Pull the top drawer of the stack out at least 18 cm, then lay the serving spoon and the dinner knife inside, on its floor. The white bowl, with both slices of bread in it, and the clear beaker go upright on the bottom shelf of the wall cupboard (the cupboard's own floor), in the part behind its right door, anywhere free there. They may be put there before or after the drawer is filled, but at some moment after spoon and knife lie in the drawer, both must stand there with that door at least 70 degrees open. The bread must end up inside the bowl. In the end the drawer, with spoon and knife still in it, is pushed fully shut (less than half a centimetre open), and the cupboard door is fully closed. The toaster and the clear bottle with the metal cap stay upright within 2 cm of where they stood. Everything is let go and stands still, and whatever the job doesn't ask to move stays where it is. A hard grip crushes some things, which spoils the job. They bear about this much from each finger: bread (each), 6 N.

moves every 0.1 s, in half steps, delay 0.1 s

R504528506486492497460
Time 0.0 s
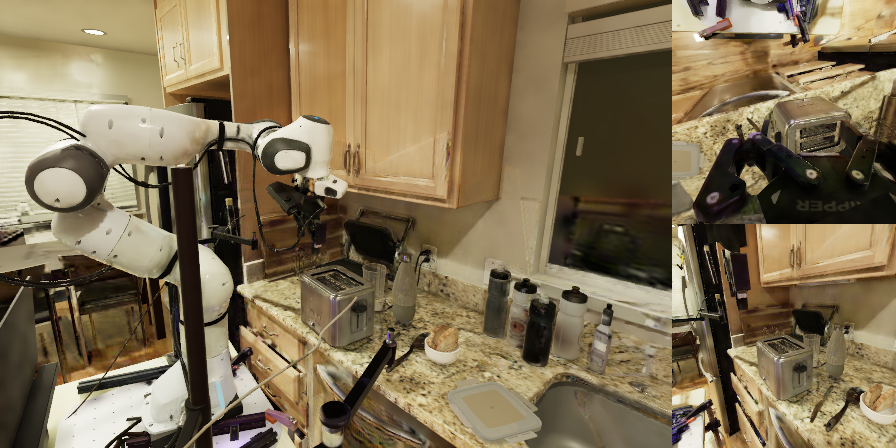C514 R483578480490596525451473583088e381519412

R507556514472484492460
R513582521459478489460
R518596527451474487460
R520598527449472487466
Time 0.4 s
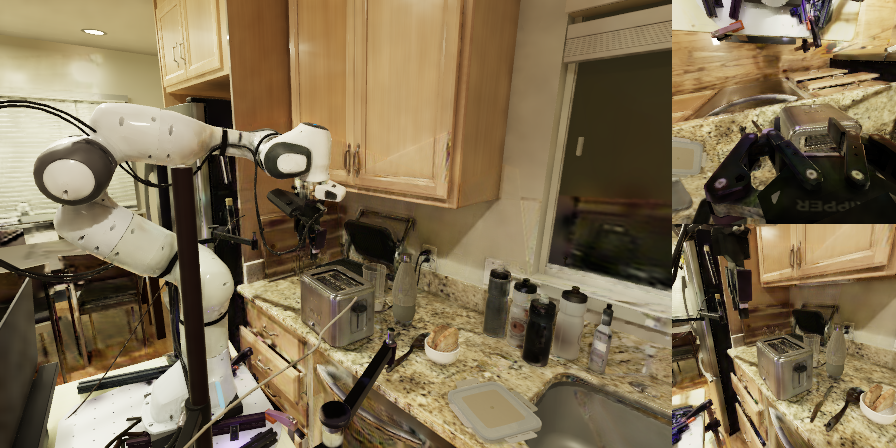C514 R483585482492599513445485582059e383516415

R522598527449474487476
R522594525449474487487
R522592527451474485500
R518592529453474485500
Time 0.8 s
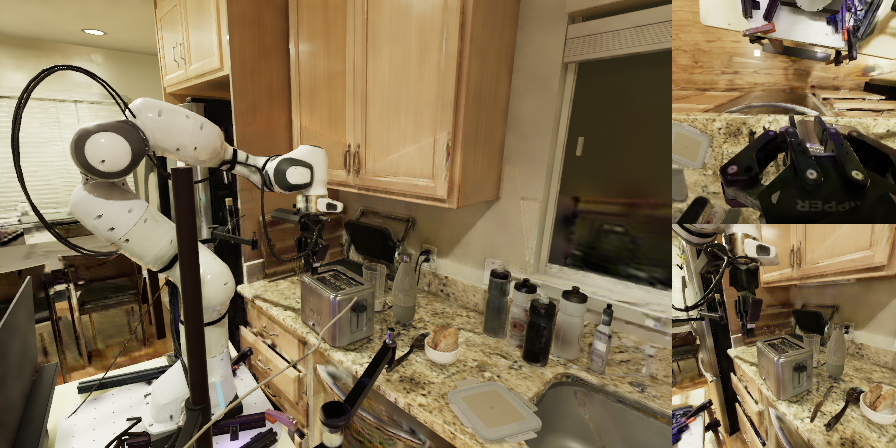C514 R485600485498599486433509574030e392509423

R516592533455472485500
R510592537461470486500
R504592540465468486500
R502576536473474488500
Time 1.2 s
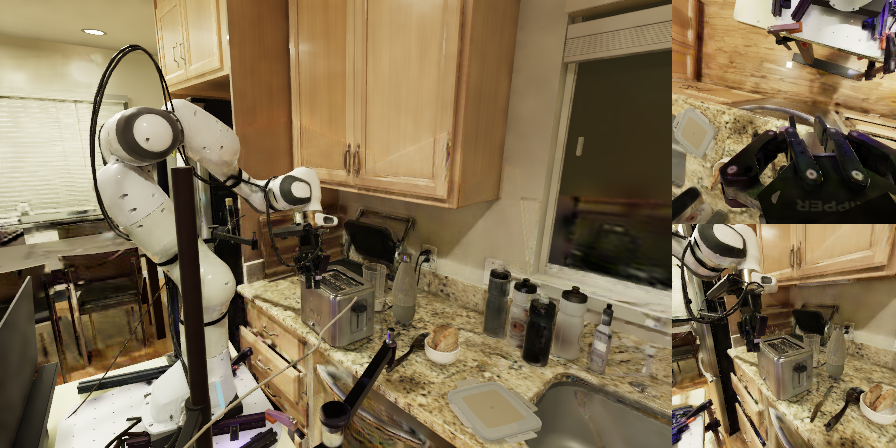C514 R486612489507594467425527561030e401504433

R496574538479472489500
R491574542481470487500
R490568539485472487500
R481572545489468487500
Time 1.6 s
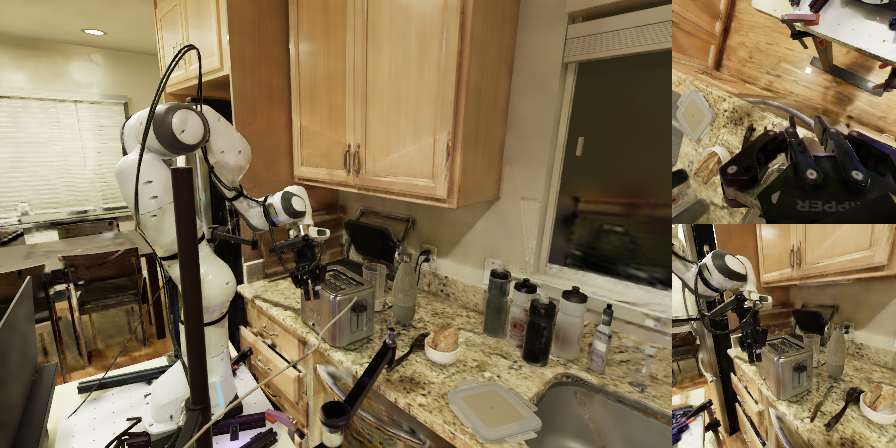C514 R485625494520588456418539542030e410501443

R475574549491466489500
R475570547493466490500
R467570548497464492500
R465572552500462492500
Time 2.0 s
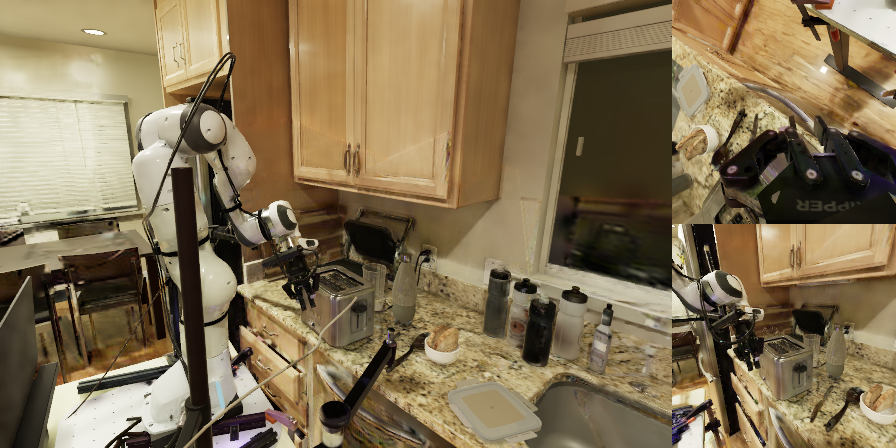C514 R482634500530584455415545527030e416500450

R465564548502466494500
R459564550504464494500
R455562553508462495500
R459556548508466497500
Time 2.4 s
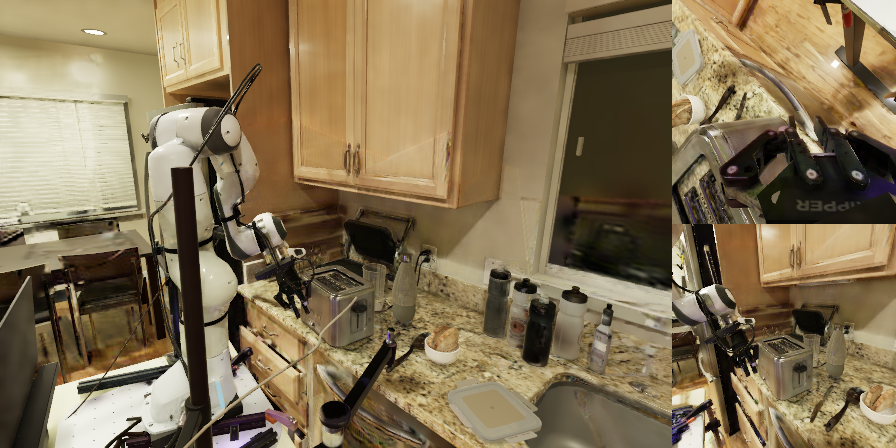C514 R476645508542583463413548507030e422501457

R455556549510466497500
R453556553510464497500
R453552551510466497500
R448554555510466497500
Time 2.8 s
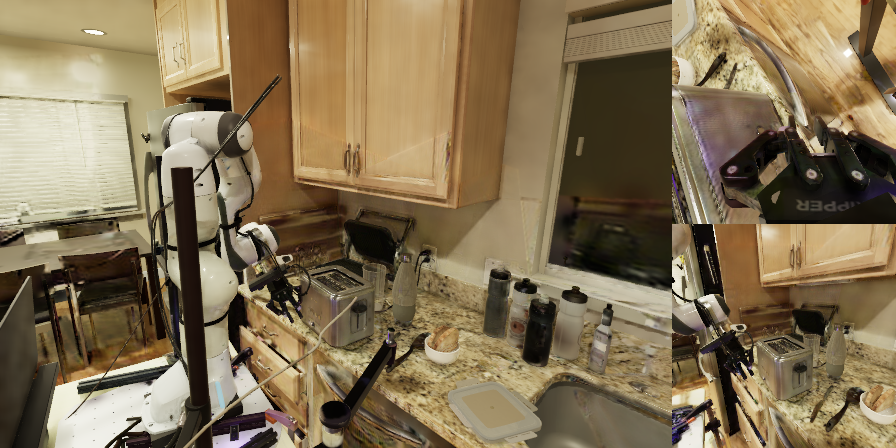C514 R470653515550583476414550492030e428502462

R446554561510466497500
R448550565512466497500
R443550573512468495500
R443550577512468495500
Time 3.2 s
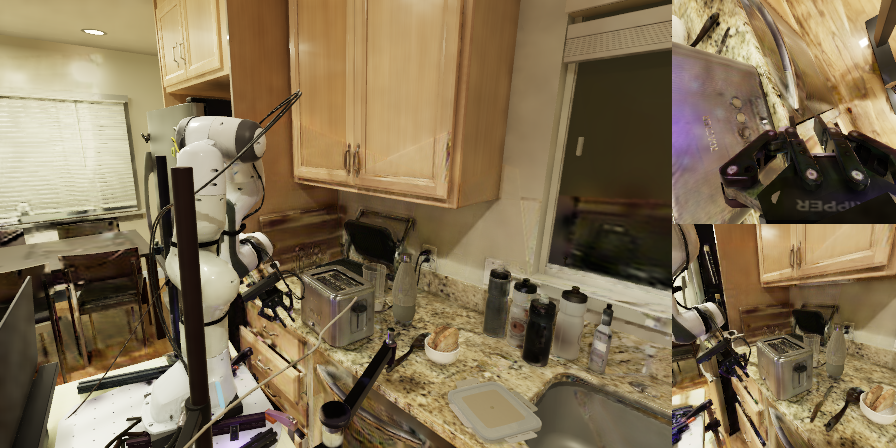C514 R463659521555582487417552480030e433505468

R443548579512468493500
R445546581511468489500
R447544583511470487500
R445544585513470485500
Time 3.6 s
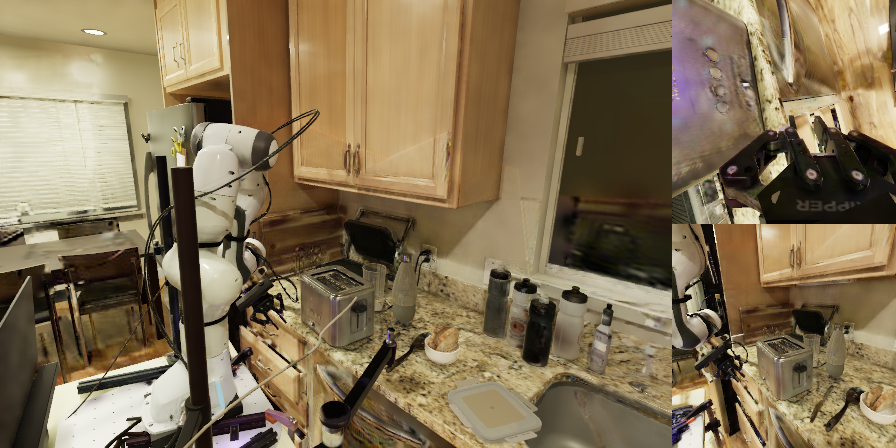C514 R455666530558582502423555468030e438509477

R444542589513472485500
R442540591513472485500
R444538591513474483500
R444534591515474483500
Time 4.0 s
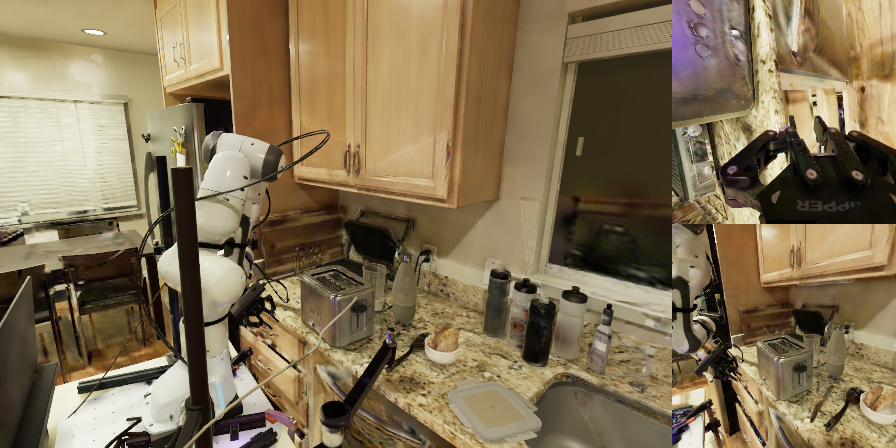C514 R445672543562576517434563459030e441517490

R444532591515476483500
R446532591515476483500
R448530591515478481500
R448530591517480479500
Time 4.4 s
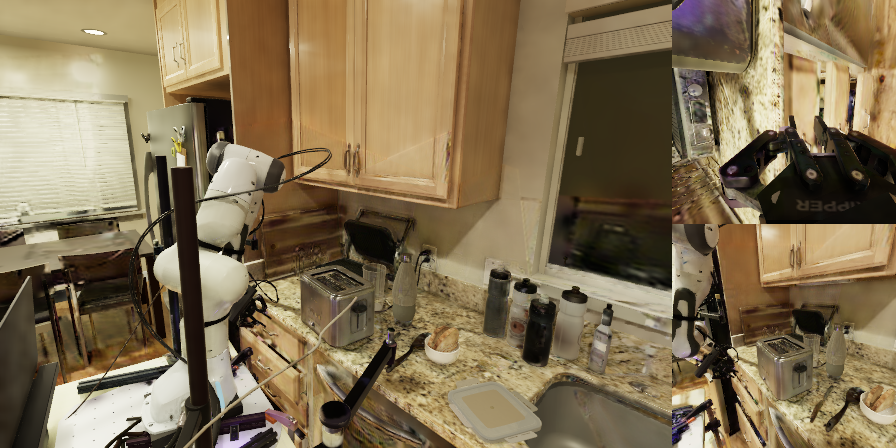C514 R437676555565570531446571454030e439525500

R448530591517480479500
R446534589517482479500
R446536589517484477500
R447538587517486477500
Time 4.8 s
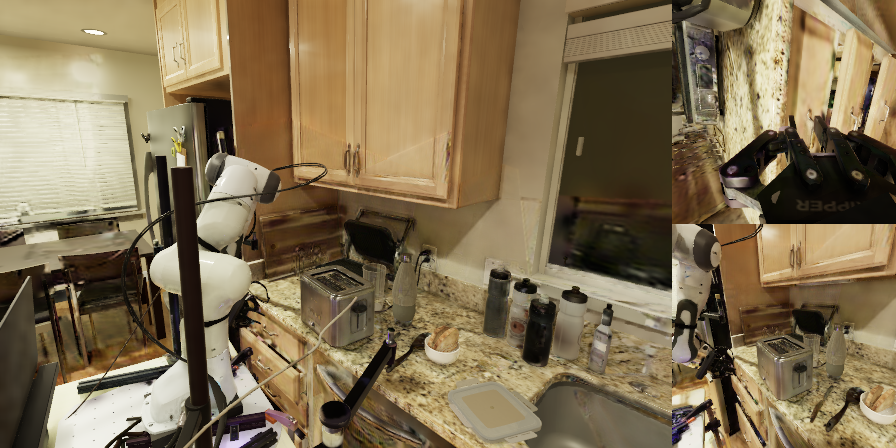C514 R428679566567561543458579454030e434534509

R445544583520492475500
R445550581522496473500
R445556577524498473500
R448570561528512472500
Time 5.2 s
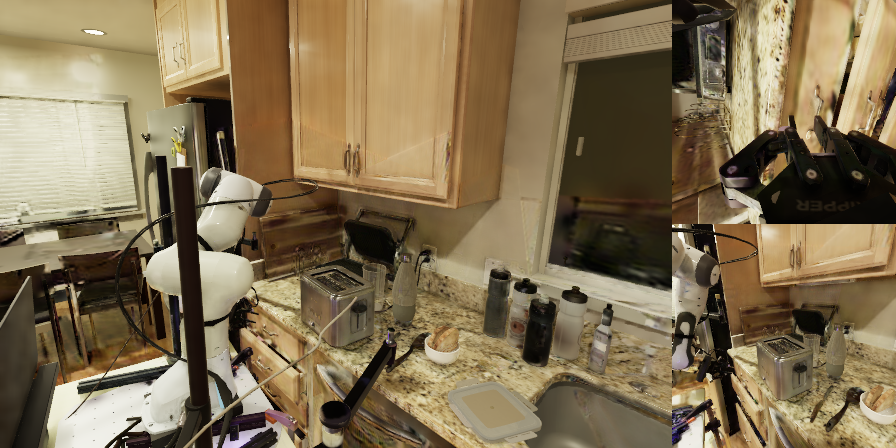C514 R420684577571549551470586459030e425547517

R455580545530524470500
R474590530532536472500
R491598519532544472500
R525584524525538478500
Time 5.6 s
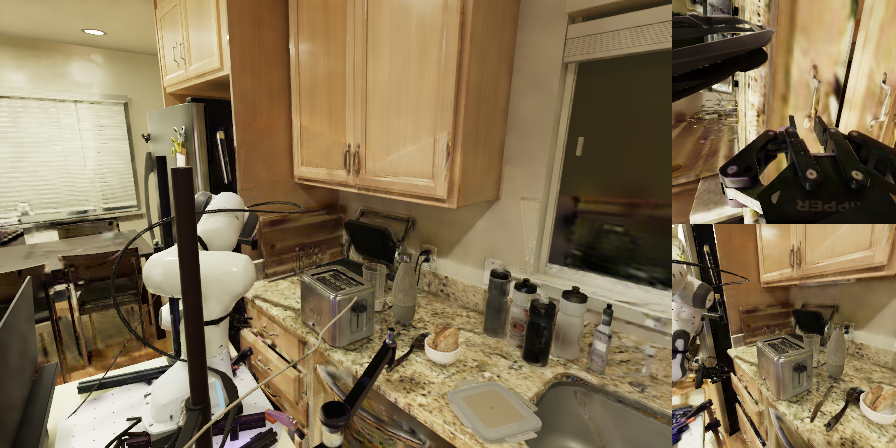C514 R414694583581532550479594473030e413567523

R548566527517530483500
R560544530513522491500
R560526530510516495500
R547512525508512497500
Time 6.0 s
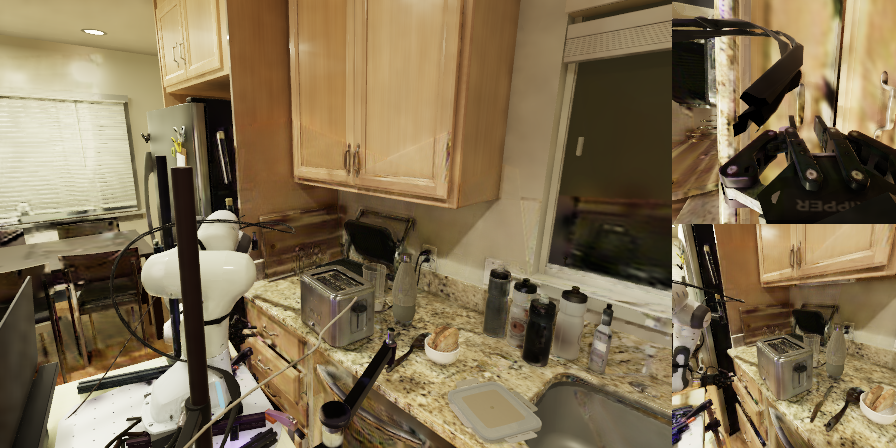C514 R419704585588521542484597483030e407584524

R533508520506508498500
R525508516504506498500
R519508513
R519508513
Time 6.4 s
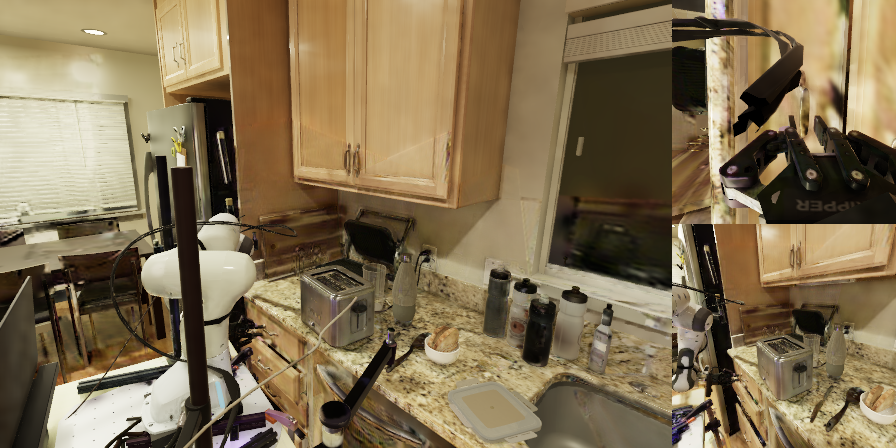C514 R425705588590519539486598486030e408587524

R519508513
R519508513
R519510513
R515510513
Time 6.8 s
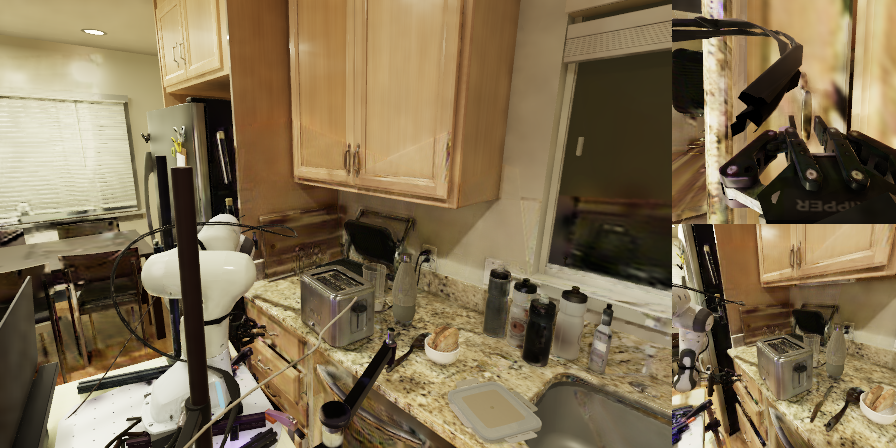C514 R427705589591518538486598487030e409588524

R509508511
R503508510
R501506510
R501506510
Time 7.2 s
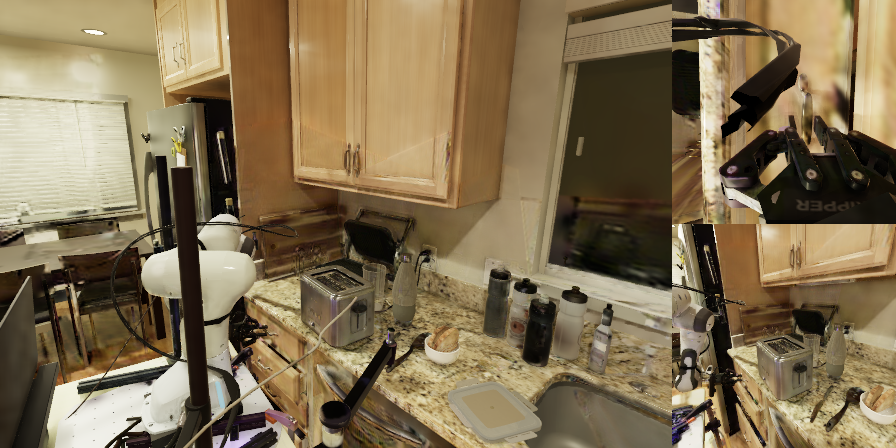C514 R429706589591518538486598487030e409588524

R501506510
R502506508
R500504506
R500502504
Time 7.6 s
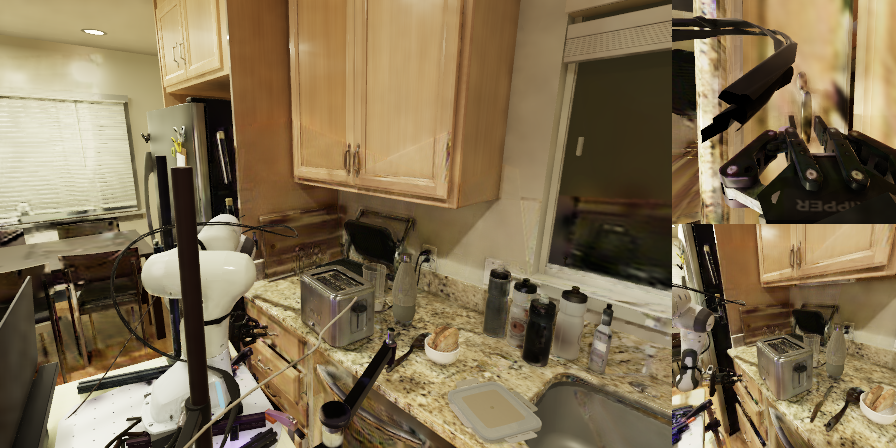C514 R429706590591519538485598487030e409588524

hold
hold
hold
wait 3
R498498500498498500470
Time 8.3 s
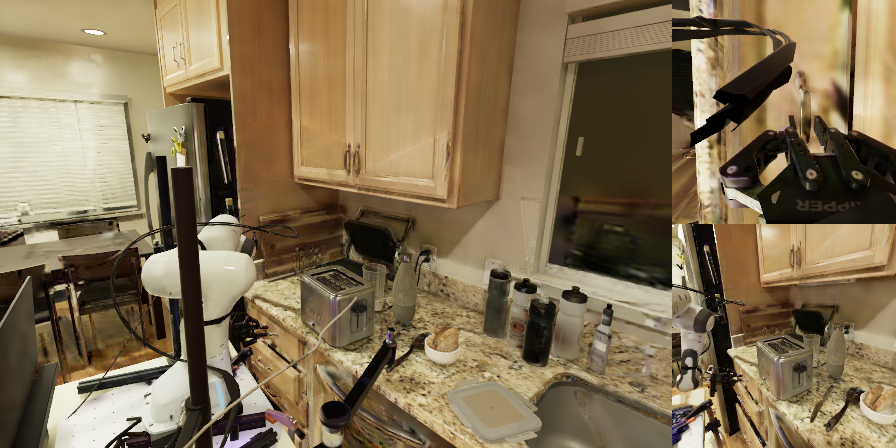C514 R429707590591519538485598487030e409589524

R498498500498498500470
R500498500500500500473
R500498500500500500484
R500496500500500500485
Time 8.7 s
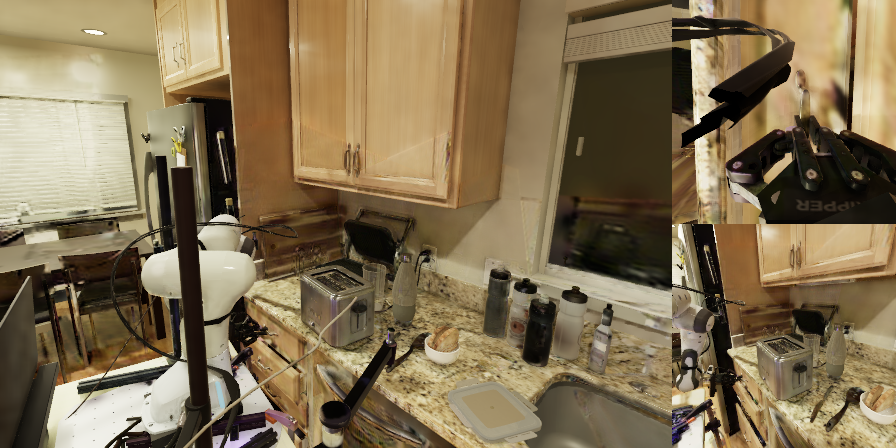C514 R429707590590519538485598487015e409589524

R500496500500500500485
R500498500500500500485
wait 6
R481498483496500506490
R462498466491498511490
R443498450487498517490
R426500435483498521490
R415500425480500527490
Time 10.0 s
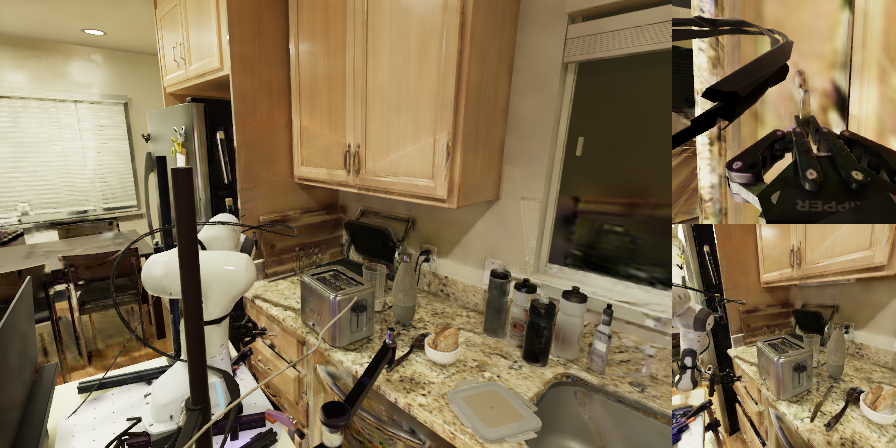C514 R427707589590521539484597485015e409587524

R409500420478500529490
R428500435482500525490
R433500442485500523490
R443500448485500521490
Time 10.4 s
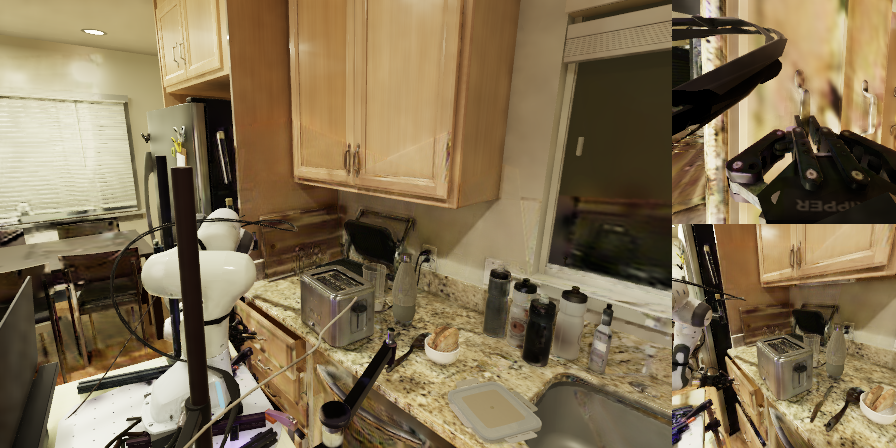C514 R417707580588531537476595477015e408582524

R447500453487500521490
R458500461489500519490
R460500463489502517490
R462500466489502517490
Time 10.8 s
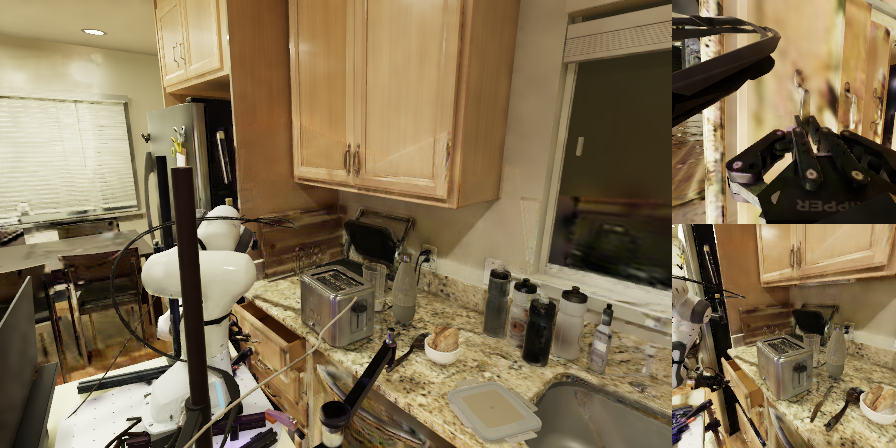C514 R412707576585536537472592473015e408578524

R462500466489502515490
R462500466489502515490
R464500466489502515490
R464500466489502515490
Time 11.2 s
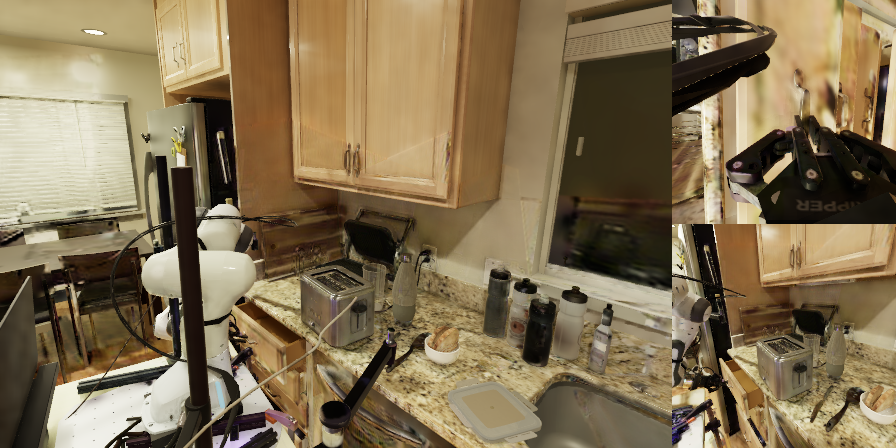C514 R410707574584539537470591472015e408577524

R464500466489502515490
R468500470491502513490
R472500474491502513490
R475500476493502512490
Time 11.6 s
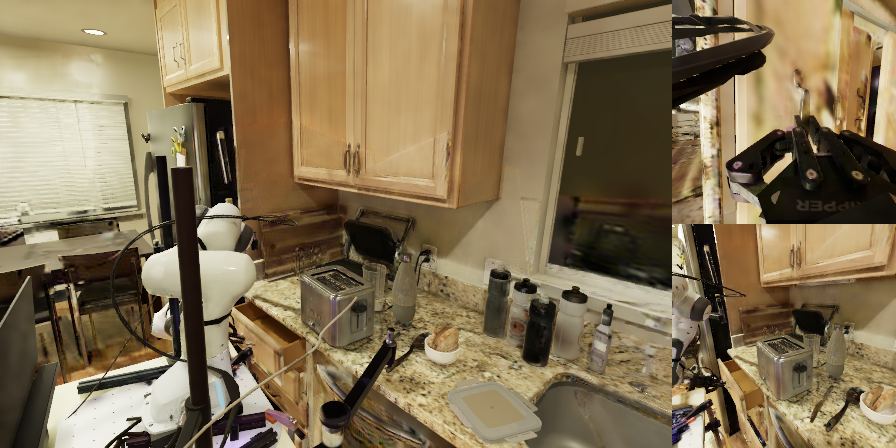C514 R408707572583542536468590470015e409575524

R479500479493504512490
R481500481493504510490
R481500481493504510490
R483500483496502508490
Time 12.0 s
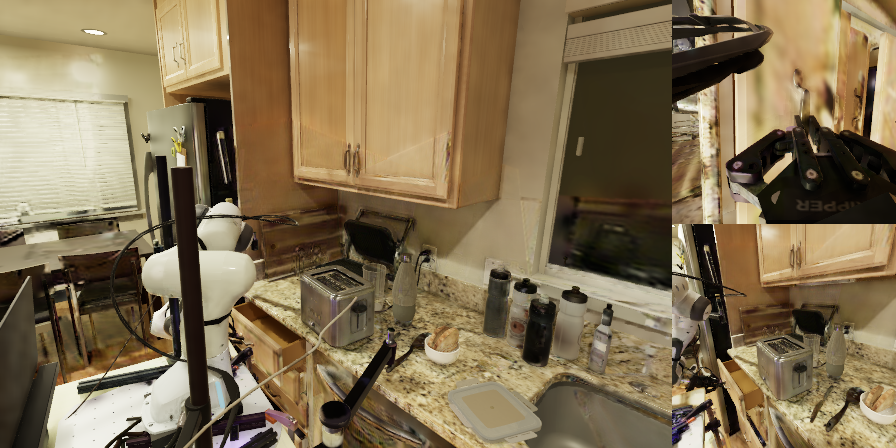C514 R407707572583544535466589469015e409575524

R485500485496502508490
R489500487496502506490
R493500492
R494500494
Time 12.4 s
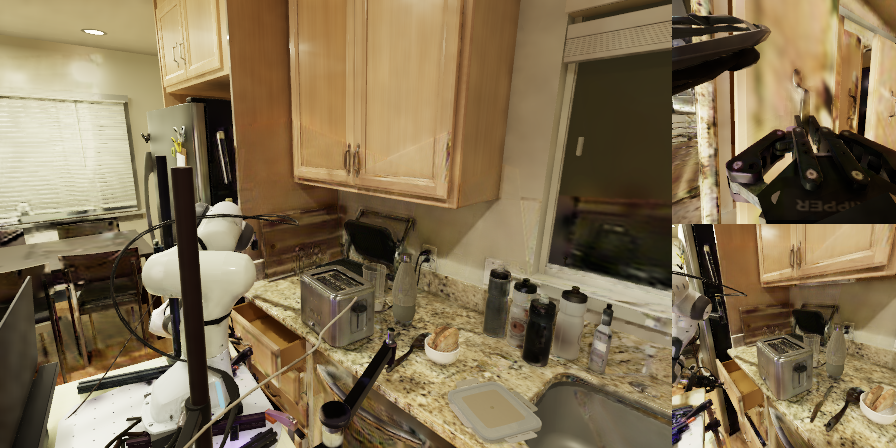C514 R405707570582546534464588468015e409574524

R498500496
hold
hold
hold
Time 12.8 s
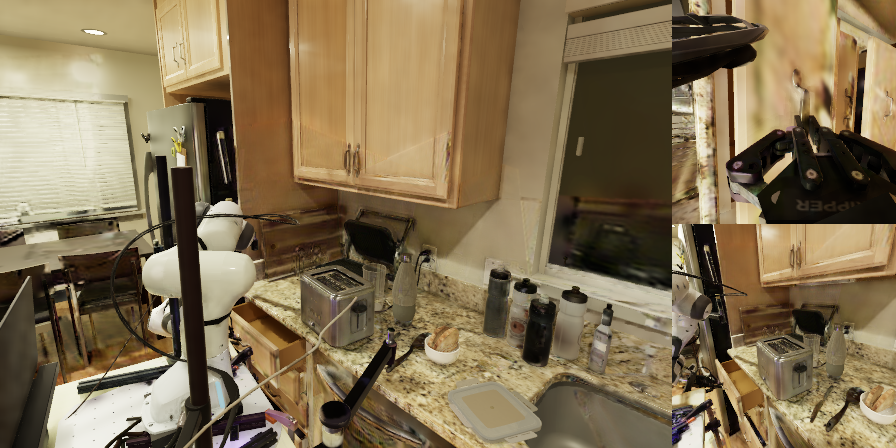C514 R404707570581548533463587467015e410573524

hold
R502500500502500500514
R502500500502500500514
R502500500502500500514
R508494502502500496505
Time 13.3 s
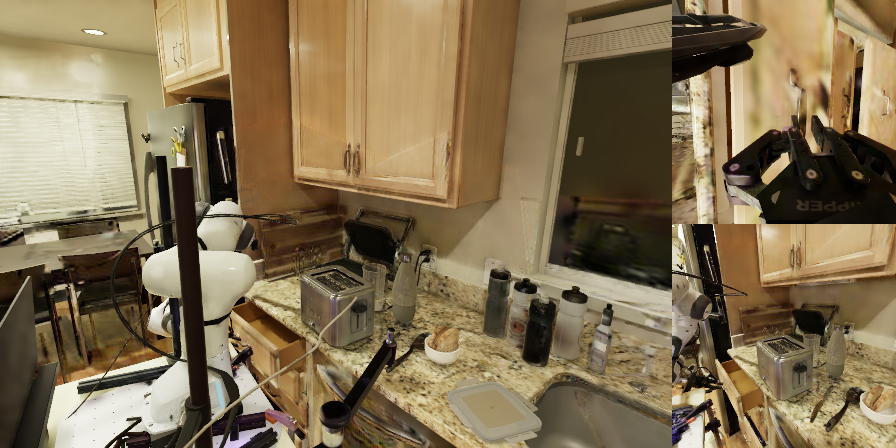C514 R403708569581549533462586466026e410573524

R512494505
R512494505
R512494505
R510494505
R508494504
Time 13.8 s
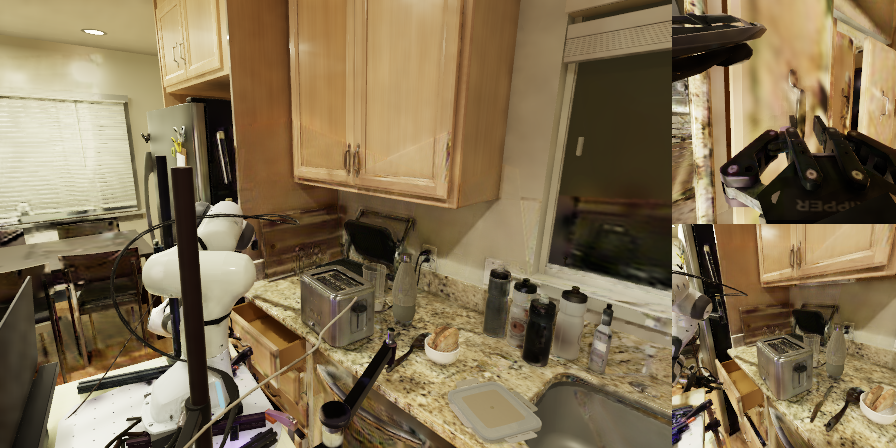C514 R404708569581549533462586466028e410573524

R504494504
R500496504
R471486510505494514500
R445474515508490531500
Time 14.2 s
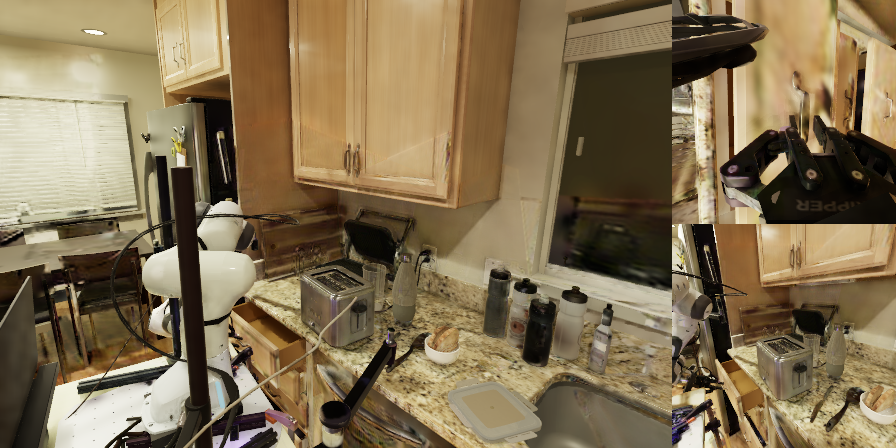C514 R405707569581548533463587467028e410573524

R422478527513478541500
R418484533515470543500
R424500537519462541500
R430516536522460537500
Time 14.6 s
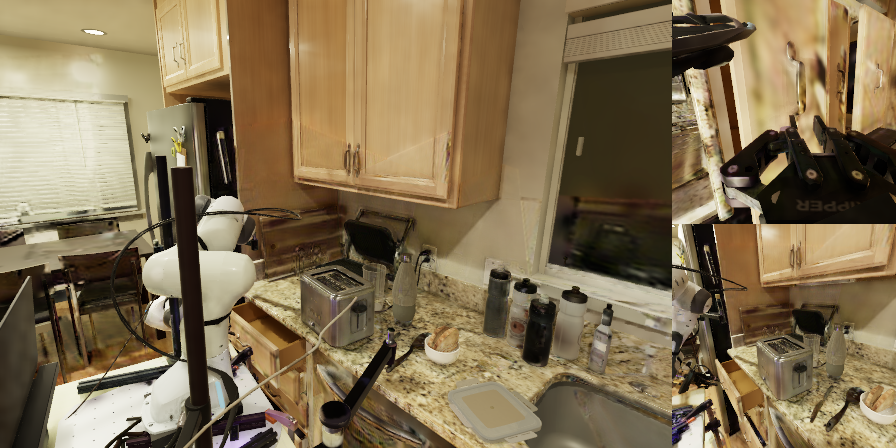C514 R394705575569556545453583470028e411567523

R438518532522458537500
R446514529520458537500
R463486518509460543500
R480460507501462546500
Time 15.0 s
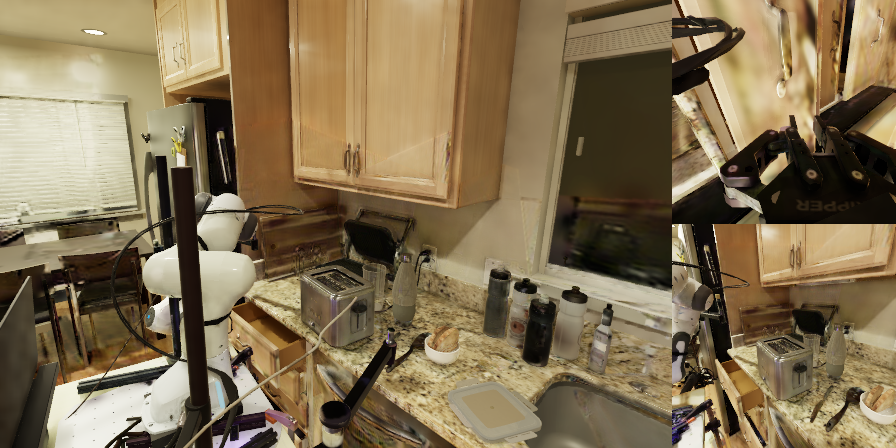C514 R385707581548560564445578469028e414564523

R507422486489468549500
R532392470481472549500
R555374449477480547500
R568364436477484545500
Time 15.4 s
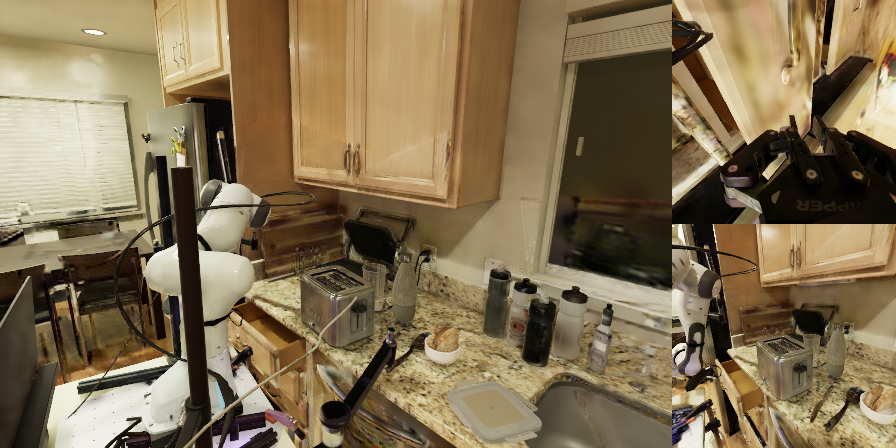C514 R385700582523571567433562458028e426552519

R573384428484494537500
R573408428488504529500
R566430430493510524500
R562452434499516518500
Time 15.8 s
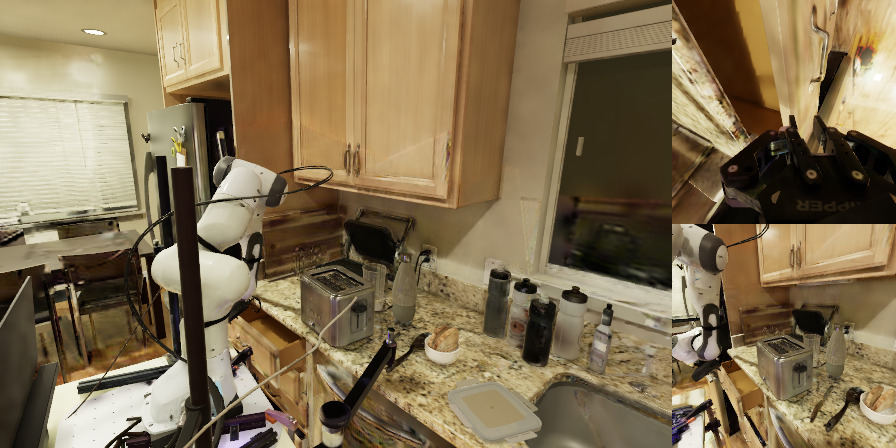C514 R397686576510578561425546453028e440536509

R564464440503522514500
R568472442505528510500
R573476448507534508500
R579476453509538509500
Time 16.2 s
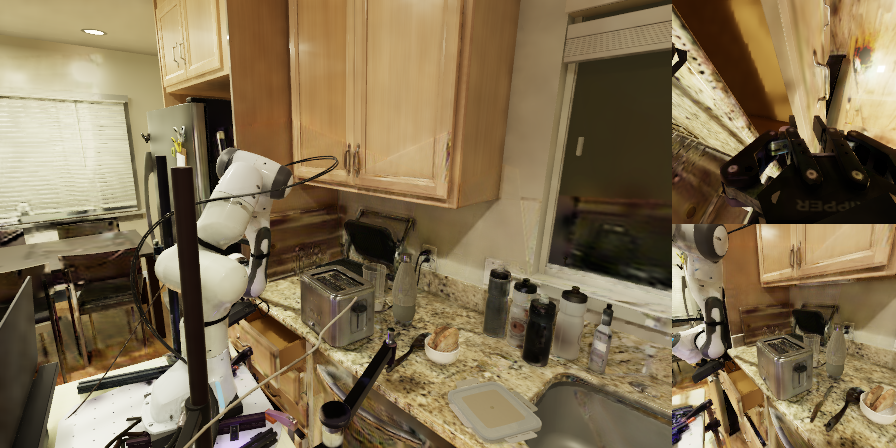C514 R410682567512580559415539464028e445528501

R581476459509542511500
R583474461509546513500
R576470467509550517500
R572468470507552518500
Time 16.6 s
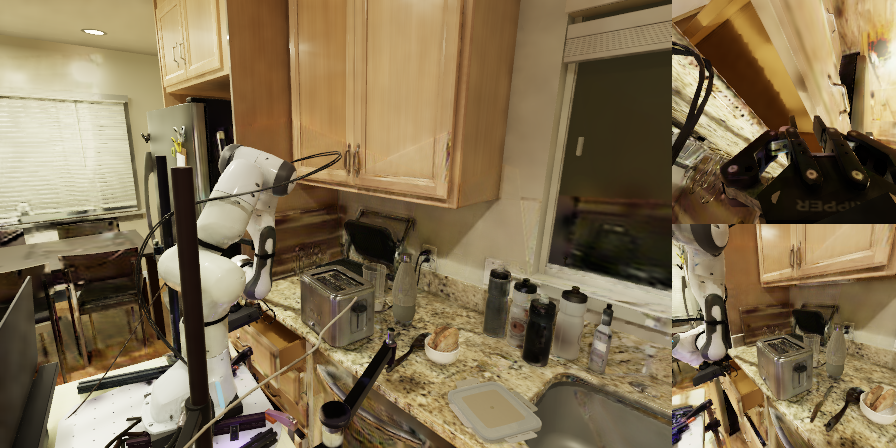C514 R421681561520579558408536483028e448526497

R562468476507552520500
R555468481505550522500
R547474485502550526500
R541482487498548530500
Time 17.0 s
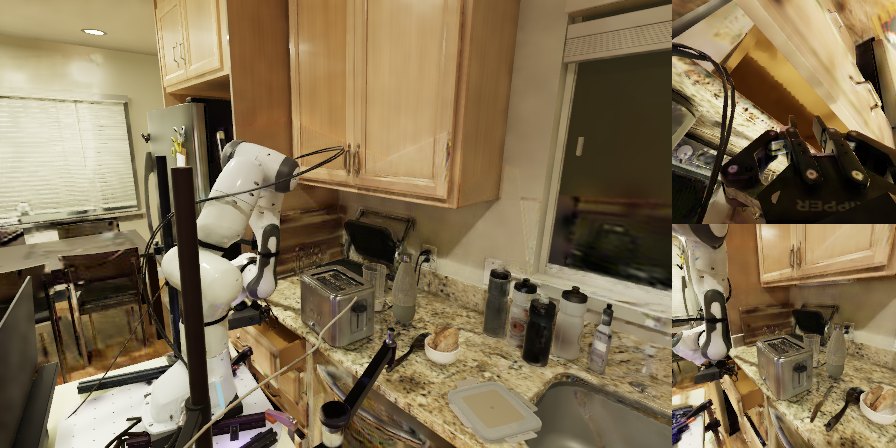C514 R433679558529579554404528510028e451523492

R531500490494546534500
R522514497492544536500
R506542506485538541500
R493570512479532545500
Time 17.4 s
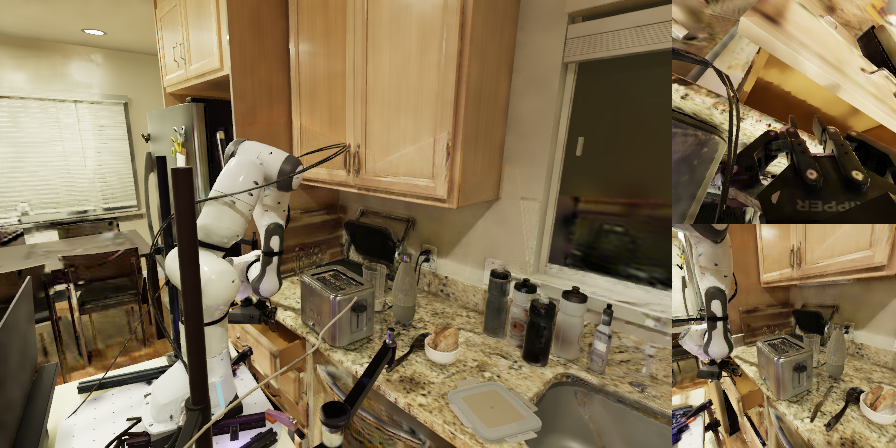C514 R441678555530585544408515536028e455522489

R483590515477526547500
R479602519475522545500
R464582504480510539500
R448556491486502533500
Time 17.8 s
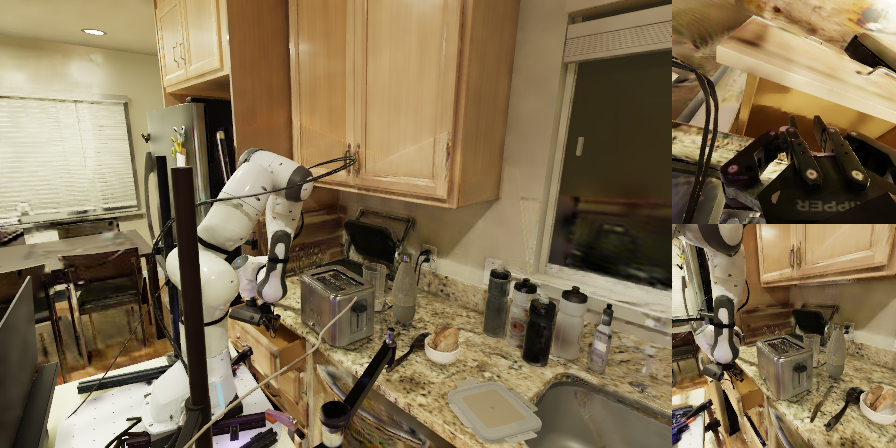C514 R441688555520593531413503550028e462529492

R432530472488496531500
R423512457490494529500
R417502451490492529500
R419502451490492525500
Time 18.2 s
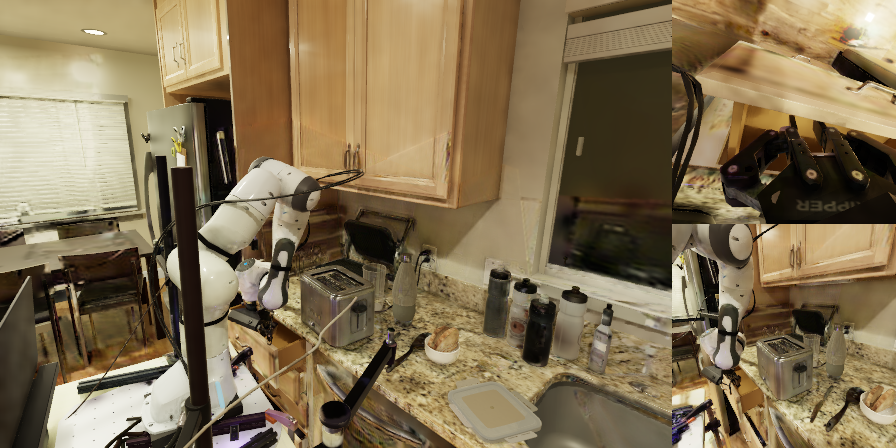C514 R436693552510596526415495552028e466535494

R417502449490492525500
R421500451491492523500
R427500455491492523500
R434500462493492522500
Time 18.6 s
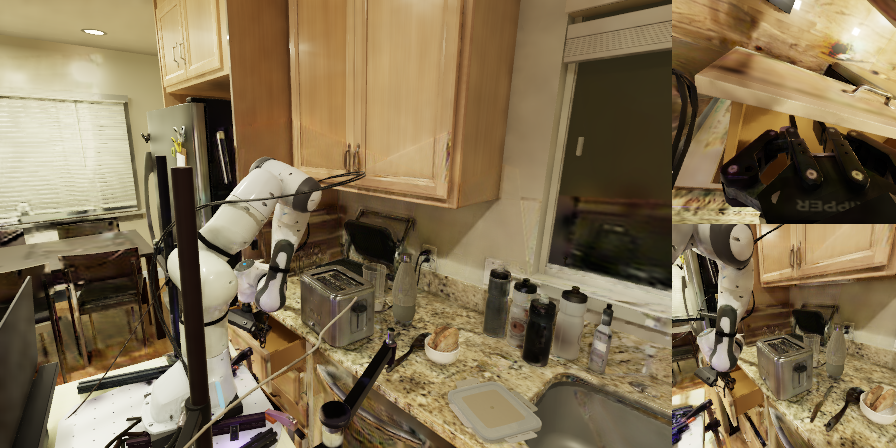C514 R430693547504597523415491551028e467535494

R440498468495492520500
R448498473495494518500
R449496475495494516500
R451496477495494516500
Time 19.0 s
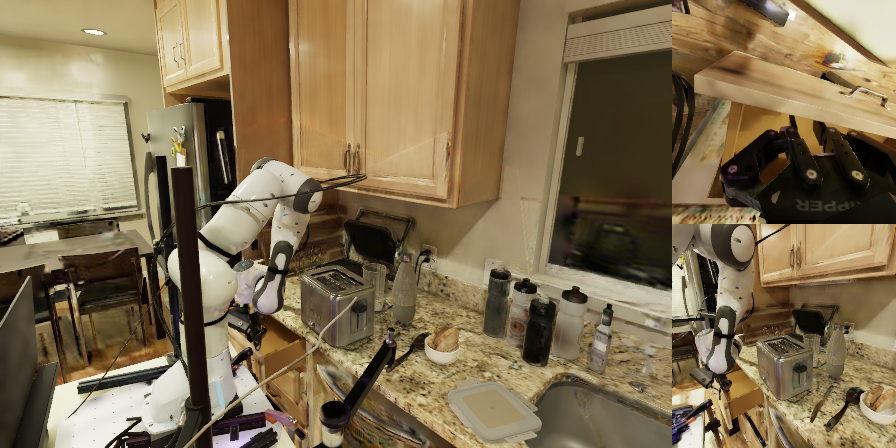C514 R425693543499598520415488551028e468536493

R451496477495494516500
R453496477497492516500
R457496481497492514500
R461496484497494514500
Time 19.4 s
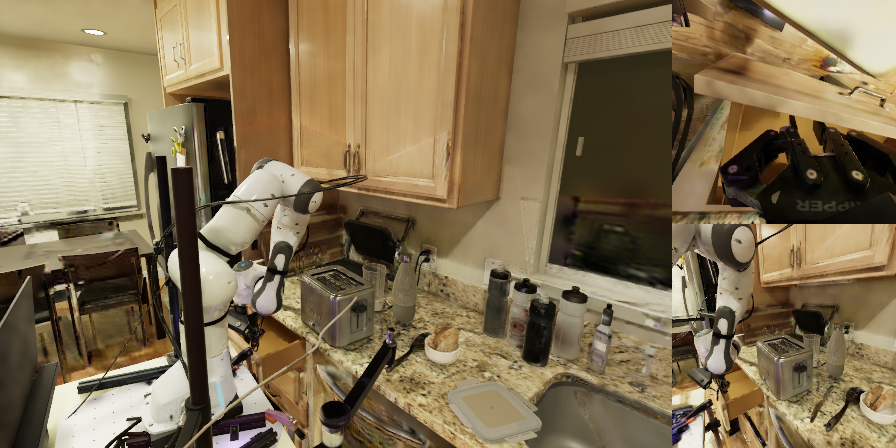C514 R423694542497598519415487551028e468536493

R465496486497494512500
R467496488497494512500
R467496490499494512500
R467496490499494512500
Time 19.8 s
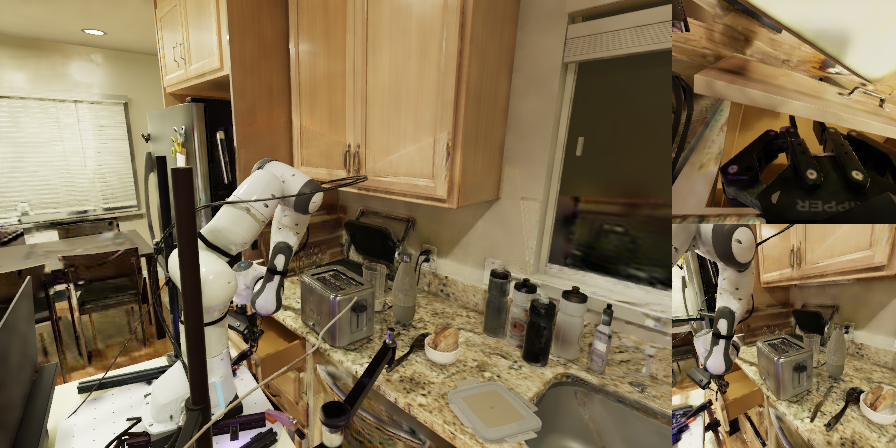C514 R422694541496598519415487551028e468536493

R469496490499494510500
R474496492500494508500
R484498497500496504500
R488498499
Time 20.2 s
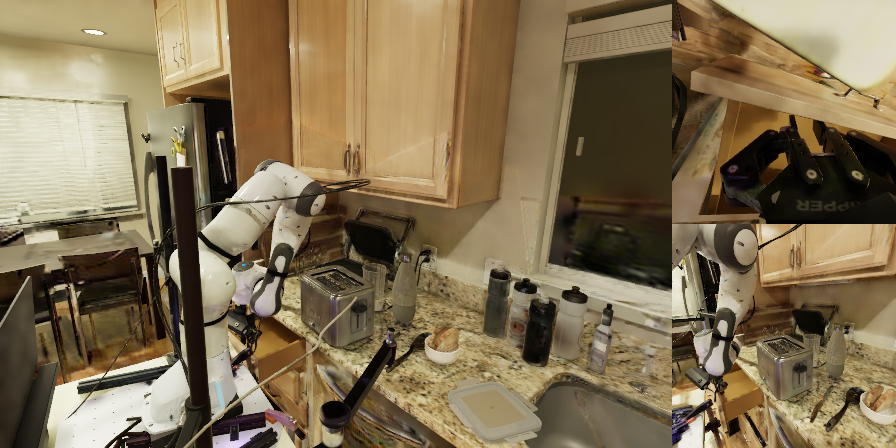C514 R419693540492598518415484549028e470537493

R488498499
R488498499
R515484491497506492514
R539468482495514480514
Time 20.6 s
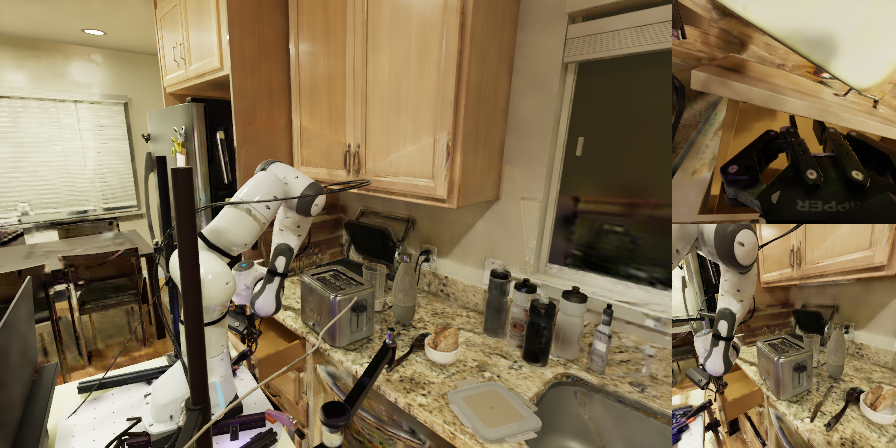C514 R419693540492598518414484549029e470537492

R564458470492518471511
R585450457490520463500
R603446452491520457500
R614452447491518457500
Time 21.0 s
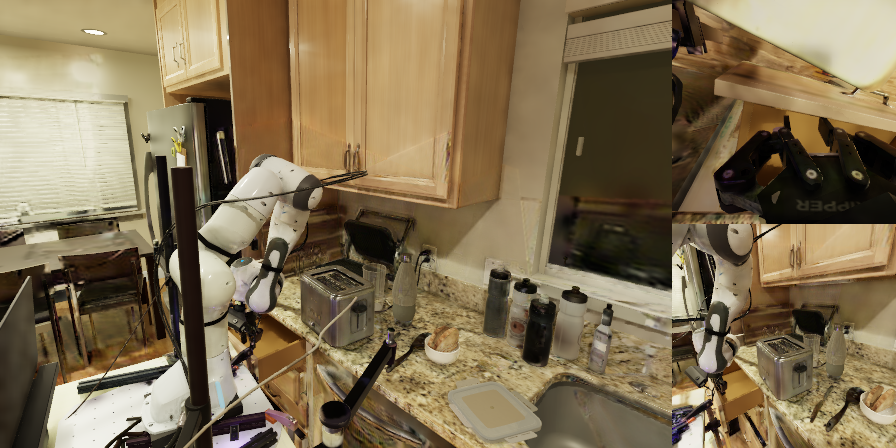C514 R423690536498599513418491557042e467532490

R622460445492516459500
R628466444492516463500
R628474440490516467500
R628478438490514469500
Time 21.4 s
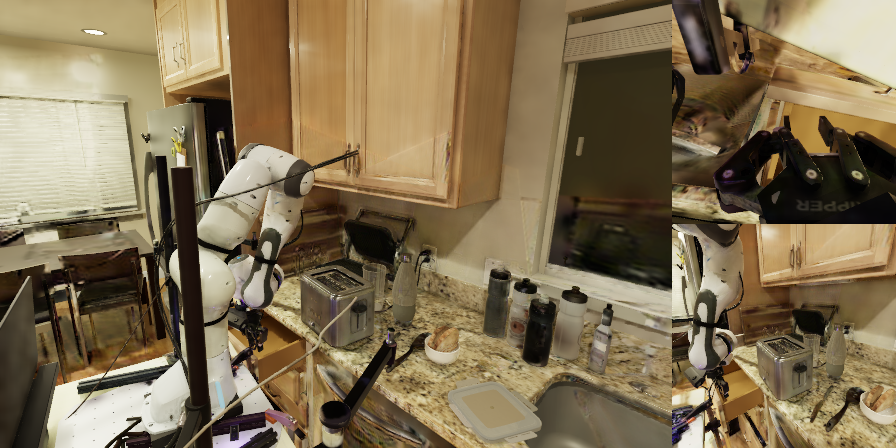C514 R433687526510599507422504562042e462524485

R624480438490514471500
R622482435490512473500
R620484435490512473500
R618484435490512475500
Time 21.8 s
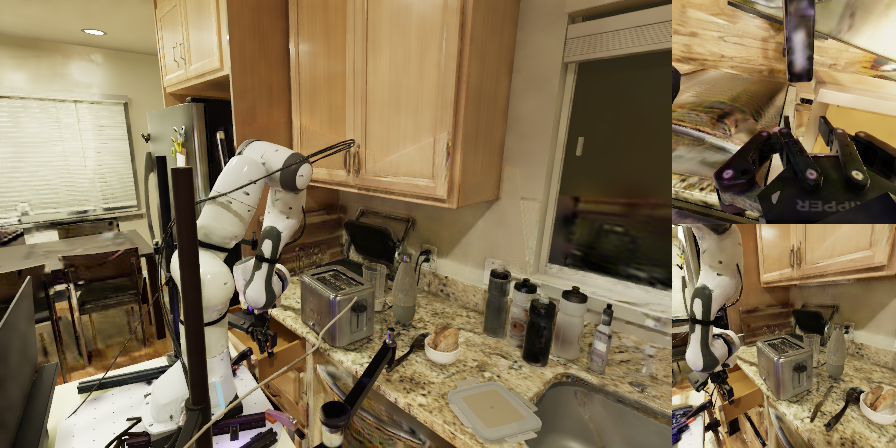C514 R445687516517599500426513566042e462521481

R616484435490510475500
R616484433489510477500
R618484433489510477500
R620480433489508477500
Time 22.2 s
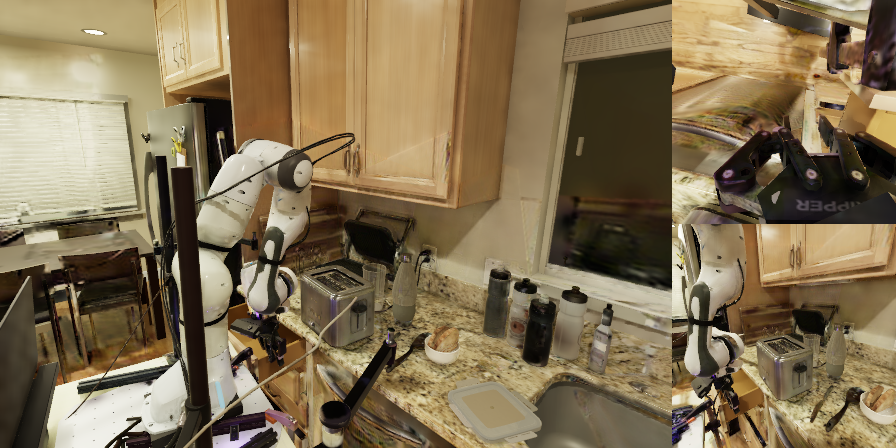C514 R454688507520598494429519568042e463520478

R620478433489506477500
R620476433489506477500
R622470433491506477500
R622466433491504477500
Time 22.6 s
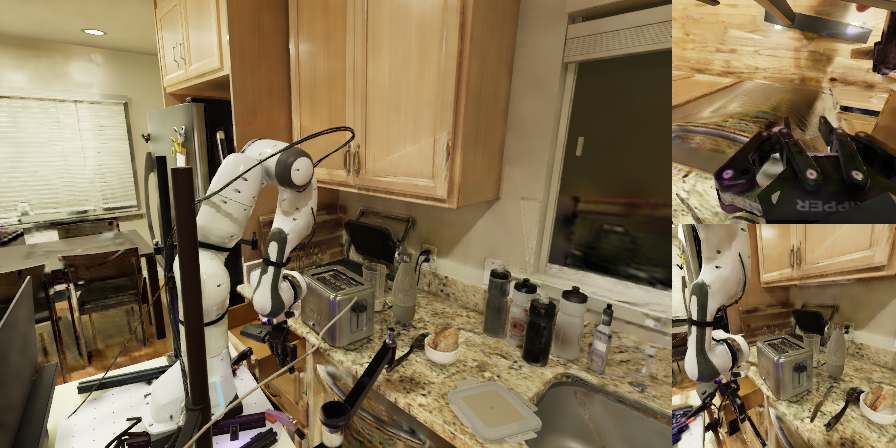C514 R465688495523596486433526569042e465519473

R622464433489504477500
R622458435489502477500
R624454436489502479500
R622450435489502479500
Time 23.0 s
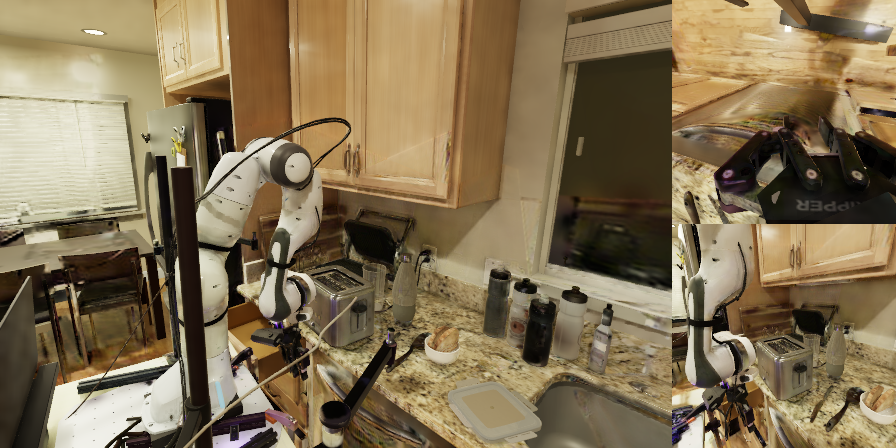C514 R477687486525595481435531569042e466517468

R622444437491502479500
R620440439491502481500
R620436443491502483500
R619430449493502486500
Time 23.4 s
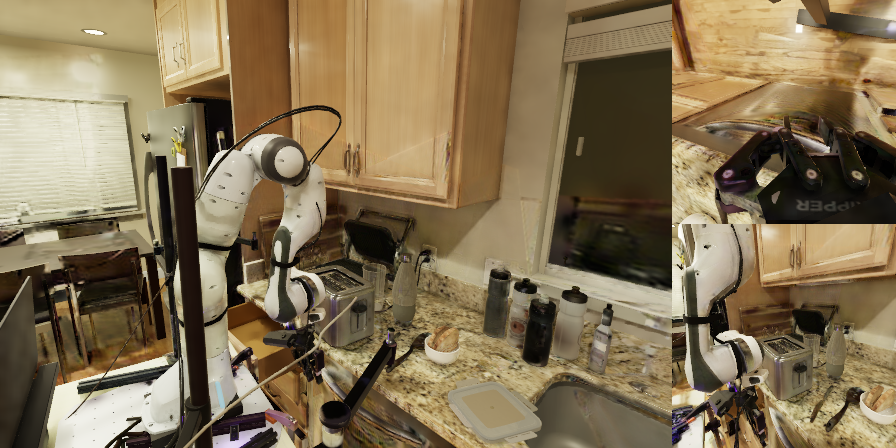C514 R489683477529593476437537568042e464514463

R619428455493502488500
R619426457495500488500
R620426463495500490500
R622428470497500492500
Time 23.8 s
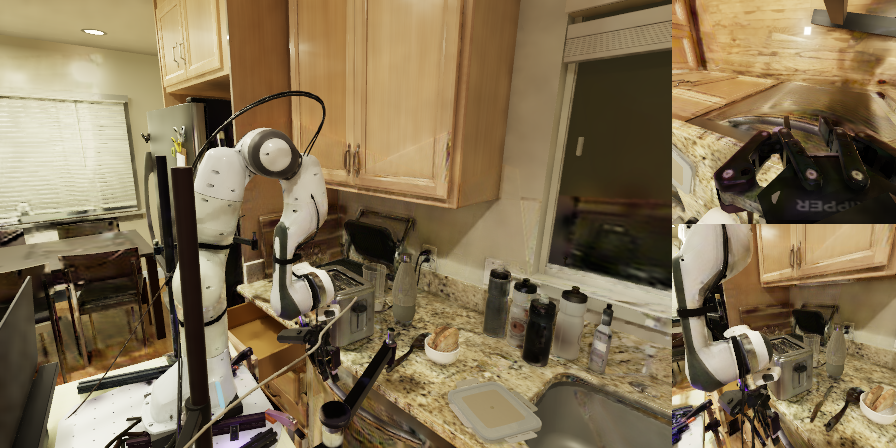C514 R499677471530592473437540566042e461511458

R624432474496500494500
R627438486496498496500
R628446496496498498500
R628452506498498500500
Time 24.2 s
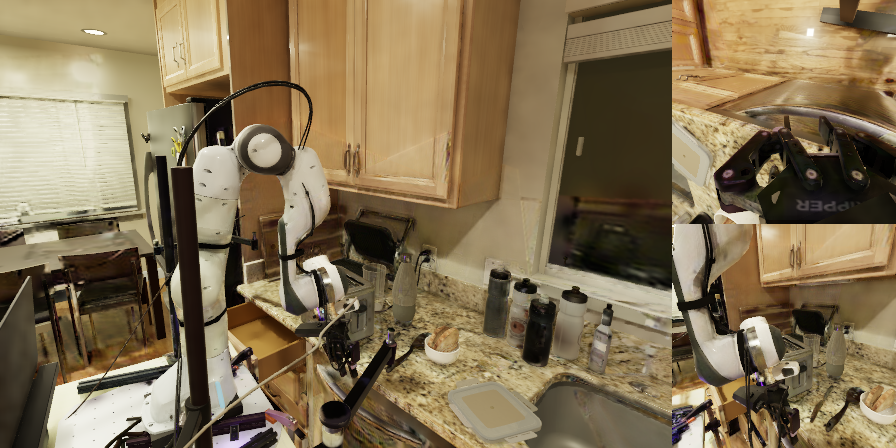C514 R513671468529592472436540565042e459509455

R623462520500498502500
R618472529500496506500
R616484539502496508500
R611490549505496510500
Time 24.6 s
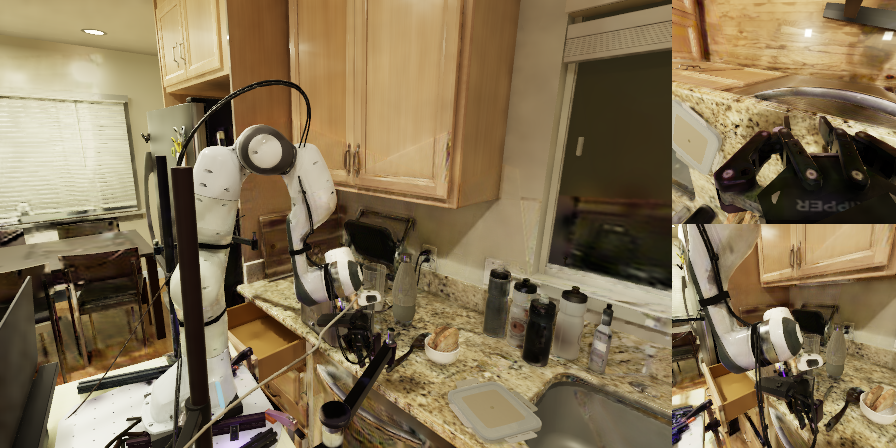C514 R527666470526593473433537564042e460510454

R607492551507496510500
R601490546507498508500
R584490533506498506500
R570486528508500504500
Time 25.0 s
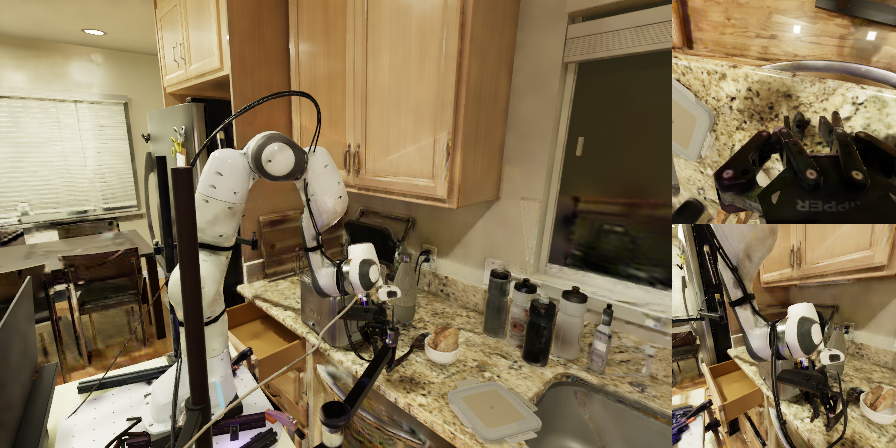C514 R540665480520596480428528564042e466514455

R557484524510500503500
R551480523512502503500
R545478521512502501500
R541480519512502501500
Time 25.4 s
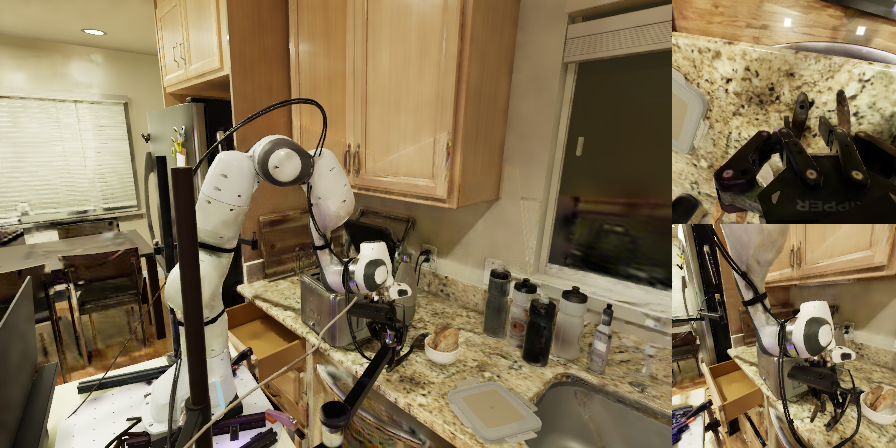C514 R545664485517598487427521565042e469515454

R537482514510502501500
R535482514508502500500
R533482514508502498500
R533482516508502498500
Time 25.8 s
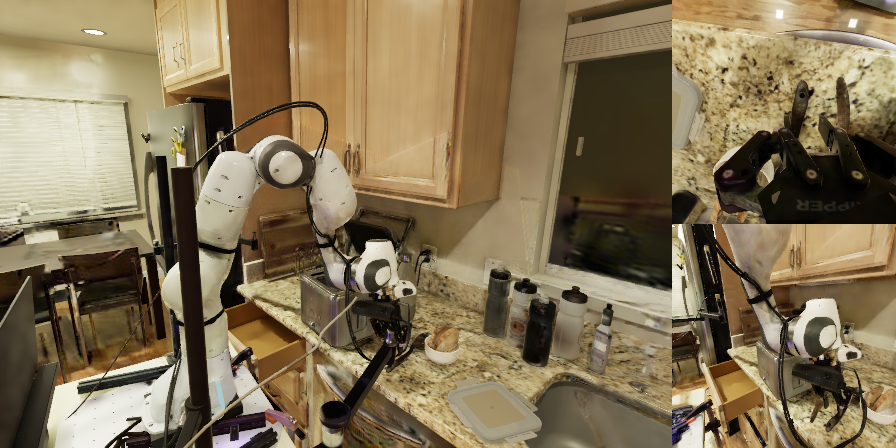C514 R548663487516598493427517566042e470516452

R529484512508502498500
R528486508
R524488501
R522488499
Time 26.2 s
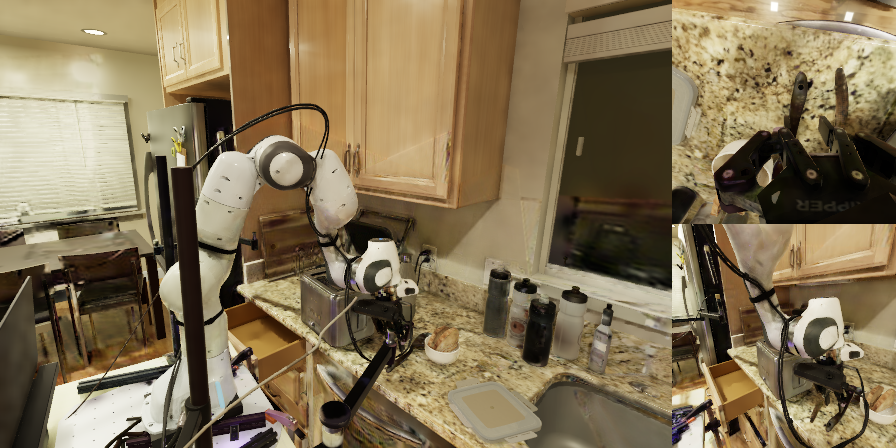C514 R549662489516599497426514566042e470516451

R522488499
R522488499
R518490499
R510494499
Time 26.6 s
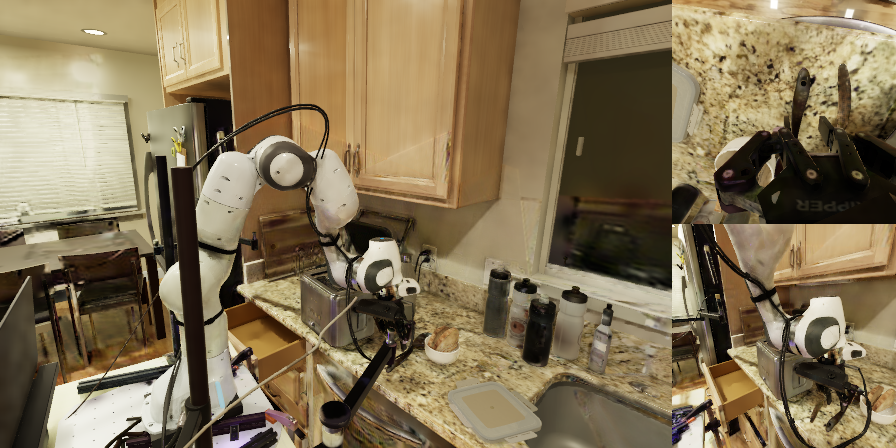C514 R551661490517599498427514567042e471516451

R502498496
R498500496
R496500496
hold
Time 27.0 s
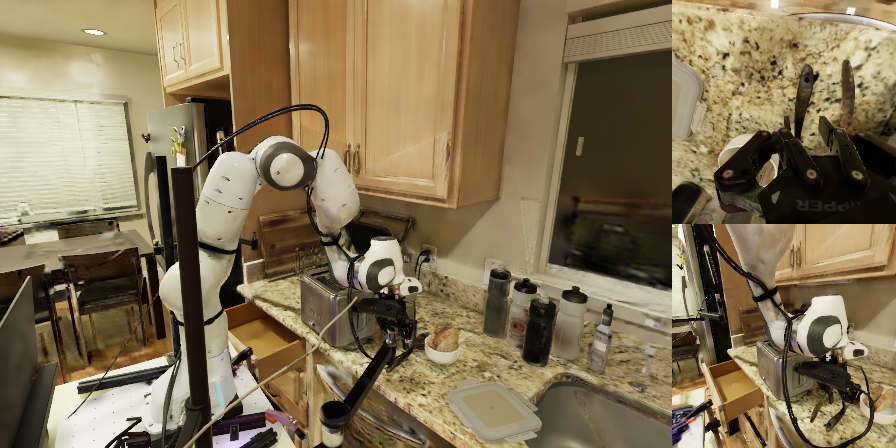C514 R552661490517599498427514567042e471516451

hold
hold
hold
hold
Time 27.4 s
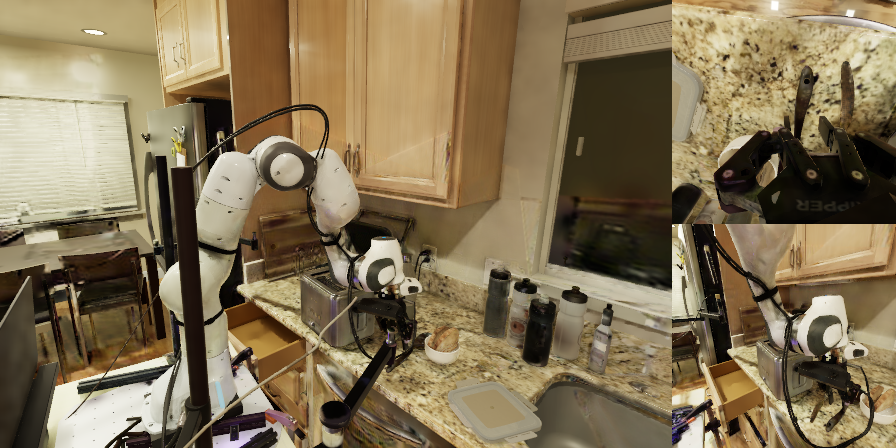C514 R552661489516599497427514567042e471517451

R502518500502502500500
R504534498
R506546498504506500500
R510550499504506498500
R514546503506506496500
R516538507506506496500
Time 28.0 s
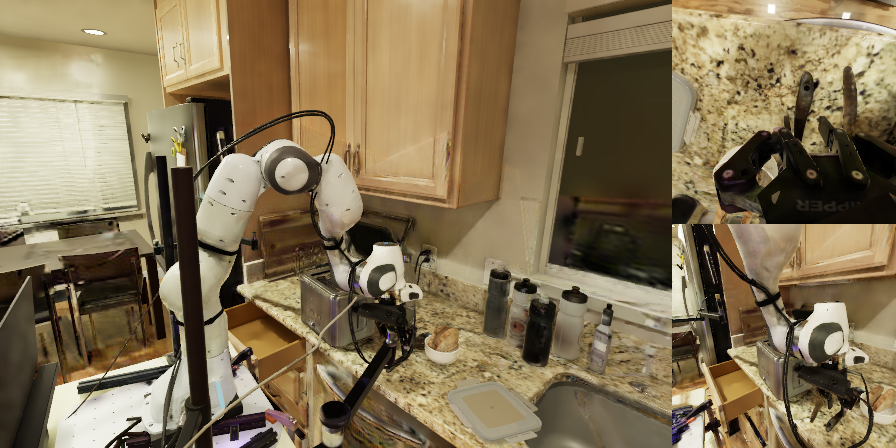C514 R551666488514599498428512568042e474519451

R514530507504504494500
R514526507504504494500
R514522507504504494500
R512520507502504494500
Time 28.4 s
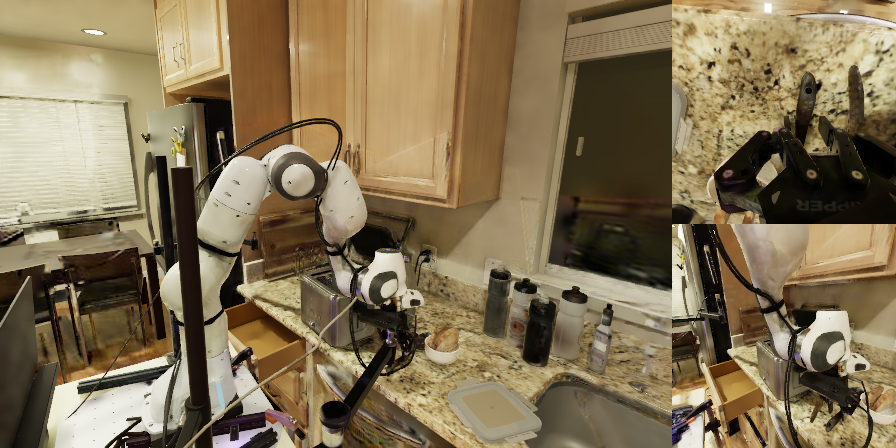C514 R552670488513599499429510569042e477522451

R512520505502504494500
R512516505502502494500
R510512505502502492500
R510508505502502492500
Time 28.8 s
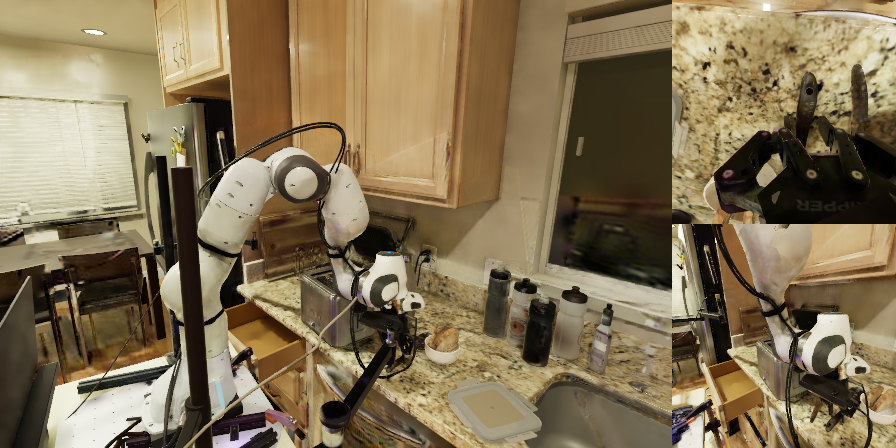C514 R552672489513599499429510570042e478523451

R510506505502502492500
R508504504502502494500
R508504504502502494500
R506504502
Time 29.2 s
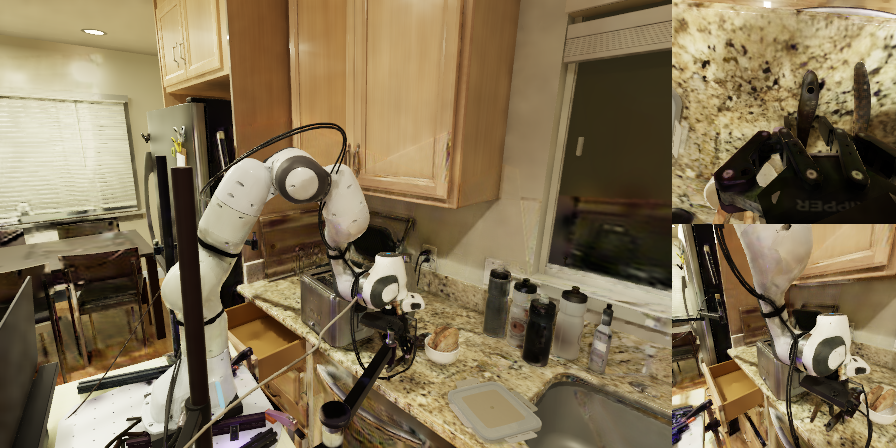C514 R553673489514599499430510570042e479523452

R504504502
hold
hold
hold
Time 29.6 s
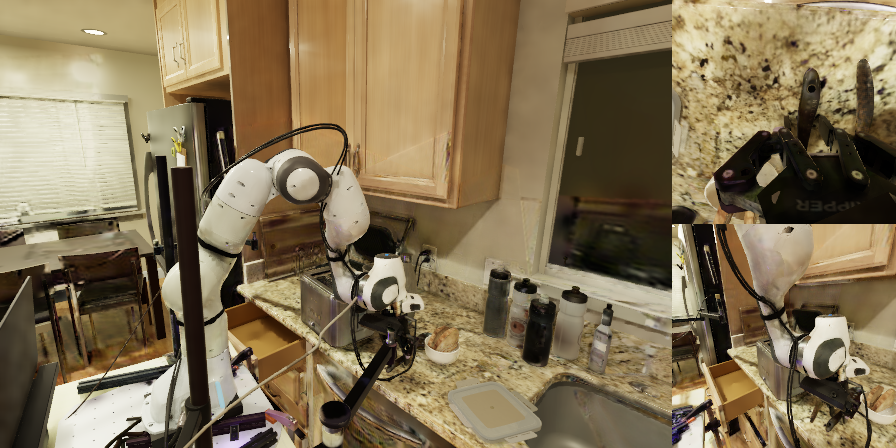C514 R554674489516599500430511571042e479524452

hold
hold
R498498498500498500460
R498498498500498500460
R498498498500498500461
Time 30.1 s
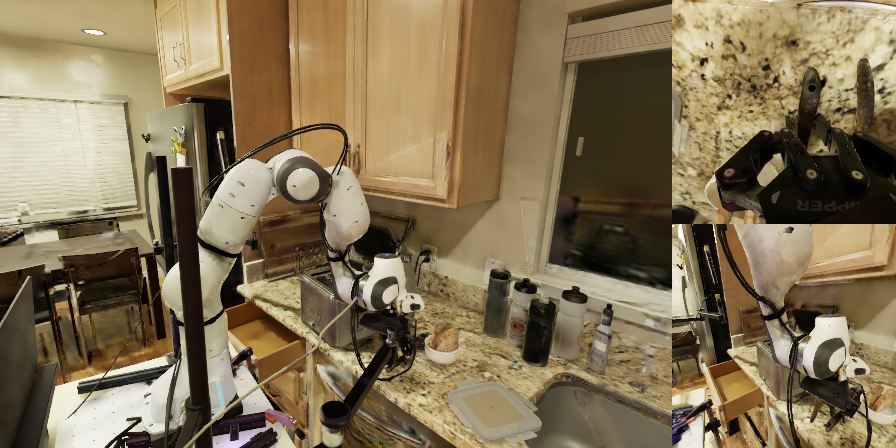C514 R554673489516599500430511571034e479524452

R498498498500500500472
R498500498500500500479
R498500498500500500479
R498500498500500500479
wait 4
R486462503488486501490
R473426508478472501490
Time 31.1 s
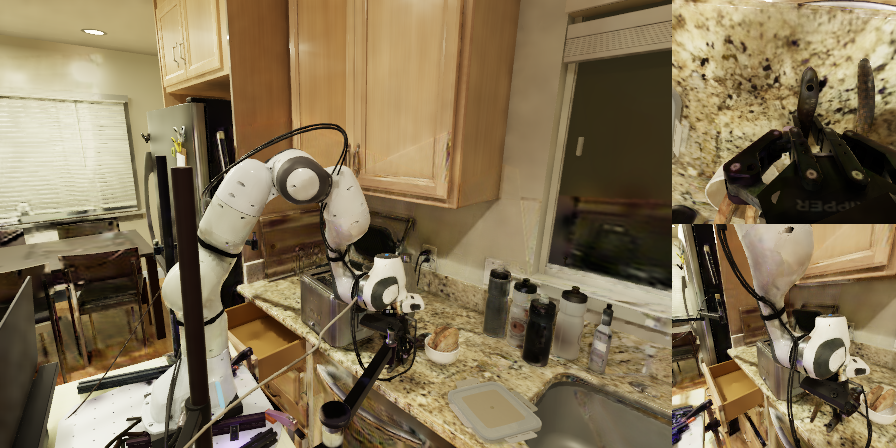C514 R554673489516599500430511571021e479523452

R459380511472466498490
R447342515470466496490
R452368505476478497490
R446362499480484493490
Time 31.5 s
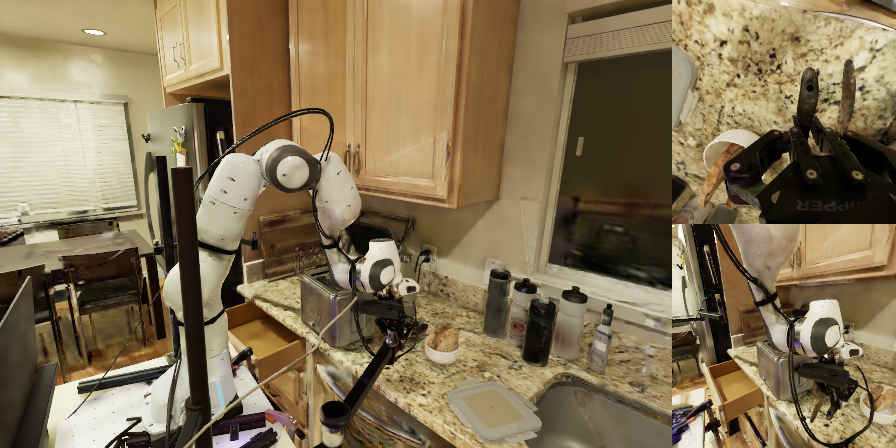C514 R552664492518598494422518560021e473518454

R438360498484486493490
R432348502487488491490
R428334506489488489490
R438374500491492491490
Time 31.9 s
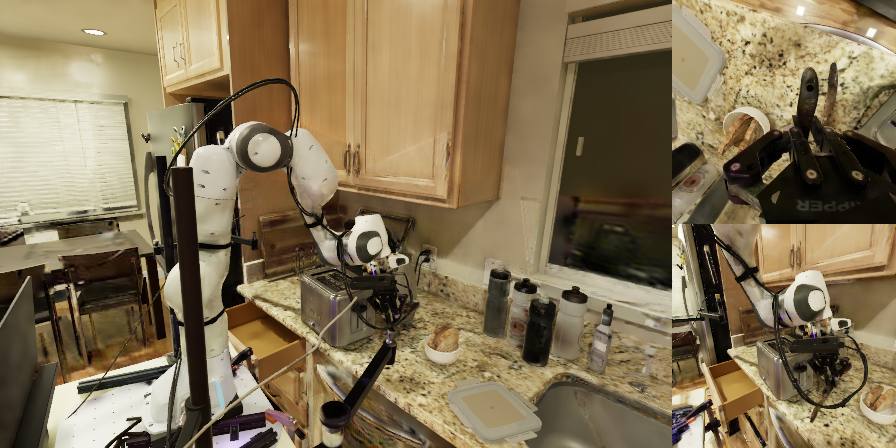C514 R547642495525596489418527551021e454507454

R428378504491492491490
R417380509492490494490
R400382526494484496490
R385382537494480498490
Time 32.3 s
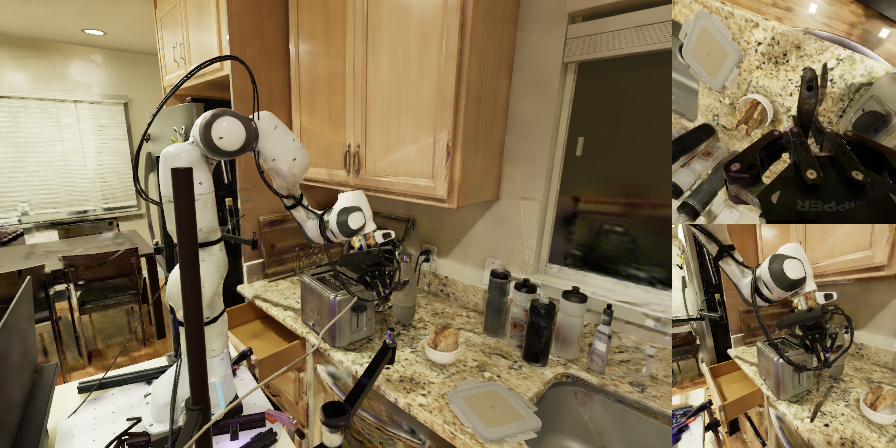C514 R539624498532594488418533546021e434502453

R381404537494478500490
R386426535496478504490
R394444531496478506490
R398460532498478508490
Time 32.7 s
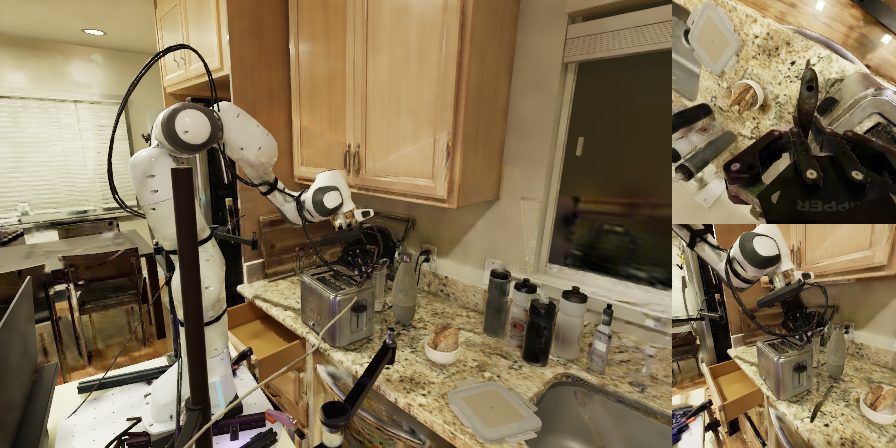C514 R525611506535593491414535537021e416501449

R400470534498478508490
R399474538497478510490
R399480540497476512490
R399482542497476512490
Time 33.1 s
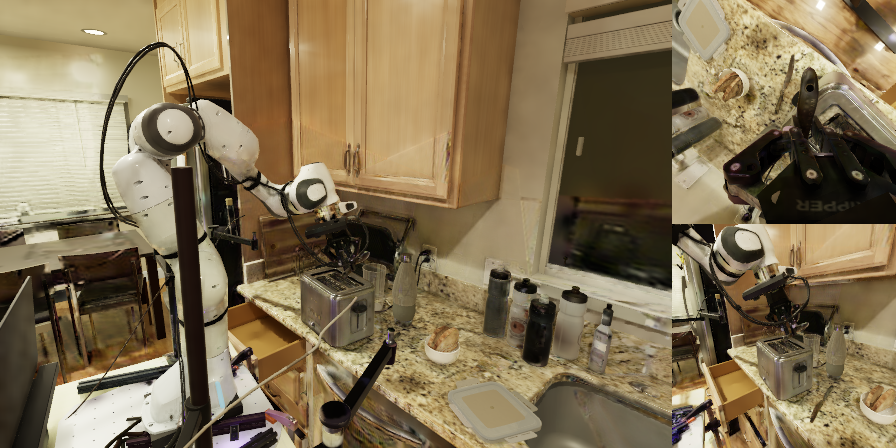C514 R514607512534594494410534528021e408501445

R399486542497476512490
R397492542499476512490
R397498542499474514490
R397500540499474514490
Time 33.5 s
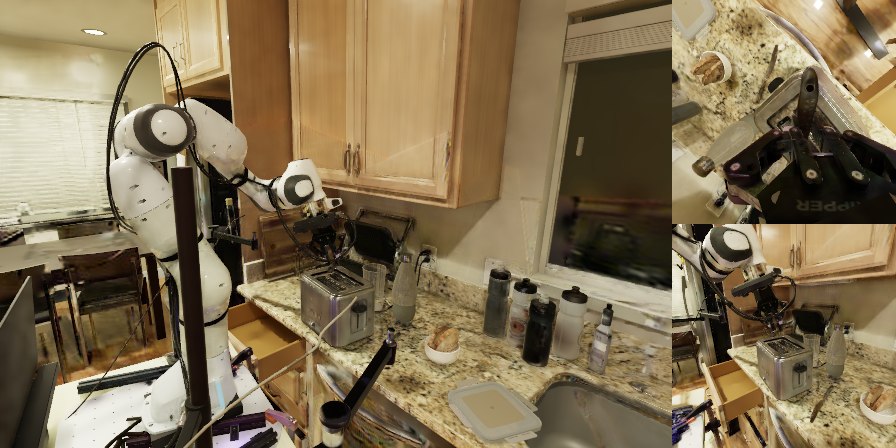C514 R500605520530595498406530516021e404502440

R397508540497474516490
R397514538497474516490
R399518538497474516490
R402526534497474516490
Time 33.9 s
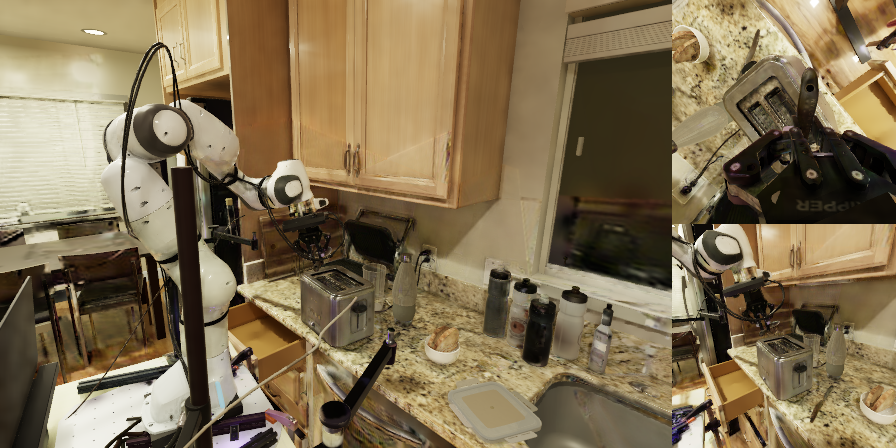C514 R487607527525597502403525504021e403503437

R402534534499474516490
R404540532499474518490
R408550532499474518490
R414558535499474518490
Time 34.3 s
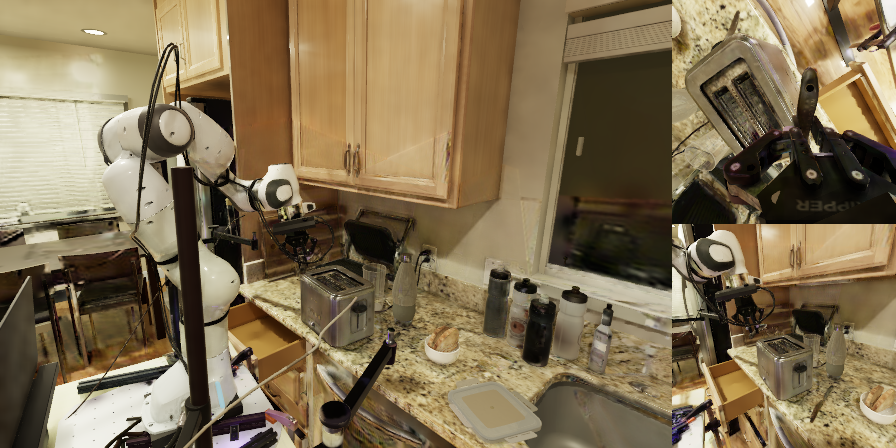C514 R476611532520598503402520494021e403503436

R418562537501476518490
R420570535501476518490
R422574531501476518490
R424576529501476518490
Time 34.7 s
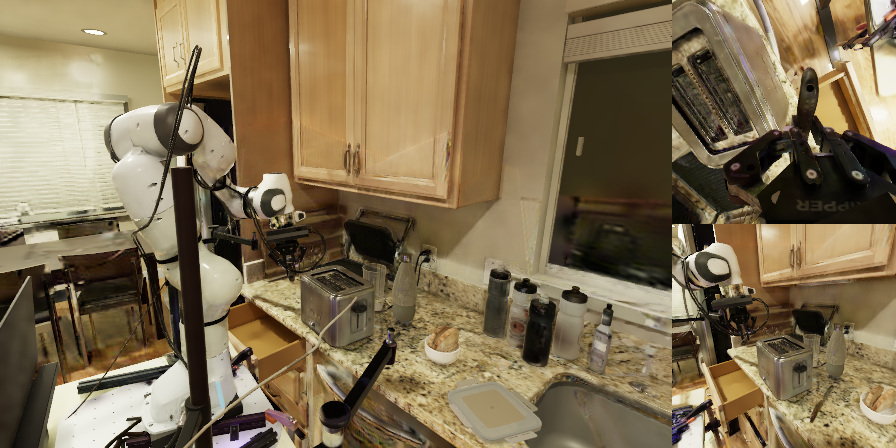C514 R464619535512599504402513482021e407502438

R428580526501478518490
R430582524501480516490
R433584522501480516490
R435588520501480516490
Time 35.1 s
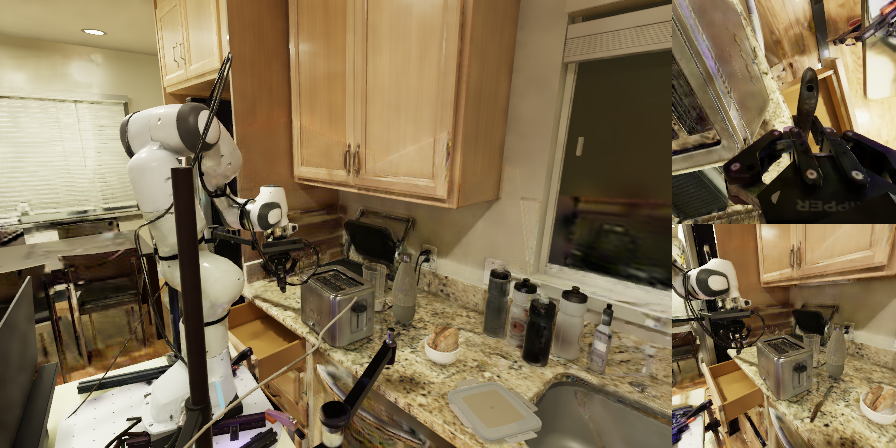C514 R454632538505600505404506471021e414501445

R437590518501480518490
R439592516501482518490
R441592516501482518490
R443594516501484518490
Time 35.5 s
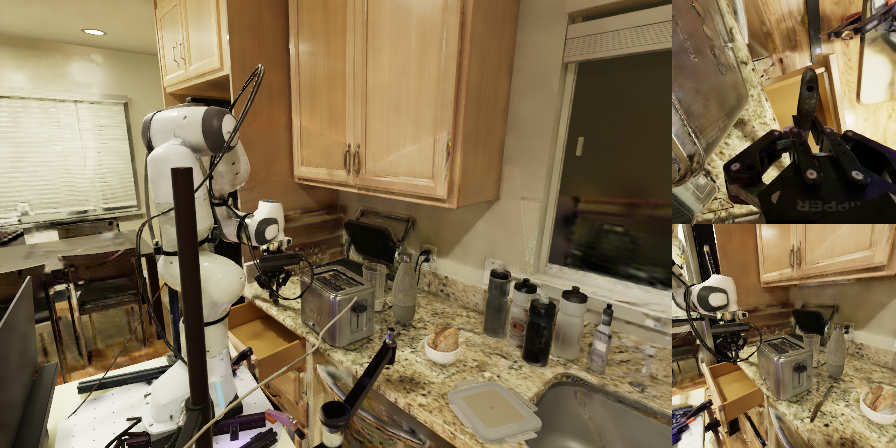C514 R447643539499600505407501464021e420501453

R443594516501484516490
R445596517501486516490
R445596519501486516490
R445596521501488516490
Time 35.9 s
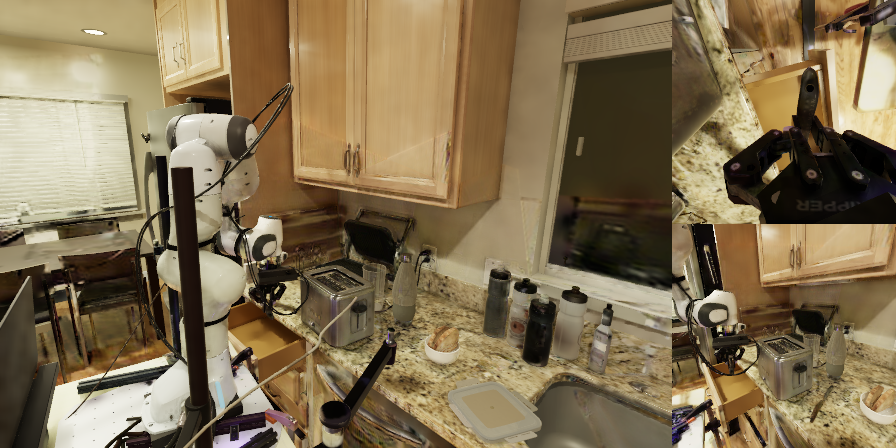C514 R440658539492600505410495456021e430504467

R446596525503490516490
R448598529503492518490
R448598529503492518490
R454602531503496516490
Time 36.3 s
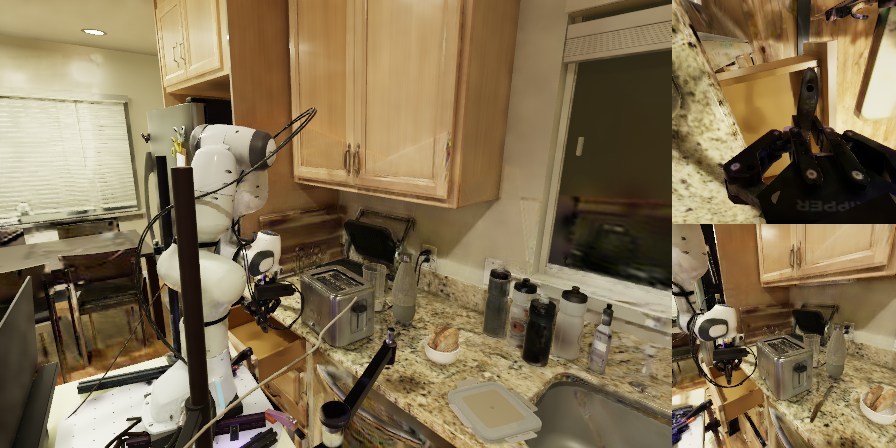C514 R433671540486599505413490451021e438511480

R460604532503500516490
R462604532503502514490
R472606536505510514490
R482608539505518512490
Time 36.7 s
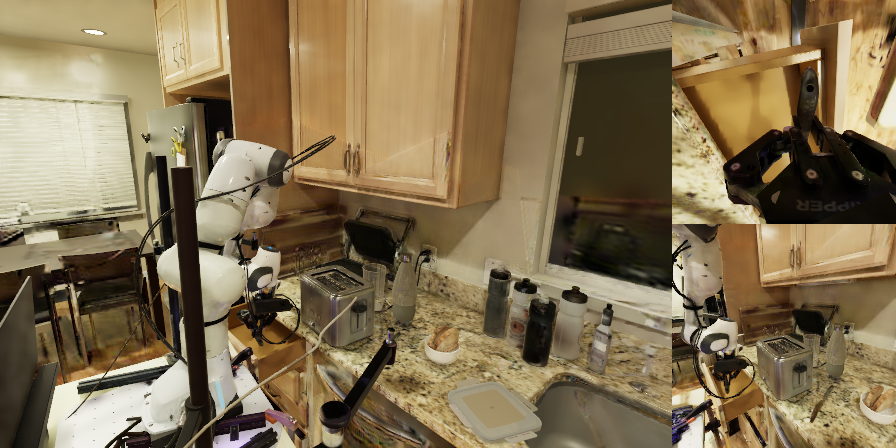C514 R428685542480598506414486451021e447522493

R491608542505524510490
R503606542508530506490
R511602545508534502490
R515592541506534500490
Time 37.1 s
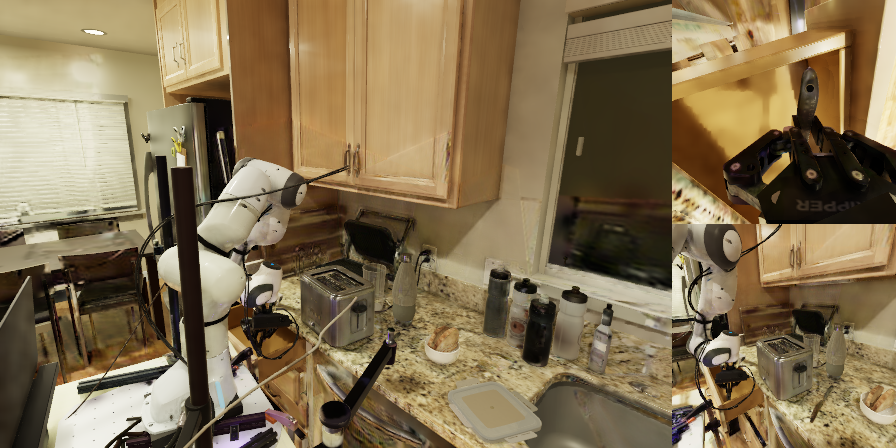C514 R427697545478597510411484458021e455535502

R512576535504530500490
R516560531504522496490
R520546525502514492490
R521536521503510490490
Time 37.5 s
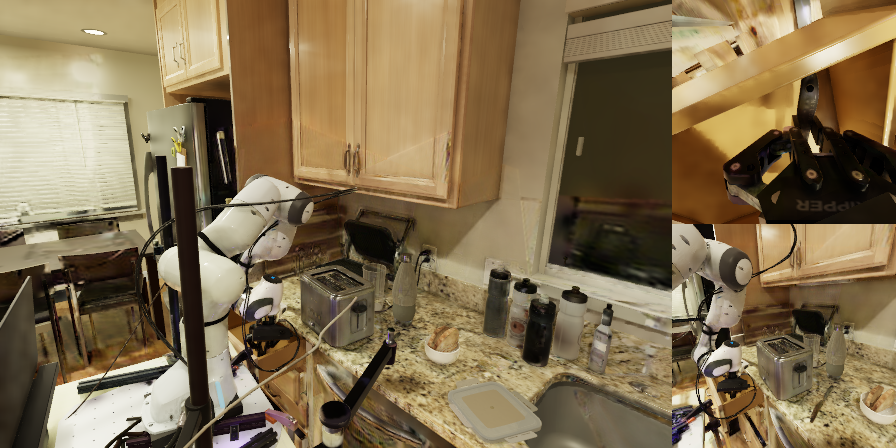C514 R430708549481597516406487469021e460548508

R519528519501506488490
R513522517501506490490
R509520517501506490490
R509520515501506490490
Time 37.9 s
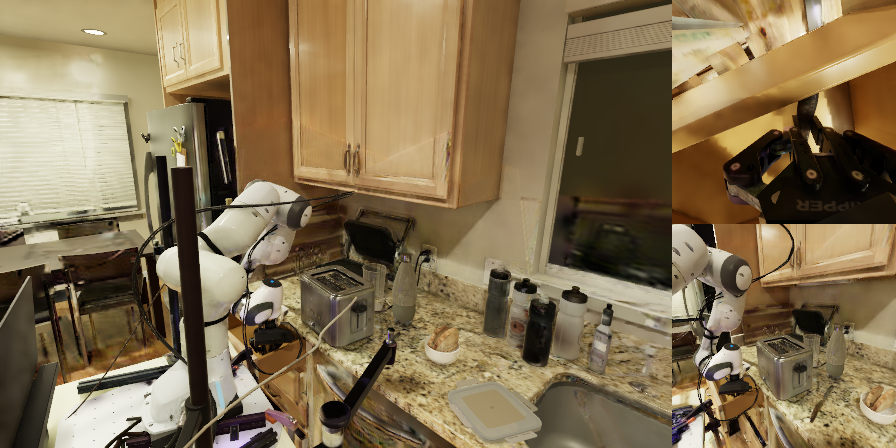C514 R434713550486597518405492471021e458552511

R509520513500506492490
R511520511500504492490
R507516508500504494490
R503512508500506496490
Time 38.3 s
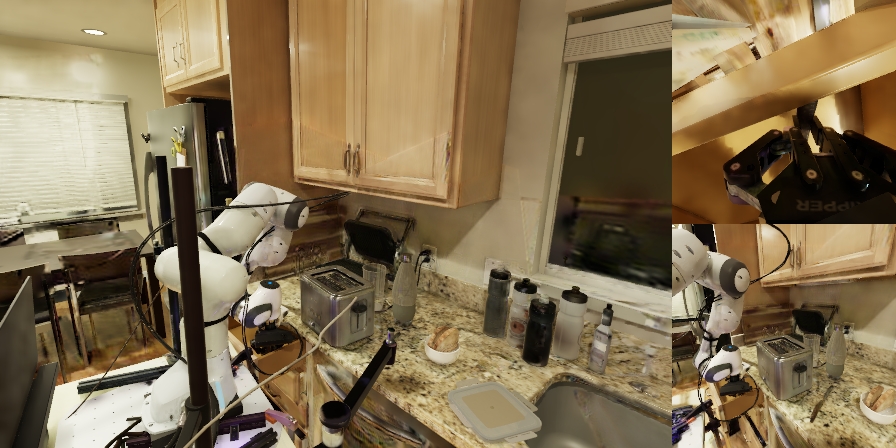C514 R436714551490598518404496471021e455554513

R500510508
R498508508
R498506506
R498506506
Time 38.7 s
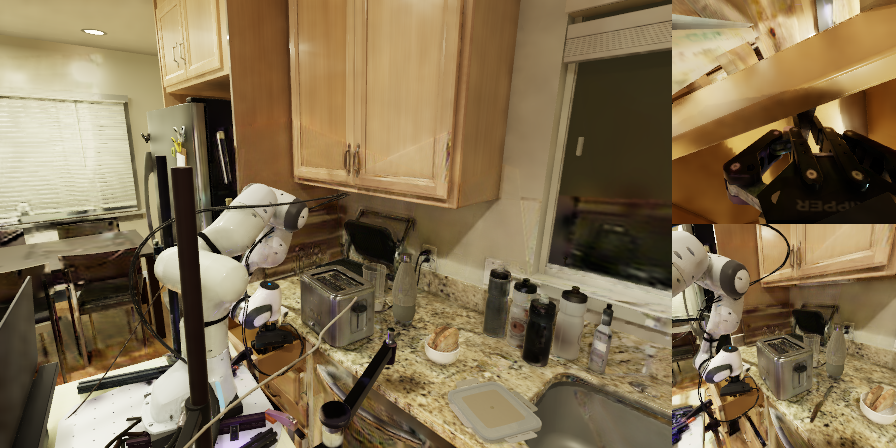C514 R437715552492598519404497471021e455555513

R496504506
R496504504
R498502502
hold
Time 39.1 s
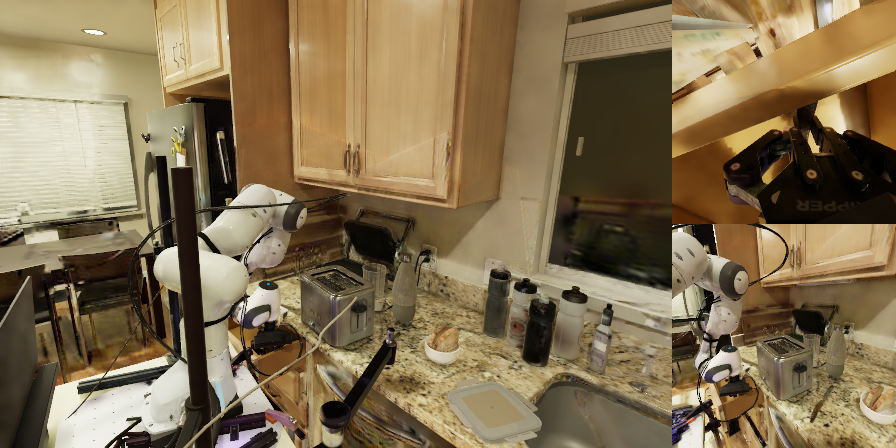C514 R436716552493598519404498473021e454555514

hold
hold
hold
R500500500500500500517
R500498500500500500517
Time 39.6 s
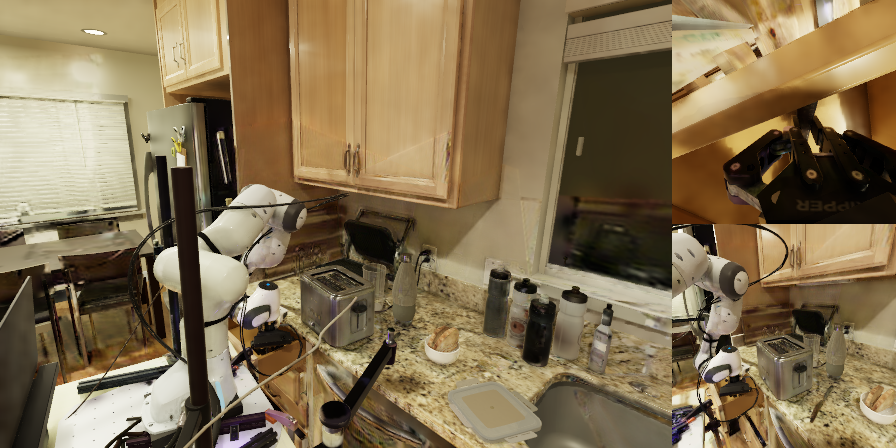C514 R436716553493598519404498474021e454556514

R500498500500498500517
R500500500500498500508
hold
hold
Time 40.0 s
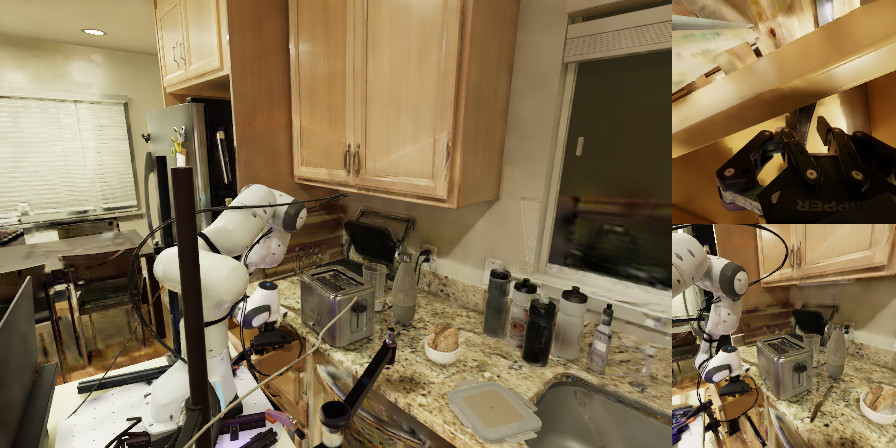C514 R436716553493598519404498474038e454556514

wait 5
R490486499502508508500
R482472501503516514500
R466446500507530522500
R456422495508540531500
R453384485502538530500
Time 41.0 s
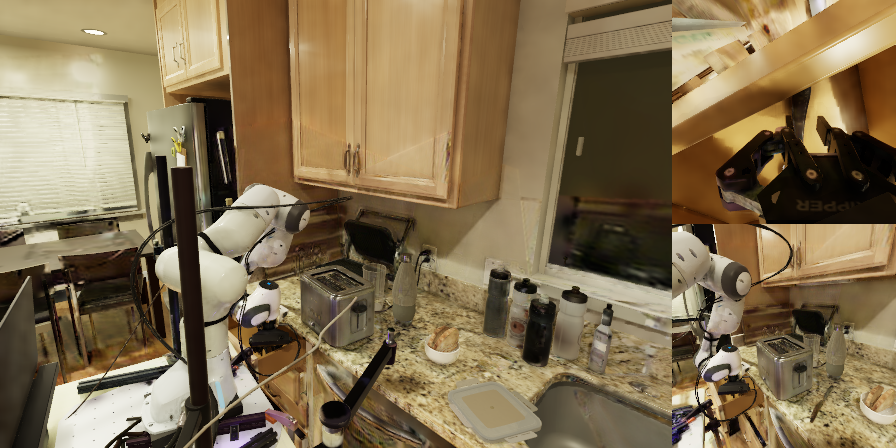C514 R435715554490597520402494479037e457555513

R453352475494530530500
R462326464487518521500
R474360462485510513500
R483354451480504507500
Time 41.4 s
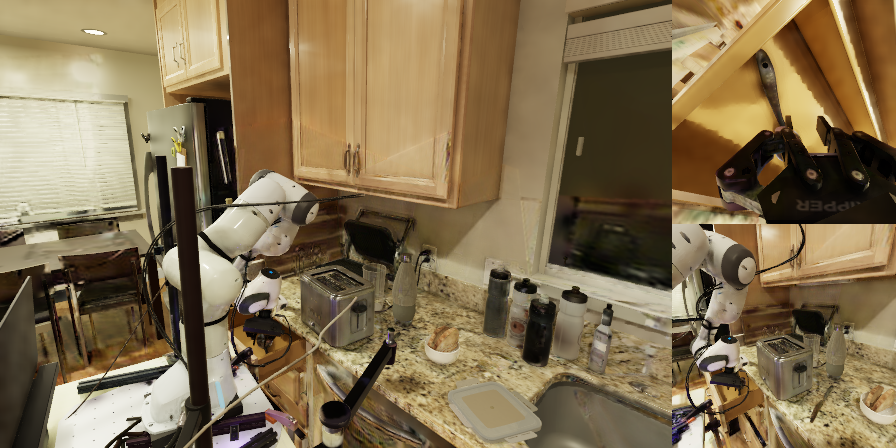C514 R427698554478595524402479495037e463543502

R500350440478504503500
R516336435474506500500
R522370443480506499500
R544368437480508495500
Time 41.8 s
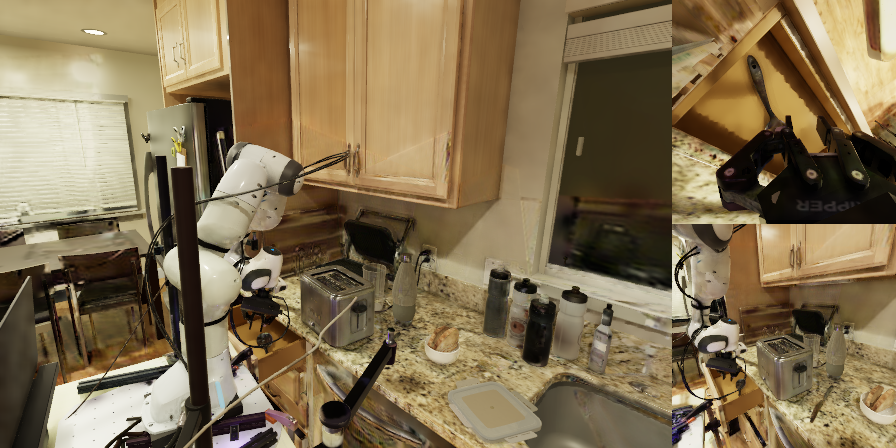C514 R427679551475596516403475498037e452522490

R555368427480510493500
R571360422479512491500
R583350421479512487500
R562386434483510487500
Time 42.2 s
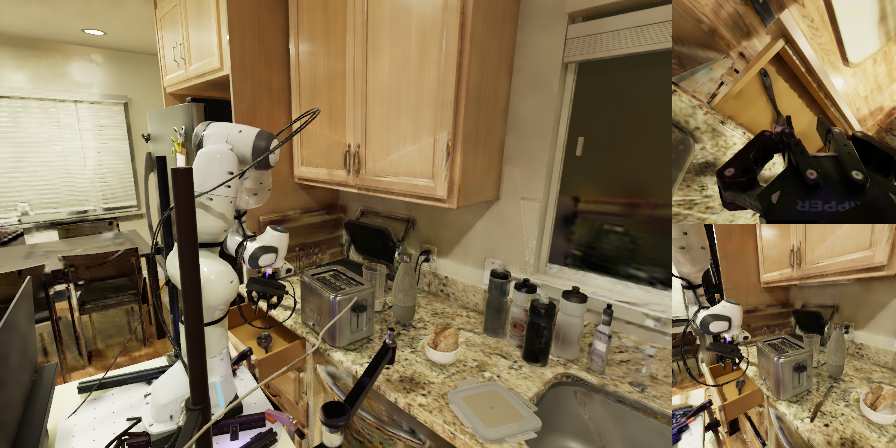C514 R433664546477597510403476502037e440509475

R564390432485512485500
R573392428483514485500
R589388425481514485500
R601382426481514483500
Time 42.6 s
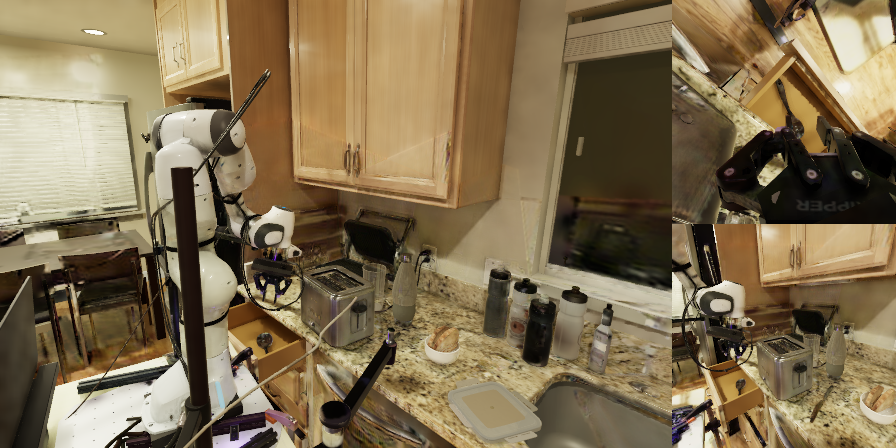C514 R444646539482598504402482508037e421502458

R605384430481514483500
R604390434483516485500
R608400437483516487500
R612408437483516487500
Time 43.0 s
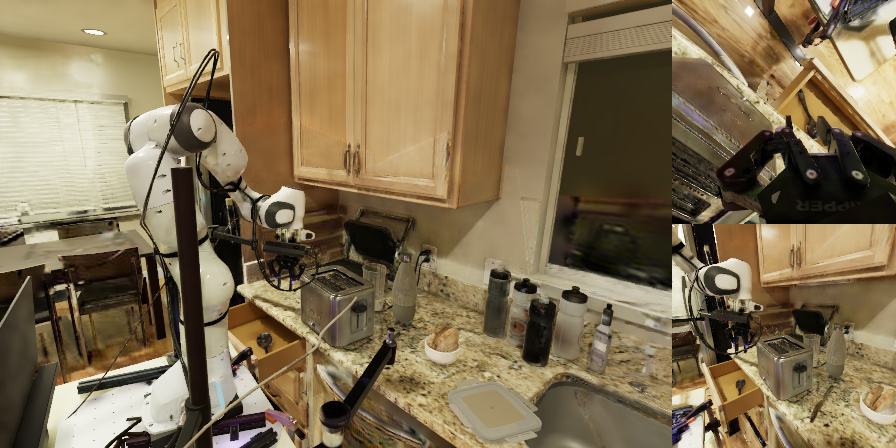C514 R458632532489599498401489513037e411501449

R608424445485514491500
R597440452486512493500
R589450457488512495500
R587462459488510497500
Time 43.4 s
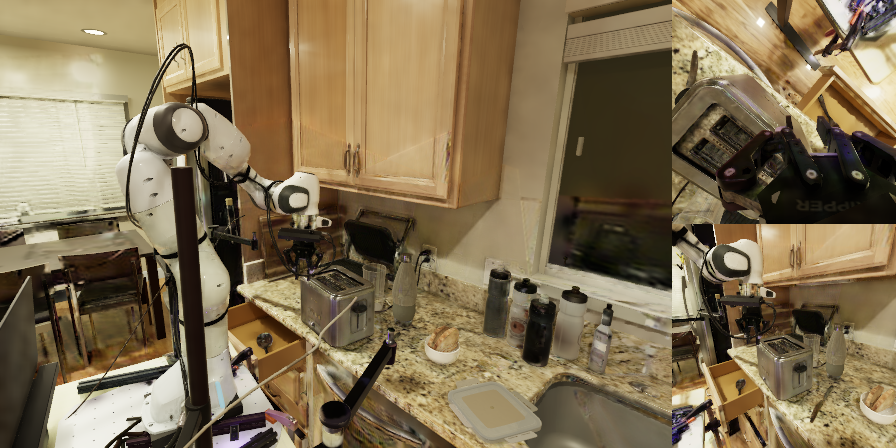C514 R477619524496600494402497520037e408501447

R588468463490510497500
R588474465490508499500
R592482468492508502500
R594490470492506503500
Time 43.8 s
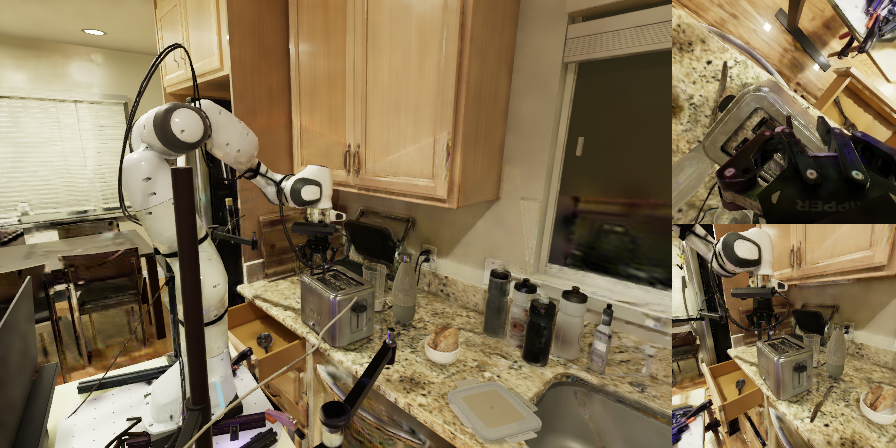C514 R490614519499600492403501525037e410501448

R596494472492506503500
R598500474494504506500
R598506476494504506500
R598510478496504506500
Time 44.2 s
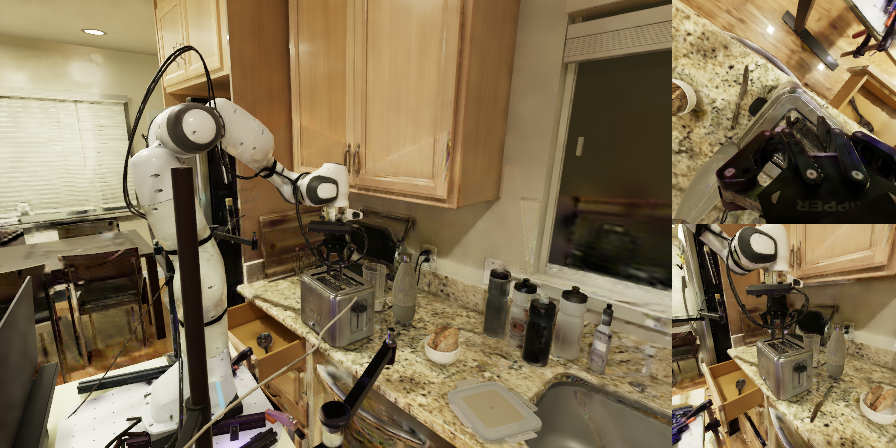C514 R504612515500600490404503528037e418501451

R599514480496504506500
R601518482498504506500
R603520484498504506500
R603526488
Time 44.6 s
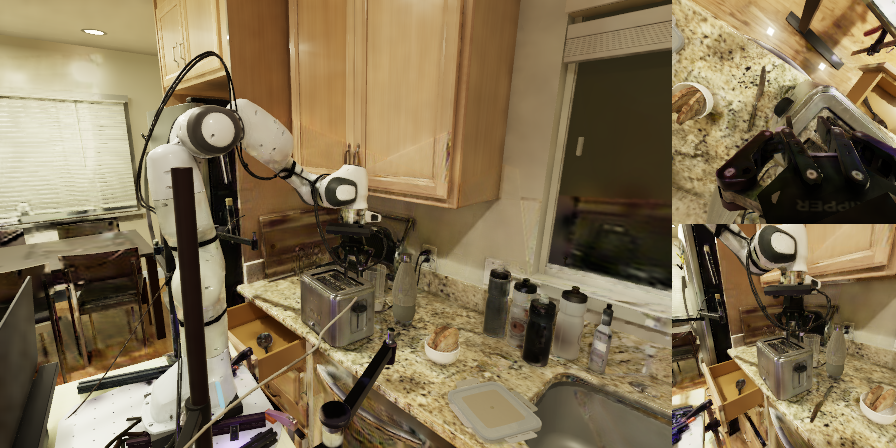C514 R516613512499599490405502531037e427501453

R605530492498504504500
R603534494
R602542500500504504500
R602548504502504502500
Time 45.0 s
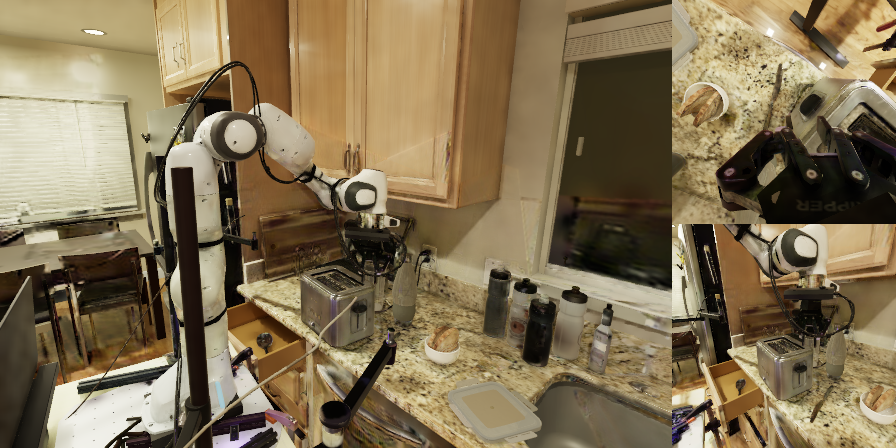C514 R531617510497599490406501534037e441503456

R602552506502506502500
R595562512502506502500
R589568520502506502500
R585574523502506502500
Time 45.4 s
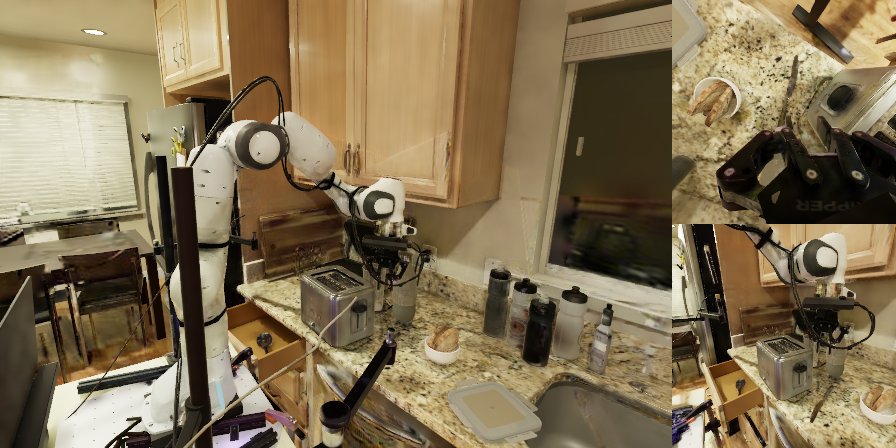C514 R544624511496600491407500536037e454508458

R576580531502508502500
R568584534502508502500
R562588540502508502500
R555590544502508500500
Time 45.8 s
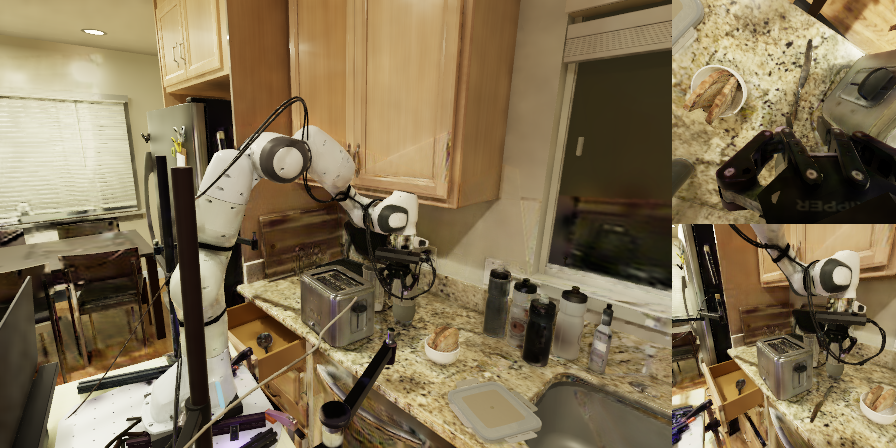C514 R553635514494600493407497538037e466515461

R549592545502508500500
R543592543504508498500
R534568532502506498500
R520560527504506496500
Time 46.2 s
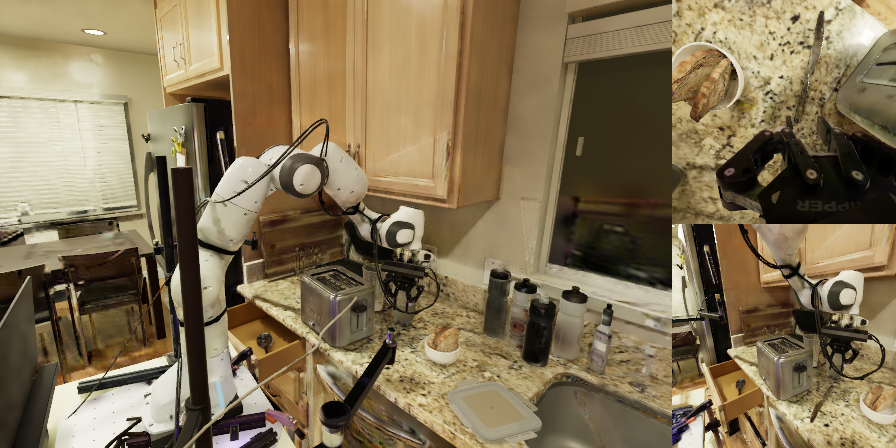C514 R558646519494600495408496539037e475522464

R508550525504504494500
R501546524504504492500
R495542520504504494500
R491538513504504494500
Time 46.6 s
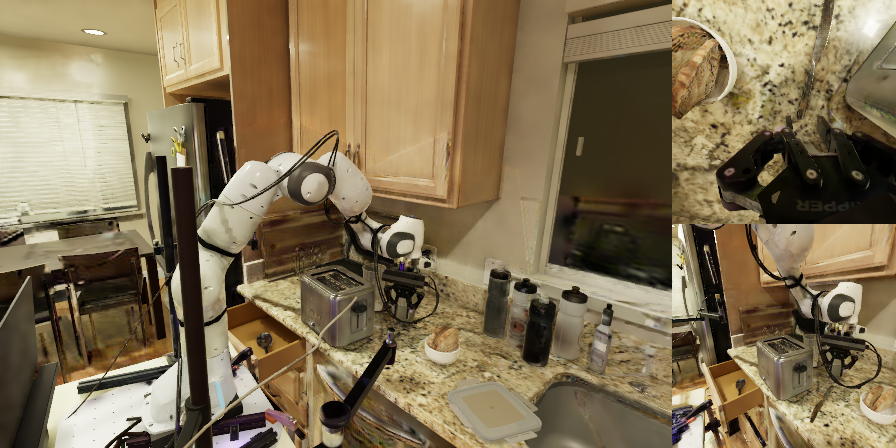C514 R559655524495600499408496540037e479527466

R492534507502504494500
R492528505502504496500
R492522502
R492520502500502496500
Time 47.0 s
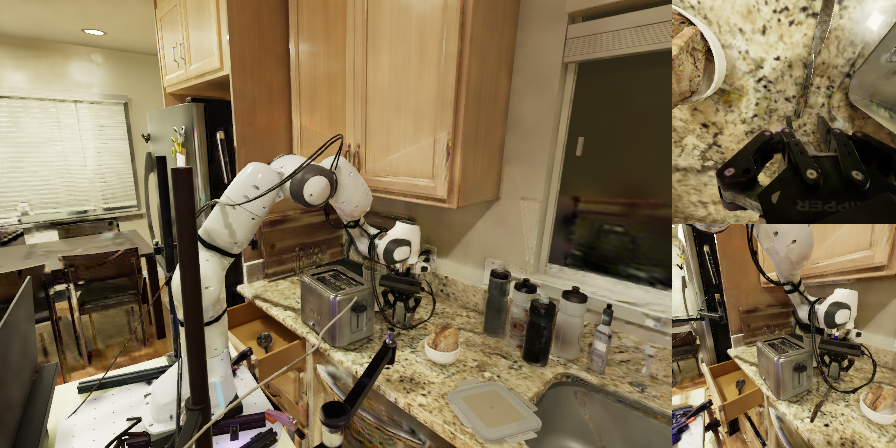C514 R558659526497600502409497540037e480528467

R492520503502502496500
R490522503
R490518501
R492514500
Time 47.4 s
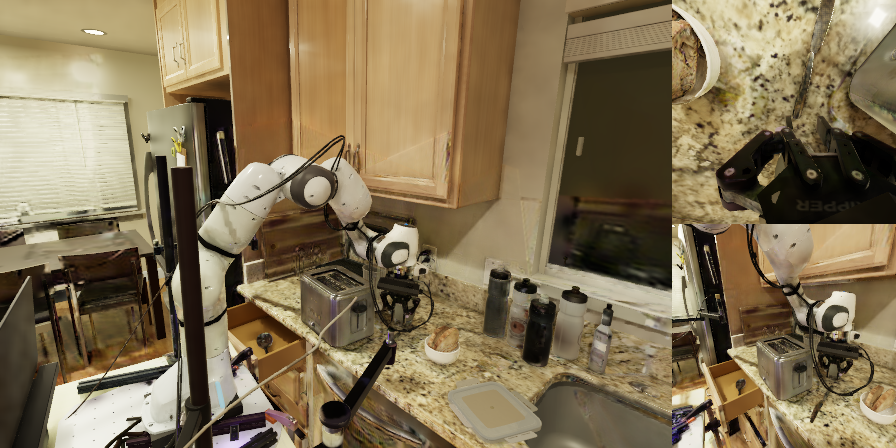C514 R557661527498600503408497540037e480529467

R496510500
R496506498
R498506498
R498506498
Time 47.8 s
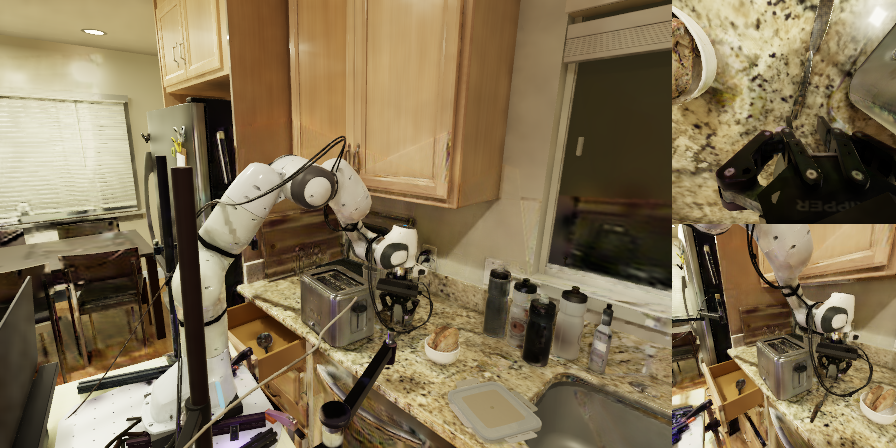C514 R557662528498600503408497540037e480529467

R498504498
hold
hold
hold
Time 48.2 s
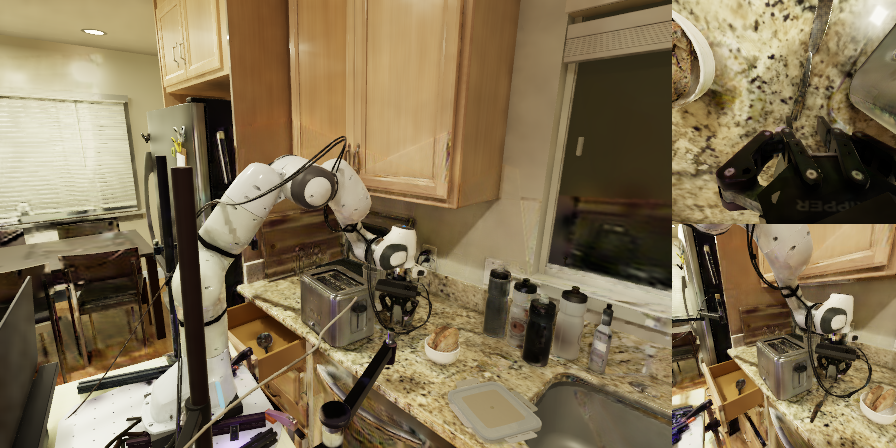C514 R557662527499600503409498541037e480529467

hold
R500520498500500500495
R500536498500500500495
R500548498
R500548498
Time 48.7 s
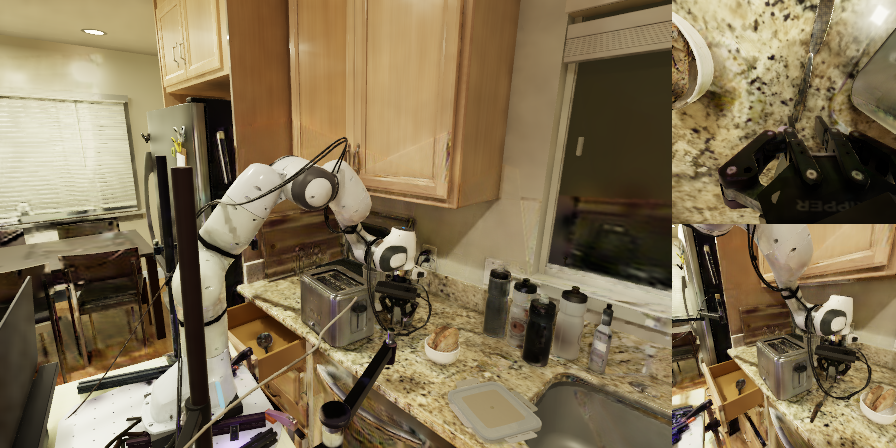C514 R557664527499600503409498541032e480530467

R502542498
R504532500
R506524500
R508520502498502500500
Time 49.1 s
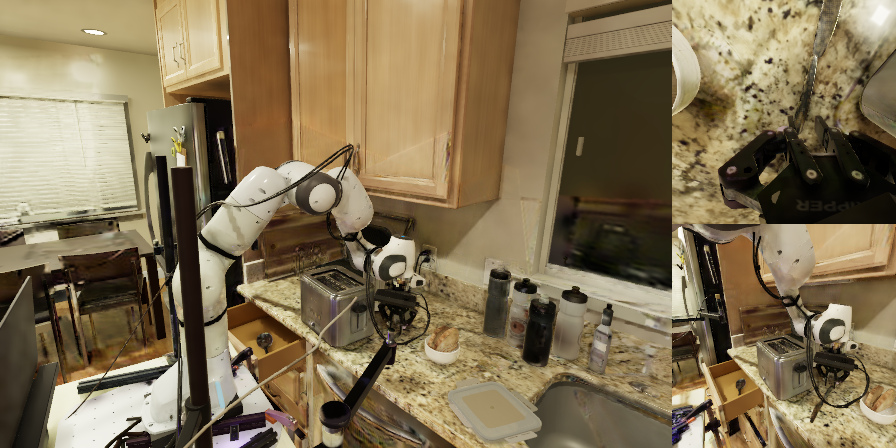C514 R556671526499600503409497541032e483533468

R508516502
R508516504
R510516507
R510512505
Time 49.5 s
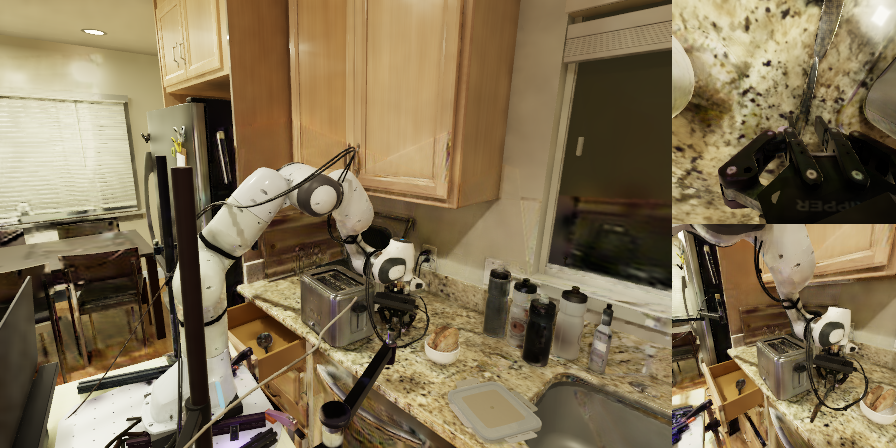C514 R555674526498600502409498542032e484534469

R512508505
R512504505
R512502505
R510502505
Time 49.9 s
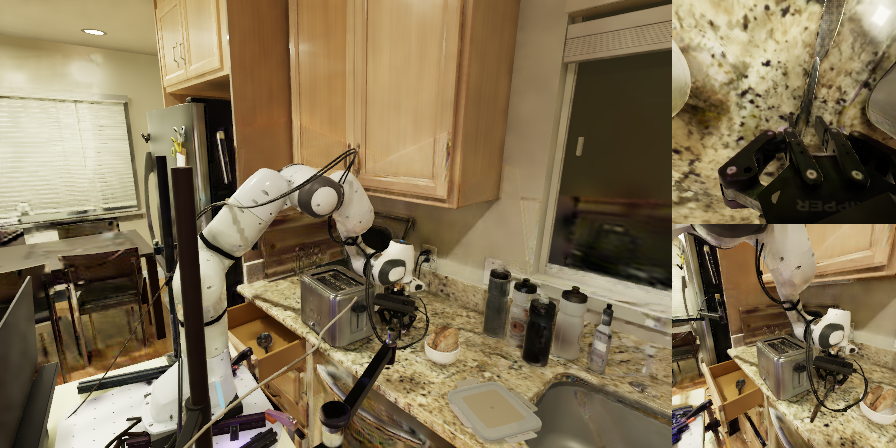C514 R555675526498600502409498542032e484535469

R510502505
R508502504
R506502502
hold
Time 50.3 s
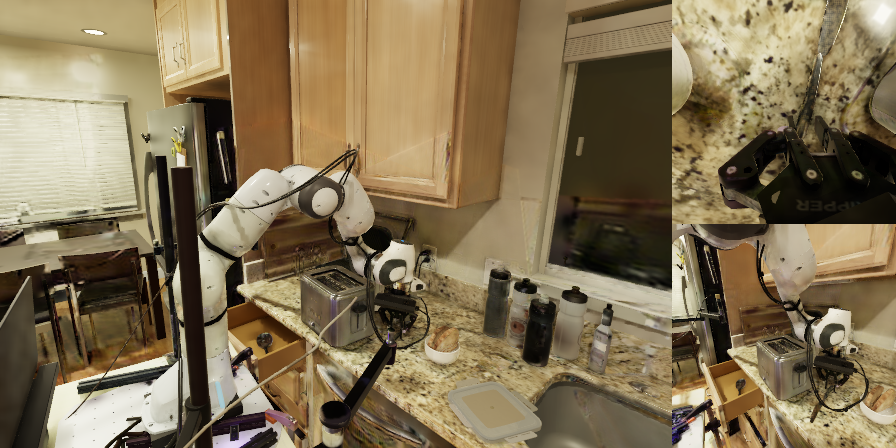C514 R556675527499600502409498542032e484535470

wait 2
R496500498
R496500498
R496500498
R496500498
R496500498
R496500498
hold
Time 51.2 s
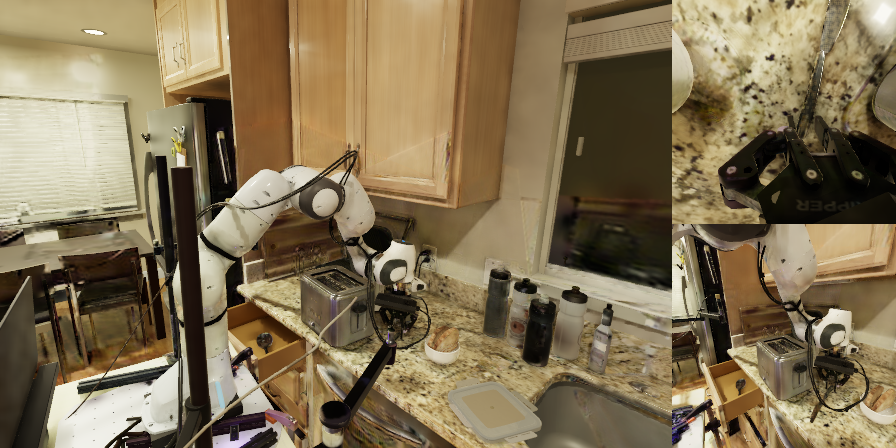C514 R557675527499600502409498542032e485536470

hold
R498500498500500500468
R498500498500500500468
R498500498500500500471
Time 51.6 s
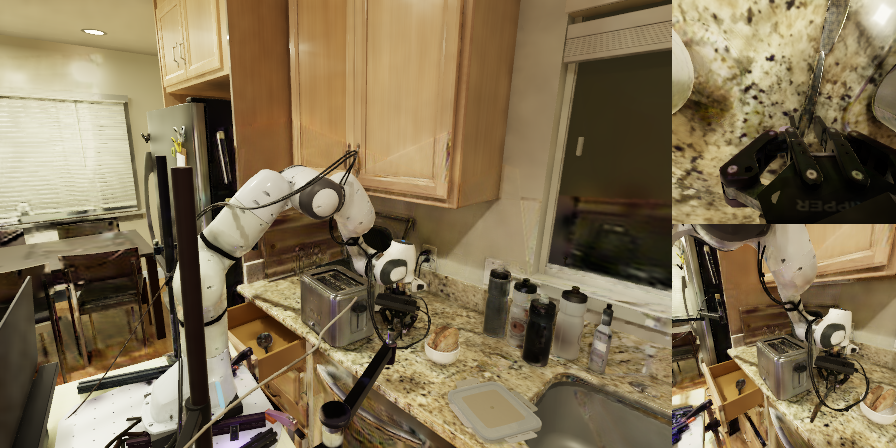C514 R557675527499600502409498542024e485536470

R496500500500500500481
R496500500500500500483
R496500500500500500484
R496500500500500500484
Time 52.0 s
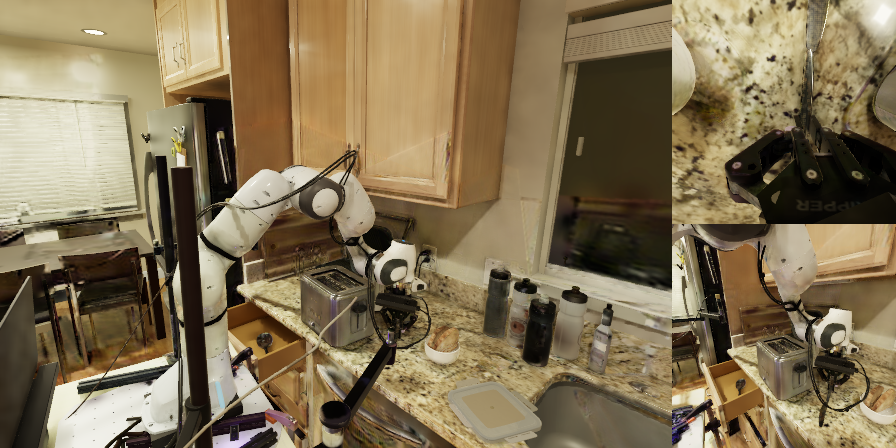C514 R557675527499600502409498542017e485536470

R496500500
R496500500
R496500500
R496500500
R506470470499486510490
R516438439499474520490
R515408413497464524490
R520382403497462522490
R492372407491466511490
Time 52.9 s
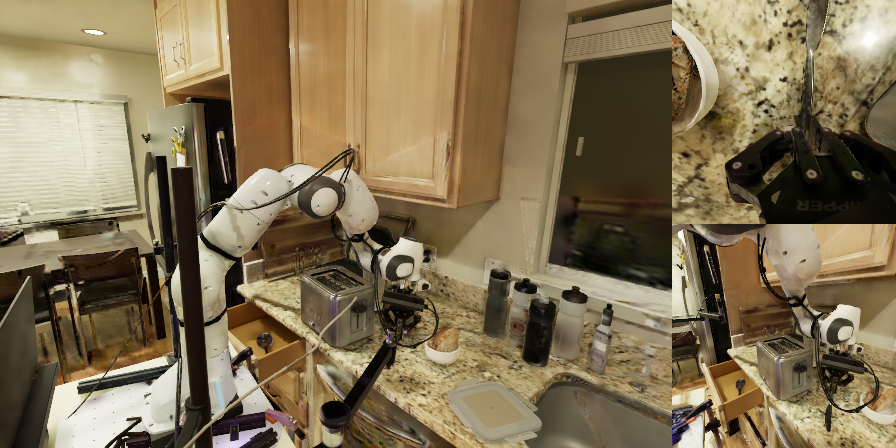C514 R557672520492600497406493534017e485535467

R459374417484470503490
R424382427476472493490
R402388426471474486490
R421416443479482487490
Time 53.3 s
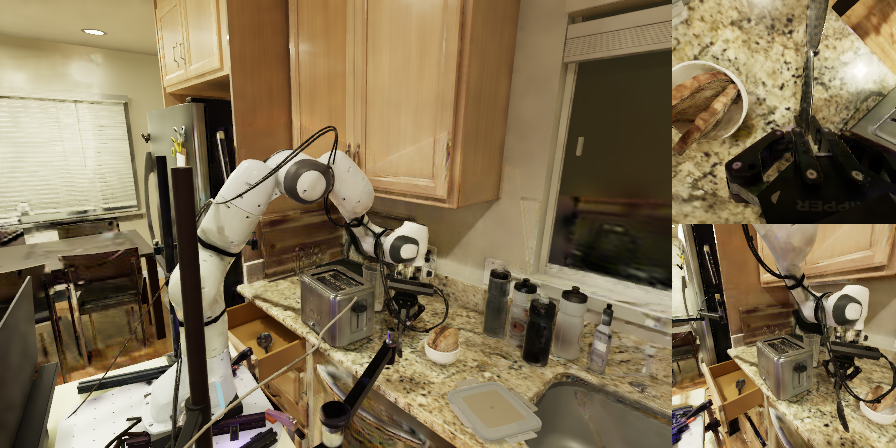C514 R556656506489599487403492522017e478525461

R446442461487490489490
R476464474494496494490
R493480482
R505488488
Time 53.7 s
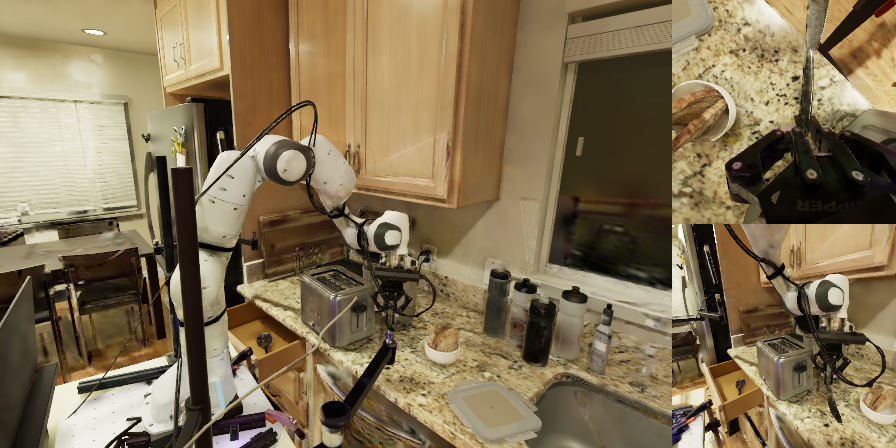C514 R545647500494597477401498514017e467515461

R506488494
R508488498
R506488502
R504492502
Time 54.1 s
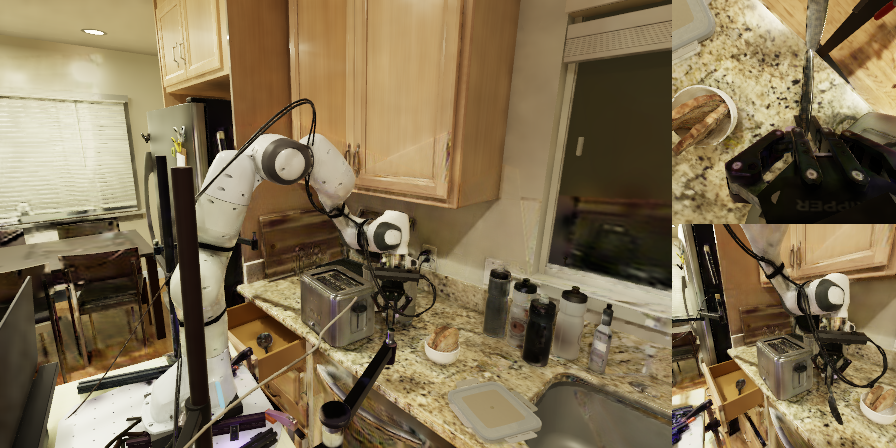C514 R545647499495597477401498515017e466515460

hold
hold
hold
hold
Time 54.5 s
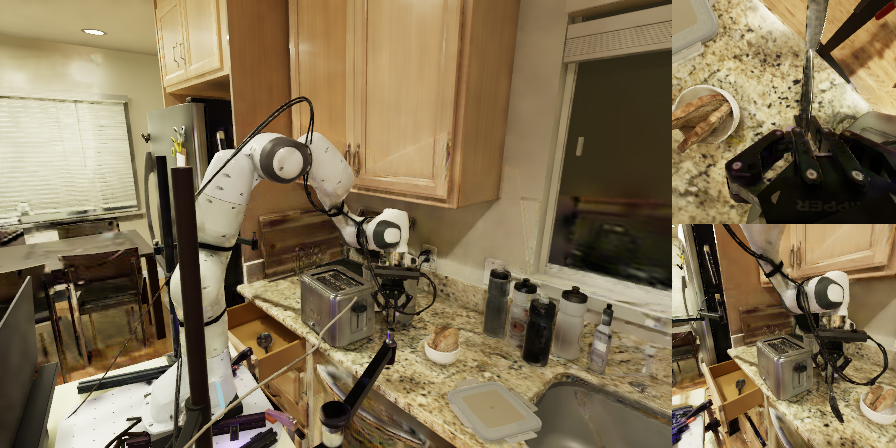C514 R546645499496597477401499515017e465514460

hold
hold
hold
R467472484491494487490
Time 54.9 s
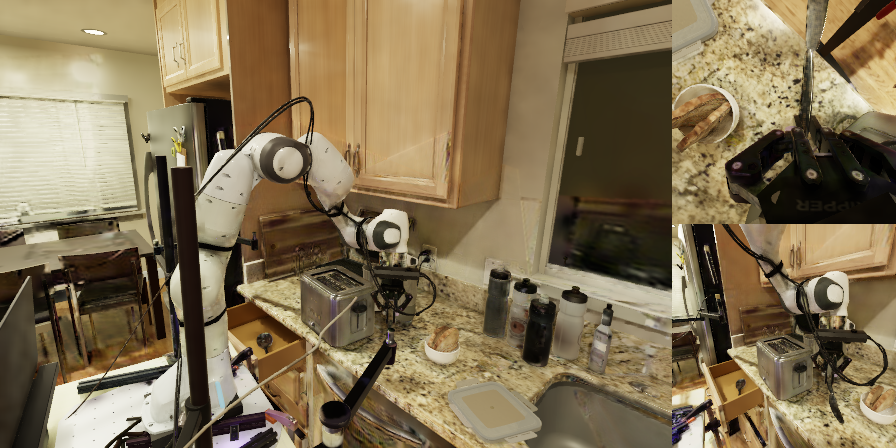C514 R546646499496597477401499514017e465514460

R434442470482492475490
R400414458474490462490
R377392452469490456490
R367388450469490452490
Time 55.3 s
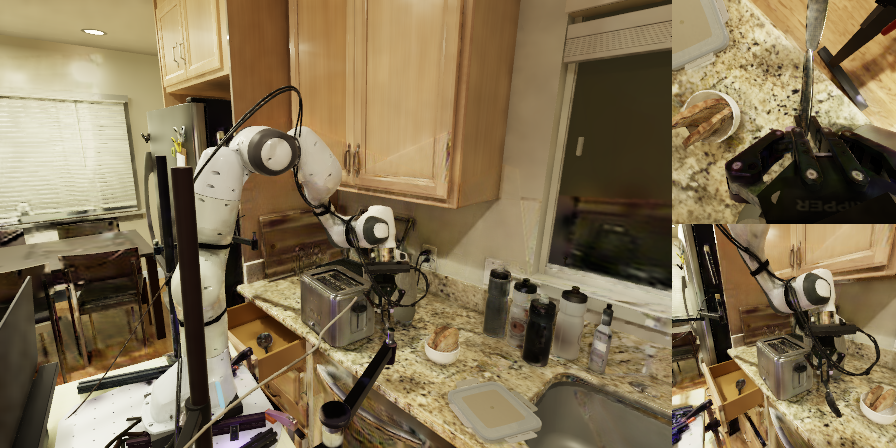C514 R540640495507595469401510507017e455509459

R365394446469490450490
R371416448471490452490
R381434453471492456490
R404452460476494462490
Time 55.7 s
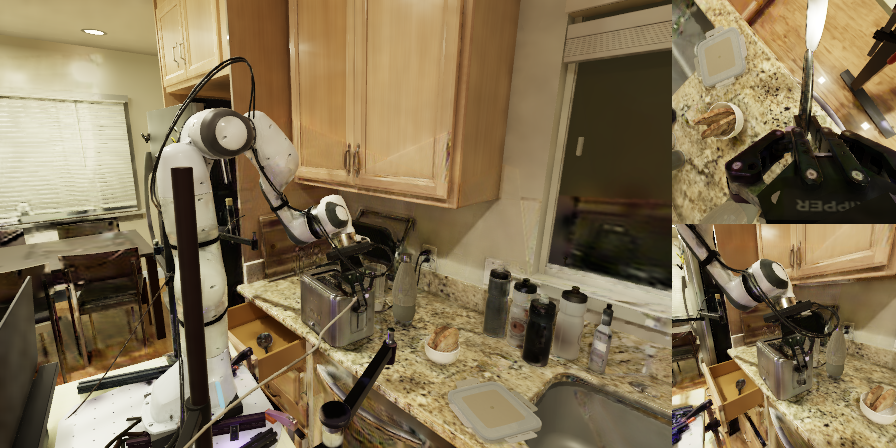C514 R522628491531585457405532496017e431501454

R412470470476494464490
R415484481476492464490
R425490487478492467490
R426504499482490467490
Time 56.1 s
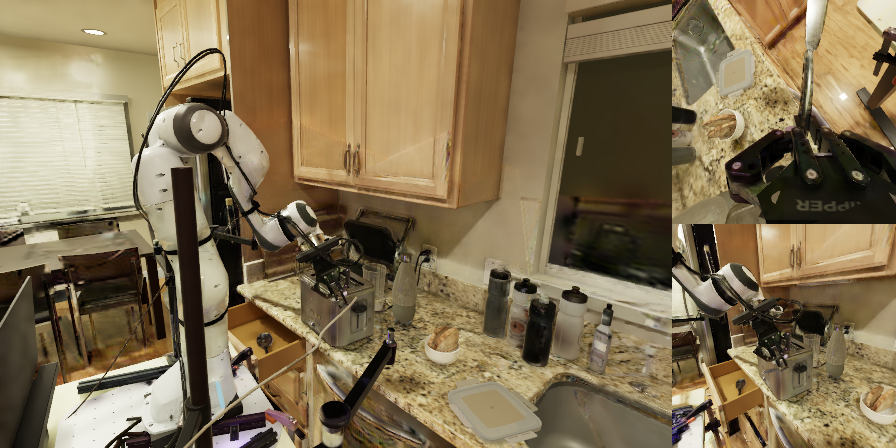C514 R507626487546573450412545485017e417501451

R429514510484488469490
R431522516484488469490
R432528530486484473490
R435536544489482477490
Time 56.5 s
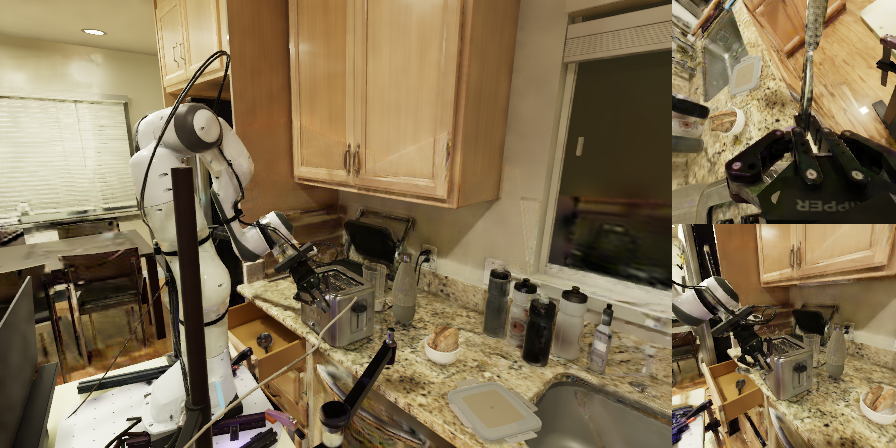C514 R496629488560562449421555473017e414501452

R437542554493482482490
R440546560495480484490
R442550567497480486490
R443550573499478488490
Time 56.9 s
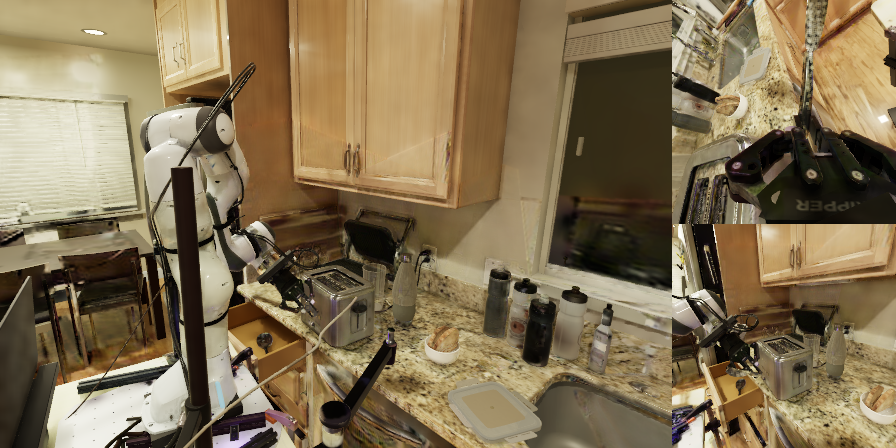C514 R487635493569555454428559463017e417501456

R443550581500478492490
R443552585502478494490
R443550585504478494490
R445552587504476494490
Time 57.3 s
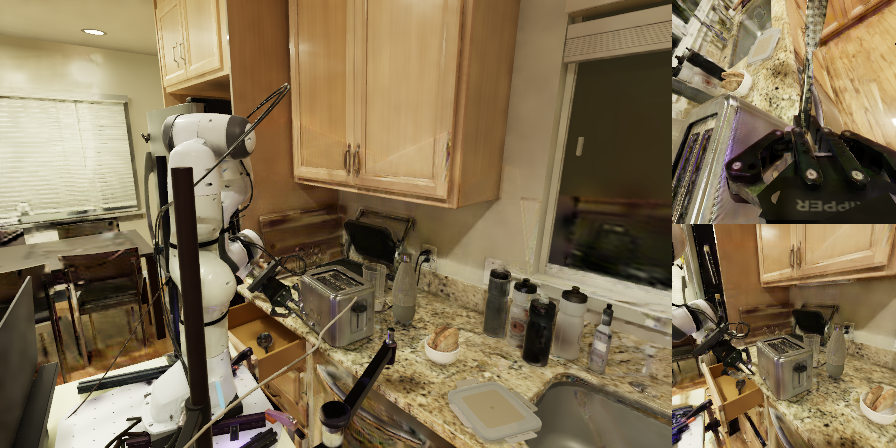C514 R478643503578552466438561451017e428504466

R445552587504476496490
R444552589504476496490
R444554589506476498490
R444554589506474498490
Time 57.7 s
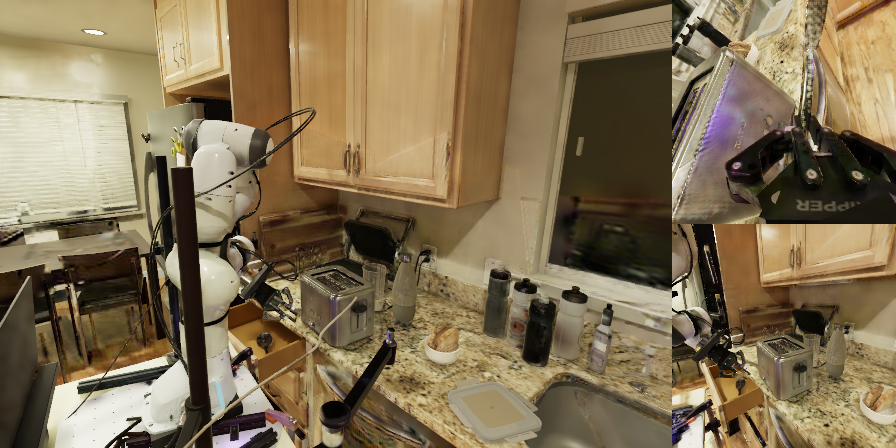C514 R470650513582552479446561442017e436508476

R447554587508474498490
R449552587508476498490
R451552587508478498490
R451552587508478500490
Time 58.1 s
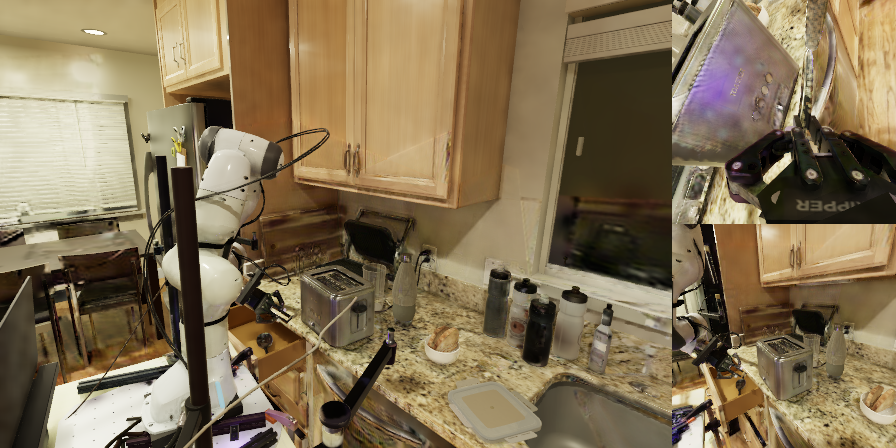C514 R461657524584554494455562435017e441514485

R451554587510478501490
R451554585510480503490
R451552585512480503490
R449552585512482505490
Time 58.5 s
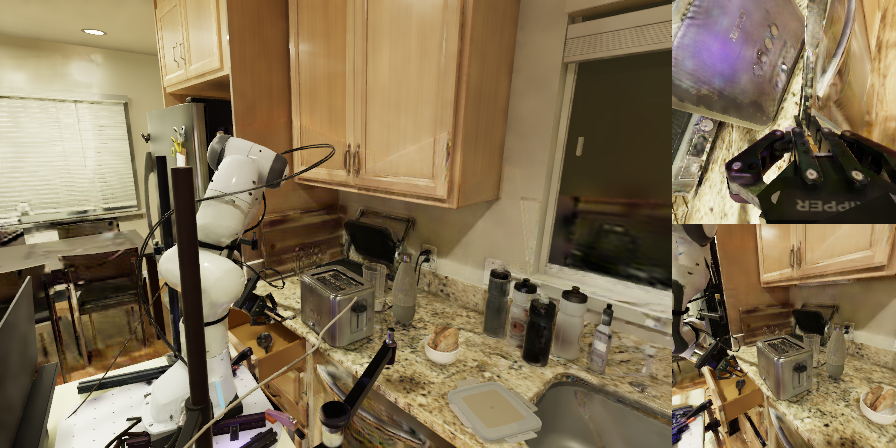C514 R454664535582557508463562431017e443520493

R447550585514484507490
R445552585513484509490
R443552585513486513490
R441554584513488517490
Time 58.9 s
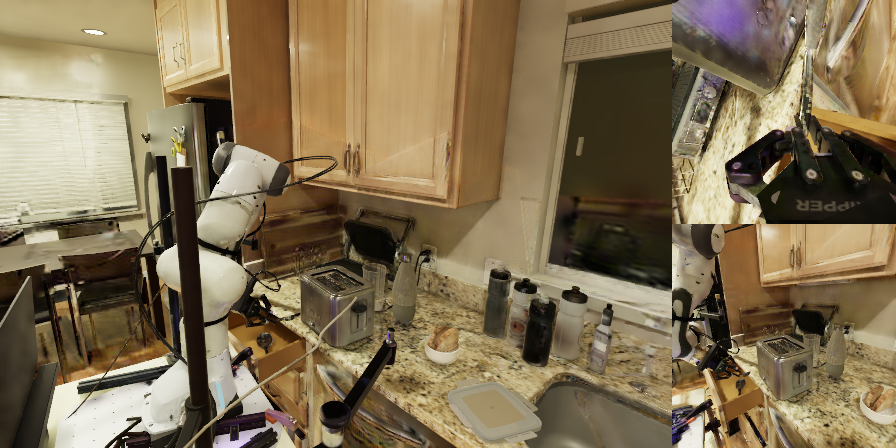C514 R446670546578559520469564430017e444526499

R441554584515490519490
R439552586515492521490
R437552584516494525490
R435552584516494527490
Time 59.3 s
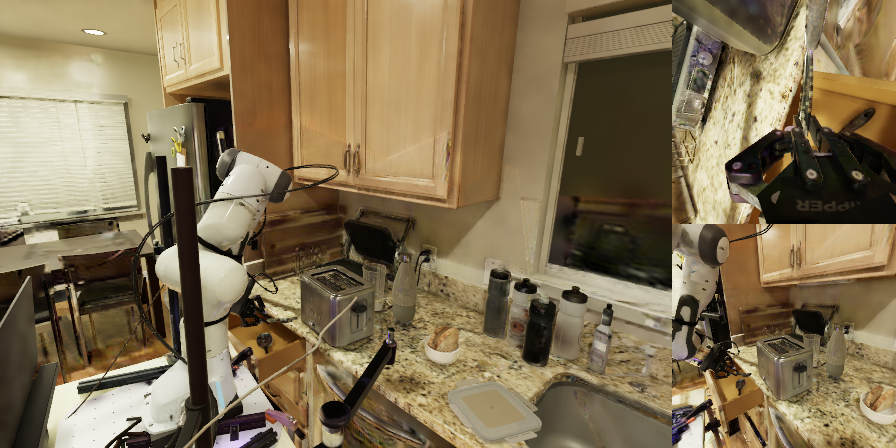C514 R437676557570565529469565430017e444531504

R433550584518498531490
R433548584518502535490
R435544580516504535490
R435542578518506539490
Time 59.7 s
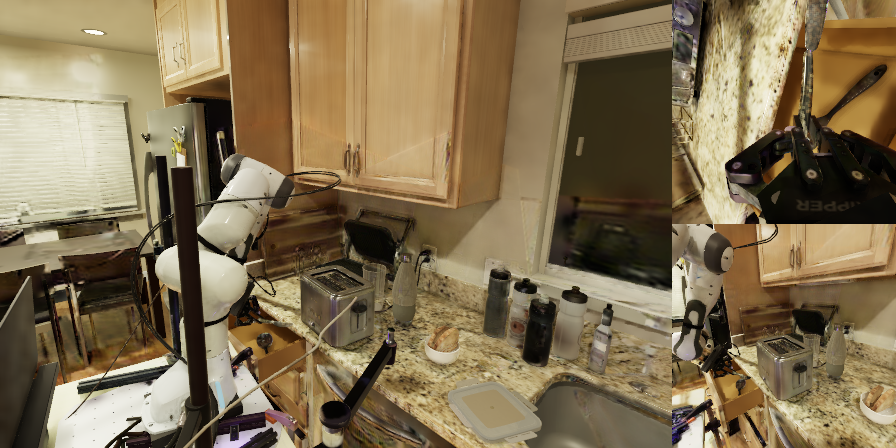C514 R429681566560571536464565433017e446535506

R433542578517510545490
R448536563514510537490
R448538563513514541490
R440538568513514547490
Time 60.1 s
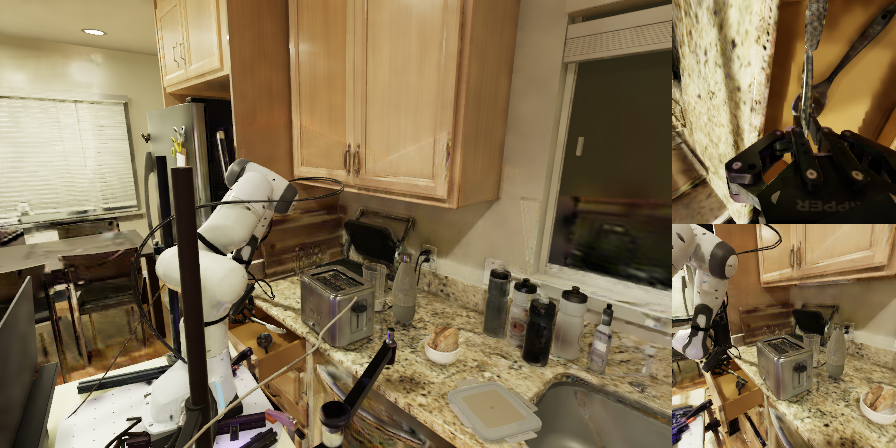C514 R418686576544579542450561438017e449539508

R450532557512514539490
R448534559509516543490
R442538559509518547490
R440540556505522554490
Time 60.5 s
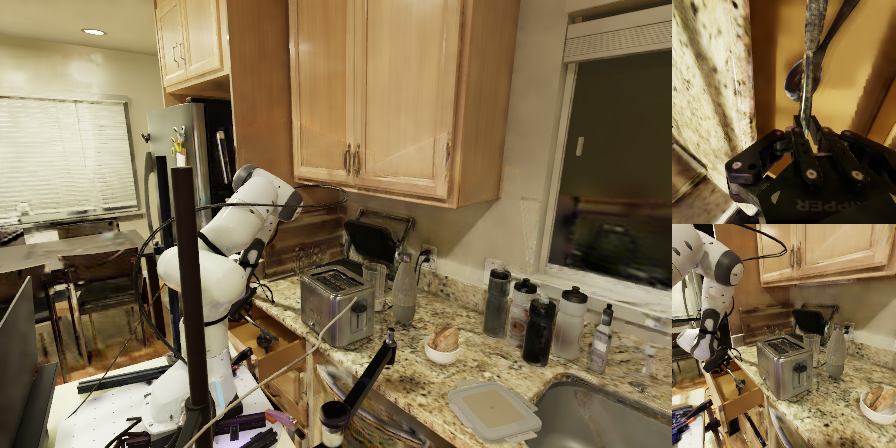C514 R411689582530585544437552442017e453545509

R445546553499524556490
R464548532489528553490
R481550513479532549490
R494562496467534542490
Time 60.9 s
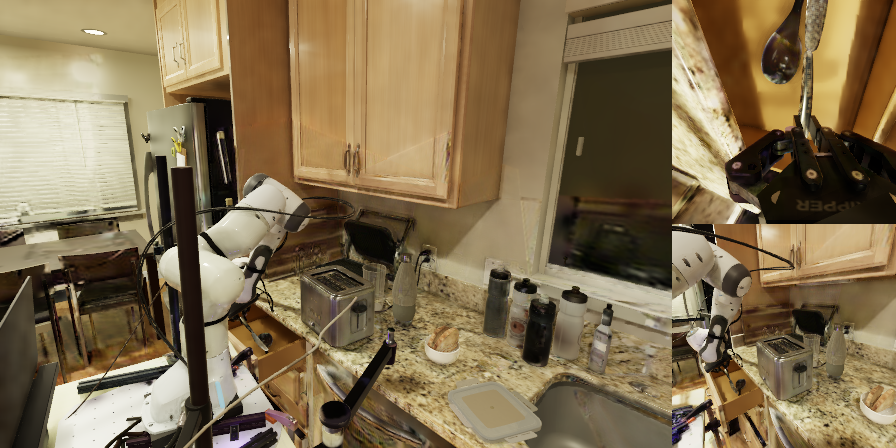C514 R404694586512591540422534448017e459552510

R500570492464530536490
R500558498472522526490
R498562506477516519490
R498562508481512513490
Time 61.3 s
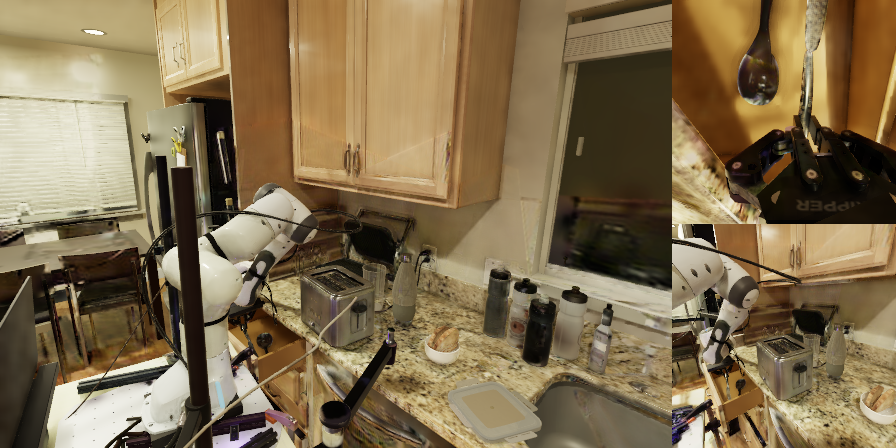C514 R405701584502597525412513455017e465560510

R499560510483510509490
R499556512486510507490
R501550512488508503490
R501544510490508501490
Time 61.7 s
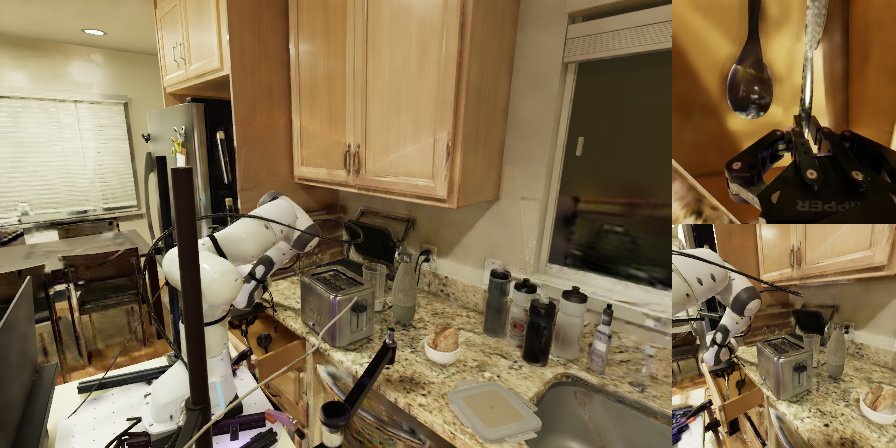C514 R406707583498598518410506457017e466566510

R501542510490508501490
R502540508490508499490
R503540508488506499490
R503538508490506497490
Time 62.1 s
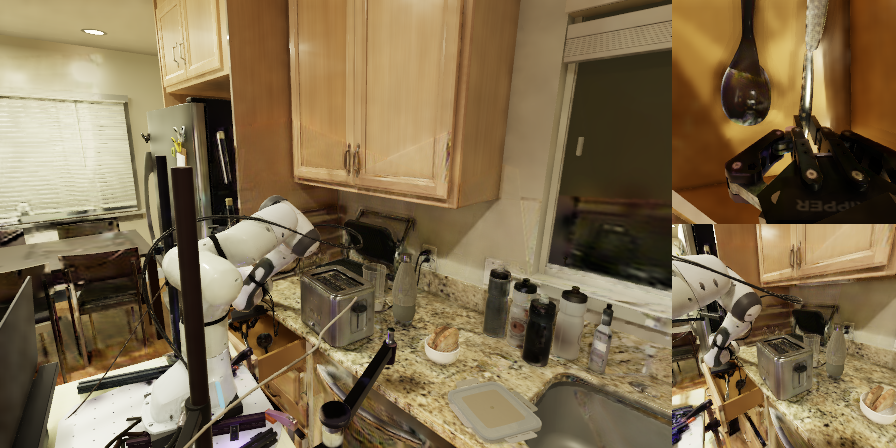C514 R405710584496599515409503459017e467569511

R504532506490506497490
R504526506492506496490
R504522504494504496490
R506520504494504496490
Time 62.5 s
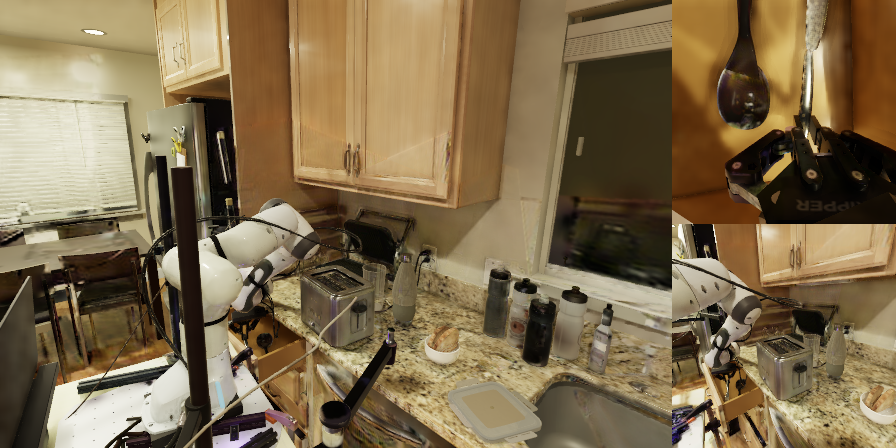C514 R405712584495599513409501460017e467572511

R506520504494504496490
R504518504494504496490
R502512504
R500506502
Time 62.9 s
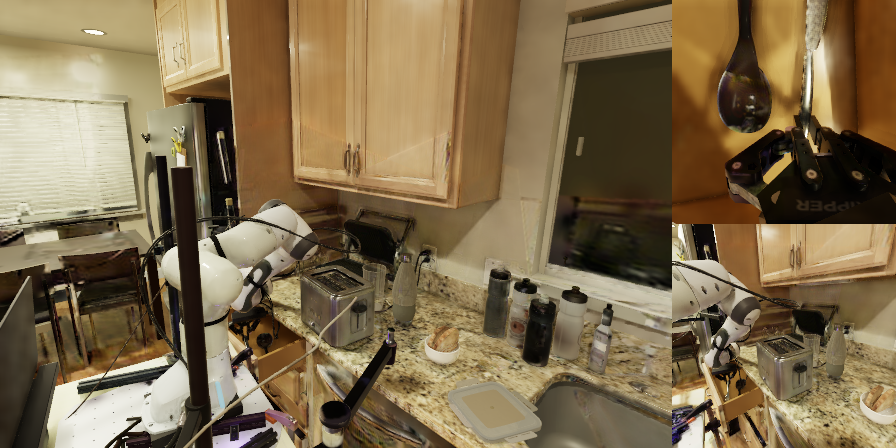C514 R406714584497599511408501461017e465573512

hold
hold
R504498498
R502498498
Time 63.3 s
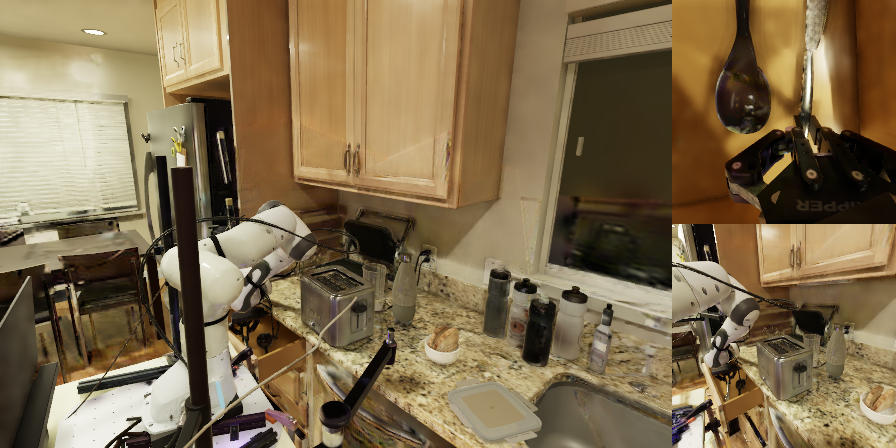C514 R406715585498599510408502461017e464573513

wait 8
R498498498
R498498498
R498498498
R498498498
R498498498
hold
hold
hold
hold
R500498500502500500514
R500498500502500500512
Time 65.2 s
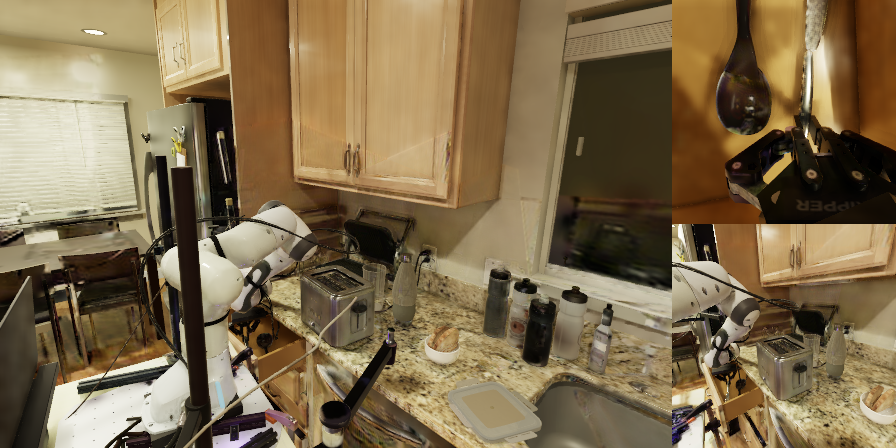C514 R406715584497599510408501461017e465573513

R500498500502500500512
hold
hold
hold
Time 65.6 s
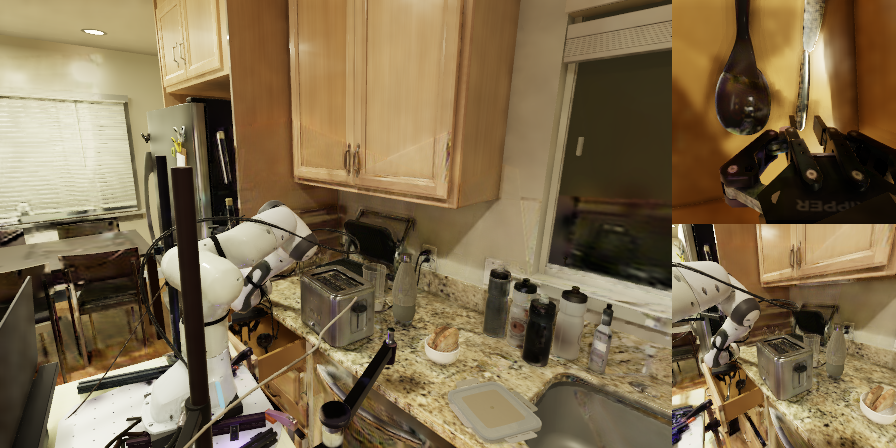C514 R406715584497599510408501461029e465573513

hold
hold
hold
hold
hold
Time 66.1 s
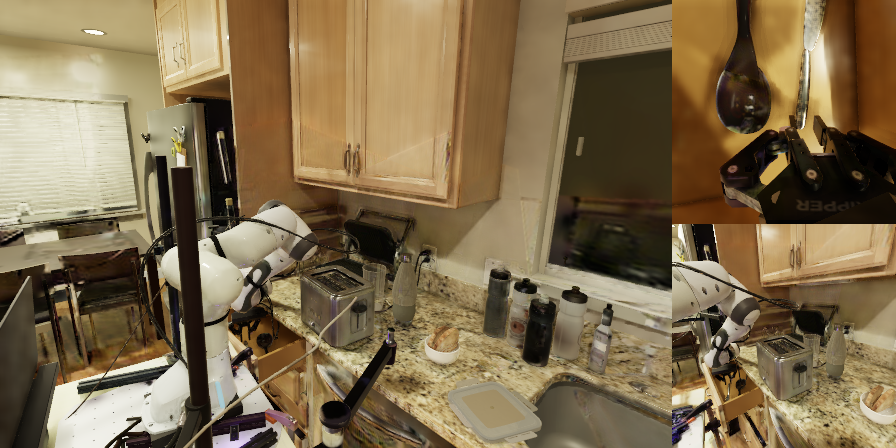C514 R406714584497599510408501461029e465573512

R503470482513506509500
R504438464527510516500
R509412444539512522500
R516396429541514525500
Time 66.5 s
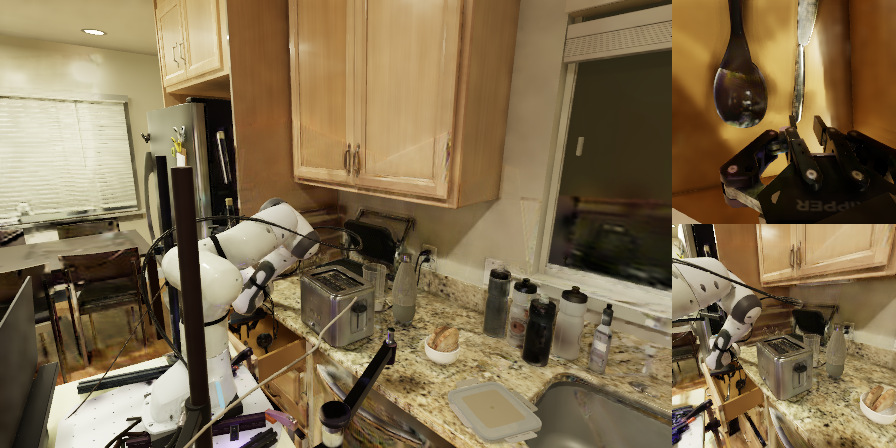C514 R404710584492598520407500463029e468570510

R519380413541516523500
R516368405541518519500
R508366400532514506500
R508370398523512489500
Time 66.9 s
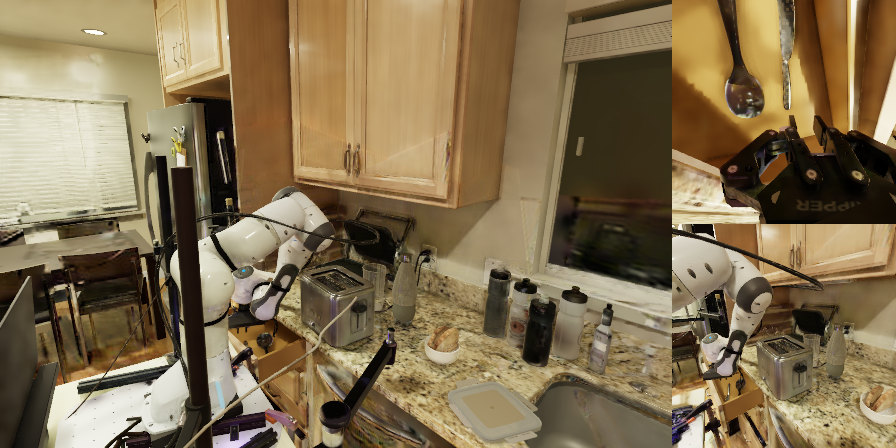C514 R406697573483590540405496468029e479561499

R510392408510508473500
R509408420502506462500
R506424430495494454500
R504430436487486447500
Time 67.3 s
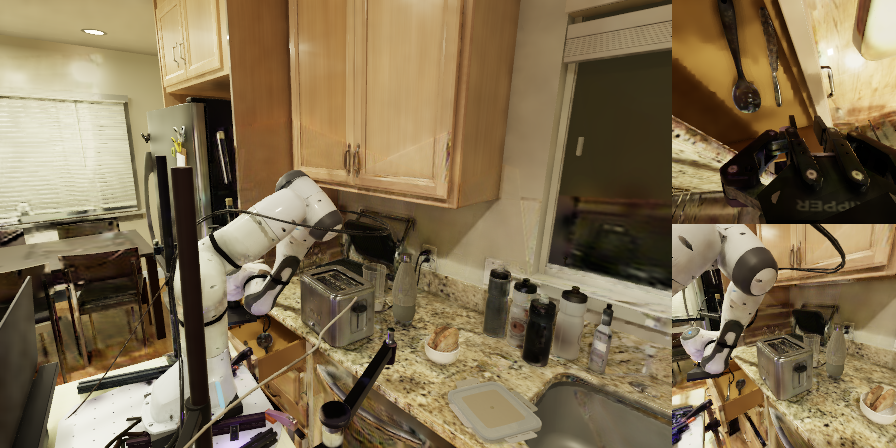C514 R405682556486588545404500471029e484548485

R499444452485472449500
R494456468485462453500
R487468487484454463500
R478478499484450471500
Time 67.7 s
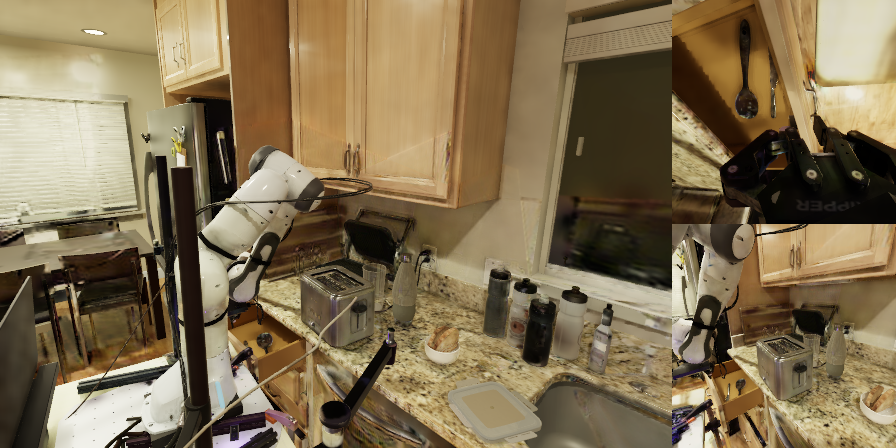C514 R402676544499593536409514460029e469530486

R471488508481448481500
R467498512481446487500
R465506520481446491500
R460510526480444493500
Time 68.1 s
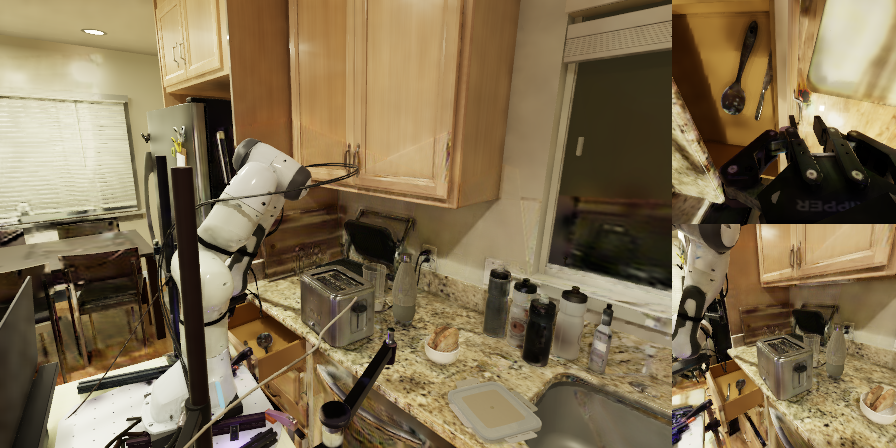C514 R398675539503597525426518435029e459525489

R458516529480444495500
R452524531482442497500
R452538533484442499500
R454550535486442499500
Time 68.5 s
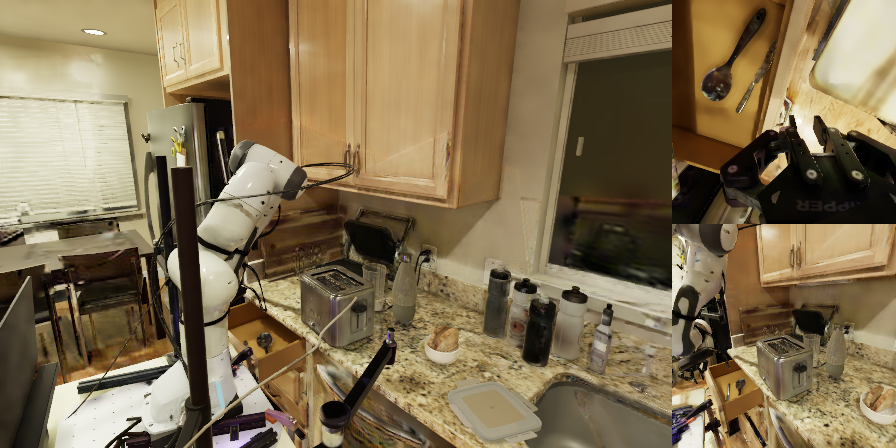C514 R395677539502599517444515418029e456526492

R461570542490440499500
R467586548494440500500
R473592550498444500500
R475594551502448500500
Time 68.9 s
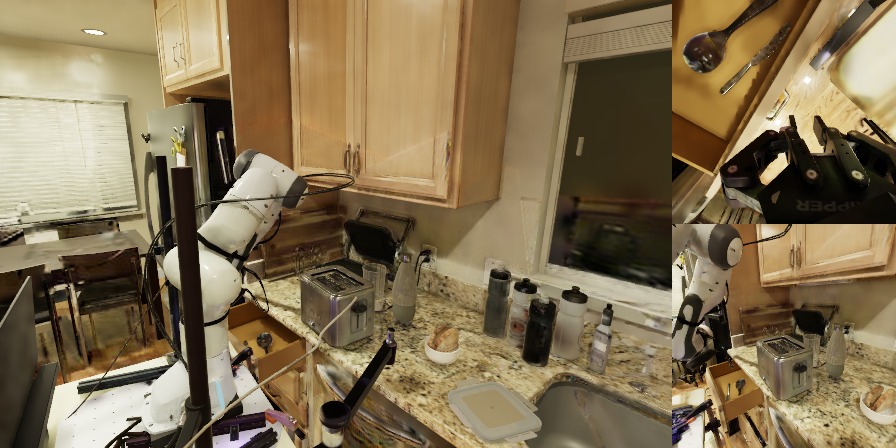C514 R391683542500599512470512405029e456532499

R497568556505454490500
R514542559507460480500
R536516568510460469500
R548498573512460461500
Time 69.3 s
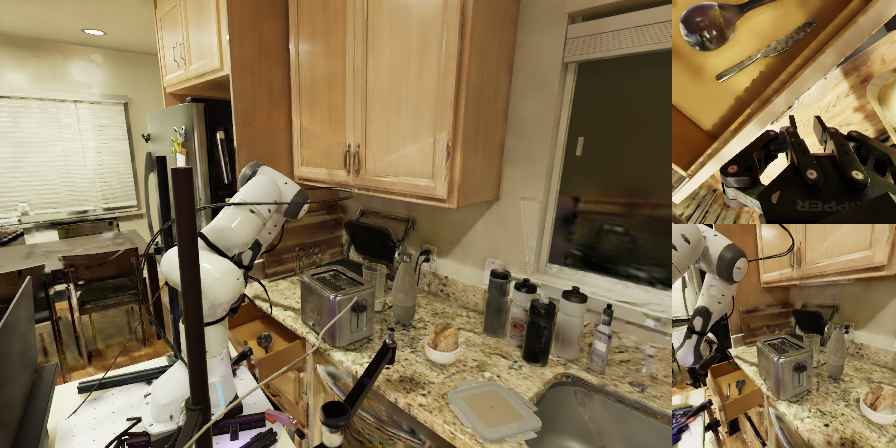C514 R392693546501599513494513401029e457541506

R554490573513458457500
R569482584515458451500
R584478595519458449500
R594476602521458447500
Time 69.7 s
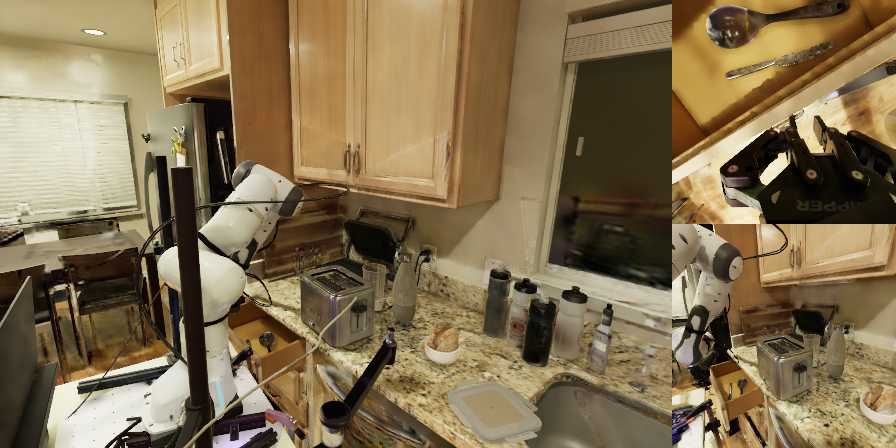C514 R397694550515597518516516403029e452540507

R602478605521458449500
R604480605521458451500
R606488601519462455500
R604496597519464459500
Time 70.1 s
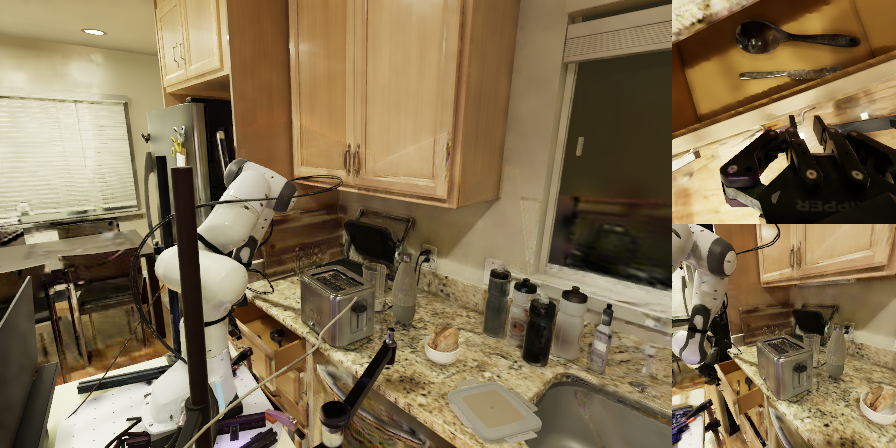C514 R408694558528592529536518409029e447538508

R593500584516468463500
R591510578514472467500
R590518572512472471500
R584524569512474473500
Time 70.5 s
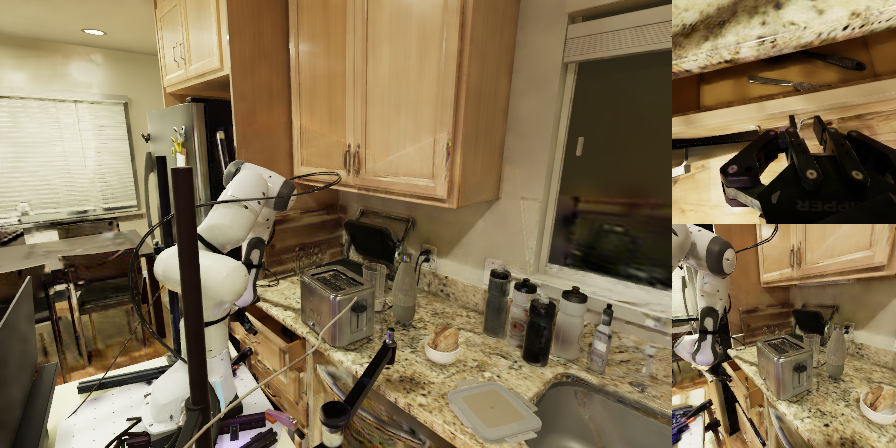C514 R422694568536583543555518419029e447539508

R569526558507480478500
R561530552507484480500
R549532547505486484500
R541532545505488484500
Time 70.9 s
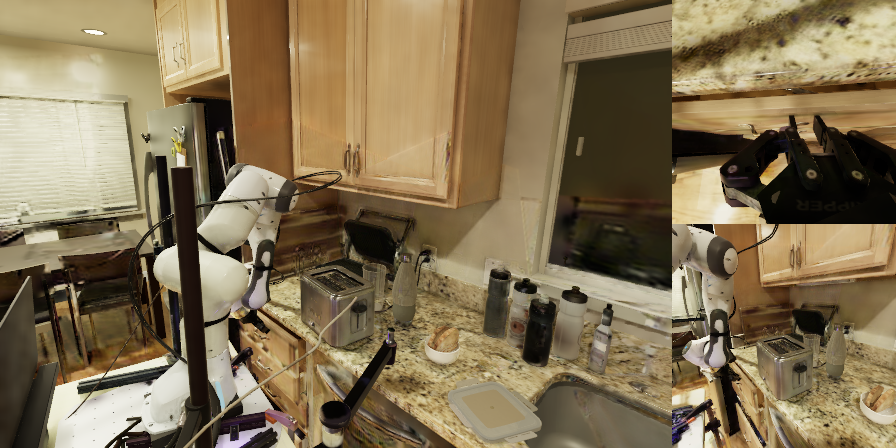C514 R432695573537578551565517426029e448540509

R535530542505490486500
R530528540505492488500
R524526536503492490500
R522524535503494490500
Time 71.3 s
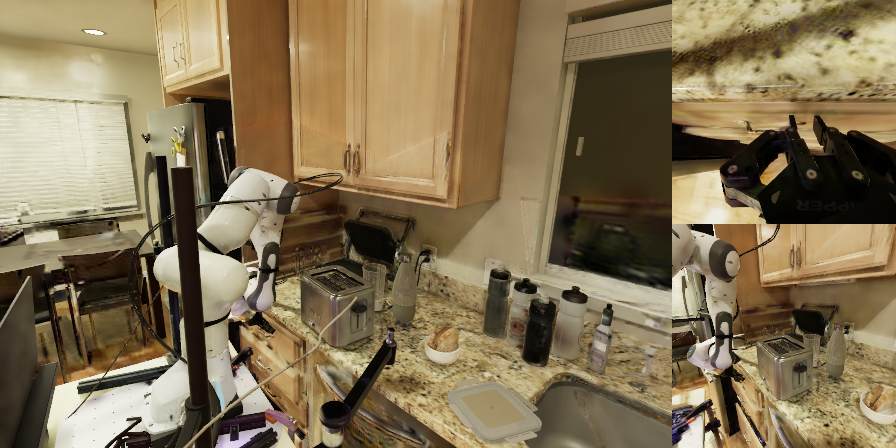C514 R436697575538576554569516429029e449542510

R522524533503494490500
R524524534503494490500
R526526536503494490500
R522524533503494490500
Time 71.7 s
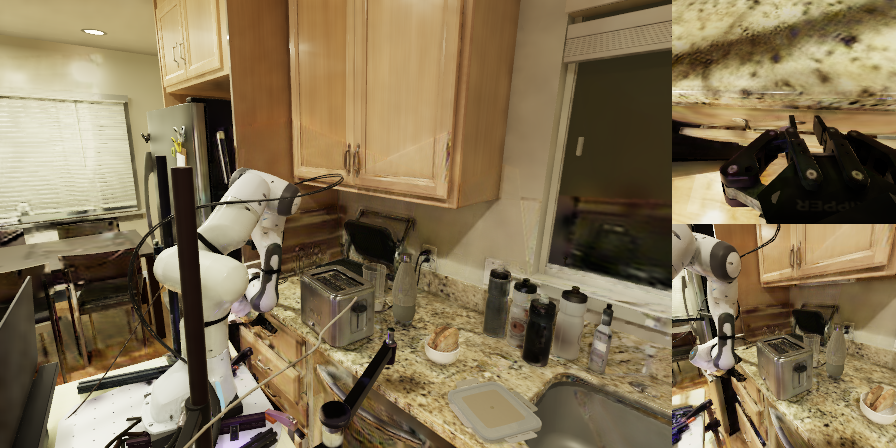C514 R438698577537574556571516431029e450543510

R518522531502496492500
R512520527500498492500
R510520525500498492500
R508518525500498494500
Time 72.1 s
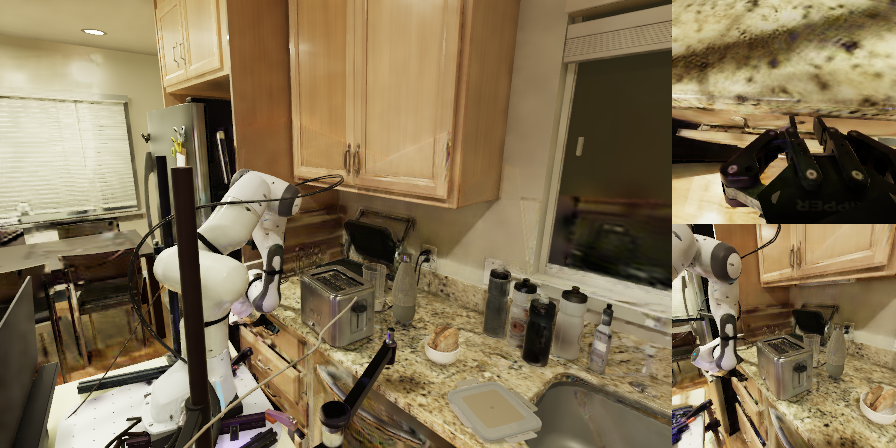C514 R440698578537573557572516432029e450544510

R508518525500500494500
R507516522500500494500
R507512520
R509506519
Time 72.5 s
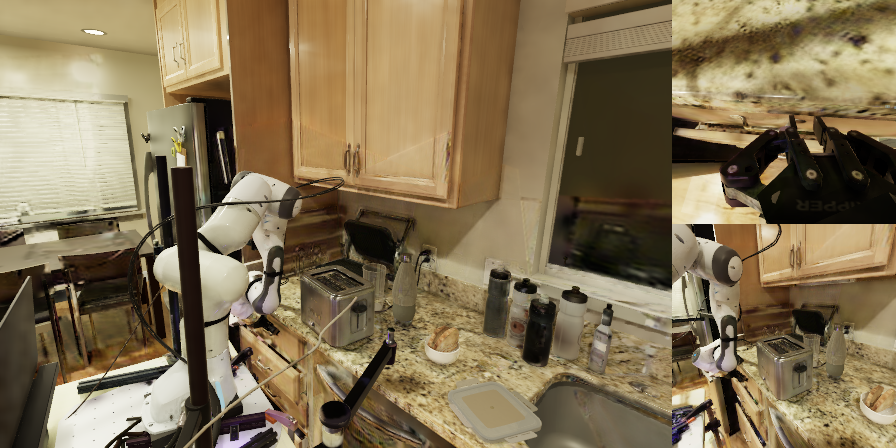C514 R440700578538573556573514433029e450546511

R509502519
R509500519
R509500519
R492496494502506502507
R476490468503512508507
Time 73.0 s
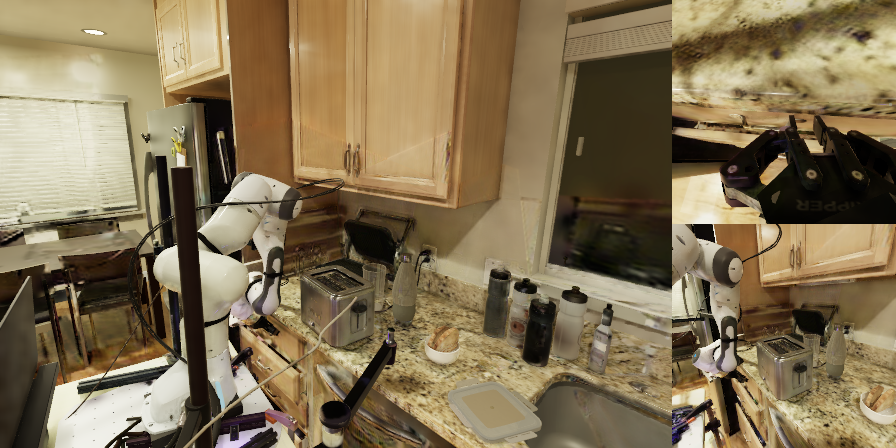C514 R440701578538573556573514433029e451546511

R461486444503516516506
R459450415509528523500
R466412400514536527500
R492366403520542525500
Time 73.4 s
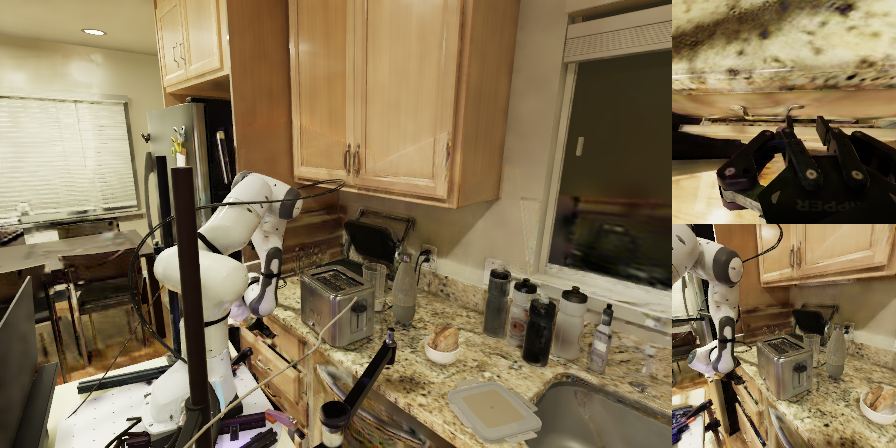C514 R436700573536575555566521428036e451544510

R505378426517532517500
R522360433521534513500
R532350438525538514500
R538334438529544516500
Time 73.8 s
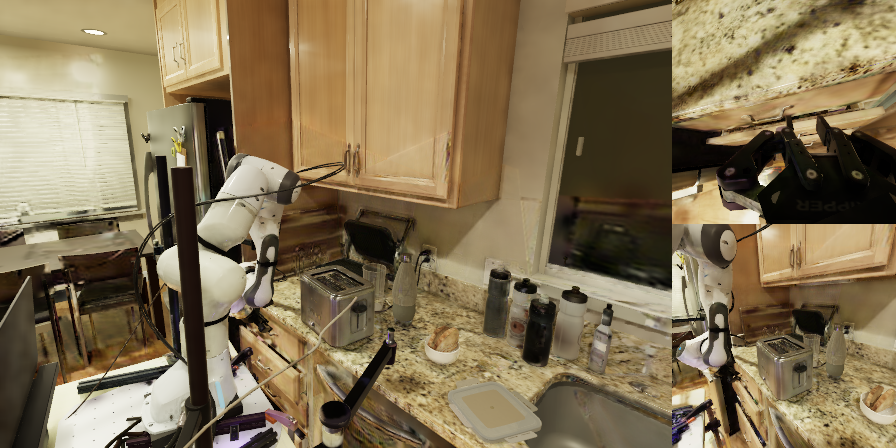C514 R436685565538574556551534421036e450531500

R529368448521532511500
R533362448521532509500
R537356448525536512500
R543340451529540514500
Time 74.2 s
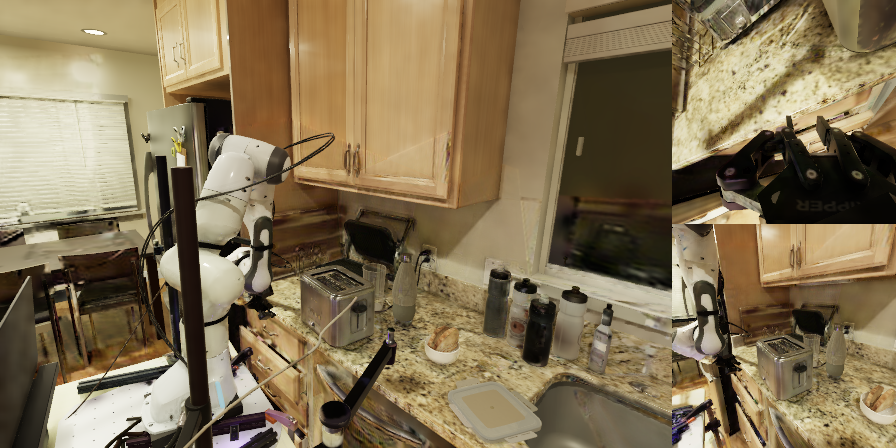C514 R441669562543569558536546419036e445517488

R549326451533544514500
R535364456524532507500
R537362460526532508500
R538360462527536510500
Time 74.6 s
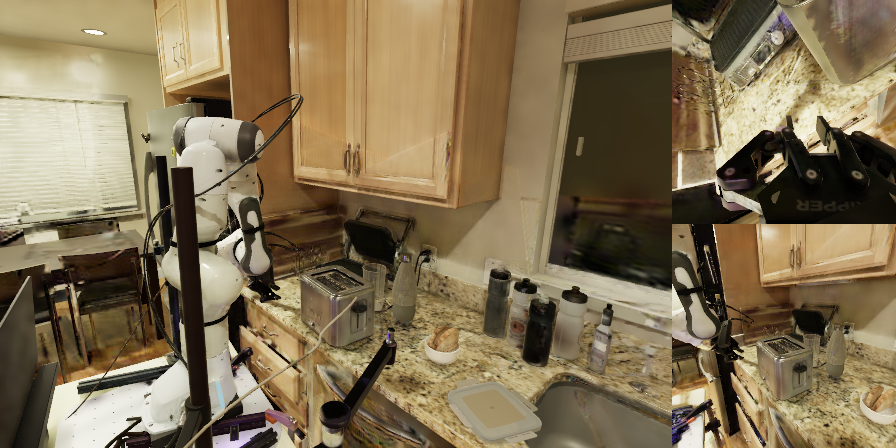C514 R448649559549565558517558421036e431505470

R546348471531544512500
R552336477533546512500
R551332485535546512500
R551336489535546510500
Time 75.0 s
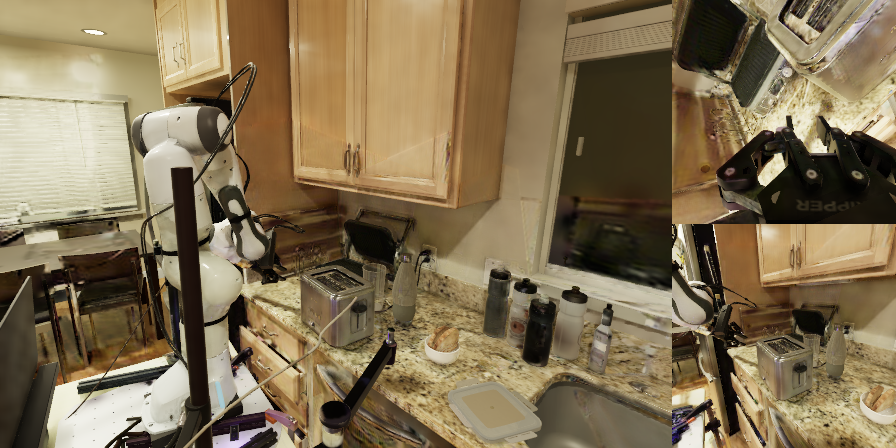C514 R456626559558559556496571430036e414501451

R550344497533546510500
R550352505531544512500
R549360513531542516500
R549364523531538518500
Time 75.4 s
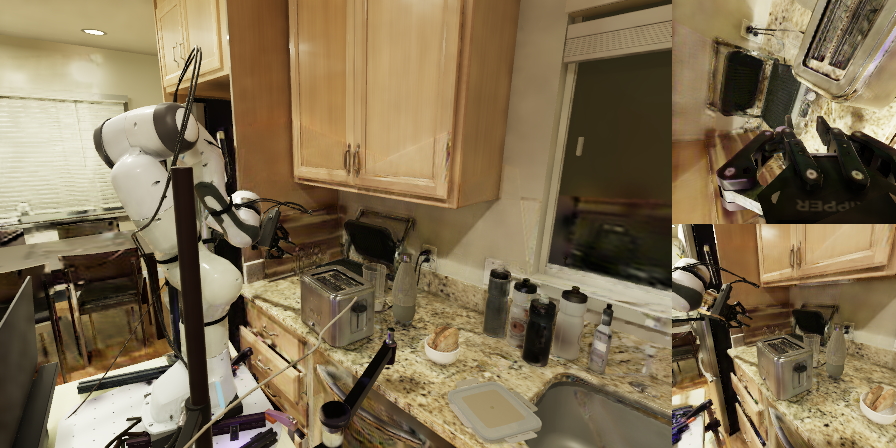C514 R463605560567553552478581445036e403502438

R550372527531536522500
R550378527530536526500
R552386527530534528500
R552392527528534530500
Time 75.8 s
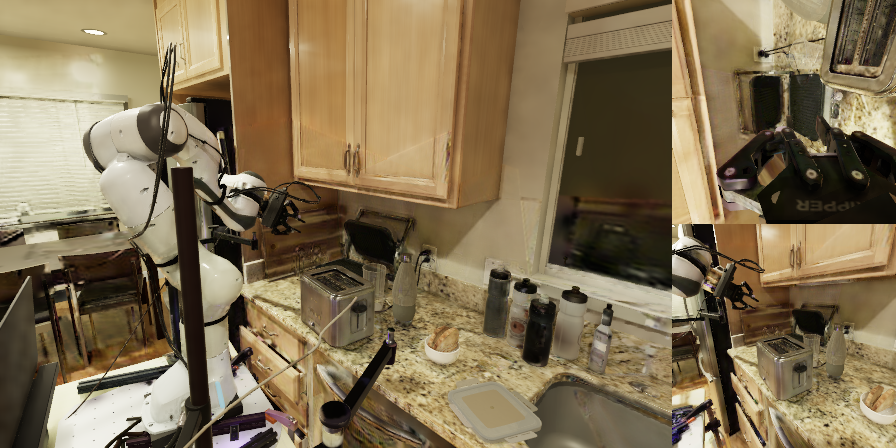C514 R471584565571552547460585467036e400504433

R551400525528532532500
R548404527528532534500
R548412529528530536500
R548418533526528536500
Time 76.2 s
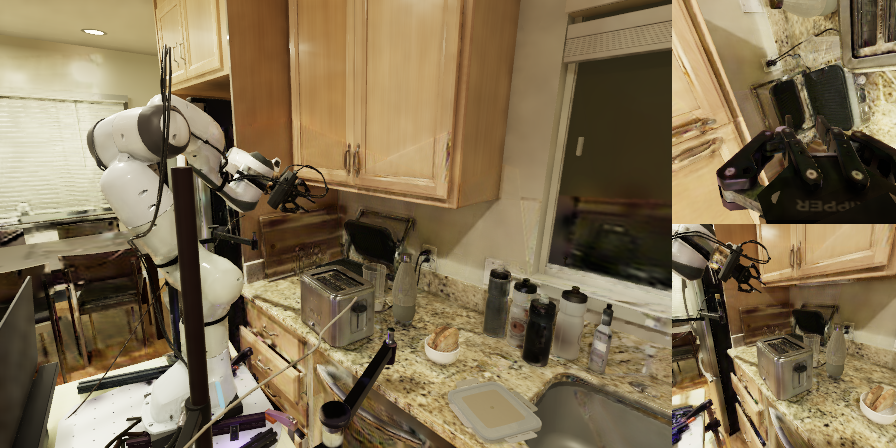C514 R480566568571554545443582491036e403503431

R546424535526526538500
R546428537526524540500
R546430539527524542500
R546432539527524542500
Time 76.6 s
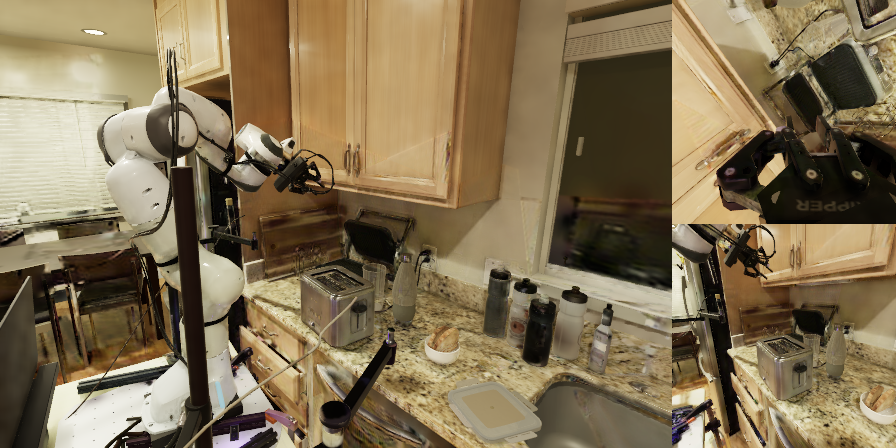C514 R490549572567559545429568517036e408502433

R546432541527522542500
R543434543527522542500
R543434545527522542500
R545434547527522542500
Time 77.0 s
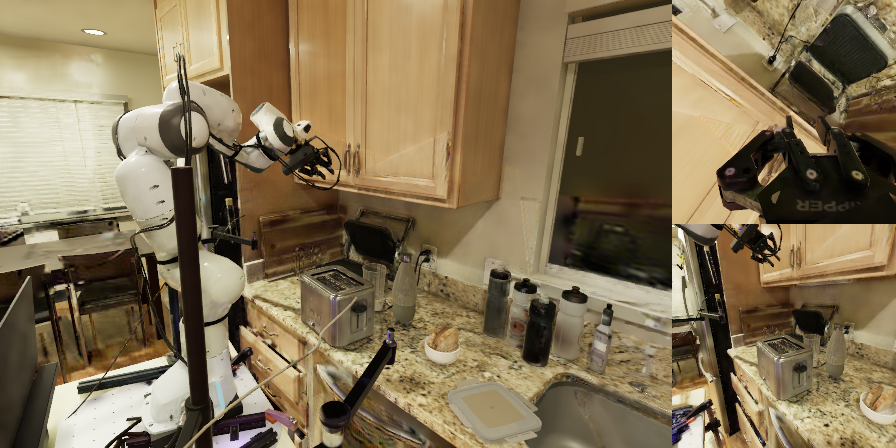C514 R497538575561563548421551534036e412501435

R545436549527522542500
R545440551527522542500
R547446557527520542500
R548450561527520542500
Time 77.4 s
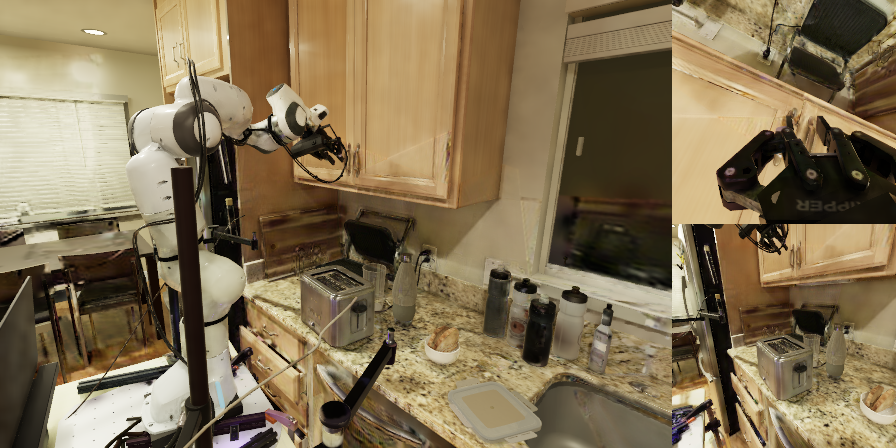C514 R506524579555565553419526552036e418500441

R552474571522516535500
R551498575516514529500
R543516575512510525500
R534522566509506521500
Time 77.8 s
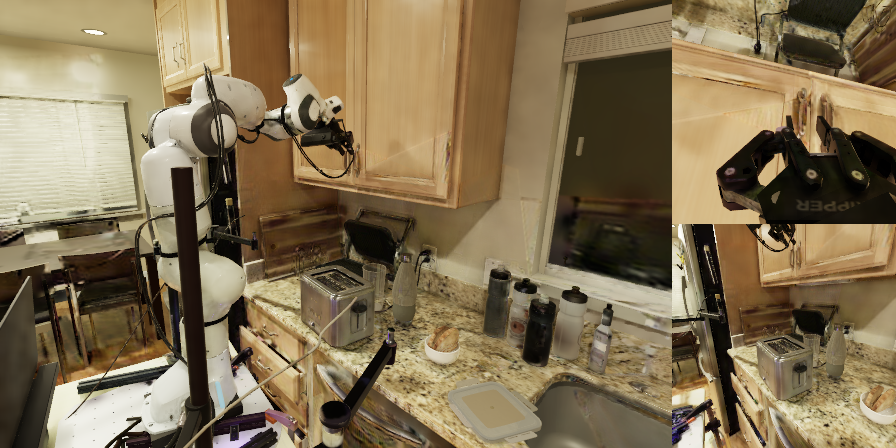C514 R515518586550565556421508561036e425500448

R524526558505504514500
R515524547503502510500
R509524541503500508500
R506522536502500506500
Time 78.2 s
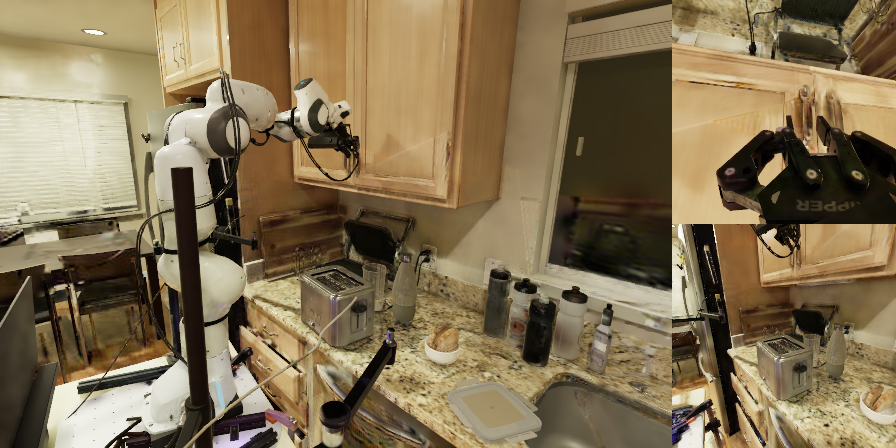C514 R520521592549567556422503563036e429501454

R504520532504498506500
R504520532504498506500
R504520530
R504520530
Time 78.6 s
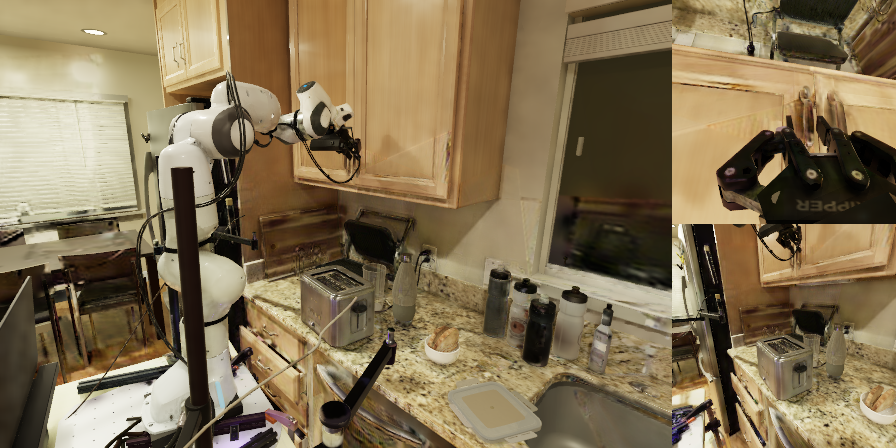C514 R522524594548567557423502563036e431502457

R502516528
R499512524
R497510522
R495508520
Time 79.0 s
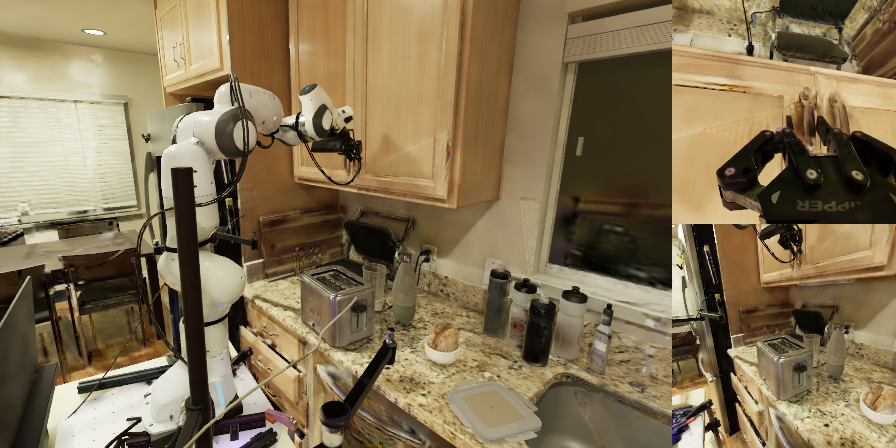C514 R523525595548567557422502563036e432502458

R495506518
R495508518
R495506516
R495506514
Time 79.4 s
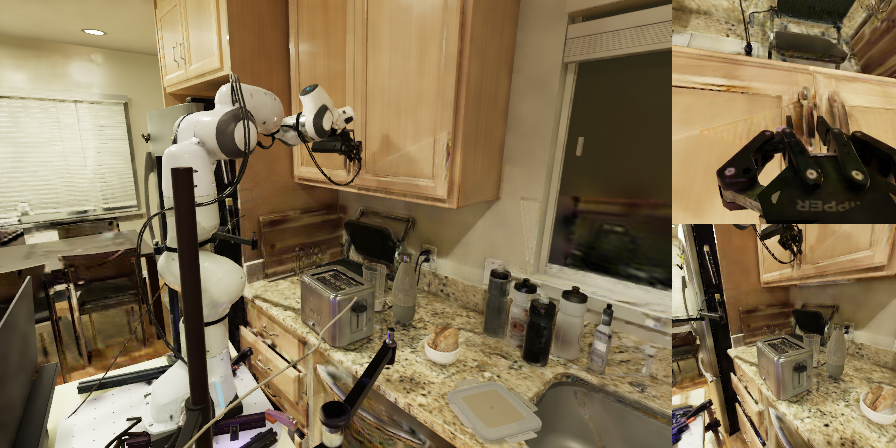C514 R523525596547567557422500563036e432502459

R495502510
R496500504
hold
hold
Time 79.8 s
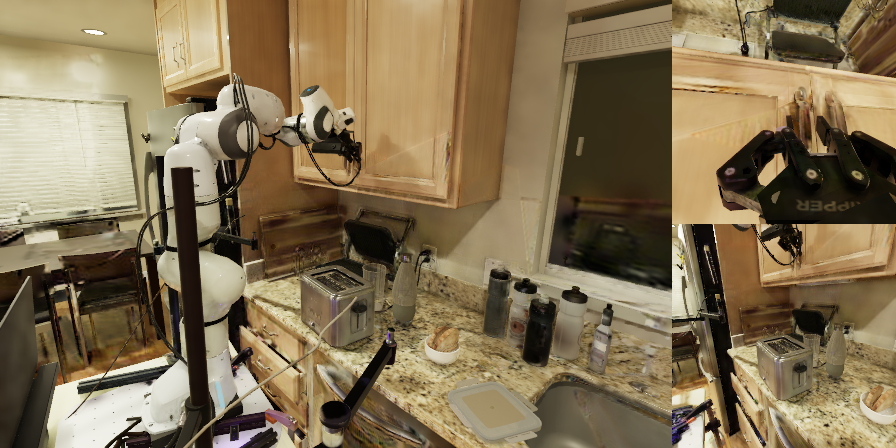C514 R522526598546567558422499563036e433502460

hold
hold
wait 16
R500502498498500500464
R500502498498500500464
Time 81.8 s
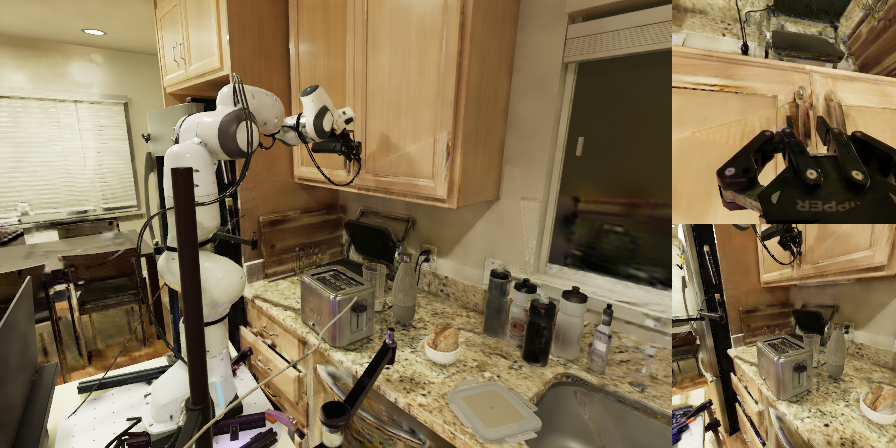C514 R522526598546567558422500562036e433502459

R500502498500502500467
R500502498500502500478
R500502498500502500485
R500502498500502500485
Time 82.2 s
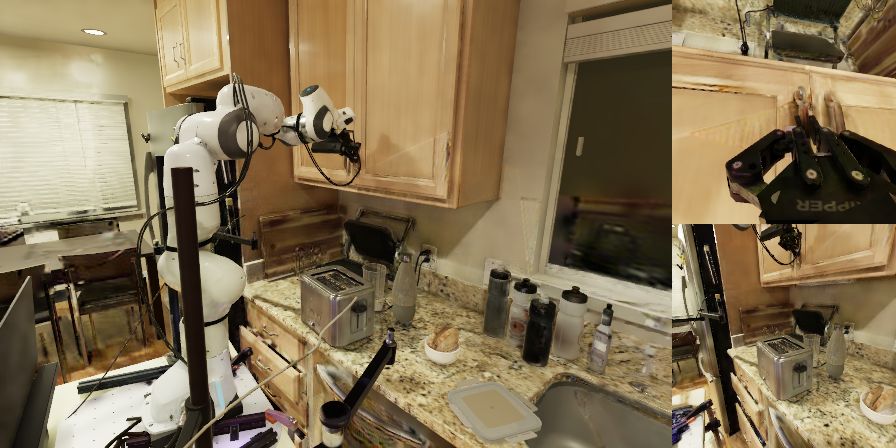C514 R522526598546567558422500562015e433502459

R500502498500502500485
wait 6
R489502485500500500490
R480502475500498500490
R461502449498494500490
R442502428498492500490
R429502409498492500490
R424502395498492500490
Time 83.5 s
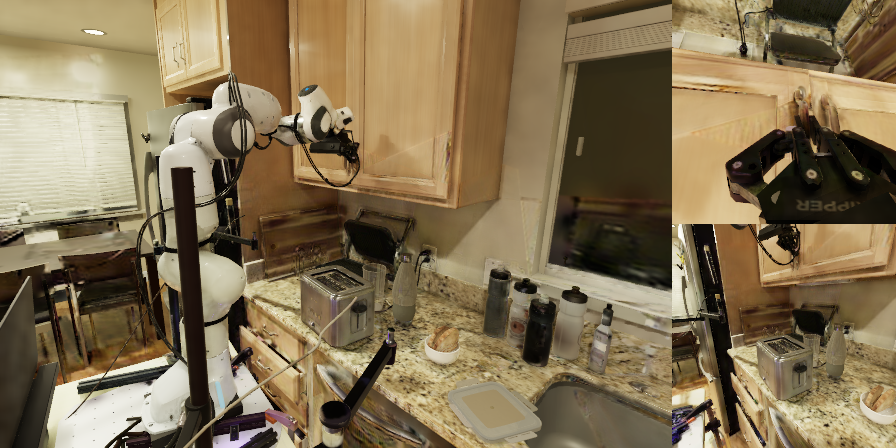C514 R520526596545567559420500560015e431502457

R425502389500490500490
R429502387502490500490
R437502390502490500490
R444500394502490500490
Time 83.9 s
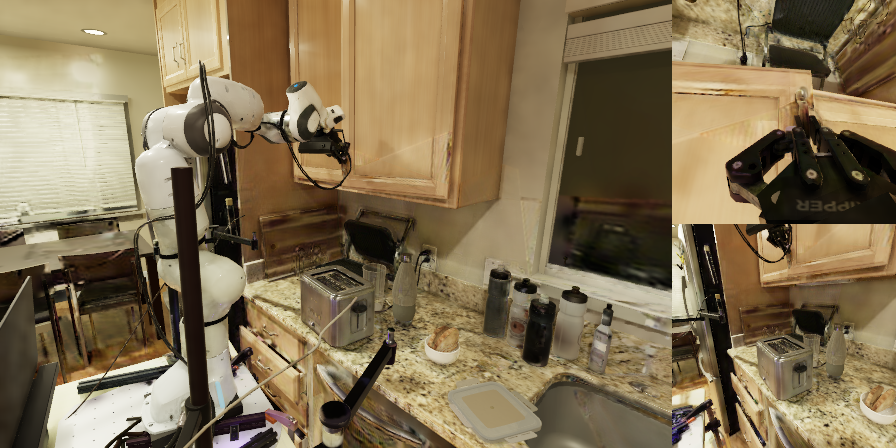C514 R509526581541568561417501556015e421500442

R452500399502490500490
R460500401502490502490
R464500400502490502490
R464500398502490502490
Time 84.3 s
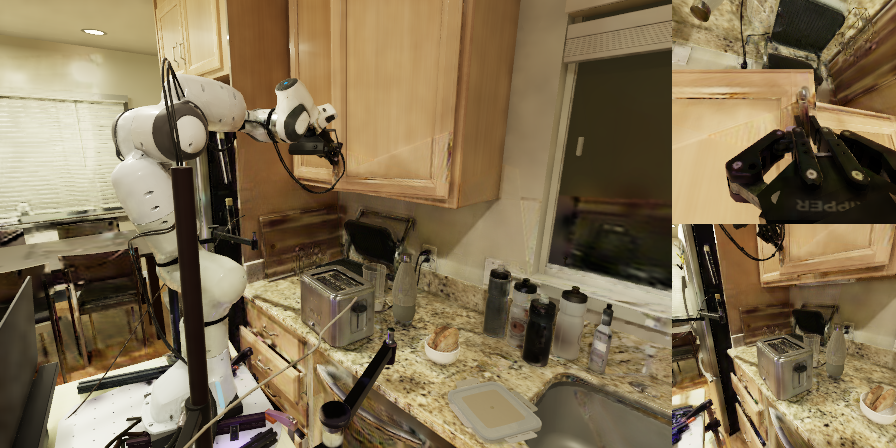C514 R502526567539567563414502551015e413502428

R469500394502490502490
R473500390502490502490
R477500390502488502490
R483500391502488502490
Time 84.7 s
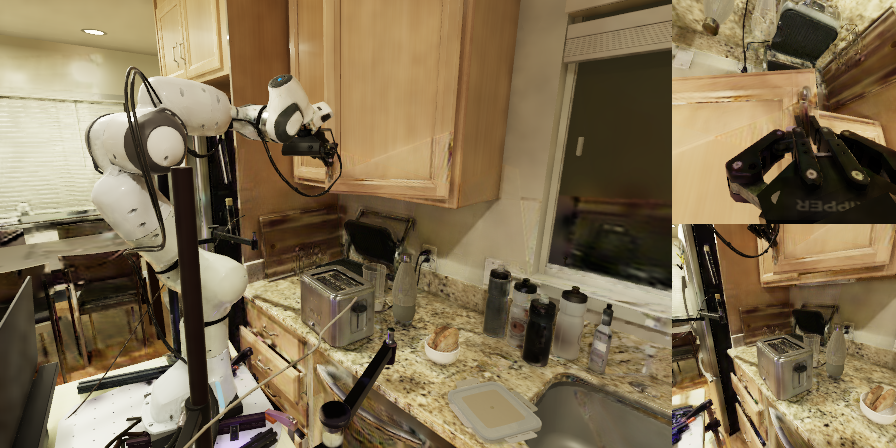C514 R497526555536567565412502547015e409506417

R487500391502488502490
R490500395502490502490
R495500422502492502490
R500500434502494502490
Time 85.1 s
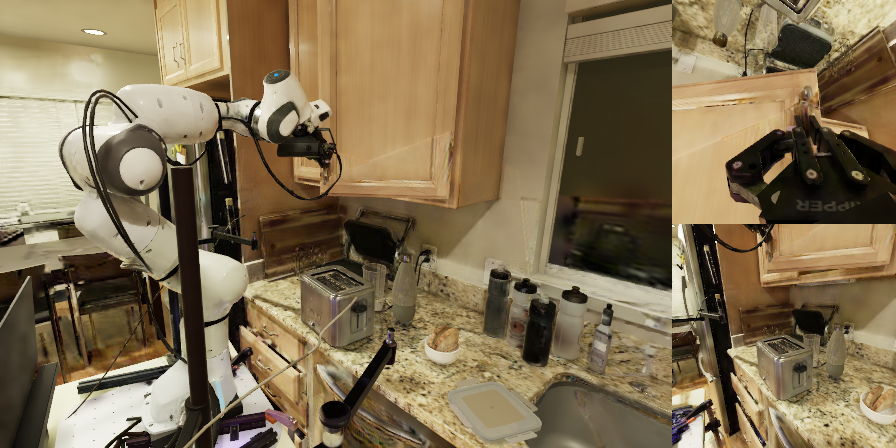C514 R494526538532567567409502541015e404513403

R503500444502494502490
R503500450502494502490
R505500456502494504490
R504500460
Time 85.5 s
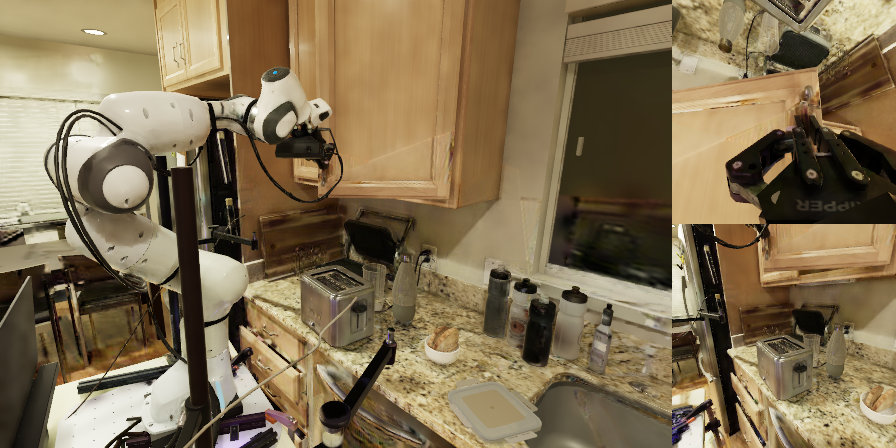C514 R494526530530567568408502539015e402518397

R506500468
R506500472
R505500476500498502490
R505500478
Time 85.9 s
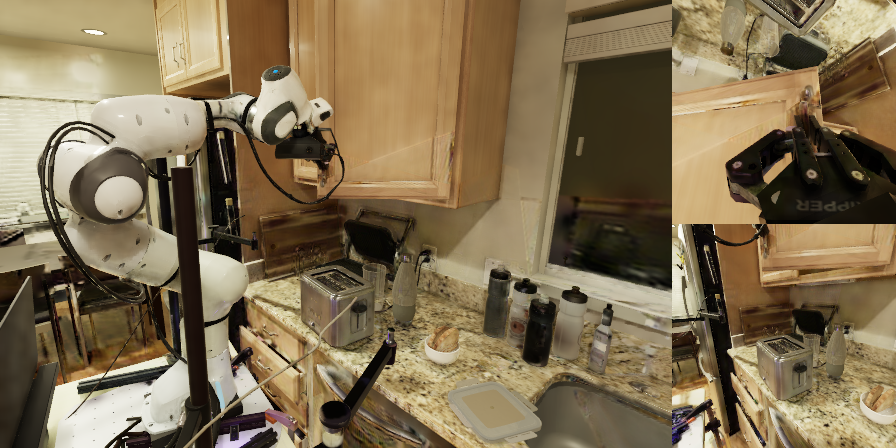C514 R494526525529567569407501537015e401520394

R505500478500498502490
R505500478
R505500482
R505500486
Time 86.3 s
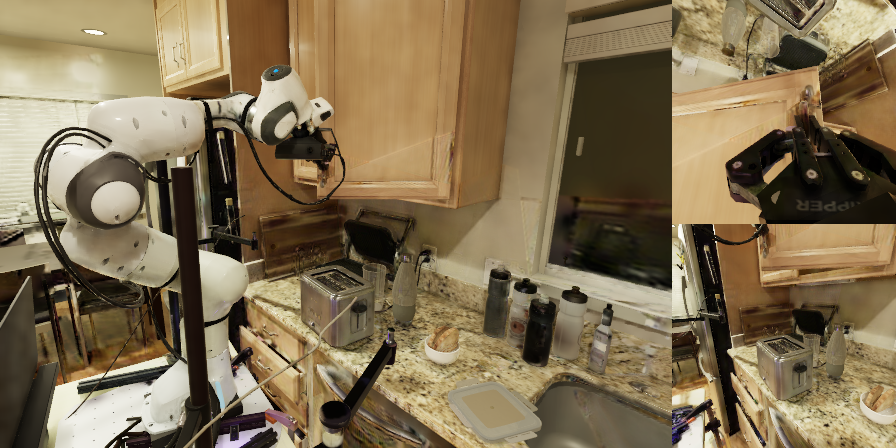C514 R494526523528566569407501537015e401522393

R505500490
R504500492
R504500494
R504500496
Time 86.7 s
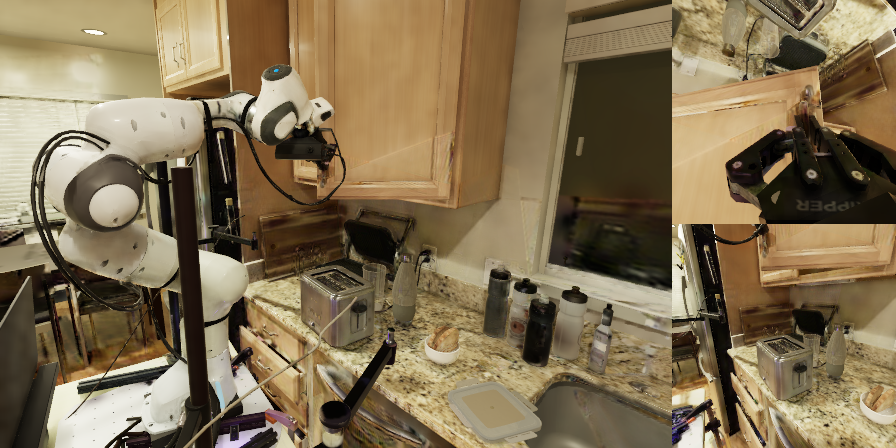C514 R494526522528566570407501536015e400522392

R504500500
R504500502
R504500502
R504500504
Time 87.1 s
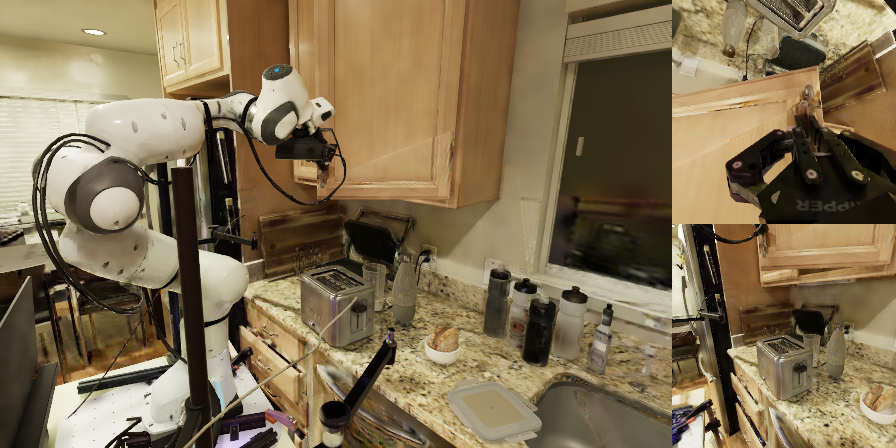C514 R494526521527566570407501536015e401523391

R504500504
R504500504
R504500504
R504500504
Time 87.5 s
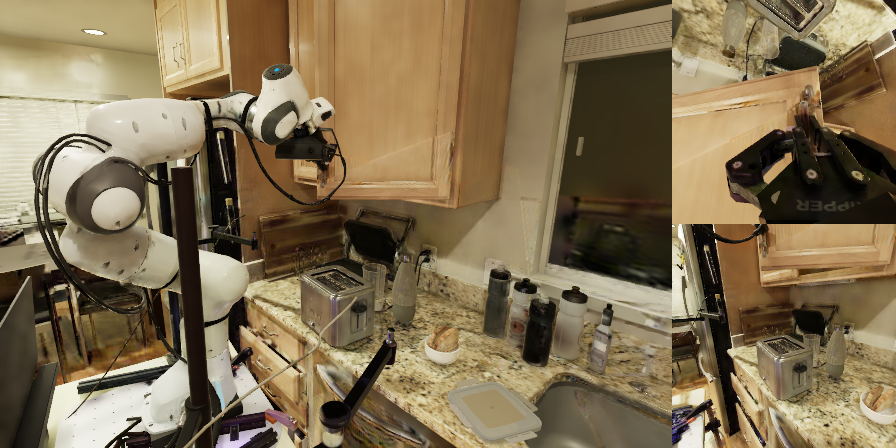C514 R494526521527567570407501536015e401523391

R504500504
R504500502
R504500502
R504500502
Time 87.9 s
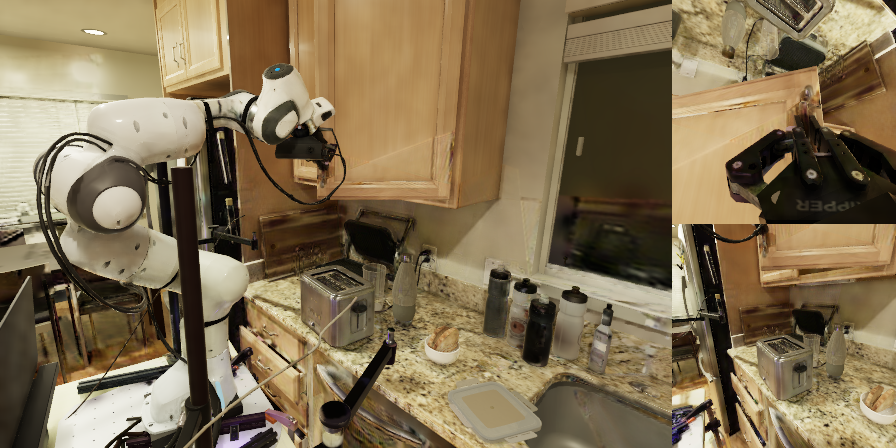C514 R494526521527567569407500536015e402523391

R504500500
R504500500
R504500500500500500515
R504500500500500500515
R504500500500500500515
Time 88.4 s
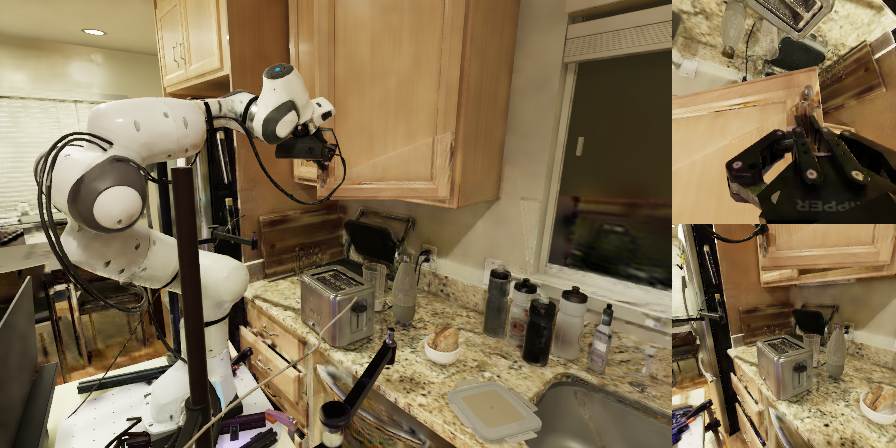C514 R494526522527567569407500536019e402522391

R504496498500500498506
R500492496
R498490496
R498492496
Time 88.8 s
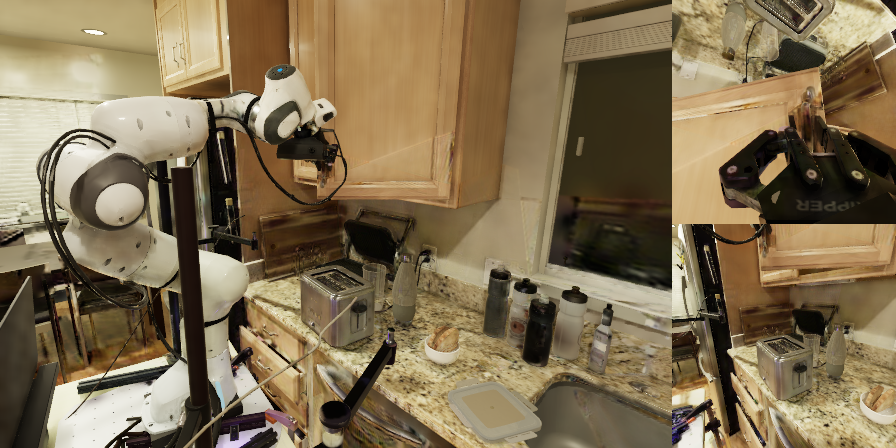C514 R495526522527568569407500536030e402522392

R498496496
R496498496
R496500498
R496500498
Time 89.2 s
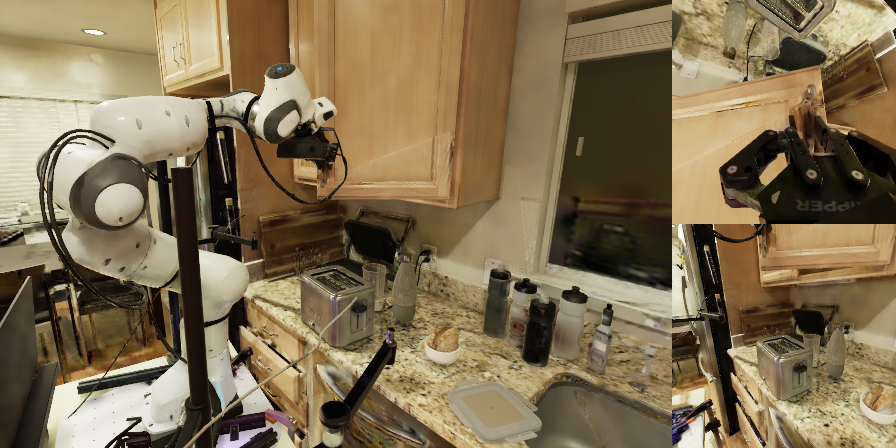C514 R495526522527567569407500537030e402522392

R491494483496506502500
R486488467494516506500
R469482454487532511500
R455474449483544515500
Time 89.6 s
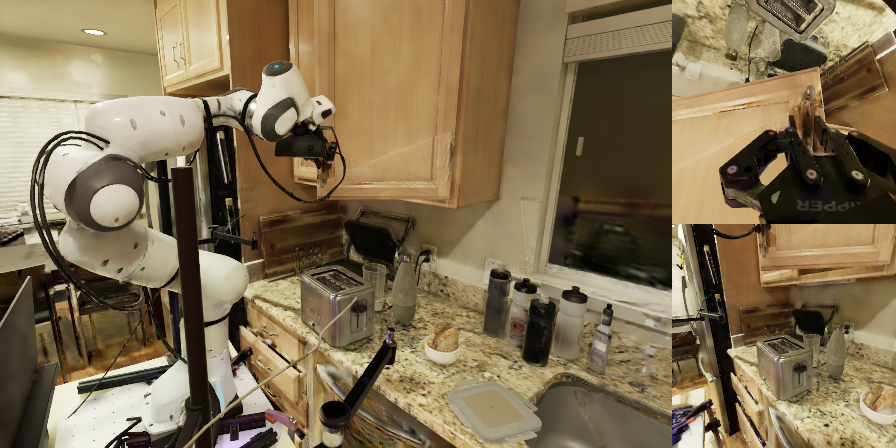C514 R494525519528569567408500539030e399522393

R434482470483548517500
R422494493483550517500
R419508519485546517500
R422516533485544517500
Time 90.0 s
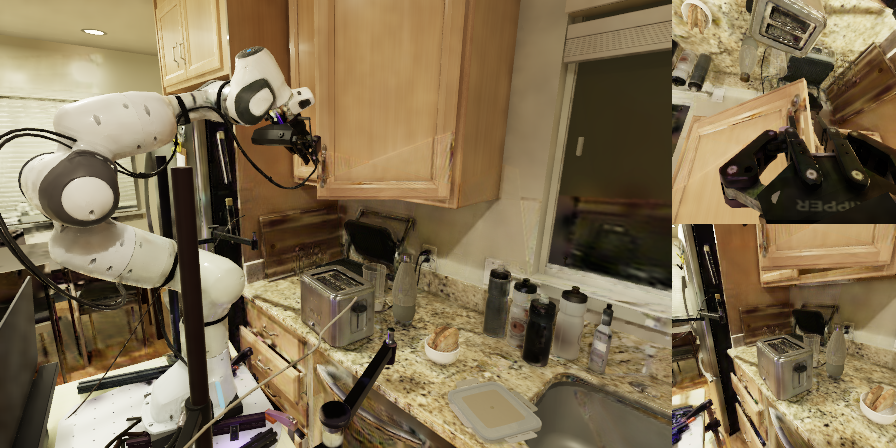C514 R484522515537576554419498558030e388524397

R437516552487542515500
R450514567487542513500
R475510585489542509500
R494508596490540507500
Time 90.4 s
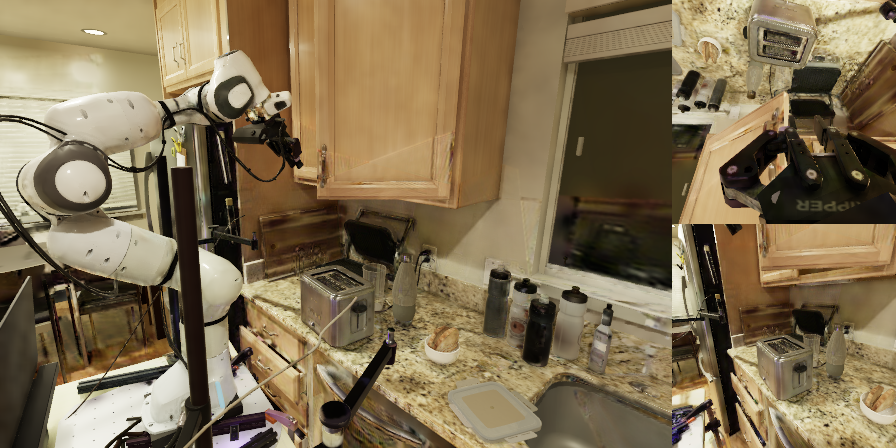C514 R473525521542580542430499571030e382523404

R510506603490540505500
R524502604490538503500
R534498604492536502500
R538496603492534502500
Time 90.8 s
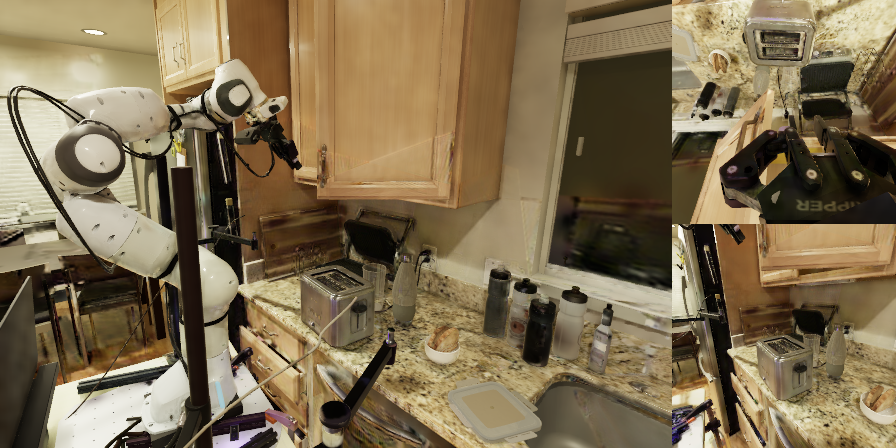C514 R472527536549582528446503584030e381516420

R550494597494536500500
R558494592496540498500
R563494586498540498500
R574494567502542496500
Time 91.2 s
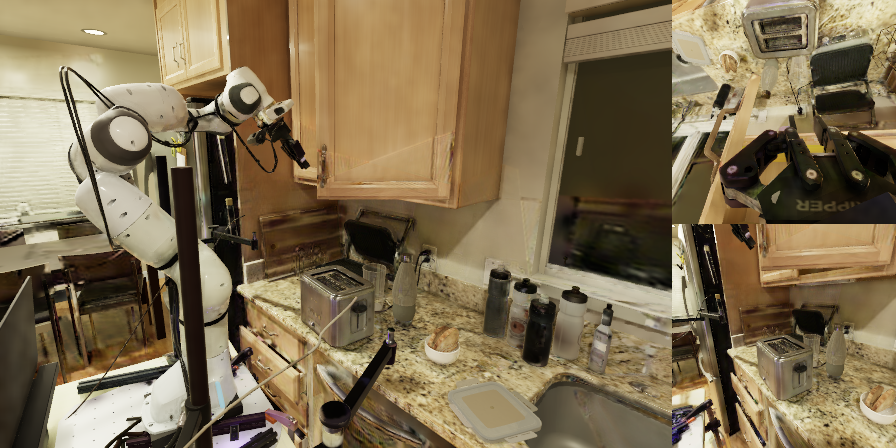C514 R479528548556581516461508592030e386509435

R583494551506542494500
R591492522510542493500
R592494502513540491500
R587494489515538489500
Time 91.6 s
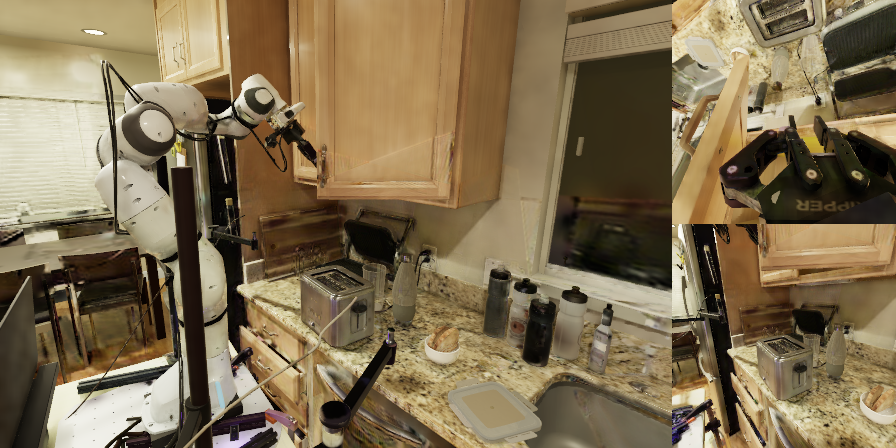C514 R492528553562578505481508598030e392506447

R583494483515534489500
R581496483517530487500
R555500481515518491500
R529504478510504493500
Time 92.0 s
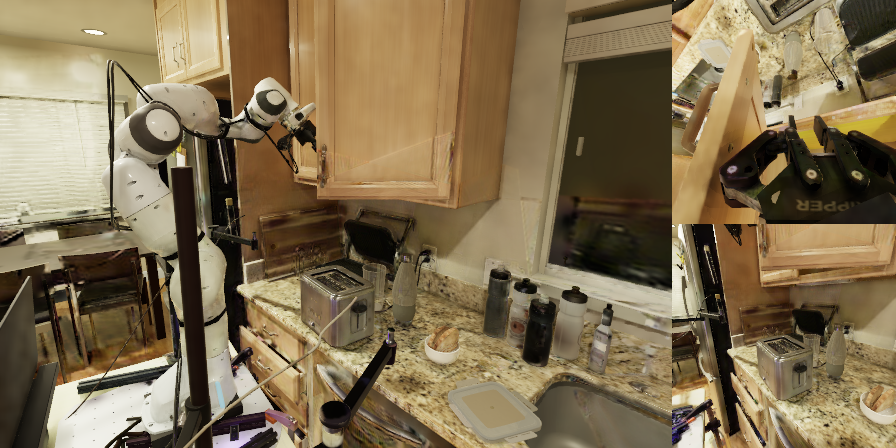C514 R504528548566575498498504600030e395505451

R508510470508496497500
R496510462506490496500
R488514439504482498500
R483520421504476498500
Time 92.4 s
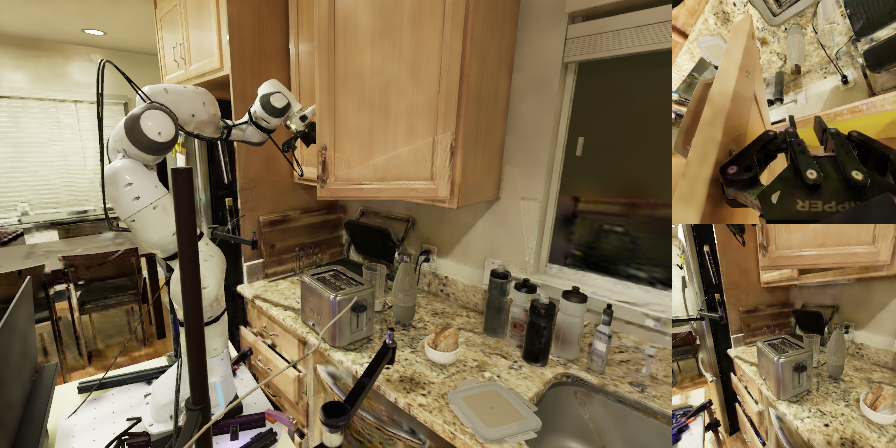C514 R508529545567574499499502600030e394505450

R480524409506474500500
R482528401506472500500
R484530399506470500500
R484534403506468500500
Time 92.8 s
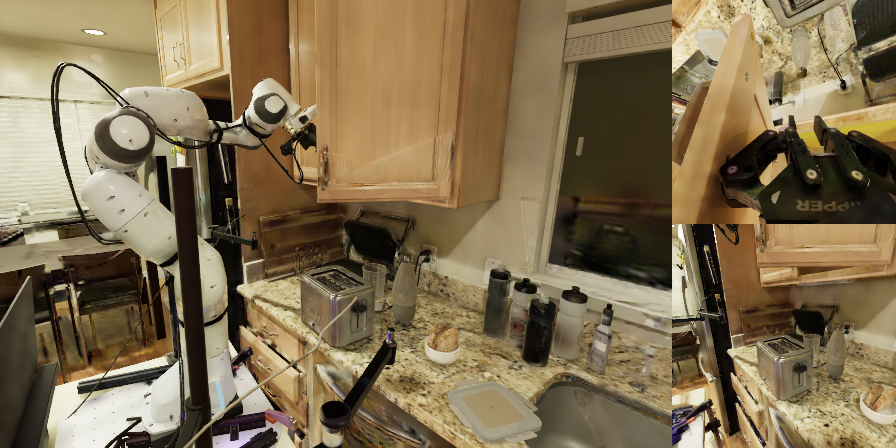C514 R508531531567574506487503599030e386509439

R488536405506468500500
R492536407508466500500
R495536412508466500500
R501536414508466500500
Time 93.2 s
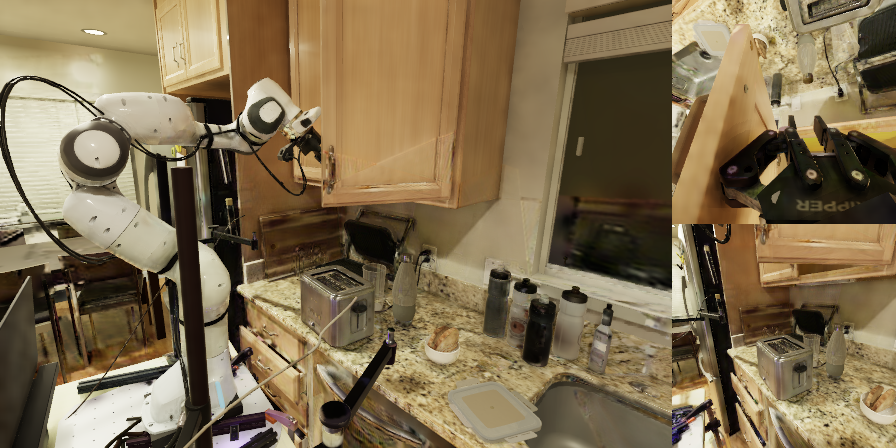C514 R508534516566574515474504596030e380514426

R503536418508466500500
R507536420508464500500
R511534425508464500500
R515532427508464500500
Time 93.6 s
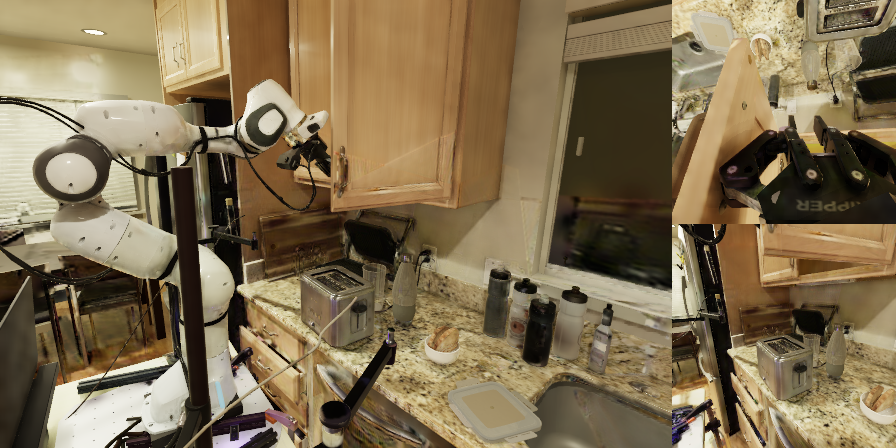C514 R511538501563574524460504592030e378520414

R518532431508464500500
R524530433508464500500
R530530436508464500500
R534528438508464500500
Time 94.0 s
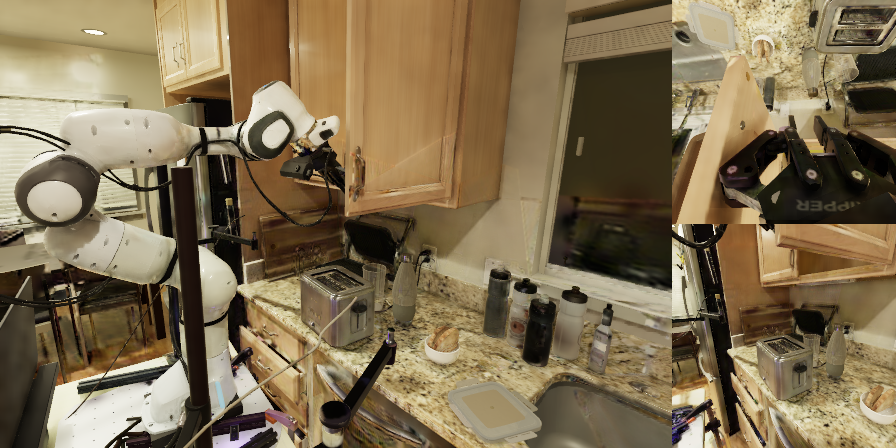C514 R515542487557575534447502585030e379524404

R540528440506466498500
R544526445506466498500
R543522451504470498500
R536514464504474498500
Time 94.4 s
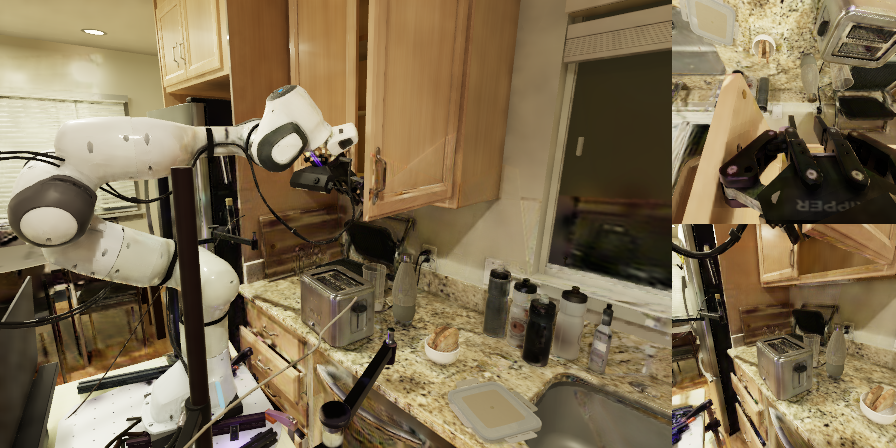C514 R521546477552574542436501577030e382527398

R532508474502478500500
R527506480502482500500
R525506484500484502500
R523506485500486502500
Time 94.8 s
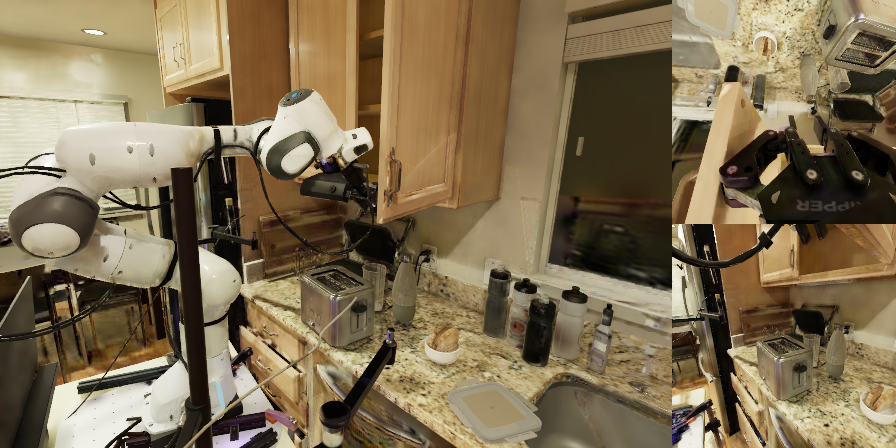C514 R526548469548573549428501569030e387529393

R521506487500486502500
R521508489500488504500
R521508491500490504500
R520508493498490504500
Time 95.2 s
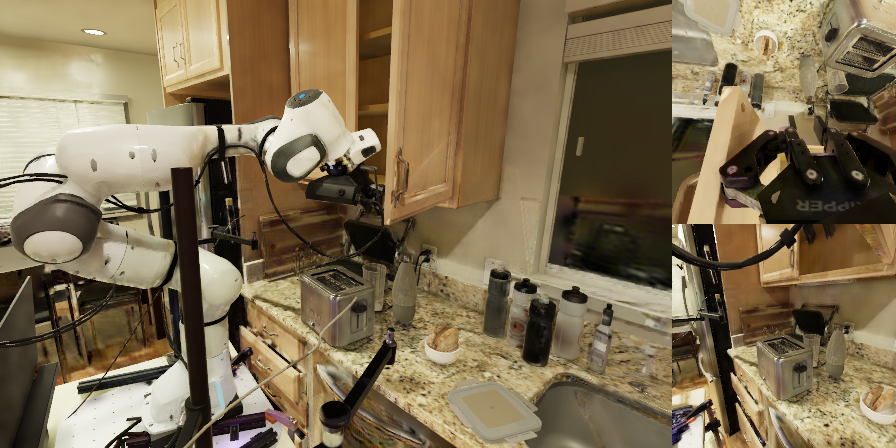C514 R528549466546572552424501565030e389529390

R520508493498490504500
R518506497498492504500
R514504501498494502500
R512504505
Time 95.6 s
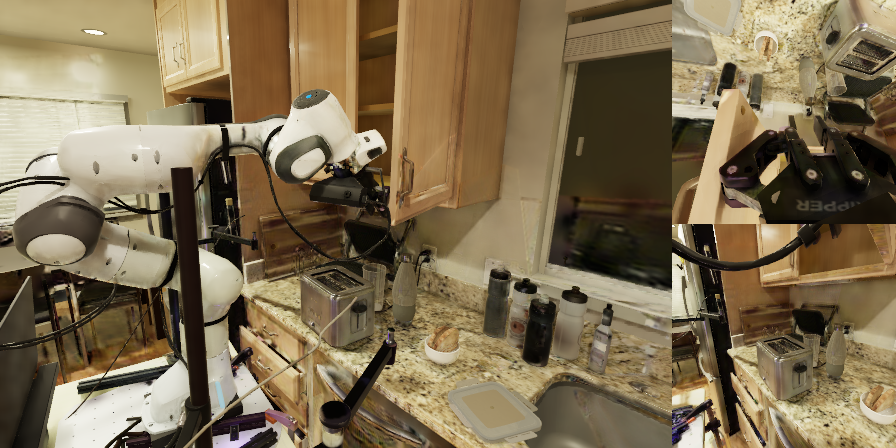C514 R530550464544573553423501563030e391529389

R510504505
R510504507
R508504506
R508502506
R506502504
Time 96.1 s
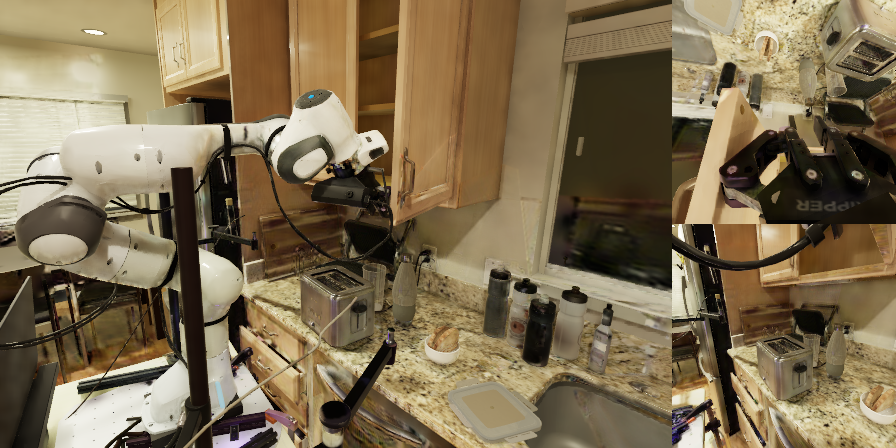C514 R530550465543573553422501562030e392529389

R504500500
hold
hold
hold
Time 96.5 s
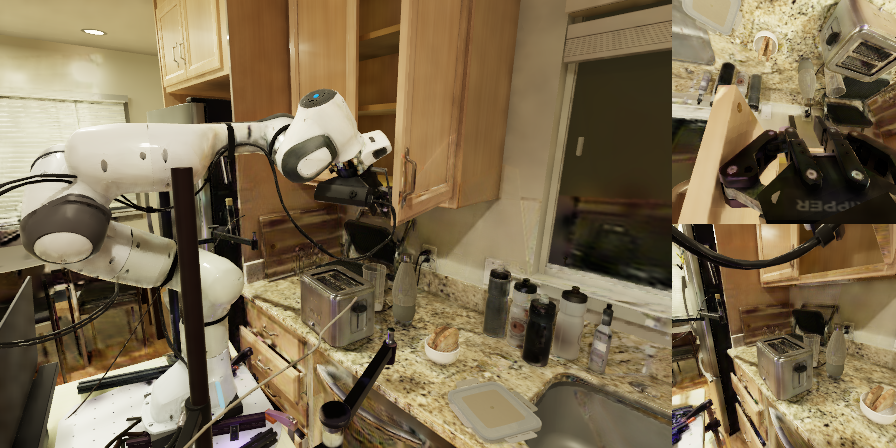C514 R531550465542574553421501562030e394528389

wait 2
R477506519495512510490
R455512539491524517490
R450518565490530525493
R453530579490530529500
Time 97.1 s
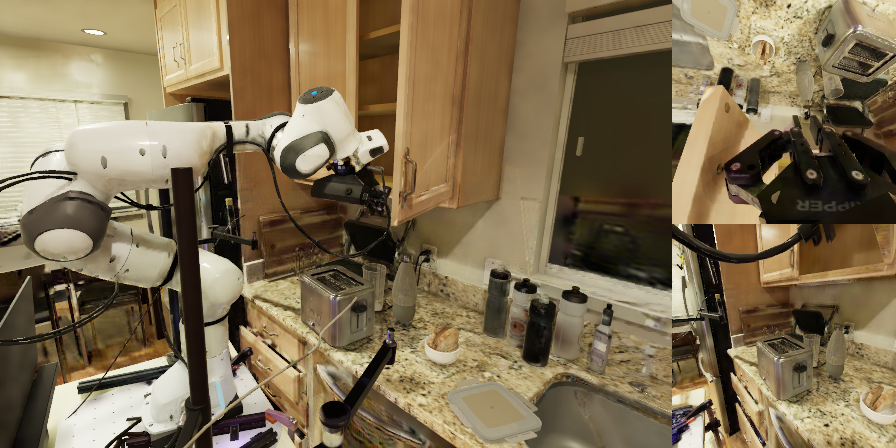C514 R529550467541575552423499563020e394528389

R463538584492528534500
R476544589498522536500
R488544591502518536500
R494538594504514536500
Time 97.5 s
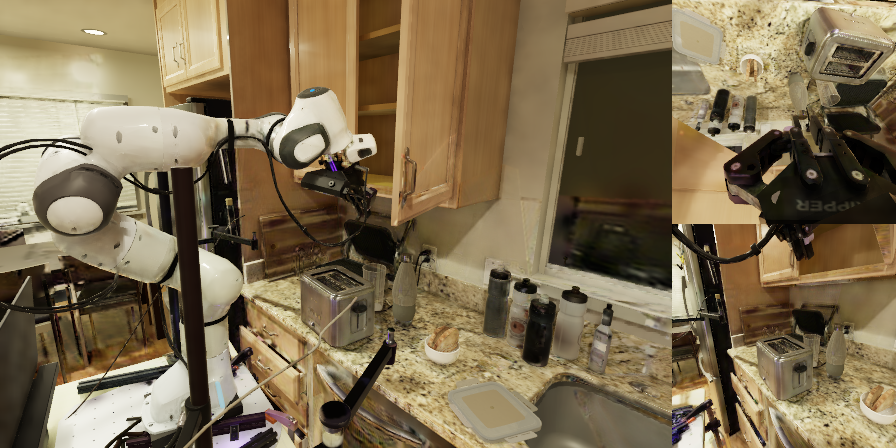C514 R522554480534584543431491572020e395521397

R500534598506510536500
R502530602508508537500
R504530604508506537500
R508532603510506537500
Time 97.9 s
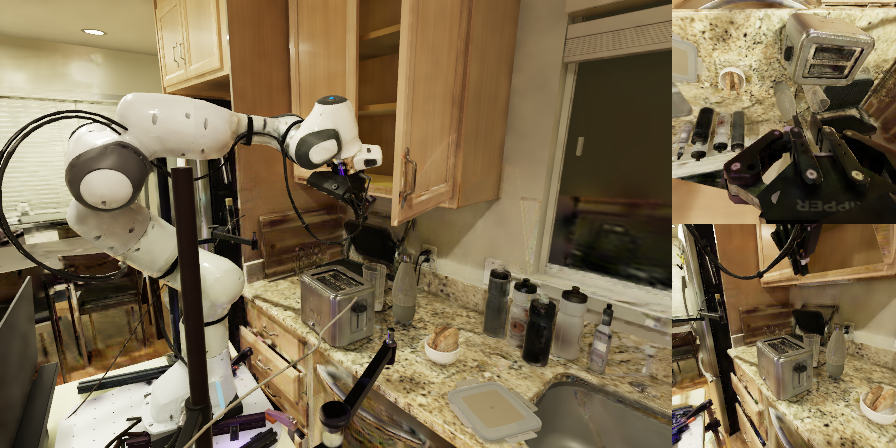C514 R521560494521587544435479573020e404513403

R512532599510506537500
R514534597510506537500
R516540593510508535500
R518544591510512533500
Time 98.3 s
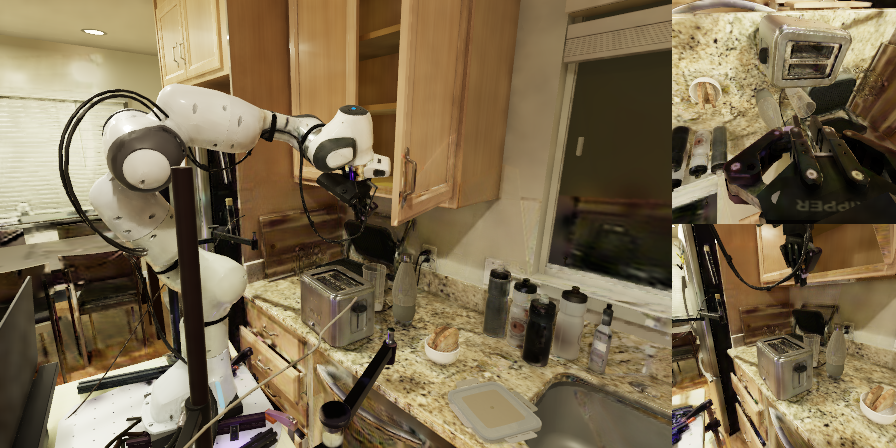C514 R521566508507588548439466572020e415507411

R521550587508512533500
R527558580508518529500
R536566572508522527500
R540572567509524523500
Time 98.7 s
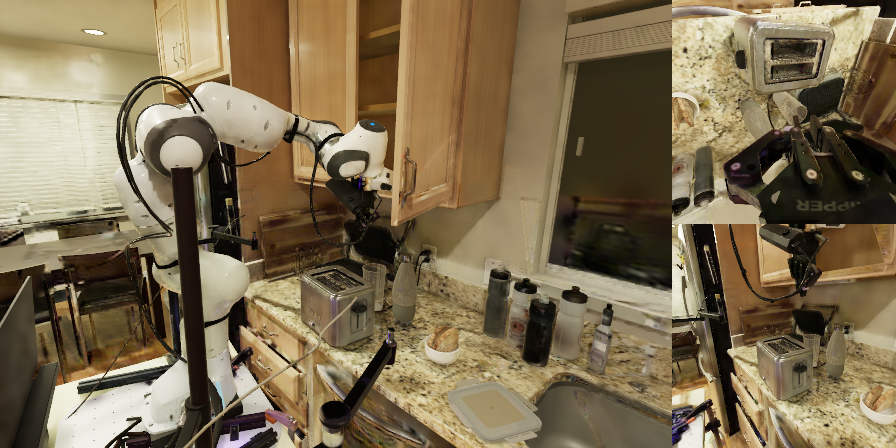C514 R523573520495586551447455572020e425504420

R545580555509528519500
R549586543507532514500
R550590533507532510500
R549594521506534506500
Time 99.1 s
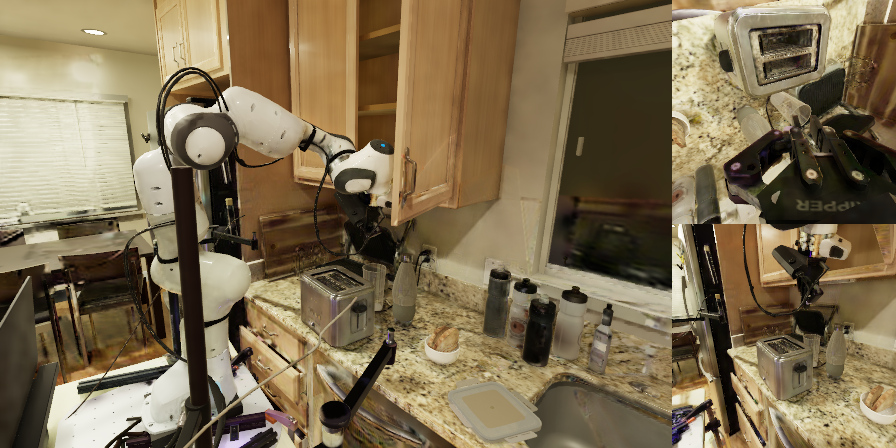C514 R527585527493584554460448576020e432502431

R548598509504536504500
R546600501504538502500
R545600493502540500500
R543602485502540498500
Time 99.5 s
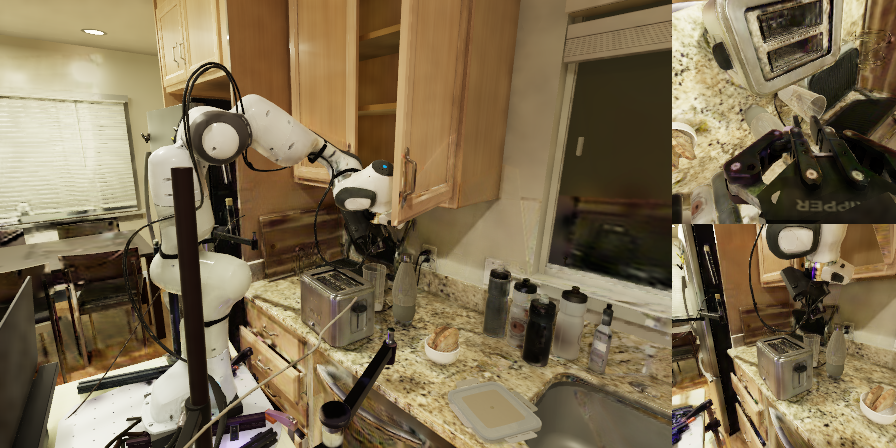C514 R534597530499583555473446580020e437501440

R543602479500542498500
R544602471498542496500
R544602463496542494500
R545600459494540494500
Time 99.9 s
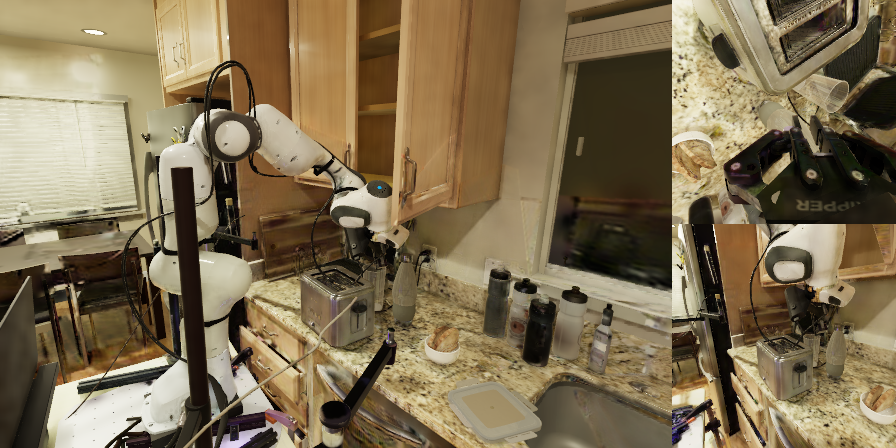C514 R539611528509583555487446583020e440502449

R543600453493540492500
R545600447491540491500
R544598443491538489500
R544596437487536489500
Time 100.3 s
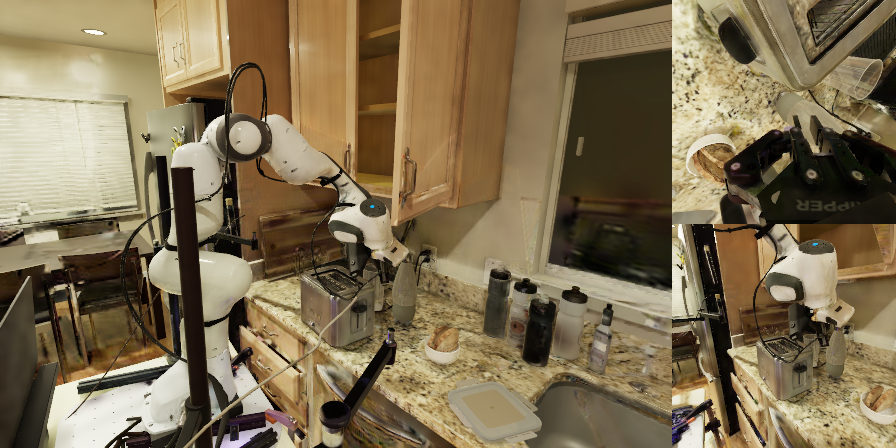C514 R544622525519583552498447585020e443504458

R546592431485536487500
R549590427485536487500
R549586419483532485500
R550584411479530485500
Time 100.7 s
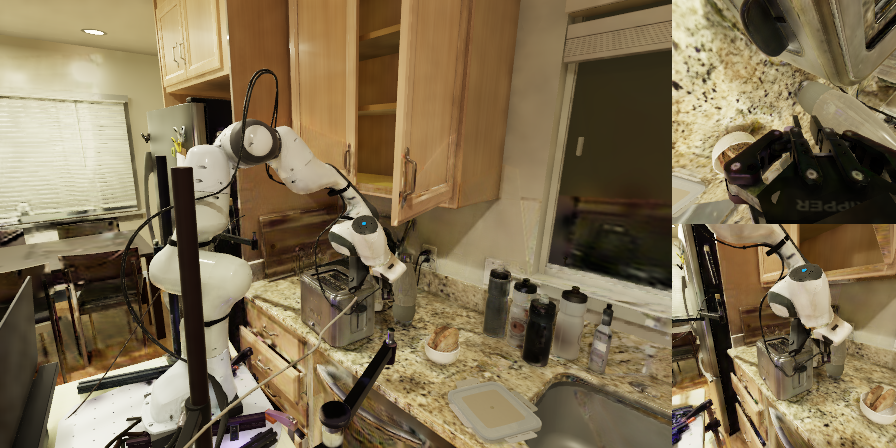C514 R549634519530584546507450586020e446508469

R550580407477530483500
R546574401475528482500
R543570394473524482500
R539566388471522482500
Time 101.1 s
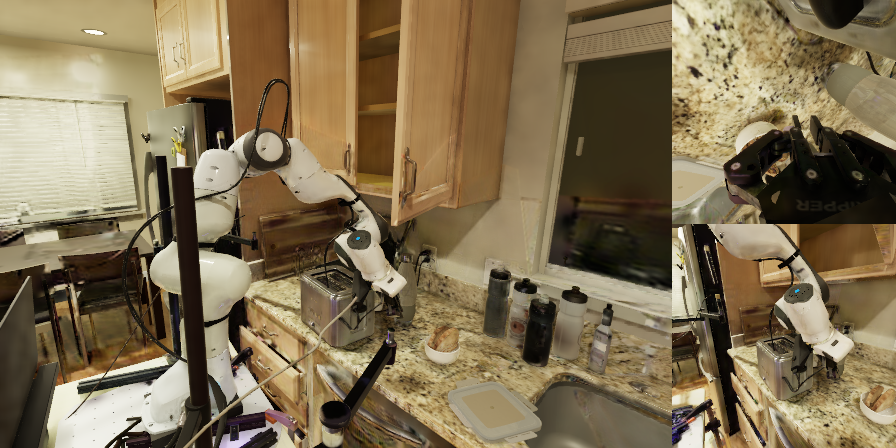C514 R556645509543583535512457589020e451515480

R537556380467520480500
R536548374465518480500
R530540374463516480500
R526536375461510480500
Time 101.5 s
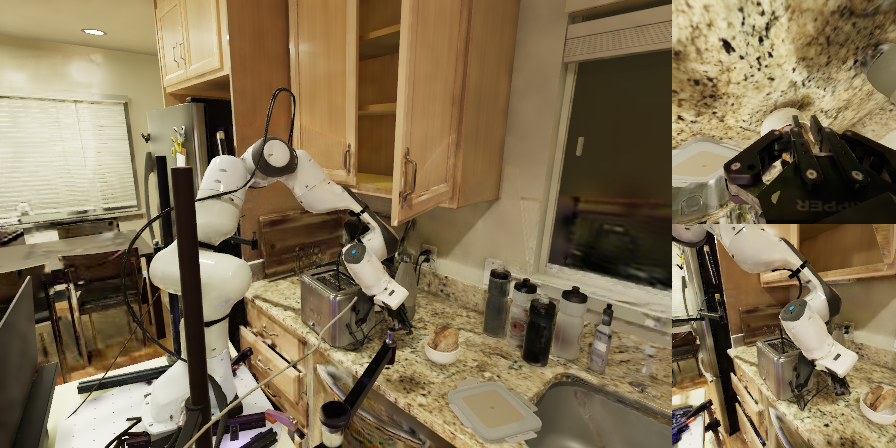C514 R562652496553582523513466593020e453522489

R526534375461506480500
R526532377463504480500
R532530376465500476500
R536526376465494476500
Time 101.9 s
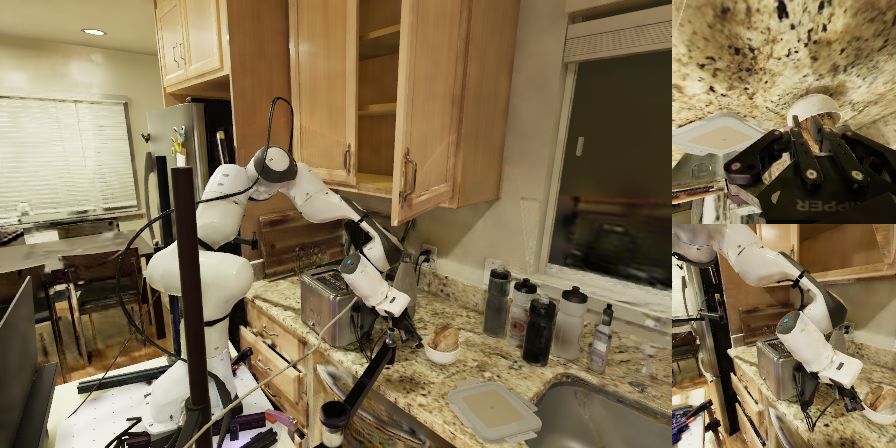C514 R567655484561578512509478597020e452529498

R541518384470482474500
R543512392474474474500
R543500417483468477500
R540490436489464481500e529552516
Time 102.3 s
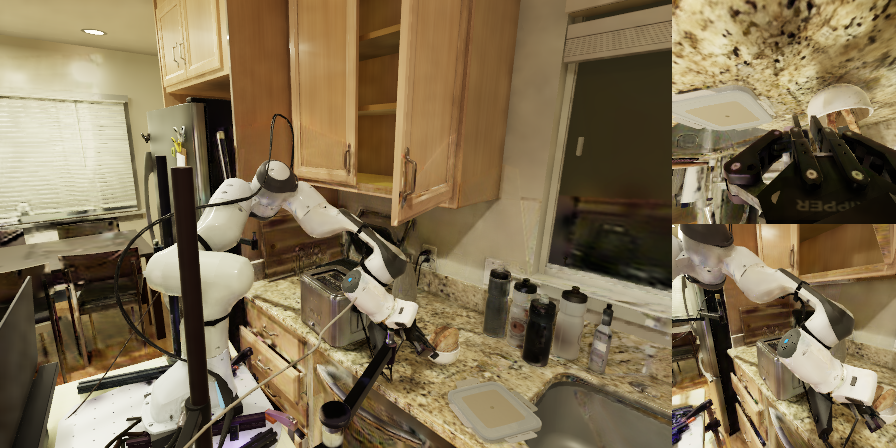C514 R576656473571569513491491599020e453543509

R537482460497460486500e538524494
R534478474503458490500
R531478482506458496500
R531478486508458498500
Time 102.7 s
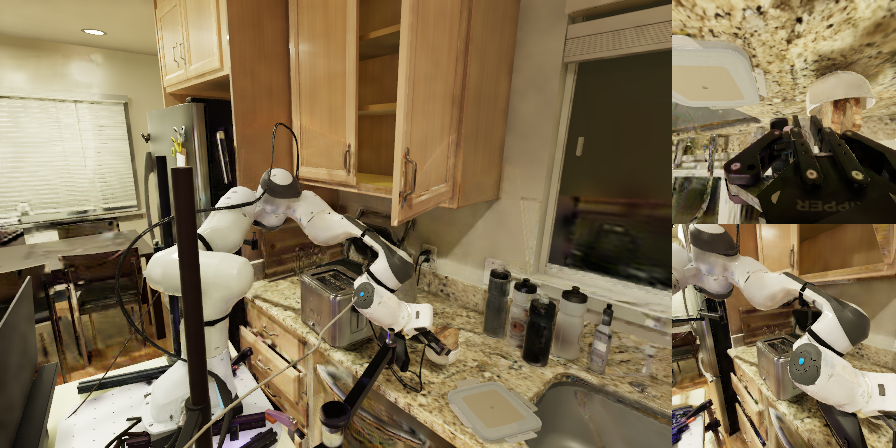C514 R583653474572564529468494594020e456550511

R523486479506474498500
R523488479506478498500
R519490483506480500500
R519490487506480500500
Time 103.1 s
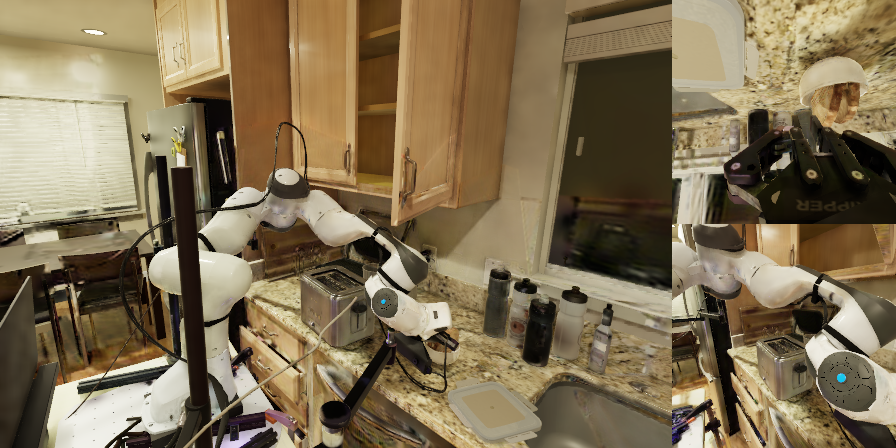C514 R588649478564560548445491583020e464549506

R517494479504486500500
R516496473504490500500
R512500471504494502500
R512502471504494502500
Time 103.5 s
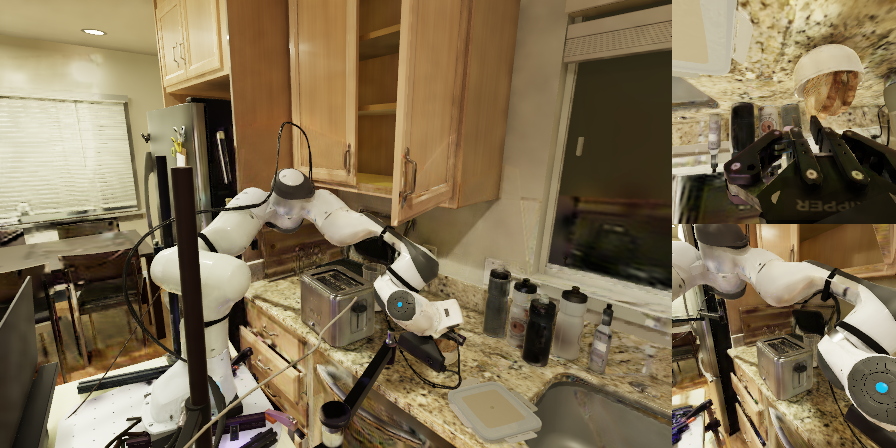C514 R591647481558559557436490576020e467549503

R512502471502494502500
R514504471502494502500
R514504469502494502500
R510508467e530494472
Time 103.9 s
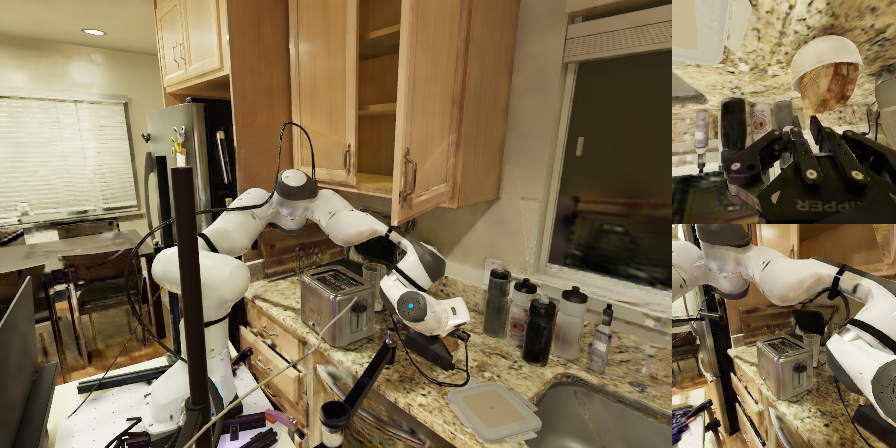C514 R592645483553557563429489570020e470550501

R508510462
R504512460502508502500
R502514462502508502500
R500514464502510502500
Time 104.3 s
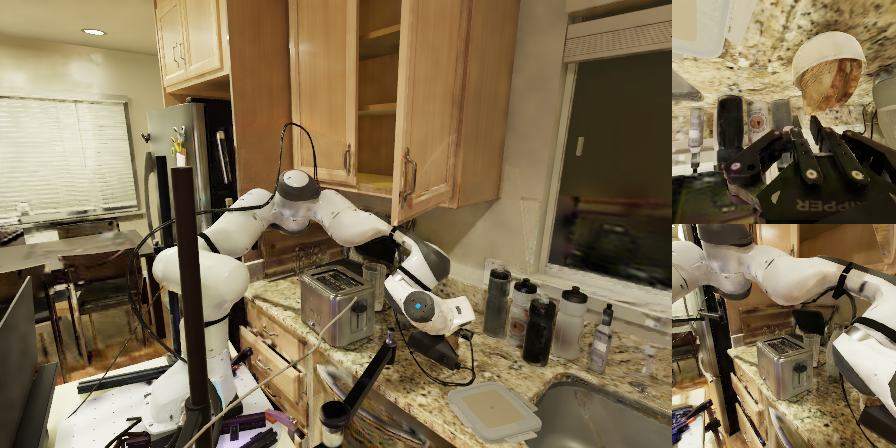C514 R593644483551557564427489567020e472550500

R500514464502510502500
R500510466502508502500
R501504476502508502500
R501500488
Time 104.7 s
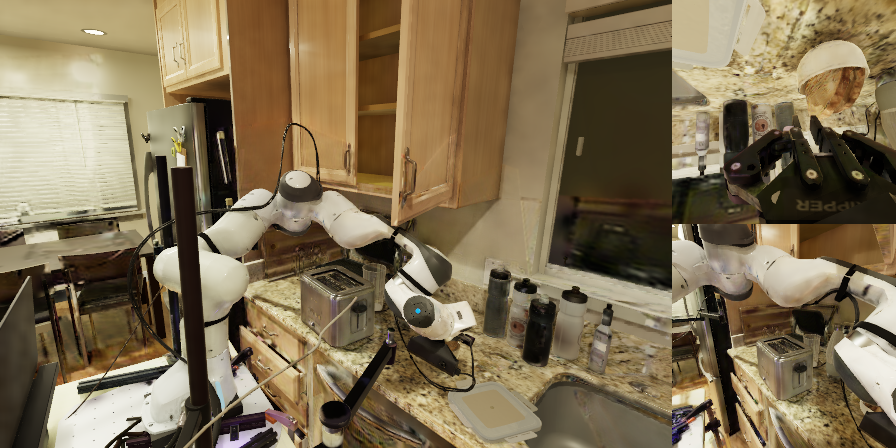C514 R593646480551557564428488569020e474550499

R500494500
R498494506
R498494506
R498496504
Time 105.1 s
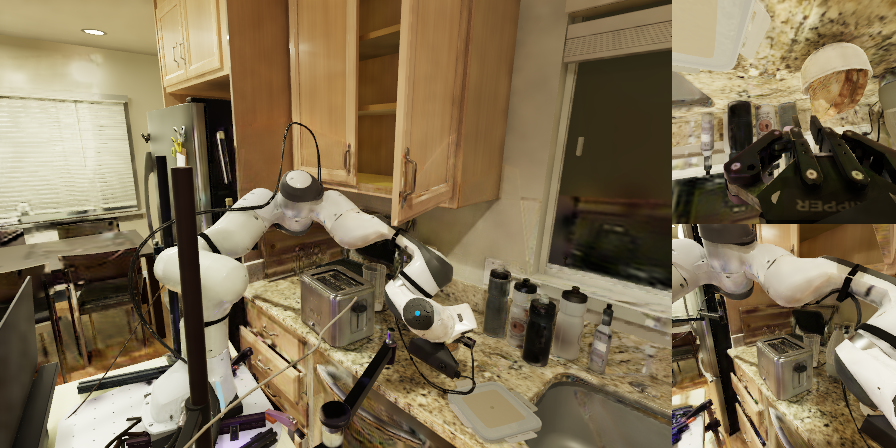C514 R594646478553557563430487570020e474550498

R496498502
R496502500
R494502498
R496502498
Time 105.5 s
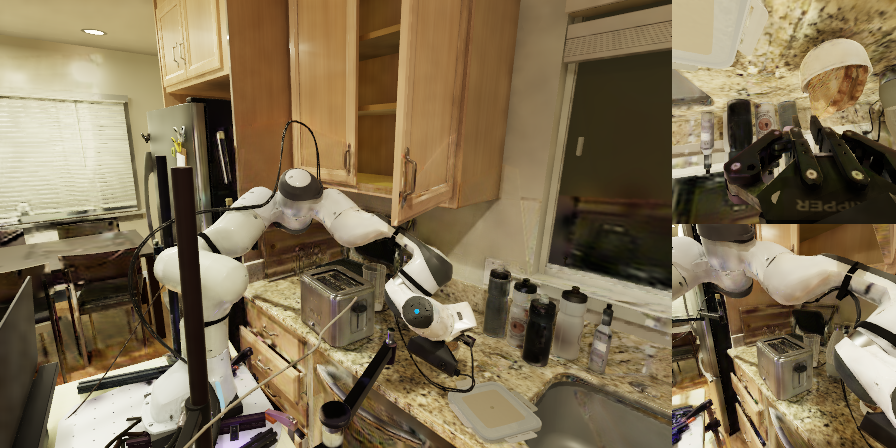C514 R594645479553557563430487570020e474549497

hold
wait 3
R511522515498498500500
R518540529
R526556538
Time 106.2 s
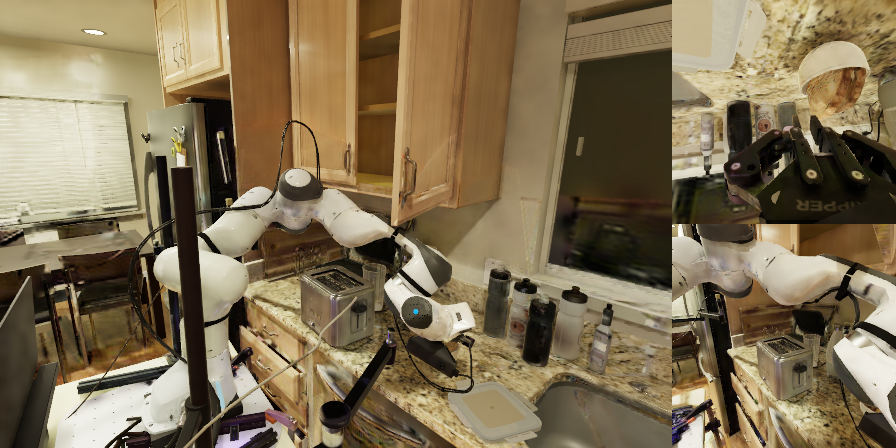C514 R593646480553557563430487570020e474549498

R532560538
R531560524
R528558508498500498500
R526554498
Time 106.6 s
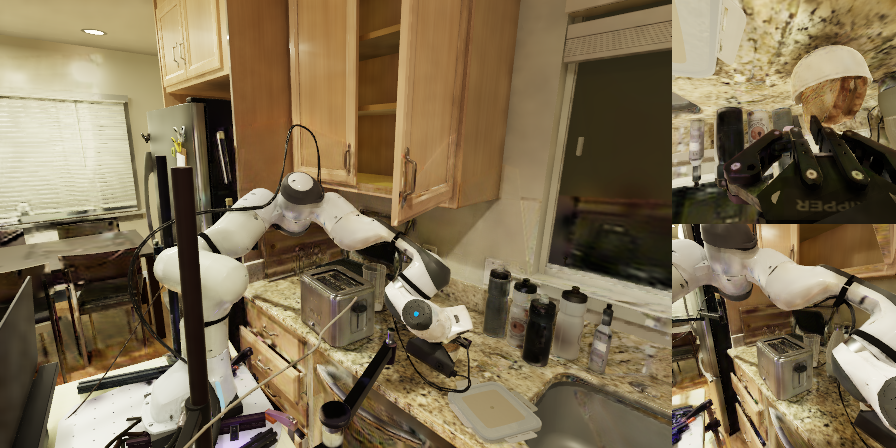C514 R594652486551558563429487569020e474551499

R524542494
R524536494
R522534495
R520536495
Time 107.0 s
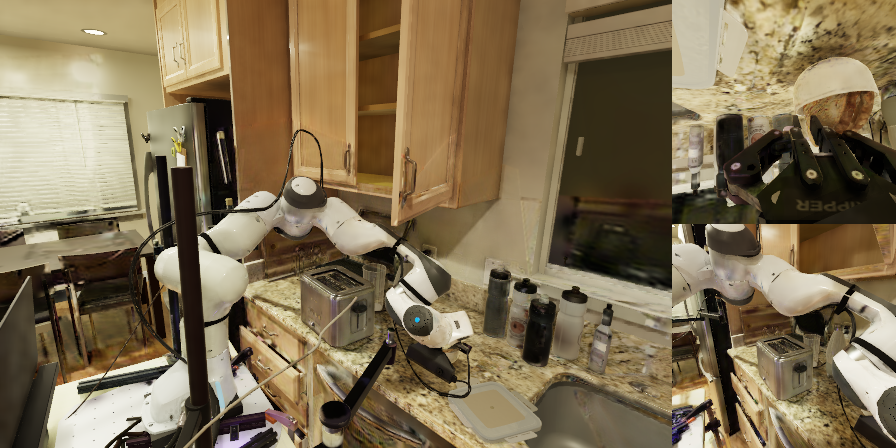C514 R594656486551559563429487569020e476554499

R518538495e521528491
R518538495e521530491
R518534495
R518530495
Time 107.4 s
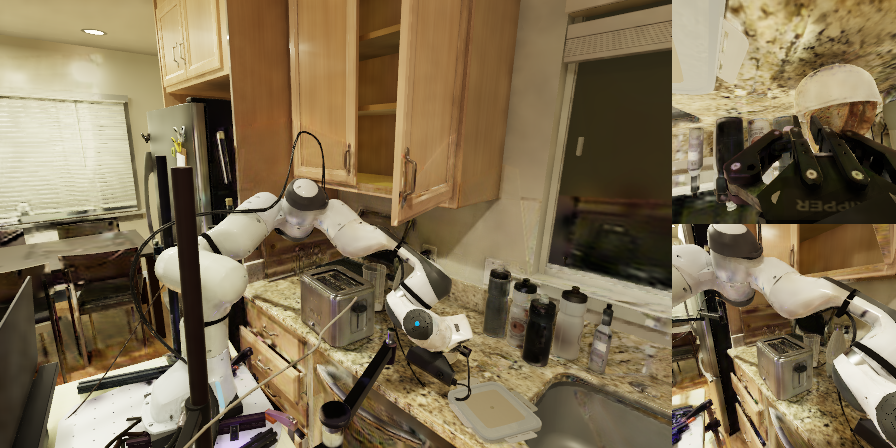C514 R595658486551559563429487569020e476555499

R516526495
R518522495
R518520493
R518520493
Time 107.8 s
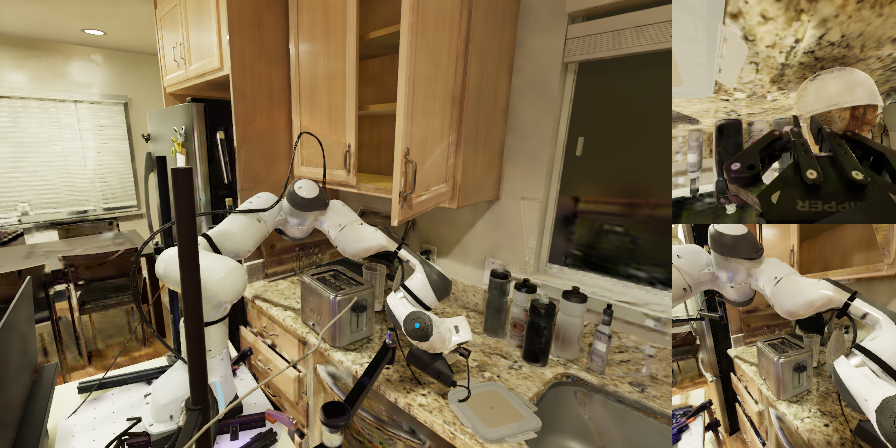C514 R595660486551559563429487569020e477556498

R516520493
R510516495
R506508498
hold
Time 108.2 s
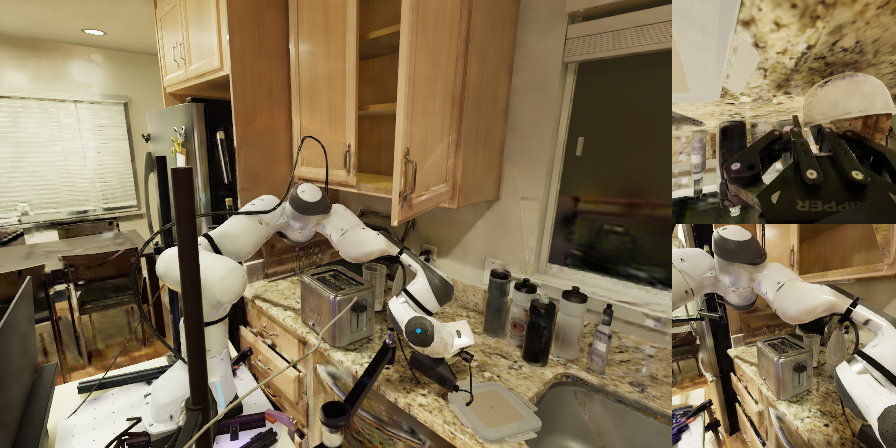C514 R596662485552558563430488570020e478558498

R500496504
R498496502
R496496500
R496496500
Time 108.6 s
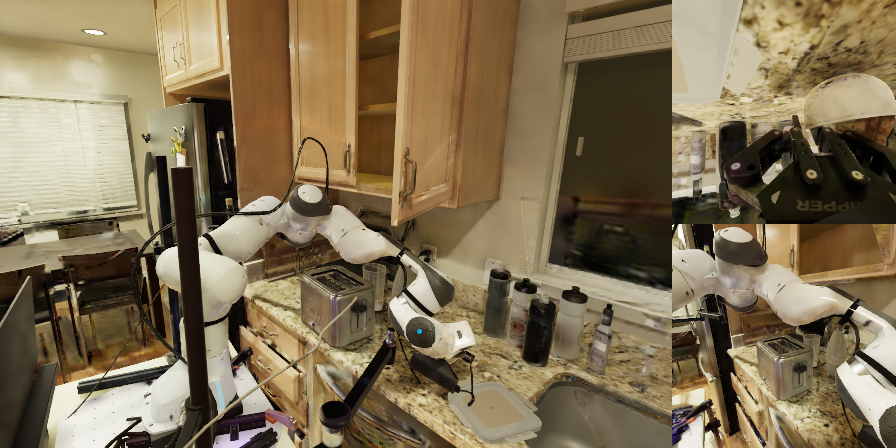C514 R597663486552558563429488570020e479559498

R496496500
R496496500
R496496500
R496496500
R496496500
R496496500
R496496500
R496496500
R498496502
R498496502
R498496502
R498496502
R498496502
R498496502
R498498502
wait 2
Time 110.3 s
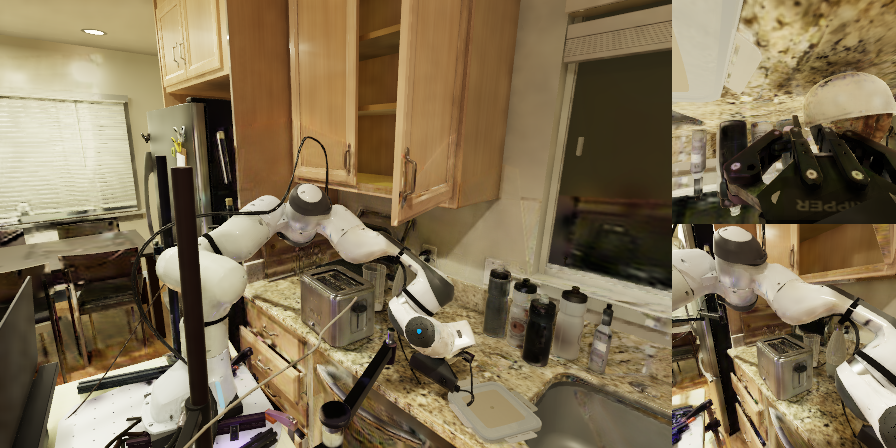C514 R597662485552558563429488570020e479559498

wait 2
R500502500500500502480
R500502500500500502480
R500502500500500502483
R500502500498500502493
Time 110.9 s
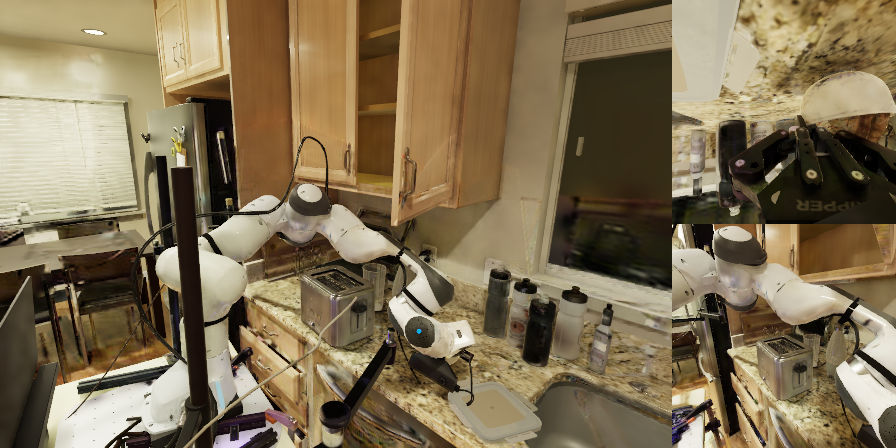C514 R597662486552558563429488570007e478559498

R500502500498500502494
R500502500498500502494
R500502500500500502494
hold
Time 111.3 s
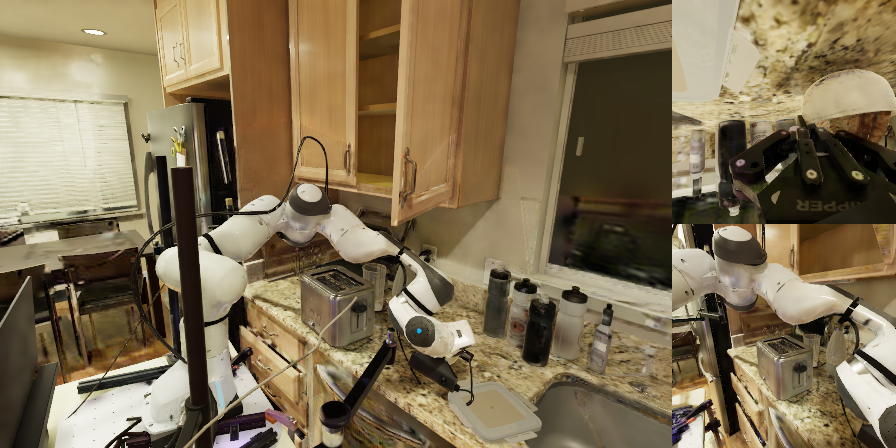C514 R597662486552558563429488570006e478559498

hold
hold
hold
R505486518500516500494
R510470539500534498494
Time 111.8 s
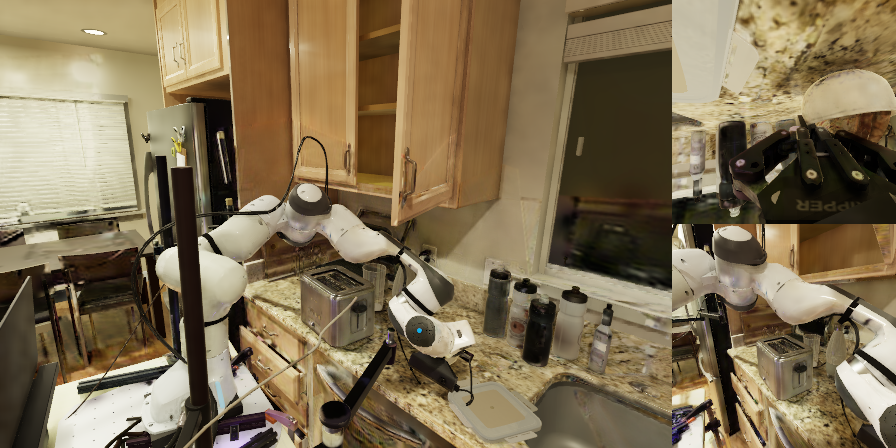C514 R597662486552558563429487570006e478559498

R513456557498548496494
R510442573500556494494
R504436572504560494494
R504434564506562494494
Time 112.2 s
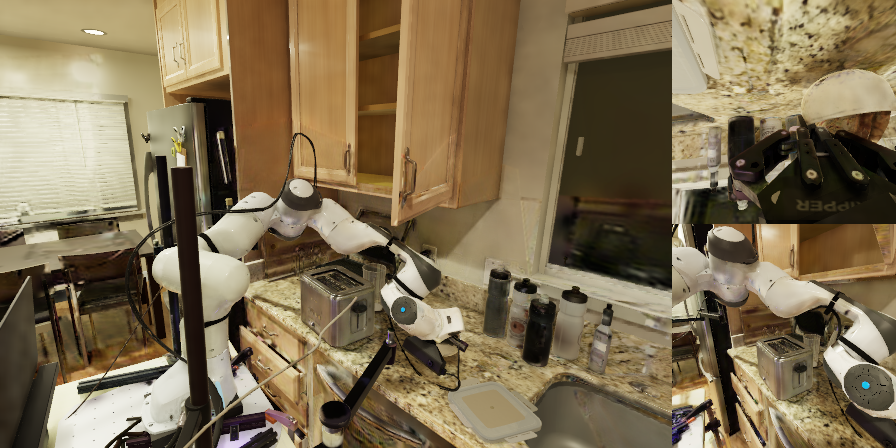C514 R599658493564560549446490583006e469556505

R507432553506562494494
R515430549506562494494e455480517
R521410553506560496494e469480508
R522394561506560496494
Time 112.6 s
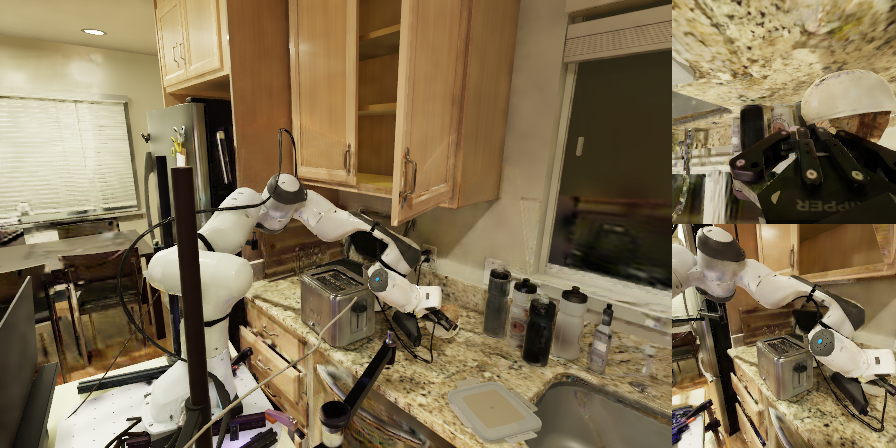C514 R599649503576559527473491596006e458552511

R519368551506542498494
R511348541504524502494
R499338514506494506494
R489332491507472508494
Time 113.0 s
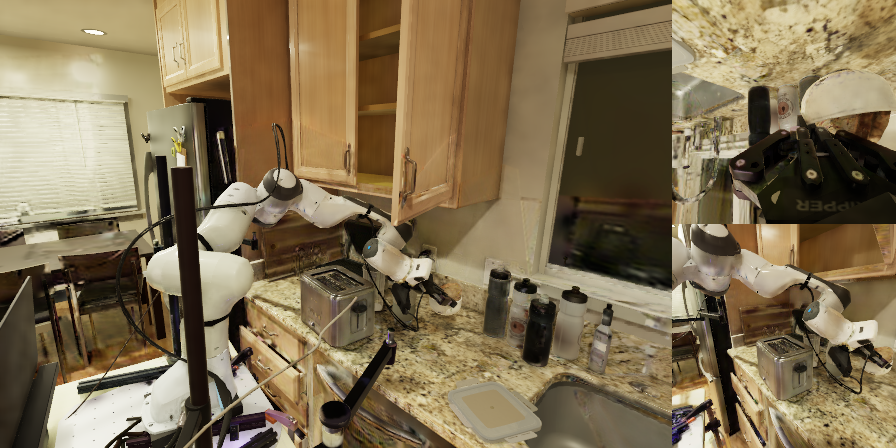C514 R600635510580559511492492599006e455548510

R465352484511458509494e483320349
R437380488513452509494e465334346
R403422512511446509494
R380454531510442507494
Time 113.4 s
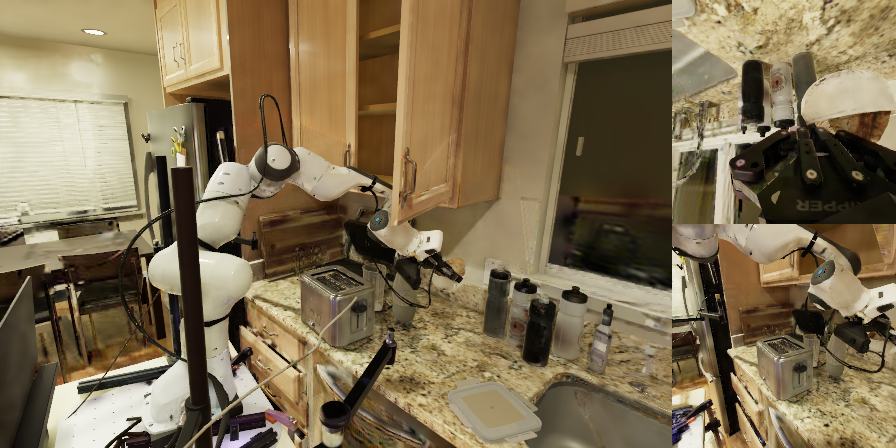C514 R601612508577560521479492598006e455527494

R371478540508444504494
R369488544508446502494
R371494544508450500494
R375496544508452498494
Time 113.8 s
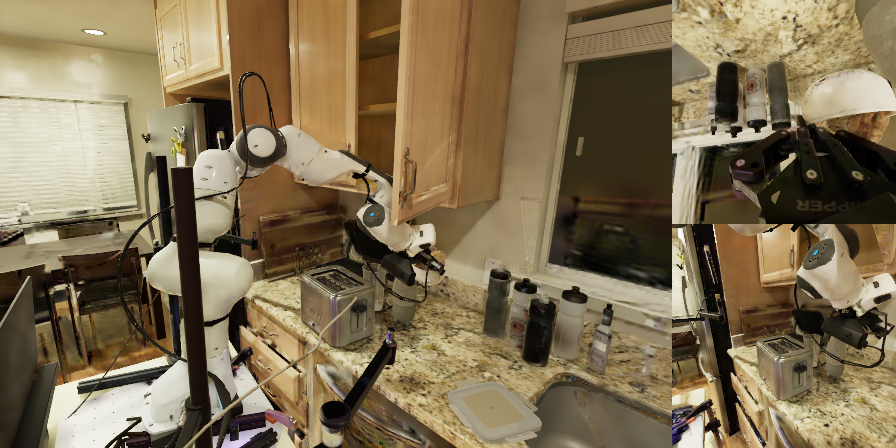C514 R587607510568562540456490589006e449513478

R381494543508454498494
R385484545508454497494
R391476549510454497494
R397468552510454495494
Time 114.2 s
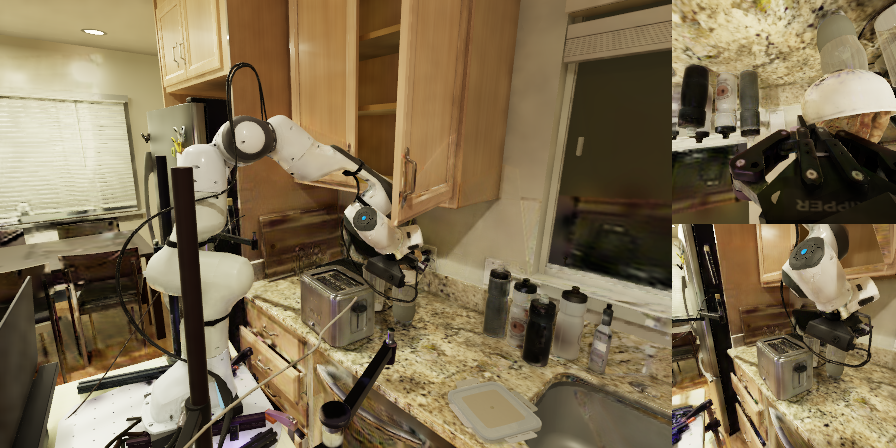C514 R572609516557562553439489578006e445506466

R398448566510452495494
R397430580510448495494
R412404595510450497494
R426388602512454499494
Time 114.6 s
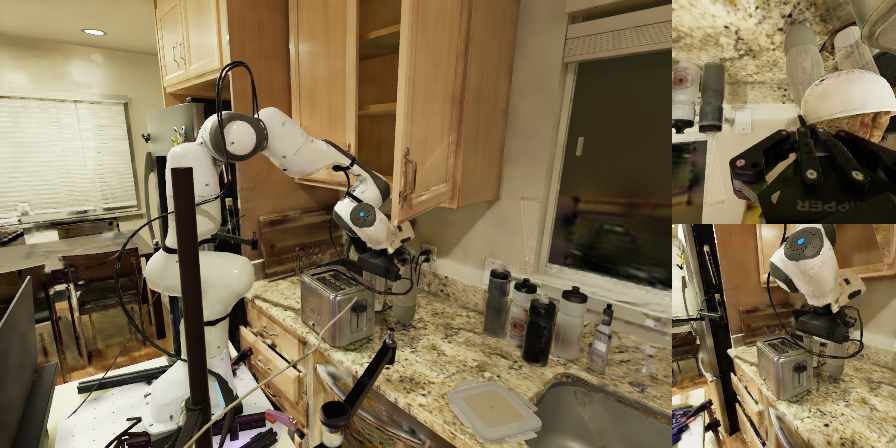C514 R557603525542561567420491559006e441503451

R448372603512462501494
R463364604510466503494
R482356599508472502494
R492352594506476502494
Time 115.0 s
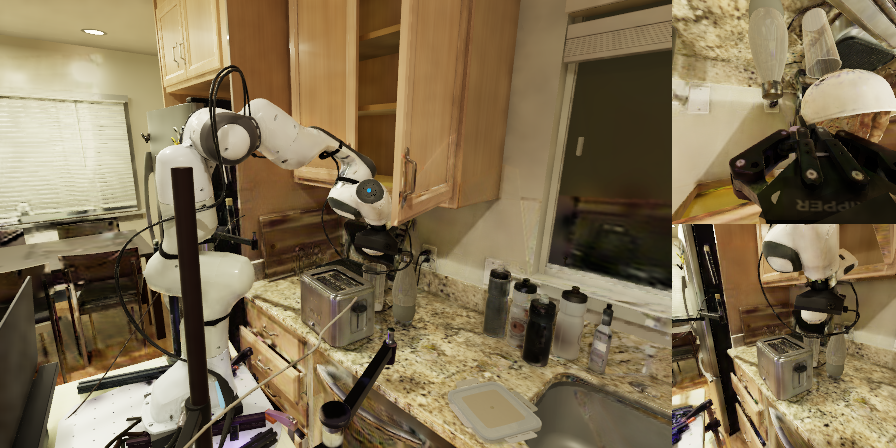C514 R549586540528559576409490541006e439502442

R503350582504482504494
R510348573504486504494
R516346557502490506494
R521344549502494506494
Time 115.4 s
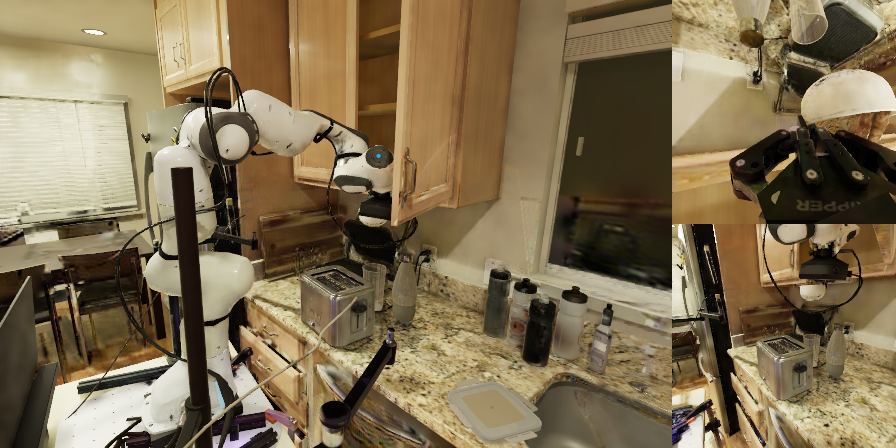C514 R549566550521558579406490532006e438502441

R530346538500500506494
R536348534500504506494
R560362542498514506494
R579376553496522506494
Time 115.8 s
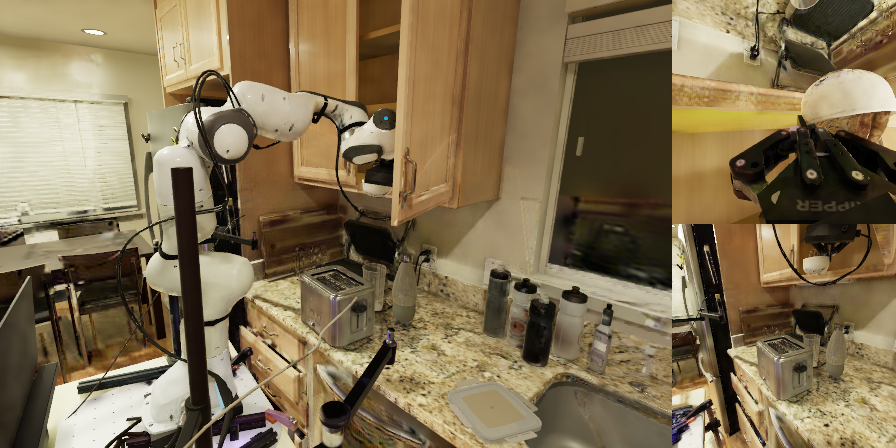C514 R553537554520556581406489531007e438502442

R592432564494532506494
R600484572492536505494
R598522574492538503494
R598542568492538502494
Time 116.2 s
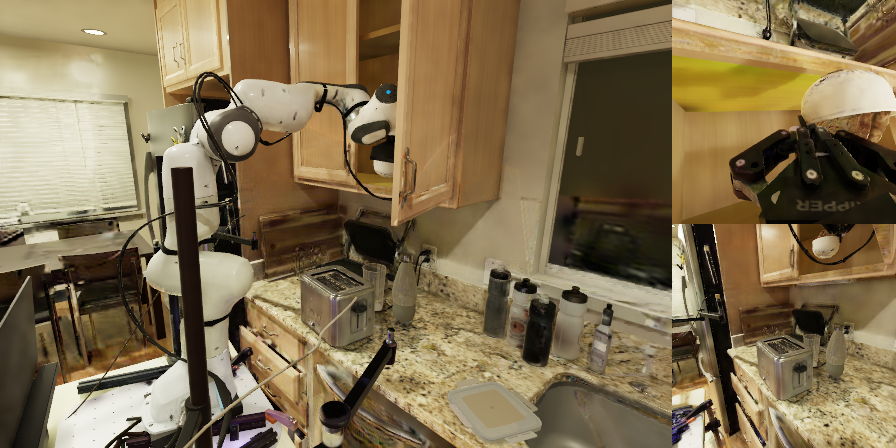C514 R563524558530556577411487544007e440503452

R590544562494534502494
R577538553498530500494
R567528544500524500494
R556522540502520500494
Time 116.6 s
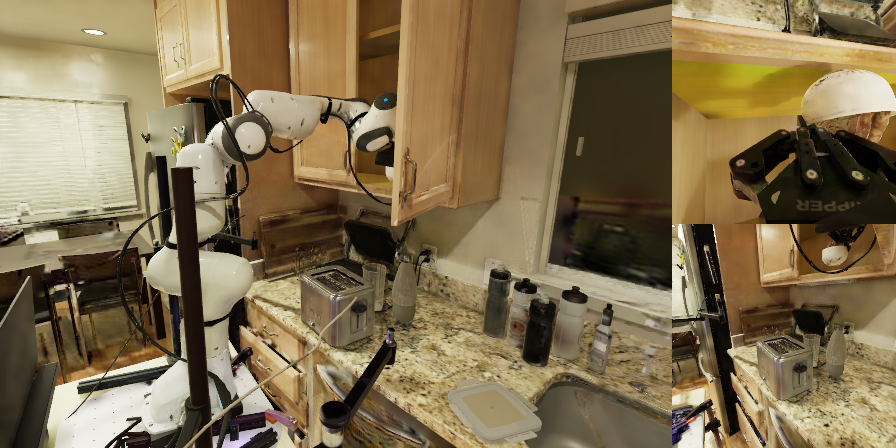C514 R574531564542559569420489558007e443506464

R544514535502516500494
R538512532502514500494
R532510532504512500494
R530512532504510500494e520520537
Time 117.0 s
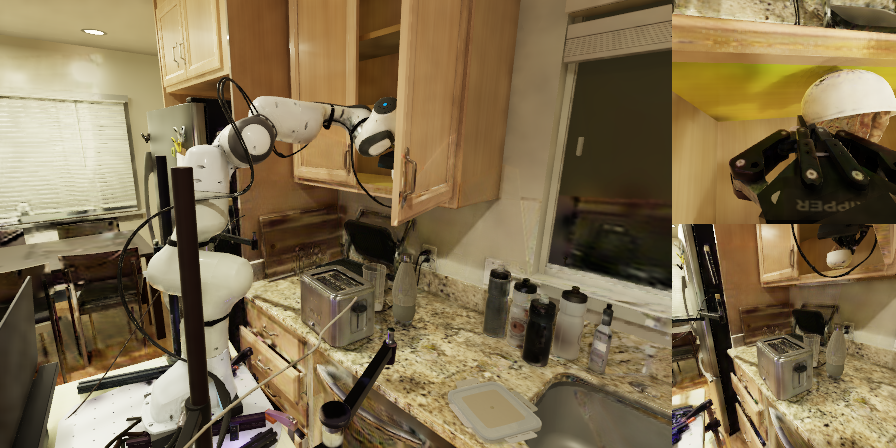C514 R579533566547559566424489564007e445508470

R528512530502510500494
R528514530502510500494
R526514530502510500494
R520512527500506500494
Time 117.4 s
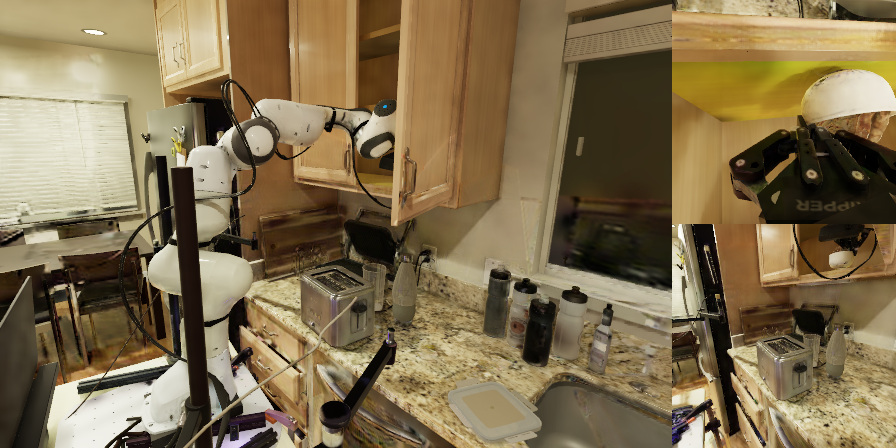C514 R581534567549558565426488567007e446509472

R516512527
R512508525
R511508523
R509508523
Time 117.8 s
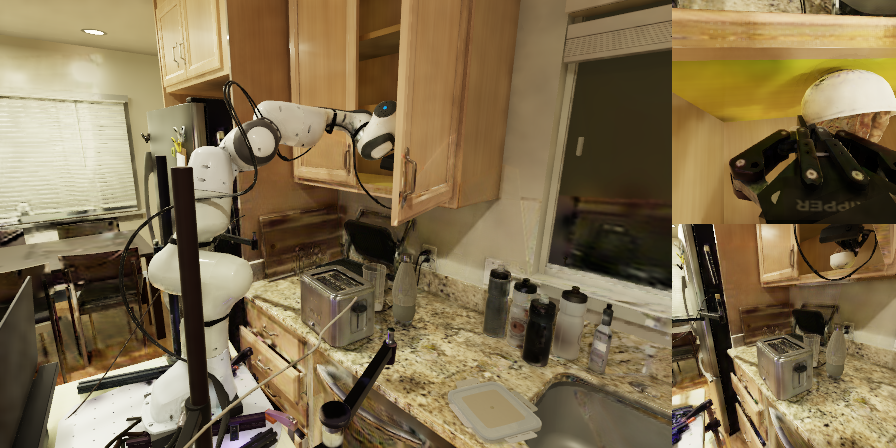C514 R583534568551558564428489568007e447510473

R509508521
R507510518
R507508514
R503504508
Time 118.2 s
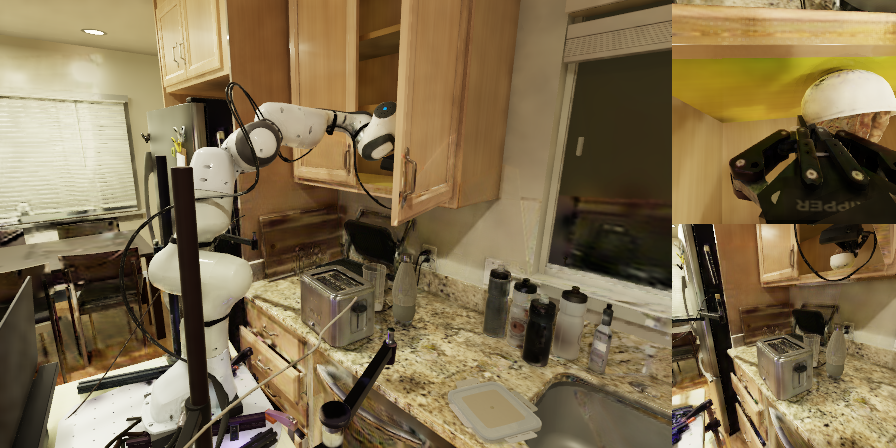C514 R583535570551559563428489568007e448511475

R502498504
hold
R498498498
R496498498
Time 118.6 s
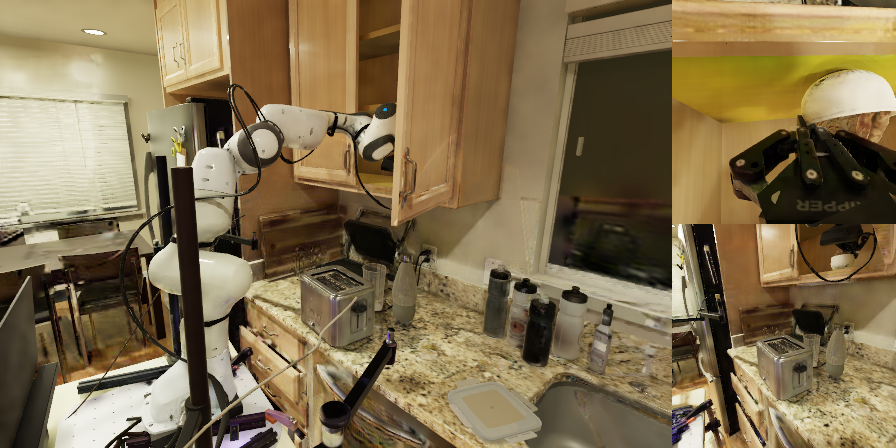C514 R584535571551559563428489569007e448512476

R496498498
R496498500
R496498500
R496500500
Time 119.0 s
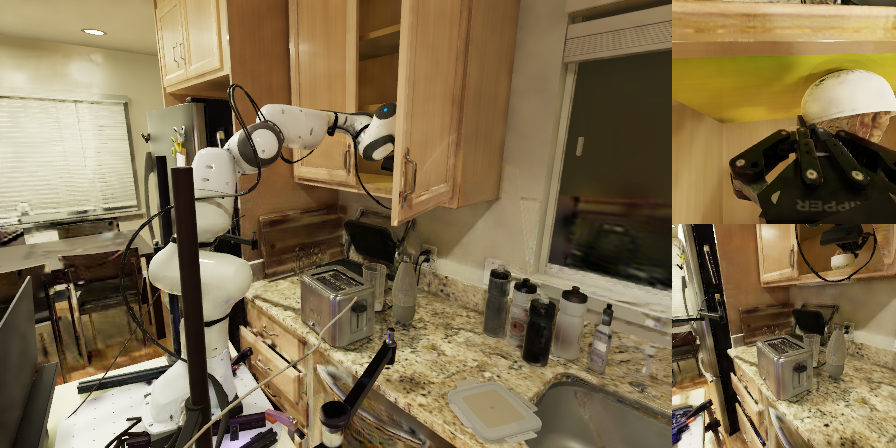C514 R585535571551558563429488569007e448512476

R496500500
R496500500
R496500500
R496500500
R496500500
R496500500
R496500500
R496500500
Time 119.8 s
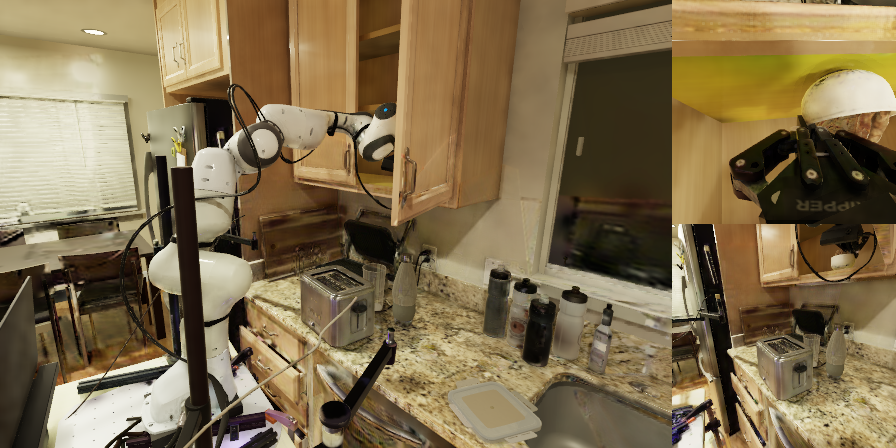C514 R585535571551558563428489569007e448512476

R496500498502500502514
R496500498502500502513
R496500498500500500512
R496506500
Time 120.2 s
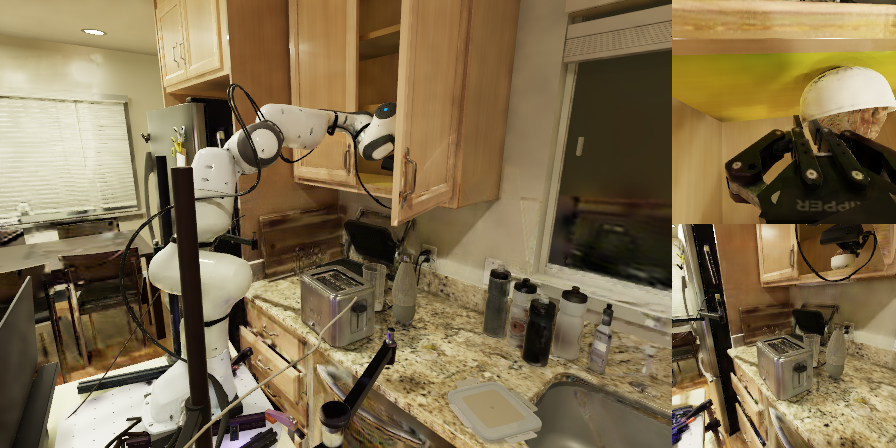C514 R584534571551558564428488569018e448511476

R498512500
R498514500
R500514498
R500512498
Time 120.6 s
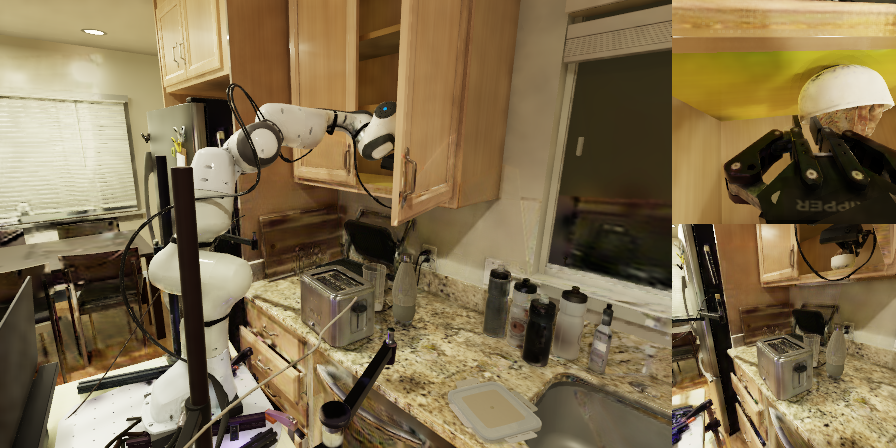C514 R584534571551558564428488568019e448511476

R502508498
hold
hold
R495488490502500502500
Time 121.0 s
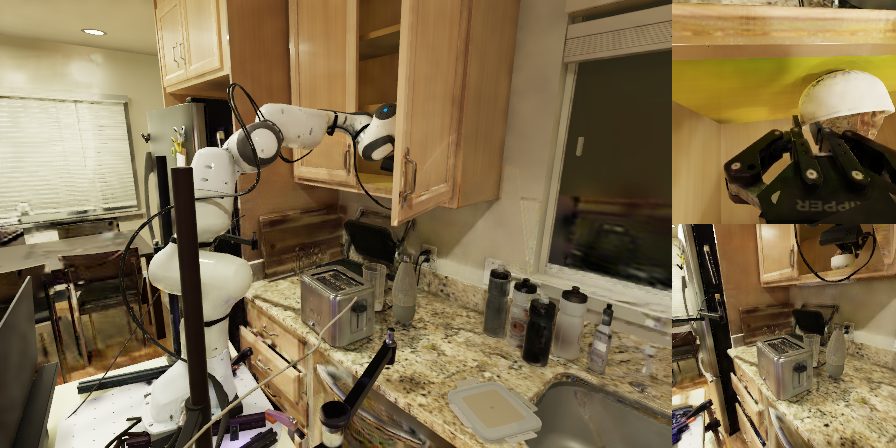C514 R584535571551558564428488568019e448511475

R487476481504498502500
R465446458507494508500
R442420436511488513500
R420432427511486519500
R407456422511484523500
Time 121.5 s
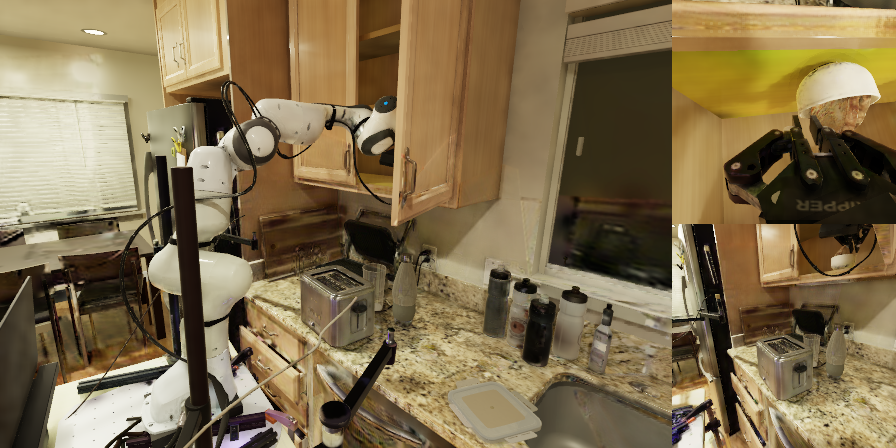C514 R582530568549558565427486567019e447509472

R406484432508486525500
R411526448505488524500
R416554463501490522500
R422572473497492522500
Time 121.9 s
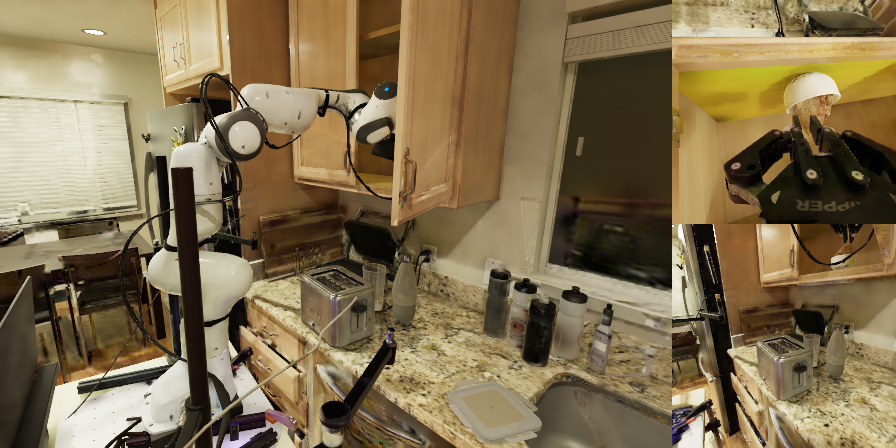C514 R570525557538559571423477560019e442503456

R427582483495494520500
R433582488495494518500
R439580488495496516500
R448580495495498514500
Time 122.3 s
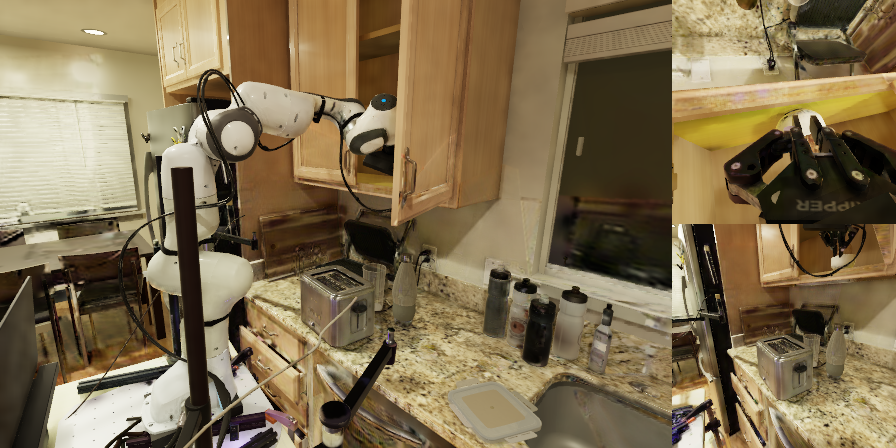C514 R560538555529565570422473557019e439502449

R456580499495500512500
R462580506496502508500
R471580516494504504500
R477580523492506502500
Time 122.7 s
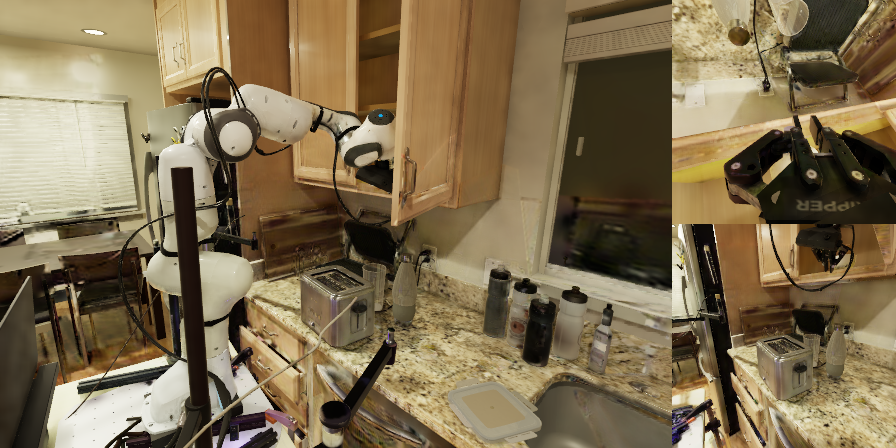C514 R552552555523570568422471556019e438502447

R484578529492508502500
R494578536490510499500
R503580542490512497500
R511580547490514495500
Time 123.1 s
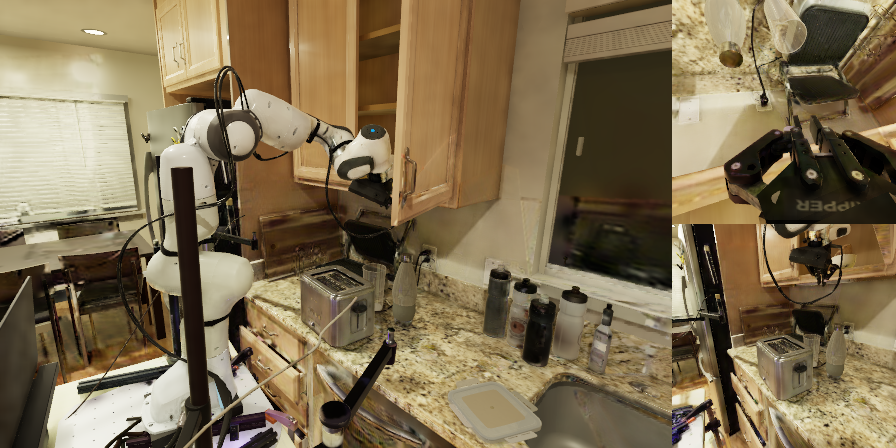C514 R547565560521573564422473557019e438502450

R513582551490516495500
R513582553492516496500
R515580555492516496500
R515580555492516496500
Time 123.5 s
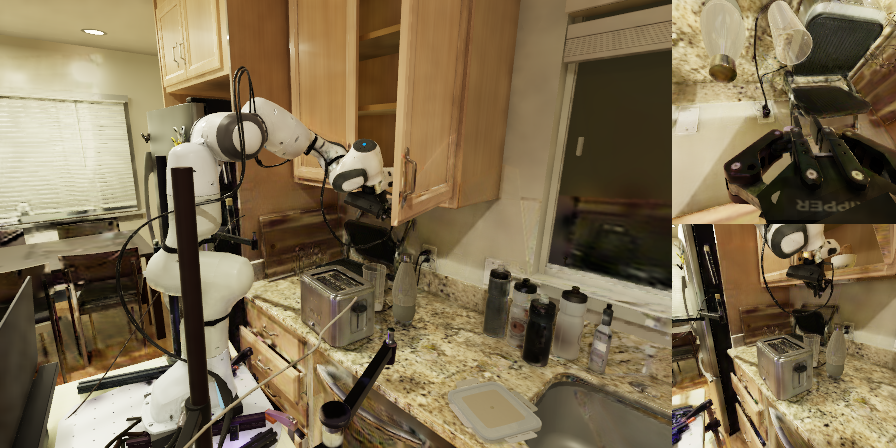C514 R545578567524577559423479560019e439503458

R515580555492518494500
R514578557494518494500
R513578557495518492500
R513578557495520492500
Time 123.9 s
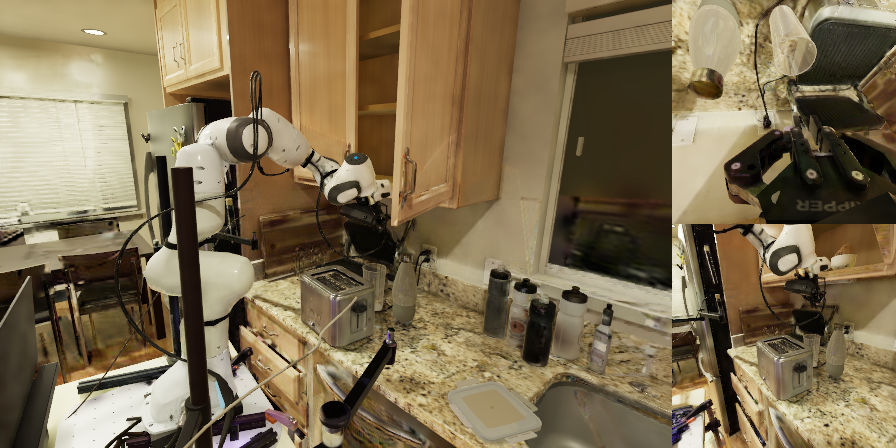C514 R543591574528580553424484563019e439506469

R513578557497520490500
R511578557497520488500e507542585
R511578557497520488500e505546584
R511580555495518486500
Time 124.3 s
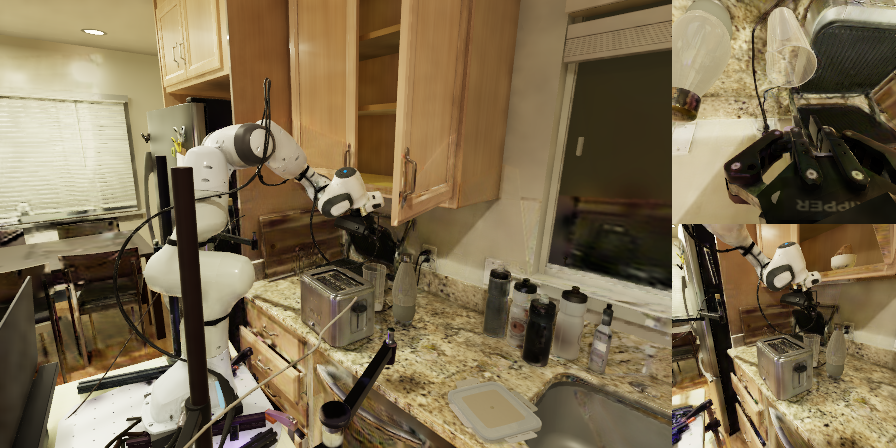C514 R540602580534580549427490567019e439509478

R518554537499516490500
R510544529499518486500
R503534522501518482500
R497530518501518480500
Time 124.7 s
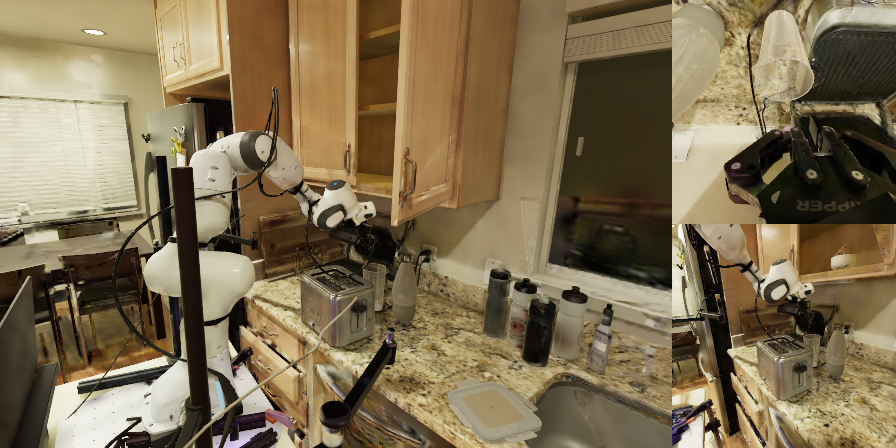C514 R538613586541580544430496571019e438515488

R491532513501518482500
R496528508501518484500
R504520504501516484500
R512510501501512488500
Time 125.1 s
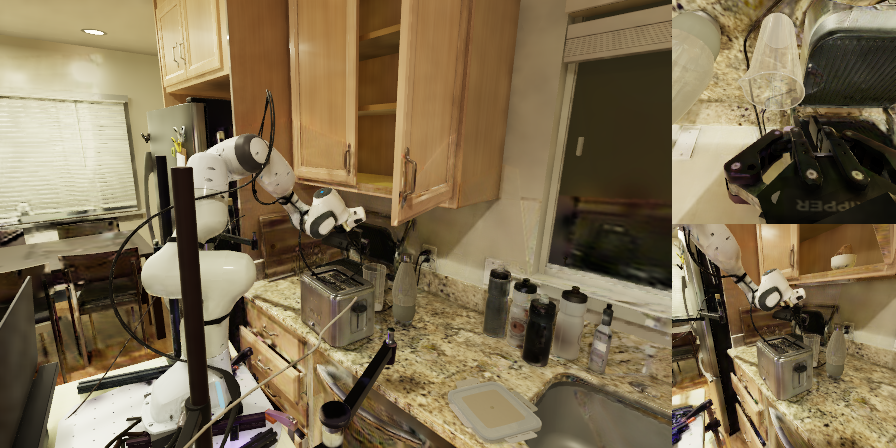C514 R533618588547578541433501574019e432518493

R514504499503512488500
R512500497503512488500
R508500497503512488500
R504500498503512488500
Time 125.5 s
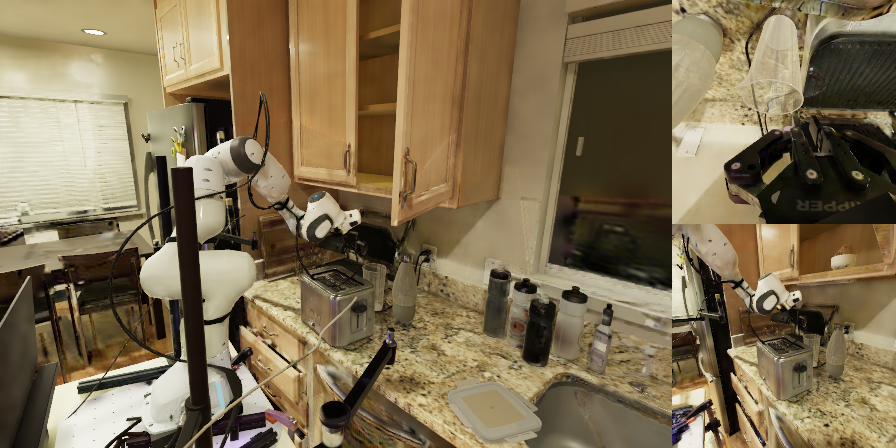C514 R532621588552576539436505576019e428520497

R502500498505512488500
R508498498505510490500
R514496499504510492500
R518492499506508494500
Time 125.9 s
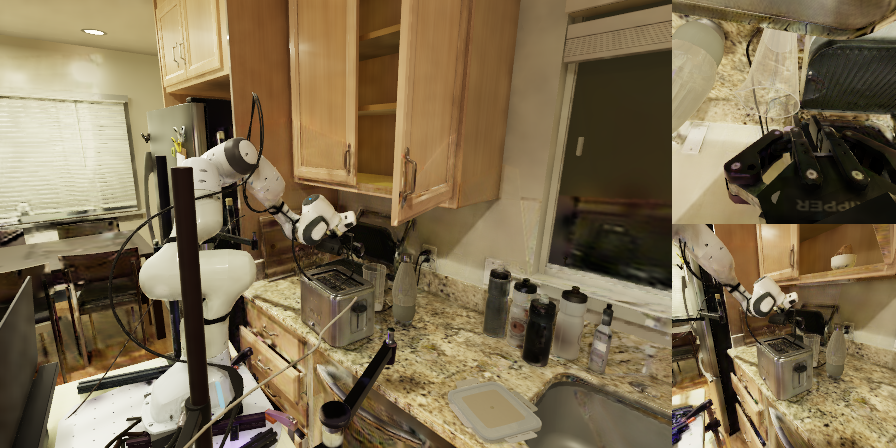C514 R529622588555575537437508577019e423522500

R520488499506508494500
R520488499506508496500
R518488499506508496500
R514492501506506496500
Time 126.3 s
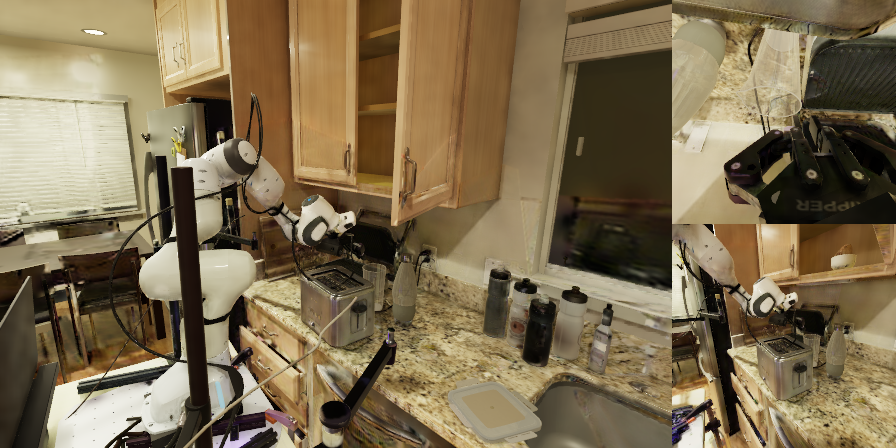C514 R530622588556574537438509578019e423523500

R508494504504504496500
R504498504
R502500504
R502498504
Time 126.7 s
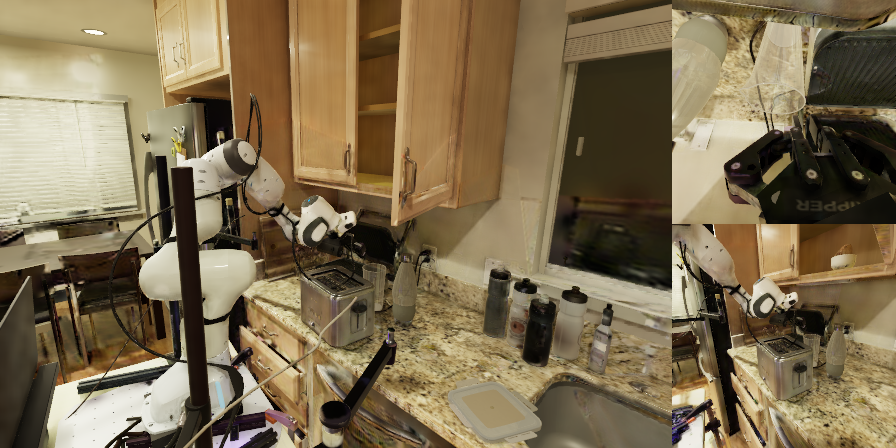C514 R532621588559572537440508580019e422523501

R502498504
R502498502
hold
hold
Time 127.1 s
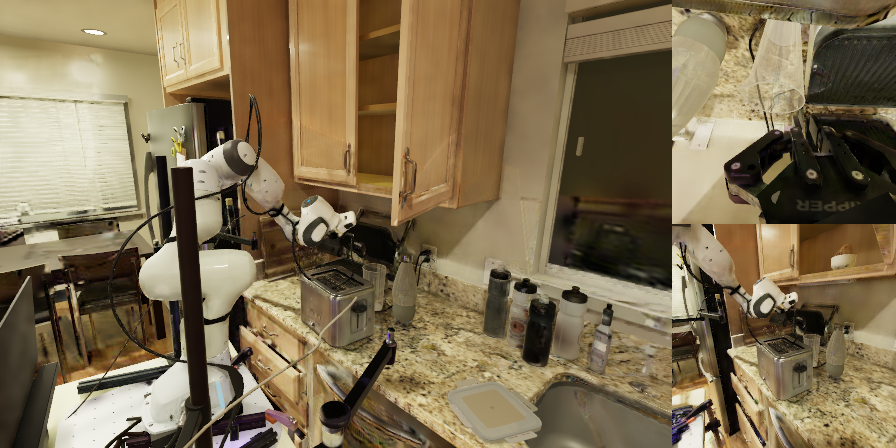C514 R532621588559572537441508580019e422524501

hold
R512520507500508502517
R519536513500516502517
R525548518498520502514
R525552520496520502500
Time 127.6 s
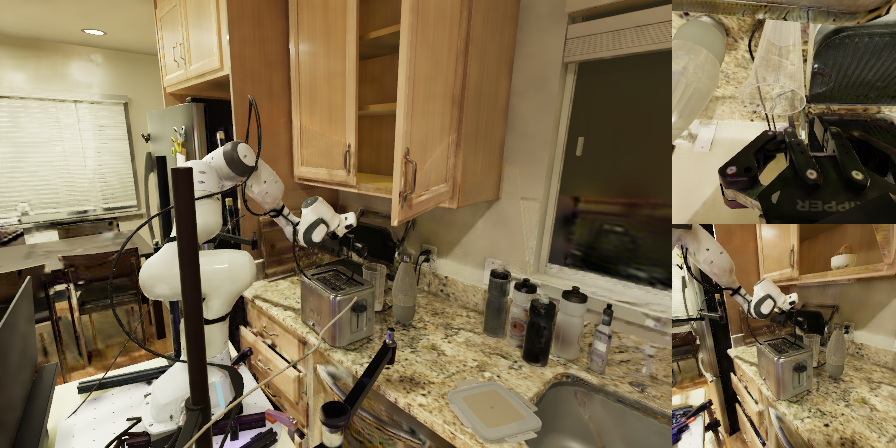C514 R533623588560572535444506582034e421526503

R523546519496518500500
R519538517496514500500
R513526511498510500500
R512522507498506502500
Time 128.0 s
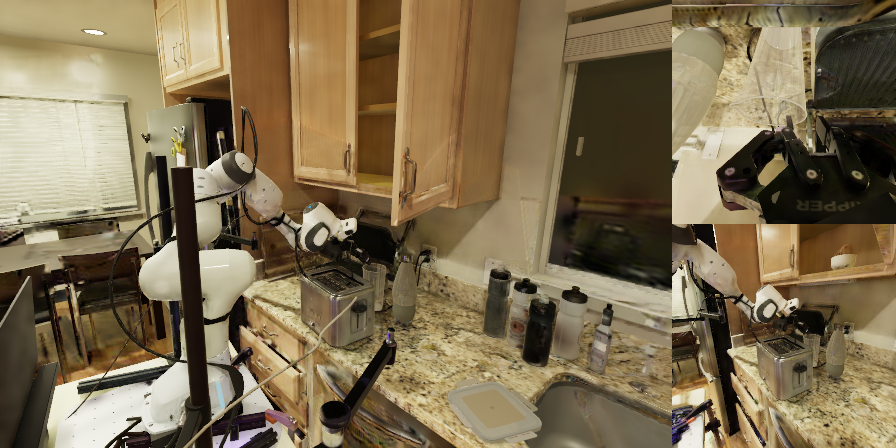C514 R536629591563572530451507587036e418535510

R510520503
R510520501
R512522501
R512524501
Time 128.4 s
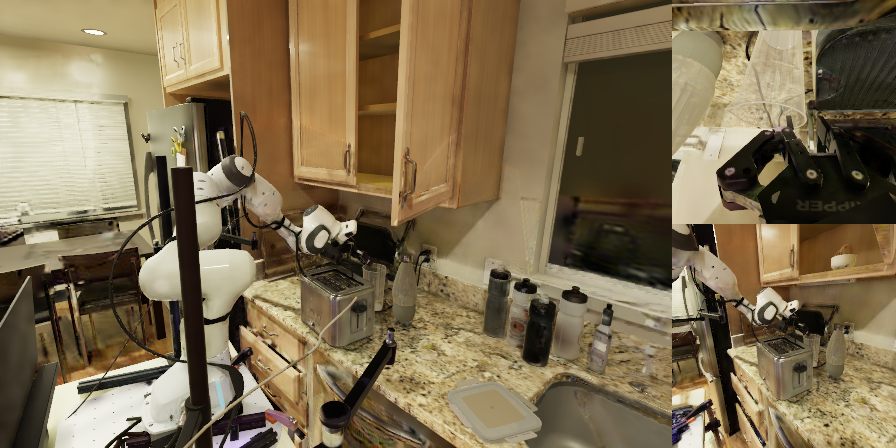C514 R537631592565571529452508587036e417538512

R508522502500502506500
R504520502500502506500
R502516504500500506500
R500514504500500506500
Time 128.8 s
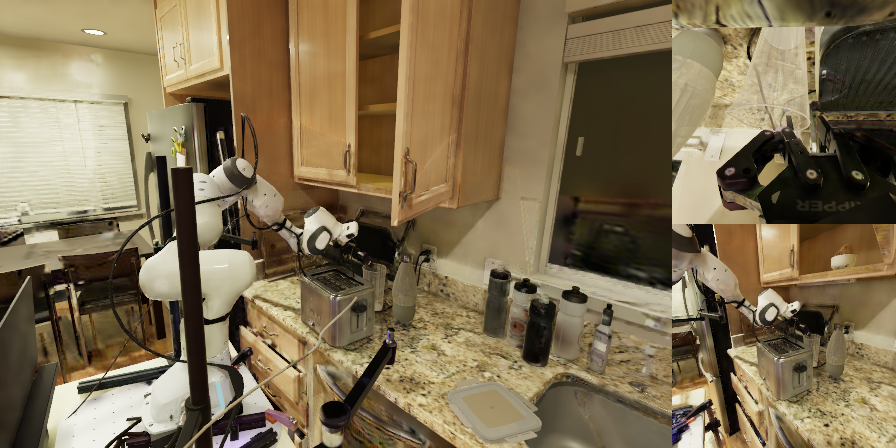C514 R538632592565571528453509588036e418539513

R500512502500500506500
R500510502500500506500
R500510500
R498506500
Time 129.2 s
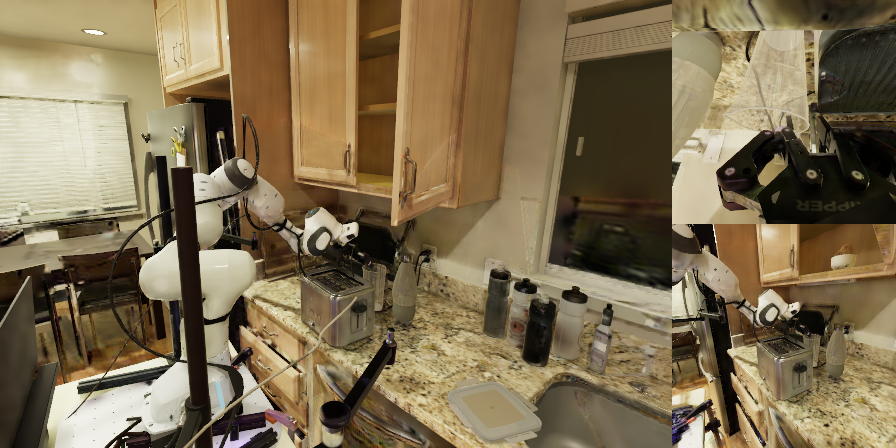C514 R538633592564571528453508588036e419540513

hold
R496500500
R496498500
R496498500
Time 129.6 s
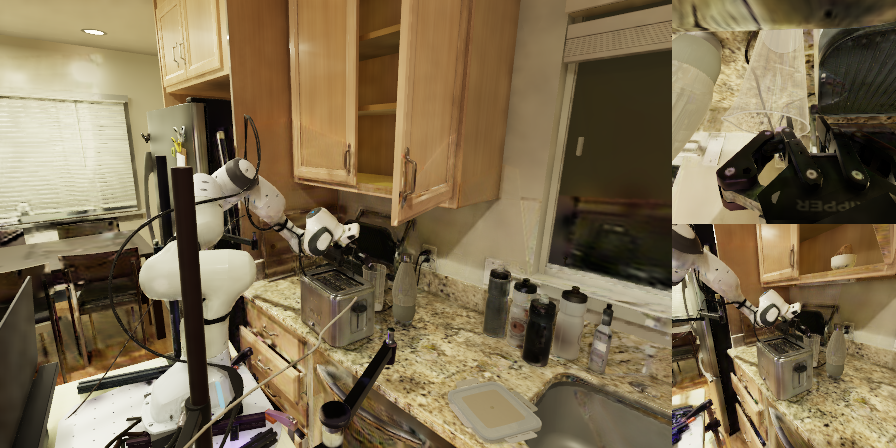C514 R539634592564572528453508588036e420540514

R496498498
R496496498
R496496498
R498498498
R498498498
R498500496
R498502496
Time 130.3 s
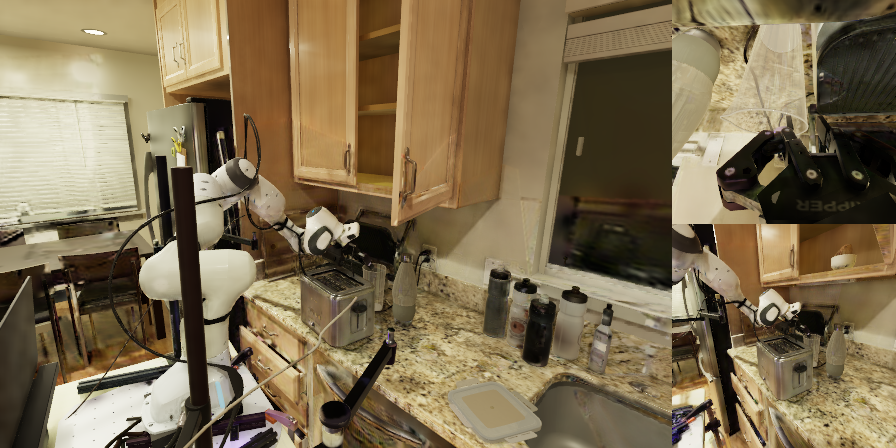C514 R538634592563572528453507588036e420539513

R498502496
R498502496
hold
hold
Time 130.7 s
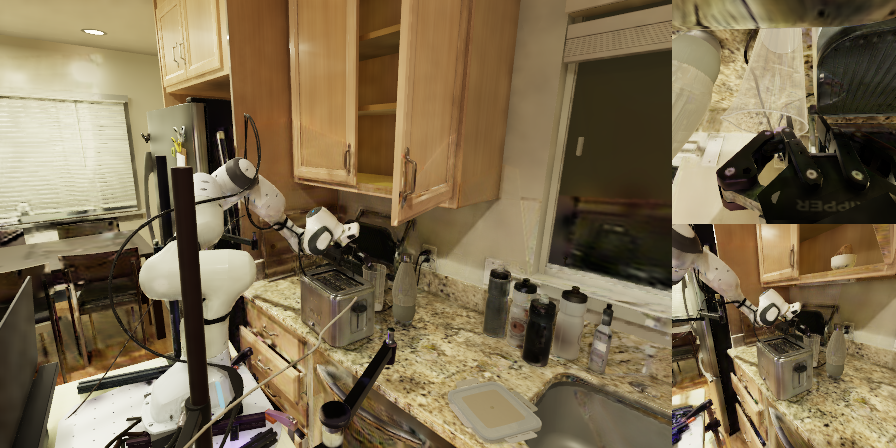C514 R538634592563573528452508588036e420539513

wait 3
R500498500500500500464
R500500500500500500464
R500500500500500500467
R500500500500500500478
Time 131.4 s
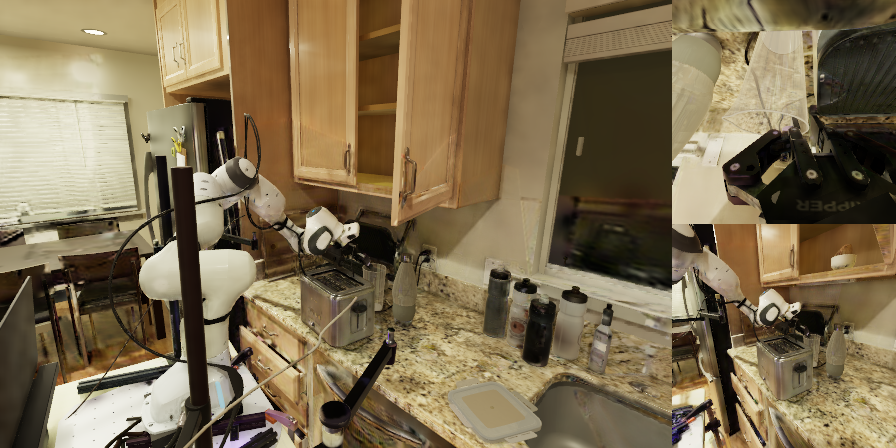C514 R538634592563573528452507588017e420539513

R500500500500500500488
R500500500500500500494
R500500500500500500494
R500500500500500500494
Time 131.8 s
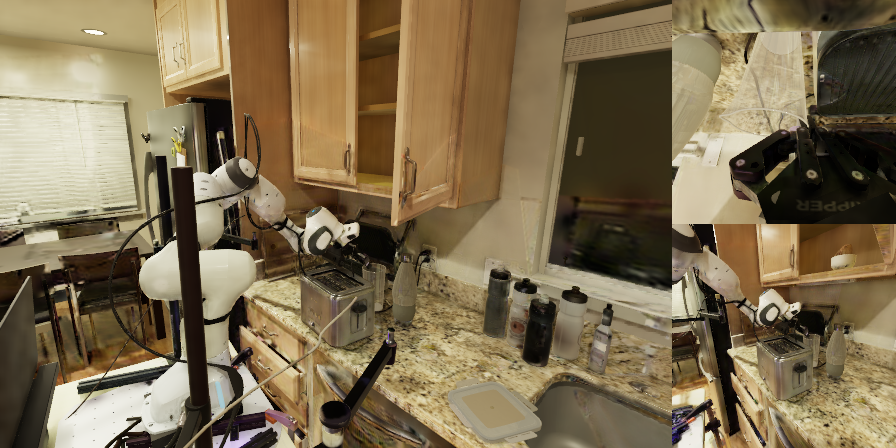C514 R538634592563573528452507588007e421538513

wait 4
R514472505498484502494
R526444508498466504494
R539416510500454506494
R553388511502446506494
R546360505504444506494
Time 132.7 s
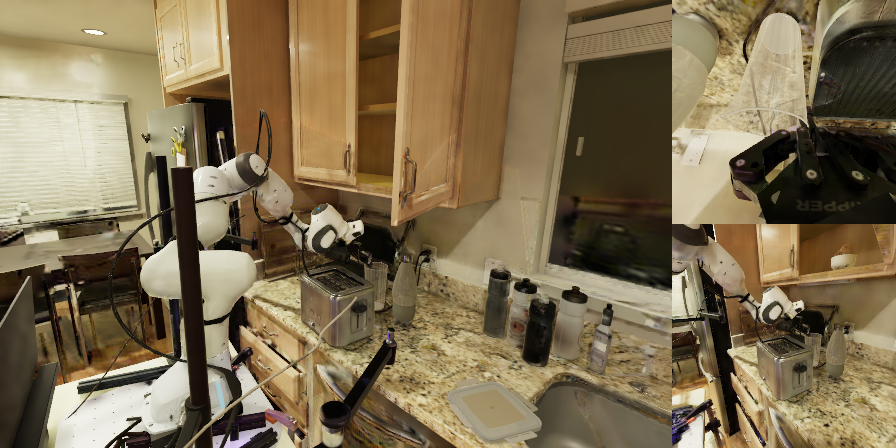C514 R540631593556575534439509579006e430532507

R532348500504442504494
R497348484502446504494
R470356470500450502494
R443372454500460500494
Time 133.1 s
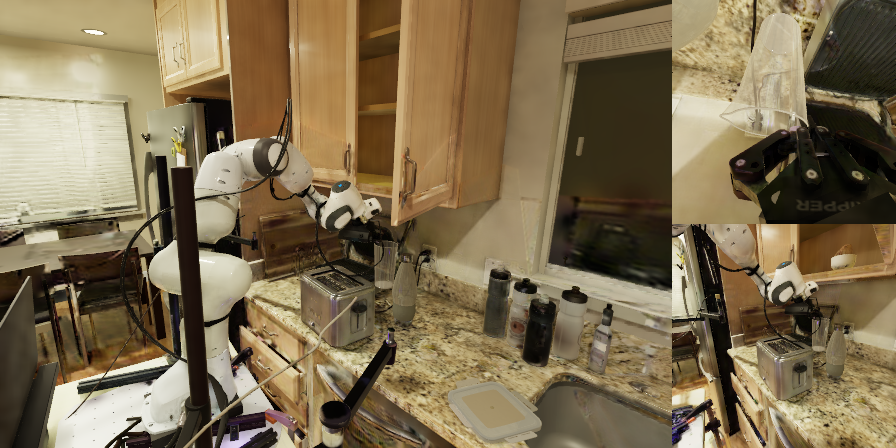C514 R546606593543575551419506559006e445517487

R425388443500468502494
R412402432500476504494
R408406426502480504494
R411406424502484504494
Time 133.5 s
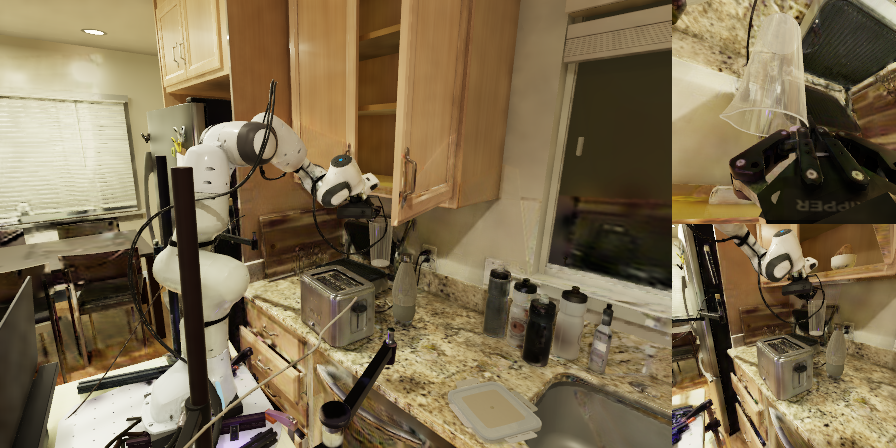C514 R536583588535573559410508543006e440507469

R413404424500486502494
R418398431500488504494
R424394437500490506494
R437386450500494508494
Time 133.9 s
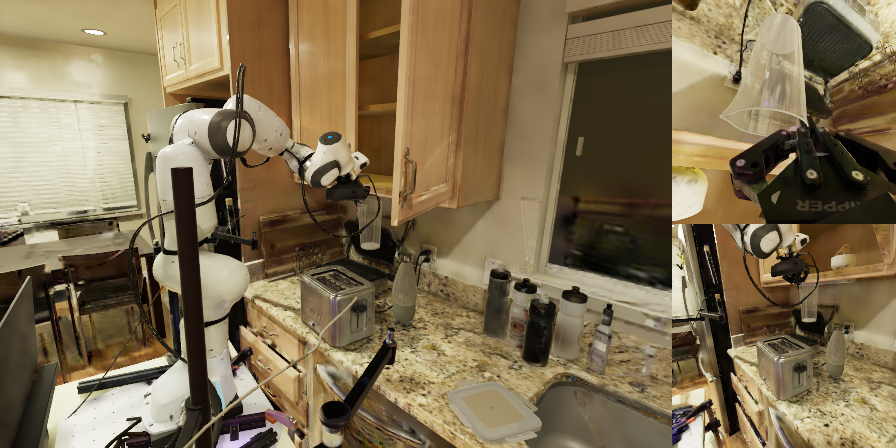C514 R525566580531571564406510534006e432501453

R450382461498498508494
R469376480495502510494e468500472
R488370497495506510494e482500501
R507366518495510510494
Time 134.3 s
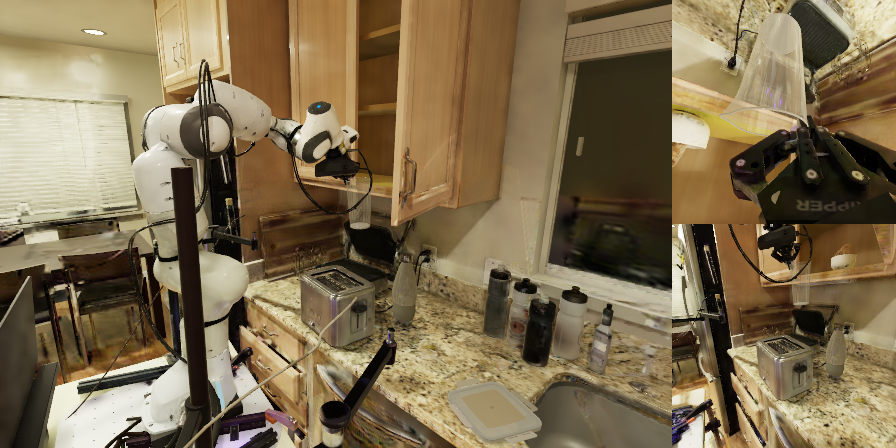C514 R514544573527570566404511527006e424500438

R522366533498512508494
R535368546498514508494
R545368557500516508494
R556370570500516508494
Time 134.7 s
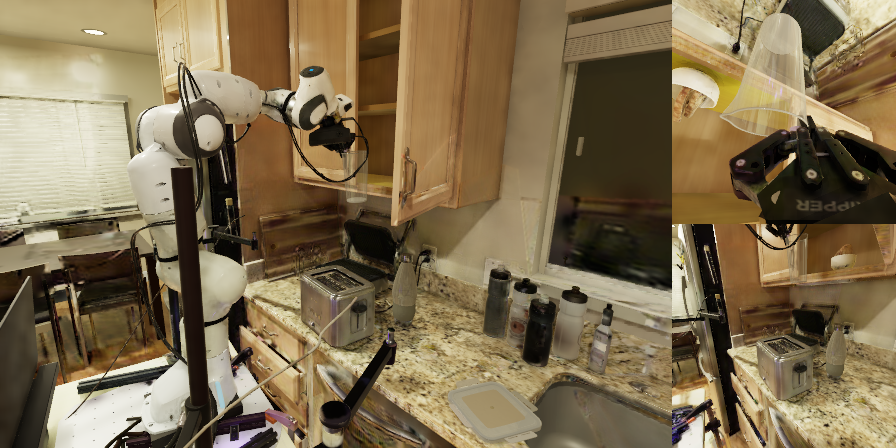C514 R510516573528570566405512528006e421500439

R563372578502518508494
R582390595504518506494
R597406608506518504494
R609462611506516504494
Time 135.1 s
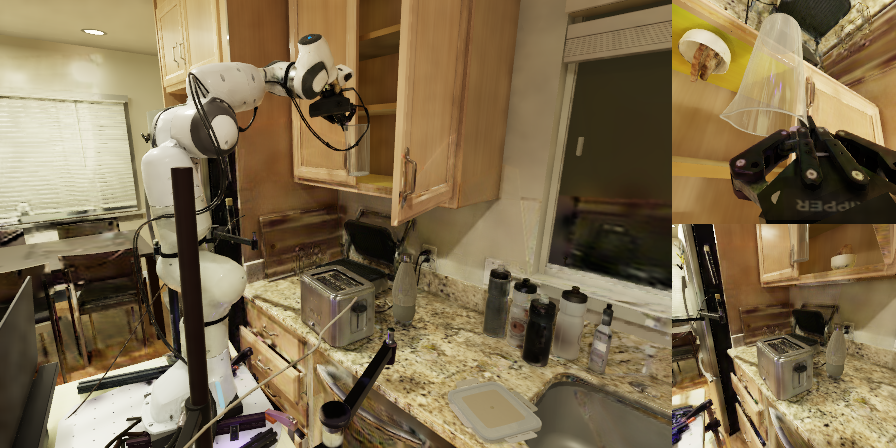C514 R513494579532568567406513532006e427500447

R615512611508514504494
R614548605508512504494
R610566595508510504494
R605570589510508505494
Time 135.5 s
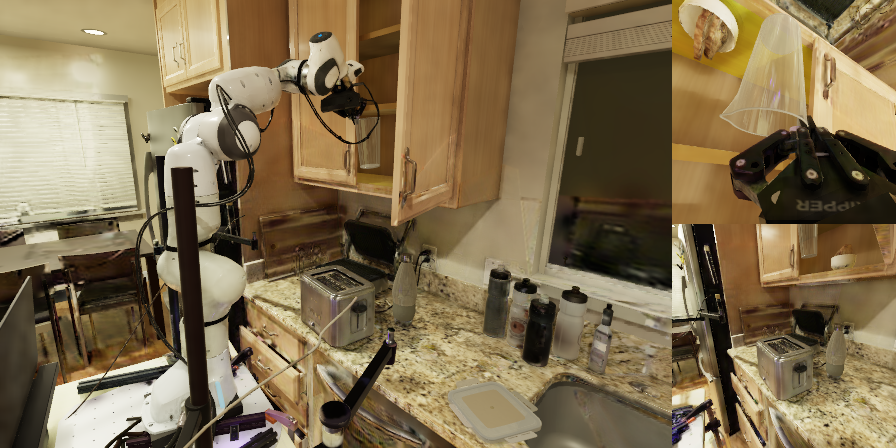C514 R522490588535566567407513535006e435502459

R595570580510506505494
R578558567508504506494
R571554556502502508494
R567546550497502510494
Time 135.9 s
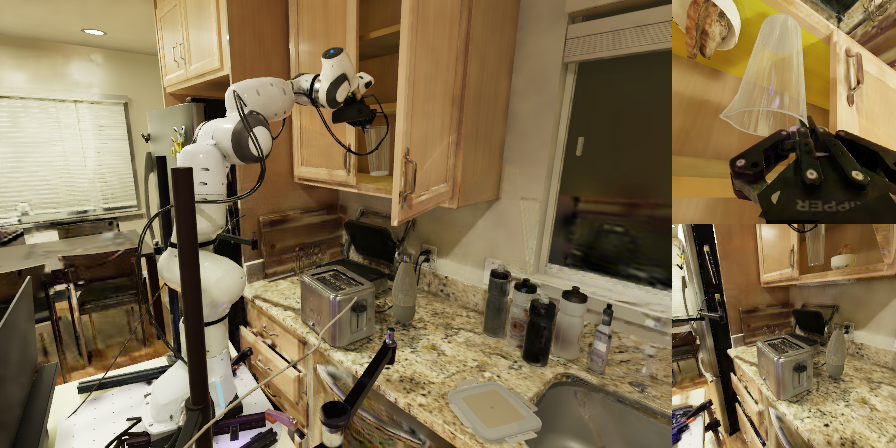C514 R533498596537564567408513538006e441506467

R563546546493500512494
R559548544493500514494
R555546544493500514494
R550544541495500512494
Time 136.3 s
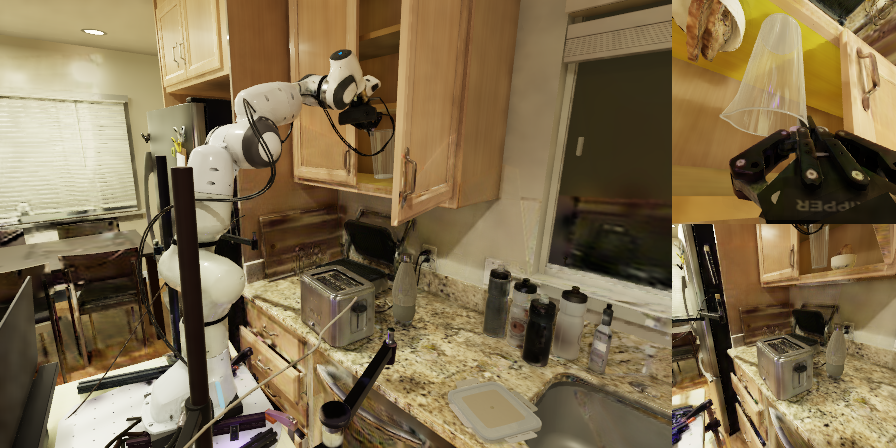C514 R538501598535567565408512537006e446509472

R546544541495500512494
R542544539495500510494
R542544537495500510494
R540544537495500510494
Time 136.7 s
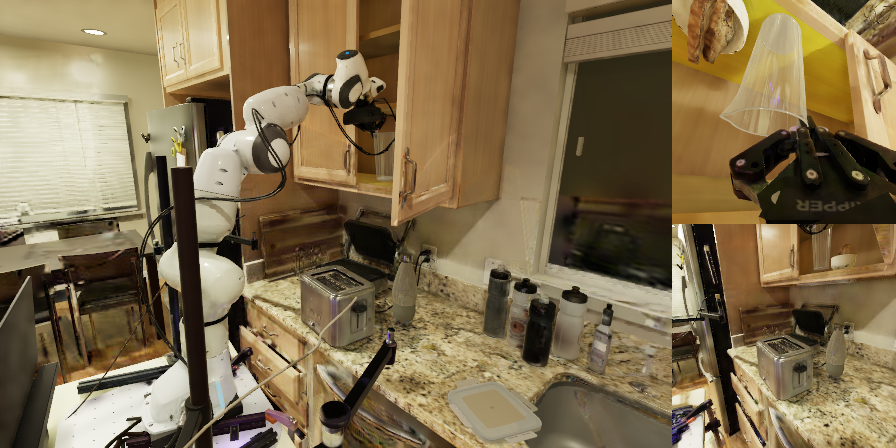C514 R541502599533570563408511537006e450512477

R534542534497500510494
R530538534500500508494
R526538532500502508494
R522536529500502506494
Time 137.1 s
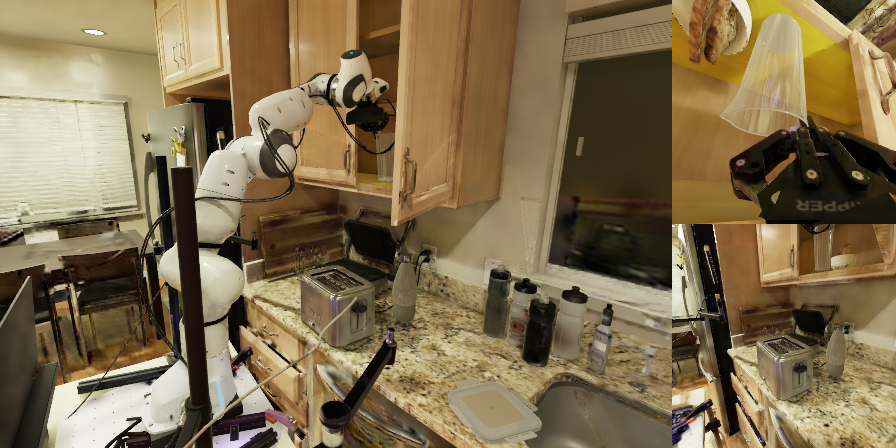C514 R543503600532572562407510536006e453516480

R520538527500502506494
R518538527500502508494
R516536525500502506494
R515528523
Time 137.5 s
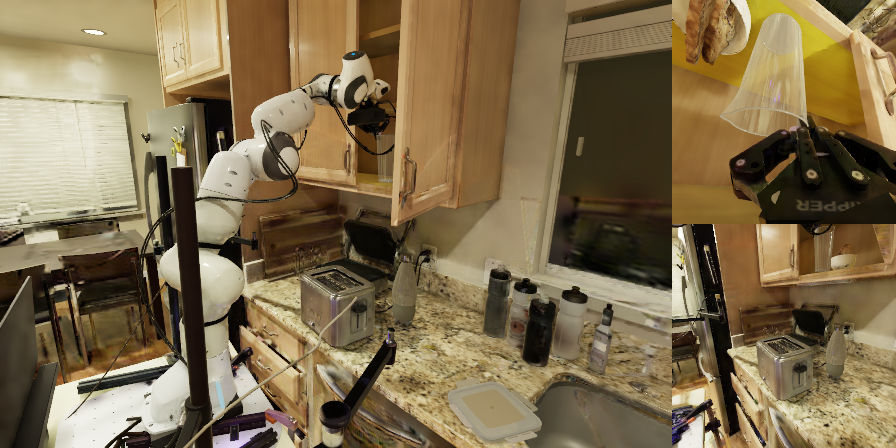C514 R544505601531572562407509536006e455517482

R509518517
R501506510
R498504504
R498504500
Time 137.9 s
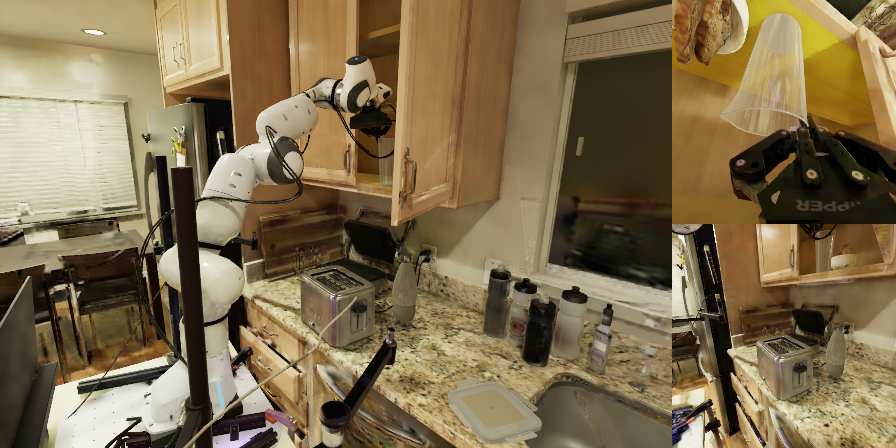C514 R546507604531572562407508536006e457520485

R498504498
R498504496
R498504496
R498504496
R498504496
R498504496
R498504496
R498504496
R498504496
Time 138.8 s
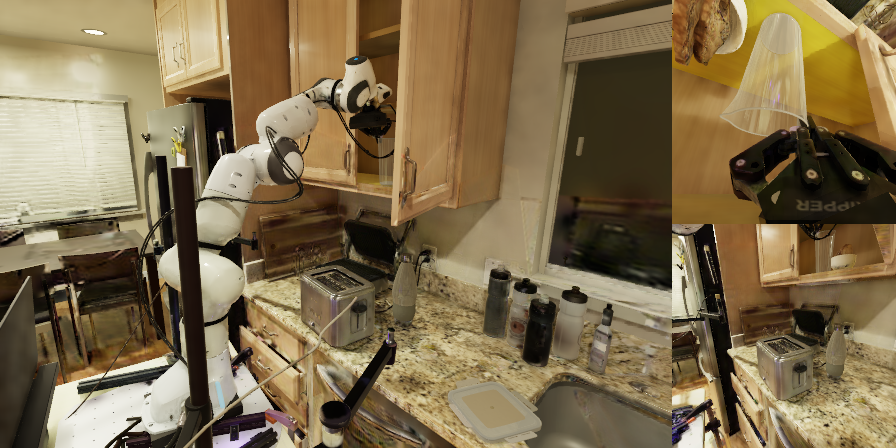C514 R546507604531572562407508537006e457520485

R498504496
R498504496
R498504496
R500504498
R500504498
R500504500
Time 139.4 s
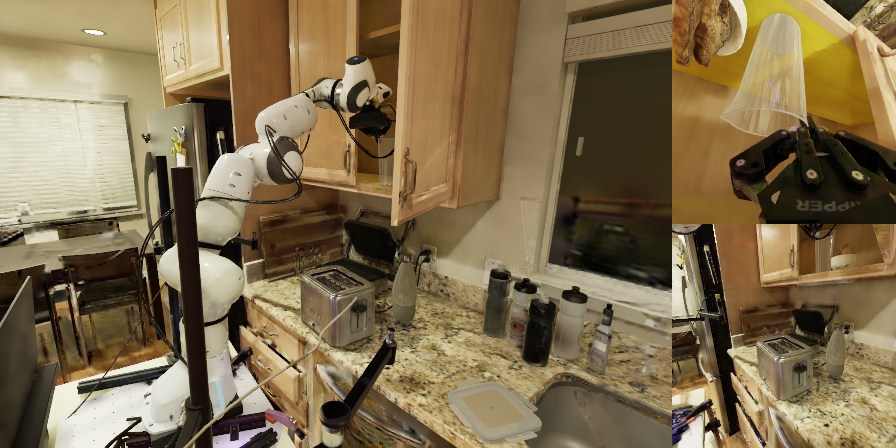C514 R546507604531572562407508537006e457520484

R502504500
R502504502
R502504502
R502504502500498500520
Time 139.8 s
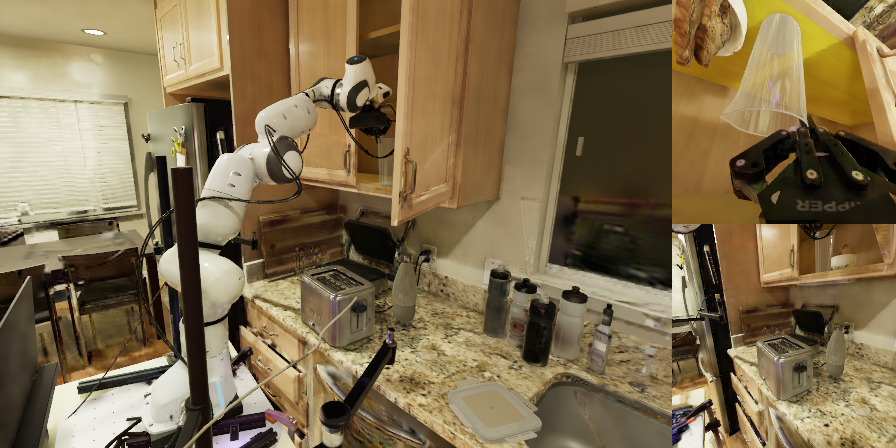C514 R546507604531572562407508537006e457520484

R502504502500498500520
R502504502500498500519
R500492502502498498509
R500482500
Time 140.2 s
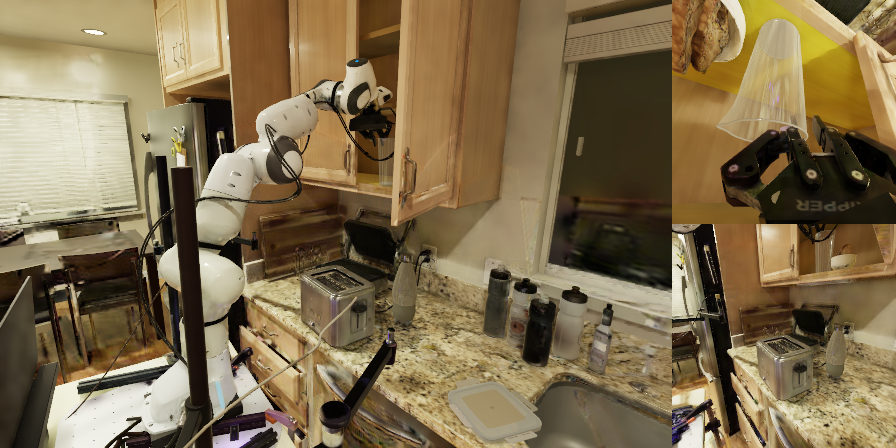C514 R546510604530574561407507537027e457520484

R500480500
R500482502
R502486502
R504492504
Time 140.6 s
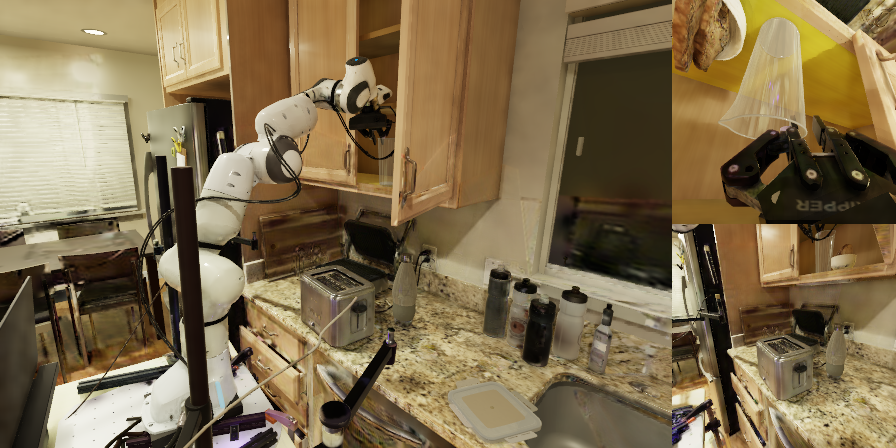C514 R545508603530573561407507537027e456519484

R504496504
R504500504
R498486498508498497500
R493474492516498493500
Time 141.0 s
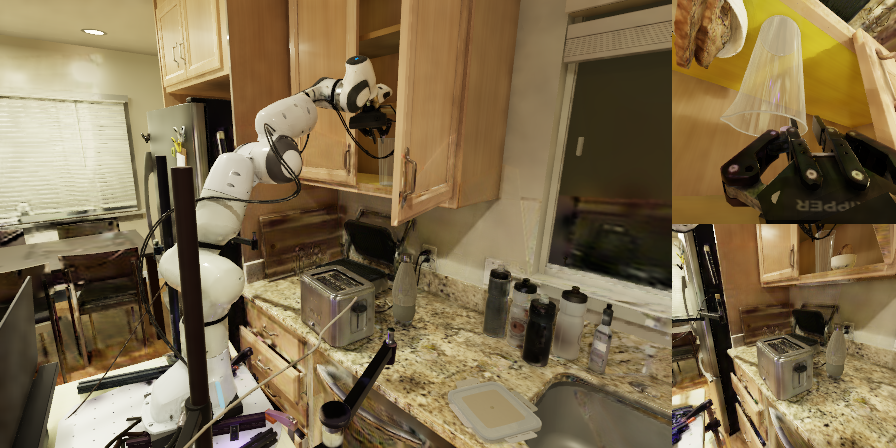C514 R546507603530572562407508536027e456519483

R482454473529496488500
R467440452537494486500
R444450426535486490500
R428468407526478494500
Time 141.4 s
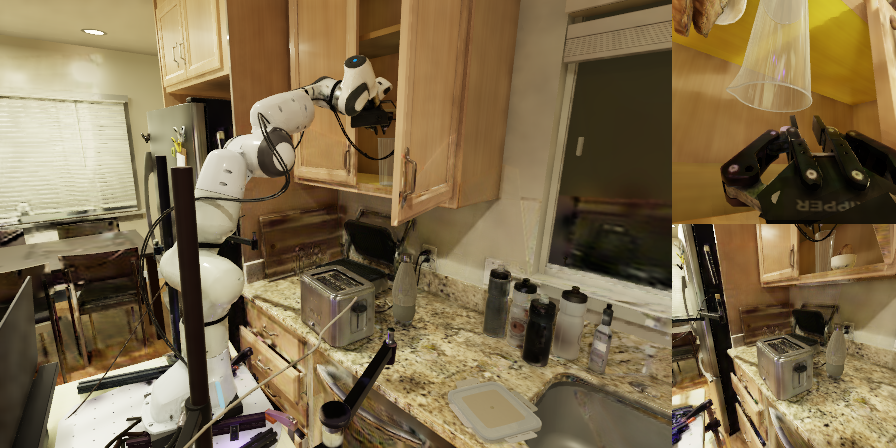C514 R547499605534560573407508536027e453514478

R428488407518478495500
R424510405508472500500
R419528409500468504500
R425538417494466506500
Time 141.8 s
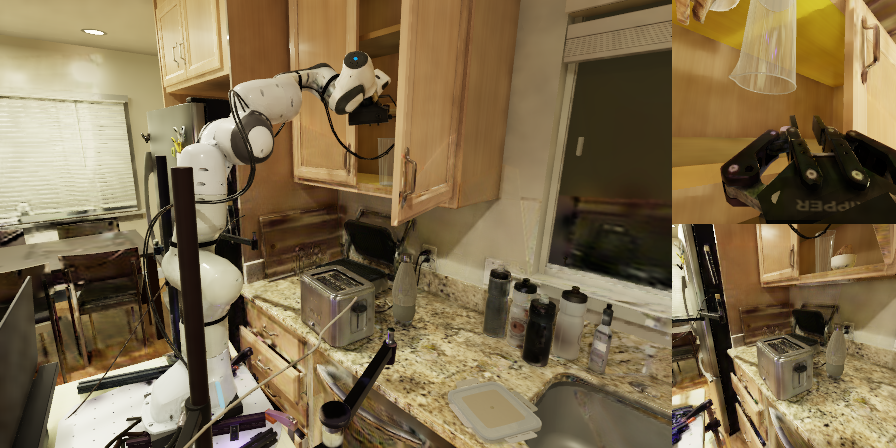C514 R538490593524547585403507524027e442505463

R429544413490468507500
R436546408488470507500
R438546404486472507500
R442546398486478505500
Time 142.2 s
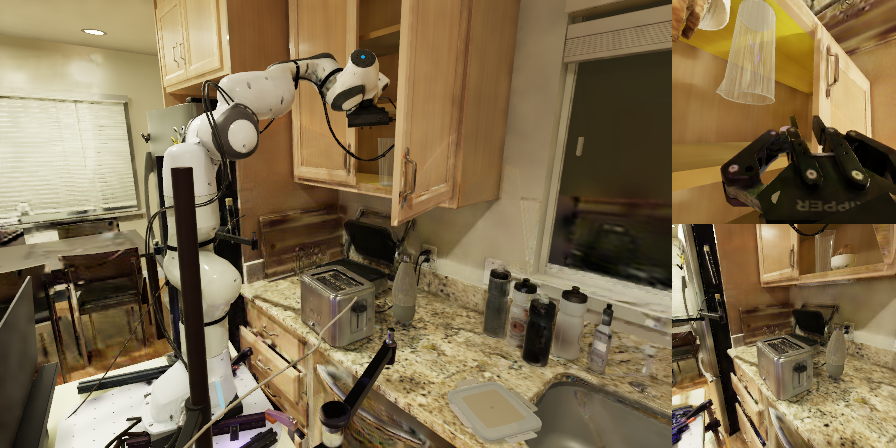C514 R530494583510550586400506508027e436502455

R446544396488482505500
R448544395488486505500
R451544393488490505500
R455544391488492505500
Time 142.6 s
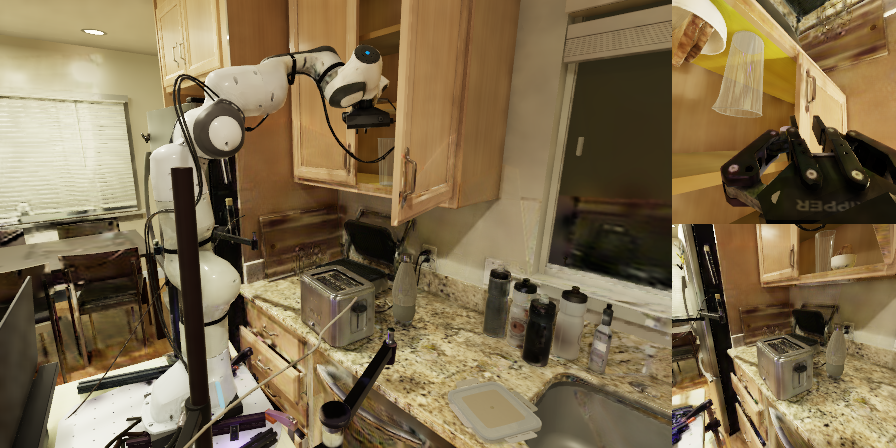C514 R525498570502555584400505499027e431501448

R457544389488494503500
R459546387488496503500
R461548383486498501500
R463550383486500501500
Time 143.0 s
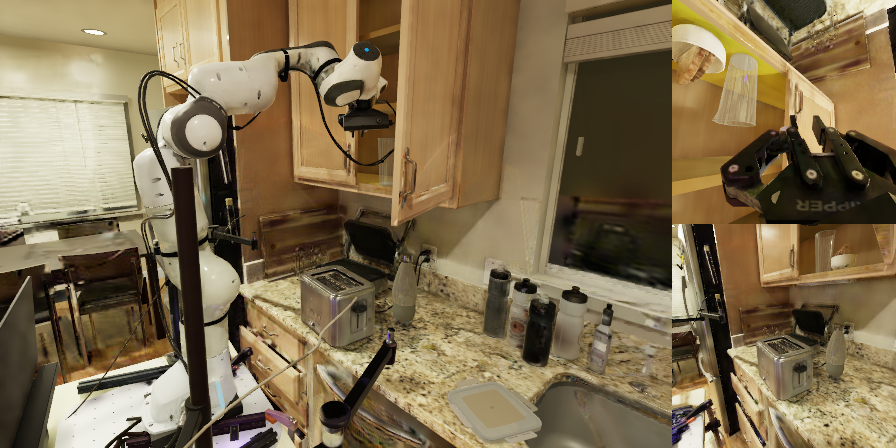C514 R521502556500558582400505496027e424500441

R465550384486502501500
R465550384486502501500
R465550386486502501500
R467550386486504499500
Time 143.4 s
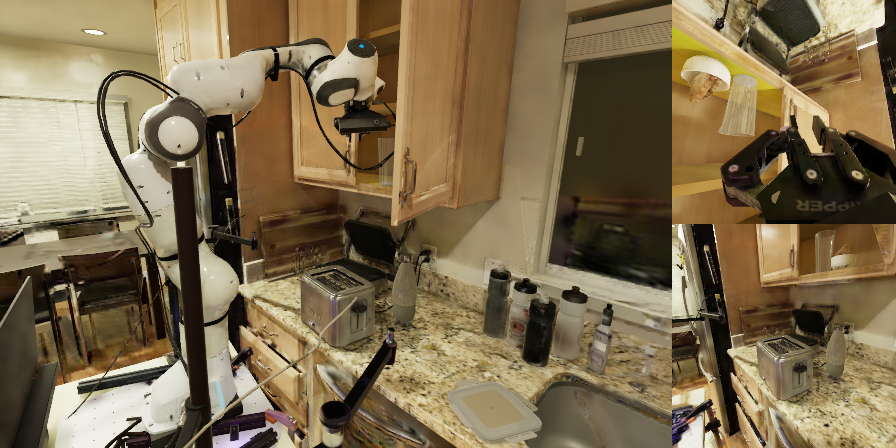C514 R518505544501561579400505497027e418501434

R467550386486504499500
R467550386486504499500
R469548384488504501500
R469548384488506501500
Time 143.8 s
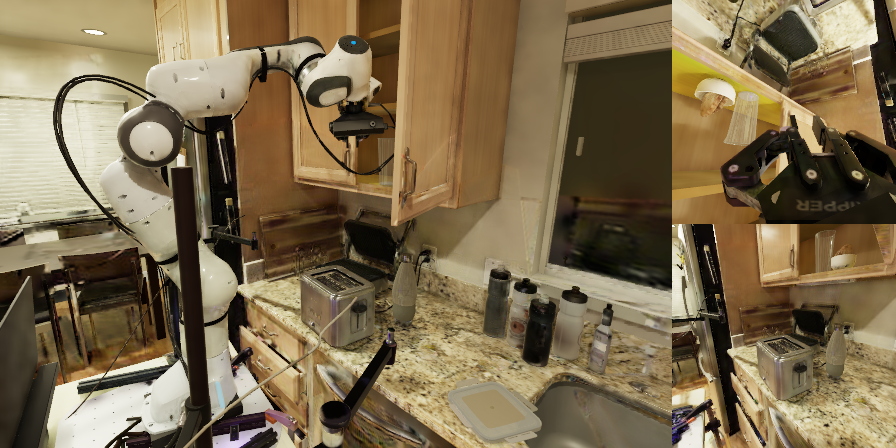C514 R515510528504565576400507499027e409503427

R471548386488506501500
R471548386488506499500
R471548388488506499500
R471546388488506499500
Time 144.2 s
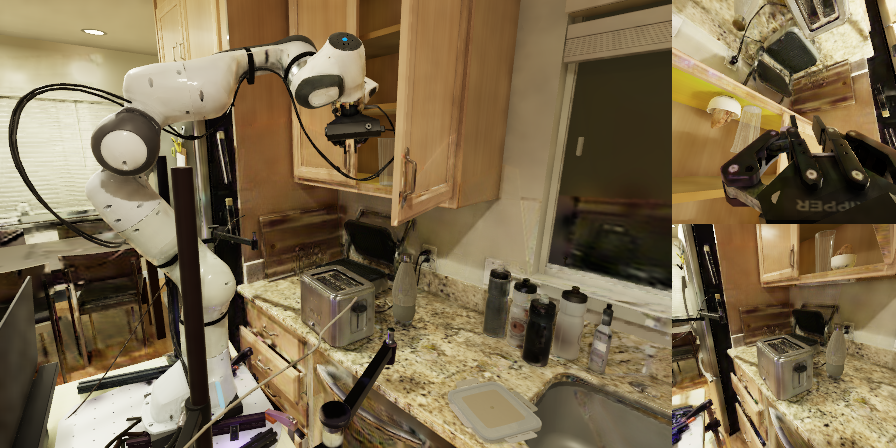C514 R513514513508568573400509502027e401506423

R473546388488506501500
R475546388488506501500
R477546390488504501500
R477548390488504501500
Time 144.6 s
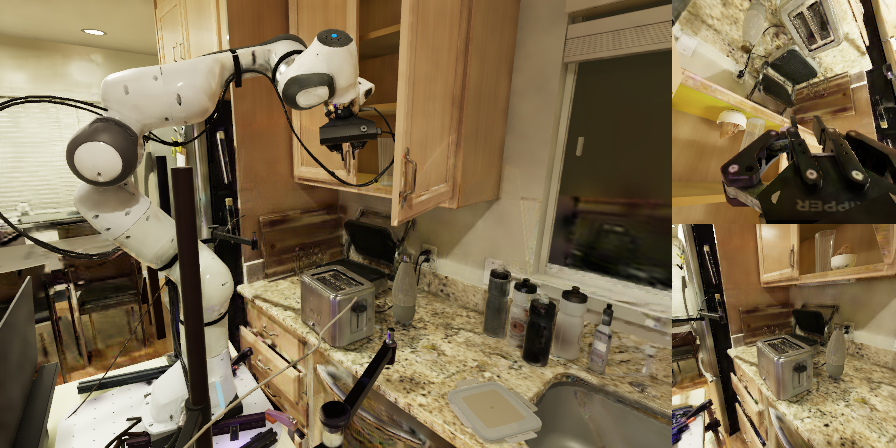C514 R511518498512570570401511506027e394509419

R479546390488504501500
R479546390488506501500
R481544391488506503500
R483544391488506503500
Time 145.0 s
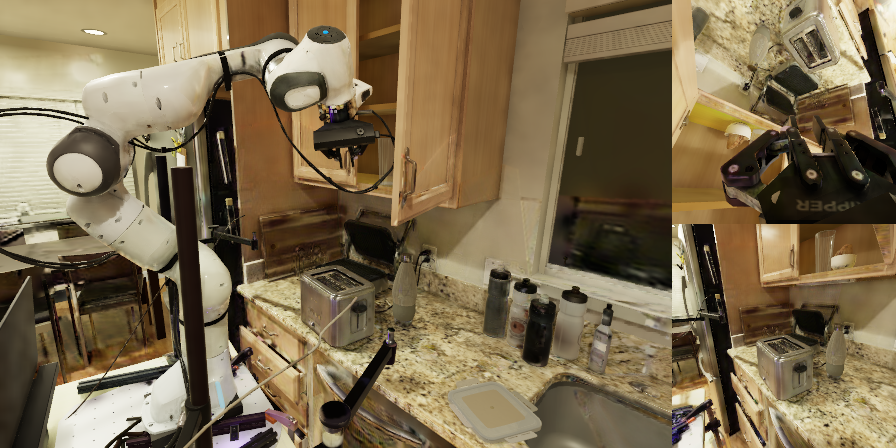C514 R510522484515573566401513508027e389512417

R485544393488504503500
R489544393488504503500
R491544393488504503500
R493544393488504505500
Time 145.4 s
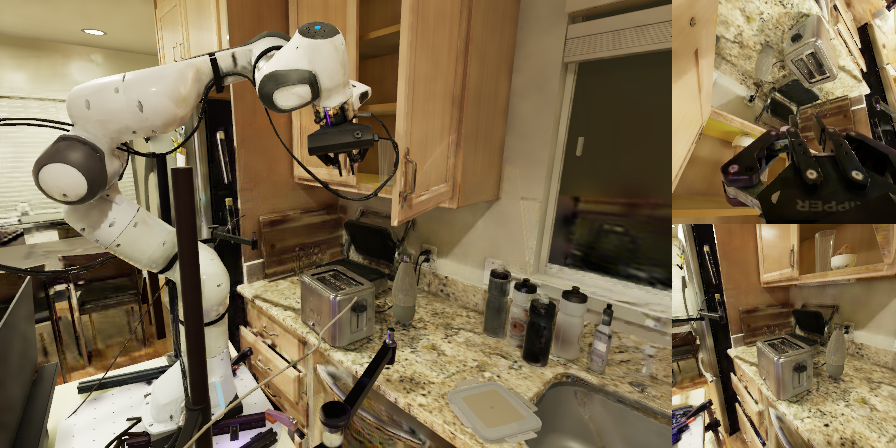C514 R510525469518576563402514510027e386514416

R497544394488504505500
R503542394488502507500
R506538396488502507500
R516532397487502509500
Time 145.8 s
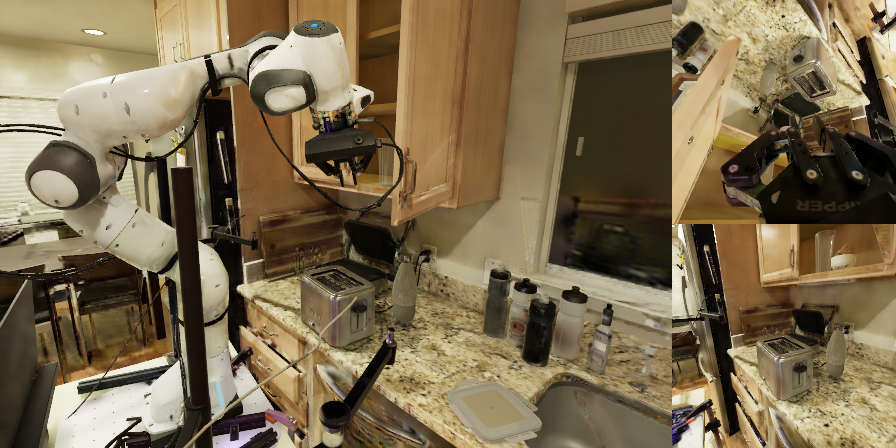C514 R511530455519579559402515512027e385515415

R528530398487500511500
R538528400485500513500
R552530405485498513500
R561530414485496511500
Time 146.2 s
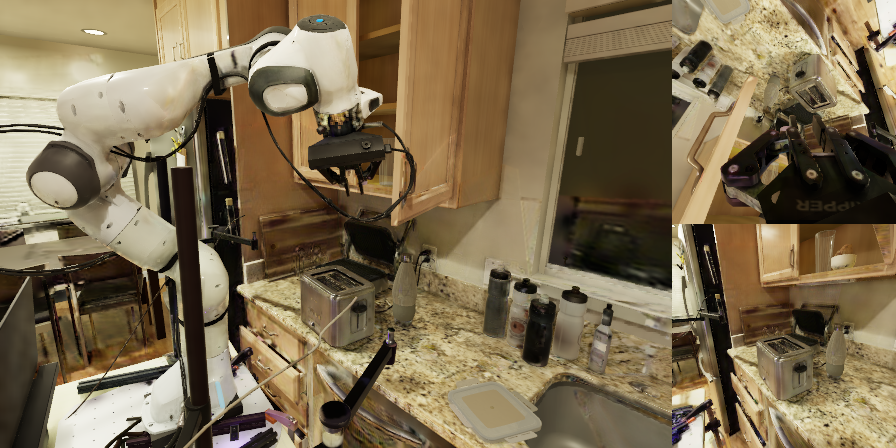C514 R514533441519581556402515513027e388514414

R565530418485496511500
R575530428487494509500
R580530437490494507500
R584530445492492505500
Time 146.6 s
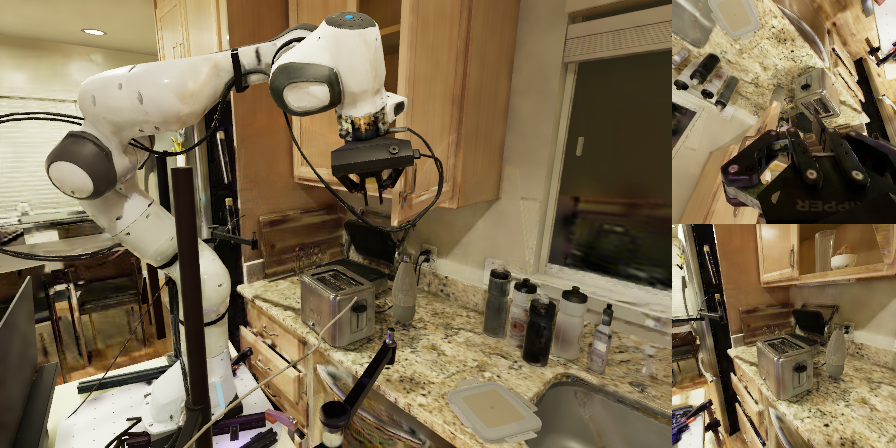C514 R523536432518583553402514511027e396510414

R590530466496490500500
R597528486500486496500
R600526502502486492500
R589522524509482489500
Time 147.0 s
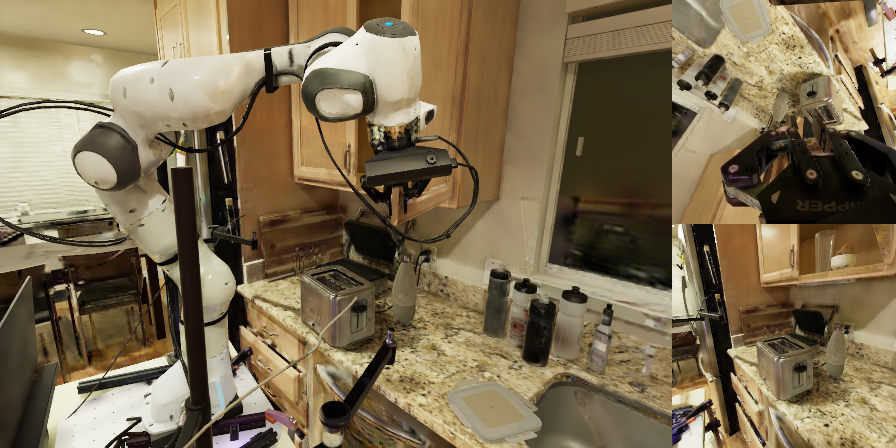C514 R536541427516583553401517504027e410506415

R572518537511480487500
R554514539513480487500
R538510532513484491500
R528508528512488493500
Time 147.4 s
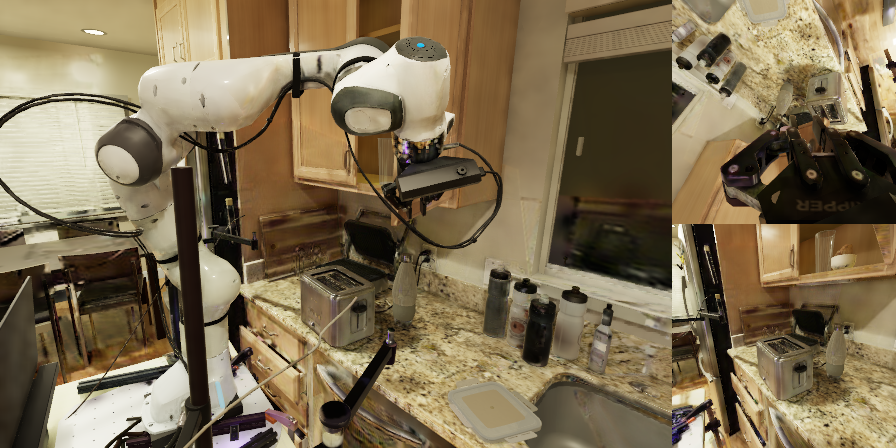C514 R545543432516579559403523496027e418505415

R523506523510490493500
R519506521508492495500
R515508519506494496500
R513510517506494496500
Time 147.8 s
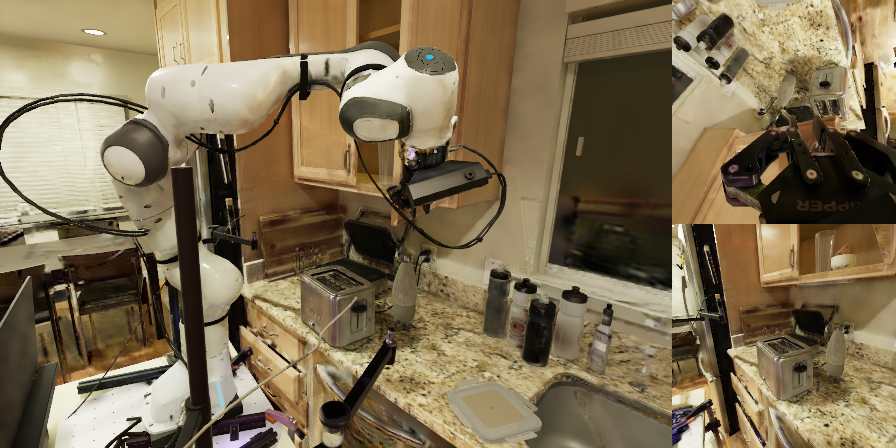C514 R548543437516575564405528491027e421505415

R513512517506494498500
R513512517508494498500
R513514515506496498500
R511514509
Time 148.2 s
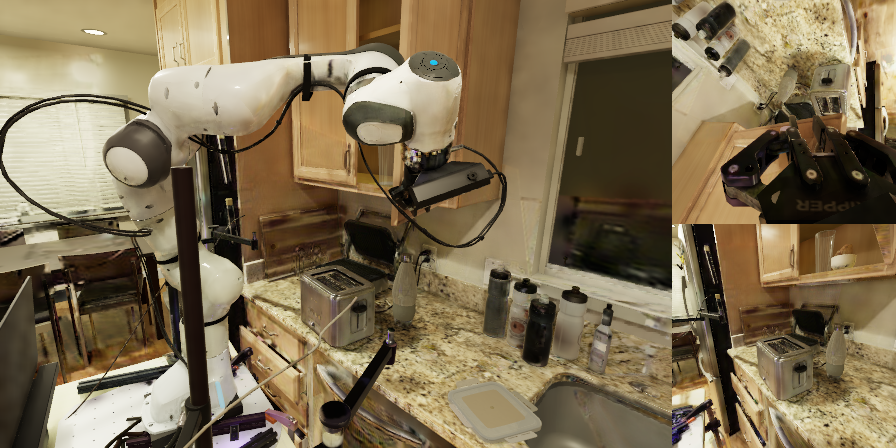C514 R549543440515573567406531488027e422506414

R508514504
R506514502
R506514502
R506514502
R506514502
R504512502
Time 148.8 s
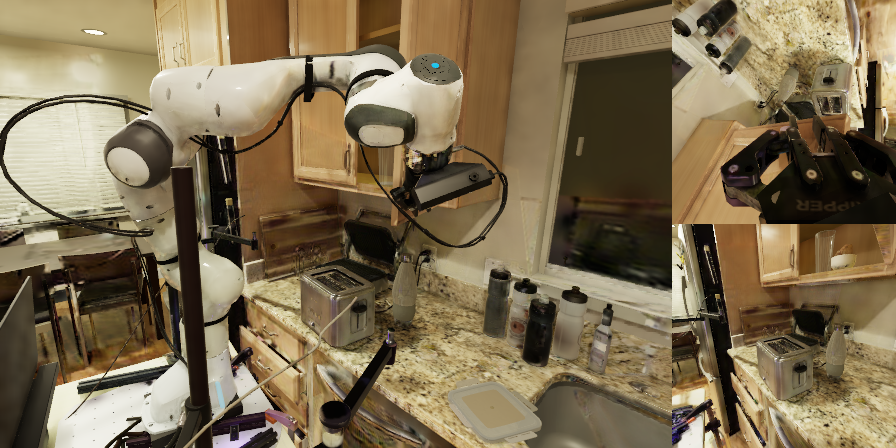C514 R550543440515572568406532487027e422506414

R502508500
hold
hold
hold
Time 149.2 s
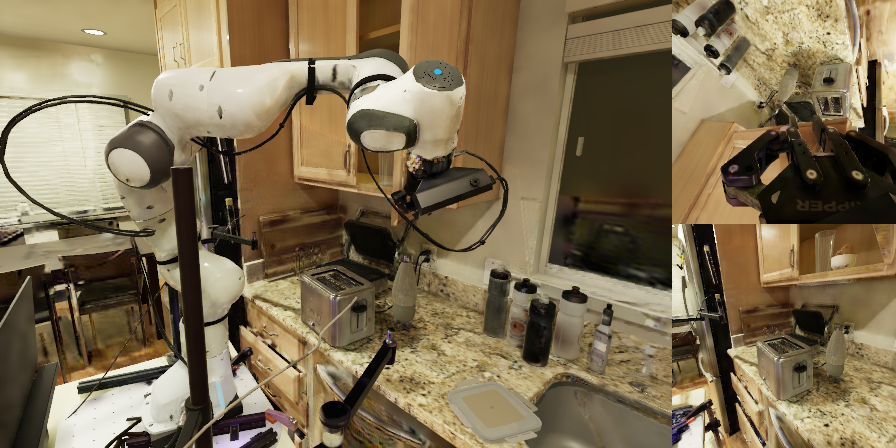C514 R550545440515572568406532487027e423506413

hold
R485498513502500502496
R470498526504500502500
R447498545508500504500
R426496558510502505500
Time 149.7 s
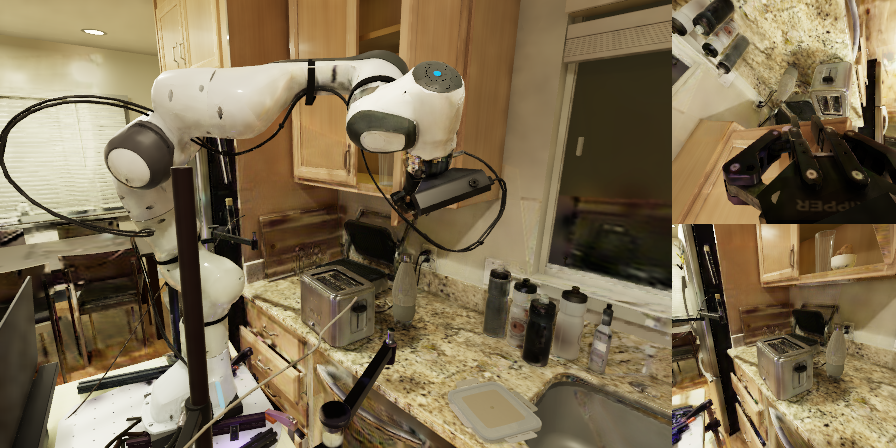C514 R549545442514571569406531487022e421506413

R414494561512504505500
R406494566514502505500
R403494574514502505500
R403494576512502505500
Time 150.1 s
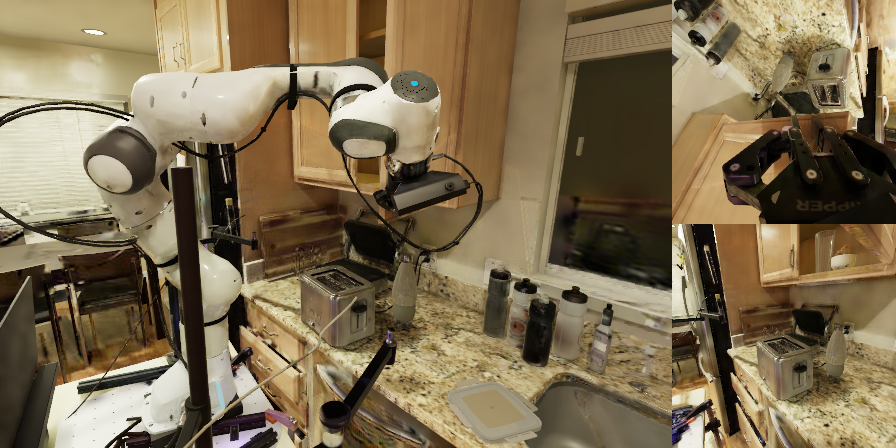C514 R540545450512568572405529489023e413508411

R407496576512502507500
R409496577512504507500
R413498577512504507500
R417498579512504507500
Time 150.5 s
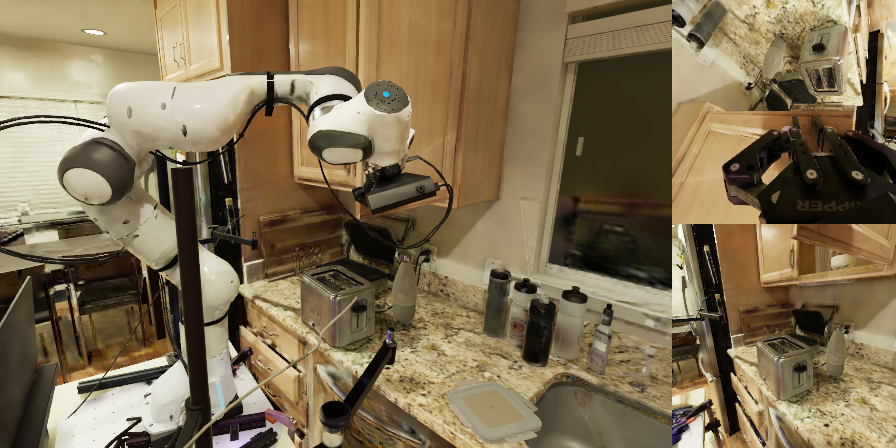C514 R531545460510565575404527490023e404511407

R419500581512504507500
R423500581512504507500
R427500582510504507500
R433500584510504507500
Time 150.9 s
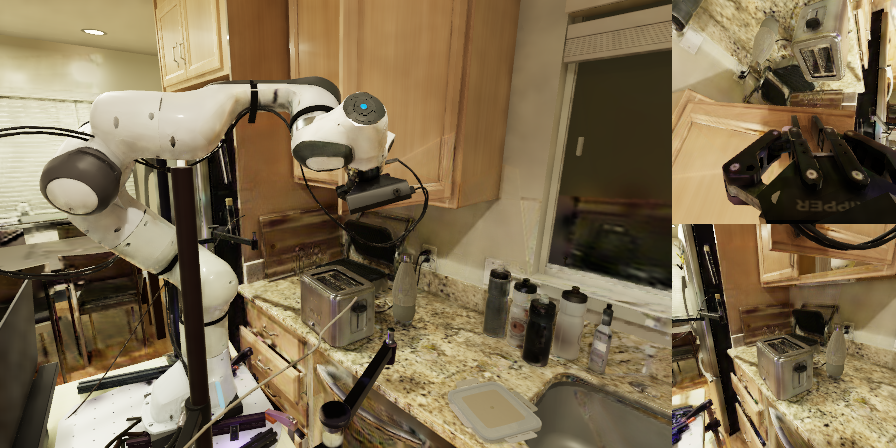C514 R521544472508560579403525492023e397514405

R437500584510506507500
R441502586510506507500
R444504589509506509500
R448504589509504509500
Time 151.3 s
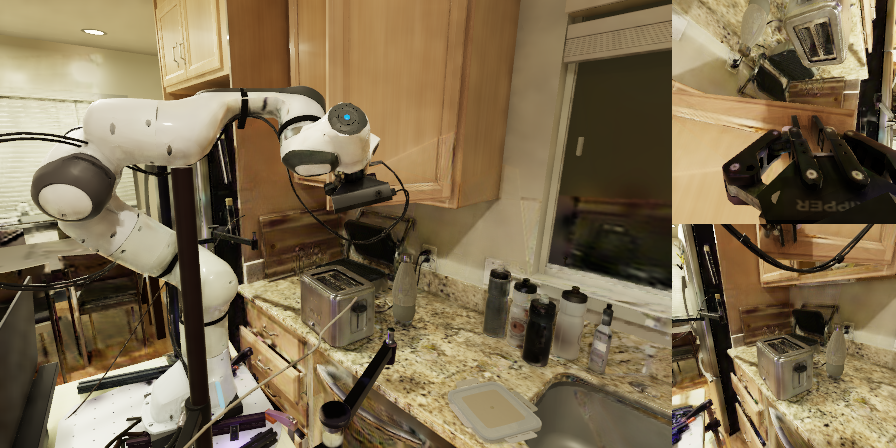C514 R512544487507555583403522494023e392517404

R454502591509504509500
R458502596510504507500
R462500596508504506500
R466502598507504508500
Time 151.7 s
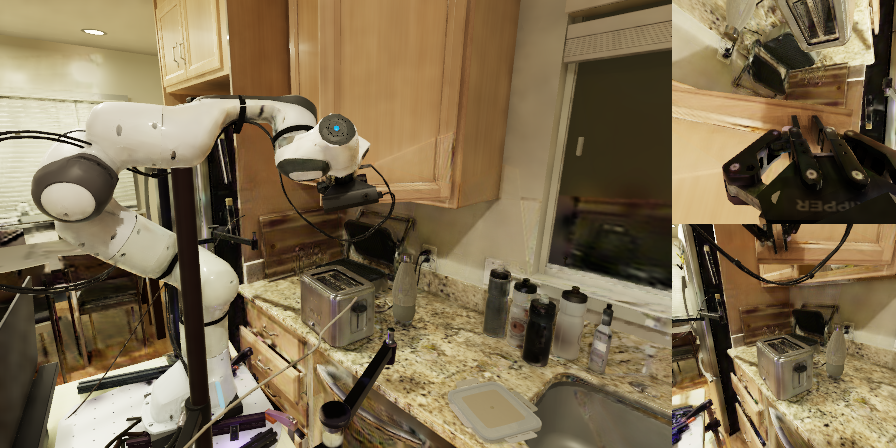C514 R508544499506551586402518496023e391518403

R470500598505504508500
R476502599505504508500
R484504599504506506500
R492506602502508506500
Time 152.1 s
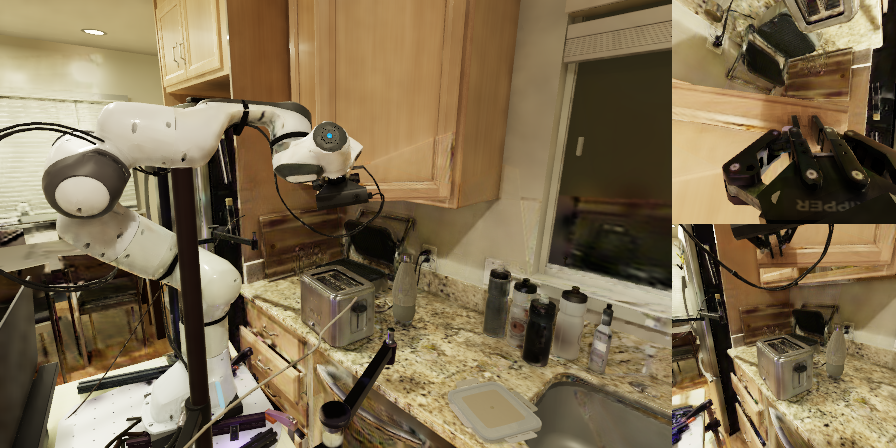C514 R504543515506546589401515499023e394517403

R496506602500510506500
R502506602498510508500
R508506603498510508500
R514504603498510506500
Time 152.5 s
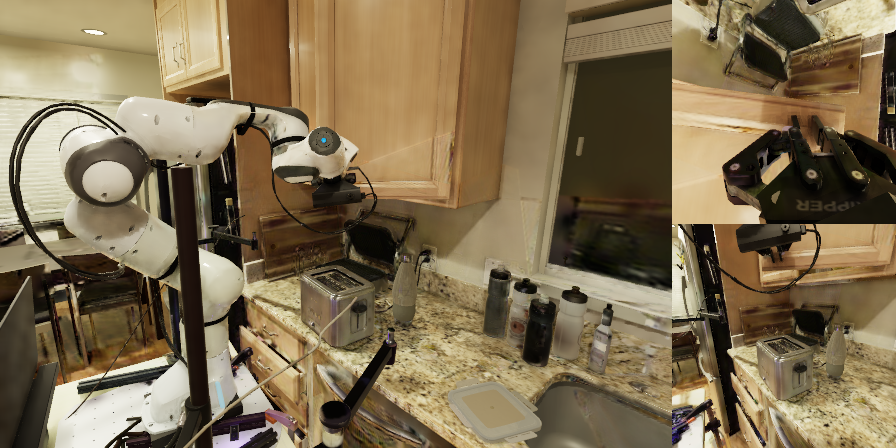C514 R503544529508544589401512504023e400513405

R522500606498510506500
R527500608496510506500
R531498610496512506500
R537498611498512506500
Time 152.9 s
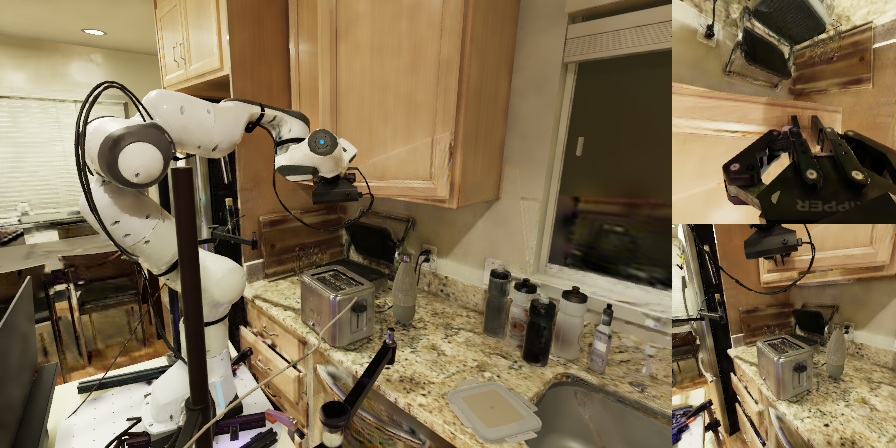C514 R504544543512544589401509509023e407508411

R541498611498512506500
R545498609498512506500
R542498593498510504500
R539498581498508502500
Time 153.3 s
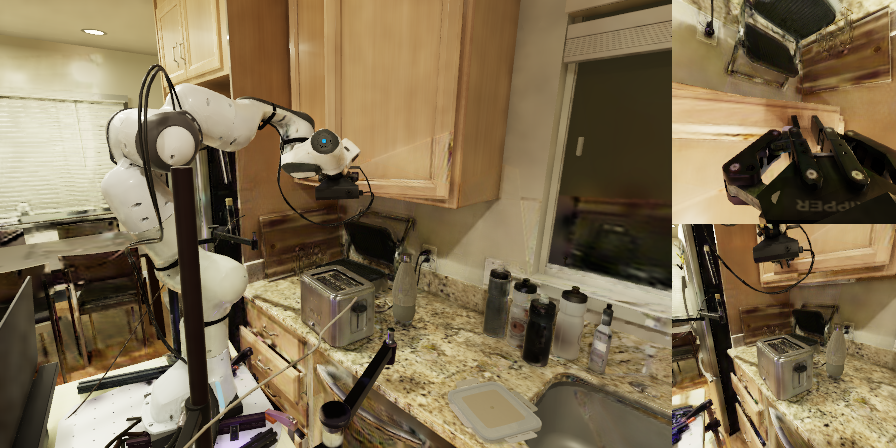C514 R509544557515545588401506514023e415504421

R536496566500506502500
R532494560500506502500
R531492556500506502500
R529492556500506502500
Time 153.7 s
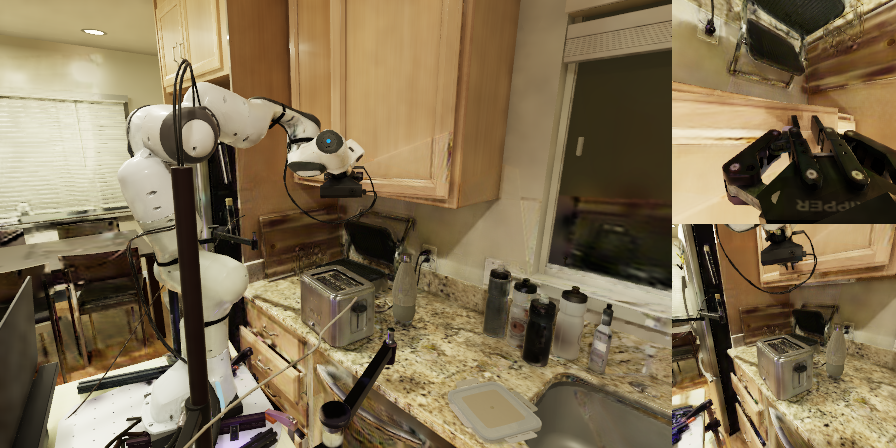C514 R513545565518545588402504518023e420501430

R531494556500506502500
R530494558500506502500
R536494560500506502500
R542494567500508502500
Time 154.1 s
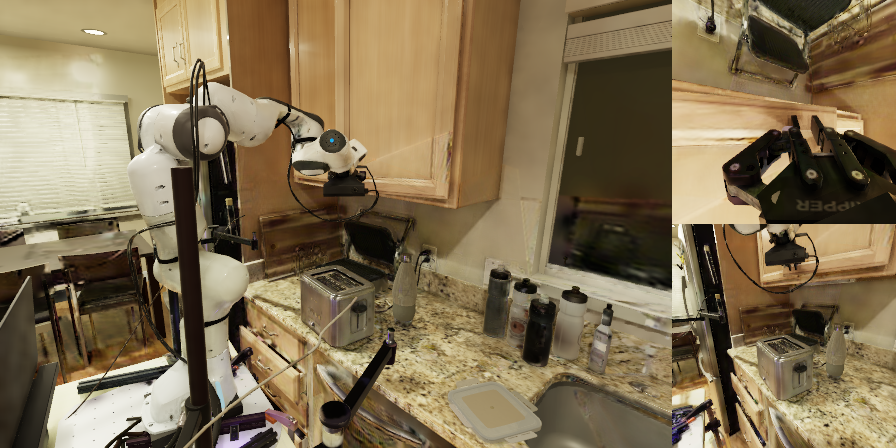C514 R516545570519545587402503520023e423501435

R548496573500508502500
R553496577500510502500
R557496580500510500500
R557496576500510500500
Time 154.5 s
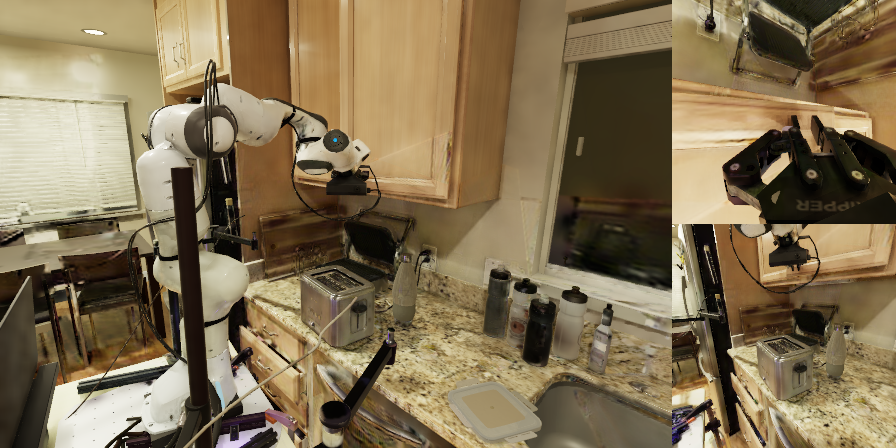C514 R520545576520545587402501522022e426500441

R550496565500508500500
R543496555500508500500
R533496544
R526494538
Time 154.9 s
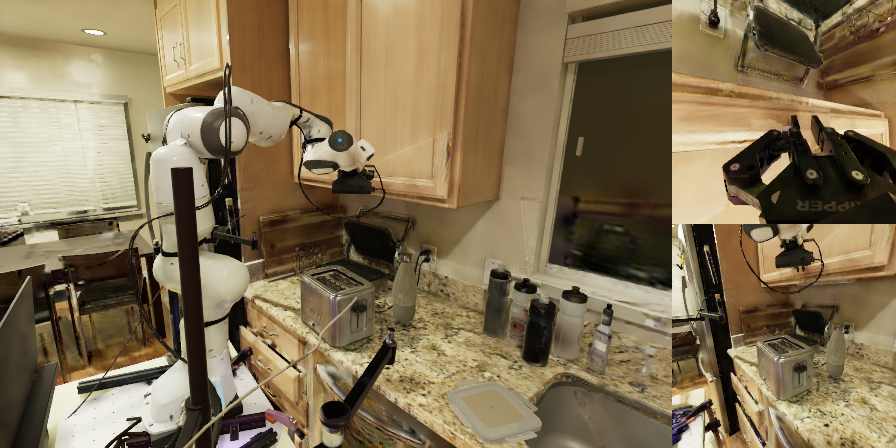C514 R526545582523545586403501525022e430501448

R516492531
R514492529500502502500
R514494527
R514496527500504502500
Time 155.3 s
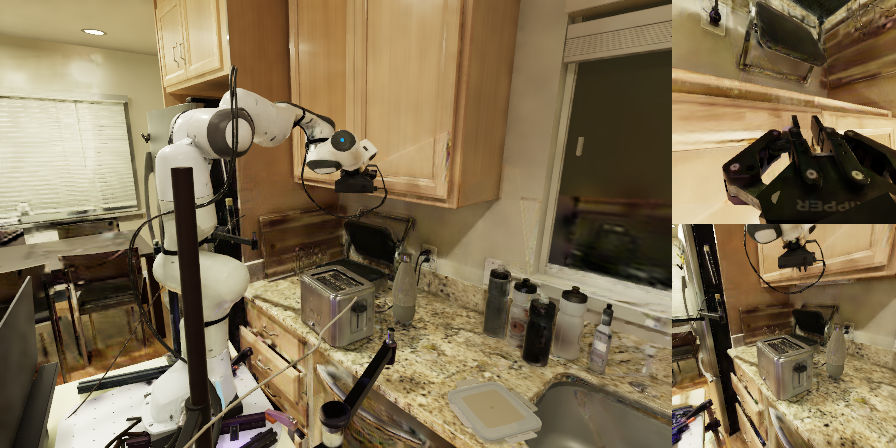C514 R529545586524545586404501527022e432501452

R512498525
R511498521
R507498518
R505496514
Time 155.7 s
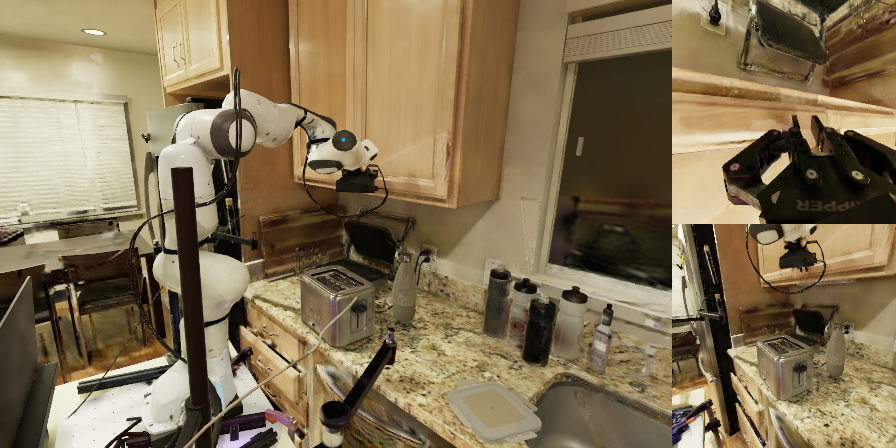C514 R530545587525545586404499528022e433501454

R503496512
R503496512
R501498512
R501500510
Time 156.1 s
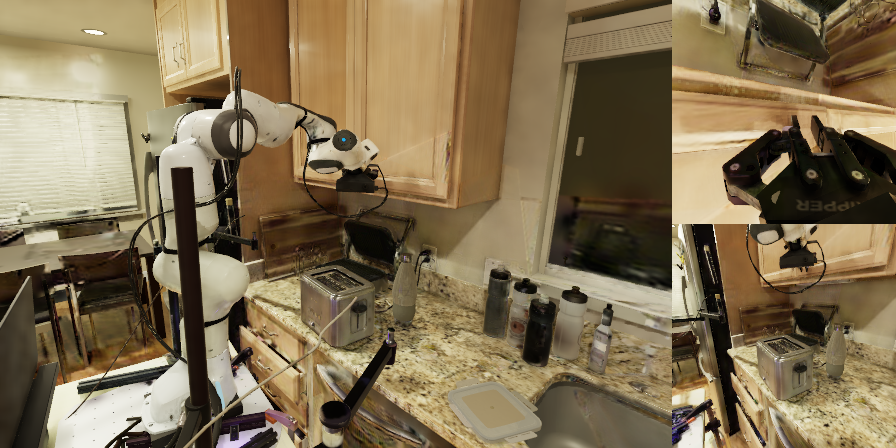C514 R530544588525545586404499528022e433502455

R504502506
R504502502
R504500498
R504500498
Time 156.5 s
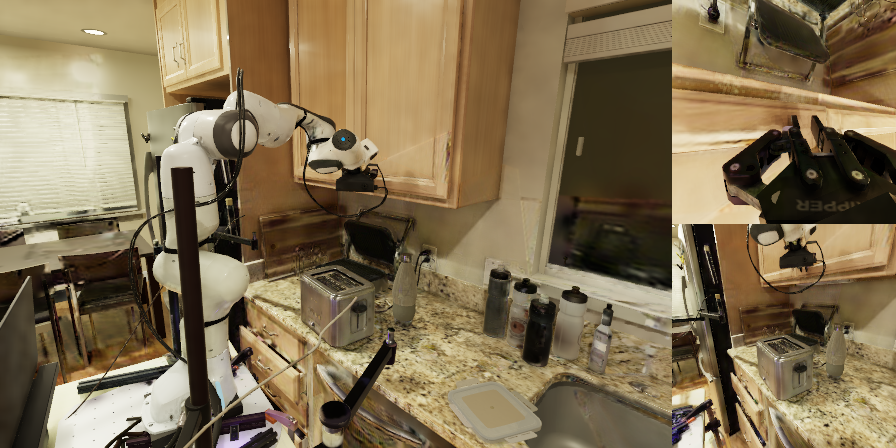C514 R530544590525545586404500528022e434502456

R504500498
R504500498
R504500498
R504500498
R502500498
R502500498
R483500481500500500540
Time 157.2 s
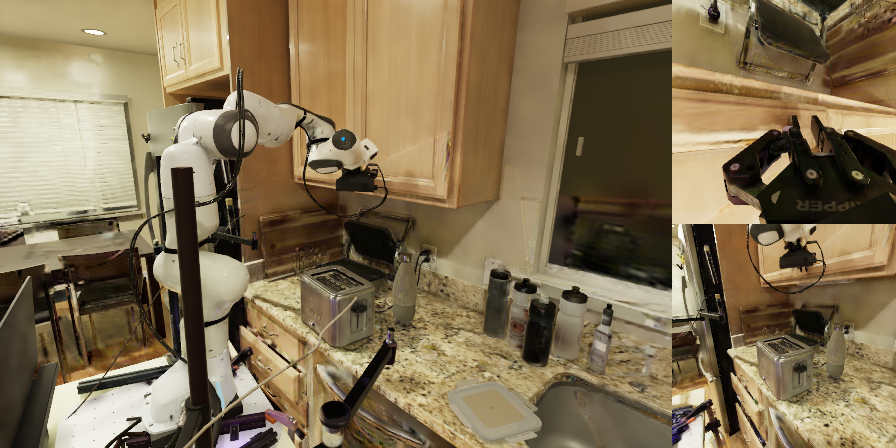C514 R530544590525546585404500528022e434502456

R468500468500500500540
R459500457500500500540
R453500451500500500540
R443502452500498500540
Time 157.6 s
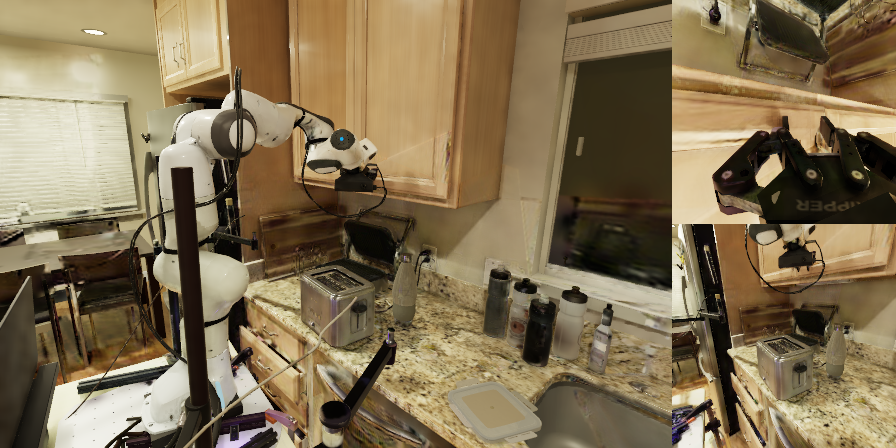C514 R529544588526545585404500529050e433501454

R442502460500498500533
R446504465500498500523
R450506469500498500514
R452506469
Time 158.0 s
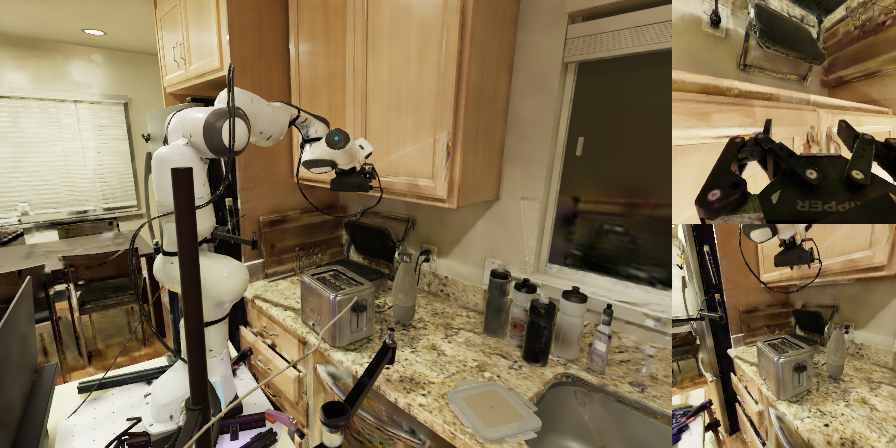C514 R526544584526545585404500529086e430501450

R454506471
R454506471
R454506471
R459506475
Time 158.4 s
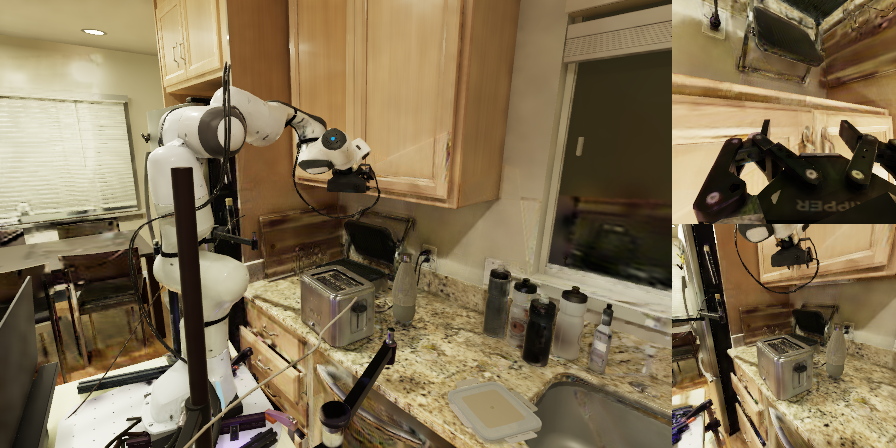C514 R523544582526545585404500529088e429500447

R463504480
R467504482
R471504484
R471506486
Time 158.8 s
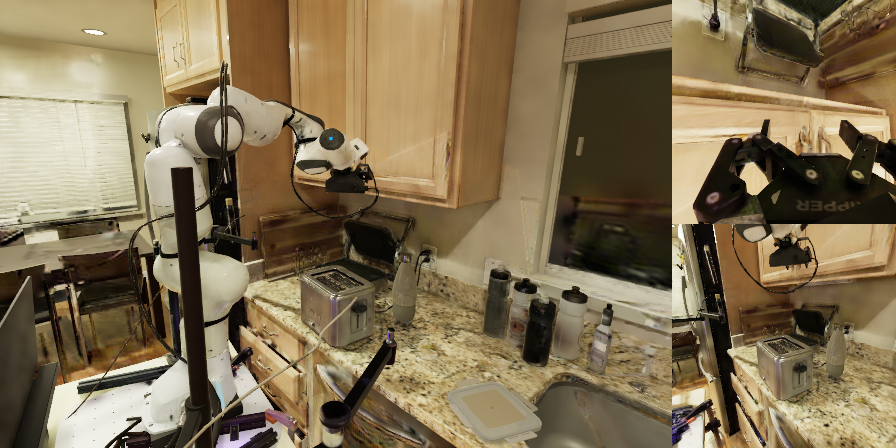C514 R522544581526545585404500529088e428500446

R471506486
R475504488
R481500491
R488500495
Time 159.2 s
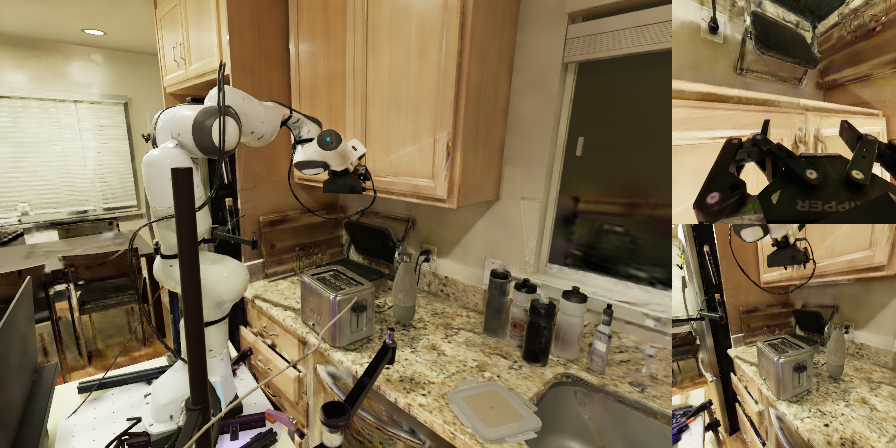C514 R519545580525546585404500529088e427500444

R496500498
hold
R504502502
R506500504
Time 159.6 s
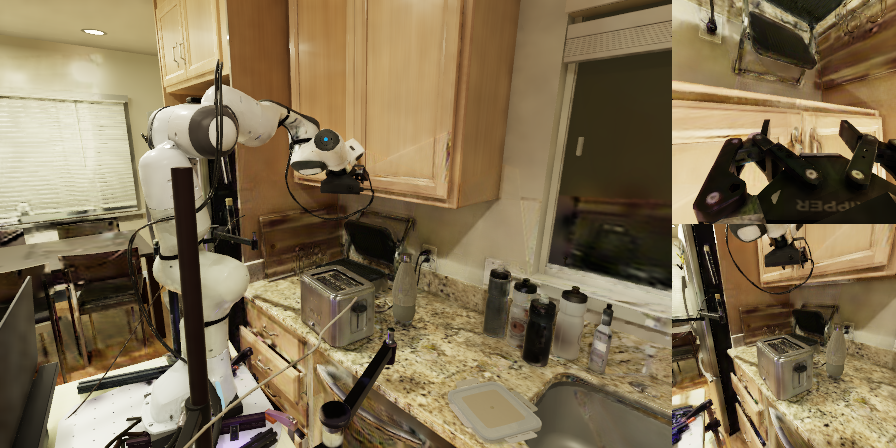C514 R518544579525545586404500528088e426500442

R506500504
R506500504
R506500504
R506500504
R506500504
R504500504
R504500504
R504498504
R504498504
R502498504
hold
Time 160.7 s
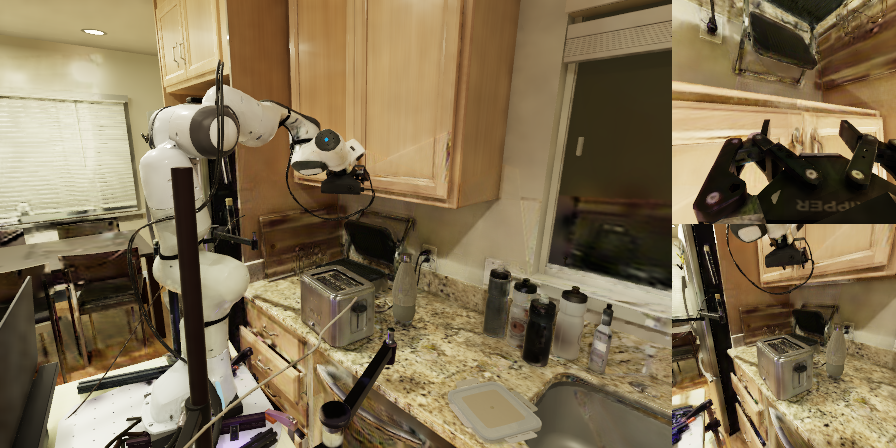C514 R518545579525545585404500528088e426500443

hold
hold
hold
hold
hold
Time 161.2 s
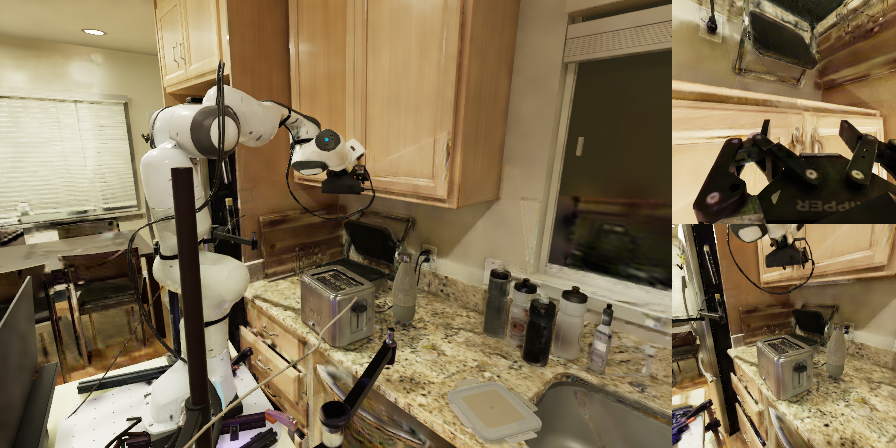C514 R518545579525545586404500528088e426500443

hold
hold
hold
hold
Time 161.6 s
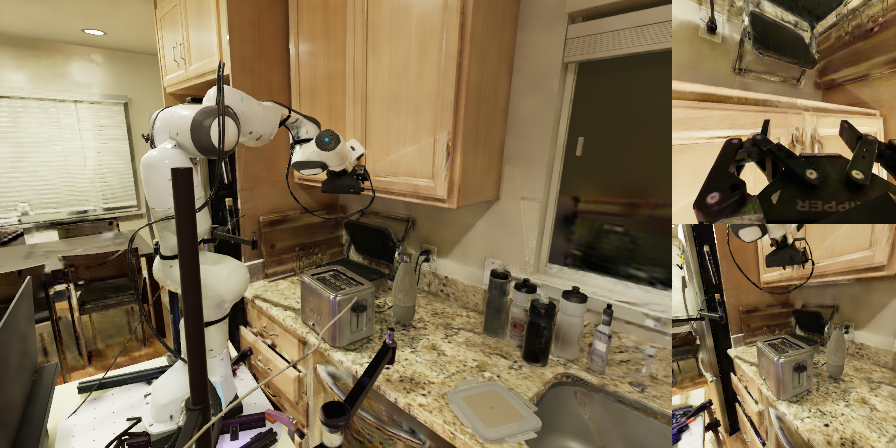C514 R518545579525545586404500528088e426500443

hold
hold
hold
hold
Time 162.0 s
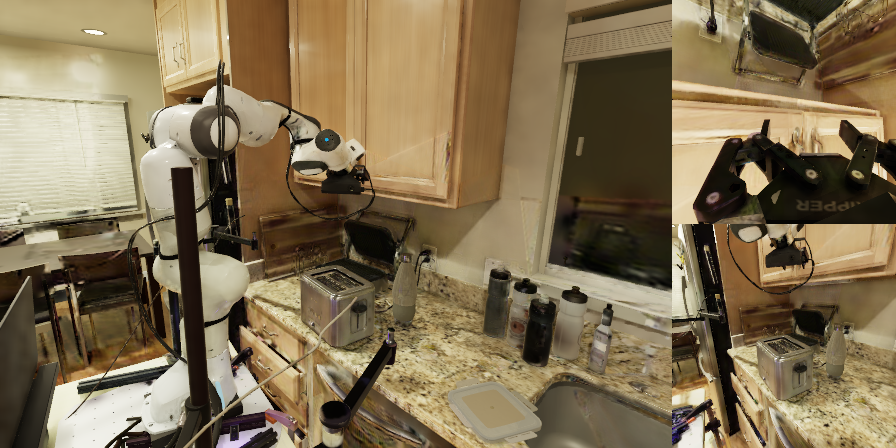C514 R518545579525545586404500528088e426500443

hold
hold
hold
hold
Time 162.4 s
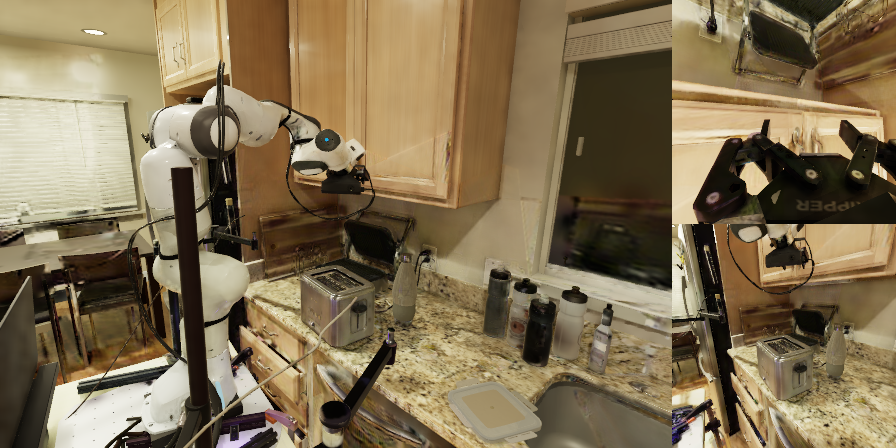C514 R518545579525545586404500528088e426500443

done
